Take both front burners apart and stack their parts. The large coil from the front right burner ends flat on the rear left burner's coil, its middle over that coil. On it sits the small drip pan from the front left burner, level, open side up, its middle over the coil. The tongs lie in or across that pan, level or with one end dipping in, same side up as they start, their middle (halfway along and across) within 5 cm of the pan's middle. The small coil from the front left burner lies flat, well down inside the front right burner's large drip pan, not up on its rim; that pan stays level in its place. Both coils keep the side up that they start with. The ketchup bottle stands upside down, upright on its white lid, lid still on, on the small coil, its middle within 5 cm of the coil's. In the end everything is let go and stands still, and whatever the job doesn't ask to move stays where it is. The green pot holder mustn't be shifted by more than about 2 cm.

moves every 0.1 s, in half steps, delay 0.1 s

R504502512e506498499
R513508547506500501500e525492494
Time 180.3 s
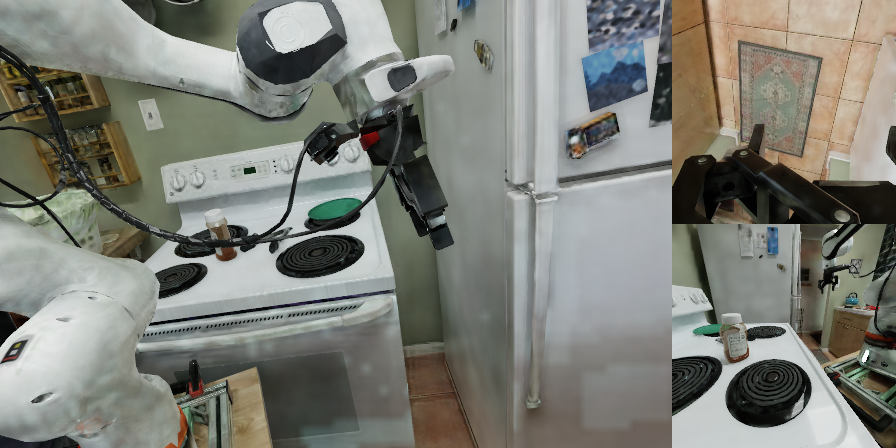C522 R522557352524594475498526597088e390482340

R526516603512500500500e555484491
R536526670518502501500e592478492
R539540737525502506500e630474502
R527558791530504512500e660476524
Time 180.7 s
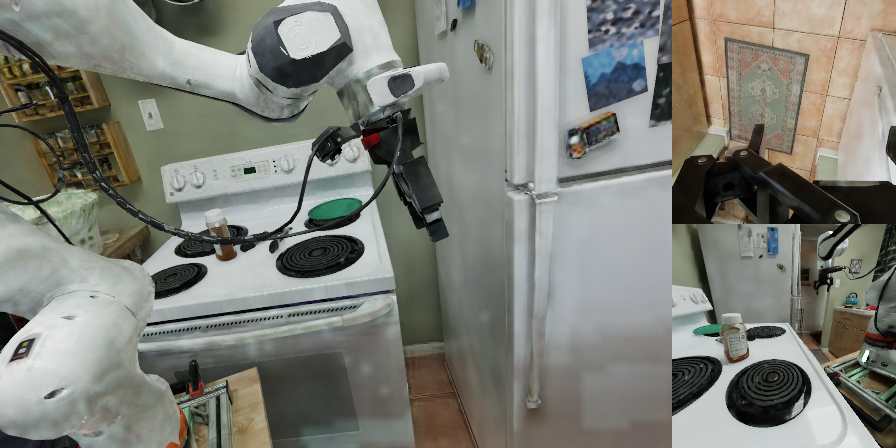C522 R524559362525594478498523597088e393481339

R522548723524506510500e632484528
R504562746523508515500e642494553
R474576777523512517500e644506579
R476558722518510513500e612508568
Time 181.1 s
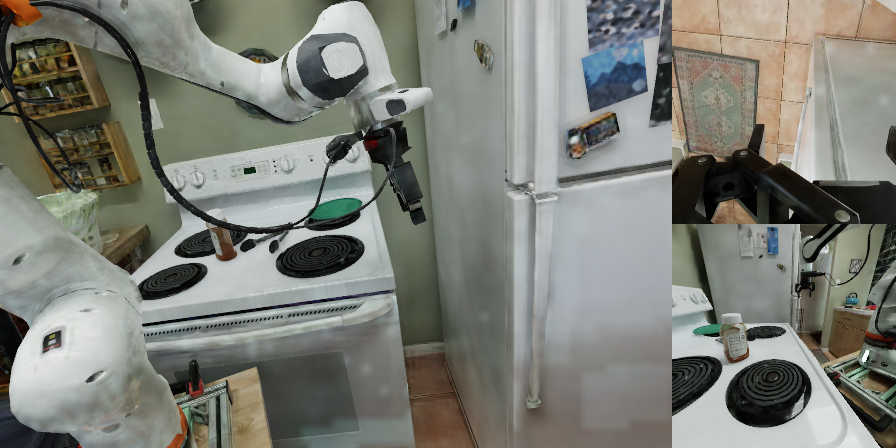C522 R523568403520597491498510599088e413479343

R440578756515510516500e612522596
R405596774515512520500e604536622
R422574714513512516500e578532599
R386592732509512519500e567546619
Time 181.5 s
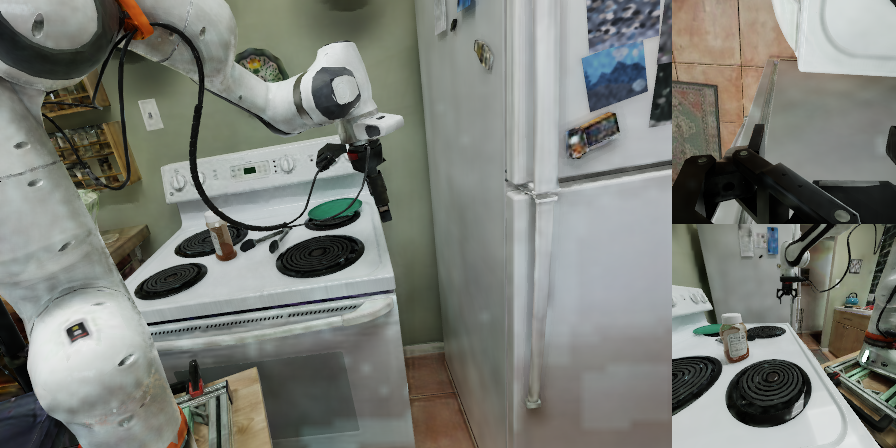C522 R512581440513599497500502600088e427481355

R359602728507514517500e549556634
R393574672506512513500e533546606
R372584669502512512500e519554612
R373582649502512512500e508556606
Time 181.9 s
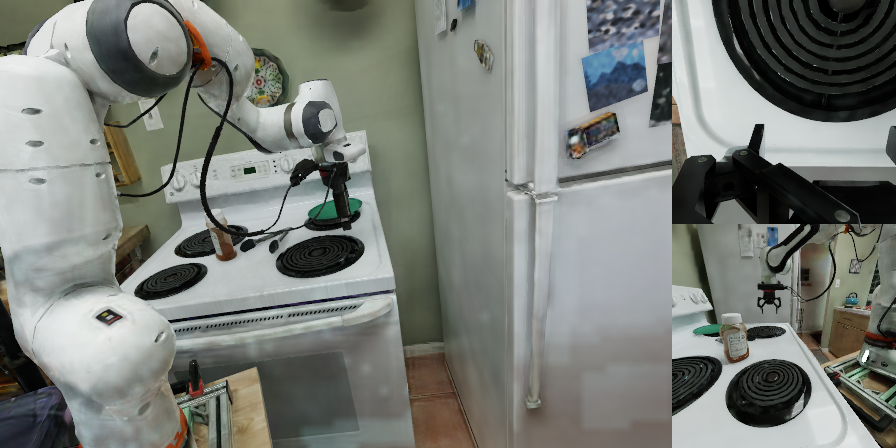C522 R490595470506600500504500600088e434487370

R375576635502512510500e501556597
R403560604501510508500e496546578
R449534564501508506500e498532551
R487510536503508504500
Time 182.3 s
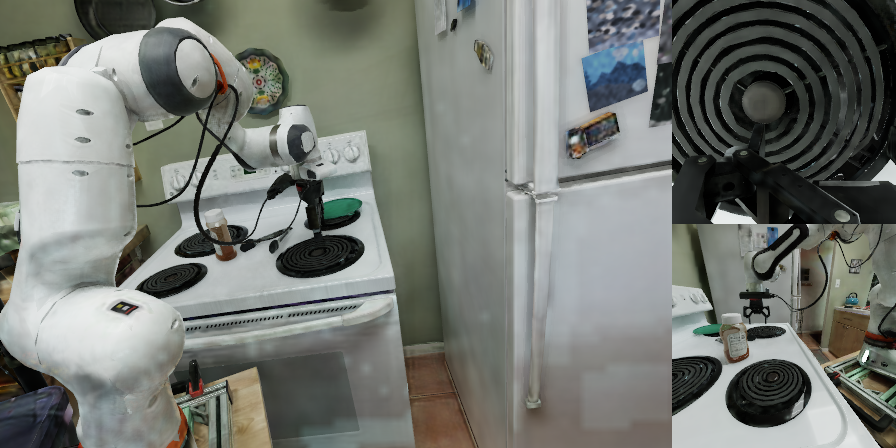C522 R471606486501600499507501600088e434493382

R509496519502506502500
R510490513502506502500
R504492512
R500494510
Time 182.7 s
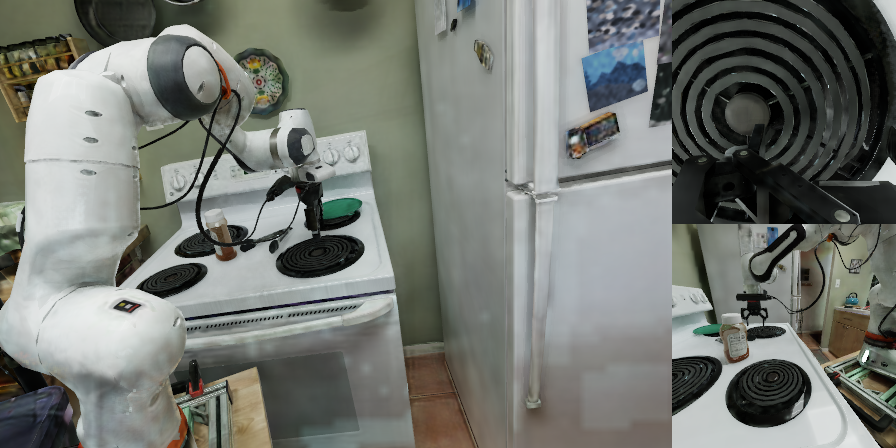C522 R471608489501600499508501600088e434495385

R499496508
R499498504
hold
hold
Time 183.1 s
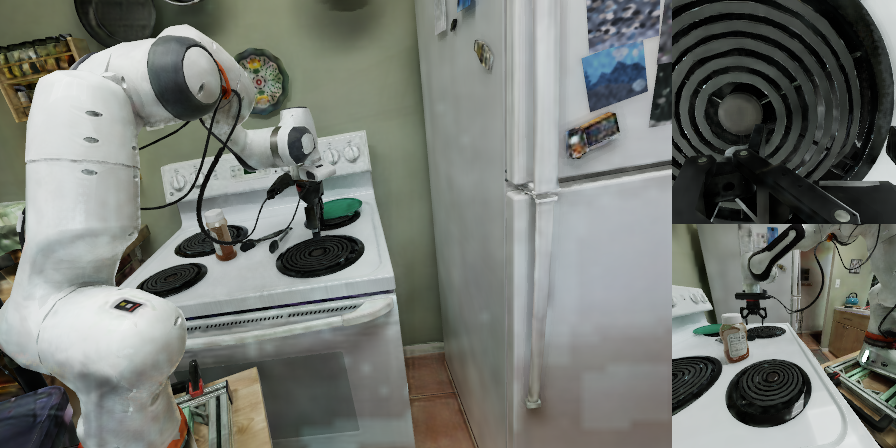C522 R471607490500600500509500600088e434495385

hold
hold
hold
hold
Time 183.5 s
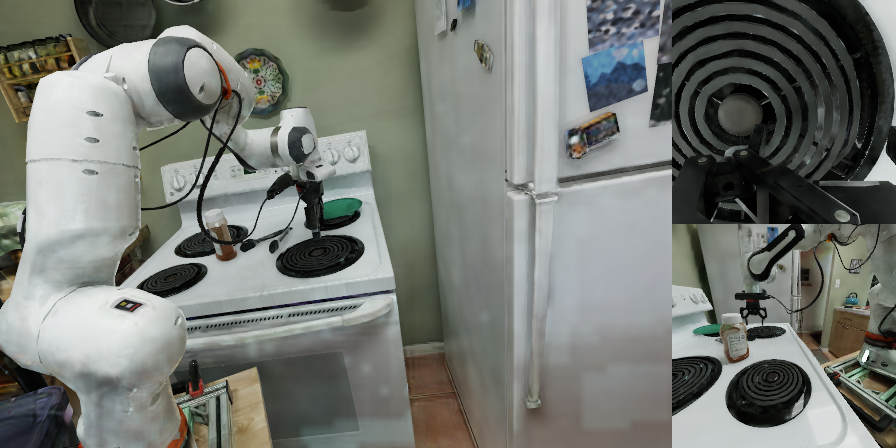C522 R471607490500600500510500600088e434495386

hold
R497514496500500500487
R495528497500500500487
R495534497500500500489
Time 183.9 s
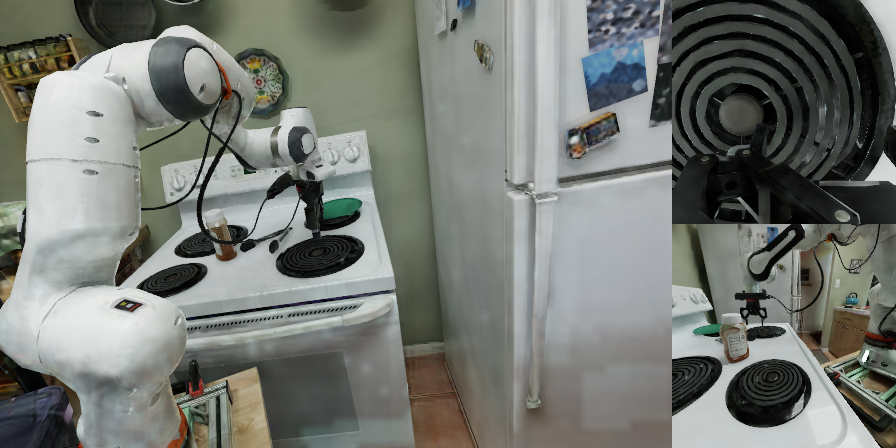C522 R471607490500600500510500600086e434495386

R495536497
R498530500
R500522502
R501516506
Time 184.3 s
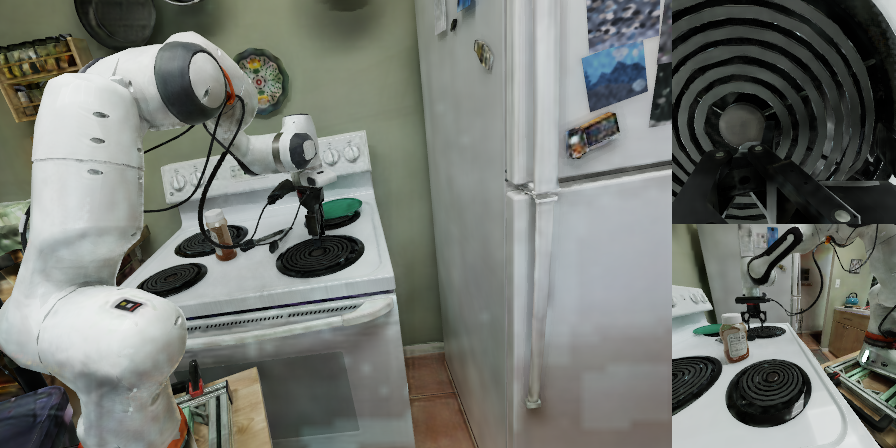C522 R470612489499600497510503599074e434497387

R501514508506500497500
R502512514506500497500
R503512518506500497500
R505510517
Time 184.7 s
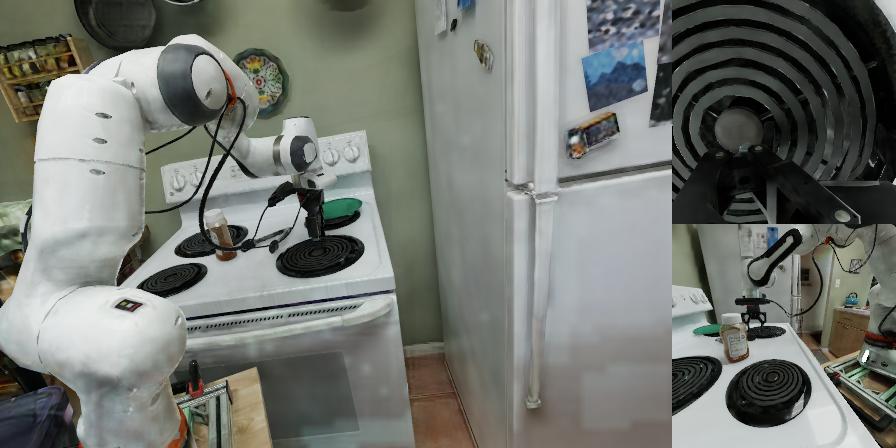C522 R470613489499600497510503599074e435497388

R505508519
R507508519
R506508513
R505512507
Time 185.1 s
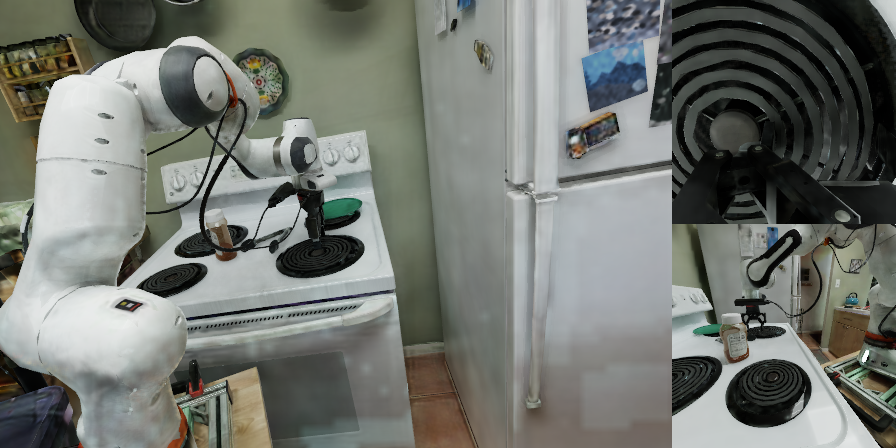C522 R470614490499600498510503599075e435498389

R505512505
R505512505
R505512505
R505512505
R503510506
R503508506
R503508506
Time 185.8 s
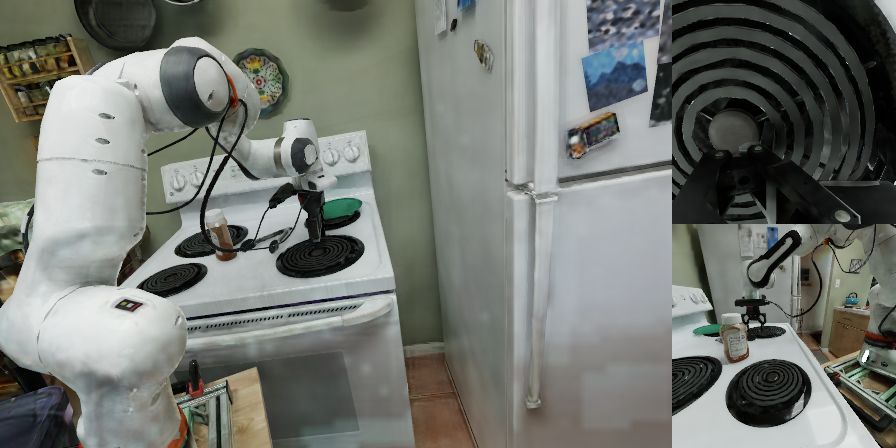C522 R470614490499600498510502599075e435498389

R501506506
R501504506
R501504506
R501504506504498499460
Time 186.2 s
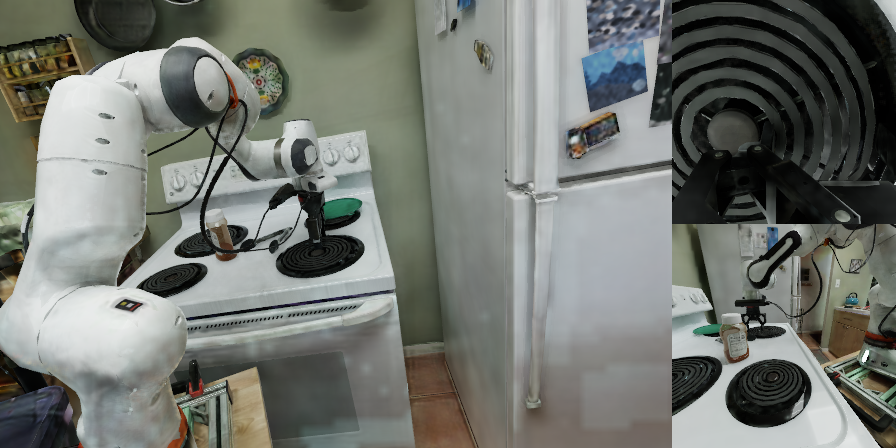C522 R470614490499600498510502599075e435498389

R501504506504498499460
R501506506504498499460
R501506508504498499460
R501506508504498499460
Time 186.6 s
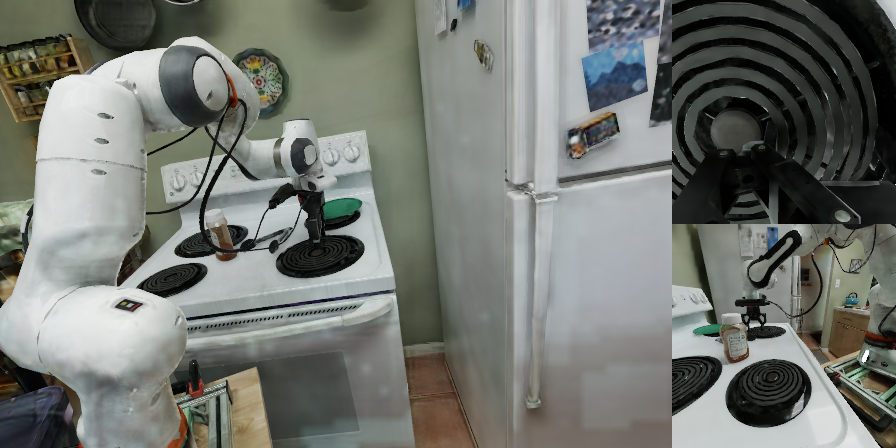C522 R470614490499600498510502599071e435498388

R501506508504498499460
R501506508
R501506508
R501506508
R501506508
R501502508500498502490
R503500508495498505490
R503492506485498510490
R501486506476498516490
R498484498476498516490
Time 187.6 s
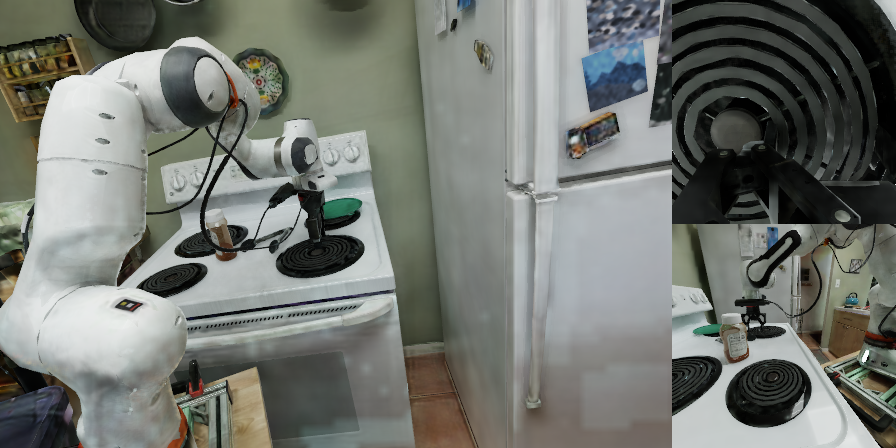C522 R470614490498600496511504599071e435499389

R495484493478498516490
R489486481484496513490
R484486472489496510490
R483488470491496509490
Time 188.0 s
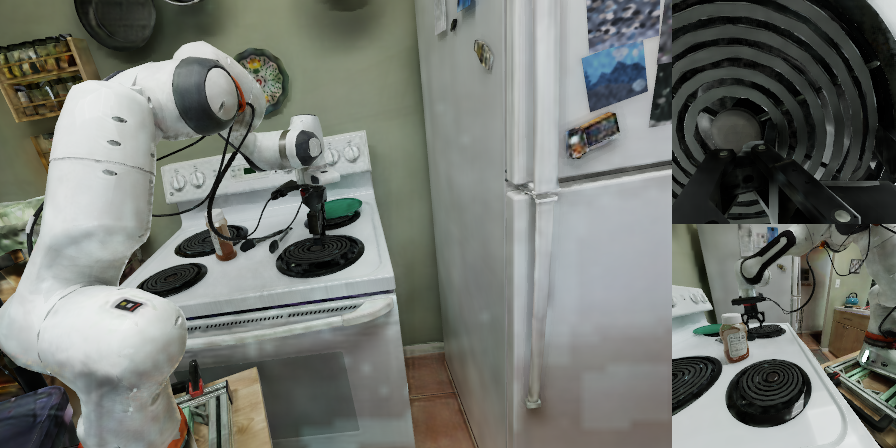C522 R470613490494599489511511599071e436501392

R478486463491496509490
R475486457491496509490
R470484452491496509490
R470484452491496509490
R467484446491496509490
R465482441491496509490
R462480437491496509490
R459480433489498510490
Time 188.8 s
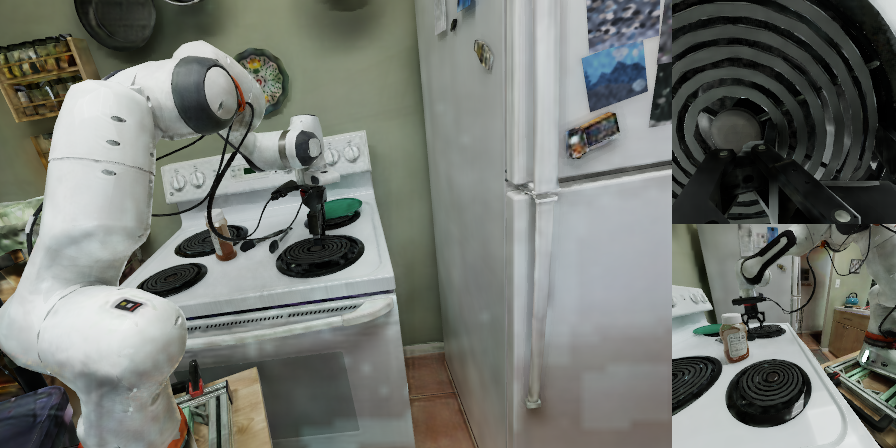C522 R470613490495599490511511599071e436501392

R460480435489498510490
R462478437489498510490
R470474450491498507490
R480466465495498505490
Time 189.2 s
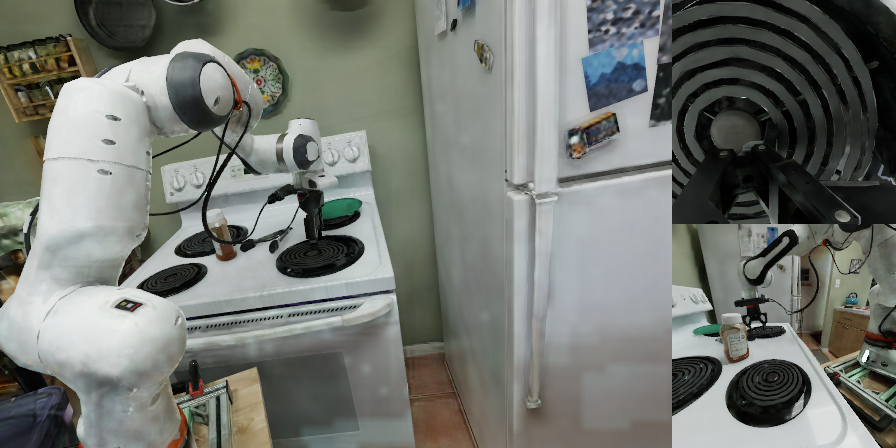C522 R467614486493599487510513599071e435500390

R486462472495498505490
R486462474497498505490
R488466477
R493476483
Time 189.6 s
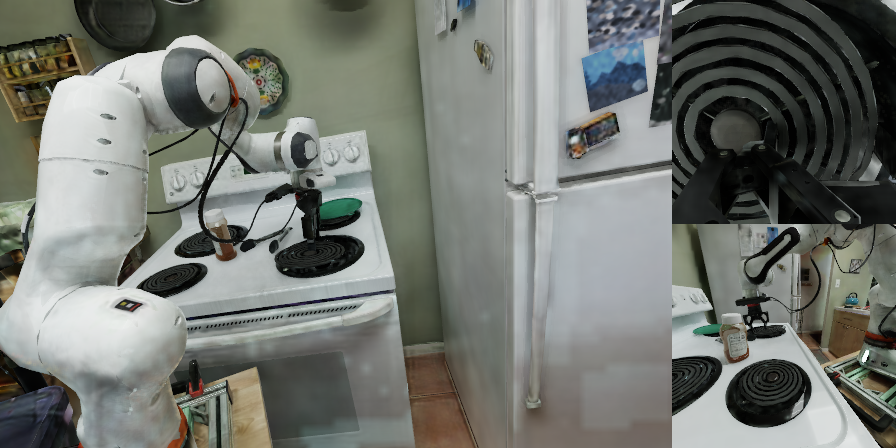C522 R466612483492599486510515598071e435498389

R498490488
R501500494
R502508500
R503508504
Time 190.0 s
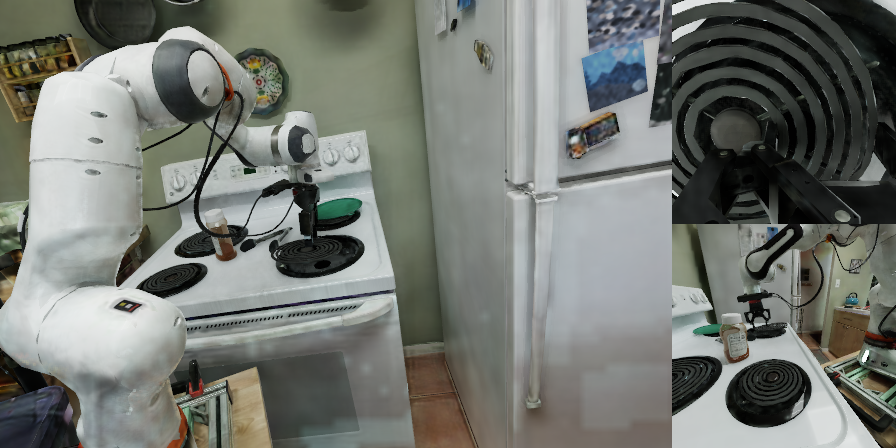C522 R465609481491598485509515598071e434496386

R501506506
R501504508
R501504508
R503504508
R503504508
R501474508
R499446506
R473432496500492500490
R447426482500484500490
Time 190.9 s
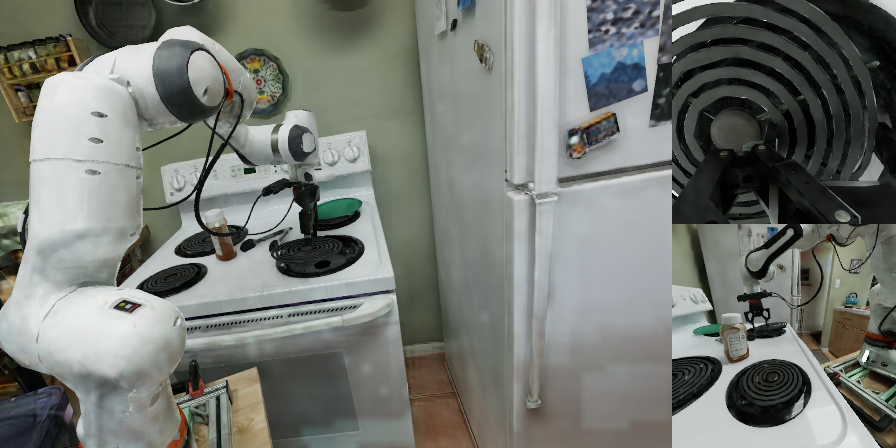C522 R465607482491599486508515598071e434496386

R429430471500480500490
R415448459500476500490
R409466449500474500490
R406480442500472498490
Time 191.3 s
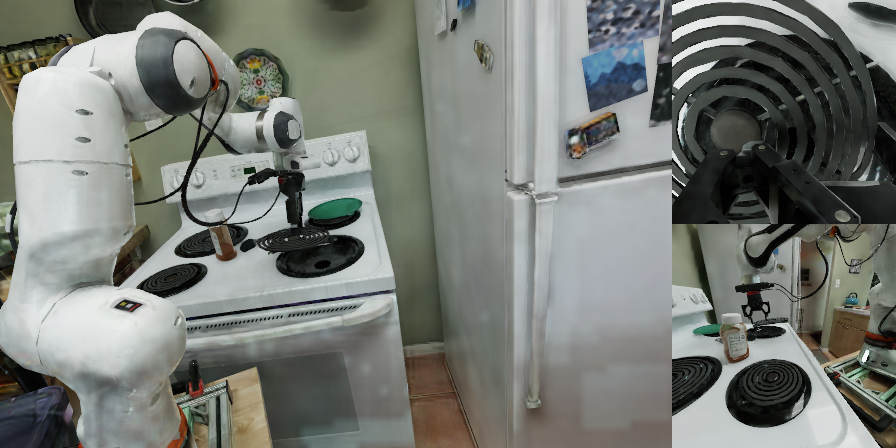C522 R455599481491599486499514599071e431492382

R432488450500480498490
R434488452502478498490
R432488456504476497490
R422488455506474497490
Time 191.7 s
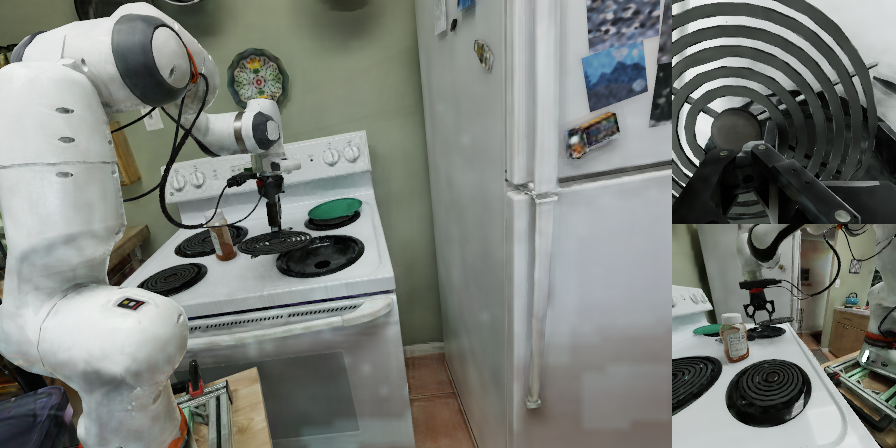C522 R444598476491598483488515598071e427489377

R438490463506480497490
R433488462506480497490
R431488462506478497490
R423488459506474499490
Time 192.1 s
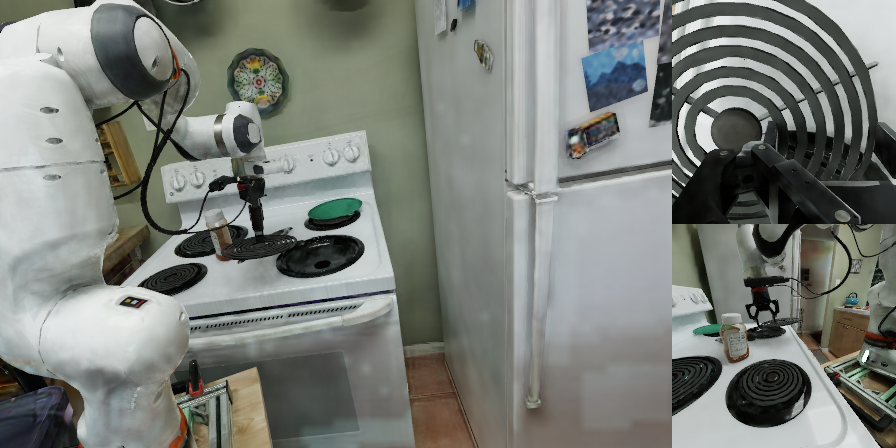C522 R432597471493598483475515596071e423486372

R438490465506480499490
R434490466508480499490
R432488464508478499490
R421488462508474499490
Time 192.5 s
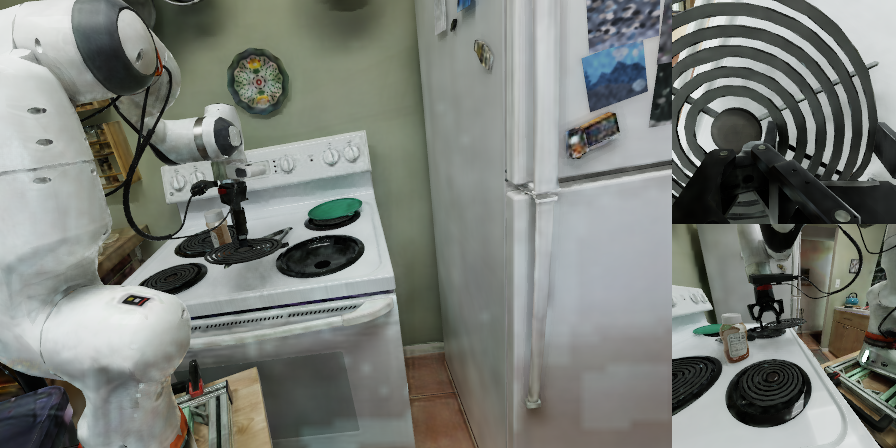C522 R421596467494598483465514592071e419484368

R438488467506480499490
R433488470506480499490
R431490472508478499490
R419490474508474499490
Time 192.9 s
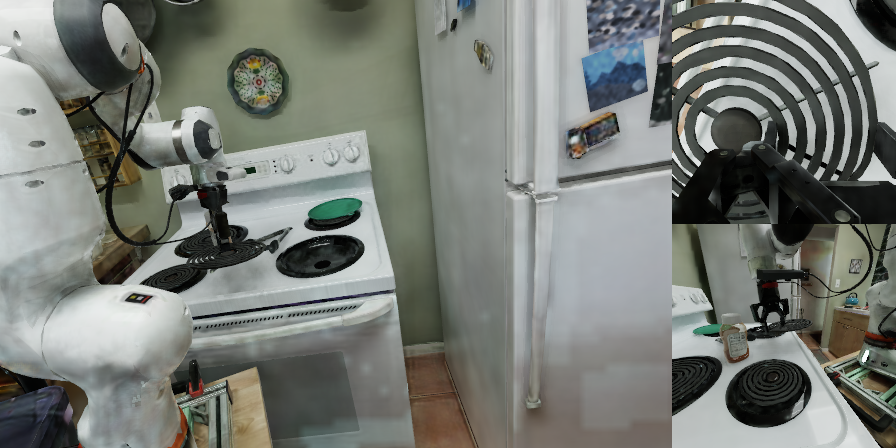C522 R410596463496598483454513588071e416482364

R436492478508480499490
R432492480506478499490
R429492485506476499490
R419492486506474501490
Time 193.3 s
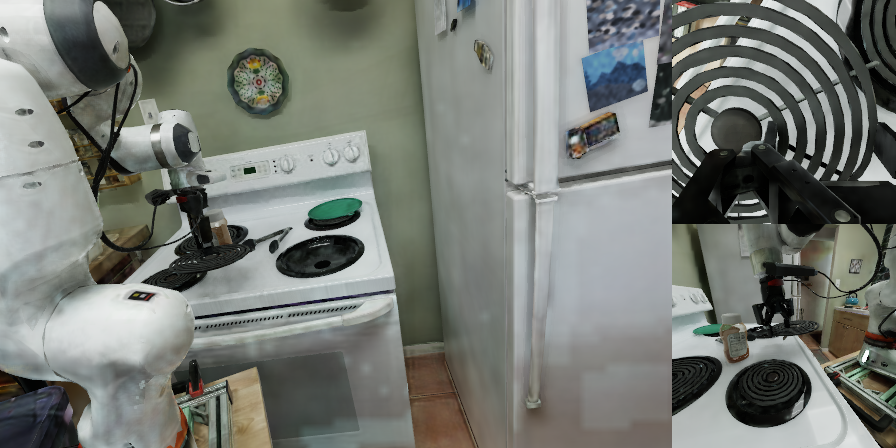C522 R398595461497599484444512582071e414482362

R436492490506480501490
R433494496508478501490
R429496501508476501490
R418496505508472501490
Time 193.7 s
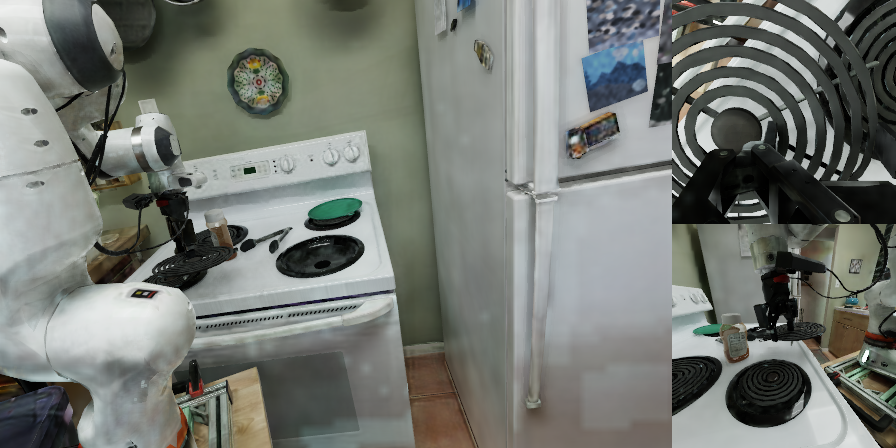C522 R387595459498599484435511575071e412482362

R434498506506478499490
R430500517506478499490
R427500527506474499490
R419502537506470499490
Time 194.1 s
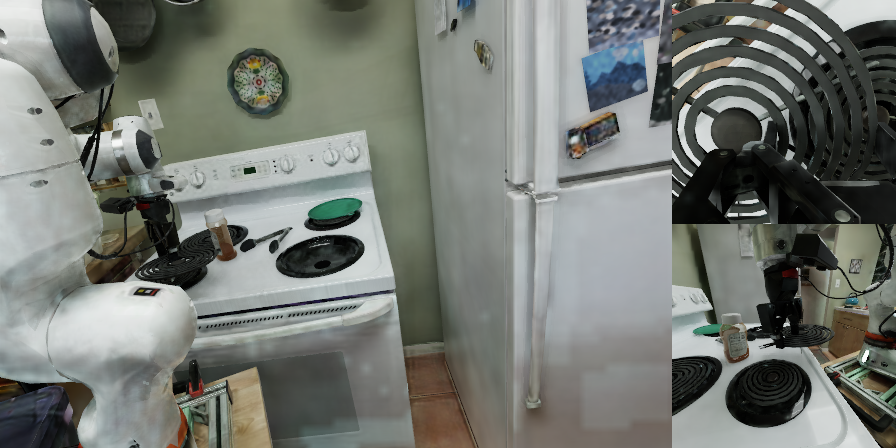C522 R375595458499599486426508567071e410482362

R437504536506476497490
R436506542506474497490
R433506551506470497490
R424506556506464497490
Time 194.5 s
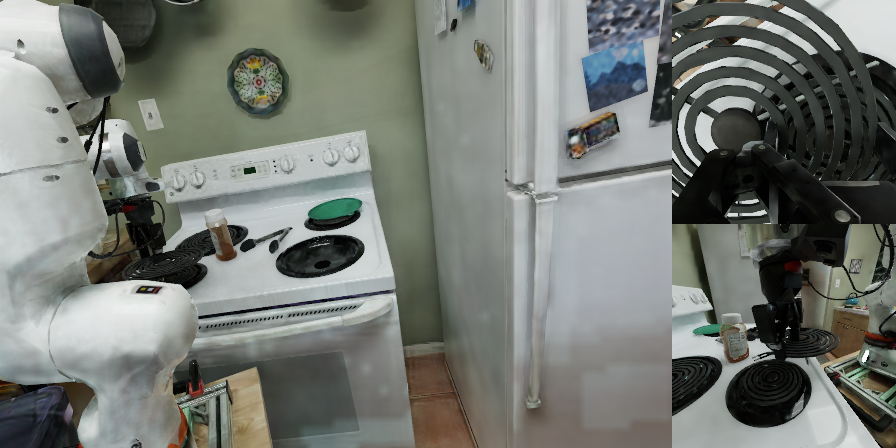C522 R364595460499599487418507558071e409483367

R443504549506474497490
R441506554504472497490
R441506562504468497490
R439504566503464495490
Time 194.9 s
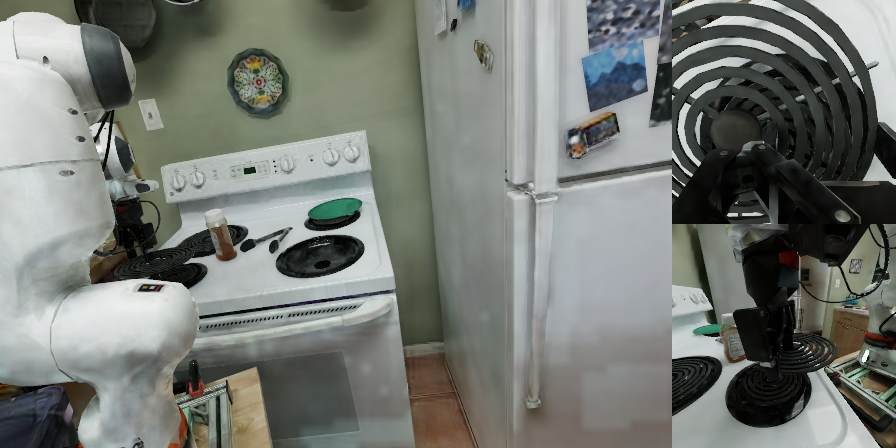C522 R354596466499599489411504546071e407487374

R434506573503460495490
R434506581503458495490
R445506575503464495490
R450508585503460495490
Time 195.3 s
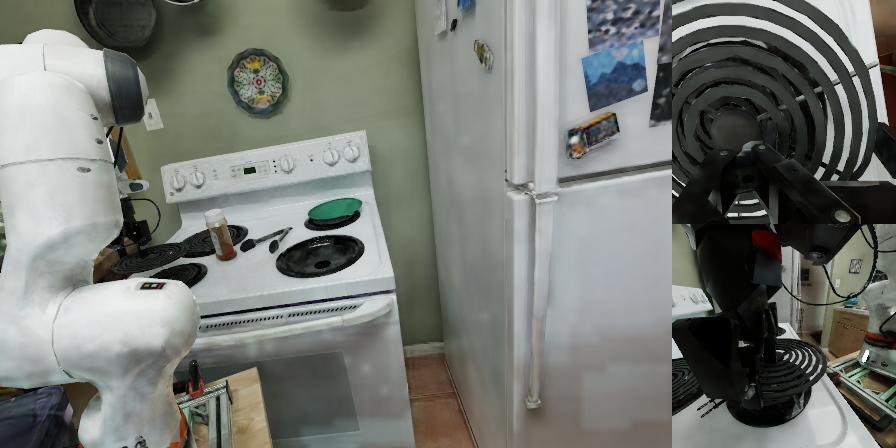C522 R345596473500600490405503530071e406491382

R455508592505456495490
R466506580505464495490
R471508587506462497490
R478510594504458497490
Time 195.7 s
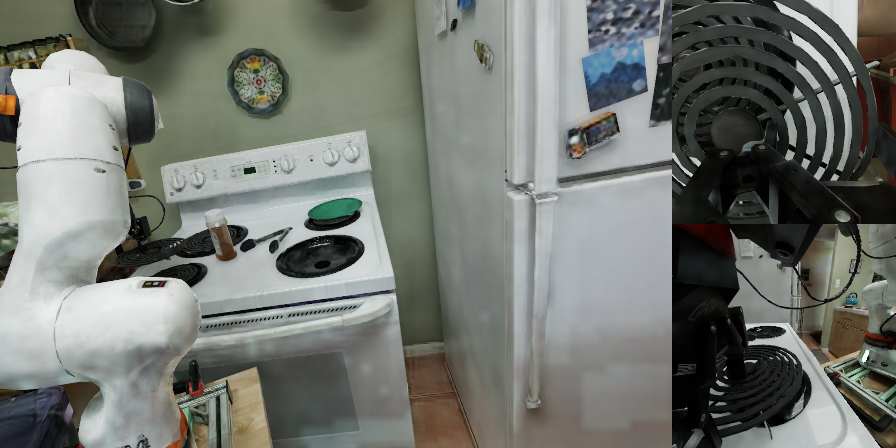C522 R338597484500600492400501509071e403500392

R486506581503464495490
R494508590505462495490
R499510597505456495490
R500508579505464495490
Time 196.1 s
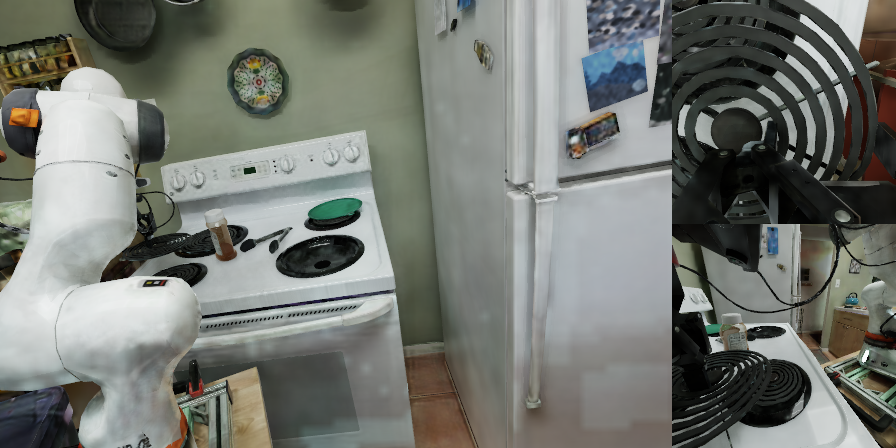C522 R337598494500600493400500490071e401507400

R511510583507464495490
R524512587507460495490
R522508576507466495490
R536508577507464495490
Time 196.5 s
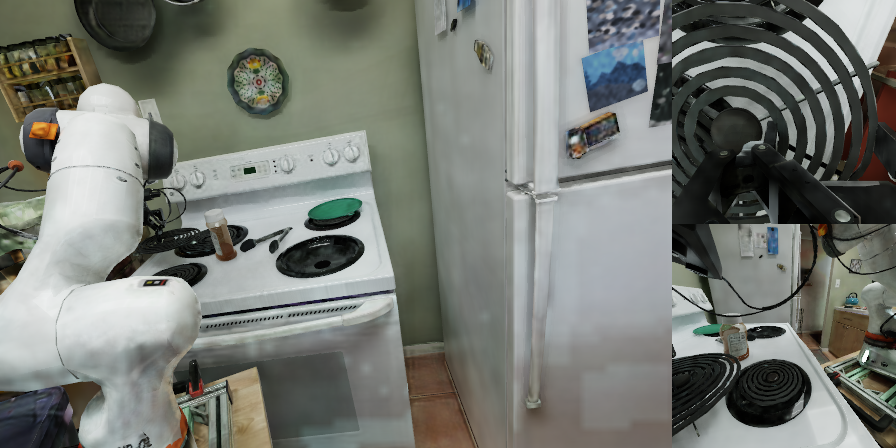C522 R338600503500600495403499474071e400514405

R548510578507460495490
R549508569507464495490
R562510563507464495490
R571510556507466495490
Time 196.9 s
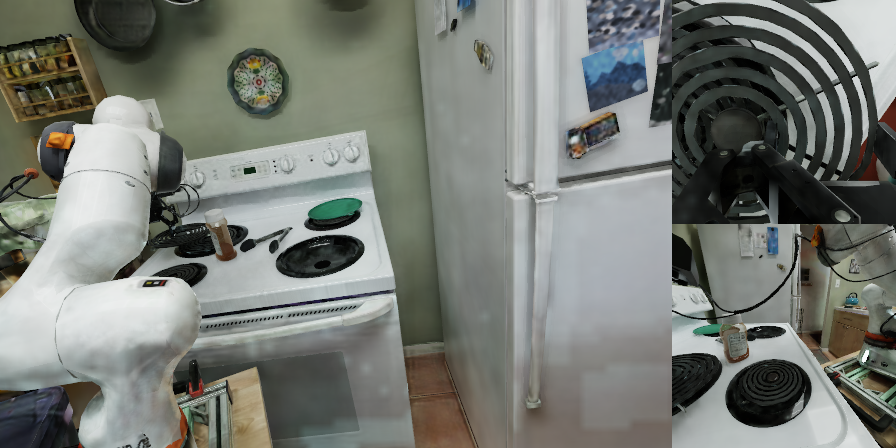C522 R345601513500600497411498455071e401521409

R572508550507466495490
R554504538507474495490
R541512532507478495490
R529518528507482495490
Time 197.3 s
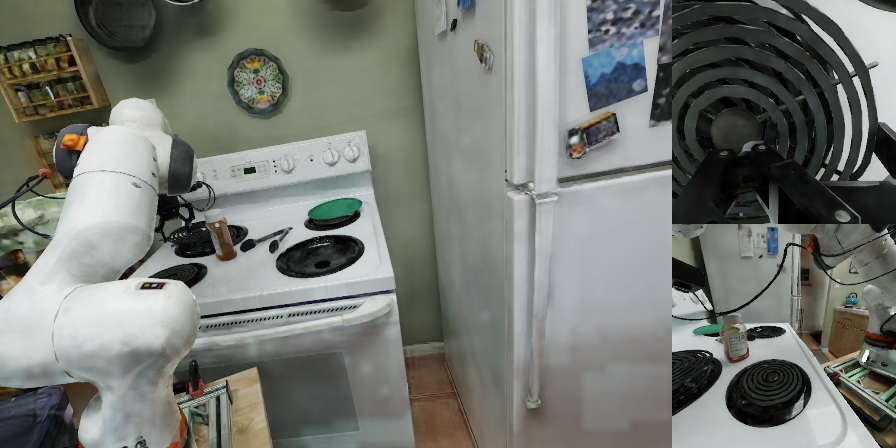C522 R355603518500600497417498444071e404523411

R524522527507484495490
R520524525509486495490
R514524524509490495490
R505522519509492495490
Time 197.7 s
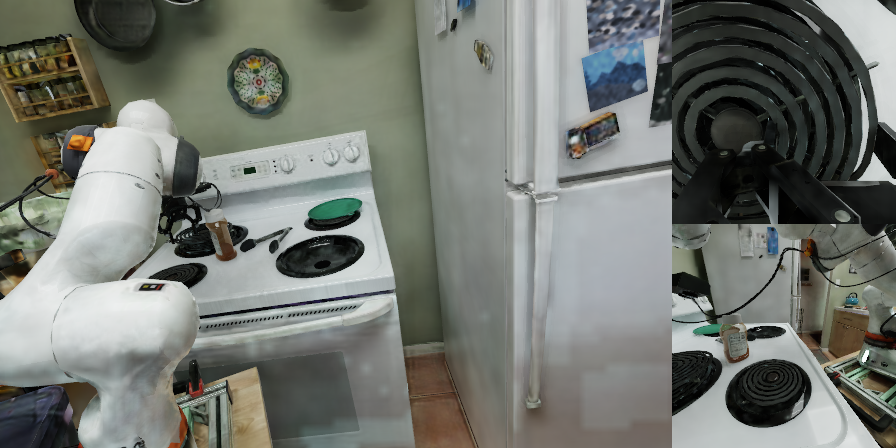C522 R360606520500600496422497438071e406524412

R500522516509494495490
R498520514509496495490
R500516514509496495490
R500516514509496495490
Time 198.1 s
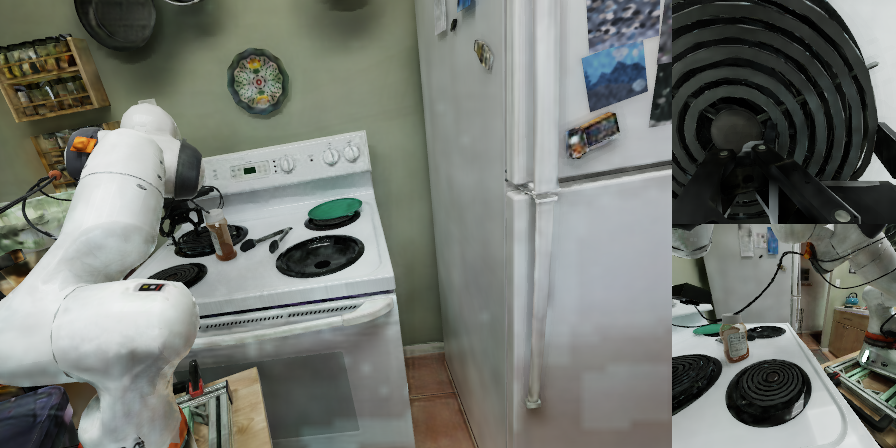C522 R360609520499600497423497437071e406525412

R502516514509498495490
R502514512507498495490
R502512512507498495490
R500512510507498495490
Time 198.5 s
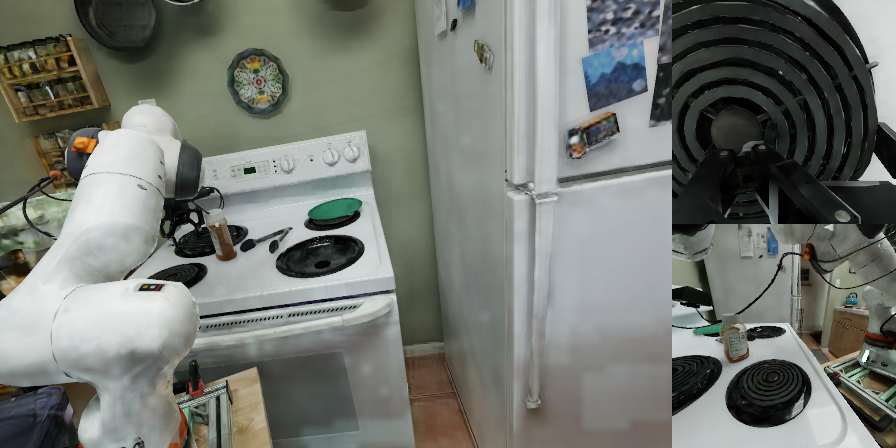C522 R360609521499600497423498437071e407525413

R500512510507498495490
R500512510507498495490
R500512510507498495490
R499510508505498495490
R499508504
R498506502
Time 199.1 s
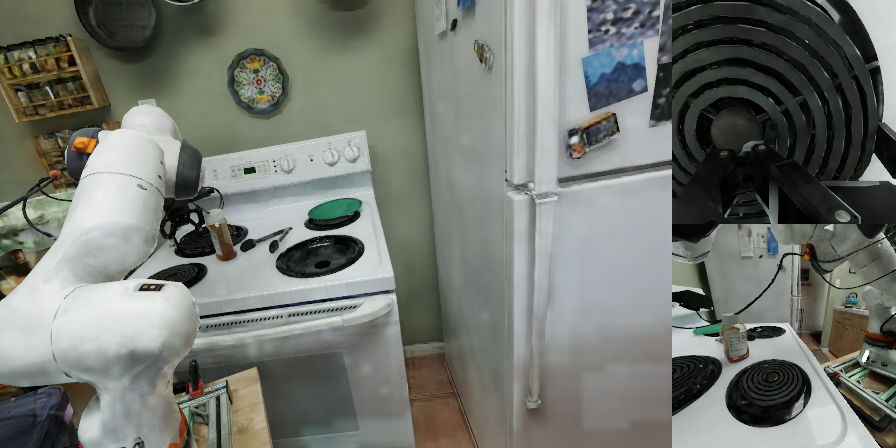C522 R361610522501600500424501435071e407525413

R498506500
R498504500
R498504498
hold
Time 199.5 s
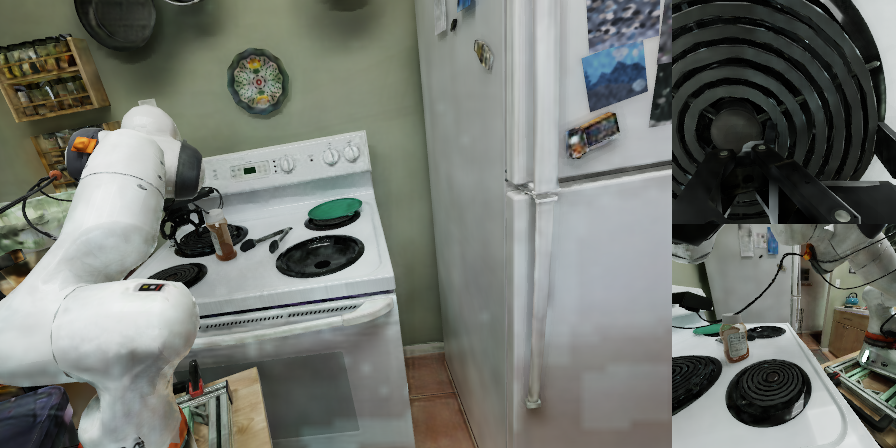C522 R361611522502600501424502435071e406525413

hold
hold
hold
R500502498500500500514
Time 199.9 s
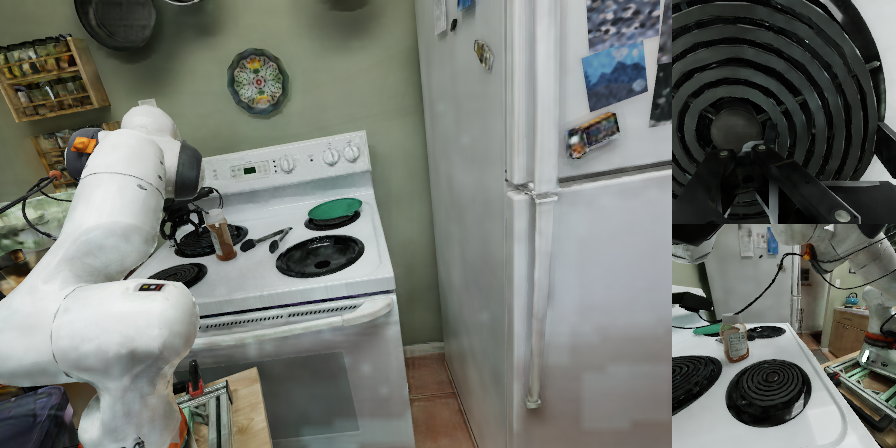C522 R360611522502600501423502436071e406525413

hold
hold
R500500500500500500496
R503496504500500500489
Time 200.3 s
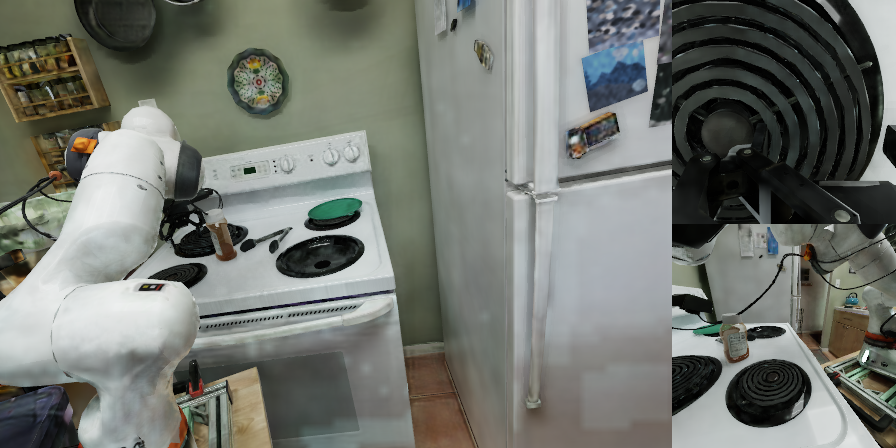C522 R360612522502600500424501436084e406525413

R505494505502500500490
hold
hold
hold
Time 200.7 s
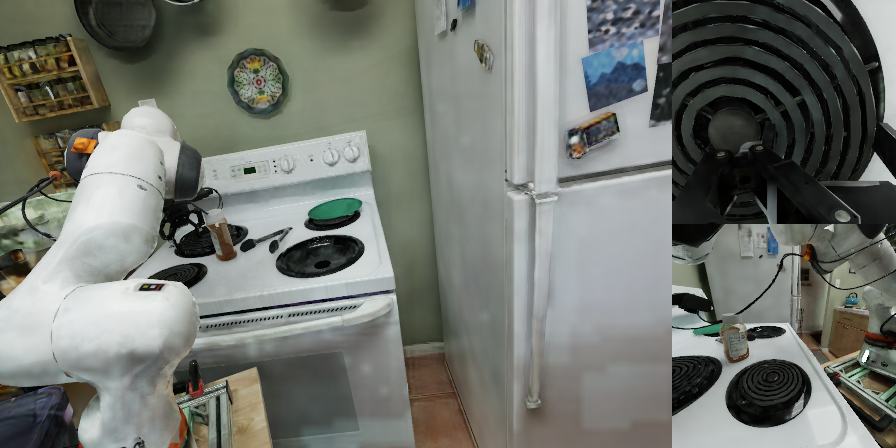C522 R360611522502600501423502436074e406525413

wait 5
R504488499
R504478499
R503454495500502500500
R503430491500504500500
R504434473506520499500
R505446453510534498500
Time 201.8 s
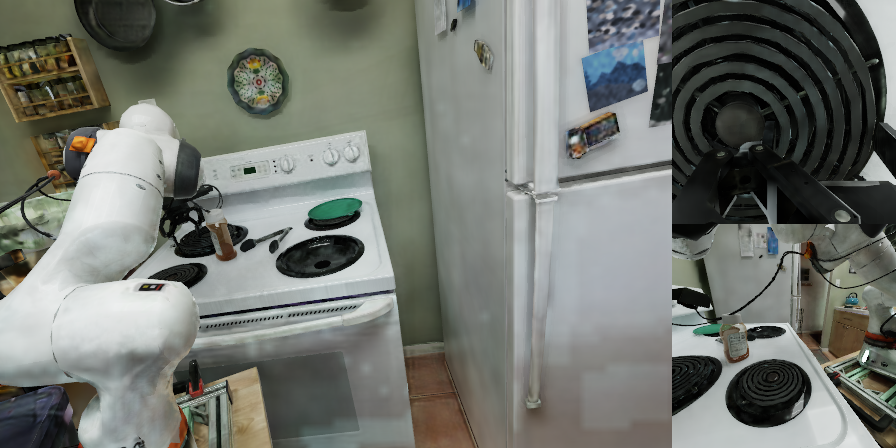C522 R360608523502600503423503437074e406523412

R506466432512546498500
R510480420514550498500
R513486413516552496514
R517486410516554496514
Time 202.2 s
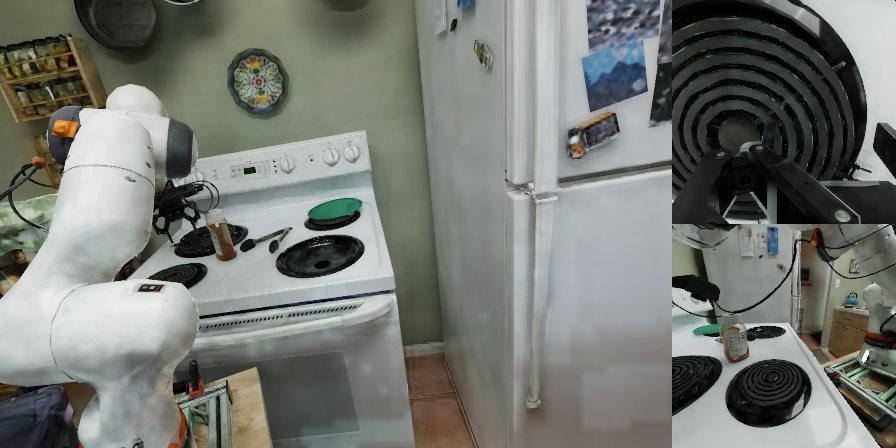C522 R360604518504599509411508455075e408514406

R517484410517554495511
R517482412519554495500
R517482414521552493500
R515482417521552491500
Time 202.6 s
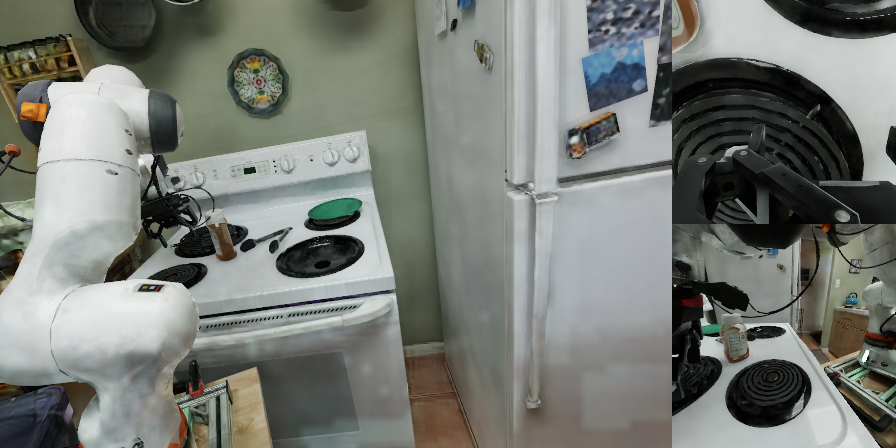C522 R361605509507599515402510482088e408503397

R514482419521552491500
R512480423523552490500
R513480425523552492500
R513480427523550492500
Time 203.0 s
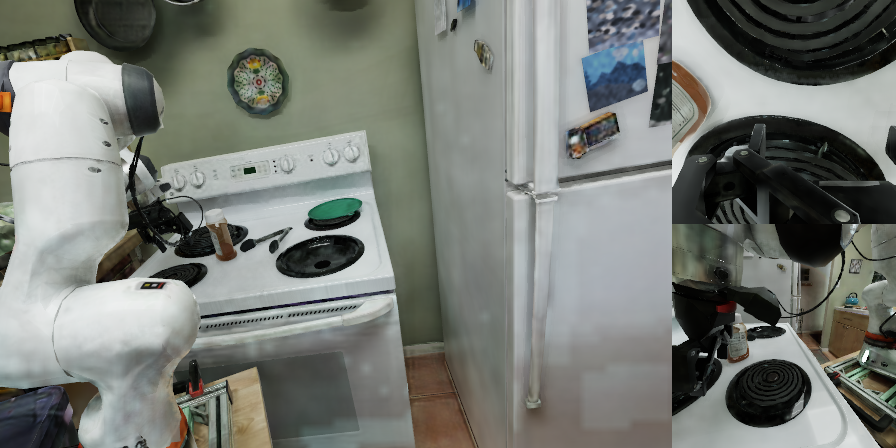C522 R364605499516597521401514510087e407495388

R513480429523550492500
R514482431523550492500
R514482433523550492500
R516482435523550492500
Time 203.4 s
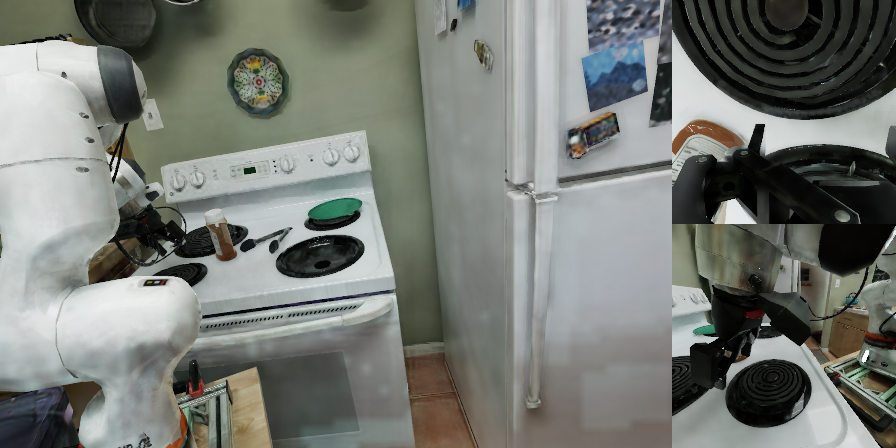C522 R366605489524594525408514538087e405491381

R516480435523550492500
R520480432521552491500
R520478432521552491500
R520478432521552489500
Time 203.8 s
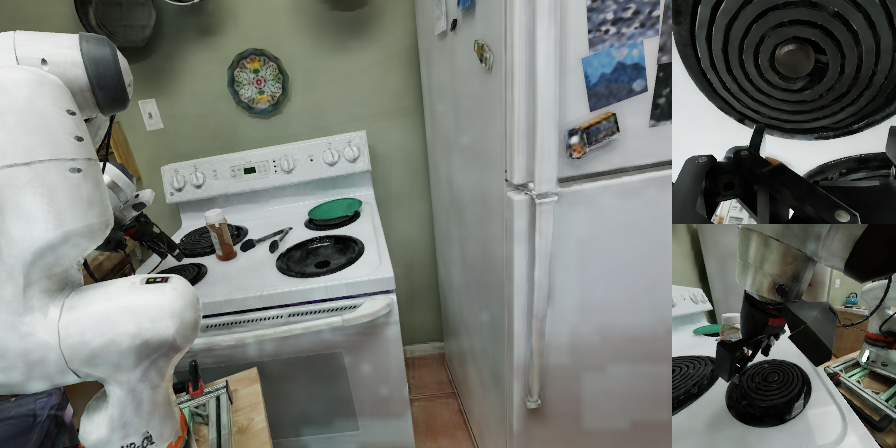C522 R368605482531591526420510559087e404488376

R518476434523550488500
R519476436523550488500
R517486443521546489500
R515494451519538491500
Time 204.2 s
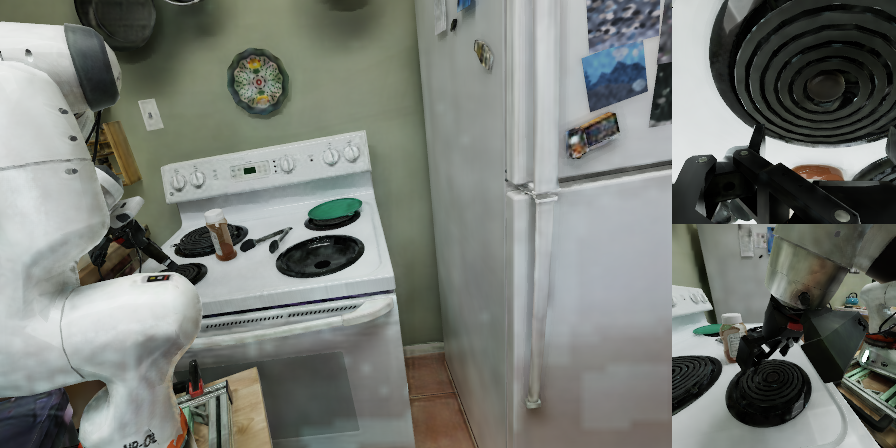C522 R371605471541588524442505581087e403486371

R512498462515530492500
R508494474511520492500
R504494485507512491500
R501496494505506491500
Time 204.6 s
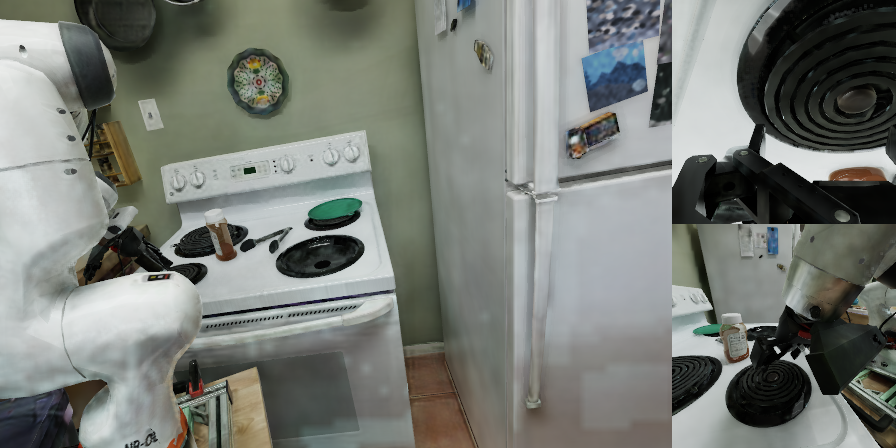C522 R373607465546586522455501589087e403485370

R498498498505502491500
R496504501505500493500
R494508501503500493500
R490510502503498493500
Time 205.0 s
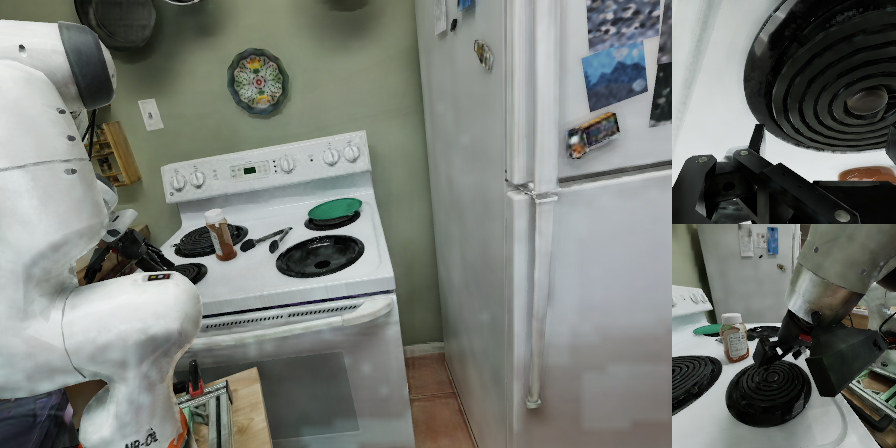C522 R374608464547585522458500591087e403485370

R489508506503498495500
R487502506
R485498508
R485496508
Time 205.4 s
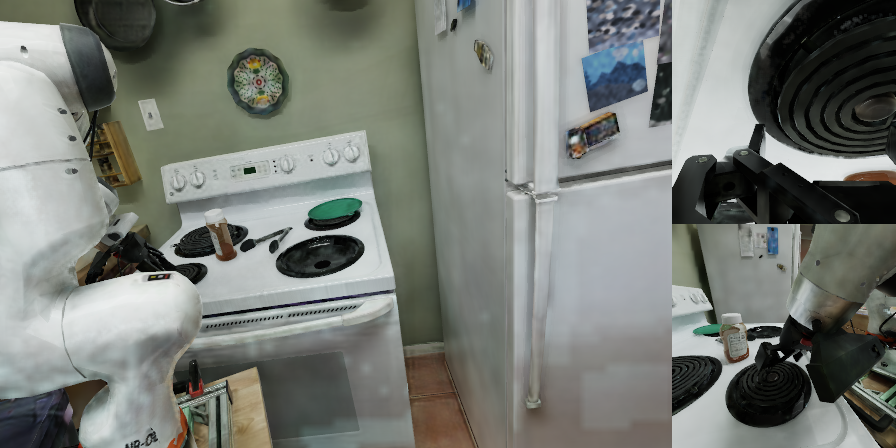C522 R375610464548585522458500591087e403486371

R485496508
R485496508
R485496508
R489498508
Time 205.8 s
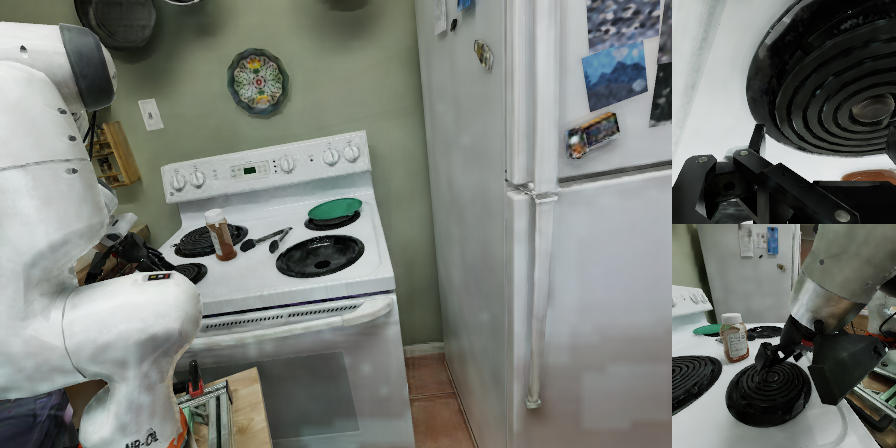C522 R374610464548584523458500591087e402486371

R493498507
R497498505
hold
hold
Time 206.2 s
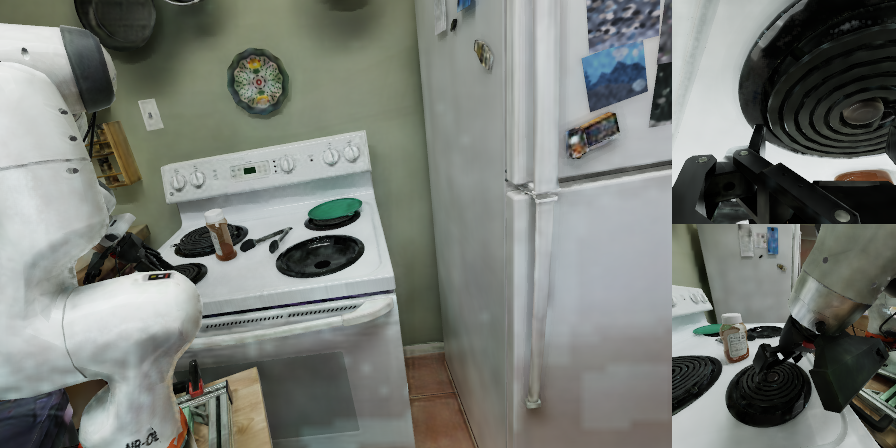C522 R373610465548584524457499590087e402486371

hold
hold
hold
hold
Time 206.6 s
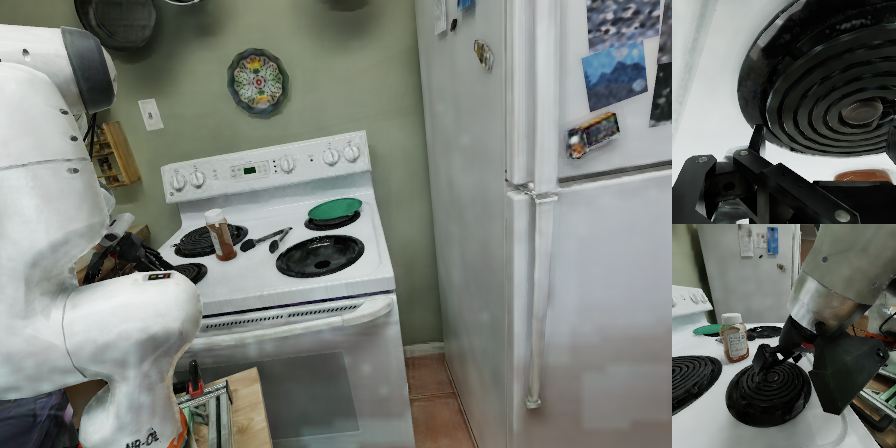C522 R373610465549584524457499590087e402486372

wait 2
R504504497
R508508497
R506510497
R505512495
R503516495
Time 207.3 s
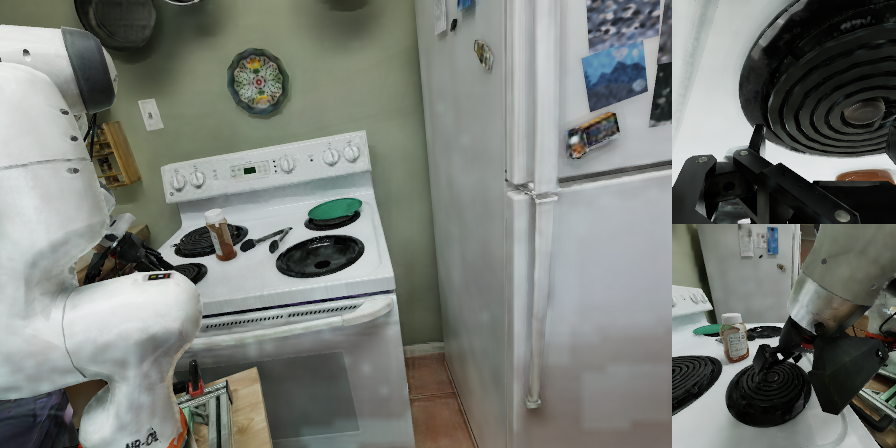C522 R373610465549584523457500590087e402486372

R504518497
R502520500
R498520502
R497520507
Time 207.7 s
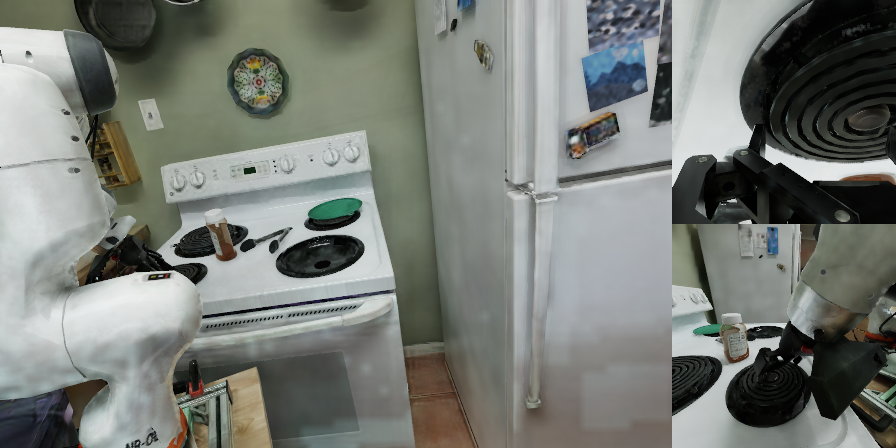C522 R374612464550583523458500591087e401487373

R494518511
R494514511
R494510511
R495508509
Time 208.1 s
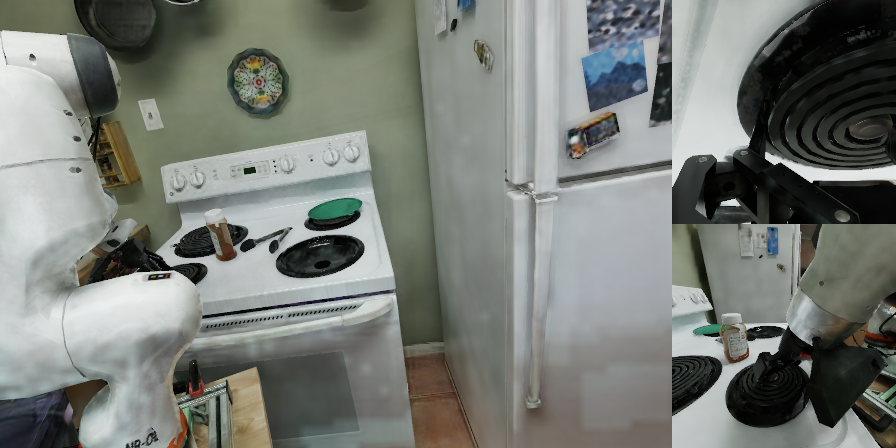C522 R374613465550583523458501591087e401488374

R495506507
R497506507
R497506507
R497506507
R497506505
R497506505
R497506505500498502460
R497506505500498502460
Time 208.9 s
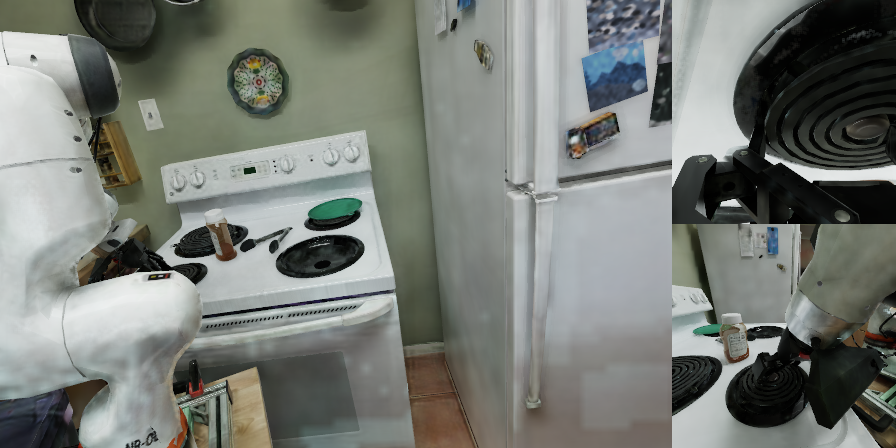C522 R374613465550583523458500591087e401488375

R497508505500498502460
R495508505501498504460
R495508505501498504460
R495508505501498504460
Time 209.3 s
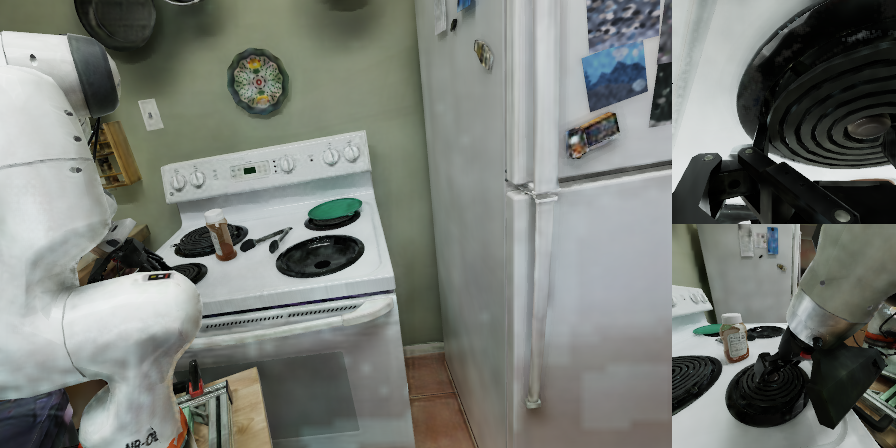C522 R374613465551583523458501591083e401488374

R495508505
R495508505
R495508505
R495508505
R497500505493498507490
R497492505487498508490
R499482504476498512490
R501470504466498515490
R499468492469496511490
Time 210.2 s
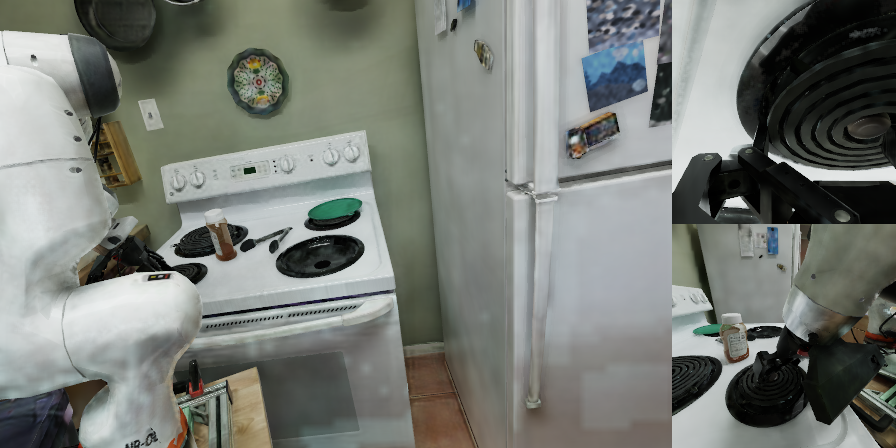C522 R373612465548585519458503591083e401488374

R495470481475496508490
R491476471484496504490
R488478463488496502490
R485478456490496502490
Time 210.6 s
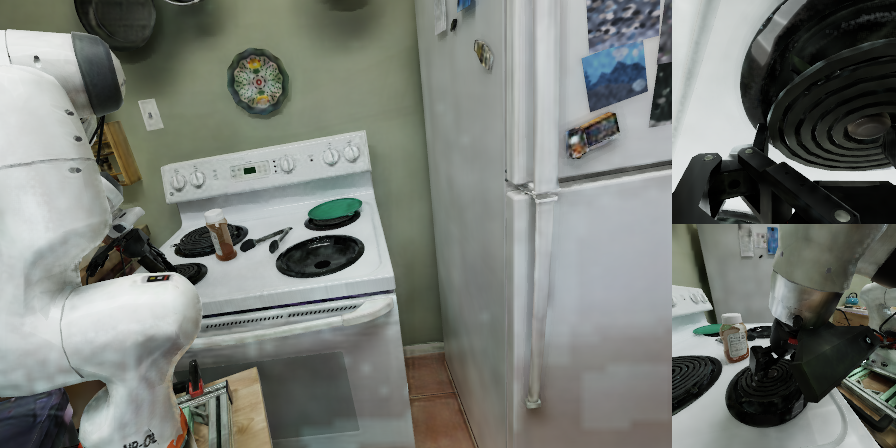C522 R374611465545588512458509590083e403487375

R485478454490496502490
R484478450490496502490
R481476444490496502490
R480476438490496502490
R478474435490496502490
R477474433490496502490
R480474436490498502490
R494474450494498499490
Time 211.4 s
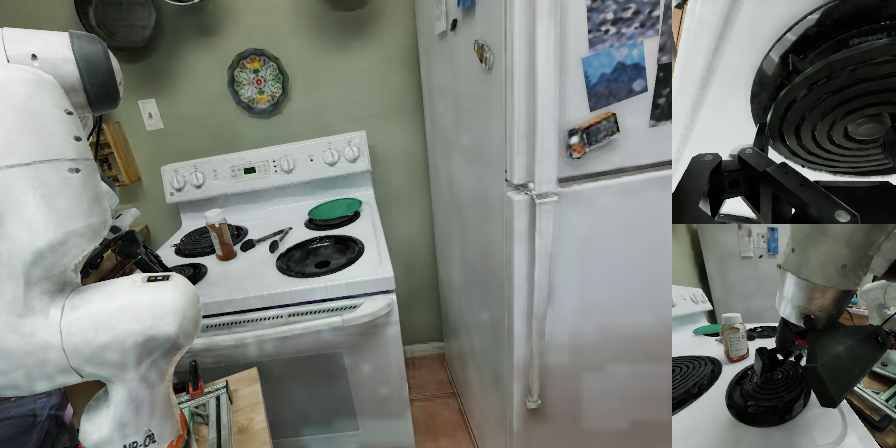C522 R371611463544589511457510590083e402487374

R507472465
R510474470
R508474470
R508474472
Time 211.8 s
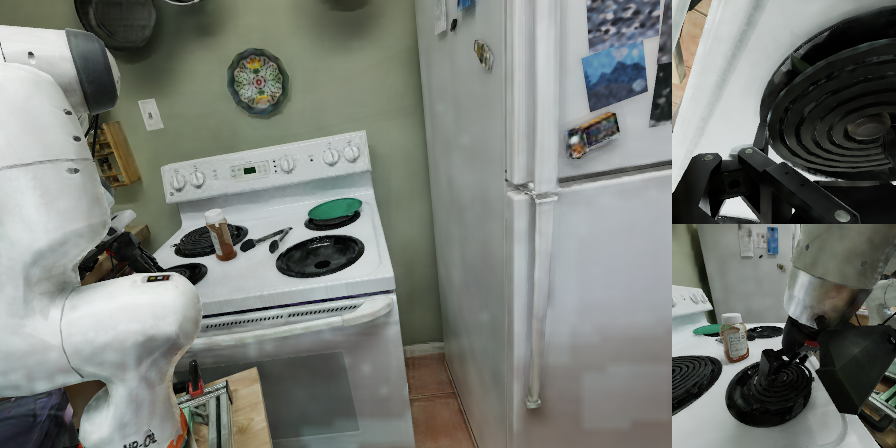C522 R370610460544589511456511589083e402486372

R506474475
R503480481
R502488490
R501498496
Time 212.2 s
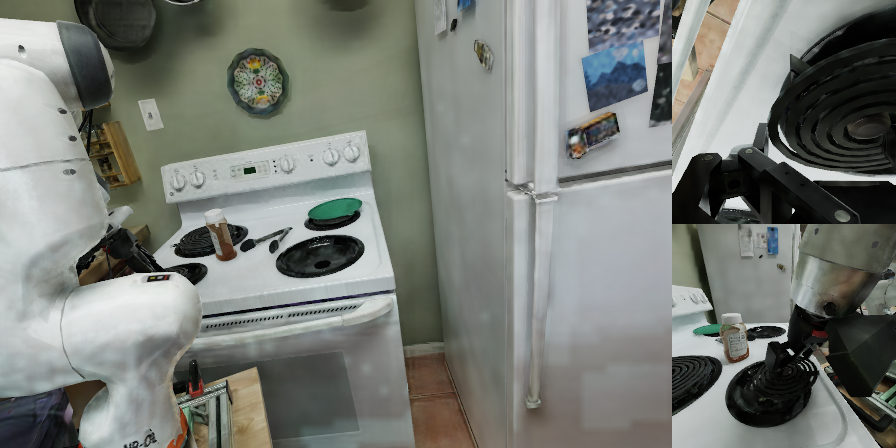C522 R371607457544589509457512589083e403485369

R500504500
R501508504
R499506504
R499506506
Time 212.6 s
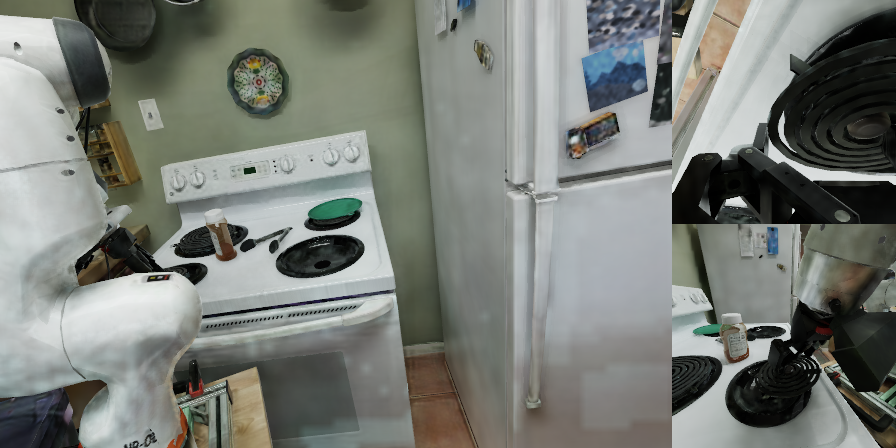C522 R371607456545589509457513589083e403485368

R497506507
R497506507
R495506505
R495504505
R495504507
R495502507
R495500507
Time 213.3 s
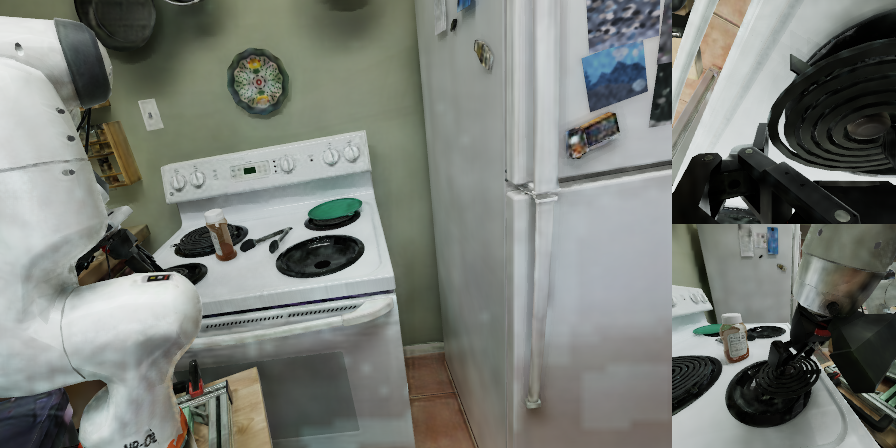C522 R371607456545589509457513589083e403485368

R497500505
R499500504
hold
hold
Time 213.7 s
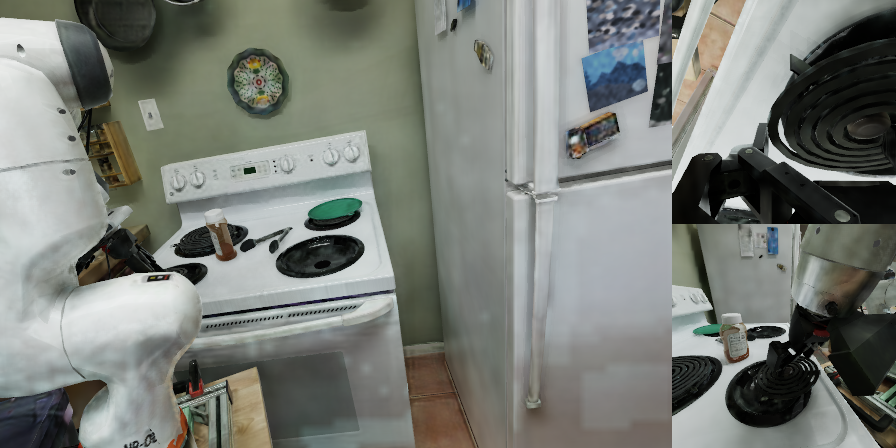C522 R371607456545589509457513589083e403485369

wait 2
R506466499
R512432498
R539426490
R569426477502502498490
R594438467
R583458463
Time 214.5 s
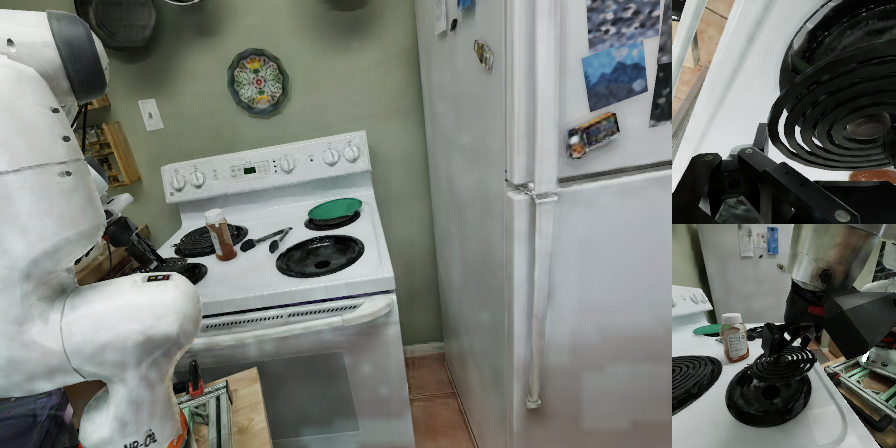C522 R374599458544589510456511589083e404483364

R589470458502500498490
R590476456504500497490
R599480456
R583482463
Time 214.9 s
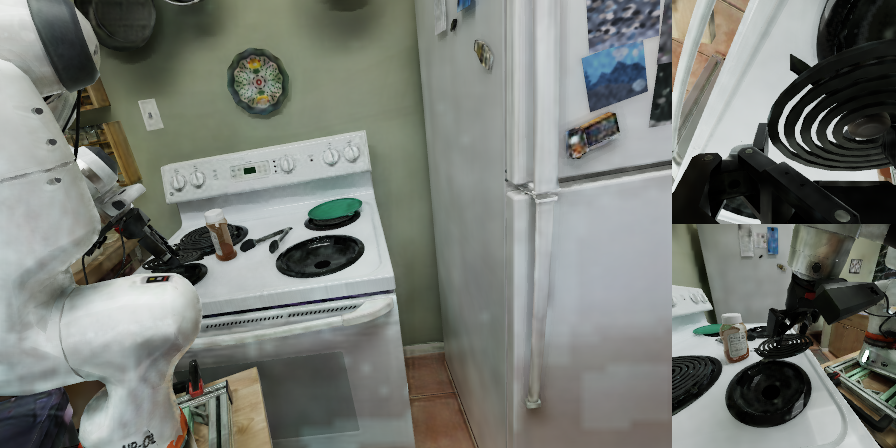C522 R386595455546588510457512590083e408481356

R588480464506498499490
R590480464508498499490
R600480464508498499490
R584482469508498497490
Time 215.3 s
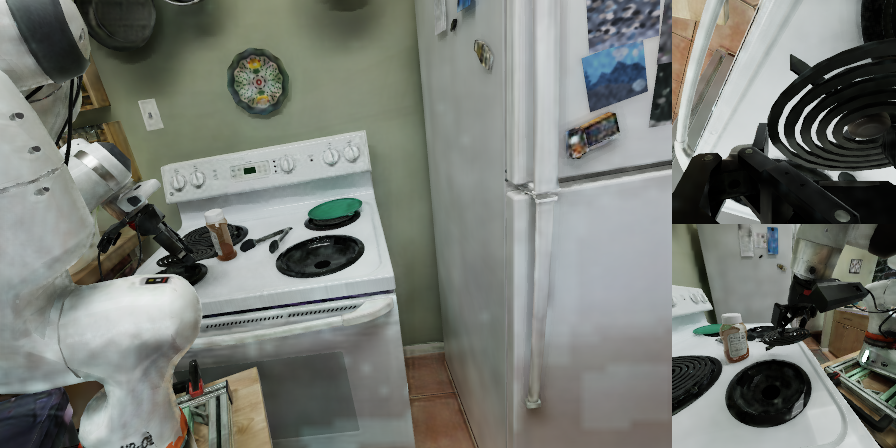C522 R397593452545589510458511590083e410479349

R591482472508498497490
R595484475509496495490
R606484478509496495490
R588486480507496495490
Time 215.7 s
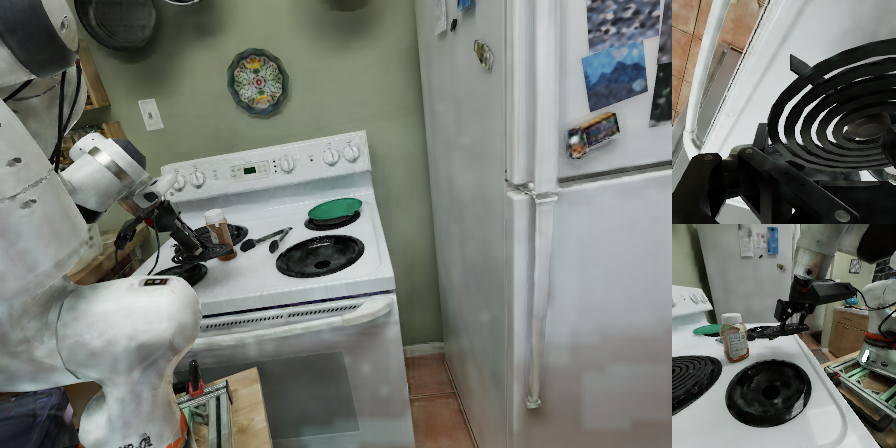C522 R408592450545588512458509590083e413478341

R591488484507496495490
R591490488507496495490
R604494492509496495490
R586496491507496495490
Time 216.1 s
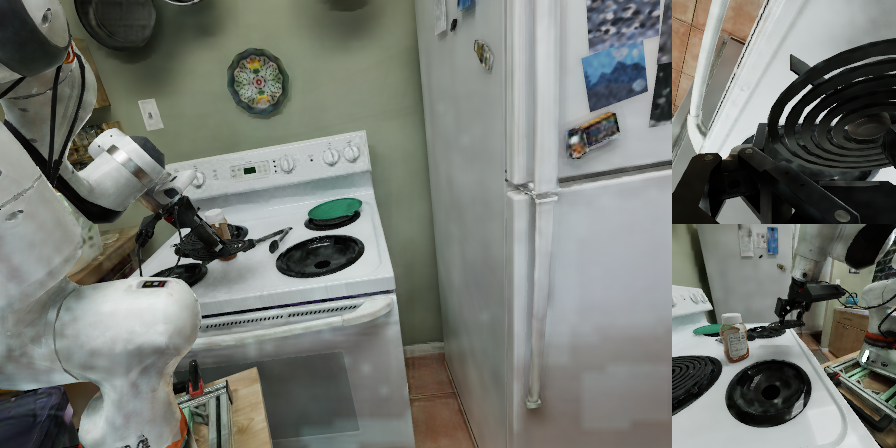C522 R421591449546588513458508591083e414478337

R586498495507496495490
R587500499507496495490
R598502503507496493490
R581502500505498493490
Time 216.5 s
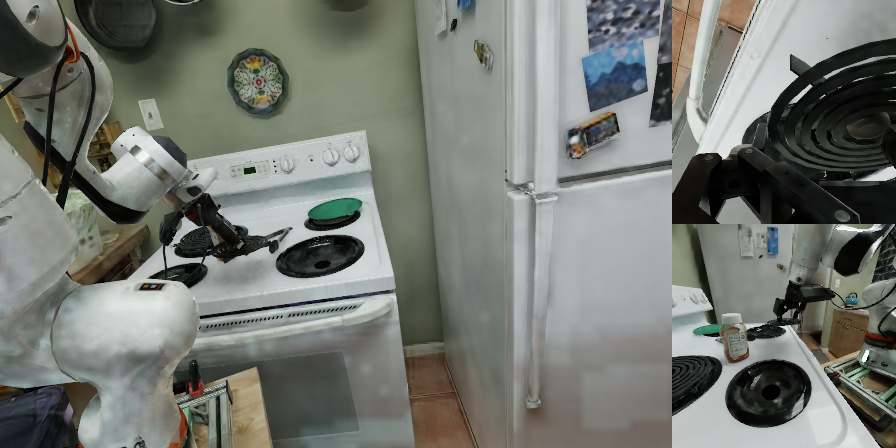C522 R433591451546587516458506591083e415478336

R582506504505498495490
R582510510505496495490
R592516516505496495490
R577516512503496495490
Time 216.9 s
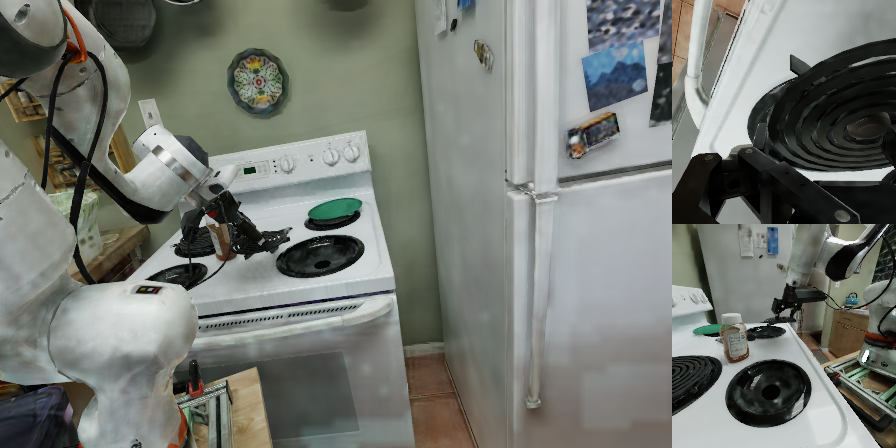C522 R445591452548586518459504591083e416478336

R576522519
R579522526503496495490
R588522535505498495490
R573518529503498495490
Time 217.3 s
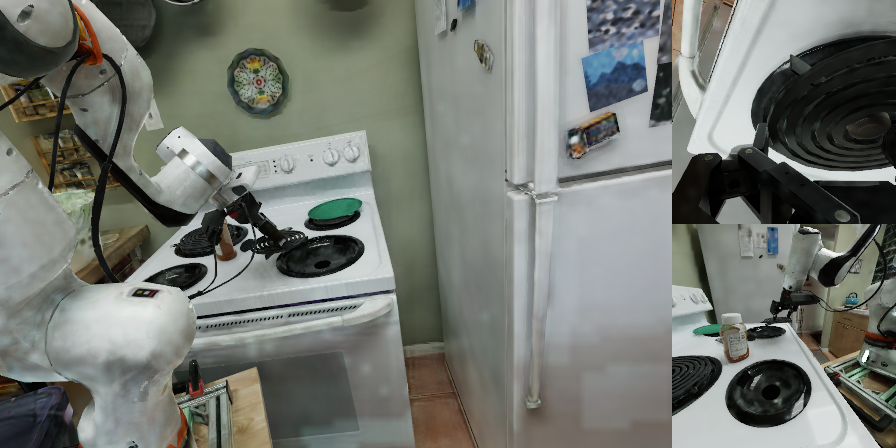C522 R456594454548586519458503591083e417478340

R569528540503498495490
R563534551503496495490
R566544561505498495490
R556558562505500495490
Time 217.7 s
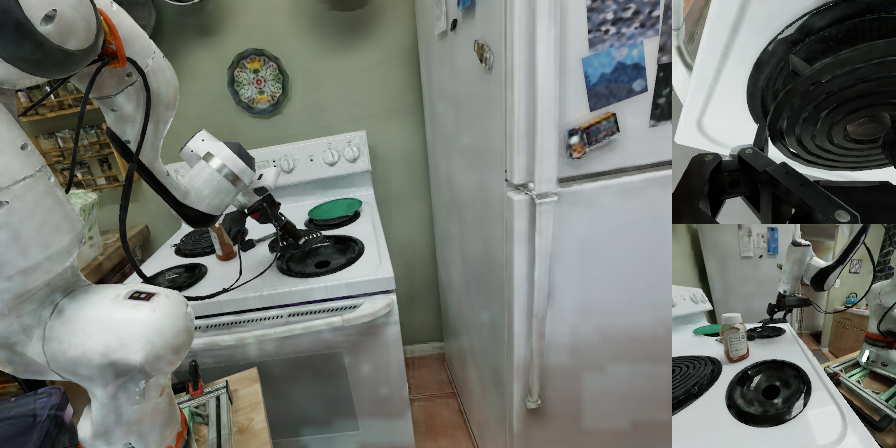C522 R466597459549585521458502591083e420479348

R542566560506500497490
R524560551
R512556537
R508548523
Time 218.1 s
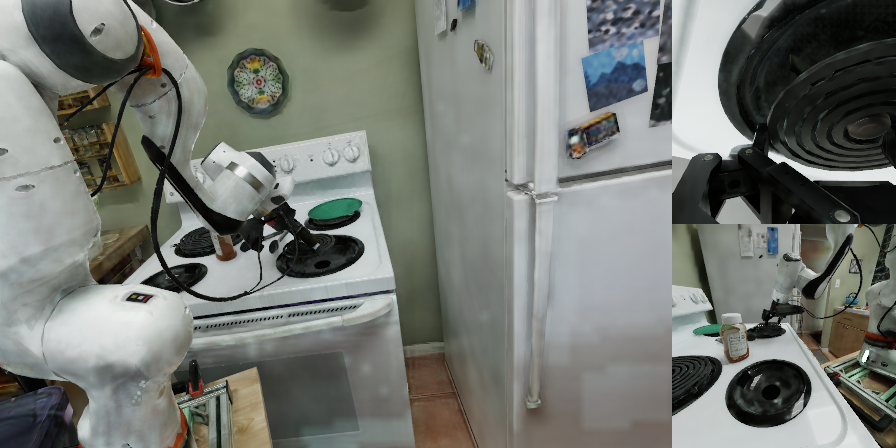C522 R472605466550584522457502590083e423481360

R506542515
R505534509
R505526507
R505522505
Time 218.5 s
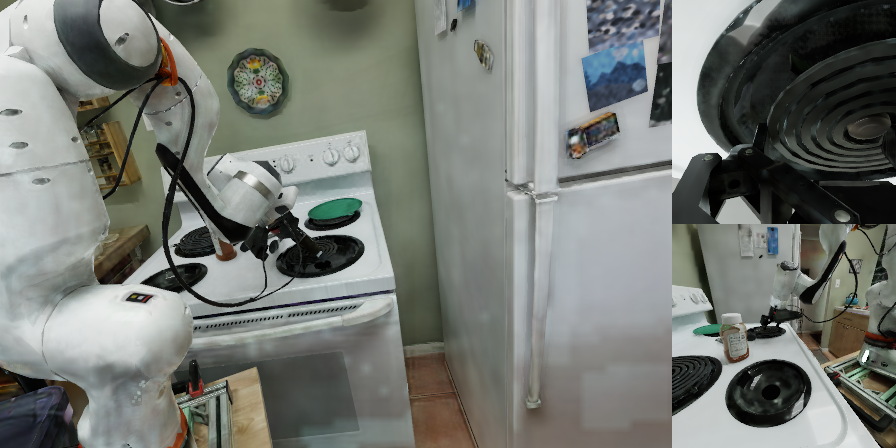C522 R472612467550584521457502590083e425483366

R503520506
R503520504
R503520504
R502520502
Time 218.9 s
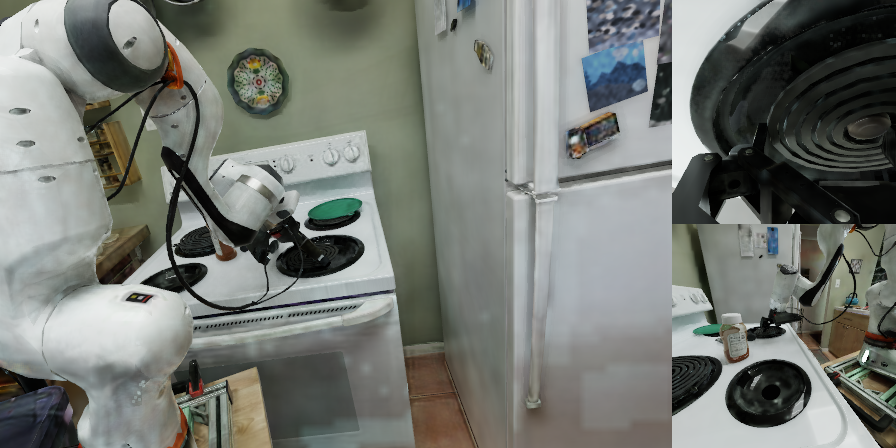C522 R472614468550584522458502591083e425484368

R502514502
R500510502
R498506502
R498506502
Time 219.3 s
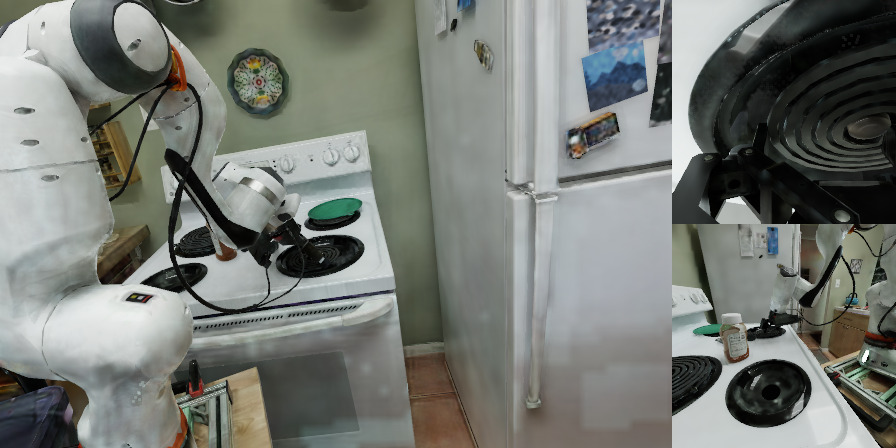C522 R473616468551584521458502591083e426485370

R498506502
R498506502
R498504502
R496504503
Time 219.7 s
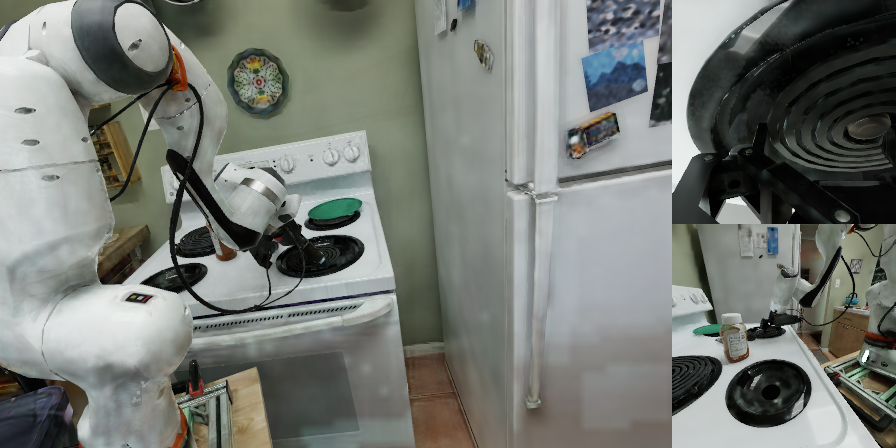C522 R473616468551583522458501591083e426485370

R496502501
R496502501
R496502501
R496502499
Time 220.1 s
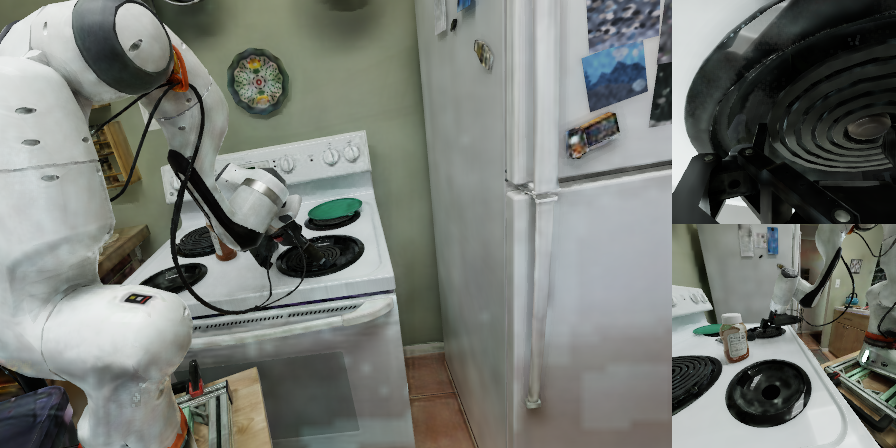C522 R473616468550583523458500591083e426485370

R496502499
R496502499
R496502499
R496502499500500500514
R496502499500500500505
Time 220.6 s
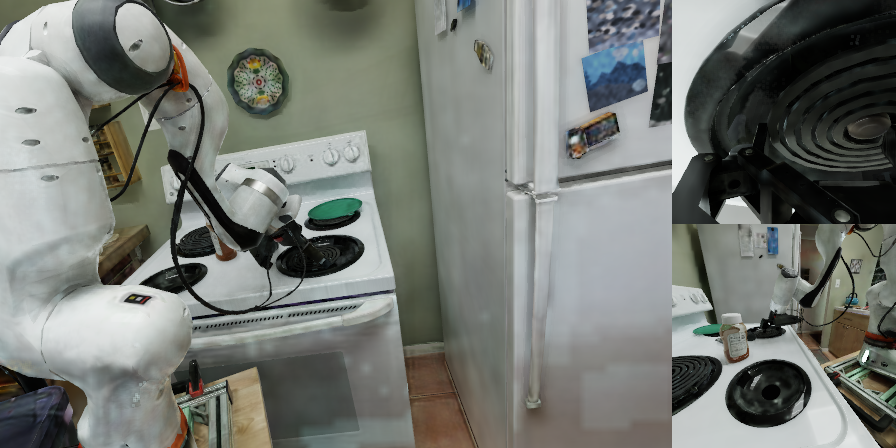C522 R473616468550583523458500591083e426485370

R496502499500500500505
hold
hold
hold
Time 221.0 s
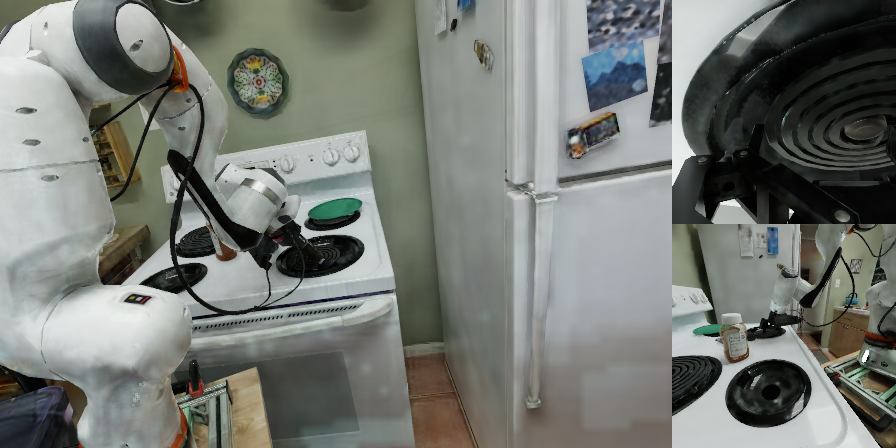C522 R472616468550583524458500591088e426485370

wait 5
R501490496
R503480495
R503462495
R503442493
R476432488497502505500
R450428479495506509500
R437438471493506509500
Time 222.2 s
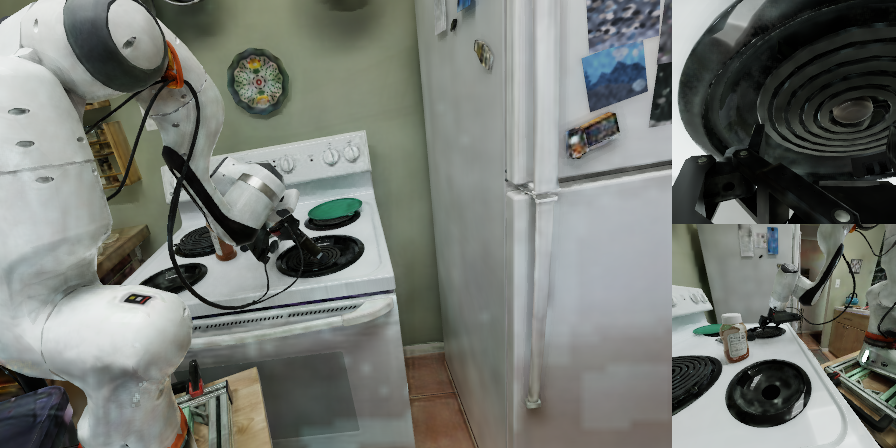C522 R472613470549583525457499590088e425484368

R424450463491508509500
R417462458490508512500
R412468457490508514500
R410474457490508516460
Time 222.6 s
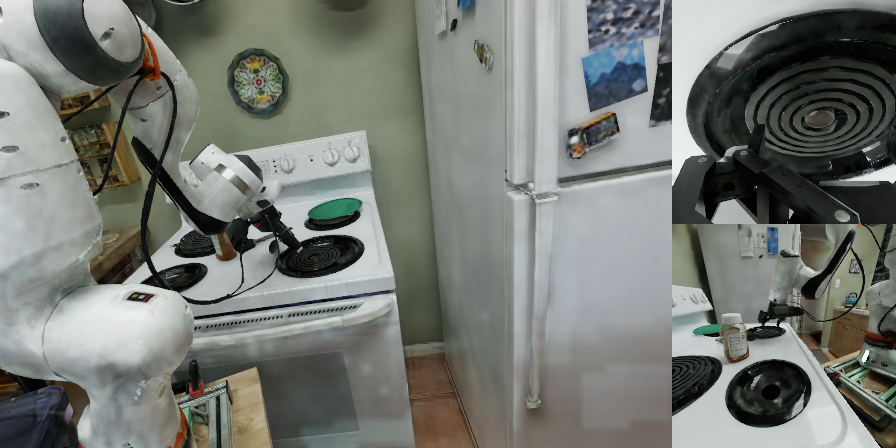C522 R459606468545587522461498592088e421481361

R408476457490510516460
R408480457490510516460
R408482457490508516460
R409484459490508516468
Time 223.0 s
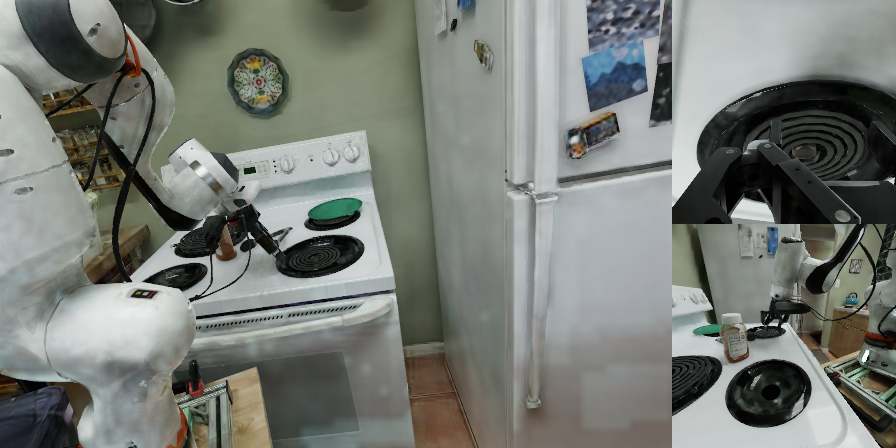C522 R444605465539590518465497594061e418480356

R409486459491508518477
R409486461491508518487
R407488462491508518500
R407488462491508518500
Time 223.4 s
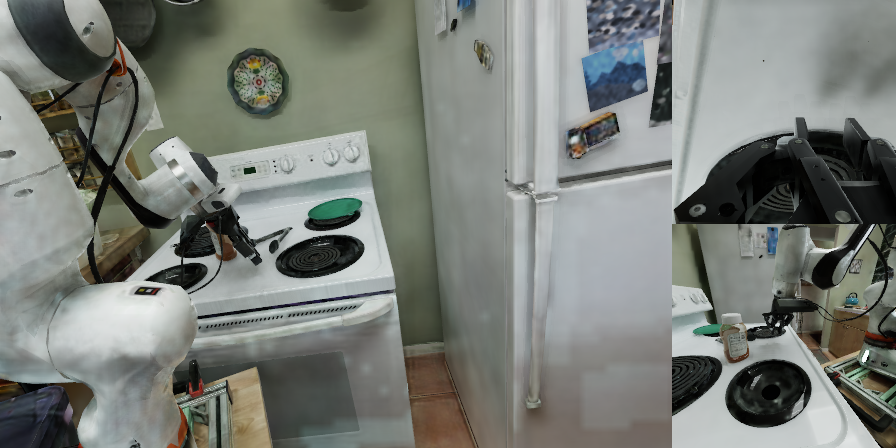C522 R429605462532594514468497595033e416480354

R405488462491508518500
R405488462491510518500
R405488464493510517500
R406488466493512517500
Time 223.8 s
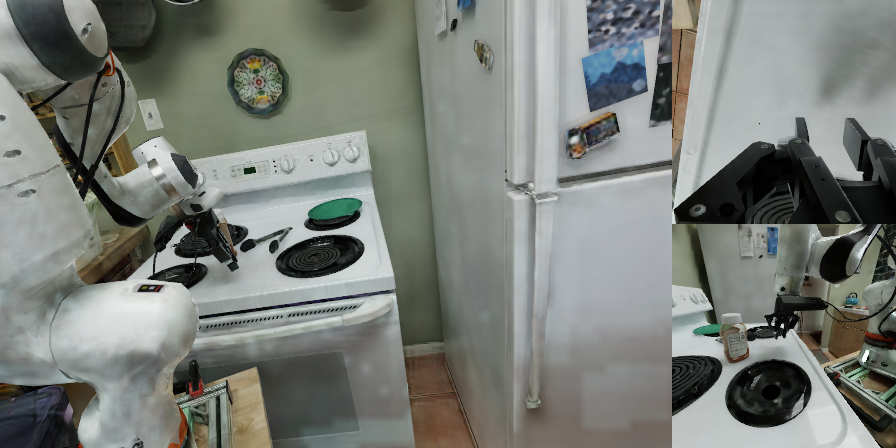C522 R415605459525596510471497596033e414479353

R404488466493512517500
R404488466493512517500
R404486468491512518500
R402486471491512518500
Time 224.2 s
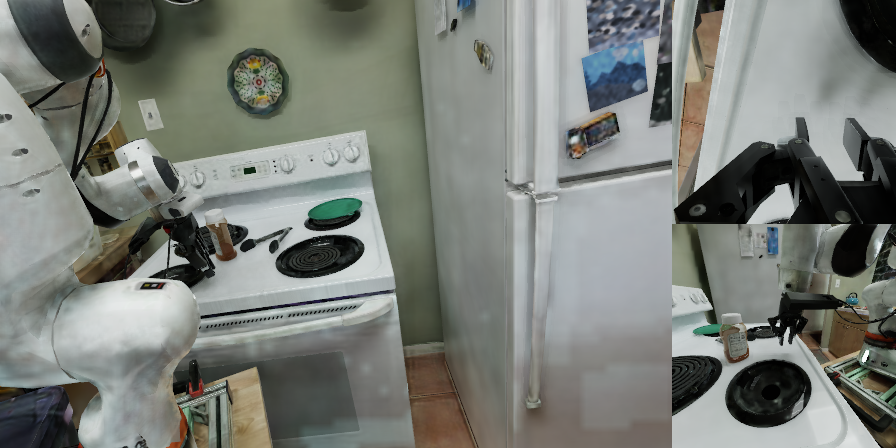C522 R400606456518598508475497597033e413479352

R403484474491512520500
R401486475491512520500
R399488477491512520500
R401490477491512518500
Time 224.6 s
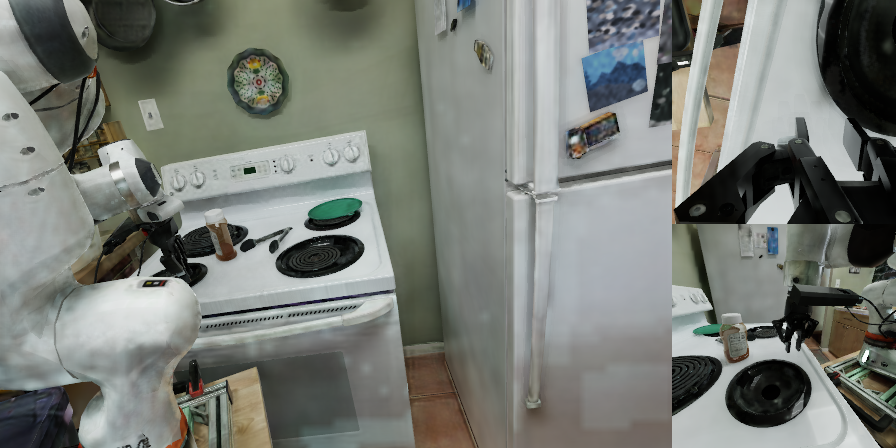C522 R386605452510599505479497598033e411479351

R429490485492510513500
R437500487492510511500
R444506490492510511500
R444512490490508514500
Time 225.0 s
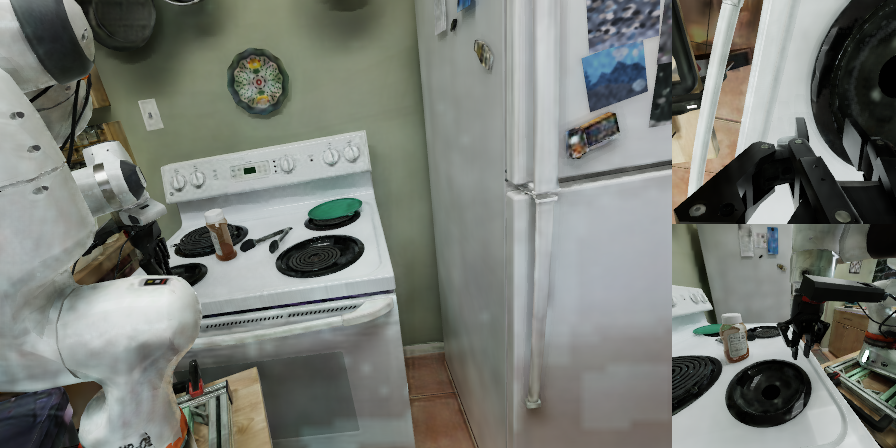C522 R376605450506600504481497598033e410479351

R455508495492506511500
R469514499493506509500
R480518503495506507500
R483520505497506507500
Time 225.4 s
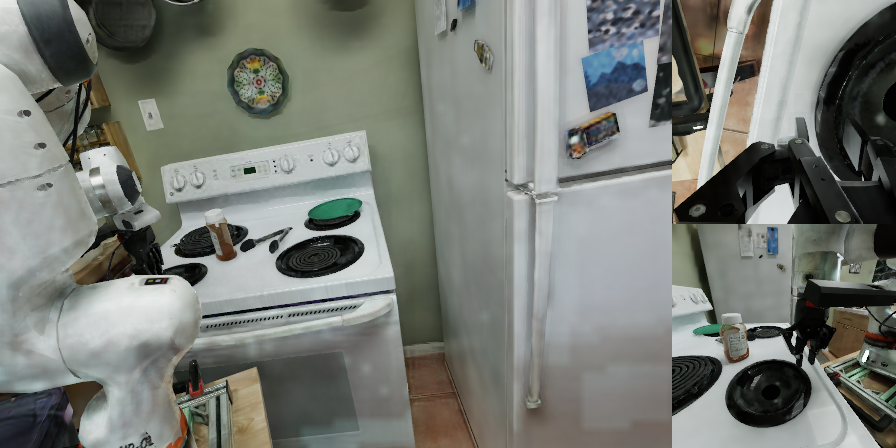C522 R371607448503600501483500599033e409480354

R483520505497504507500
R485518506499504506500
R487516506499504506500
R489516506499504506500
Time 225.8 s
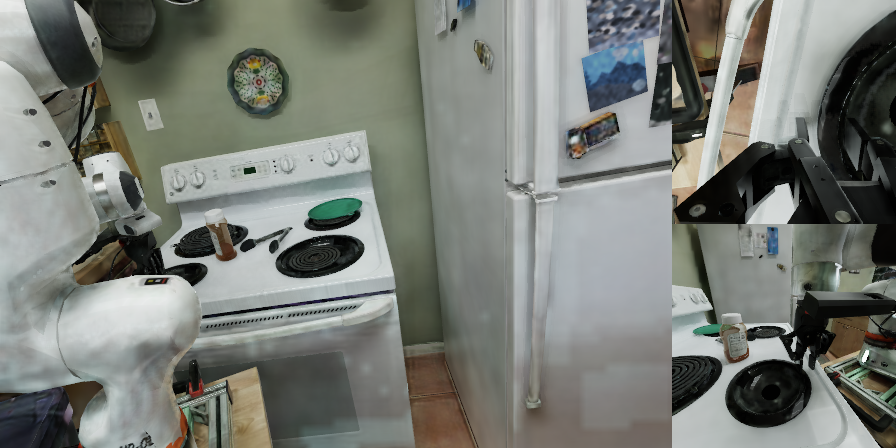C522 R370611448503600500484500599033e409480357

R490514504499504506500
R492510503499504504500
R492504503
R494500503
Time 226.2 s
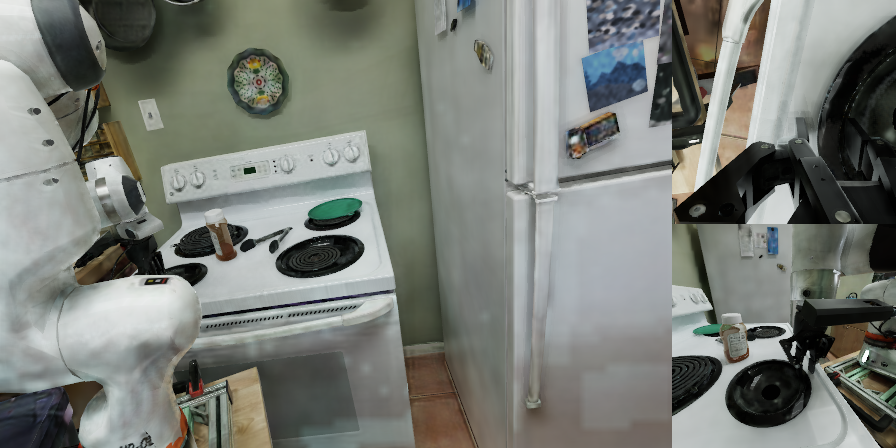C522 R369613448502600500484501599033e409481358

R495498505
R495496505
R495496505
R495496505
R494498503
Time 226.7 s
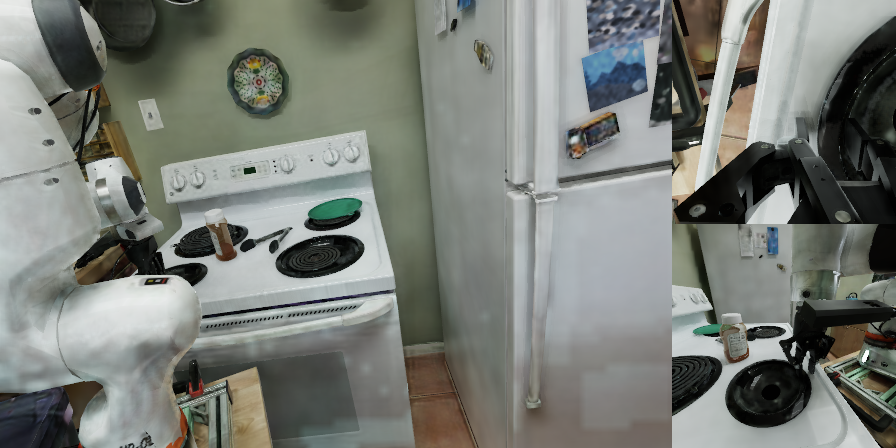C522 R369613448502600500484501599033e408481359

R496498503
R496498503
hold
hold
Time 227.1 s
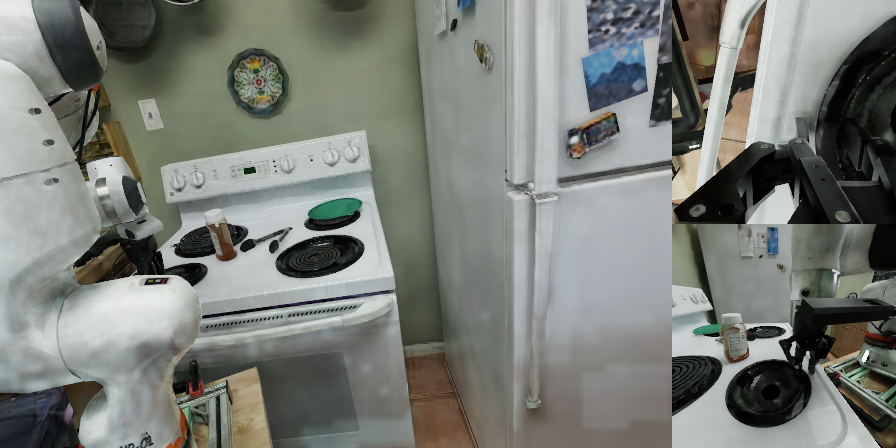C522 R368613449501600500486500599033e408481359

hold
R502502502500498500466
R505502503500498500466
R505500503500498500469
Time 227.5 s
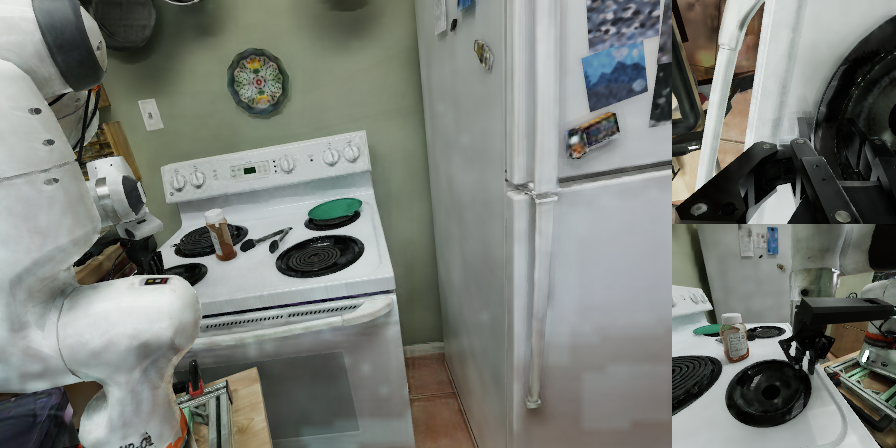C522 R368613449500600500486500599026e408481359

R505500503500498500479
R504480501500498500484
R504460501500498500484
R505424503500498500484
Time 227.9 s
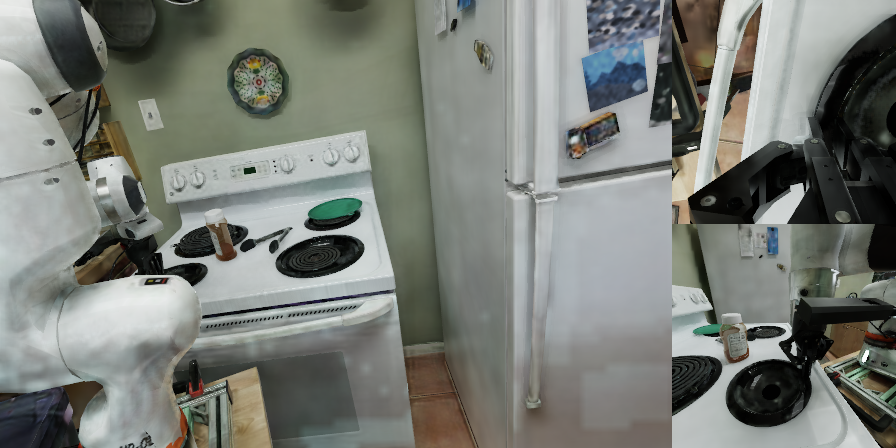C522 R368612449500600500486500599015e409481358

R507390503
R509364521
R515354532
R516392522
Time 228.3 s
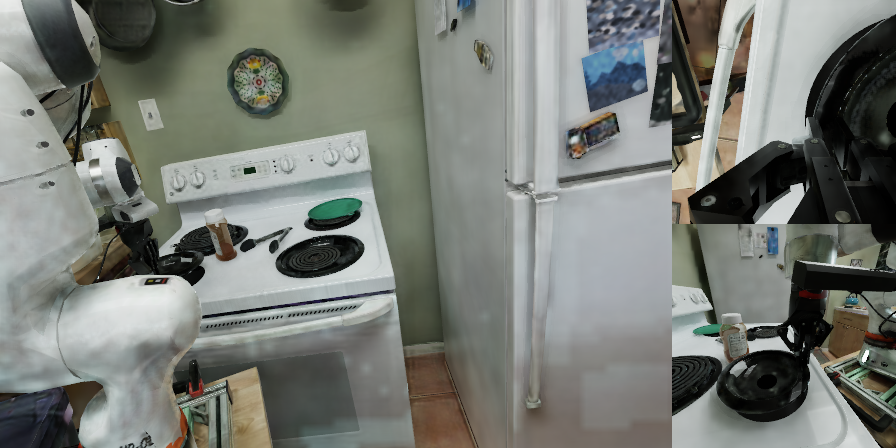C522 R367601452500600500486500599015e409480355

R516434510
R514470498
R511488490
R511490490
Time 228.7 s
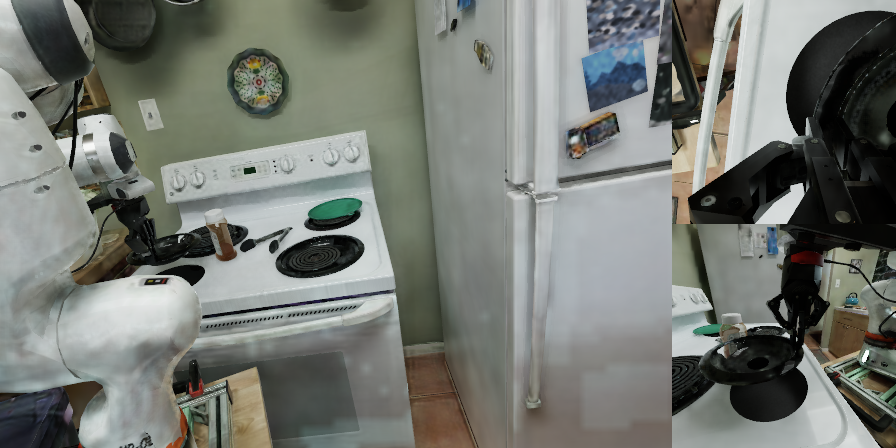C522 R368591455499600501486499599015e410479352

R509490493
R507488495
R504490497
R502492498
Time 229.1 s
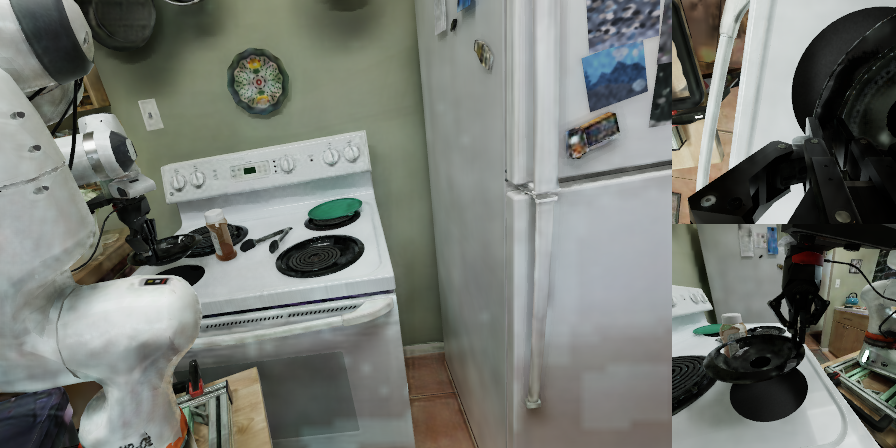C522 R369590454500600500485500599015e410479351

hold
hold
hold
hold
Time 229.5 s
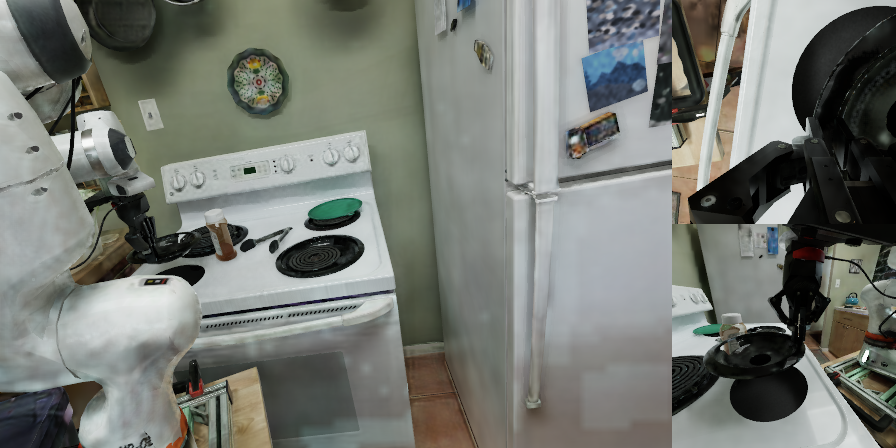C522 R369589454500600500485500599015e410479350

hold
R478504517500502500490
R457504537500506500490
R440504560500508500490
R429508580500510500490
R429512590498512498490
R443514602497512496490
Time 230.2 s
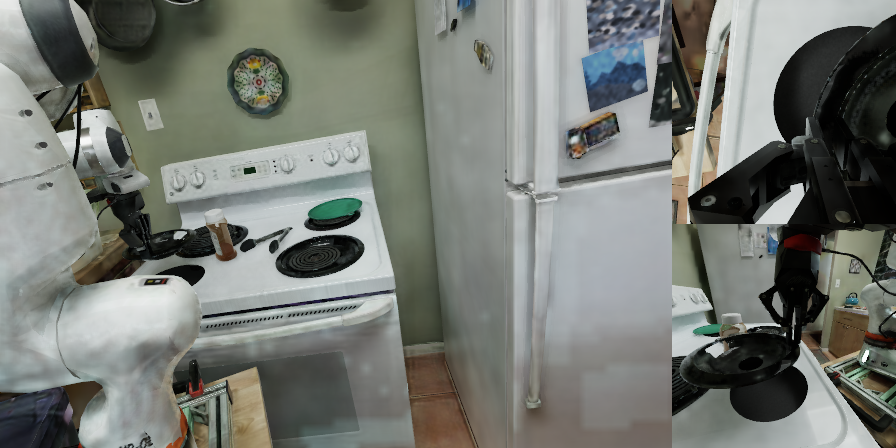C522 R363588460498600501488499599015e409480356

R459514612497514494490
R467514616499514494490
R482514620499512494490
R497514622499512494490
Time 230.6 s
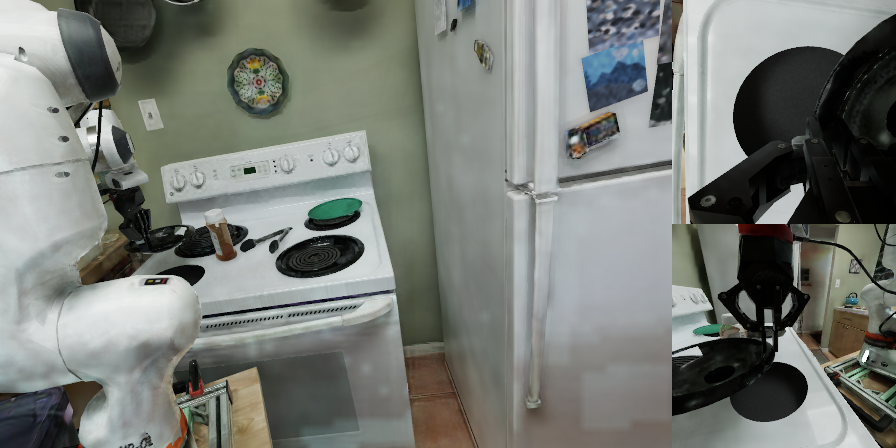C522 R357588472497600500492500600015e407484369

R506514620501512492490
R521514620501514492490
R528514617501514492490
R534514614501514494490
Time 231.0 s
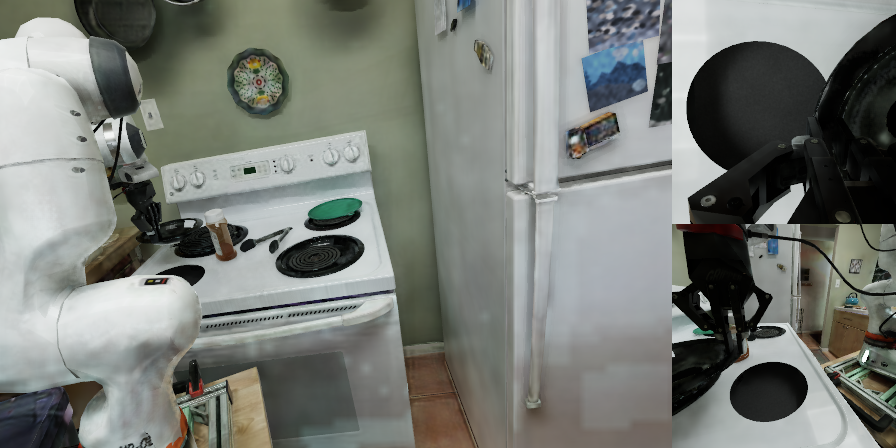C522 R358588485498600499496500600015e406489379

R545514608501514494490
R549514598501512494490
R548516586501510494490
R537514569501508494490
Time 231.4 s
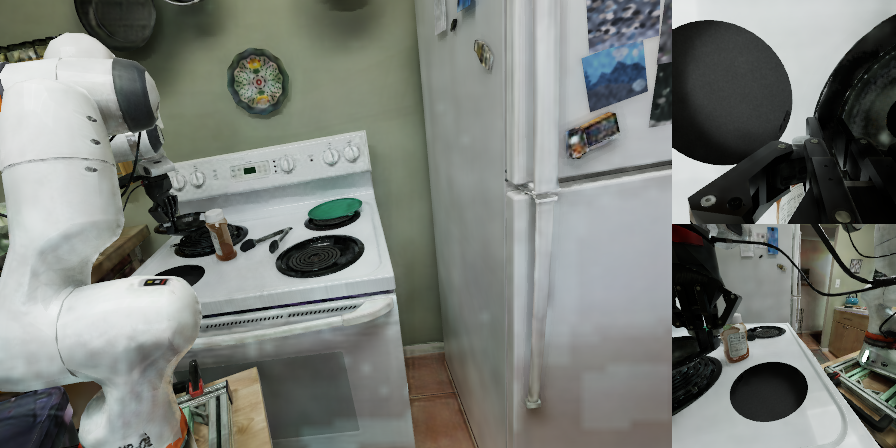C522 R365588499497600499503501600015e406496389

R529524554501504492490
R521532543501502492490
R518536536501502492490
R517536532501500494490
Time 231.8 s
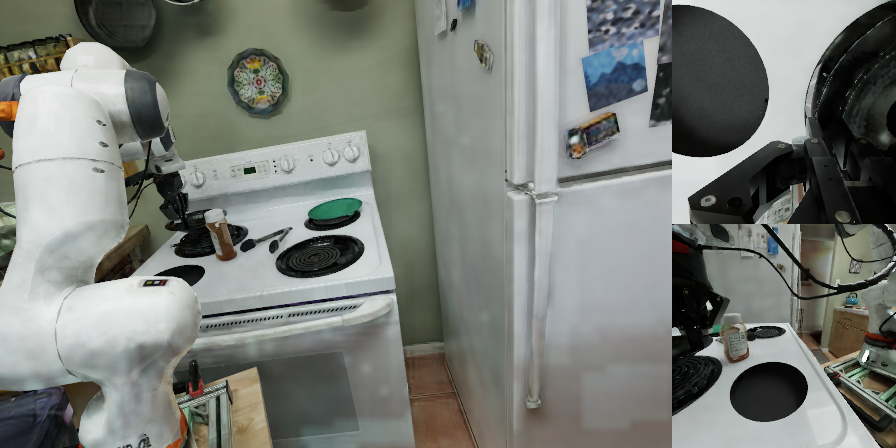C522 R369590505497600499506501600015e407499393

R514530528501500494490
R512528524503500493490
R508528523503500493490
R505530519503500493490
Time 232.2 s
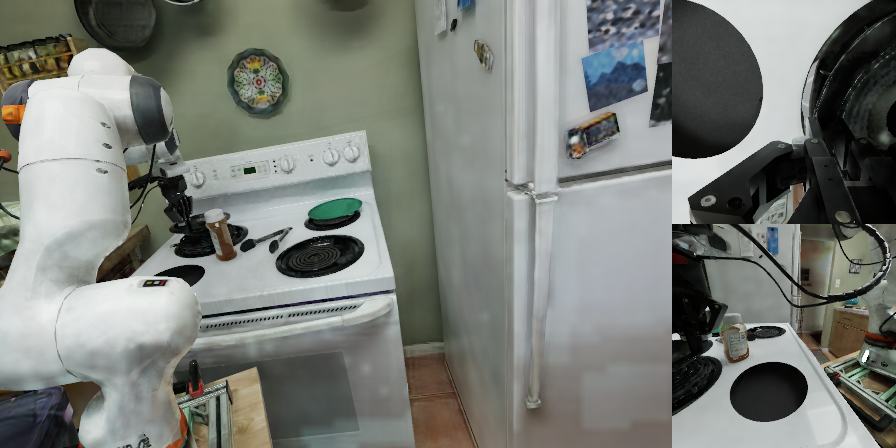C522 R370593506497600498506502600015e407501395

R505526521503500493490
R505528521505500493490
R505528521505500493490
R505524521505500493490
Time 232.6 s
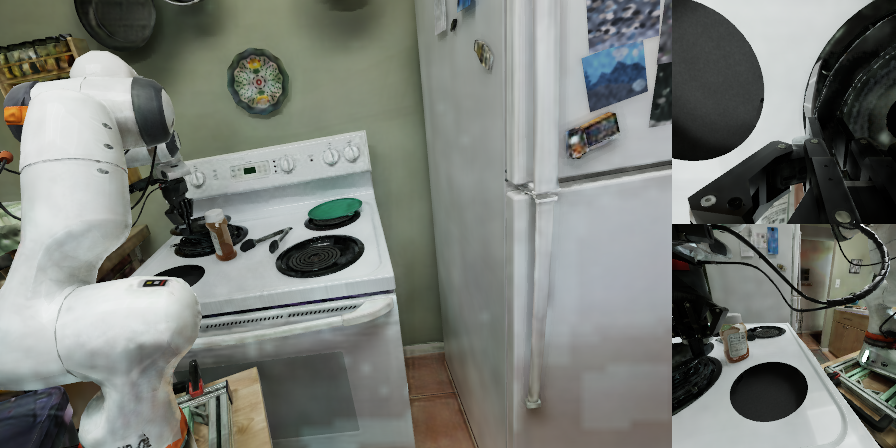C522 R370595506498600497506503600015e407502396

R504522524507500493490
R504518524507500493490
R504518524507500493490
R504516524507500495490
R503516522507500495490
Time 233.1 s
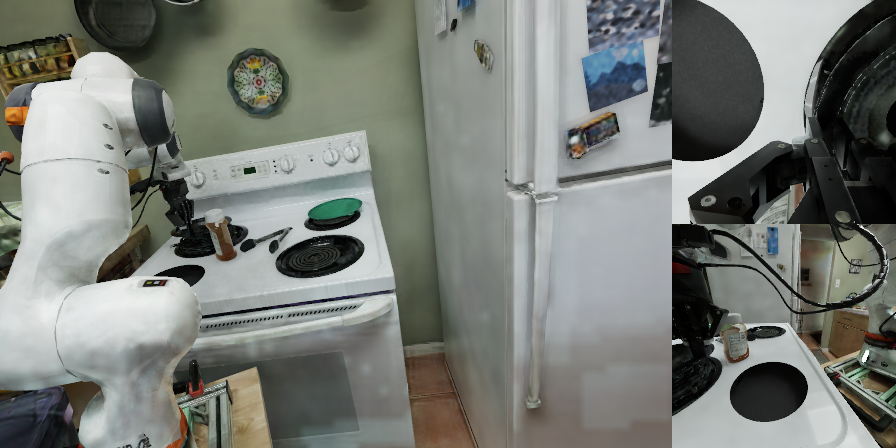C522 R370596506498600497506503600015e407502396

R501516518505500495490
R500512512
R497506509
R497500505
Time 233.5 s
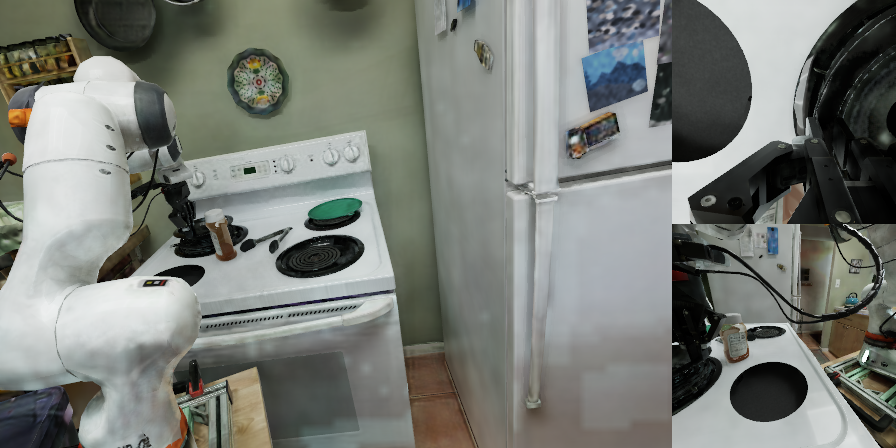C522 R371598508500600499505501600015e407503397

hold
hold
hold
hold
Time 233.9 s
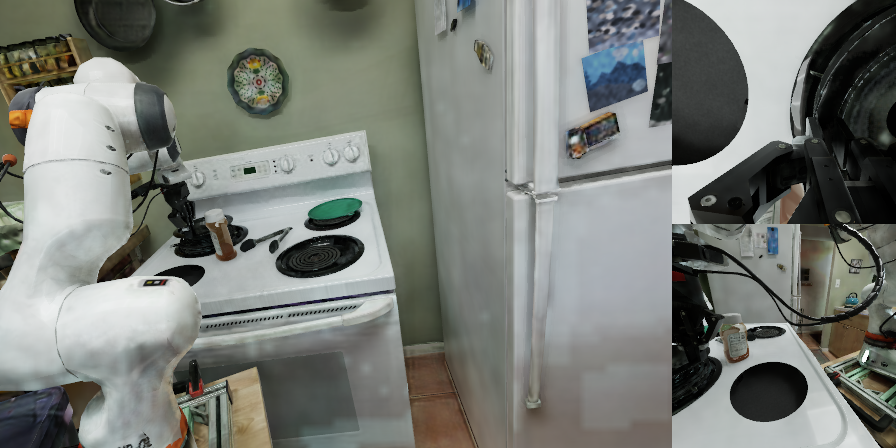C522 R371598509500600500506500600015e406504398

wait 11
R502498498498500500519
R502498498498500500519
R502498498498500500519
R501500496498500500510
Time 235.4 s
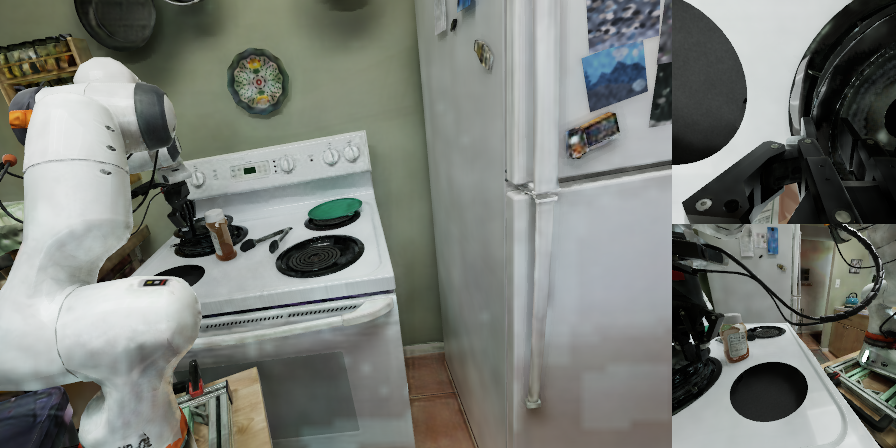C522 R371597509500600500506500600023e406504398

R501504494
R501504494
R499504496
R499504496
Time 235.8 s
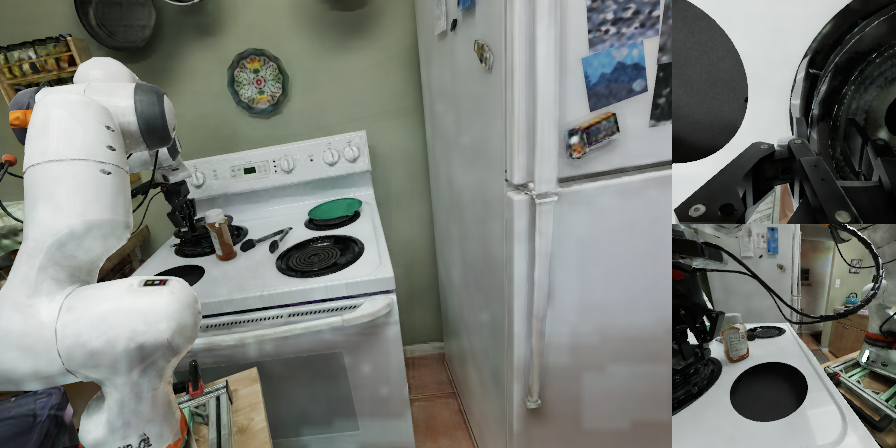C522 R371597509501600500506500600033e406504397

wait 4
R500492498
R498480500
R499456494502496500500
R500434490502490500500
R505440469504474499500
R507456452506460499500
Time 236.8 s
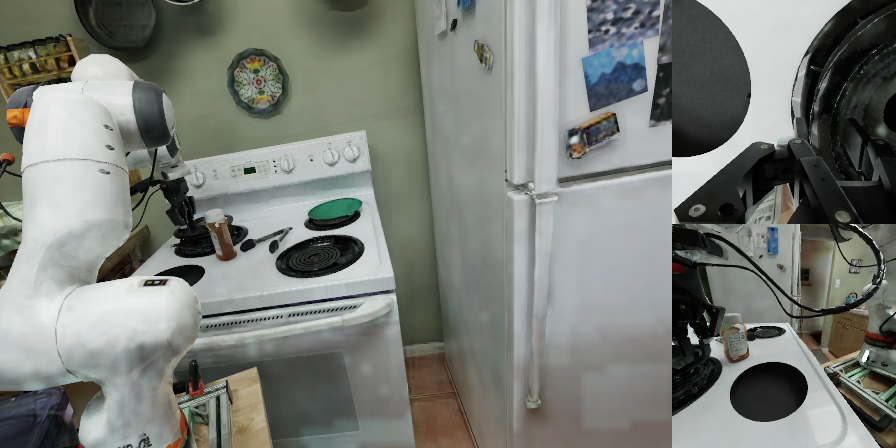C522 R371595509501600500506500600033e406503397

R512478435506452499507
R517492427508446499507
R519496424512444498505
R520496422512444498500
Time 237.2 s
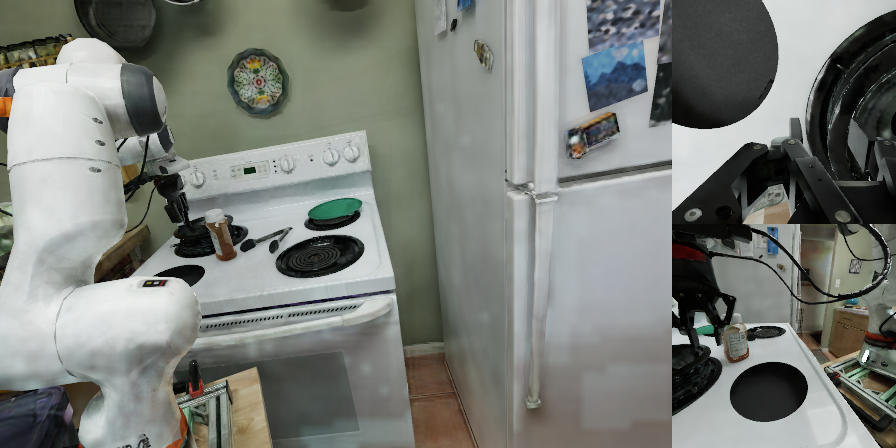C522 R372591502501600501482499598040e408496390

R522496420514444498500
R522494420514442498500
R522494420514442498500
R520494420514442500500
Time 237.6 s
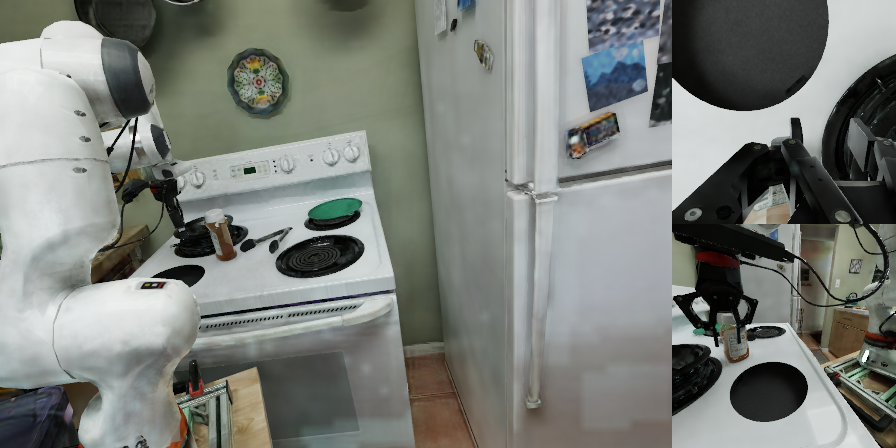C522 R374591492501600506456495590040e410490380

R521494426514444500500
R524494430514444500500
R531494437514444500500
R534496444512444500500
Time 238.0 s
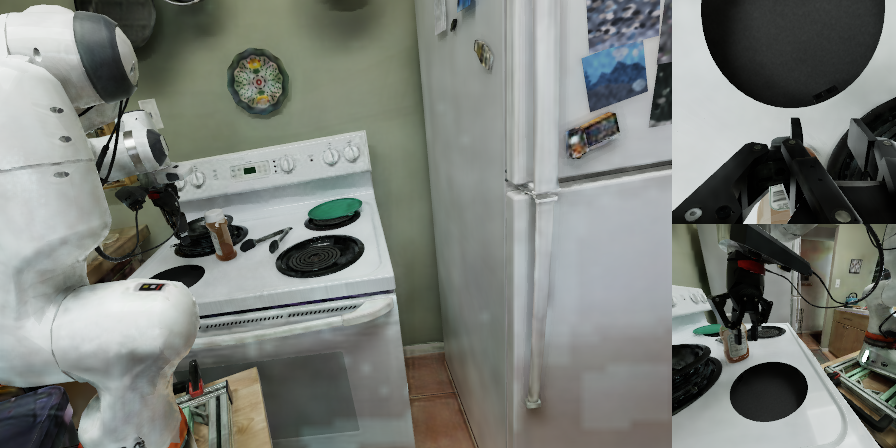C522 R377592483500599510433492574040e411484370

R542496455512444500500
R547498462514444500500
R555498473514442500500
R559500479514442500500
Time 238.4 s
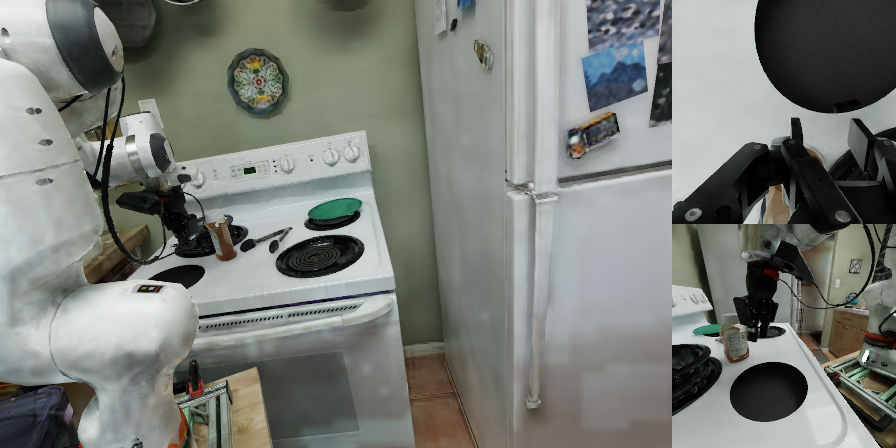C522 R382593478497599513418491556040e412482363

R562500484514444500500
R565500490514444500500
R563500490516444500500
R564498492516444500500
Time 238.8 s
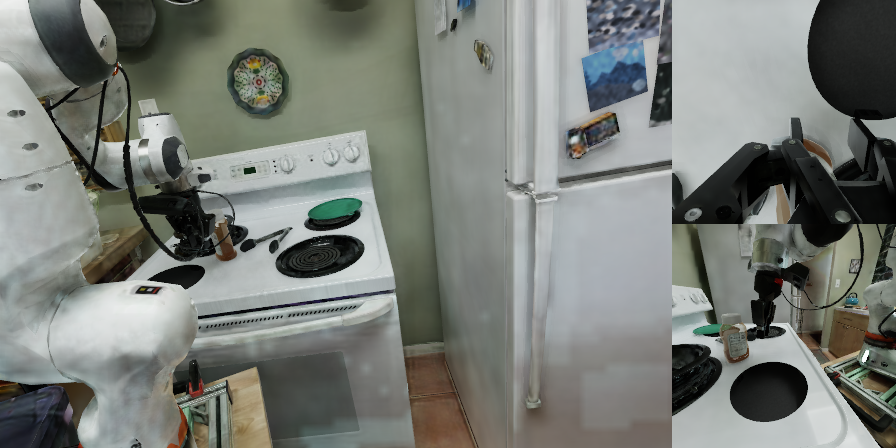C522 R391594475493599515405489531040e413481358

R564498492516444500500
R564498492516444498500
R562498496516444498500
R561498499516444498500
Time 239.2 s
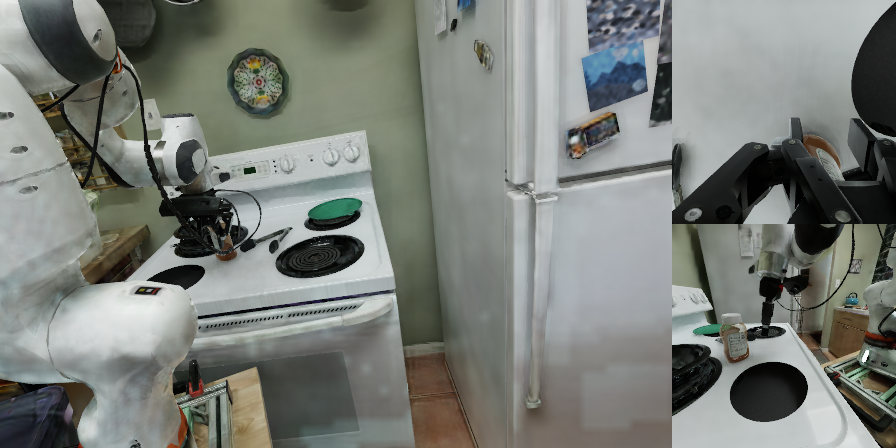C522 R401596474489598517401488503040e414480356

R556498508516444498500
R551496514516444498500
R544496526516444498500
R540498536514442498500
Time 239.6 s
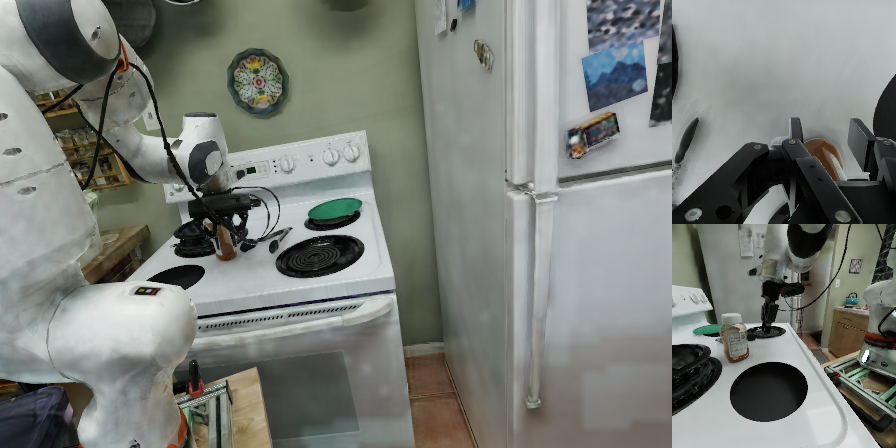C522 R410596474484597518404489472040e416480356

R534498551514442498500
R530500562512442498500
R525500573510444498500
R524500579510444498500
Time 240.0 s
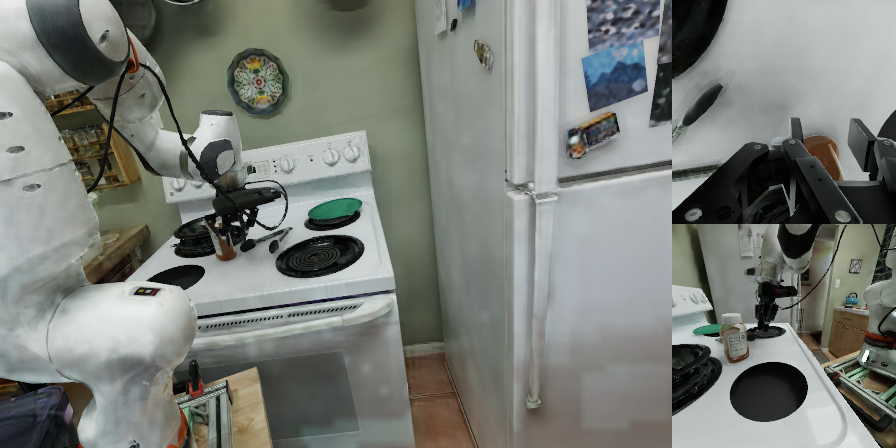C522 R416596478480596519416493447040e418481360

R523500583510444500500
R523500585510442500500
R523504581508446501500
R520508576508452501500
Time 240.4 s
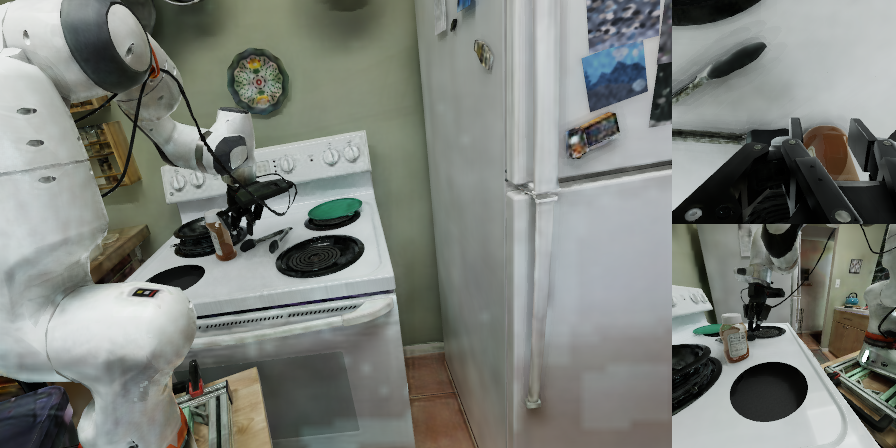C522 R418596485477596517431496428040e419483367

R516510566506460501500
R510516551506472501500
R506518538504482501500
R500518528504488501500
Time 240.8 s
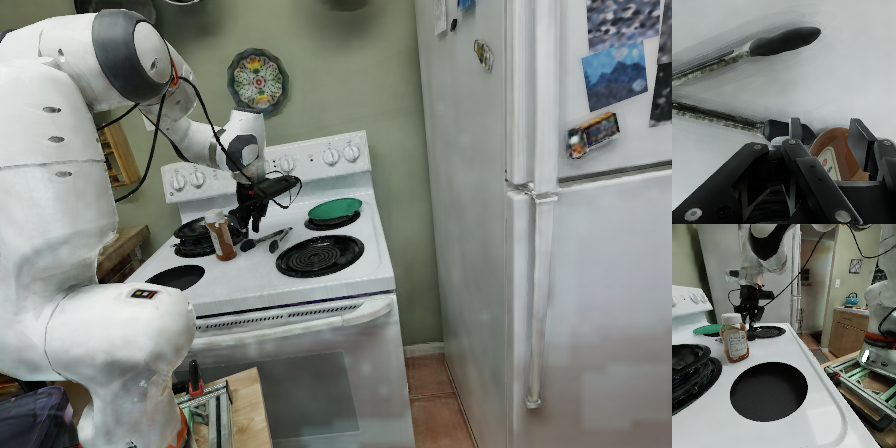C522 R421599493474596514447499415040e421487376

R499516522504492501500
R499514520505494503500
R499514522505494503500
R501512522507496503500
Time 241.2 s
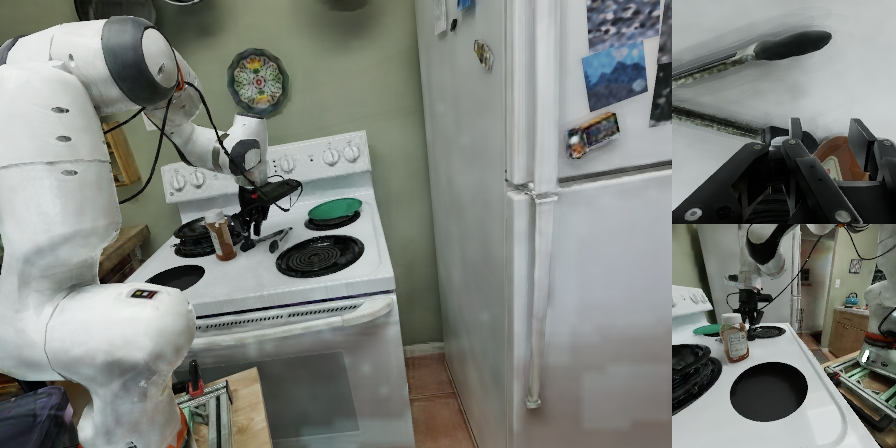C522 R421602493474596513450498413040e422488378

R502508524506496501500
R502504524506498501500
R502498524506498501500
R502498524506498501500
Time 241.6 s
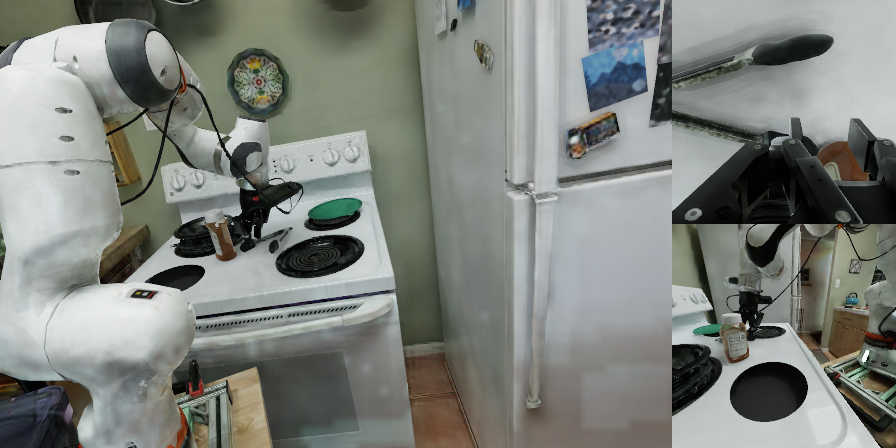C522 R421603493473596512451497413040e422489379

R502496524506498501500
R501498522506498501500
R501498520506498501500
R500500514
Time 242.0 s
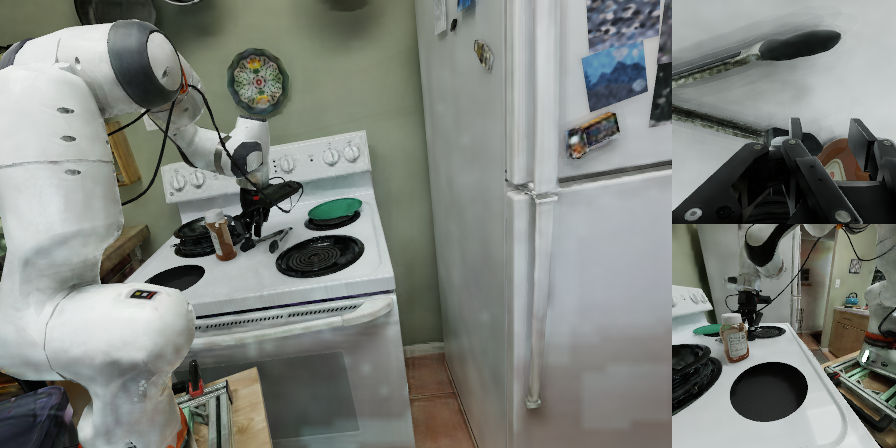C522 R421603495473595513451498413040e422489380

R501502508
hold
hold
hold
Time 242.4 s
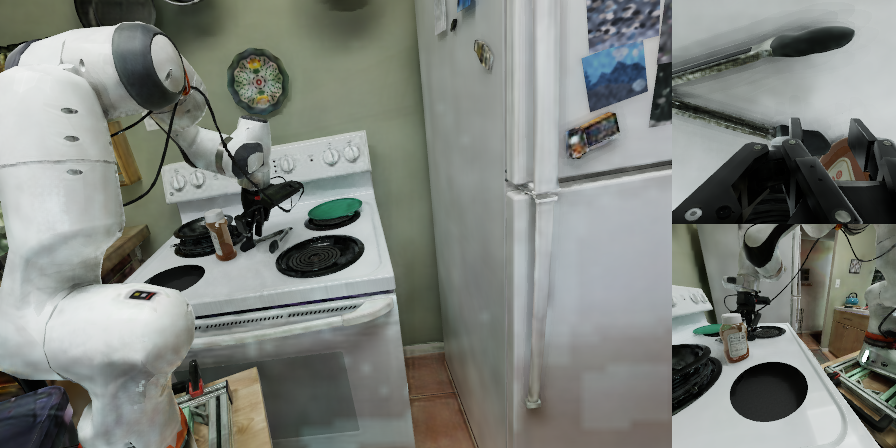C522 R422603497473595514452499412040e422490380

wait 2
R505498503500512500500
R511498508500524500500
R520498511498540500500
R524500512498552498500
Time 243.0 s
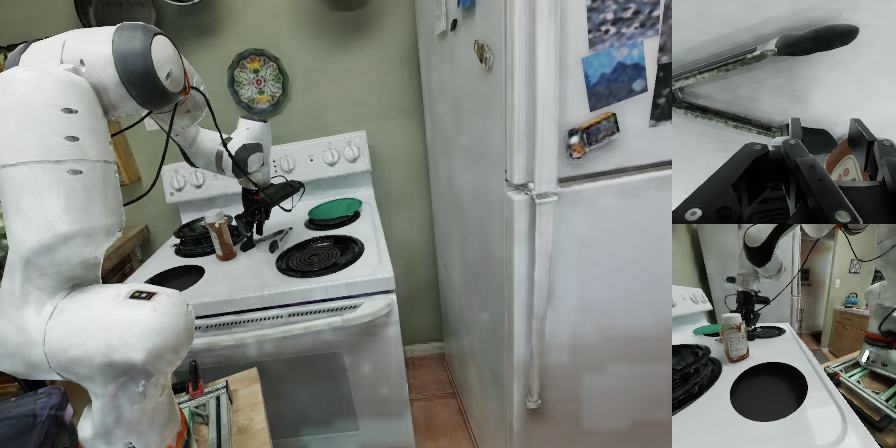C522 R422603498473595517447500415040e422490381

R528504510498558498500
R530506510498558498500
R530506508496558499500
R529504506495558497500
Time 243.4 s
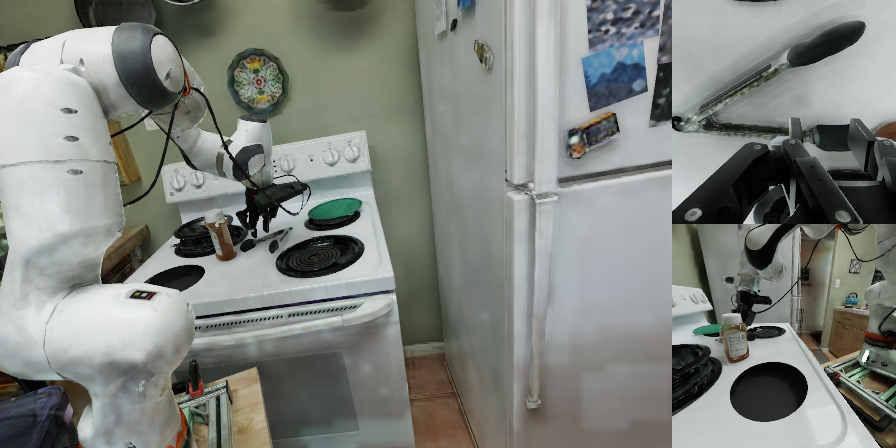C522 R426602502477594524427499432040e422490381

R530504508495560497500
R531504507495560495500
R531506507495558495500
R531506507495558495500
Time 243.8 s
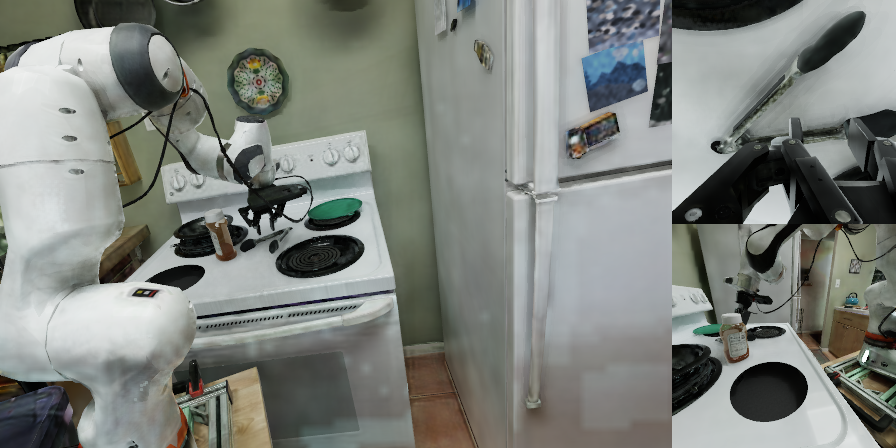C522 R430602505484594529410498456040e421490381

R531506507497558494500
R532506509497558494500
R532506511497558494500
R532504511497560494500
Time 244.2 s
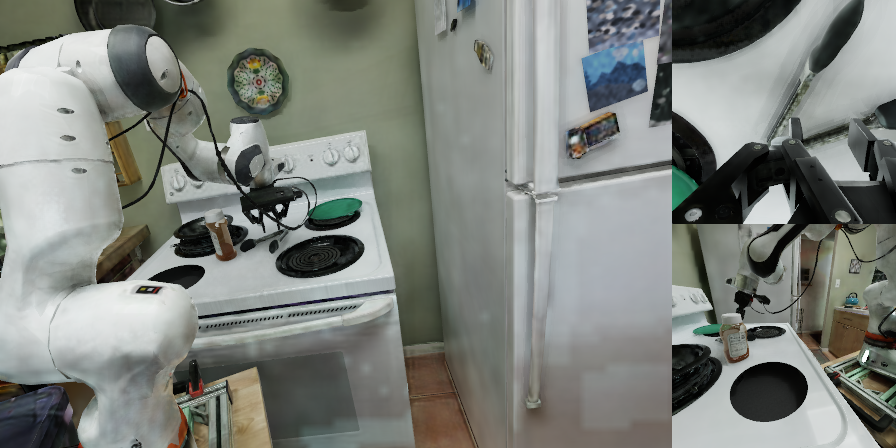C522 R434602507492595531401498483040e420491382

R530504514497556494500
R531502515497554494500
R524516514497542496500
R520528511497530494500
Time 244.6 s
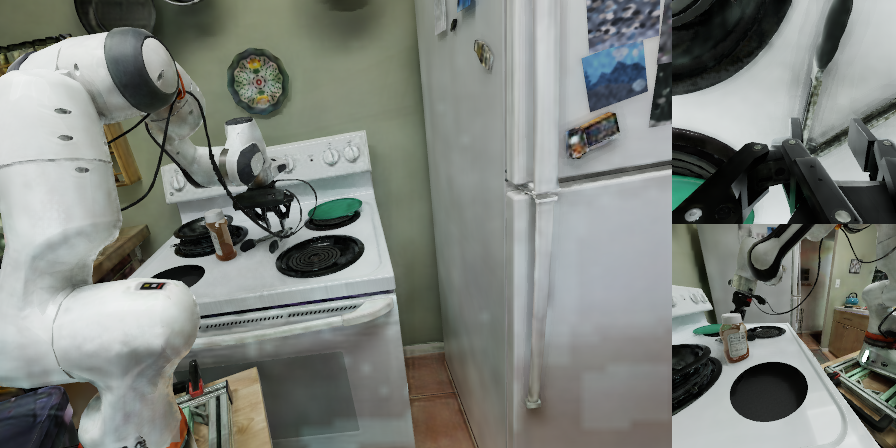C522 R437603508500595531400498507040e419491383

R515528508497518494500
R513530506499510494500
R511528504499506494500
R510526500499506494500
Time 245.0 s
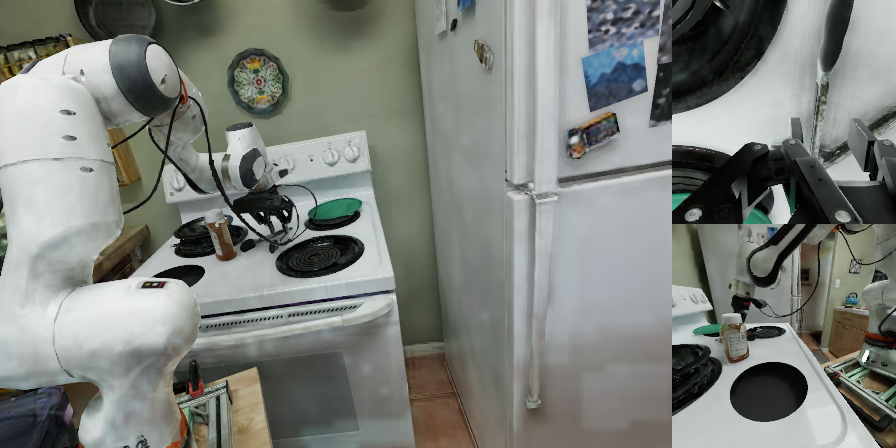C522 R439607510503595531402497518040e418493386

R508524501499504494500
R508516499499504494500
R506514499499504494500
R506516497497504496500
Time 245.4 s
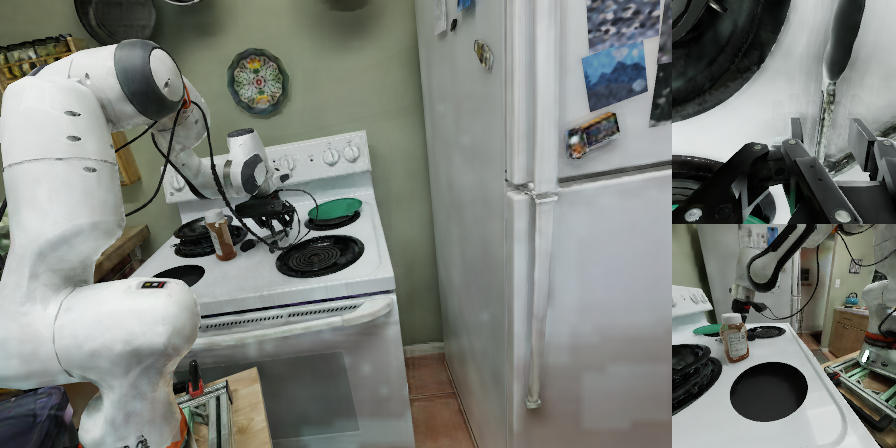C522 R439610510504595531402498519040e418495388

R506518497
R506516497
R506512499
R504506499
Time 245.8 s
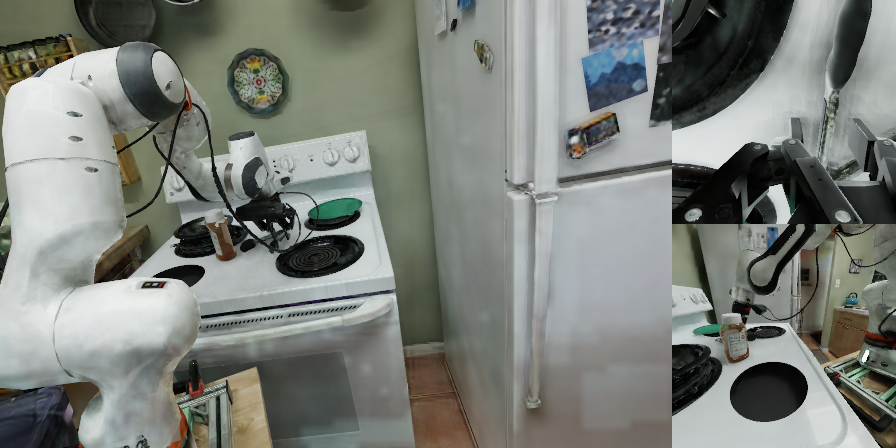C522 R439612510504595530402498519040e418495389

R504502499
R504500499
R504500499
R504500499
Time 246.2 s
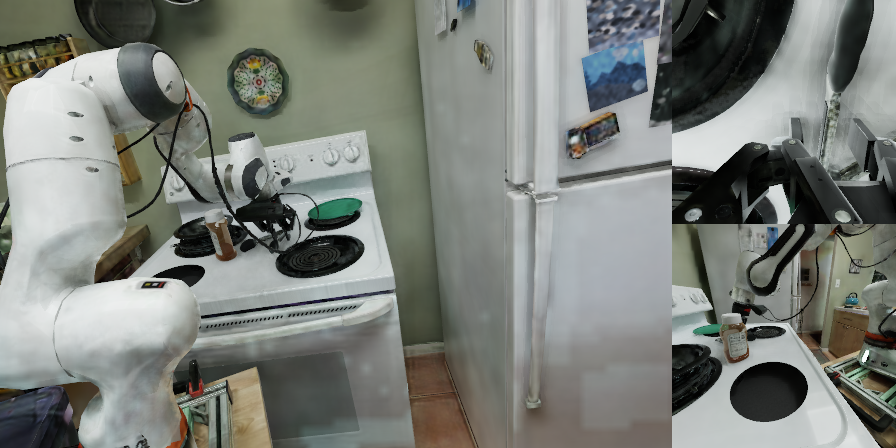C522 R439613510504595530402498520040e418496389

R504500499
hold
hold
hold
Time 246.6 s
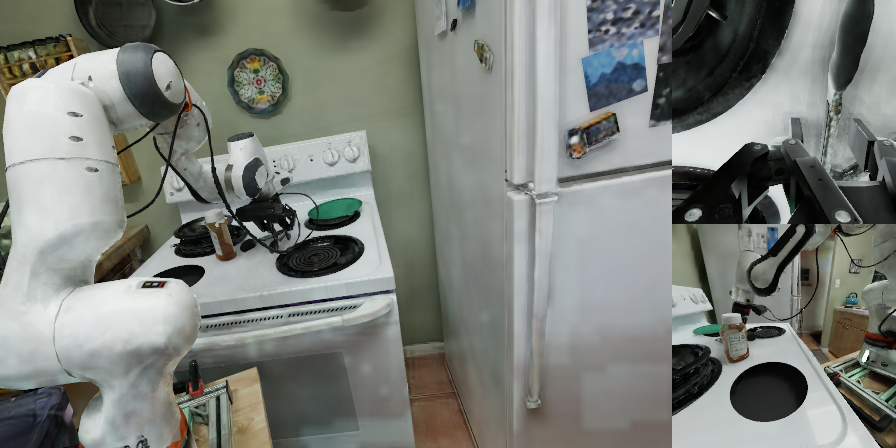C522 R440612510505595530402499521040e418496389

hold
hold
hold
R500500500500500500460
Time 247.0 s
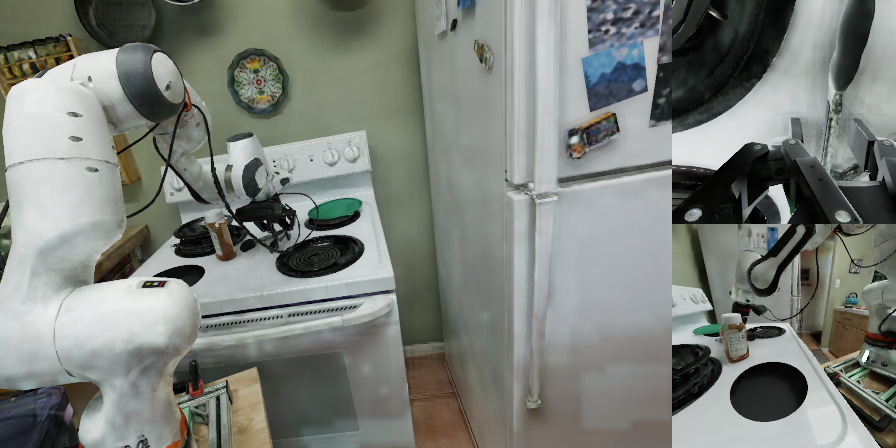C522 R440613510506595530402500521040e417496389

R500500498500500500460
R500500498500500500463
R500500498500500500472
R500500498500500500482
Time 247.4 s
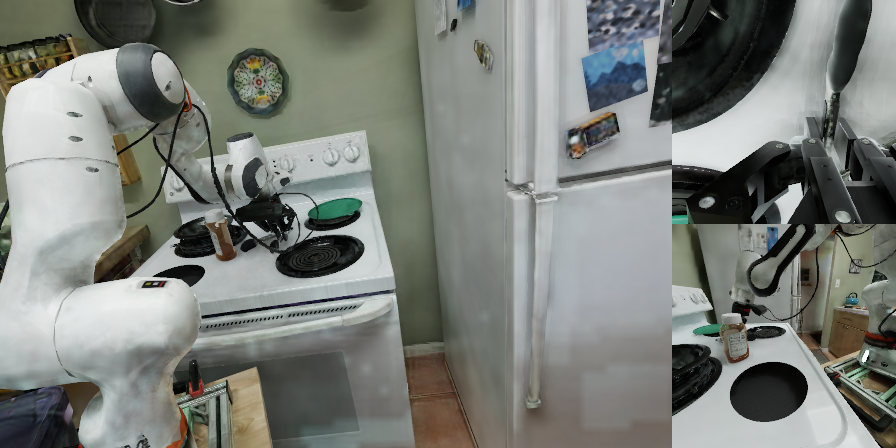C522 R440613510506595530402500521018e417496389

R500500498500500500490
R500500498500500500490
R500500498500500500490
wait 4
R500484498
R500468498
R500440498
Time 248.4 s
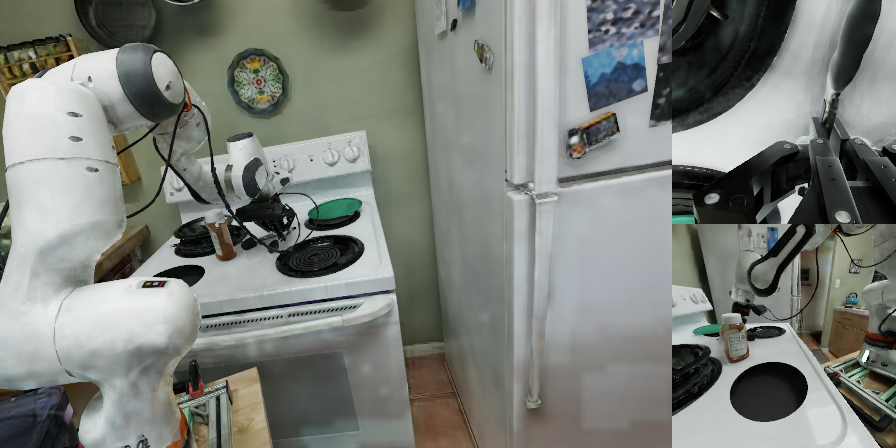C522 R440612510506595530402500521009e417495389

R498412498
R497422494
R496442490
R496468488
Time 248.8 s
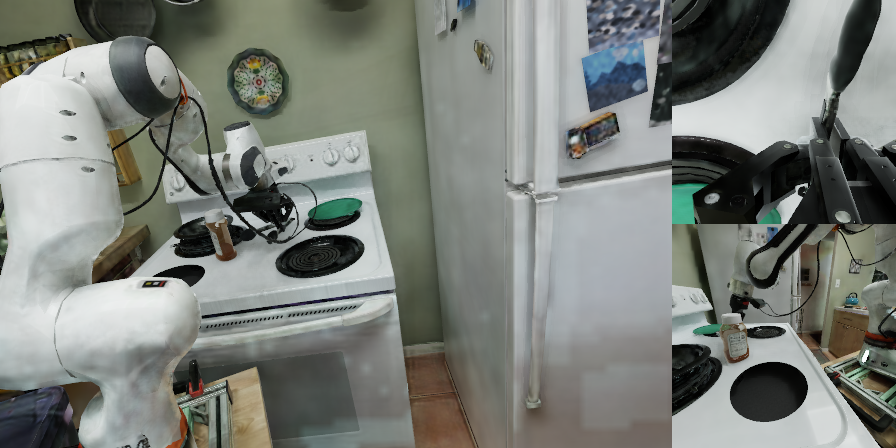C522 R440604511507595531402500521009e417494387

R496486488
R496494490
R497496494
R497496496
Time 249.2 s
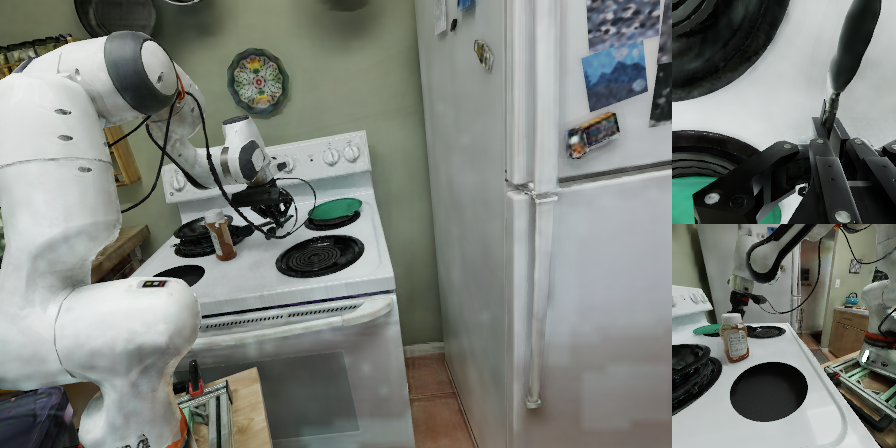C522 R440602510506595530402500521009e418492385

R498496498
hold
hold
hold
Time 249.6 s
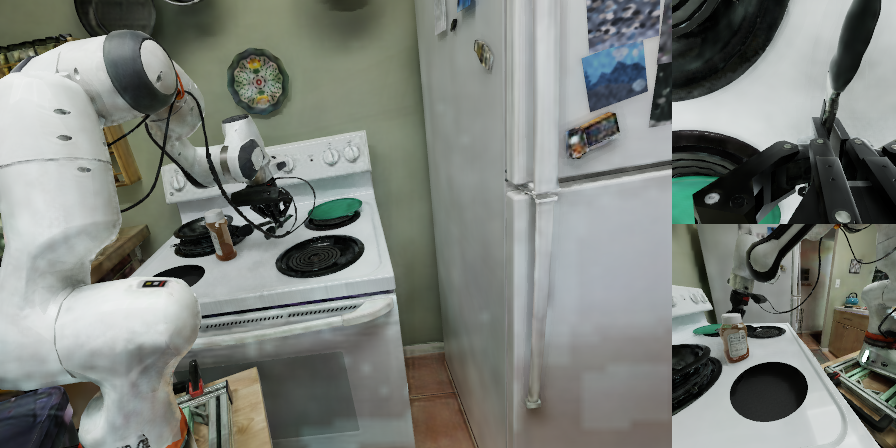C522 R440601510506595530402500521009e418492385

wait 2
R496488525500496500491
R492472550500494500491
R491470558500492500491
R484466577500490500491
R477472589500488500491
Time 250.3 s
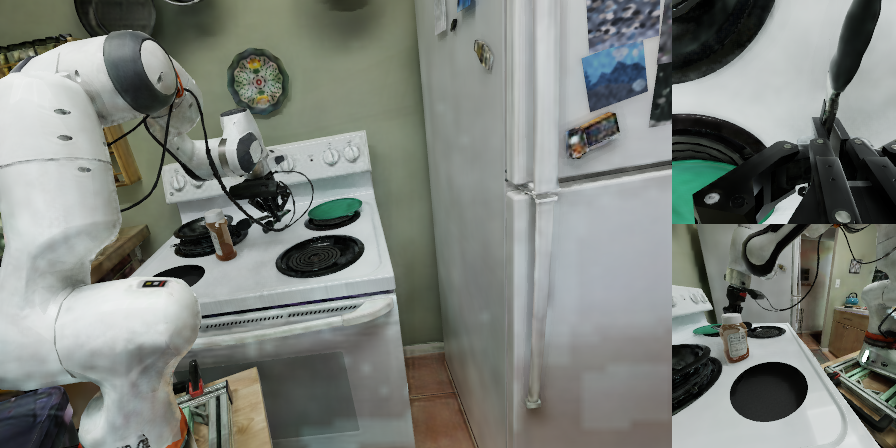C522 R439597513505595530402499520009e417493385

R471474600500486500491
R477486587500486500491
R469490586500486500491
R459492585500486500491
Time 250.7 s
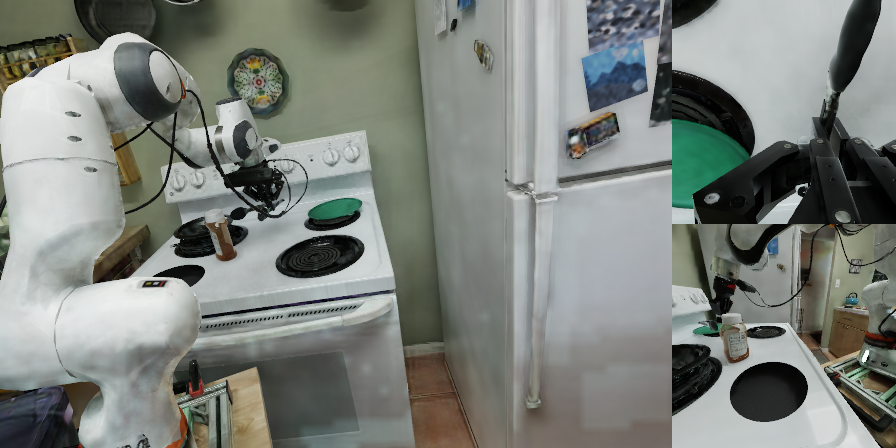C522 R434590522504595530401500515009e416496389

R447488591500484500491
R455492578500486500491
R447496573500486500491
R438500568500486500491
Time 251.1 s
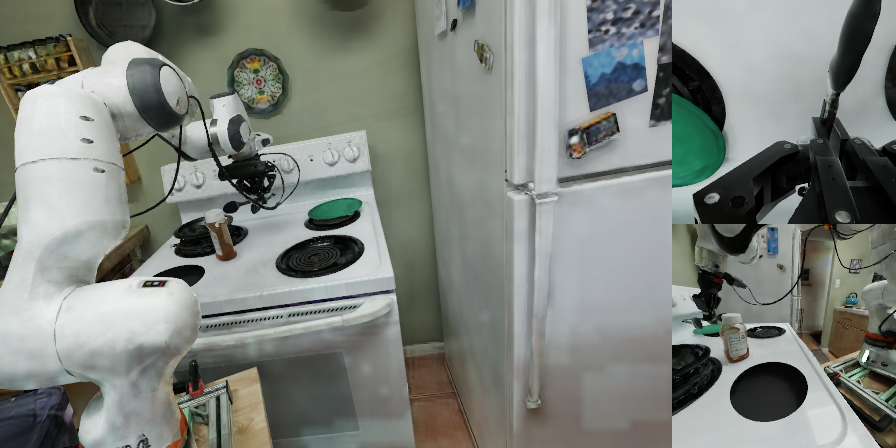C522 R427587530503595530401499511009e415499394

R426500568502486500491
R438504558502488500491
R434506555502488500491
R429508551500490500491
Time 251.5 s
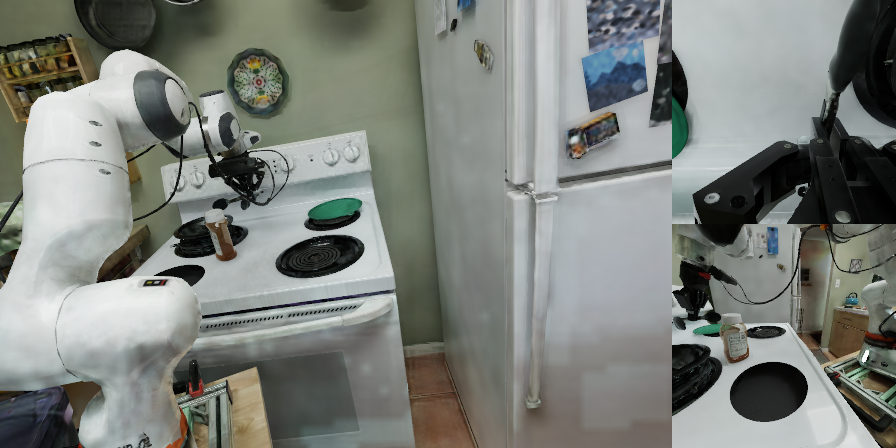C522 R416585536501595530400499505009e413504398

R417508551500490502491
R432508545500492502491
R427512540500492502491
R424512532500490500491
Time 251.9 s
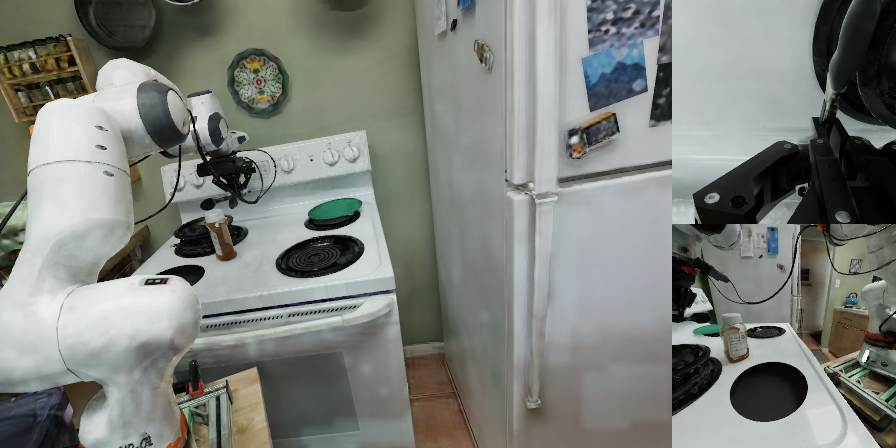C522 R406584540499595530400499501009e410507401

R412512530500490500491
R427514525500492502491
R430518507502492502491
R436524490502490502491
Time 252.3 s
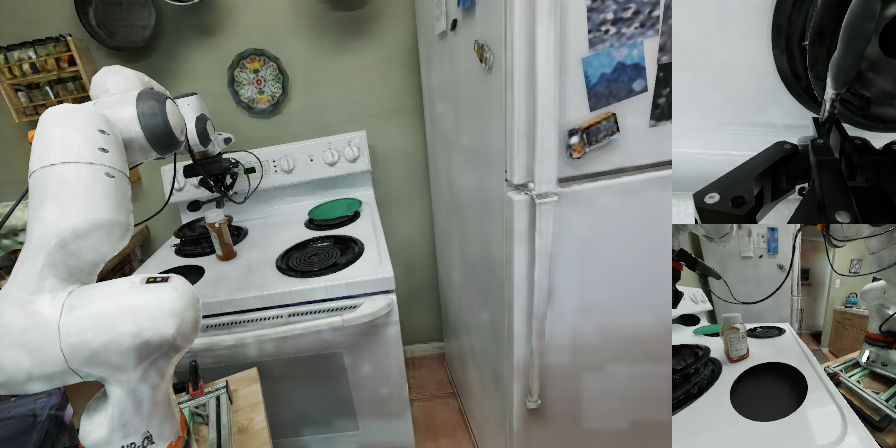C522 R395583541498596529400499496009e407509403

R438526477502490502491
R448522476502492502491
R460526474502494502491
R472528476
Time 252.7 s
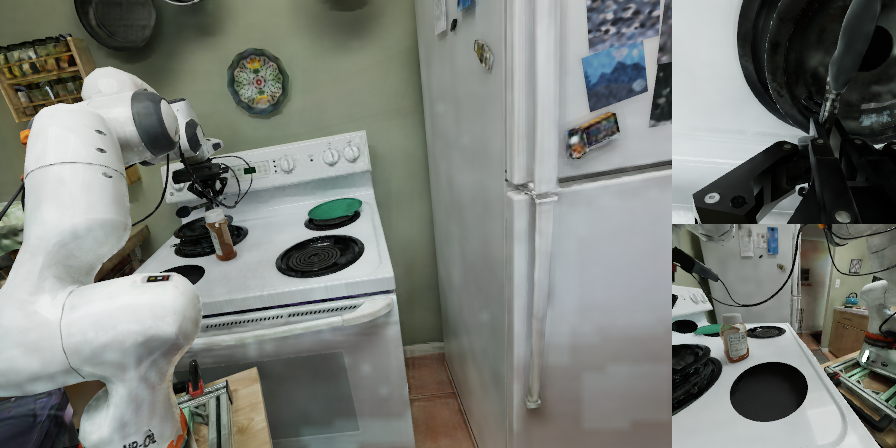C522 R385586539497596529400500491009e404509402

R479532479
R483532480
R488524488505498503491
R491522493
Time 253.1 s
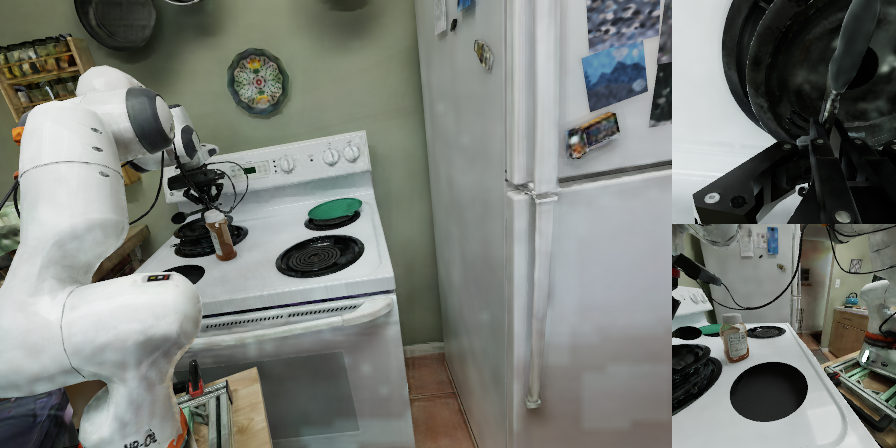C522 R382589536497596528400500490009e403507400

R493520497
R496522499
R496522501
R496522503
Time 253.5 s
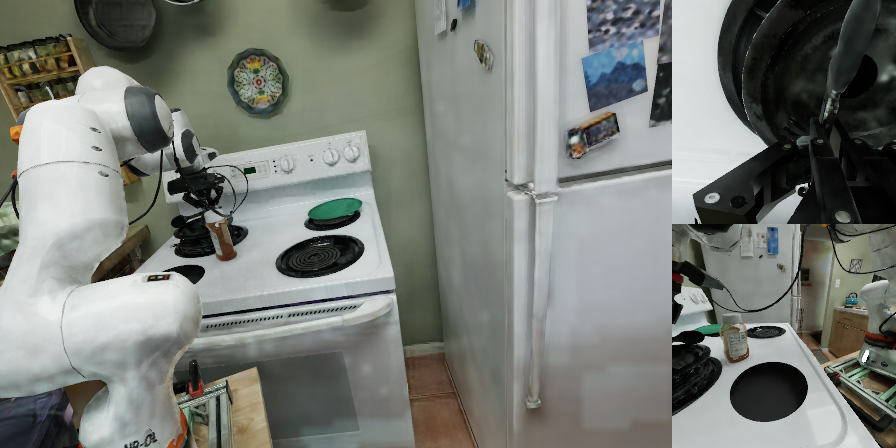C522 R381592534497596528401500490009e403507400

R494520503
R495516505
R495514505
R495510507
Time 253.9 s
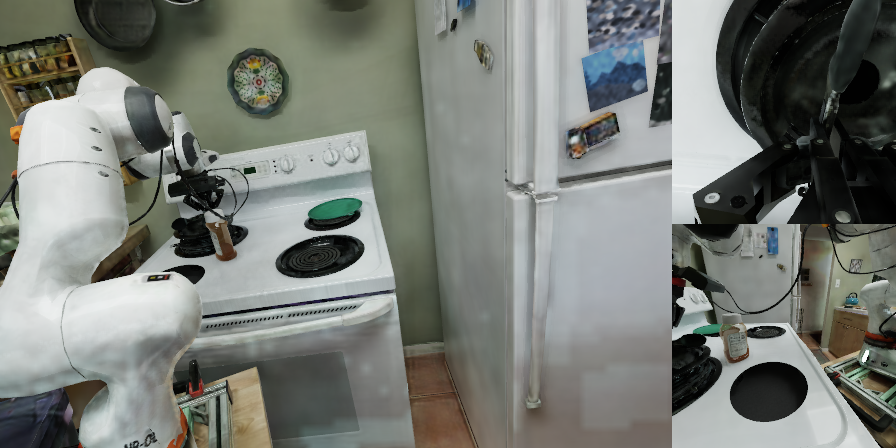C522 R381594534497596528401500490009e403507400

R495510507
R495508507
R495508507
R497508505
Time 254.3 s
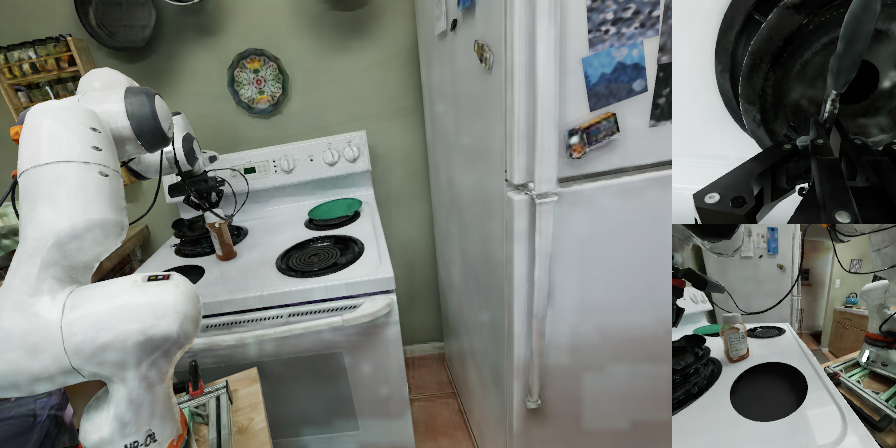C522 R381594534497596529401500490009e403507400

R499506504
R503504504
hold
hold
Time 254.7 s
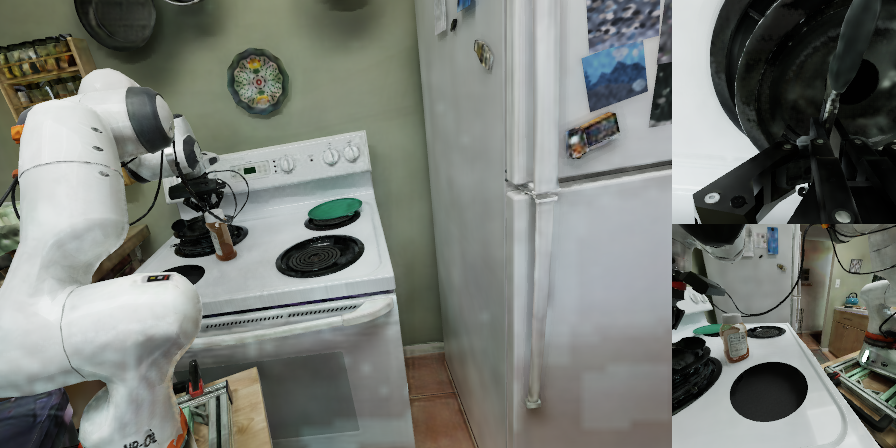C522 R380595534496595530401499490009e404507400

hold
hold
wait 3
R498500500500498500527
R498500500500498500527
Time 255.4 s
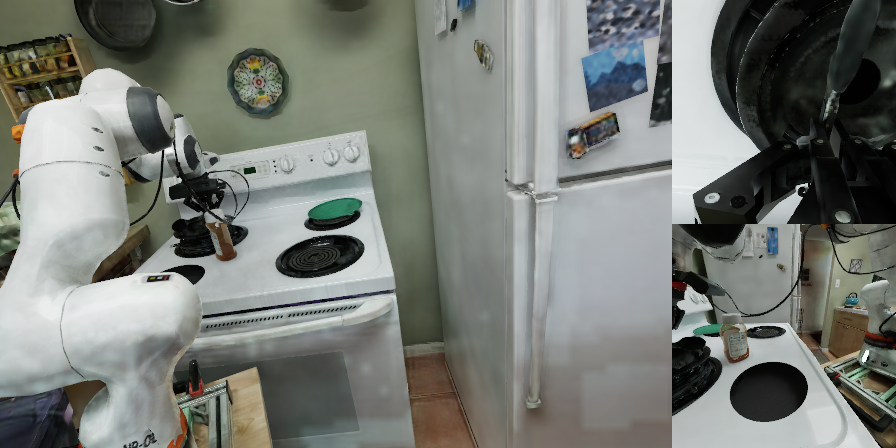C522 R381595535495595530401498490009e404507400

R500500500500498500526
R500500500500498500517
R500500500500500500508
hold
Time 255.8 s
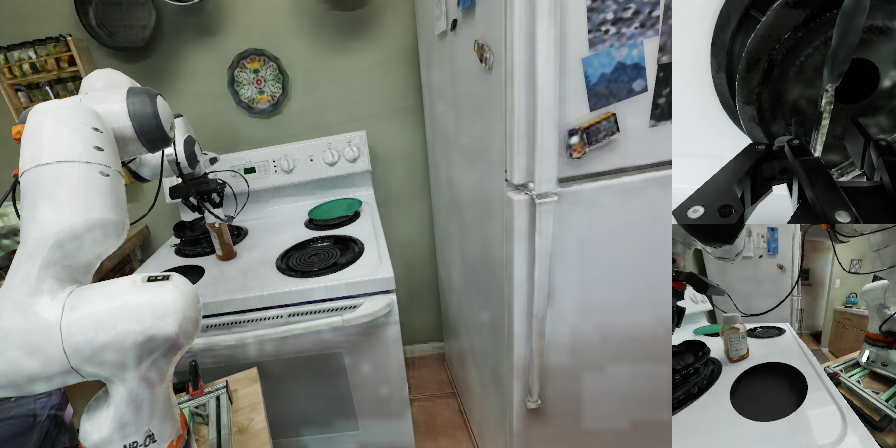C522 R381595535495595530401499489036e404507400

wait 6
R501490496
R505482491
R505456483
R506432475
R505402465507492503500
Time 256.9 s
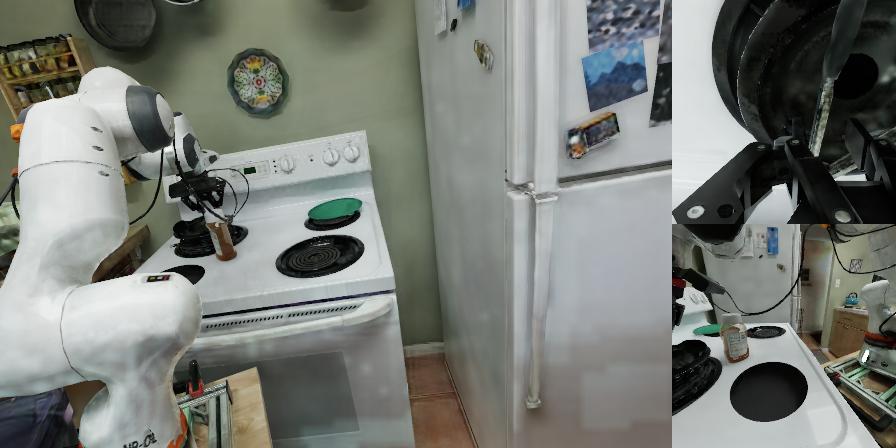C522 R381592535495595531401499489036e404505399

R503382455511486506500
R512380431518480509540
R521386414524476512540
R533418396524476512540
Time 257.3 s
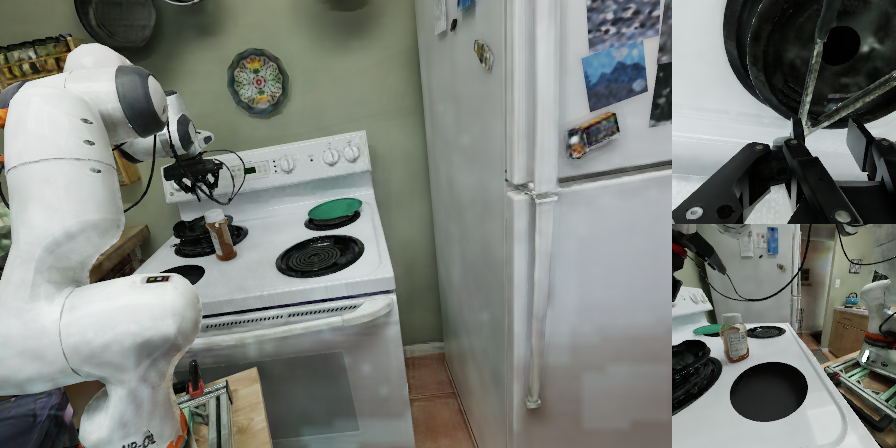C522 R381578534492592537401498484038e406499393

R541446382522476511540
R541470384518480509531
R543484384518482509522
R545490386518482509513
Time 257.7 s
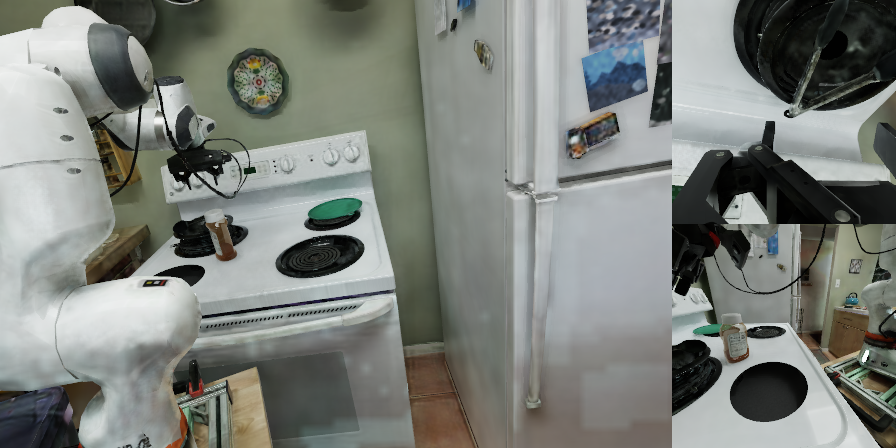C522 R386566524482586547404495472074e412488378

R544494392517484507500
R546494392517484507500
R546492392519484507500
R543492398519486505500
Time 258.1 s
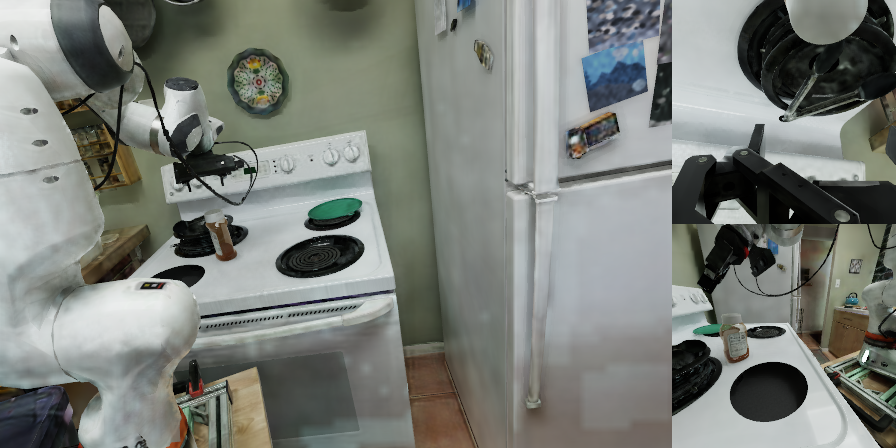C522 R394564509473580553407493463087e414482363

R545496398521484505500
R547500400521484507500
R544502406522484509500
R543516410524482509500
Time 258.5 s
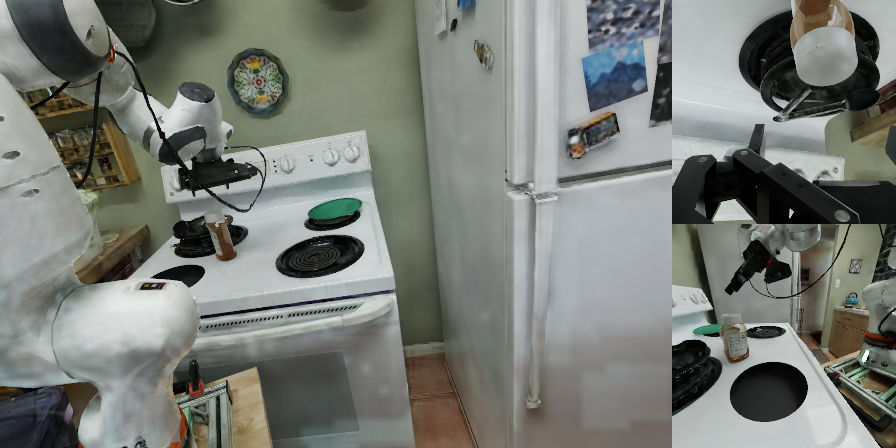C522 R401565497466573559411495455087e416479351

R536530416526478510500
R525534425522478511500
R514550445522478513500
R505560465522480513500
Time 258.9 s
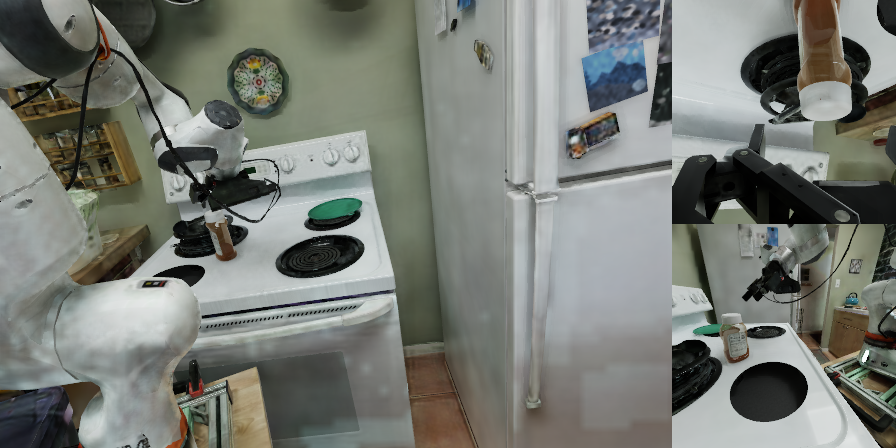C522 R409570486459566563415497447087e418479344

R497564480522480511500
R492568499518484509500
R486564514513488506500
R484556525511490506500
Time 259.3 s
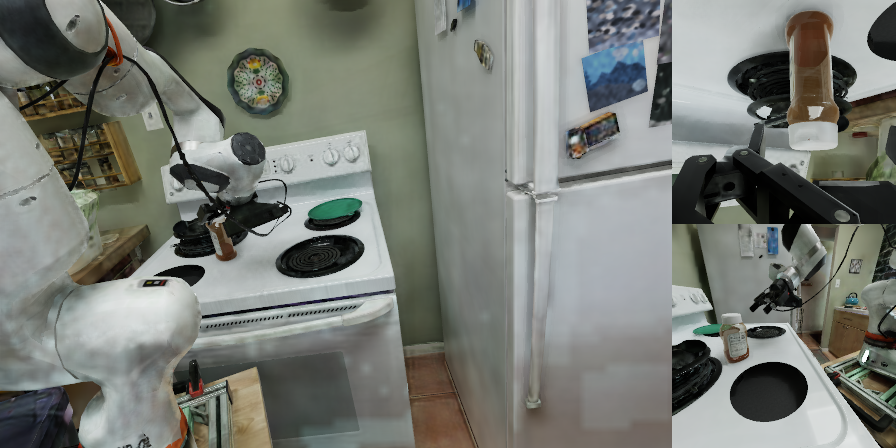C522 R410579482451558565419498441087e420479345

R482546527509492505500
R485534531509494505500
R487524532507498505500
R487516532507498503500
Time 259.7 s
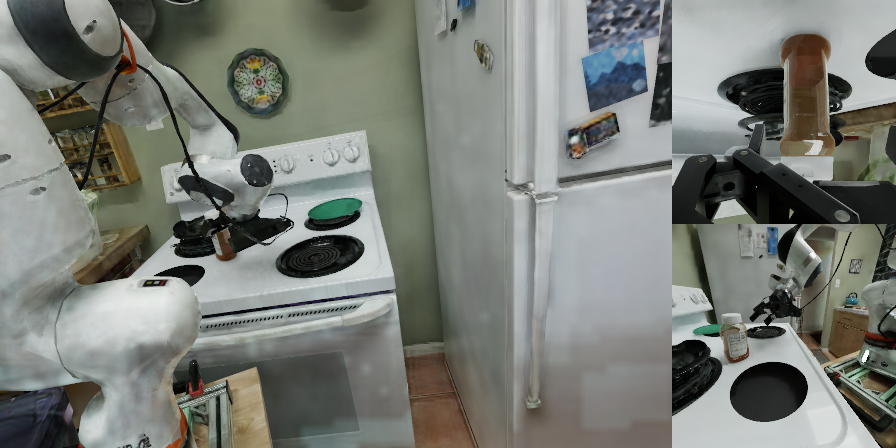C522 R409588482448556564422499438087e420480353

R489510532507498503500
R487508532505500503500
R487508532505500503500
R486510530505500503500
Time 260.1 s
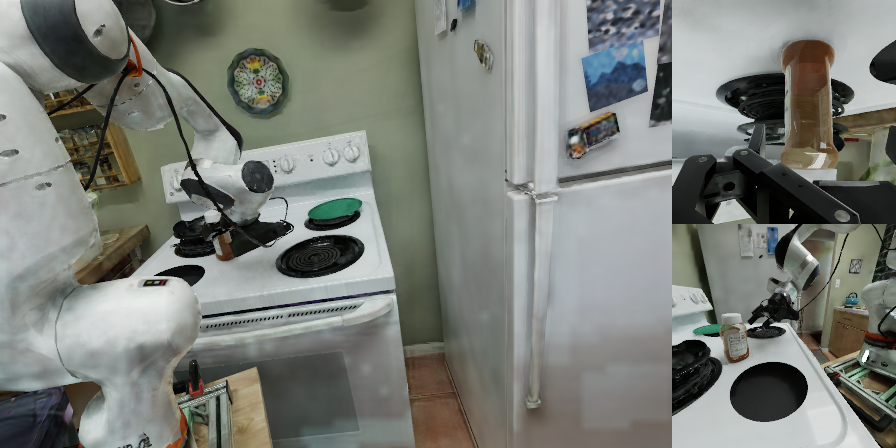C522 R407591484448555565422500437087e419480356

R488506526
R491502524
R493498521505500503500
R493494519505500503500
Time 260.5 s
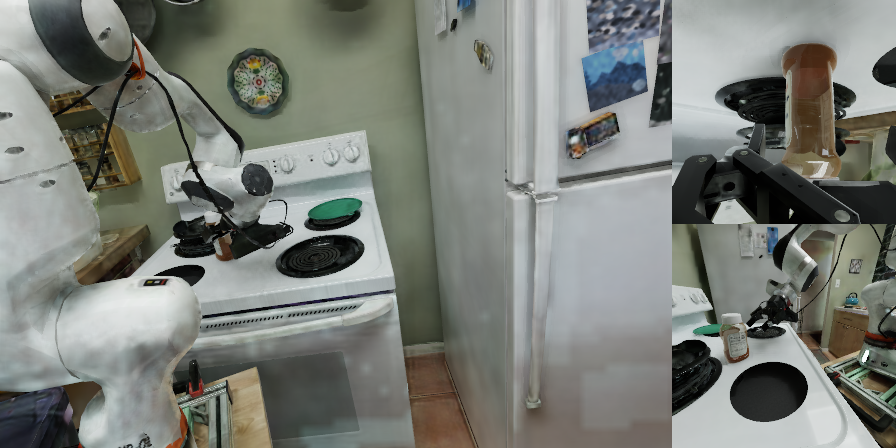C522 R407593485448556565422500437087e419481359

R493494519505500505500
R493494519505500505500
R494496515
R498500510
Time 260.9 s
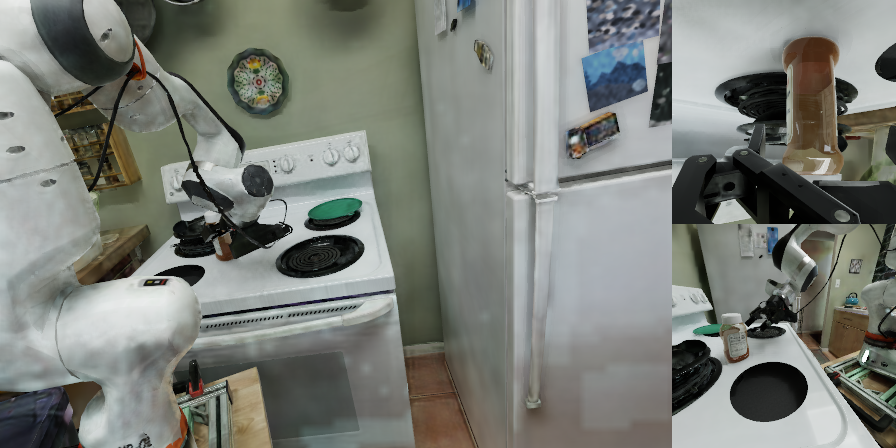C522 R406592487447554565422500437087e419481360

R501500506
hold
hold
hold
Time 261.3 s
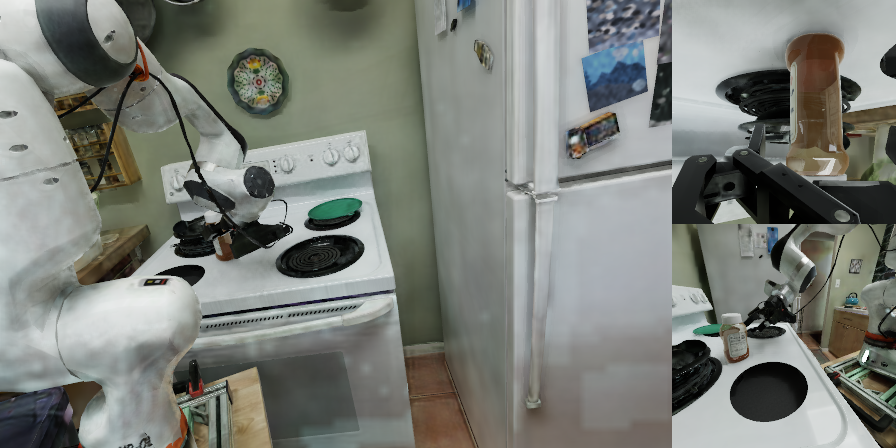C522 R406592488447553566422499437087e419481361

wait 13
R488514512500496500500
R476528526500492500500
R476530528500492498500
R476538538
R476538542
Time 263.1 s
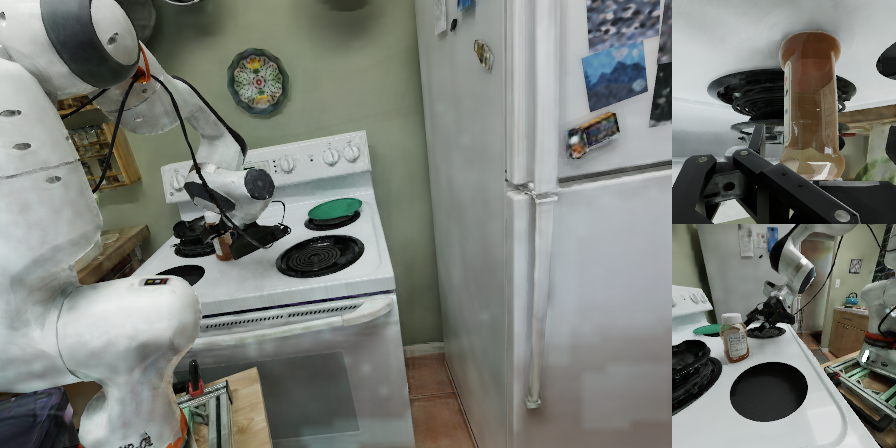C522 R404593489445552565424499435087e418482362

R476536542
R478534540
R483528535
R486524530
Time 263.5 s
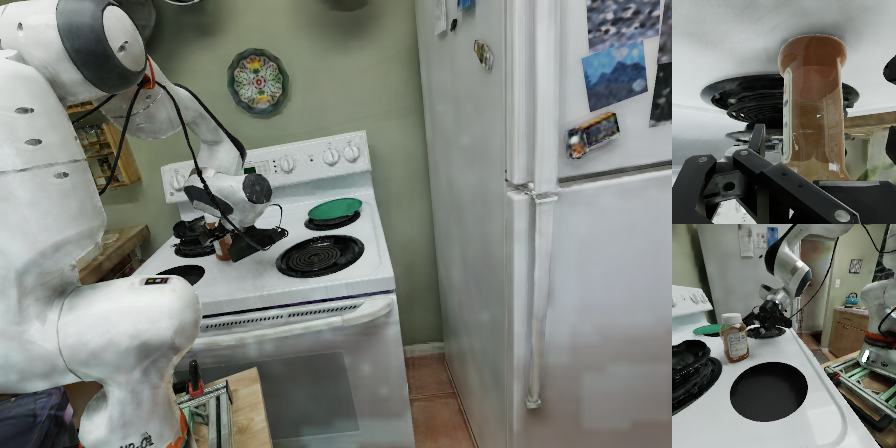C522 R400597493444553564425500434087e417484368

R488522528
R488522528
R488522526
R488524526
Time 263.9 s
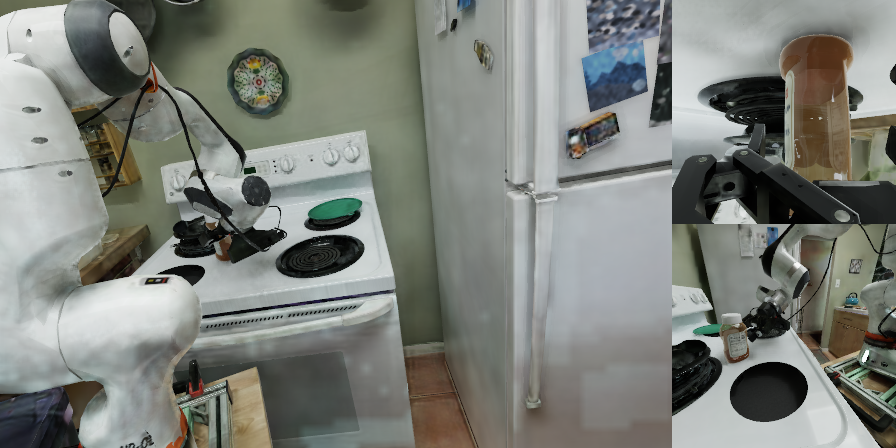C522 R399598495444553564425500434087e416485371

R490522524
R493518519
R497516517
R498514514
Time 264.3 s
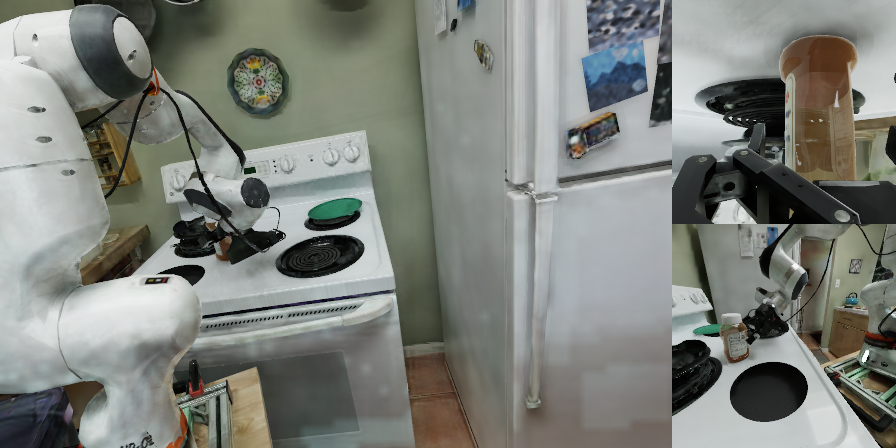C522 R397600496444553564425499434087e416486373

R498512512
R498512512
R500512510
R501510508
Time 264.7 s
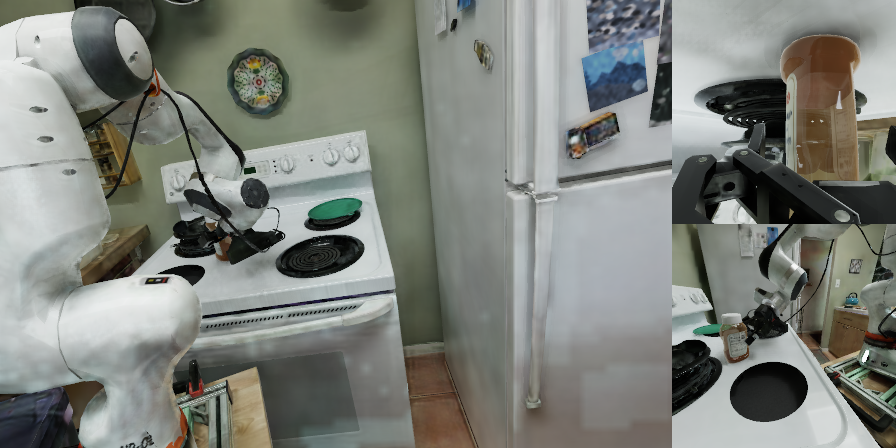C522 R397600497444553564425500434087e415486374

R505508505
R507502503
R506498501
R504496499
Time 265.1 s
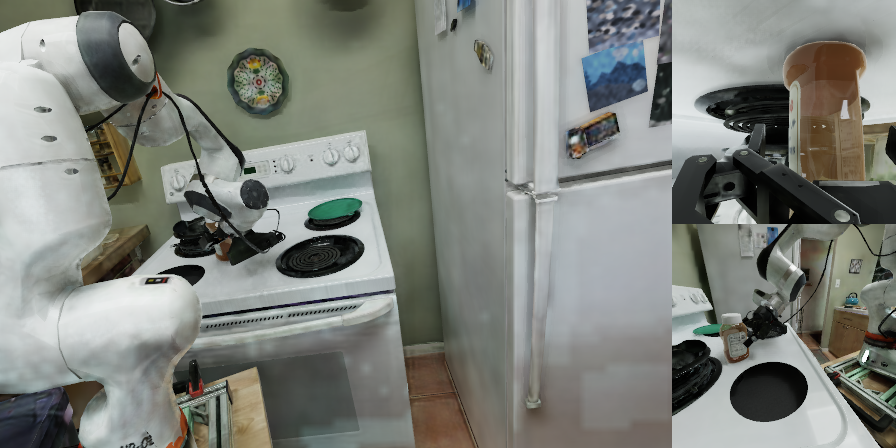C522 R397602498444553564425500434087e415487375

R502498498
R499498496
R499498496
R499498496
R499498496
R499498496
R499498496
R499498496
R499498496
R499498496
R499498496
R499498496
R499498496
R499498496
R500498498500500500460
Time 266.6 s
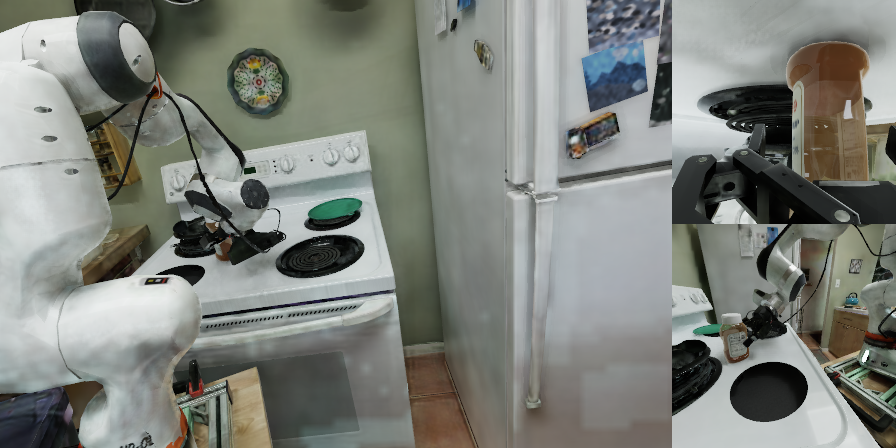C522 R397602498445553564425500434087e415487375

R500498498500500500460
R500498498500500500460
R500498498500500500460
R500500500500500500460
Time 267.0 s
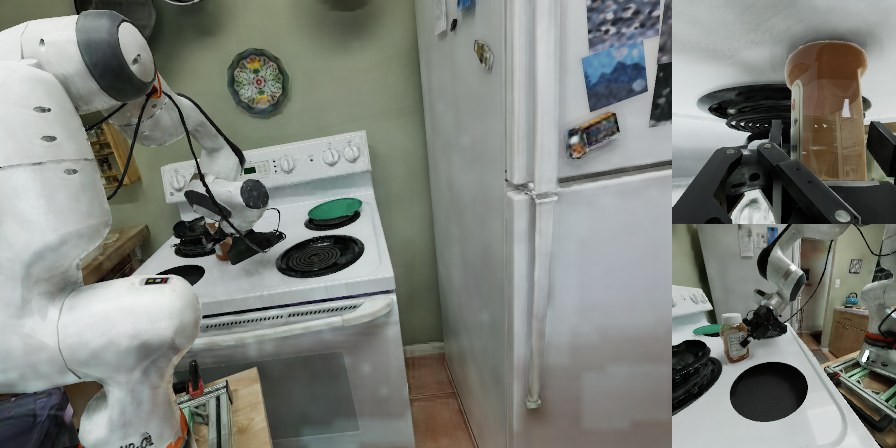C522 R397602498445553564425500434061e415487375

R500500500500500500460
R500500500500500500460
R500500500500500500460
R500500500500500500460
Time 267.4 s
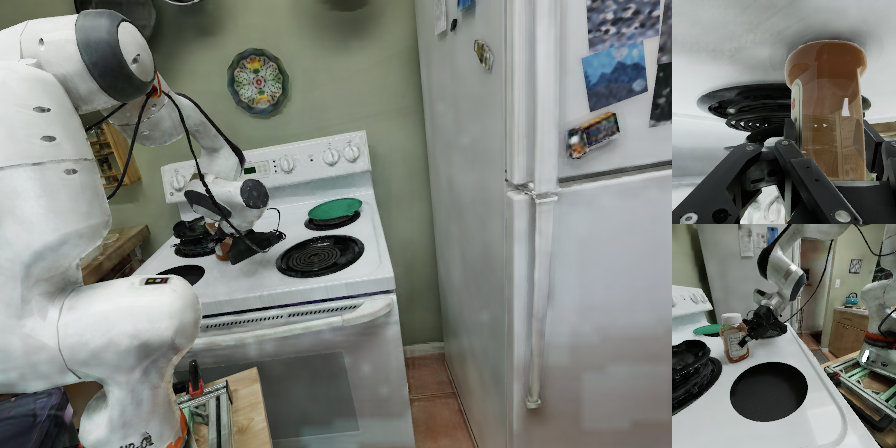C522 R397601498445553564425500434048e415487375

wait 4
R502488500495496491490
R502474500487494482490
R507464495479488469490
R507456495474486464490
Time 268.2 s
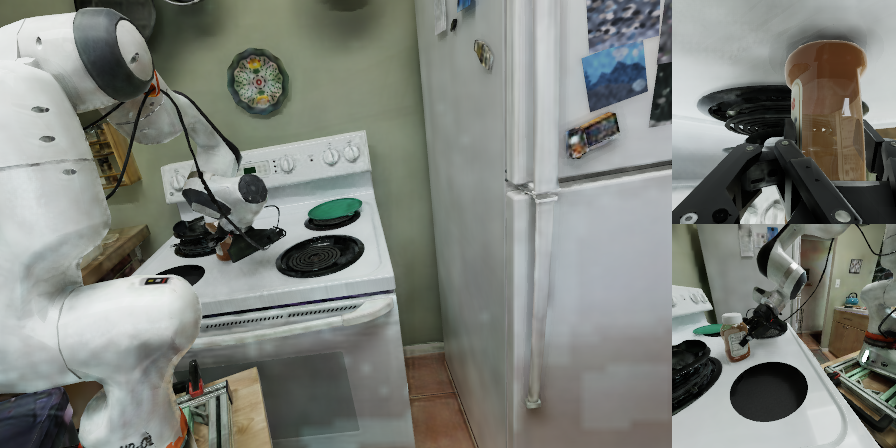C522 R398601497446558561426502433047e415486373

R511458494474486460490
R515466492473488458490
R520480487473488458490
R524488484471488456490
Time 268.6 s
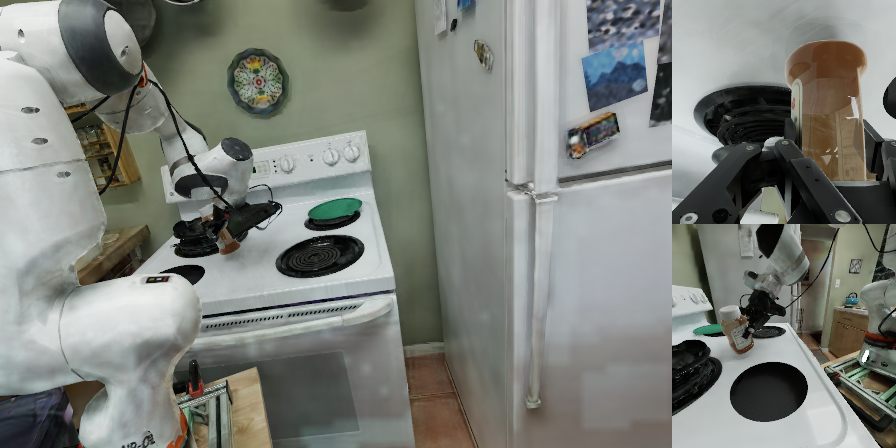C522 R400596495455574549433508426047e415484368

R529494479471488456490
R533496479471490456490
R531498479471490456490
R533500477469490456490
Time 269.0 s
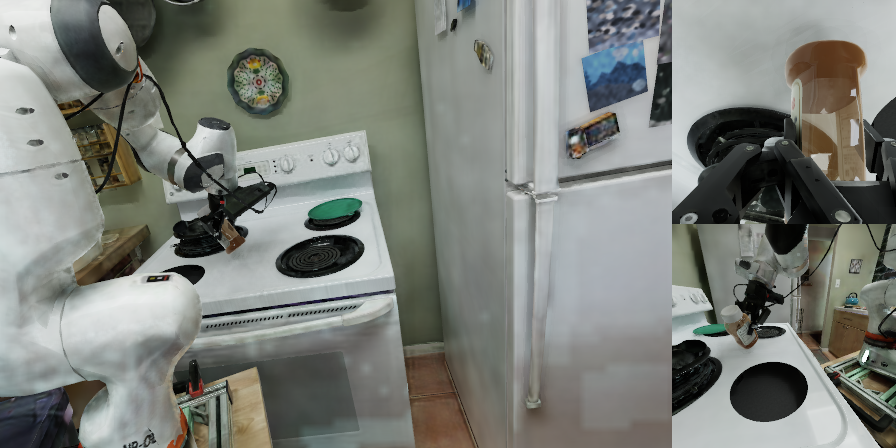C522 R404595492473590534443514419047e415483366

R533504479467490457490
R535508480467490455490
R540514482467490455490
R541520488468490452490
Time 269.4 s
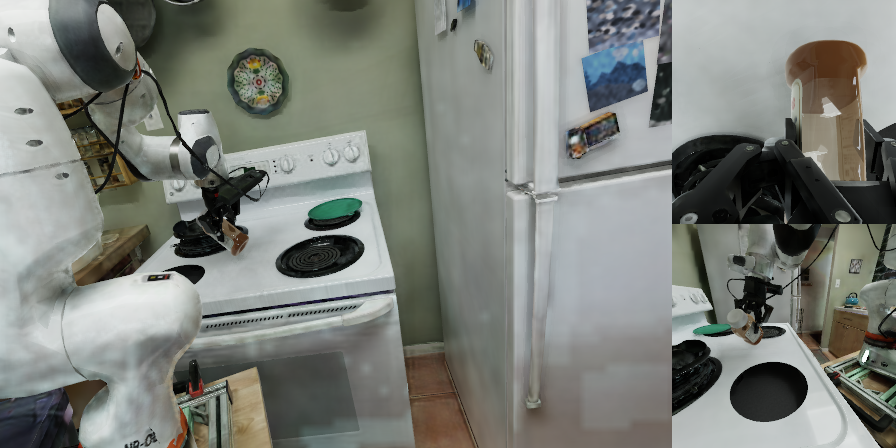C522 R407595487489597522452514413047e415483365

R543528491468490450490
R543530493468492448490
R544530495467492446490
R546528497469492444490
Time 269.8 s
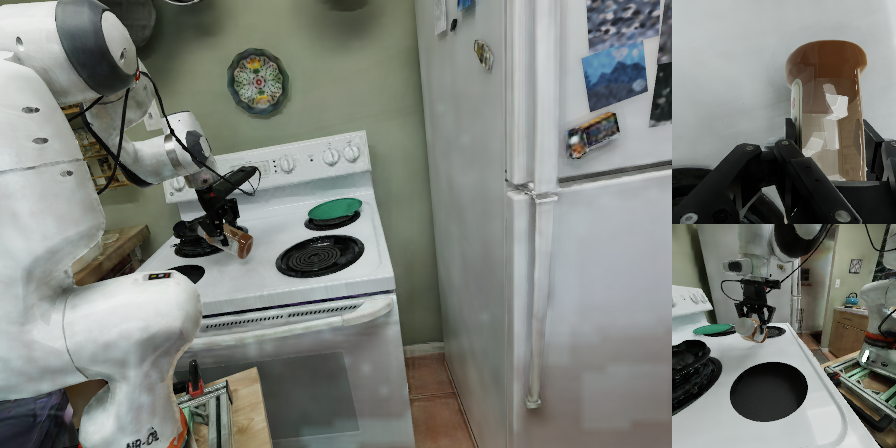C522 R411597482512599506464510407047e413484369

R546526499471492444490
R548524499471490444490
R541526506476494451490
R536524511484498460490
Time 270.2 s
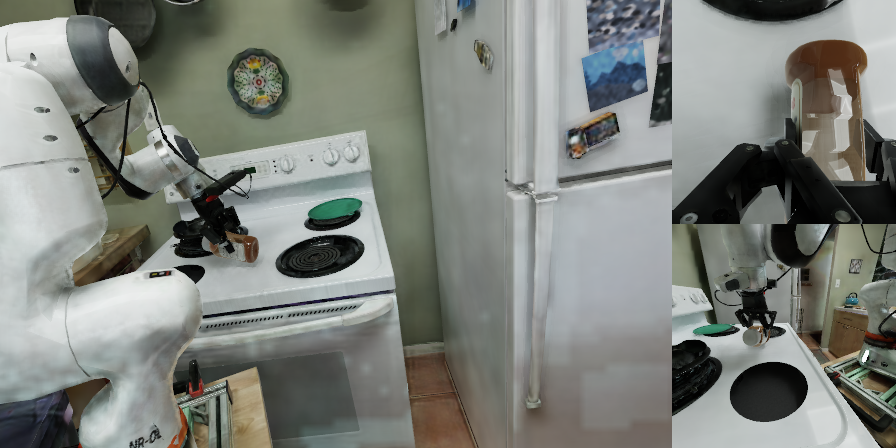C522 R415602479534594494474503403047e409487375

R531522515489500467490
R528516514492502473490
R526510514492504475490
R524510512495504479490
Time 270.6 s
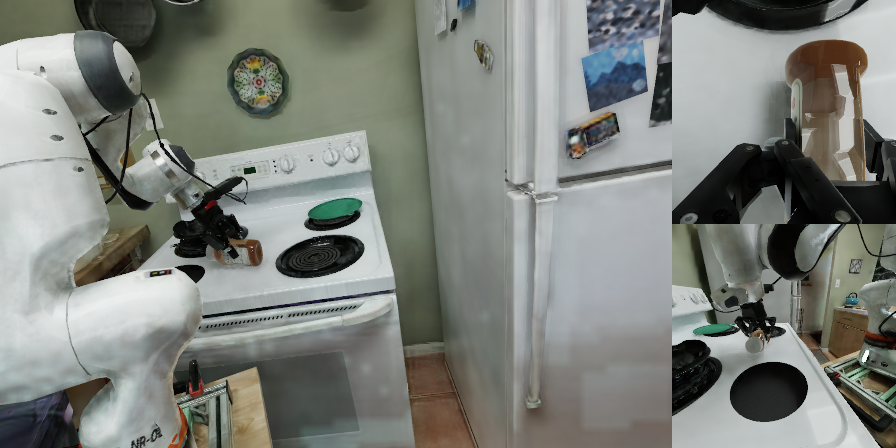C522 R416605479544589490478500402047e406490380

R522514513497504480490
R522516511497506482490
R522516511500506484490
R522514511500506486490
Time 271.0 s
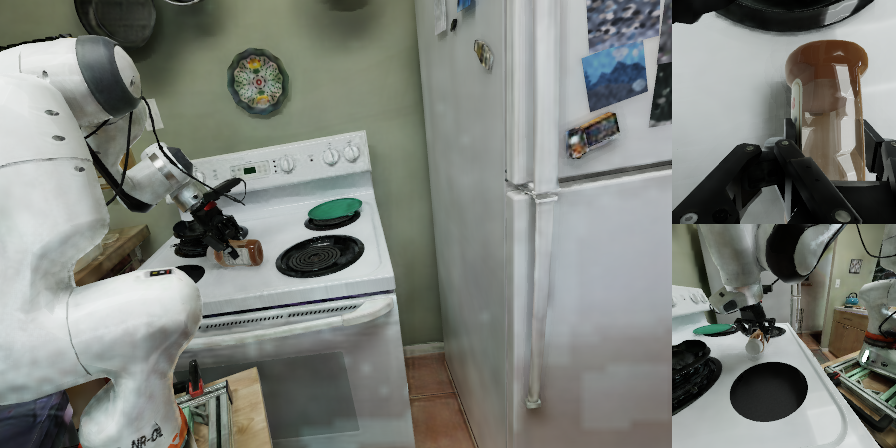C522 R416606479546588489479499402047e405491382

R522514511500506486490
R522514511500506486490
R522512511500506486490
R522512509500506488490
R519512507498506488490
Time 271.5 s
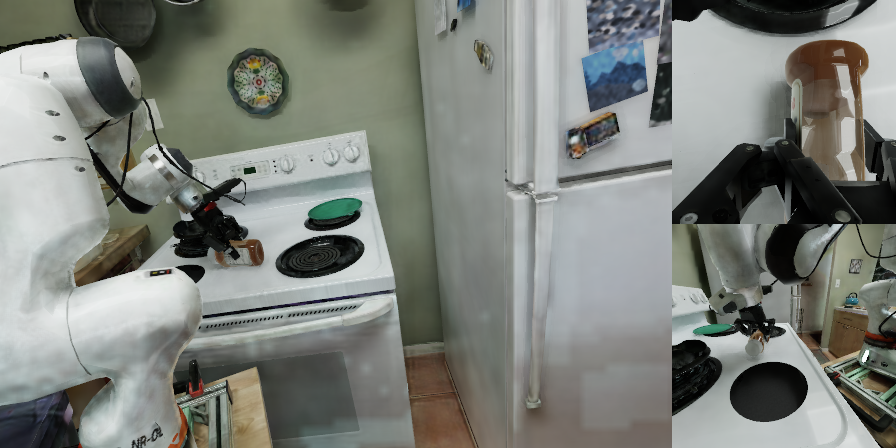C522 R417606479548587489479499402047e404491382

R519510507498506490490
R515510506499504492490
R513510504499504494490
R512510502499504494490
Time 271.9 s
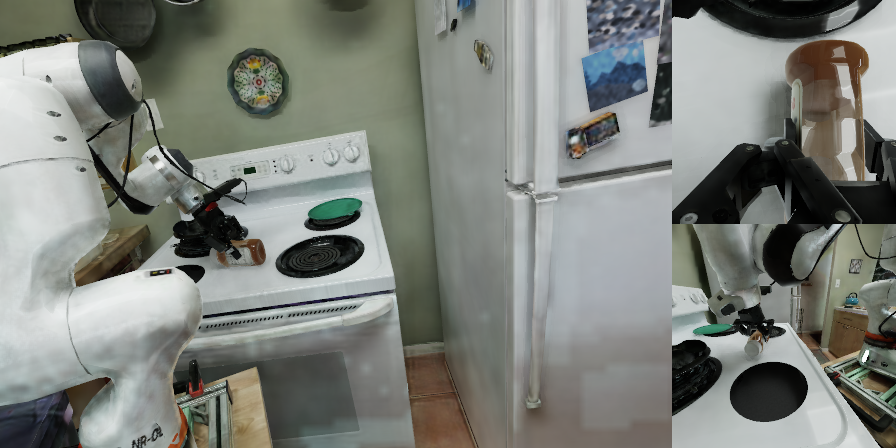C522 R417607480549586488478499403047e404492383

R510510502499502494514
R510510502499502494512
R510510502499502494512
R510508502499502494506
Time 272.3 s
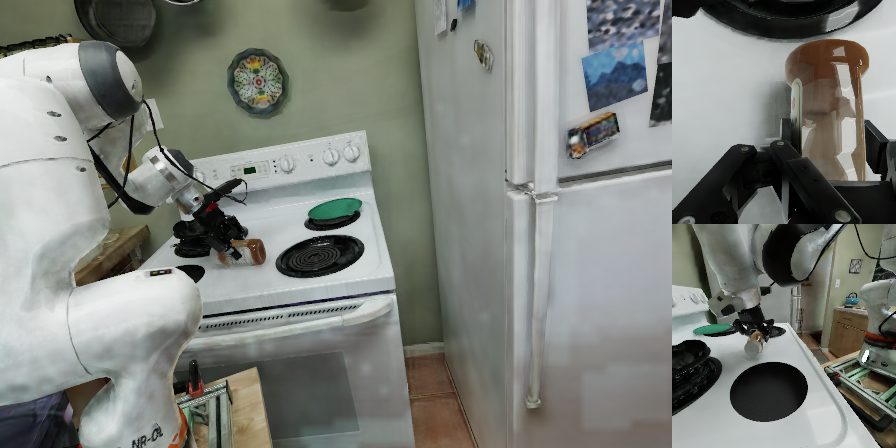C522 R418607480550586488477499403056e403493384

R505498505
R501490506
R499488504
R500490500
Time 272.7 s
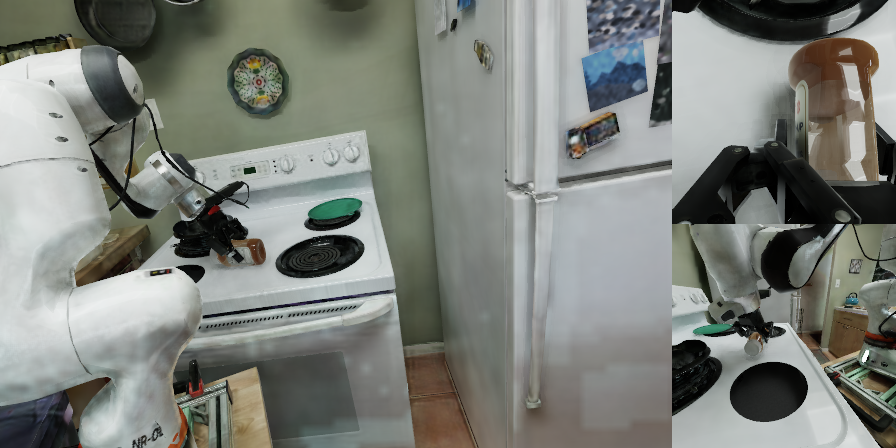C522 R419609480552585487477499403059e403494385

R499494496
R501496494
R501498494
R499498496504500514500
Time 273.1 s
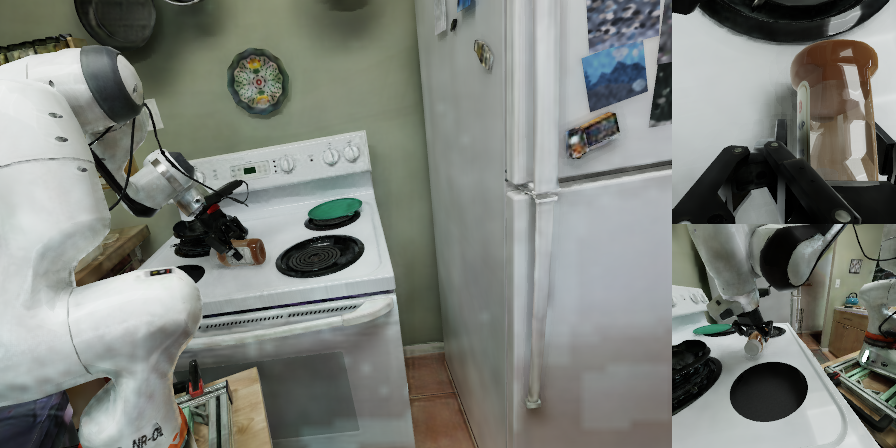C522 R419608481552584487477500403059e403494385

R497498496506500525500
R493500497510500539500
R491502493512500553500
R490502489513498559500
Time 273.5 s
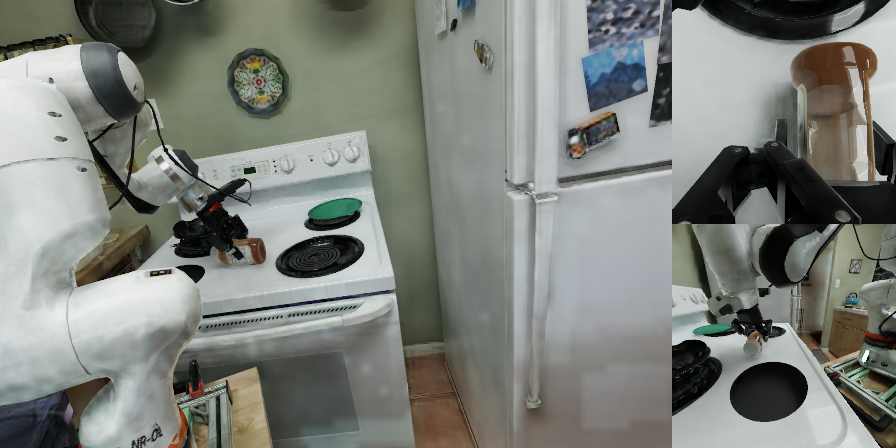C522 R419608481548587488476500403059e404493384

R488500488513496559500
R484500486515496558500
R480498487515496558500
R478498489515496558500
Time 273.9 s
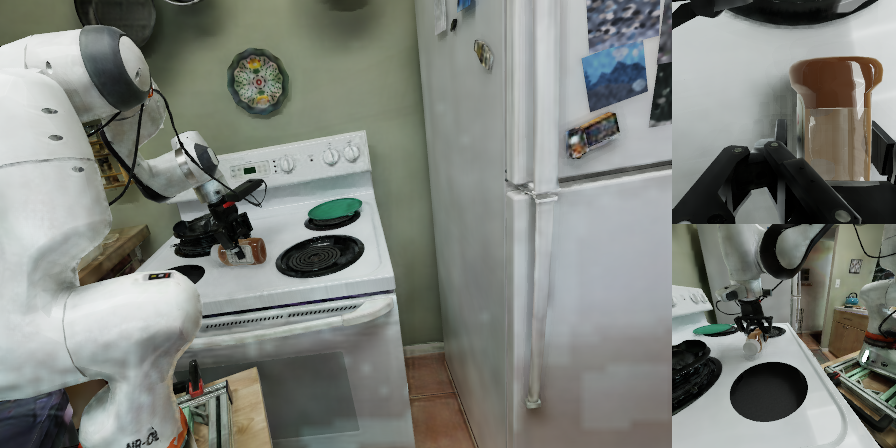C522 R419608482521598493475498403059e410489379

R480496491517496556500
R483496493519496556500
R485496494519498556500
R487494496520498554500
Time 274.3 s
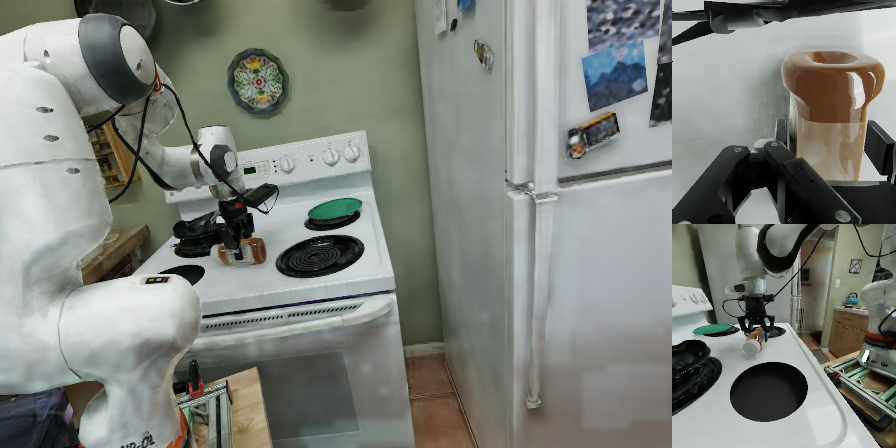C522 R417609481494600498476496403059e415487376

R492492499520500554500
R492492501522500551500
R494492499522500551500
R493492497519500546500
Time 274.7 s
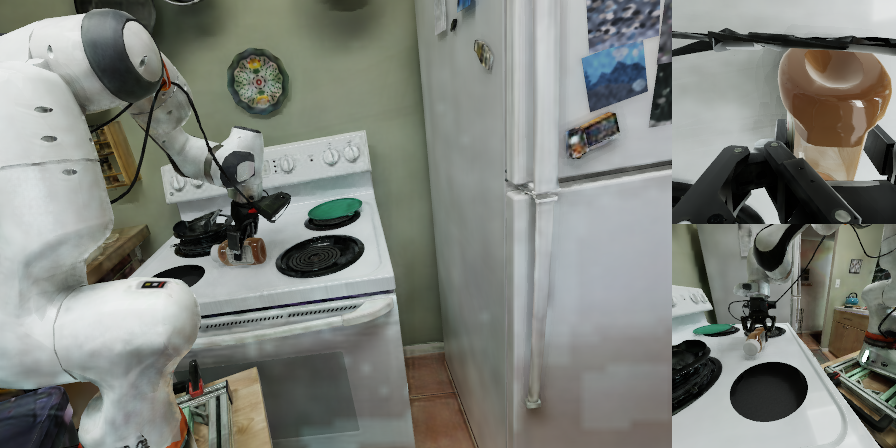C522 R416609481468595505477497403059e418487376

R493492497517498542500
R494492499512498528500
R494496503509500519500
R495500505508500511500
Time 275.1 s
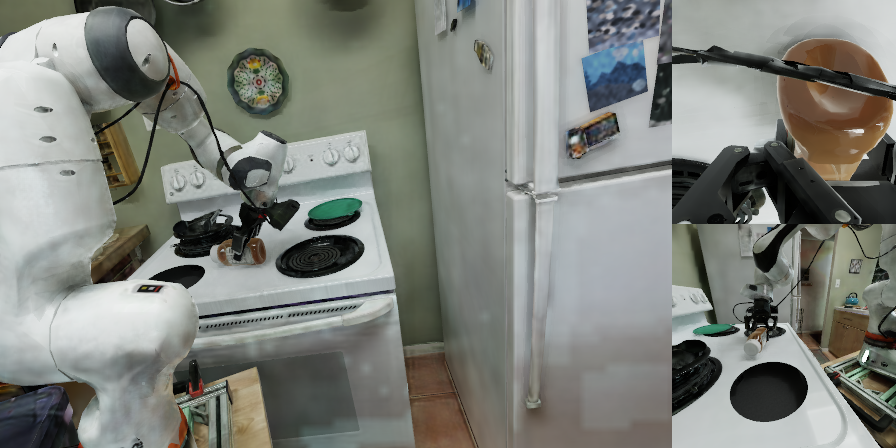C522 R415608480452587509477498403059e421487375

R495500505507500507500
R499502504505500505500
R501502504505500505500
R503502504505502505500
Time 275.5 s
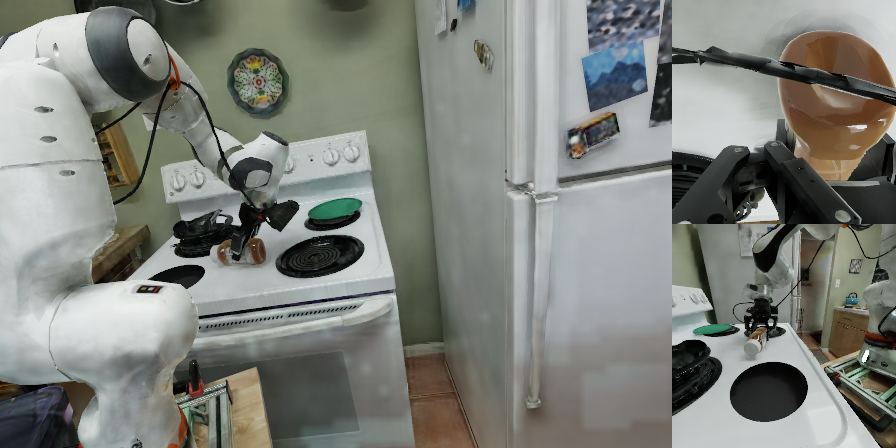C522 R414607480450586510478498402059e421487375

R504502501
hold
hold
hold
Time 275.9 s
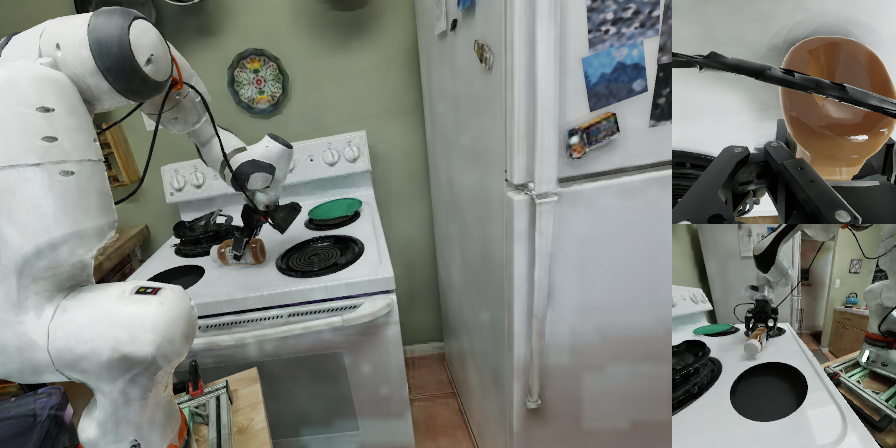C522 R415608480448584512477499403059e422487376

hold
hold
hold
hold
R500500502500500498460
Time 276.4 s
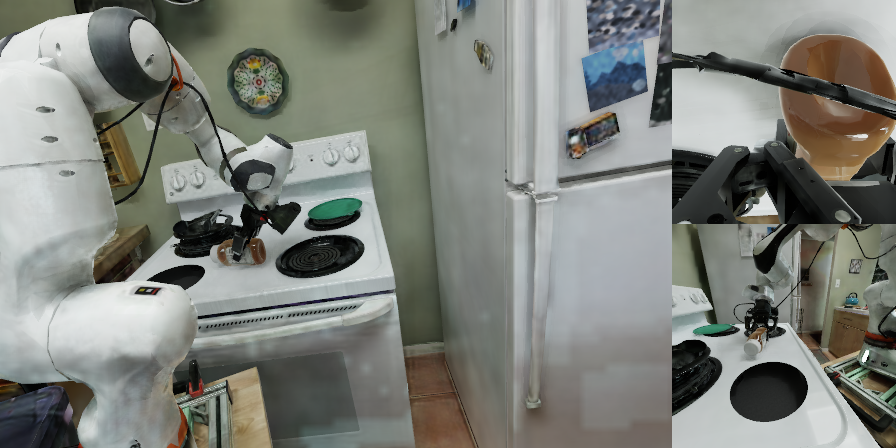C522 R414608480448584511478499403059e422487376

R500500502500500498460
R500500502500500498460
R500500502500500498460
R500500502500500498460
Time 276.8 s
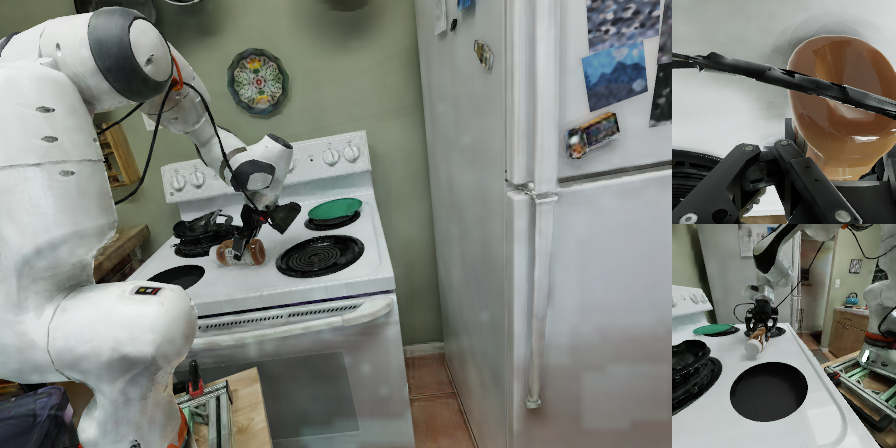C522 R415608480448584511477499403048e422487376

R500500502500500498460
hold
hold
hold
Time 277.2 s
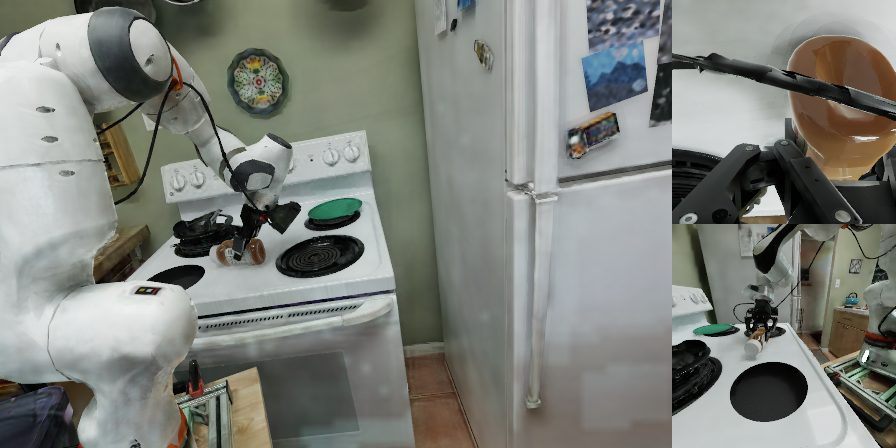C522 R414608480448585512477500403048e422487375

hold
R508478499498500488490
R516456496496498476490
R525434494494498462490
R531414493493498455490
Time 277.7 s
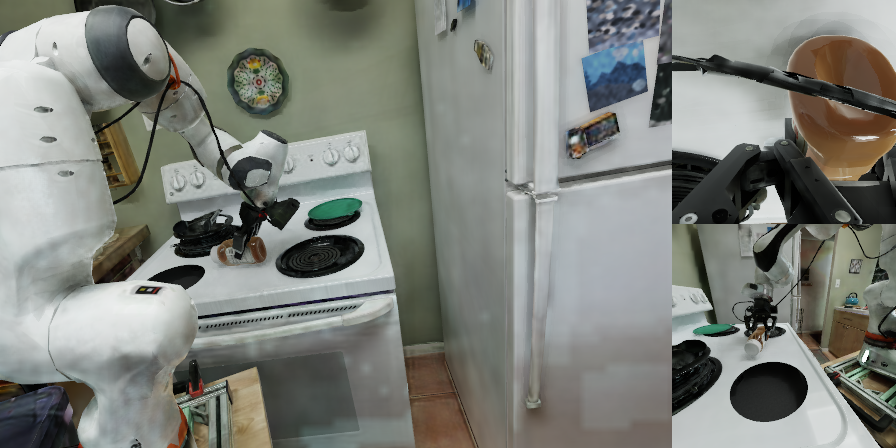C522 R415607480452587511478500402048e421487375

R539412492495498452490
R545420489494498450490
R552440486492498451490
R556456483490498449490
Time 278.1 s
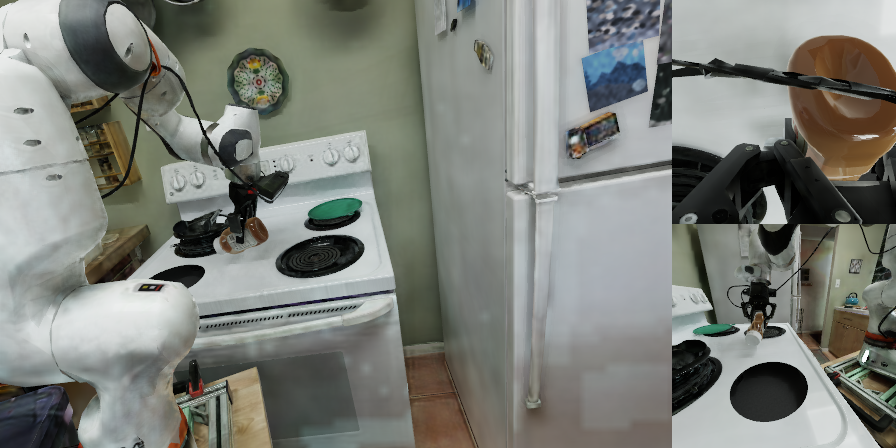C522 R421595480478597507481503402048e419483367

R560466483490498449490
R560468483488498449490
R560466483488498449490
R560464481488500449490
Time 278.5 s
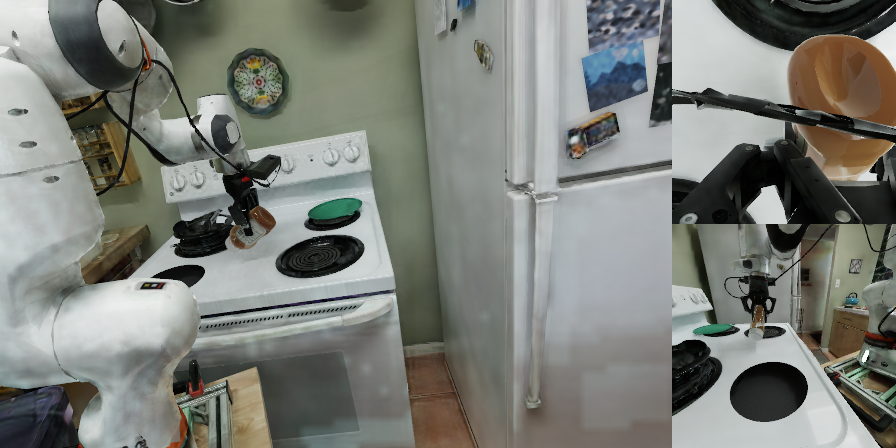C522 R429591480504600504485505401048e418482365

R562464482488500447490
R566466480488500447490
R570470481488500447490
R574476482490500447490
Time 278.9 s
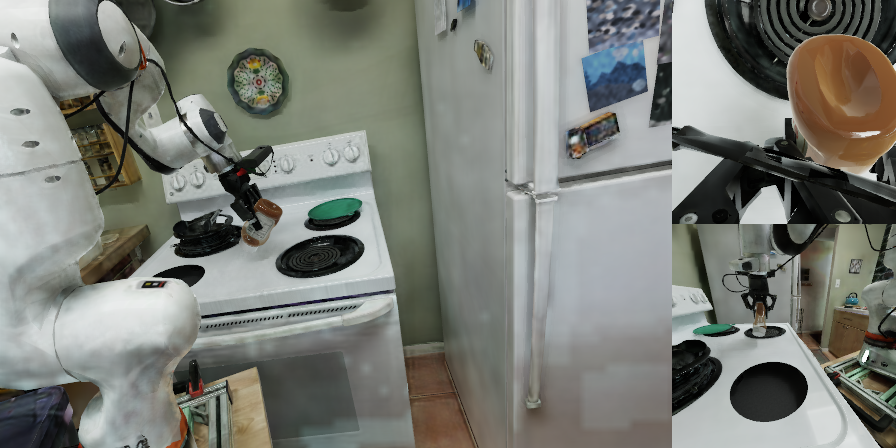C522 R436587478527596501488505401048e417482365

R578484484489500445490
R582492483489500445490
R584498483488502445490
R586502483488502445490
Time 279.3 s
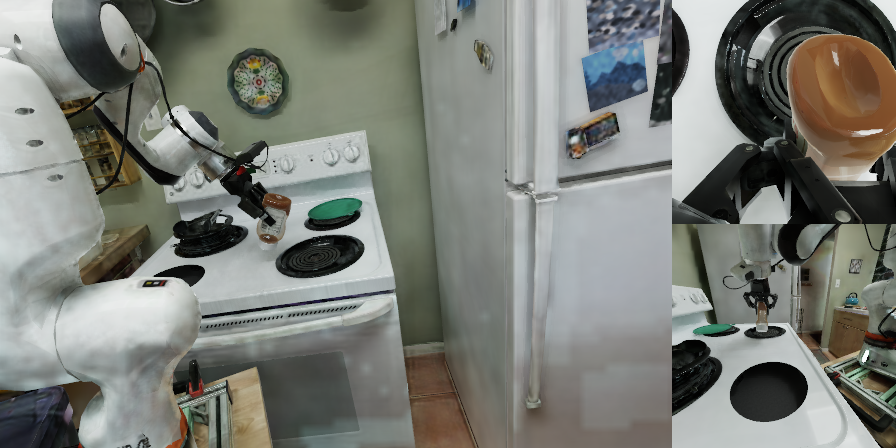C522 R446585477552586499492504400048e416483366

R586502483489502443490
R582502483489502445490
R562500484492502459490
R552506486493502467490
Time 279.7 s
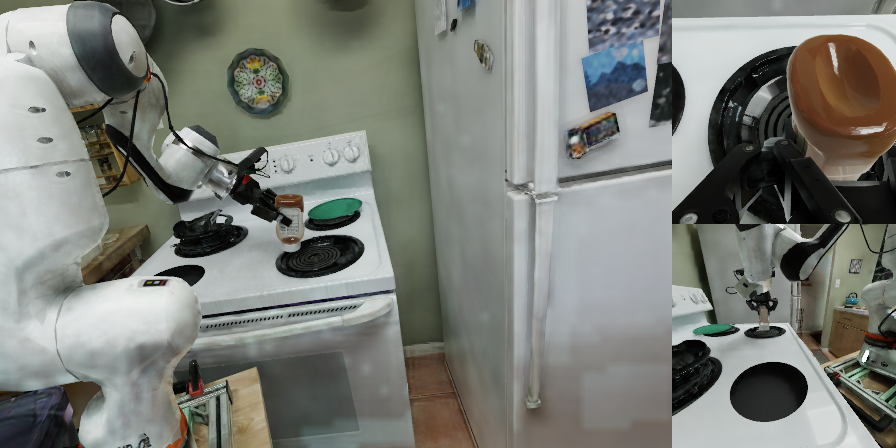C522 R458586475574567497494502400048e415485371

R547508487495502470490
R544508485496504472490
R534512485497504478490
R524512488498504486490
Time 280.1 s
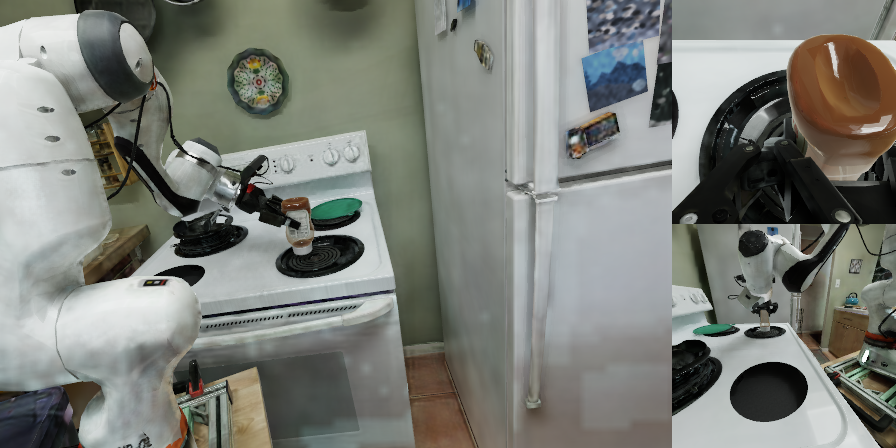C522 R463589475581558497496501400048e415486375

R521510489498504490490
R519508489498504490490
R517506491499504492490
R517508491499504492490
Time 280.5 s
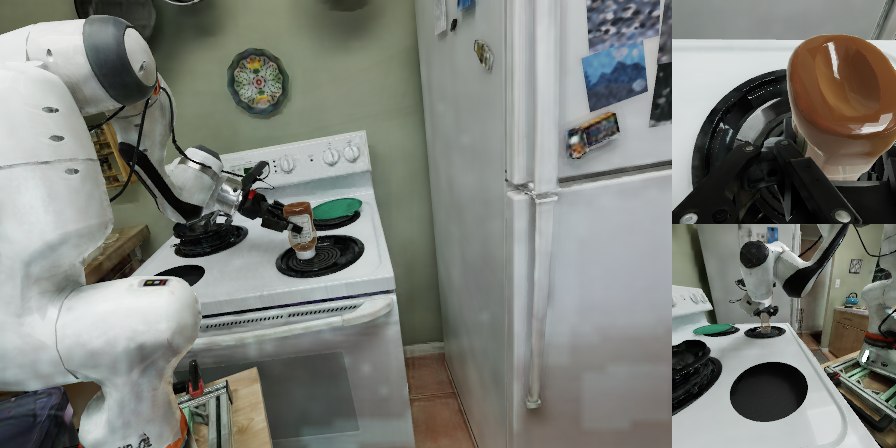C522 R464591474583556497496500400048e414487377

R517508491499504492490
R517504493499504494490
R517500493499504494490
R517500493499504494490
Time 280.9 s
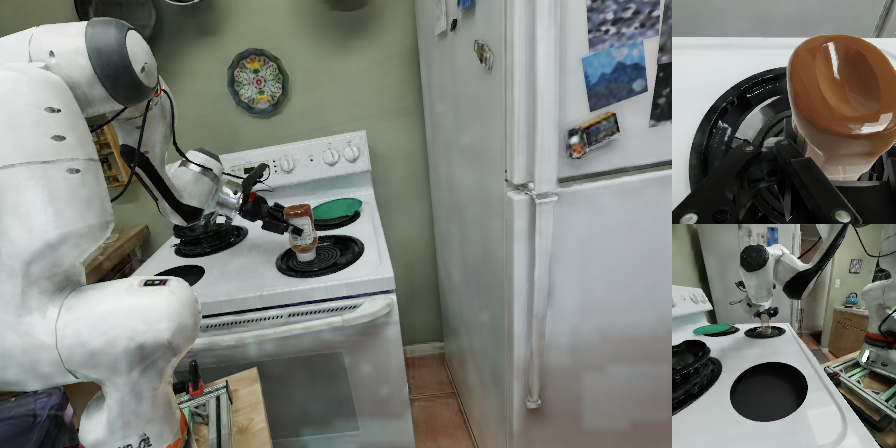C522 R464593474583556496495500400048e414488377

R517500493499504494490
R517500493499504494490
R517500493499504494490
R515500492497504494490
R511500492497504496490
R507500495
hold
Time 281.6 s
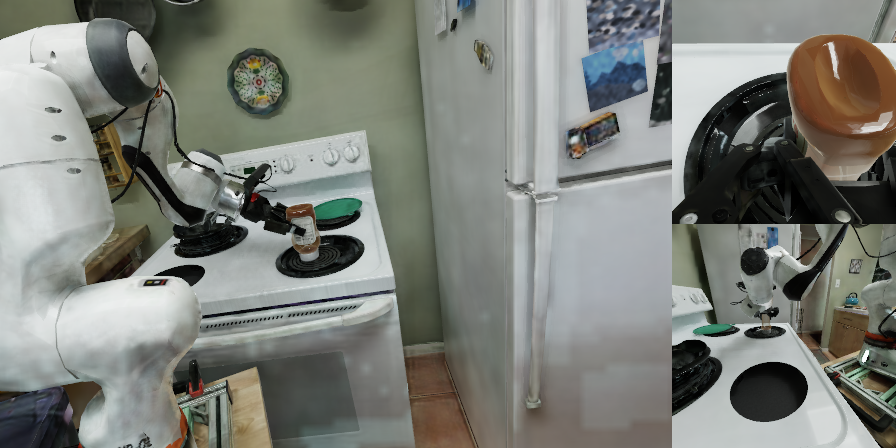C522 R465593473584554495494500400048e414488378

hold
hold
hold
hold
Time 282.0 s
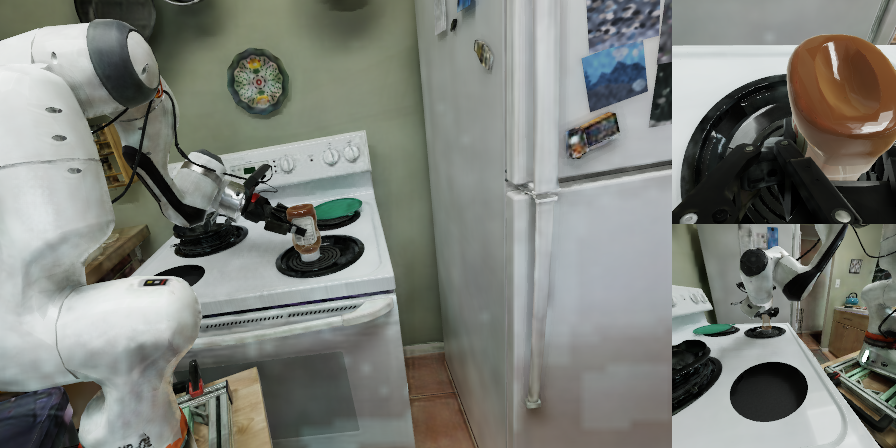C522 R466593473584554494494500400048e414488378

hold
R498500502500500500540
R498500502500500500540
R498500502500500500540
R498500500500500500533
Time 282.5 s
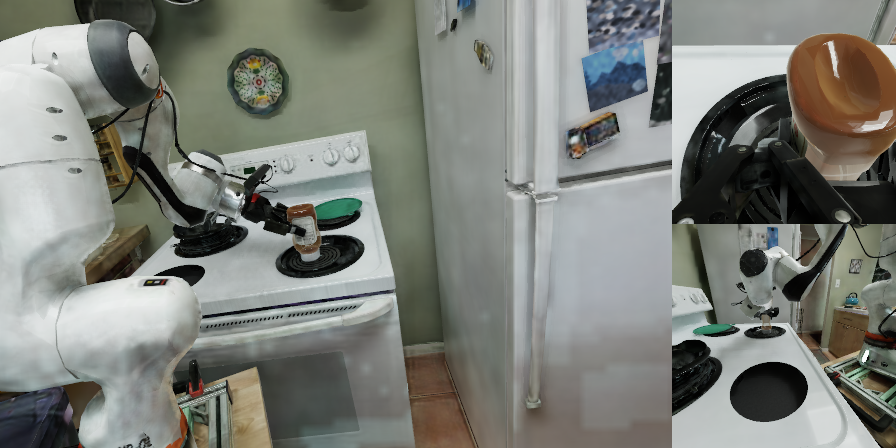C522 R466593473584553494493500400059e414488378

R498498500500500500524
R498498500500500500515
R498498500500500500506
hold
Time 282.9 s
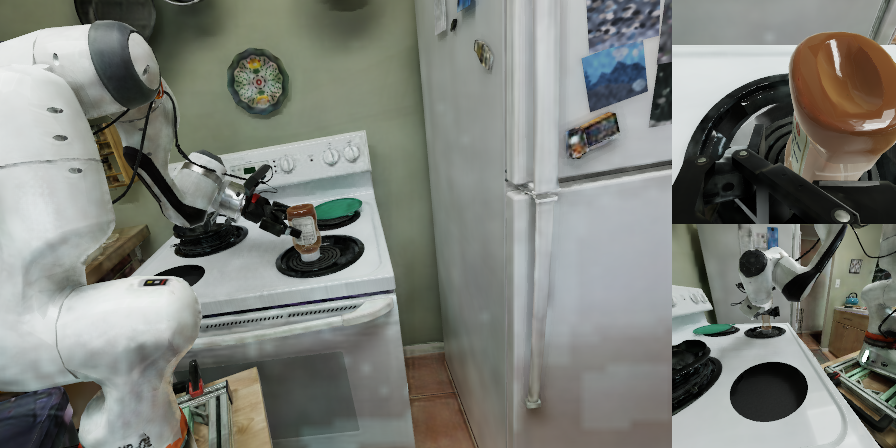C522 R466593473584553494493500400088e414489379

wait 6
R484486498
R467474499
R439452501
R417436499
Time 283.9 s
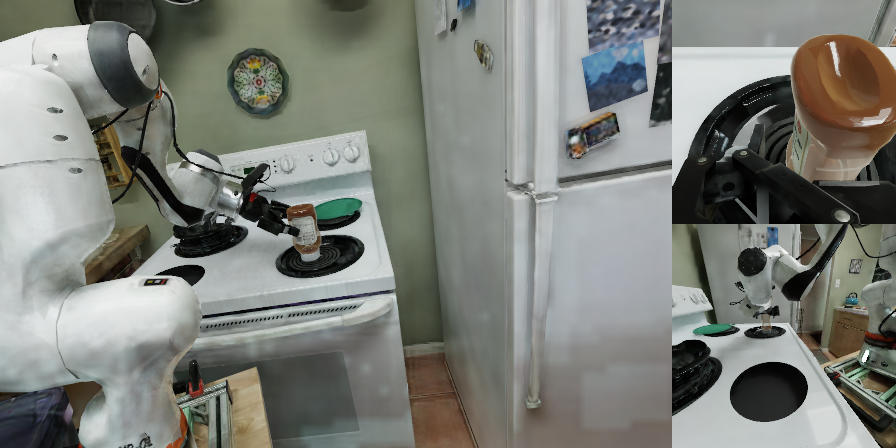C522 R464591474585552494494500400088e413488378

R406426496
R406422494
R438444493
R469466493497498507500
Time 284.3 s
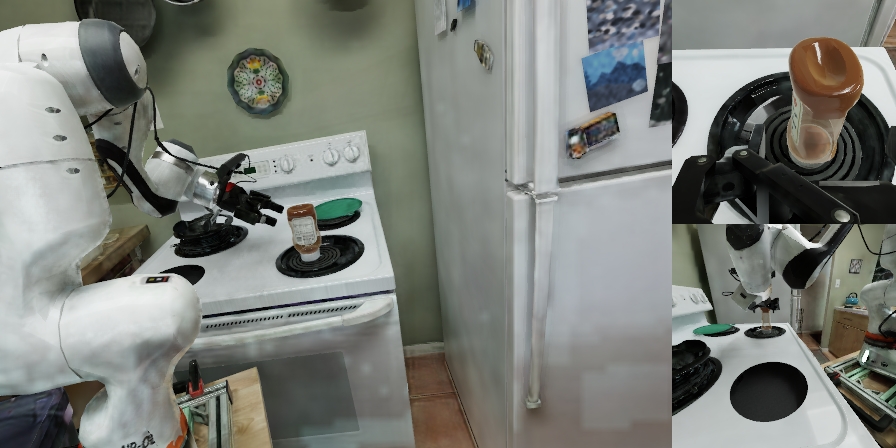C522 R452583475586552495493501400088e411487376

R493486491497500505500
R502496490497500505500
R502500490497500505500
R503500491497500505500
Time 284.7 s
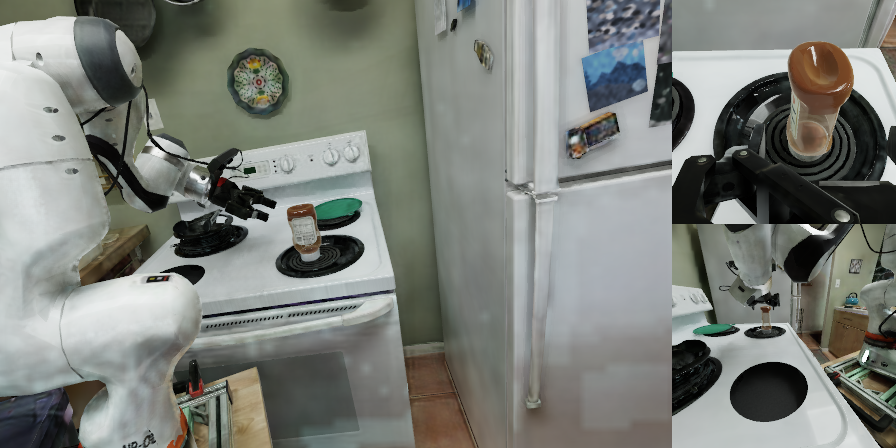C522 R448579475585552495494501400088e410487374

R501498492
R501498494
R499498496
hold
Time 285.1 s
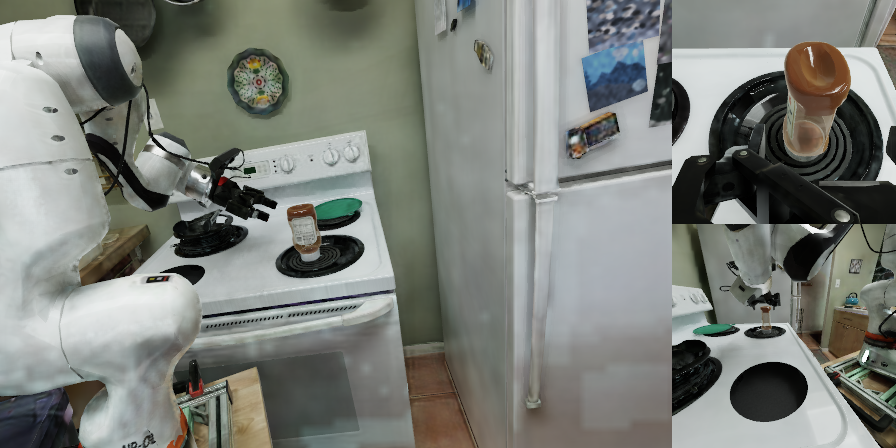C522 R448579474585553494493500400088e410486374

hold
R498504498
hold
hold
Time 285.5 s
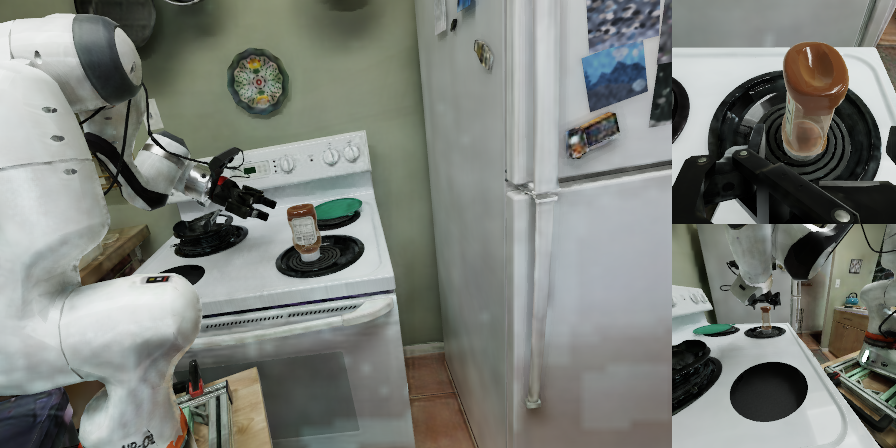C522 R448579474584553494493499400088e411486374

hold
hold
hold
hold
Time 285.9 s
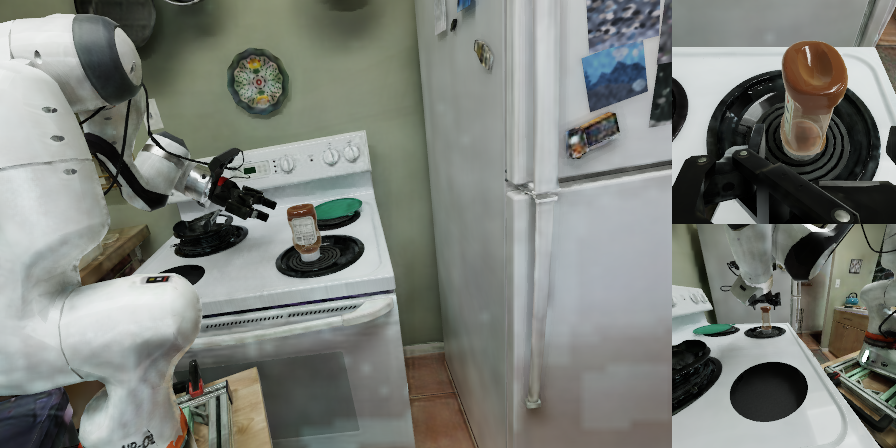C522 R448579474584553494493499400088e411486374

hold
hold
hold
hold
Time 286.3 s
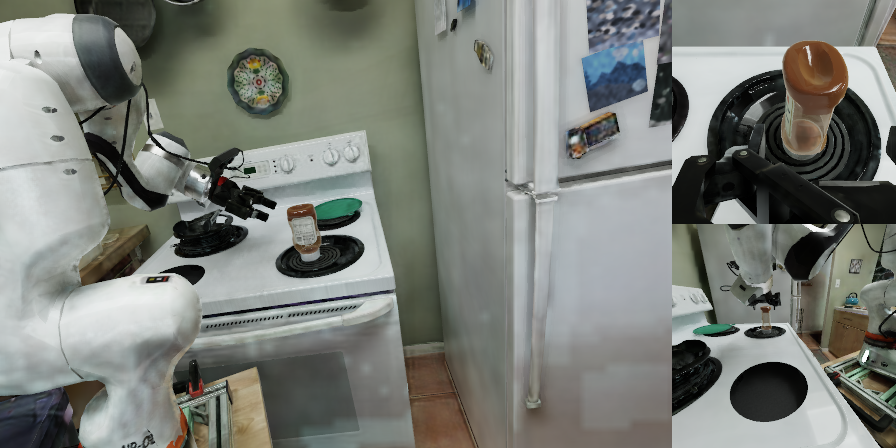C522 R448579474584553494494499400088e411486374

hold
hold
hold
hold
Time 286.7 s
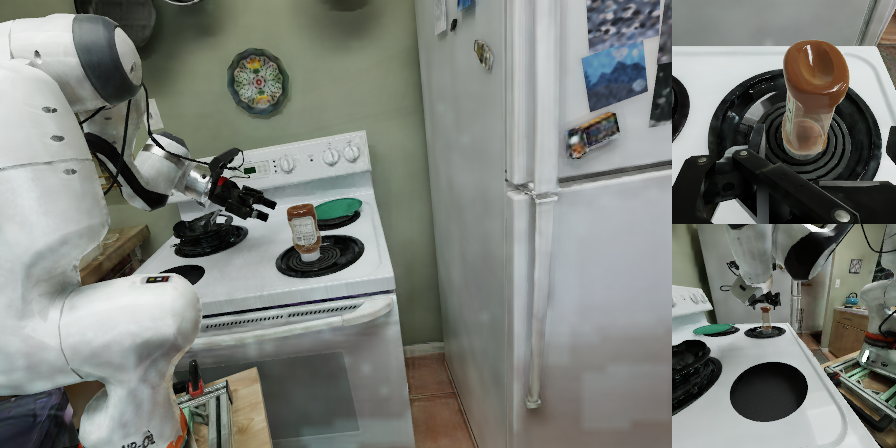C522 R448579474584554494494500400088e411486374

done
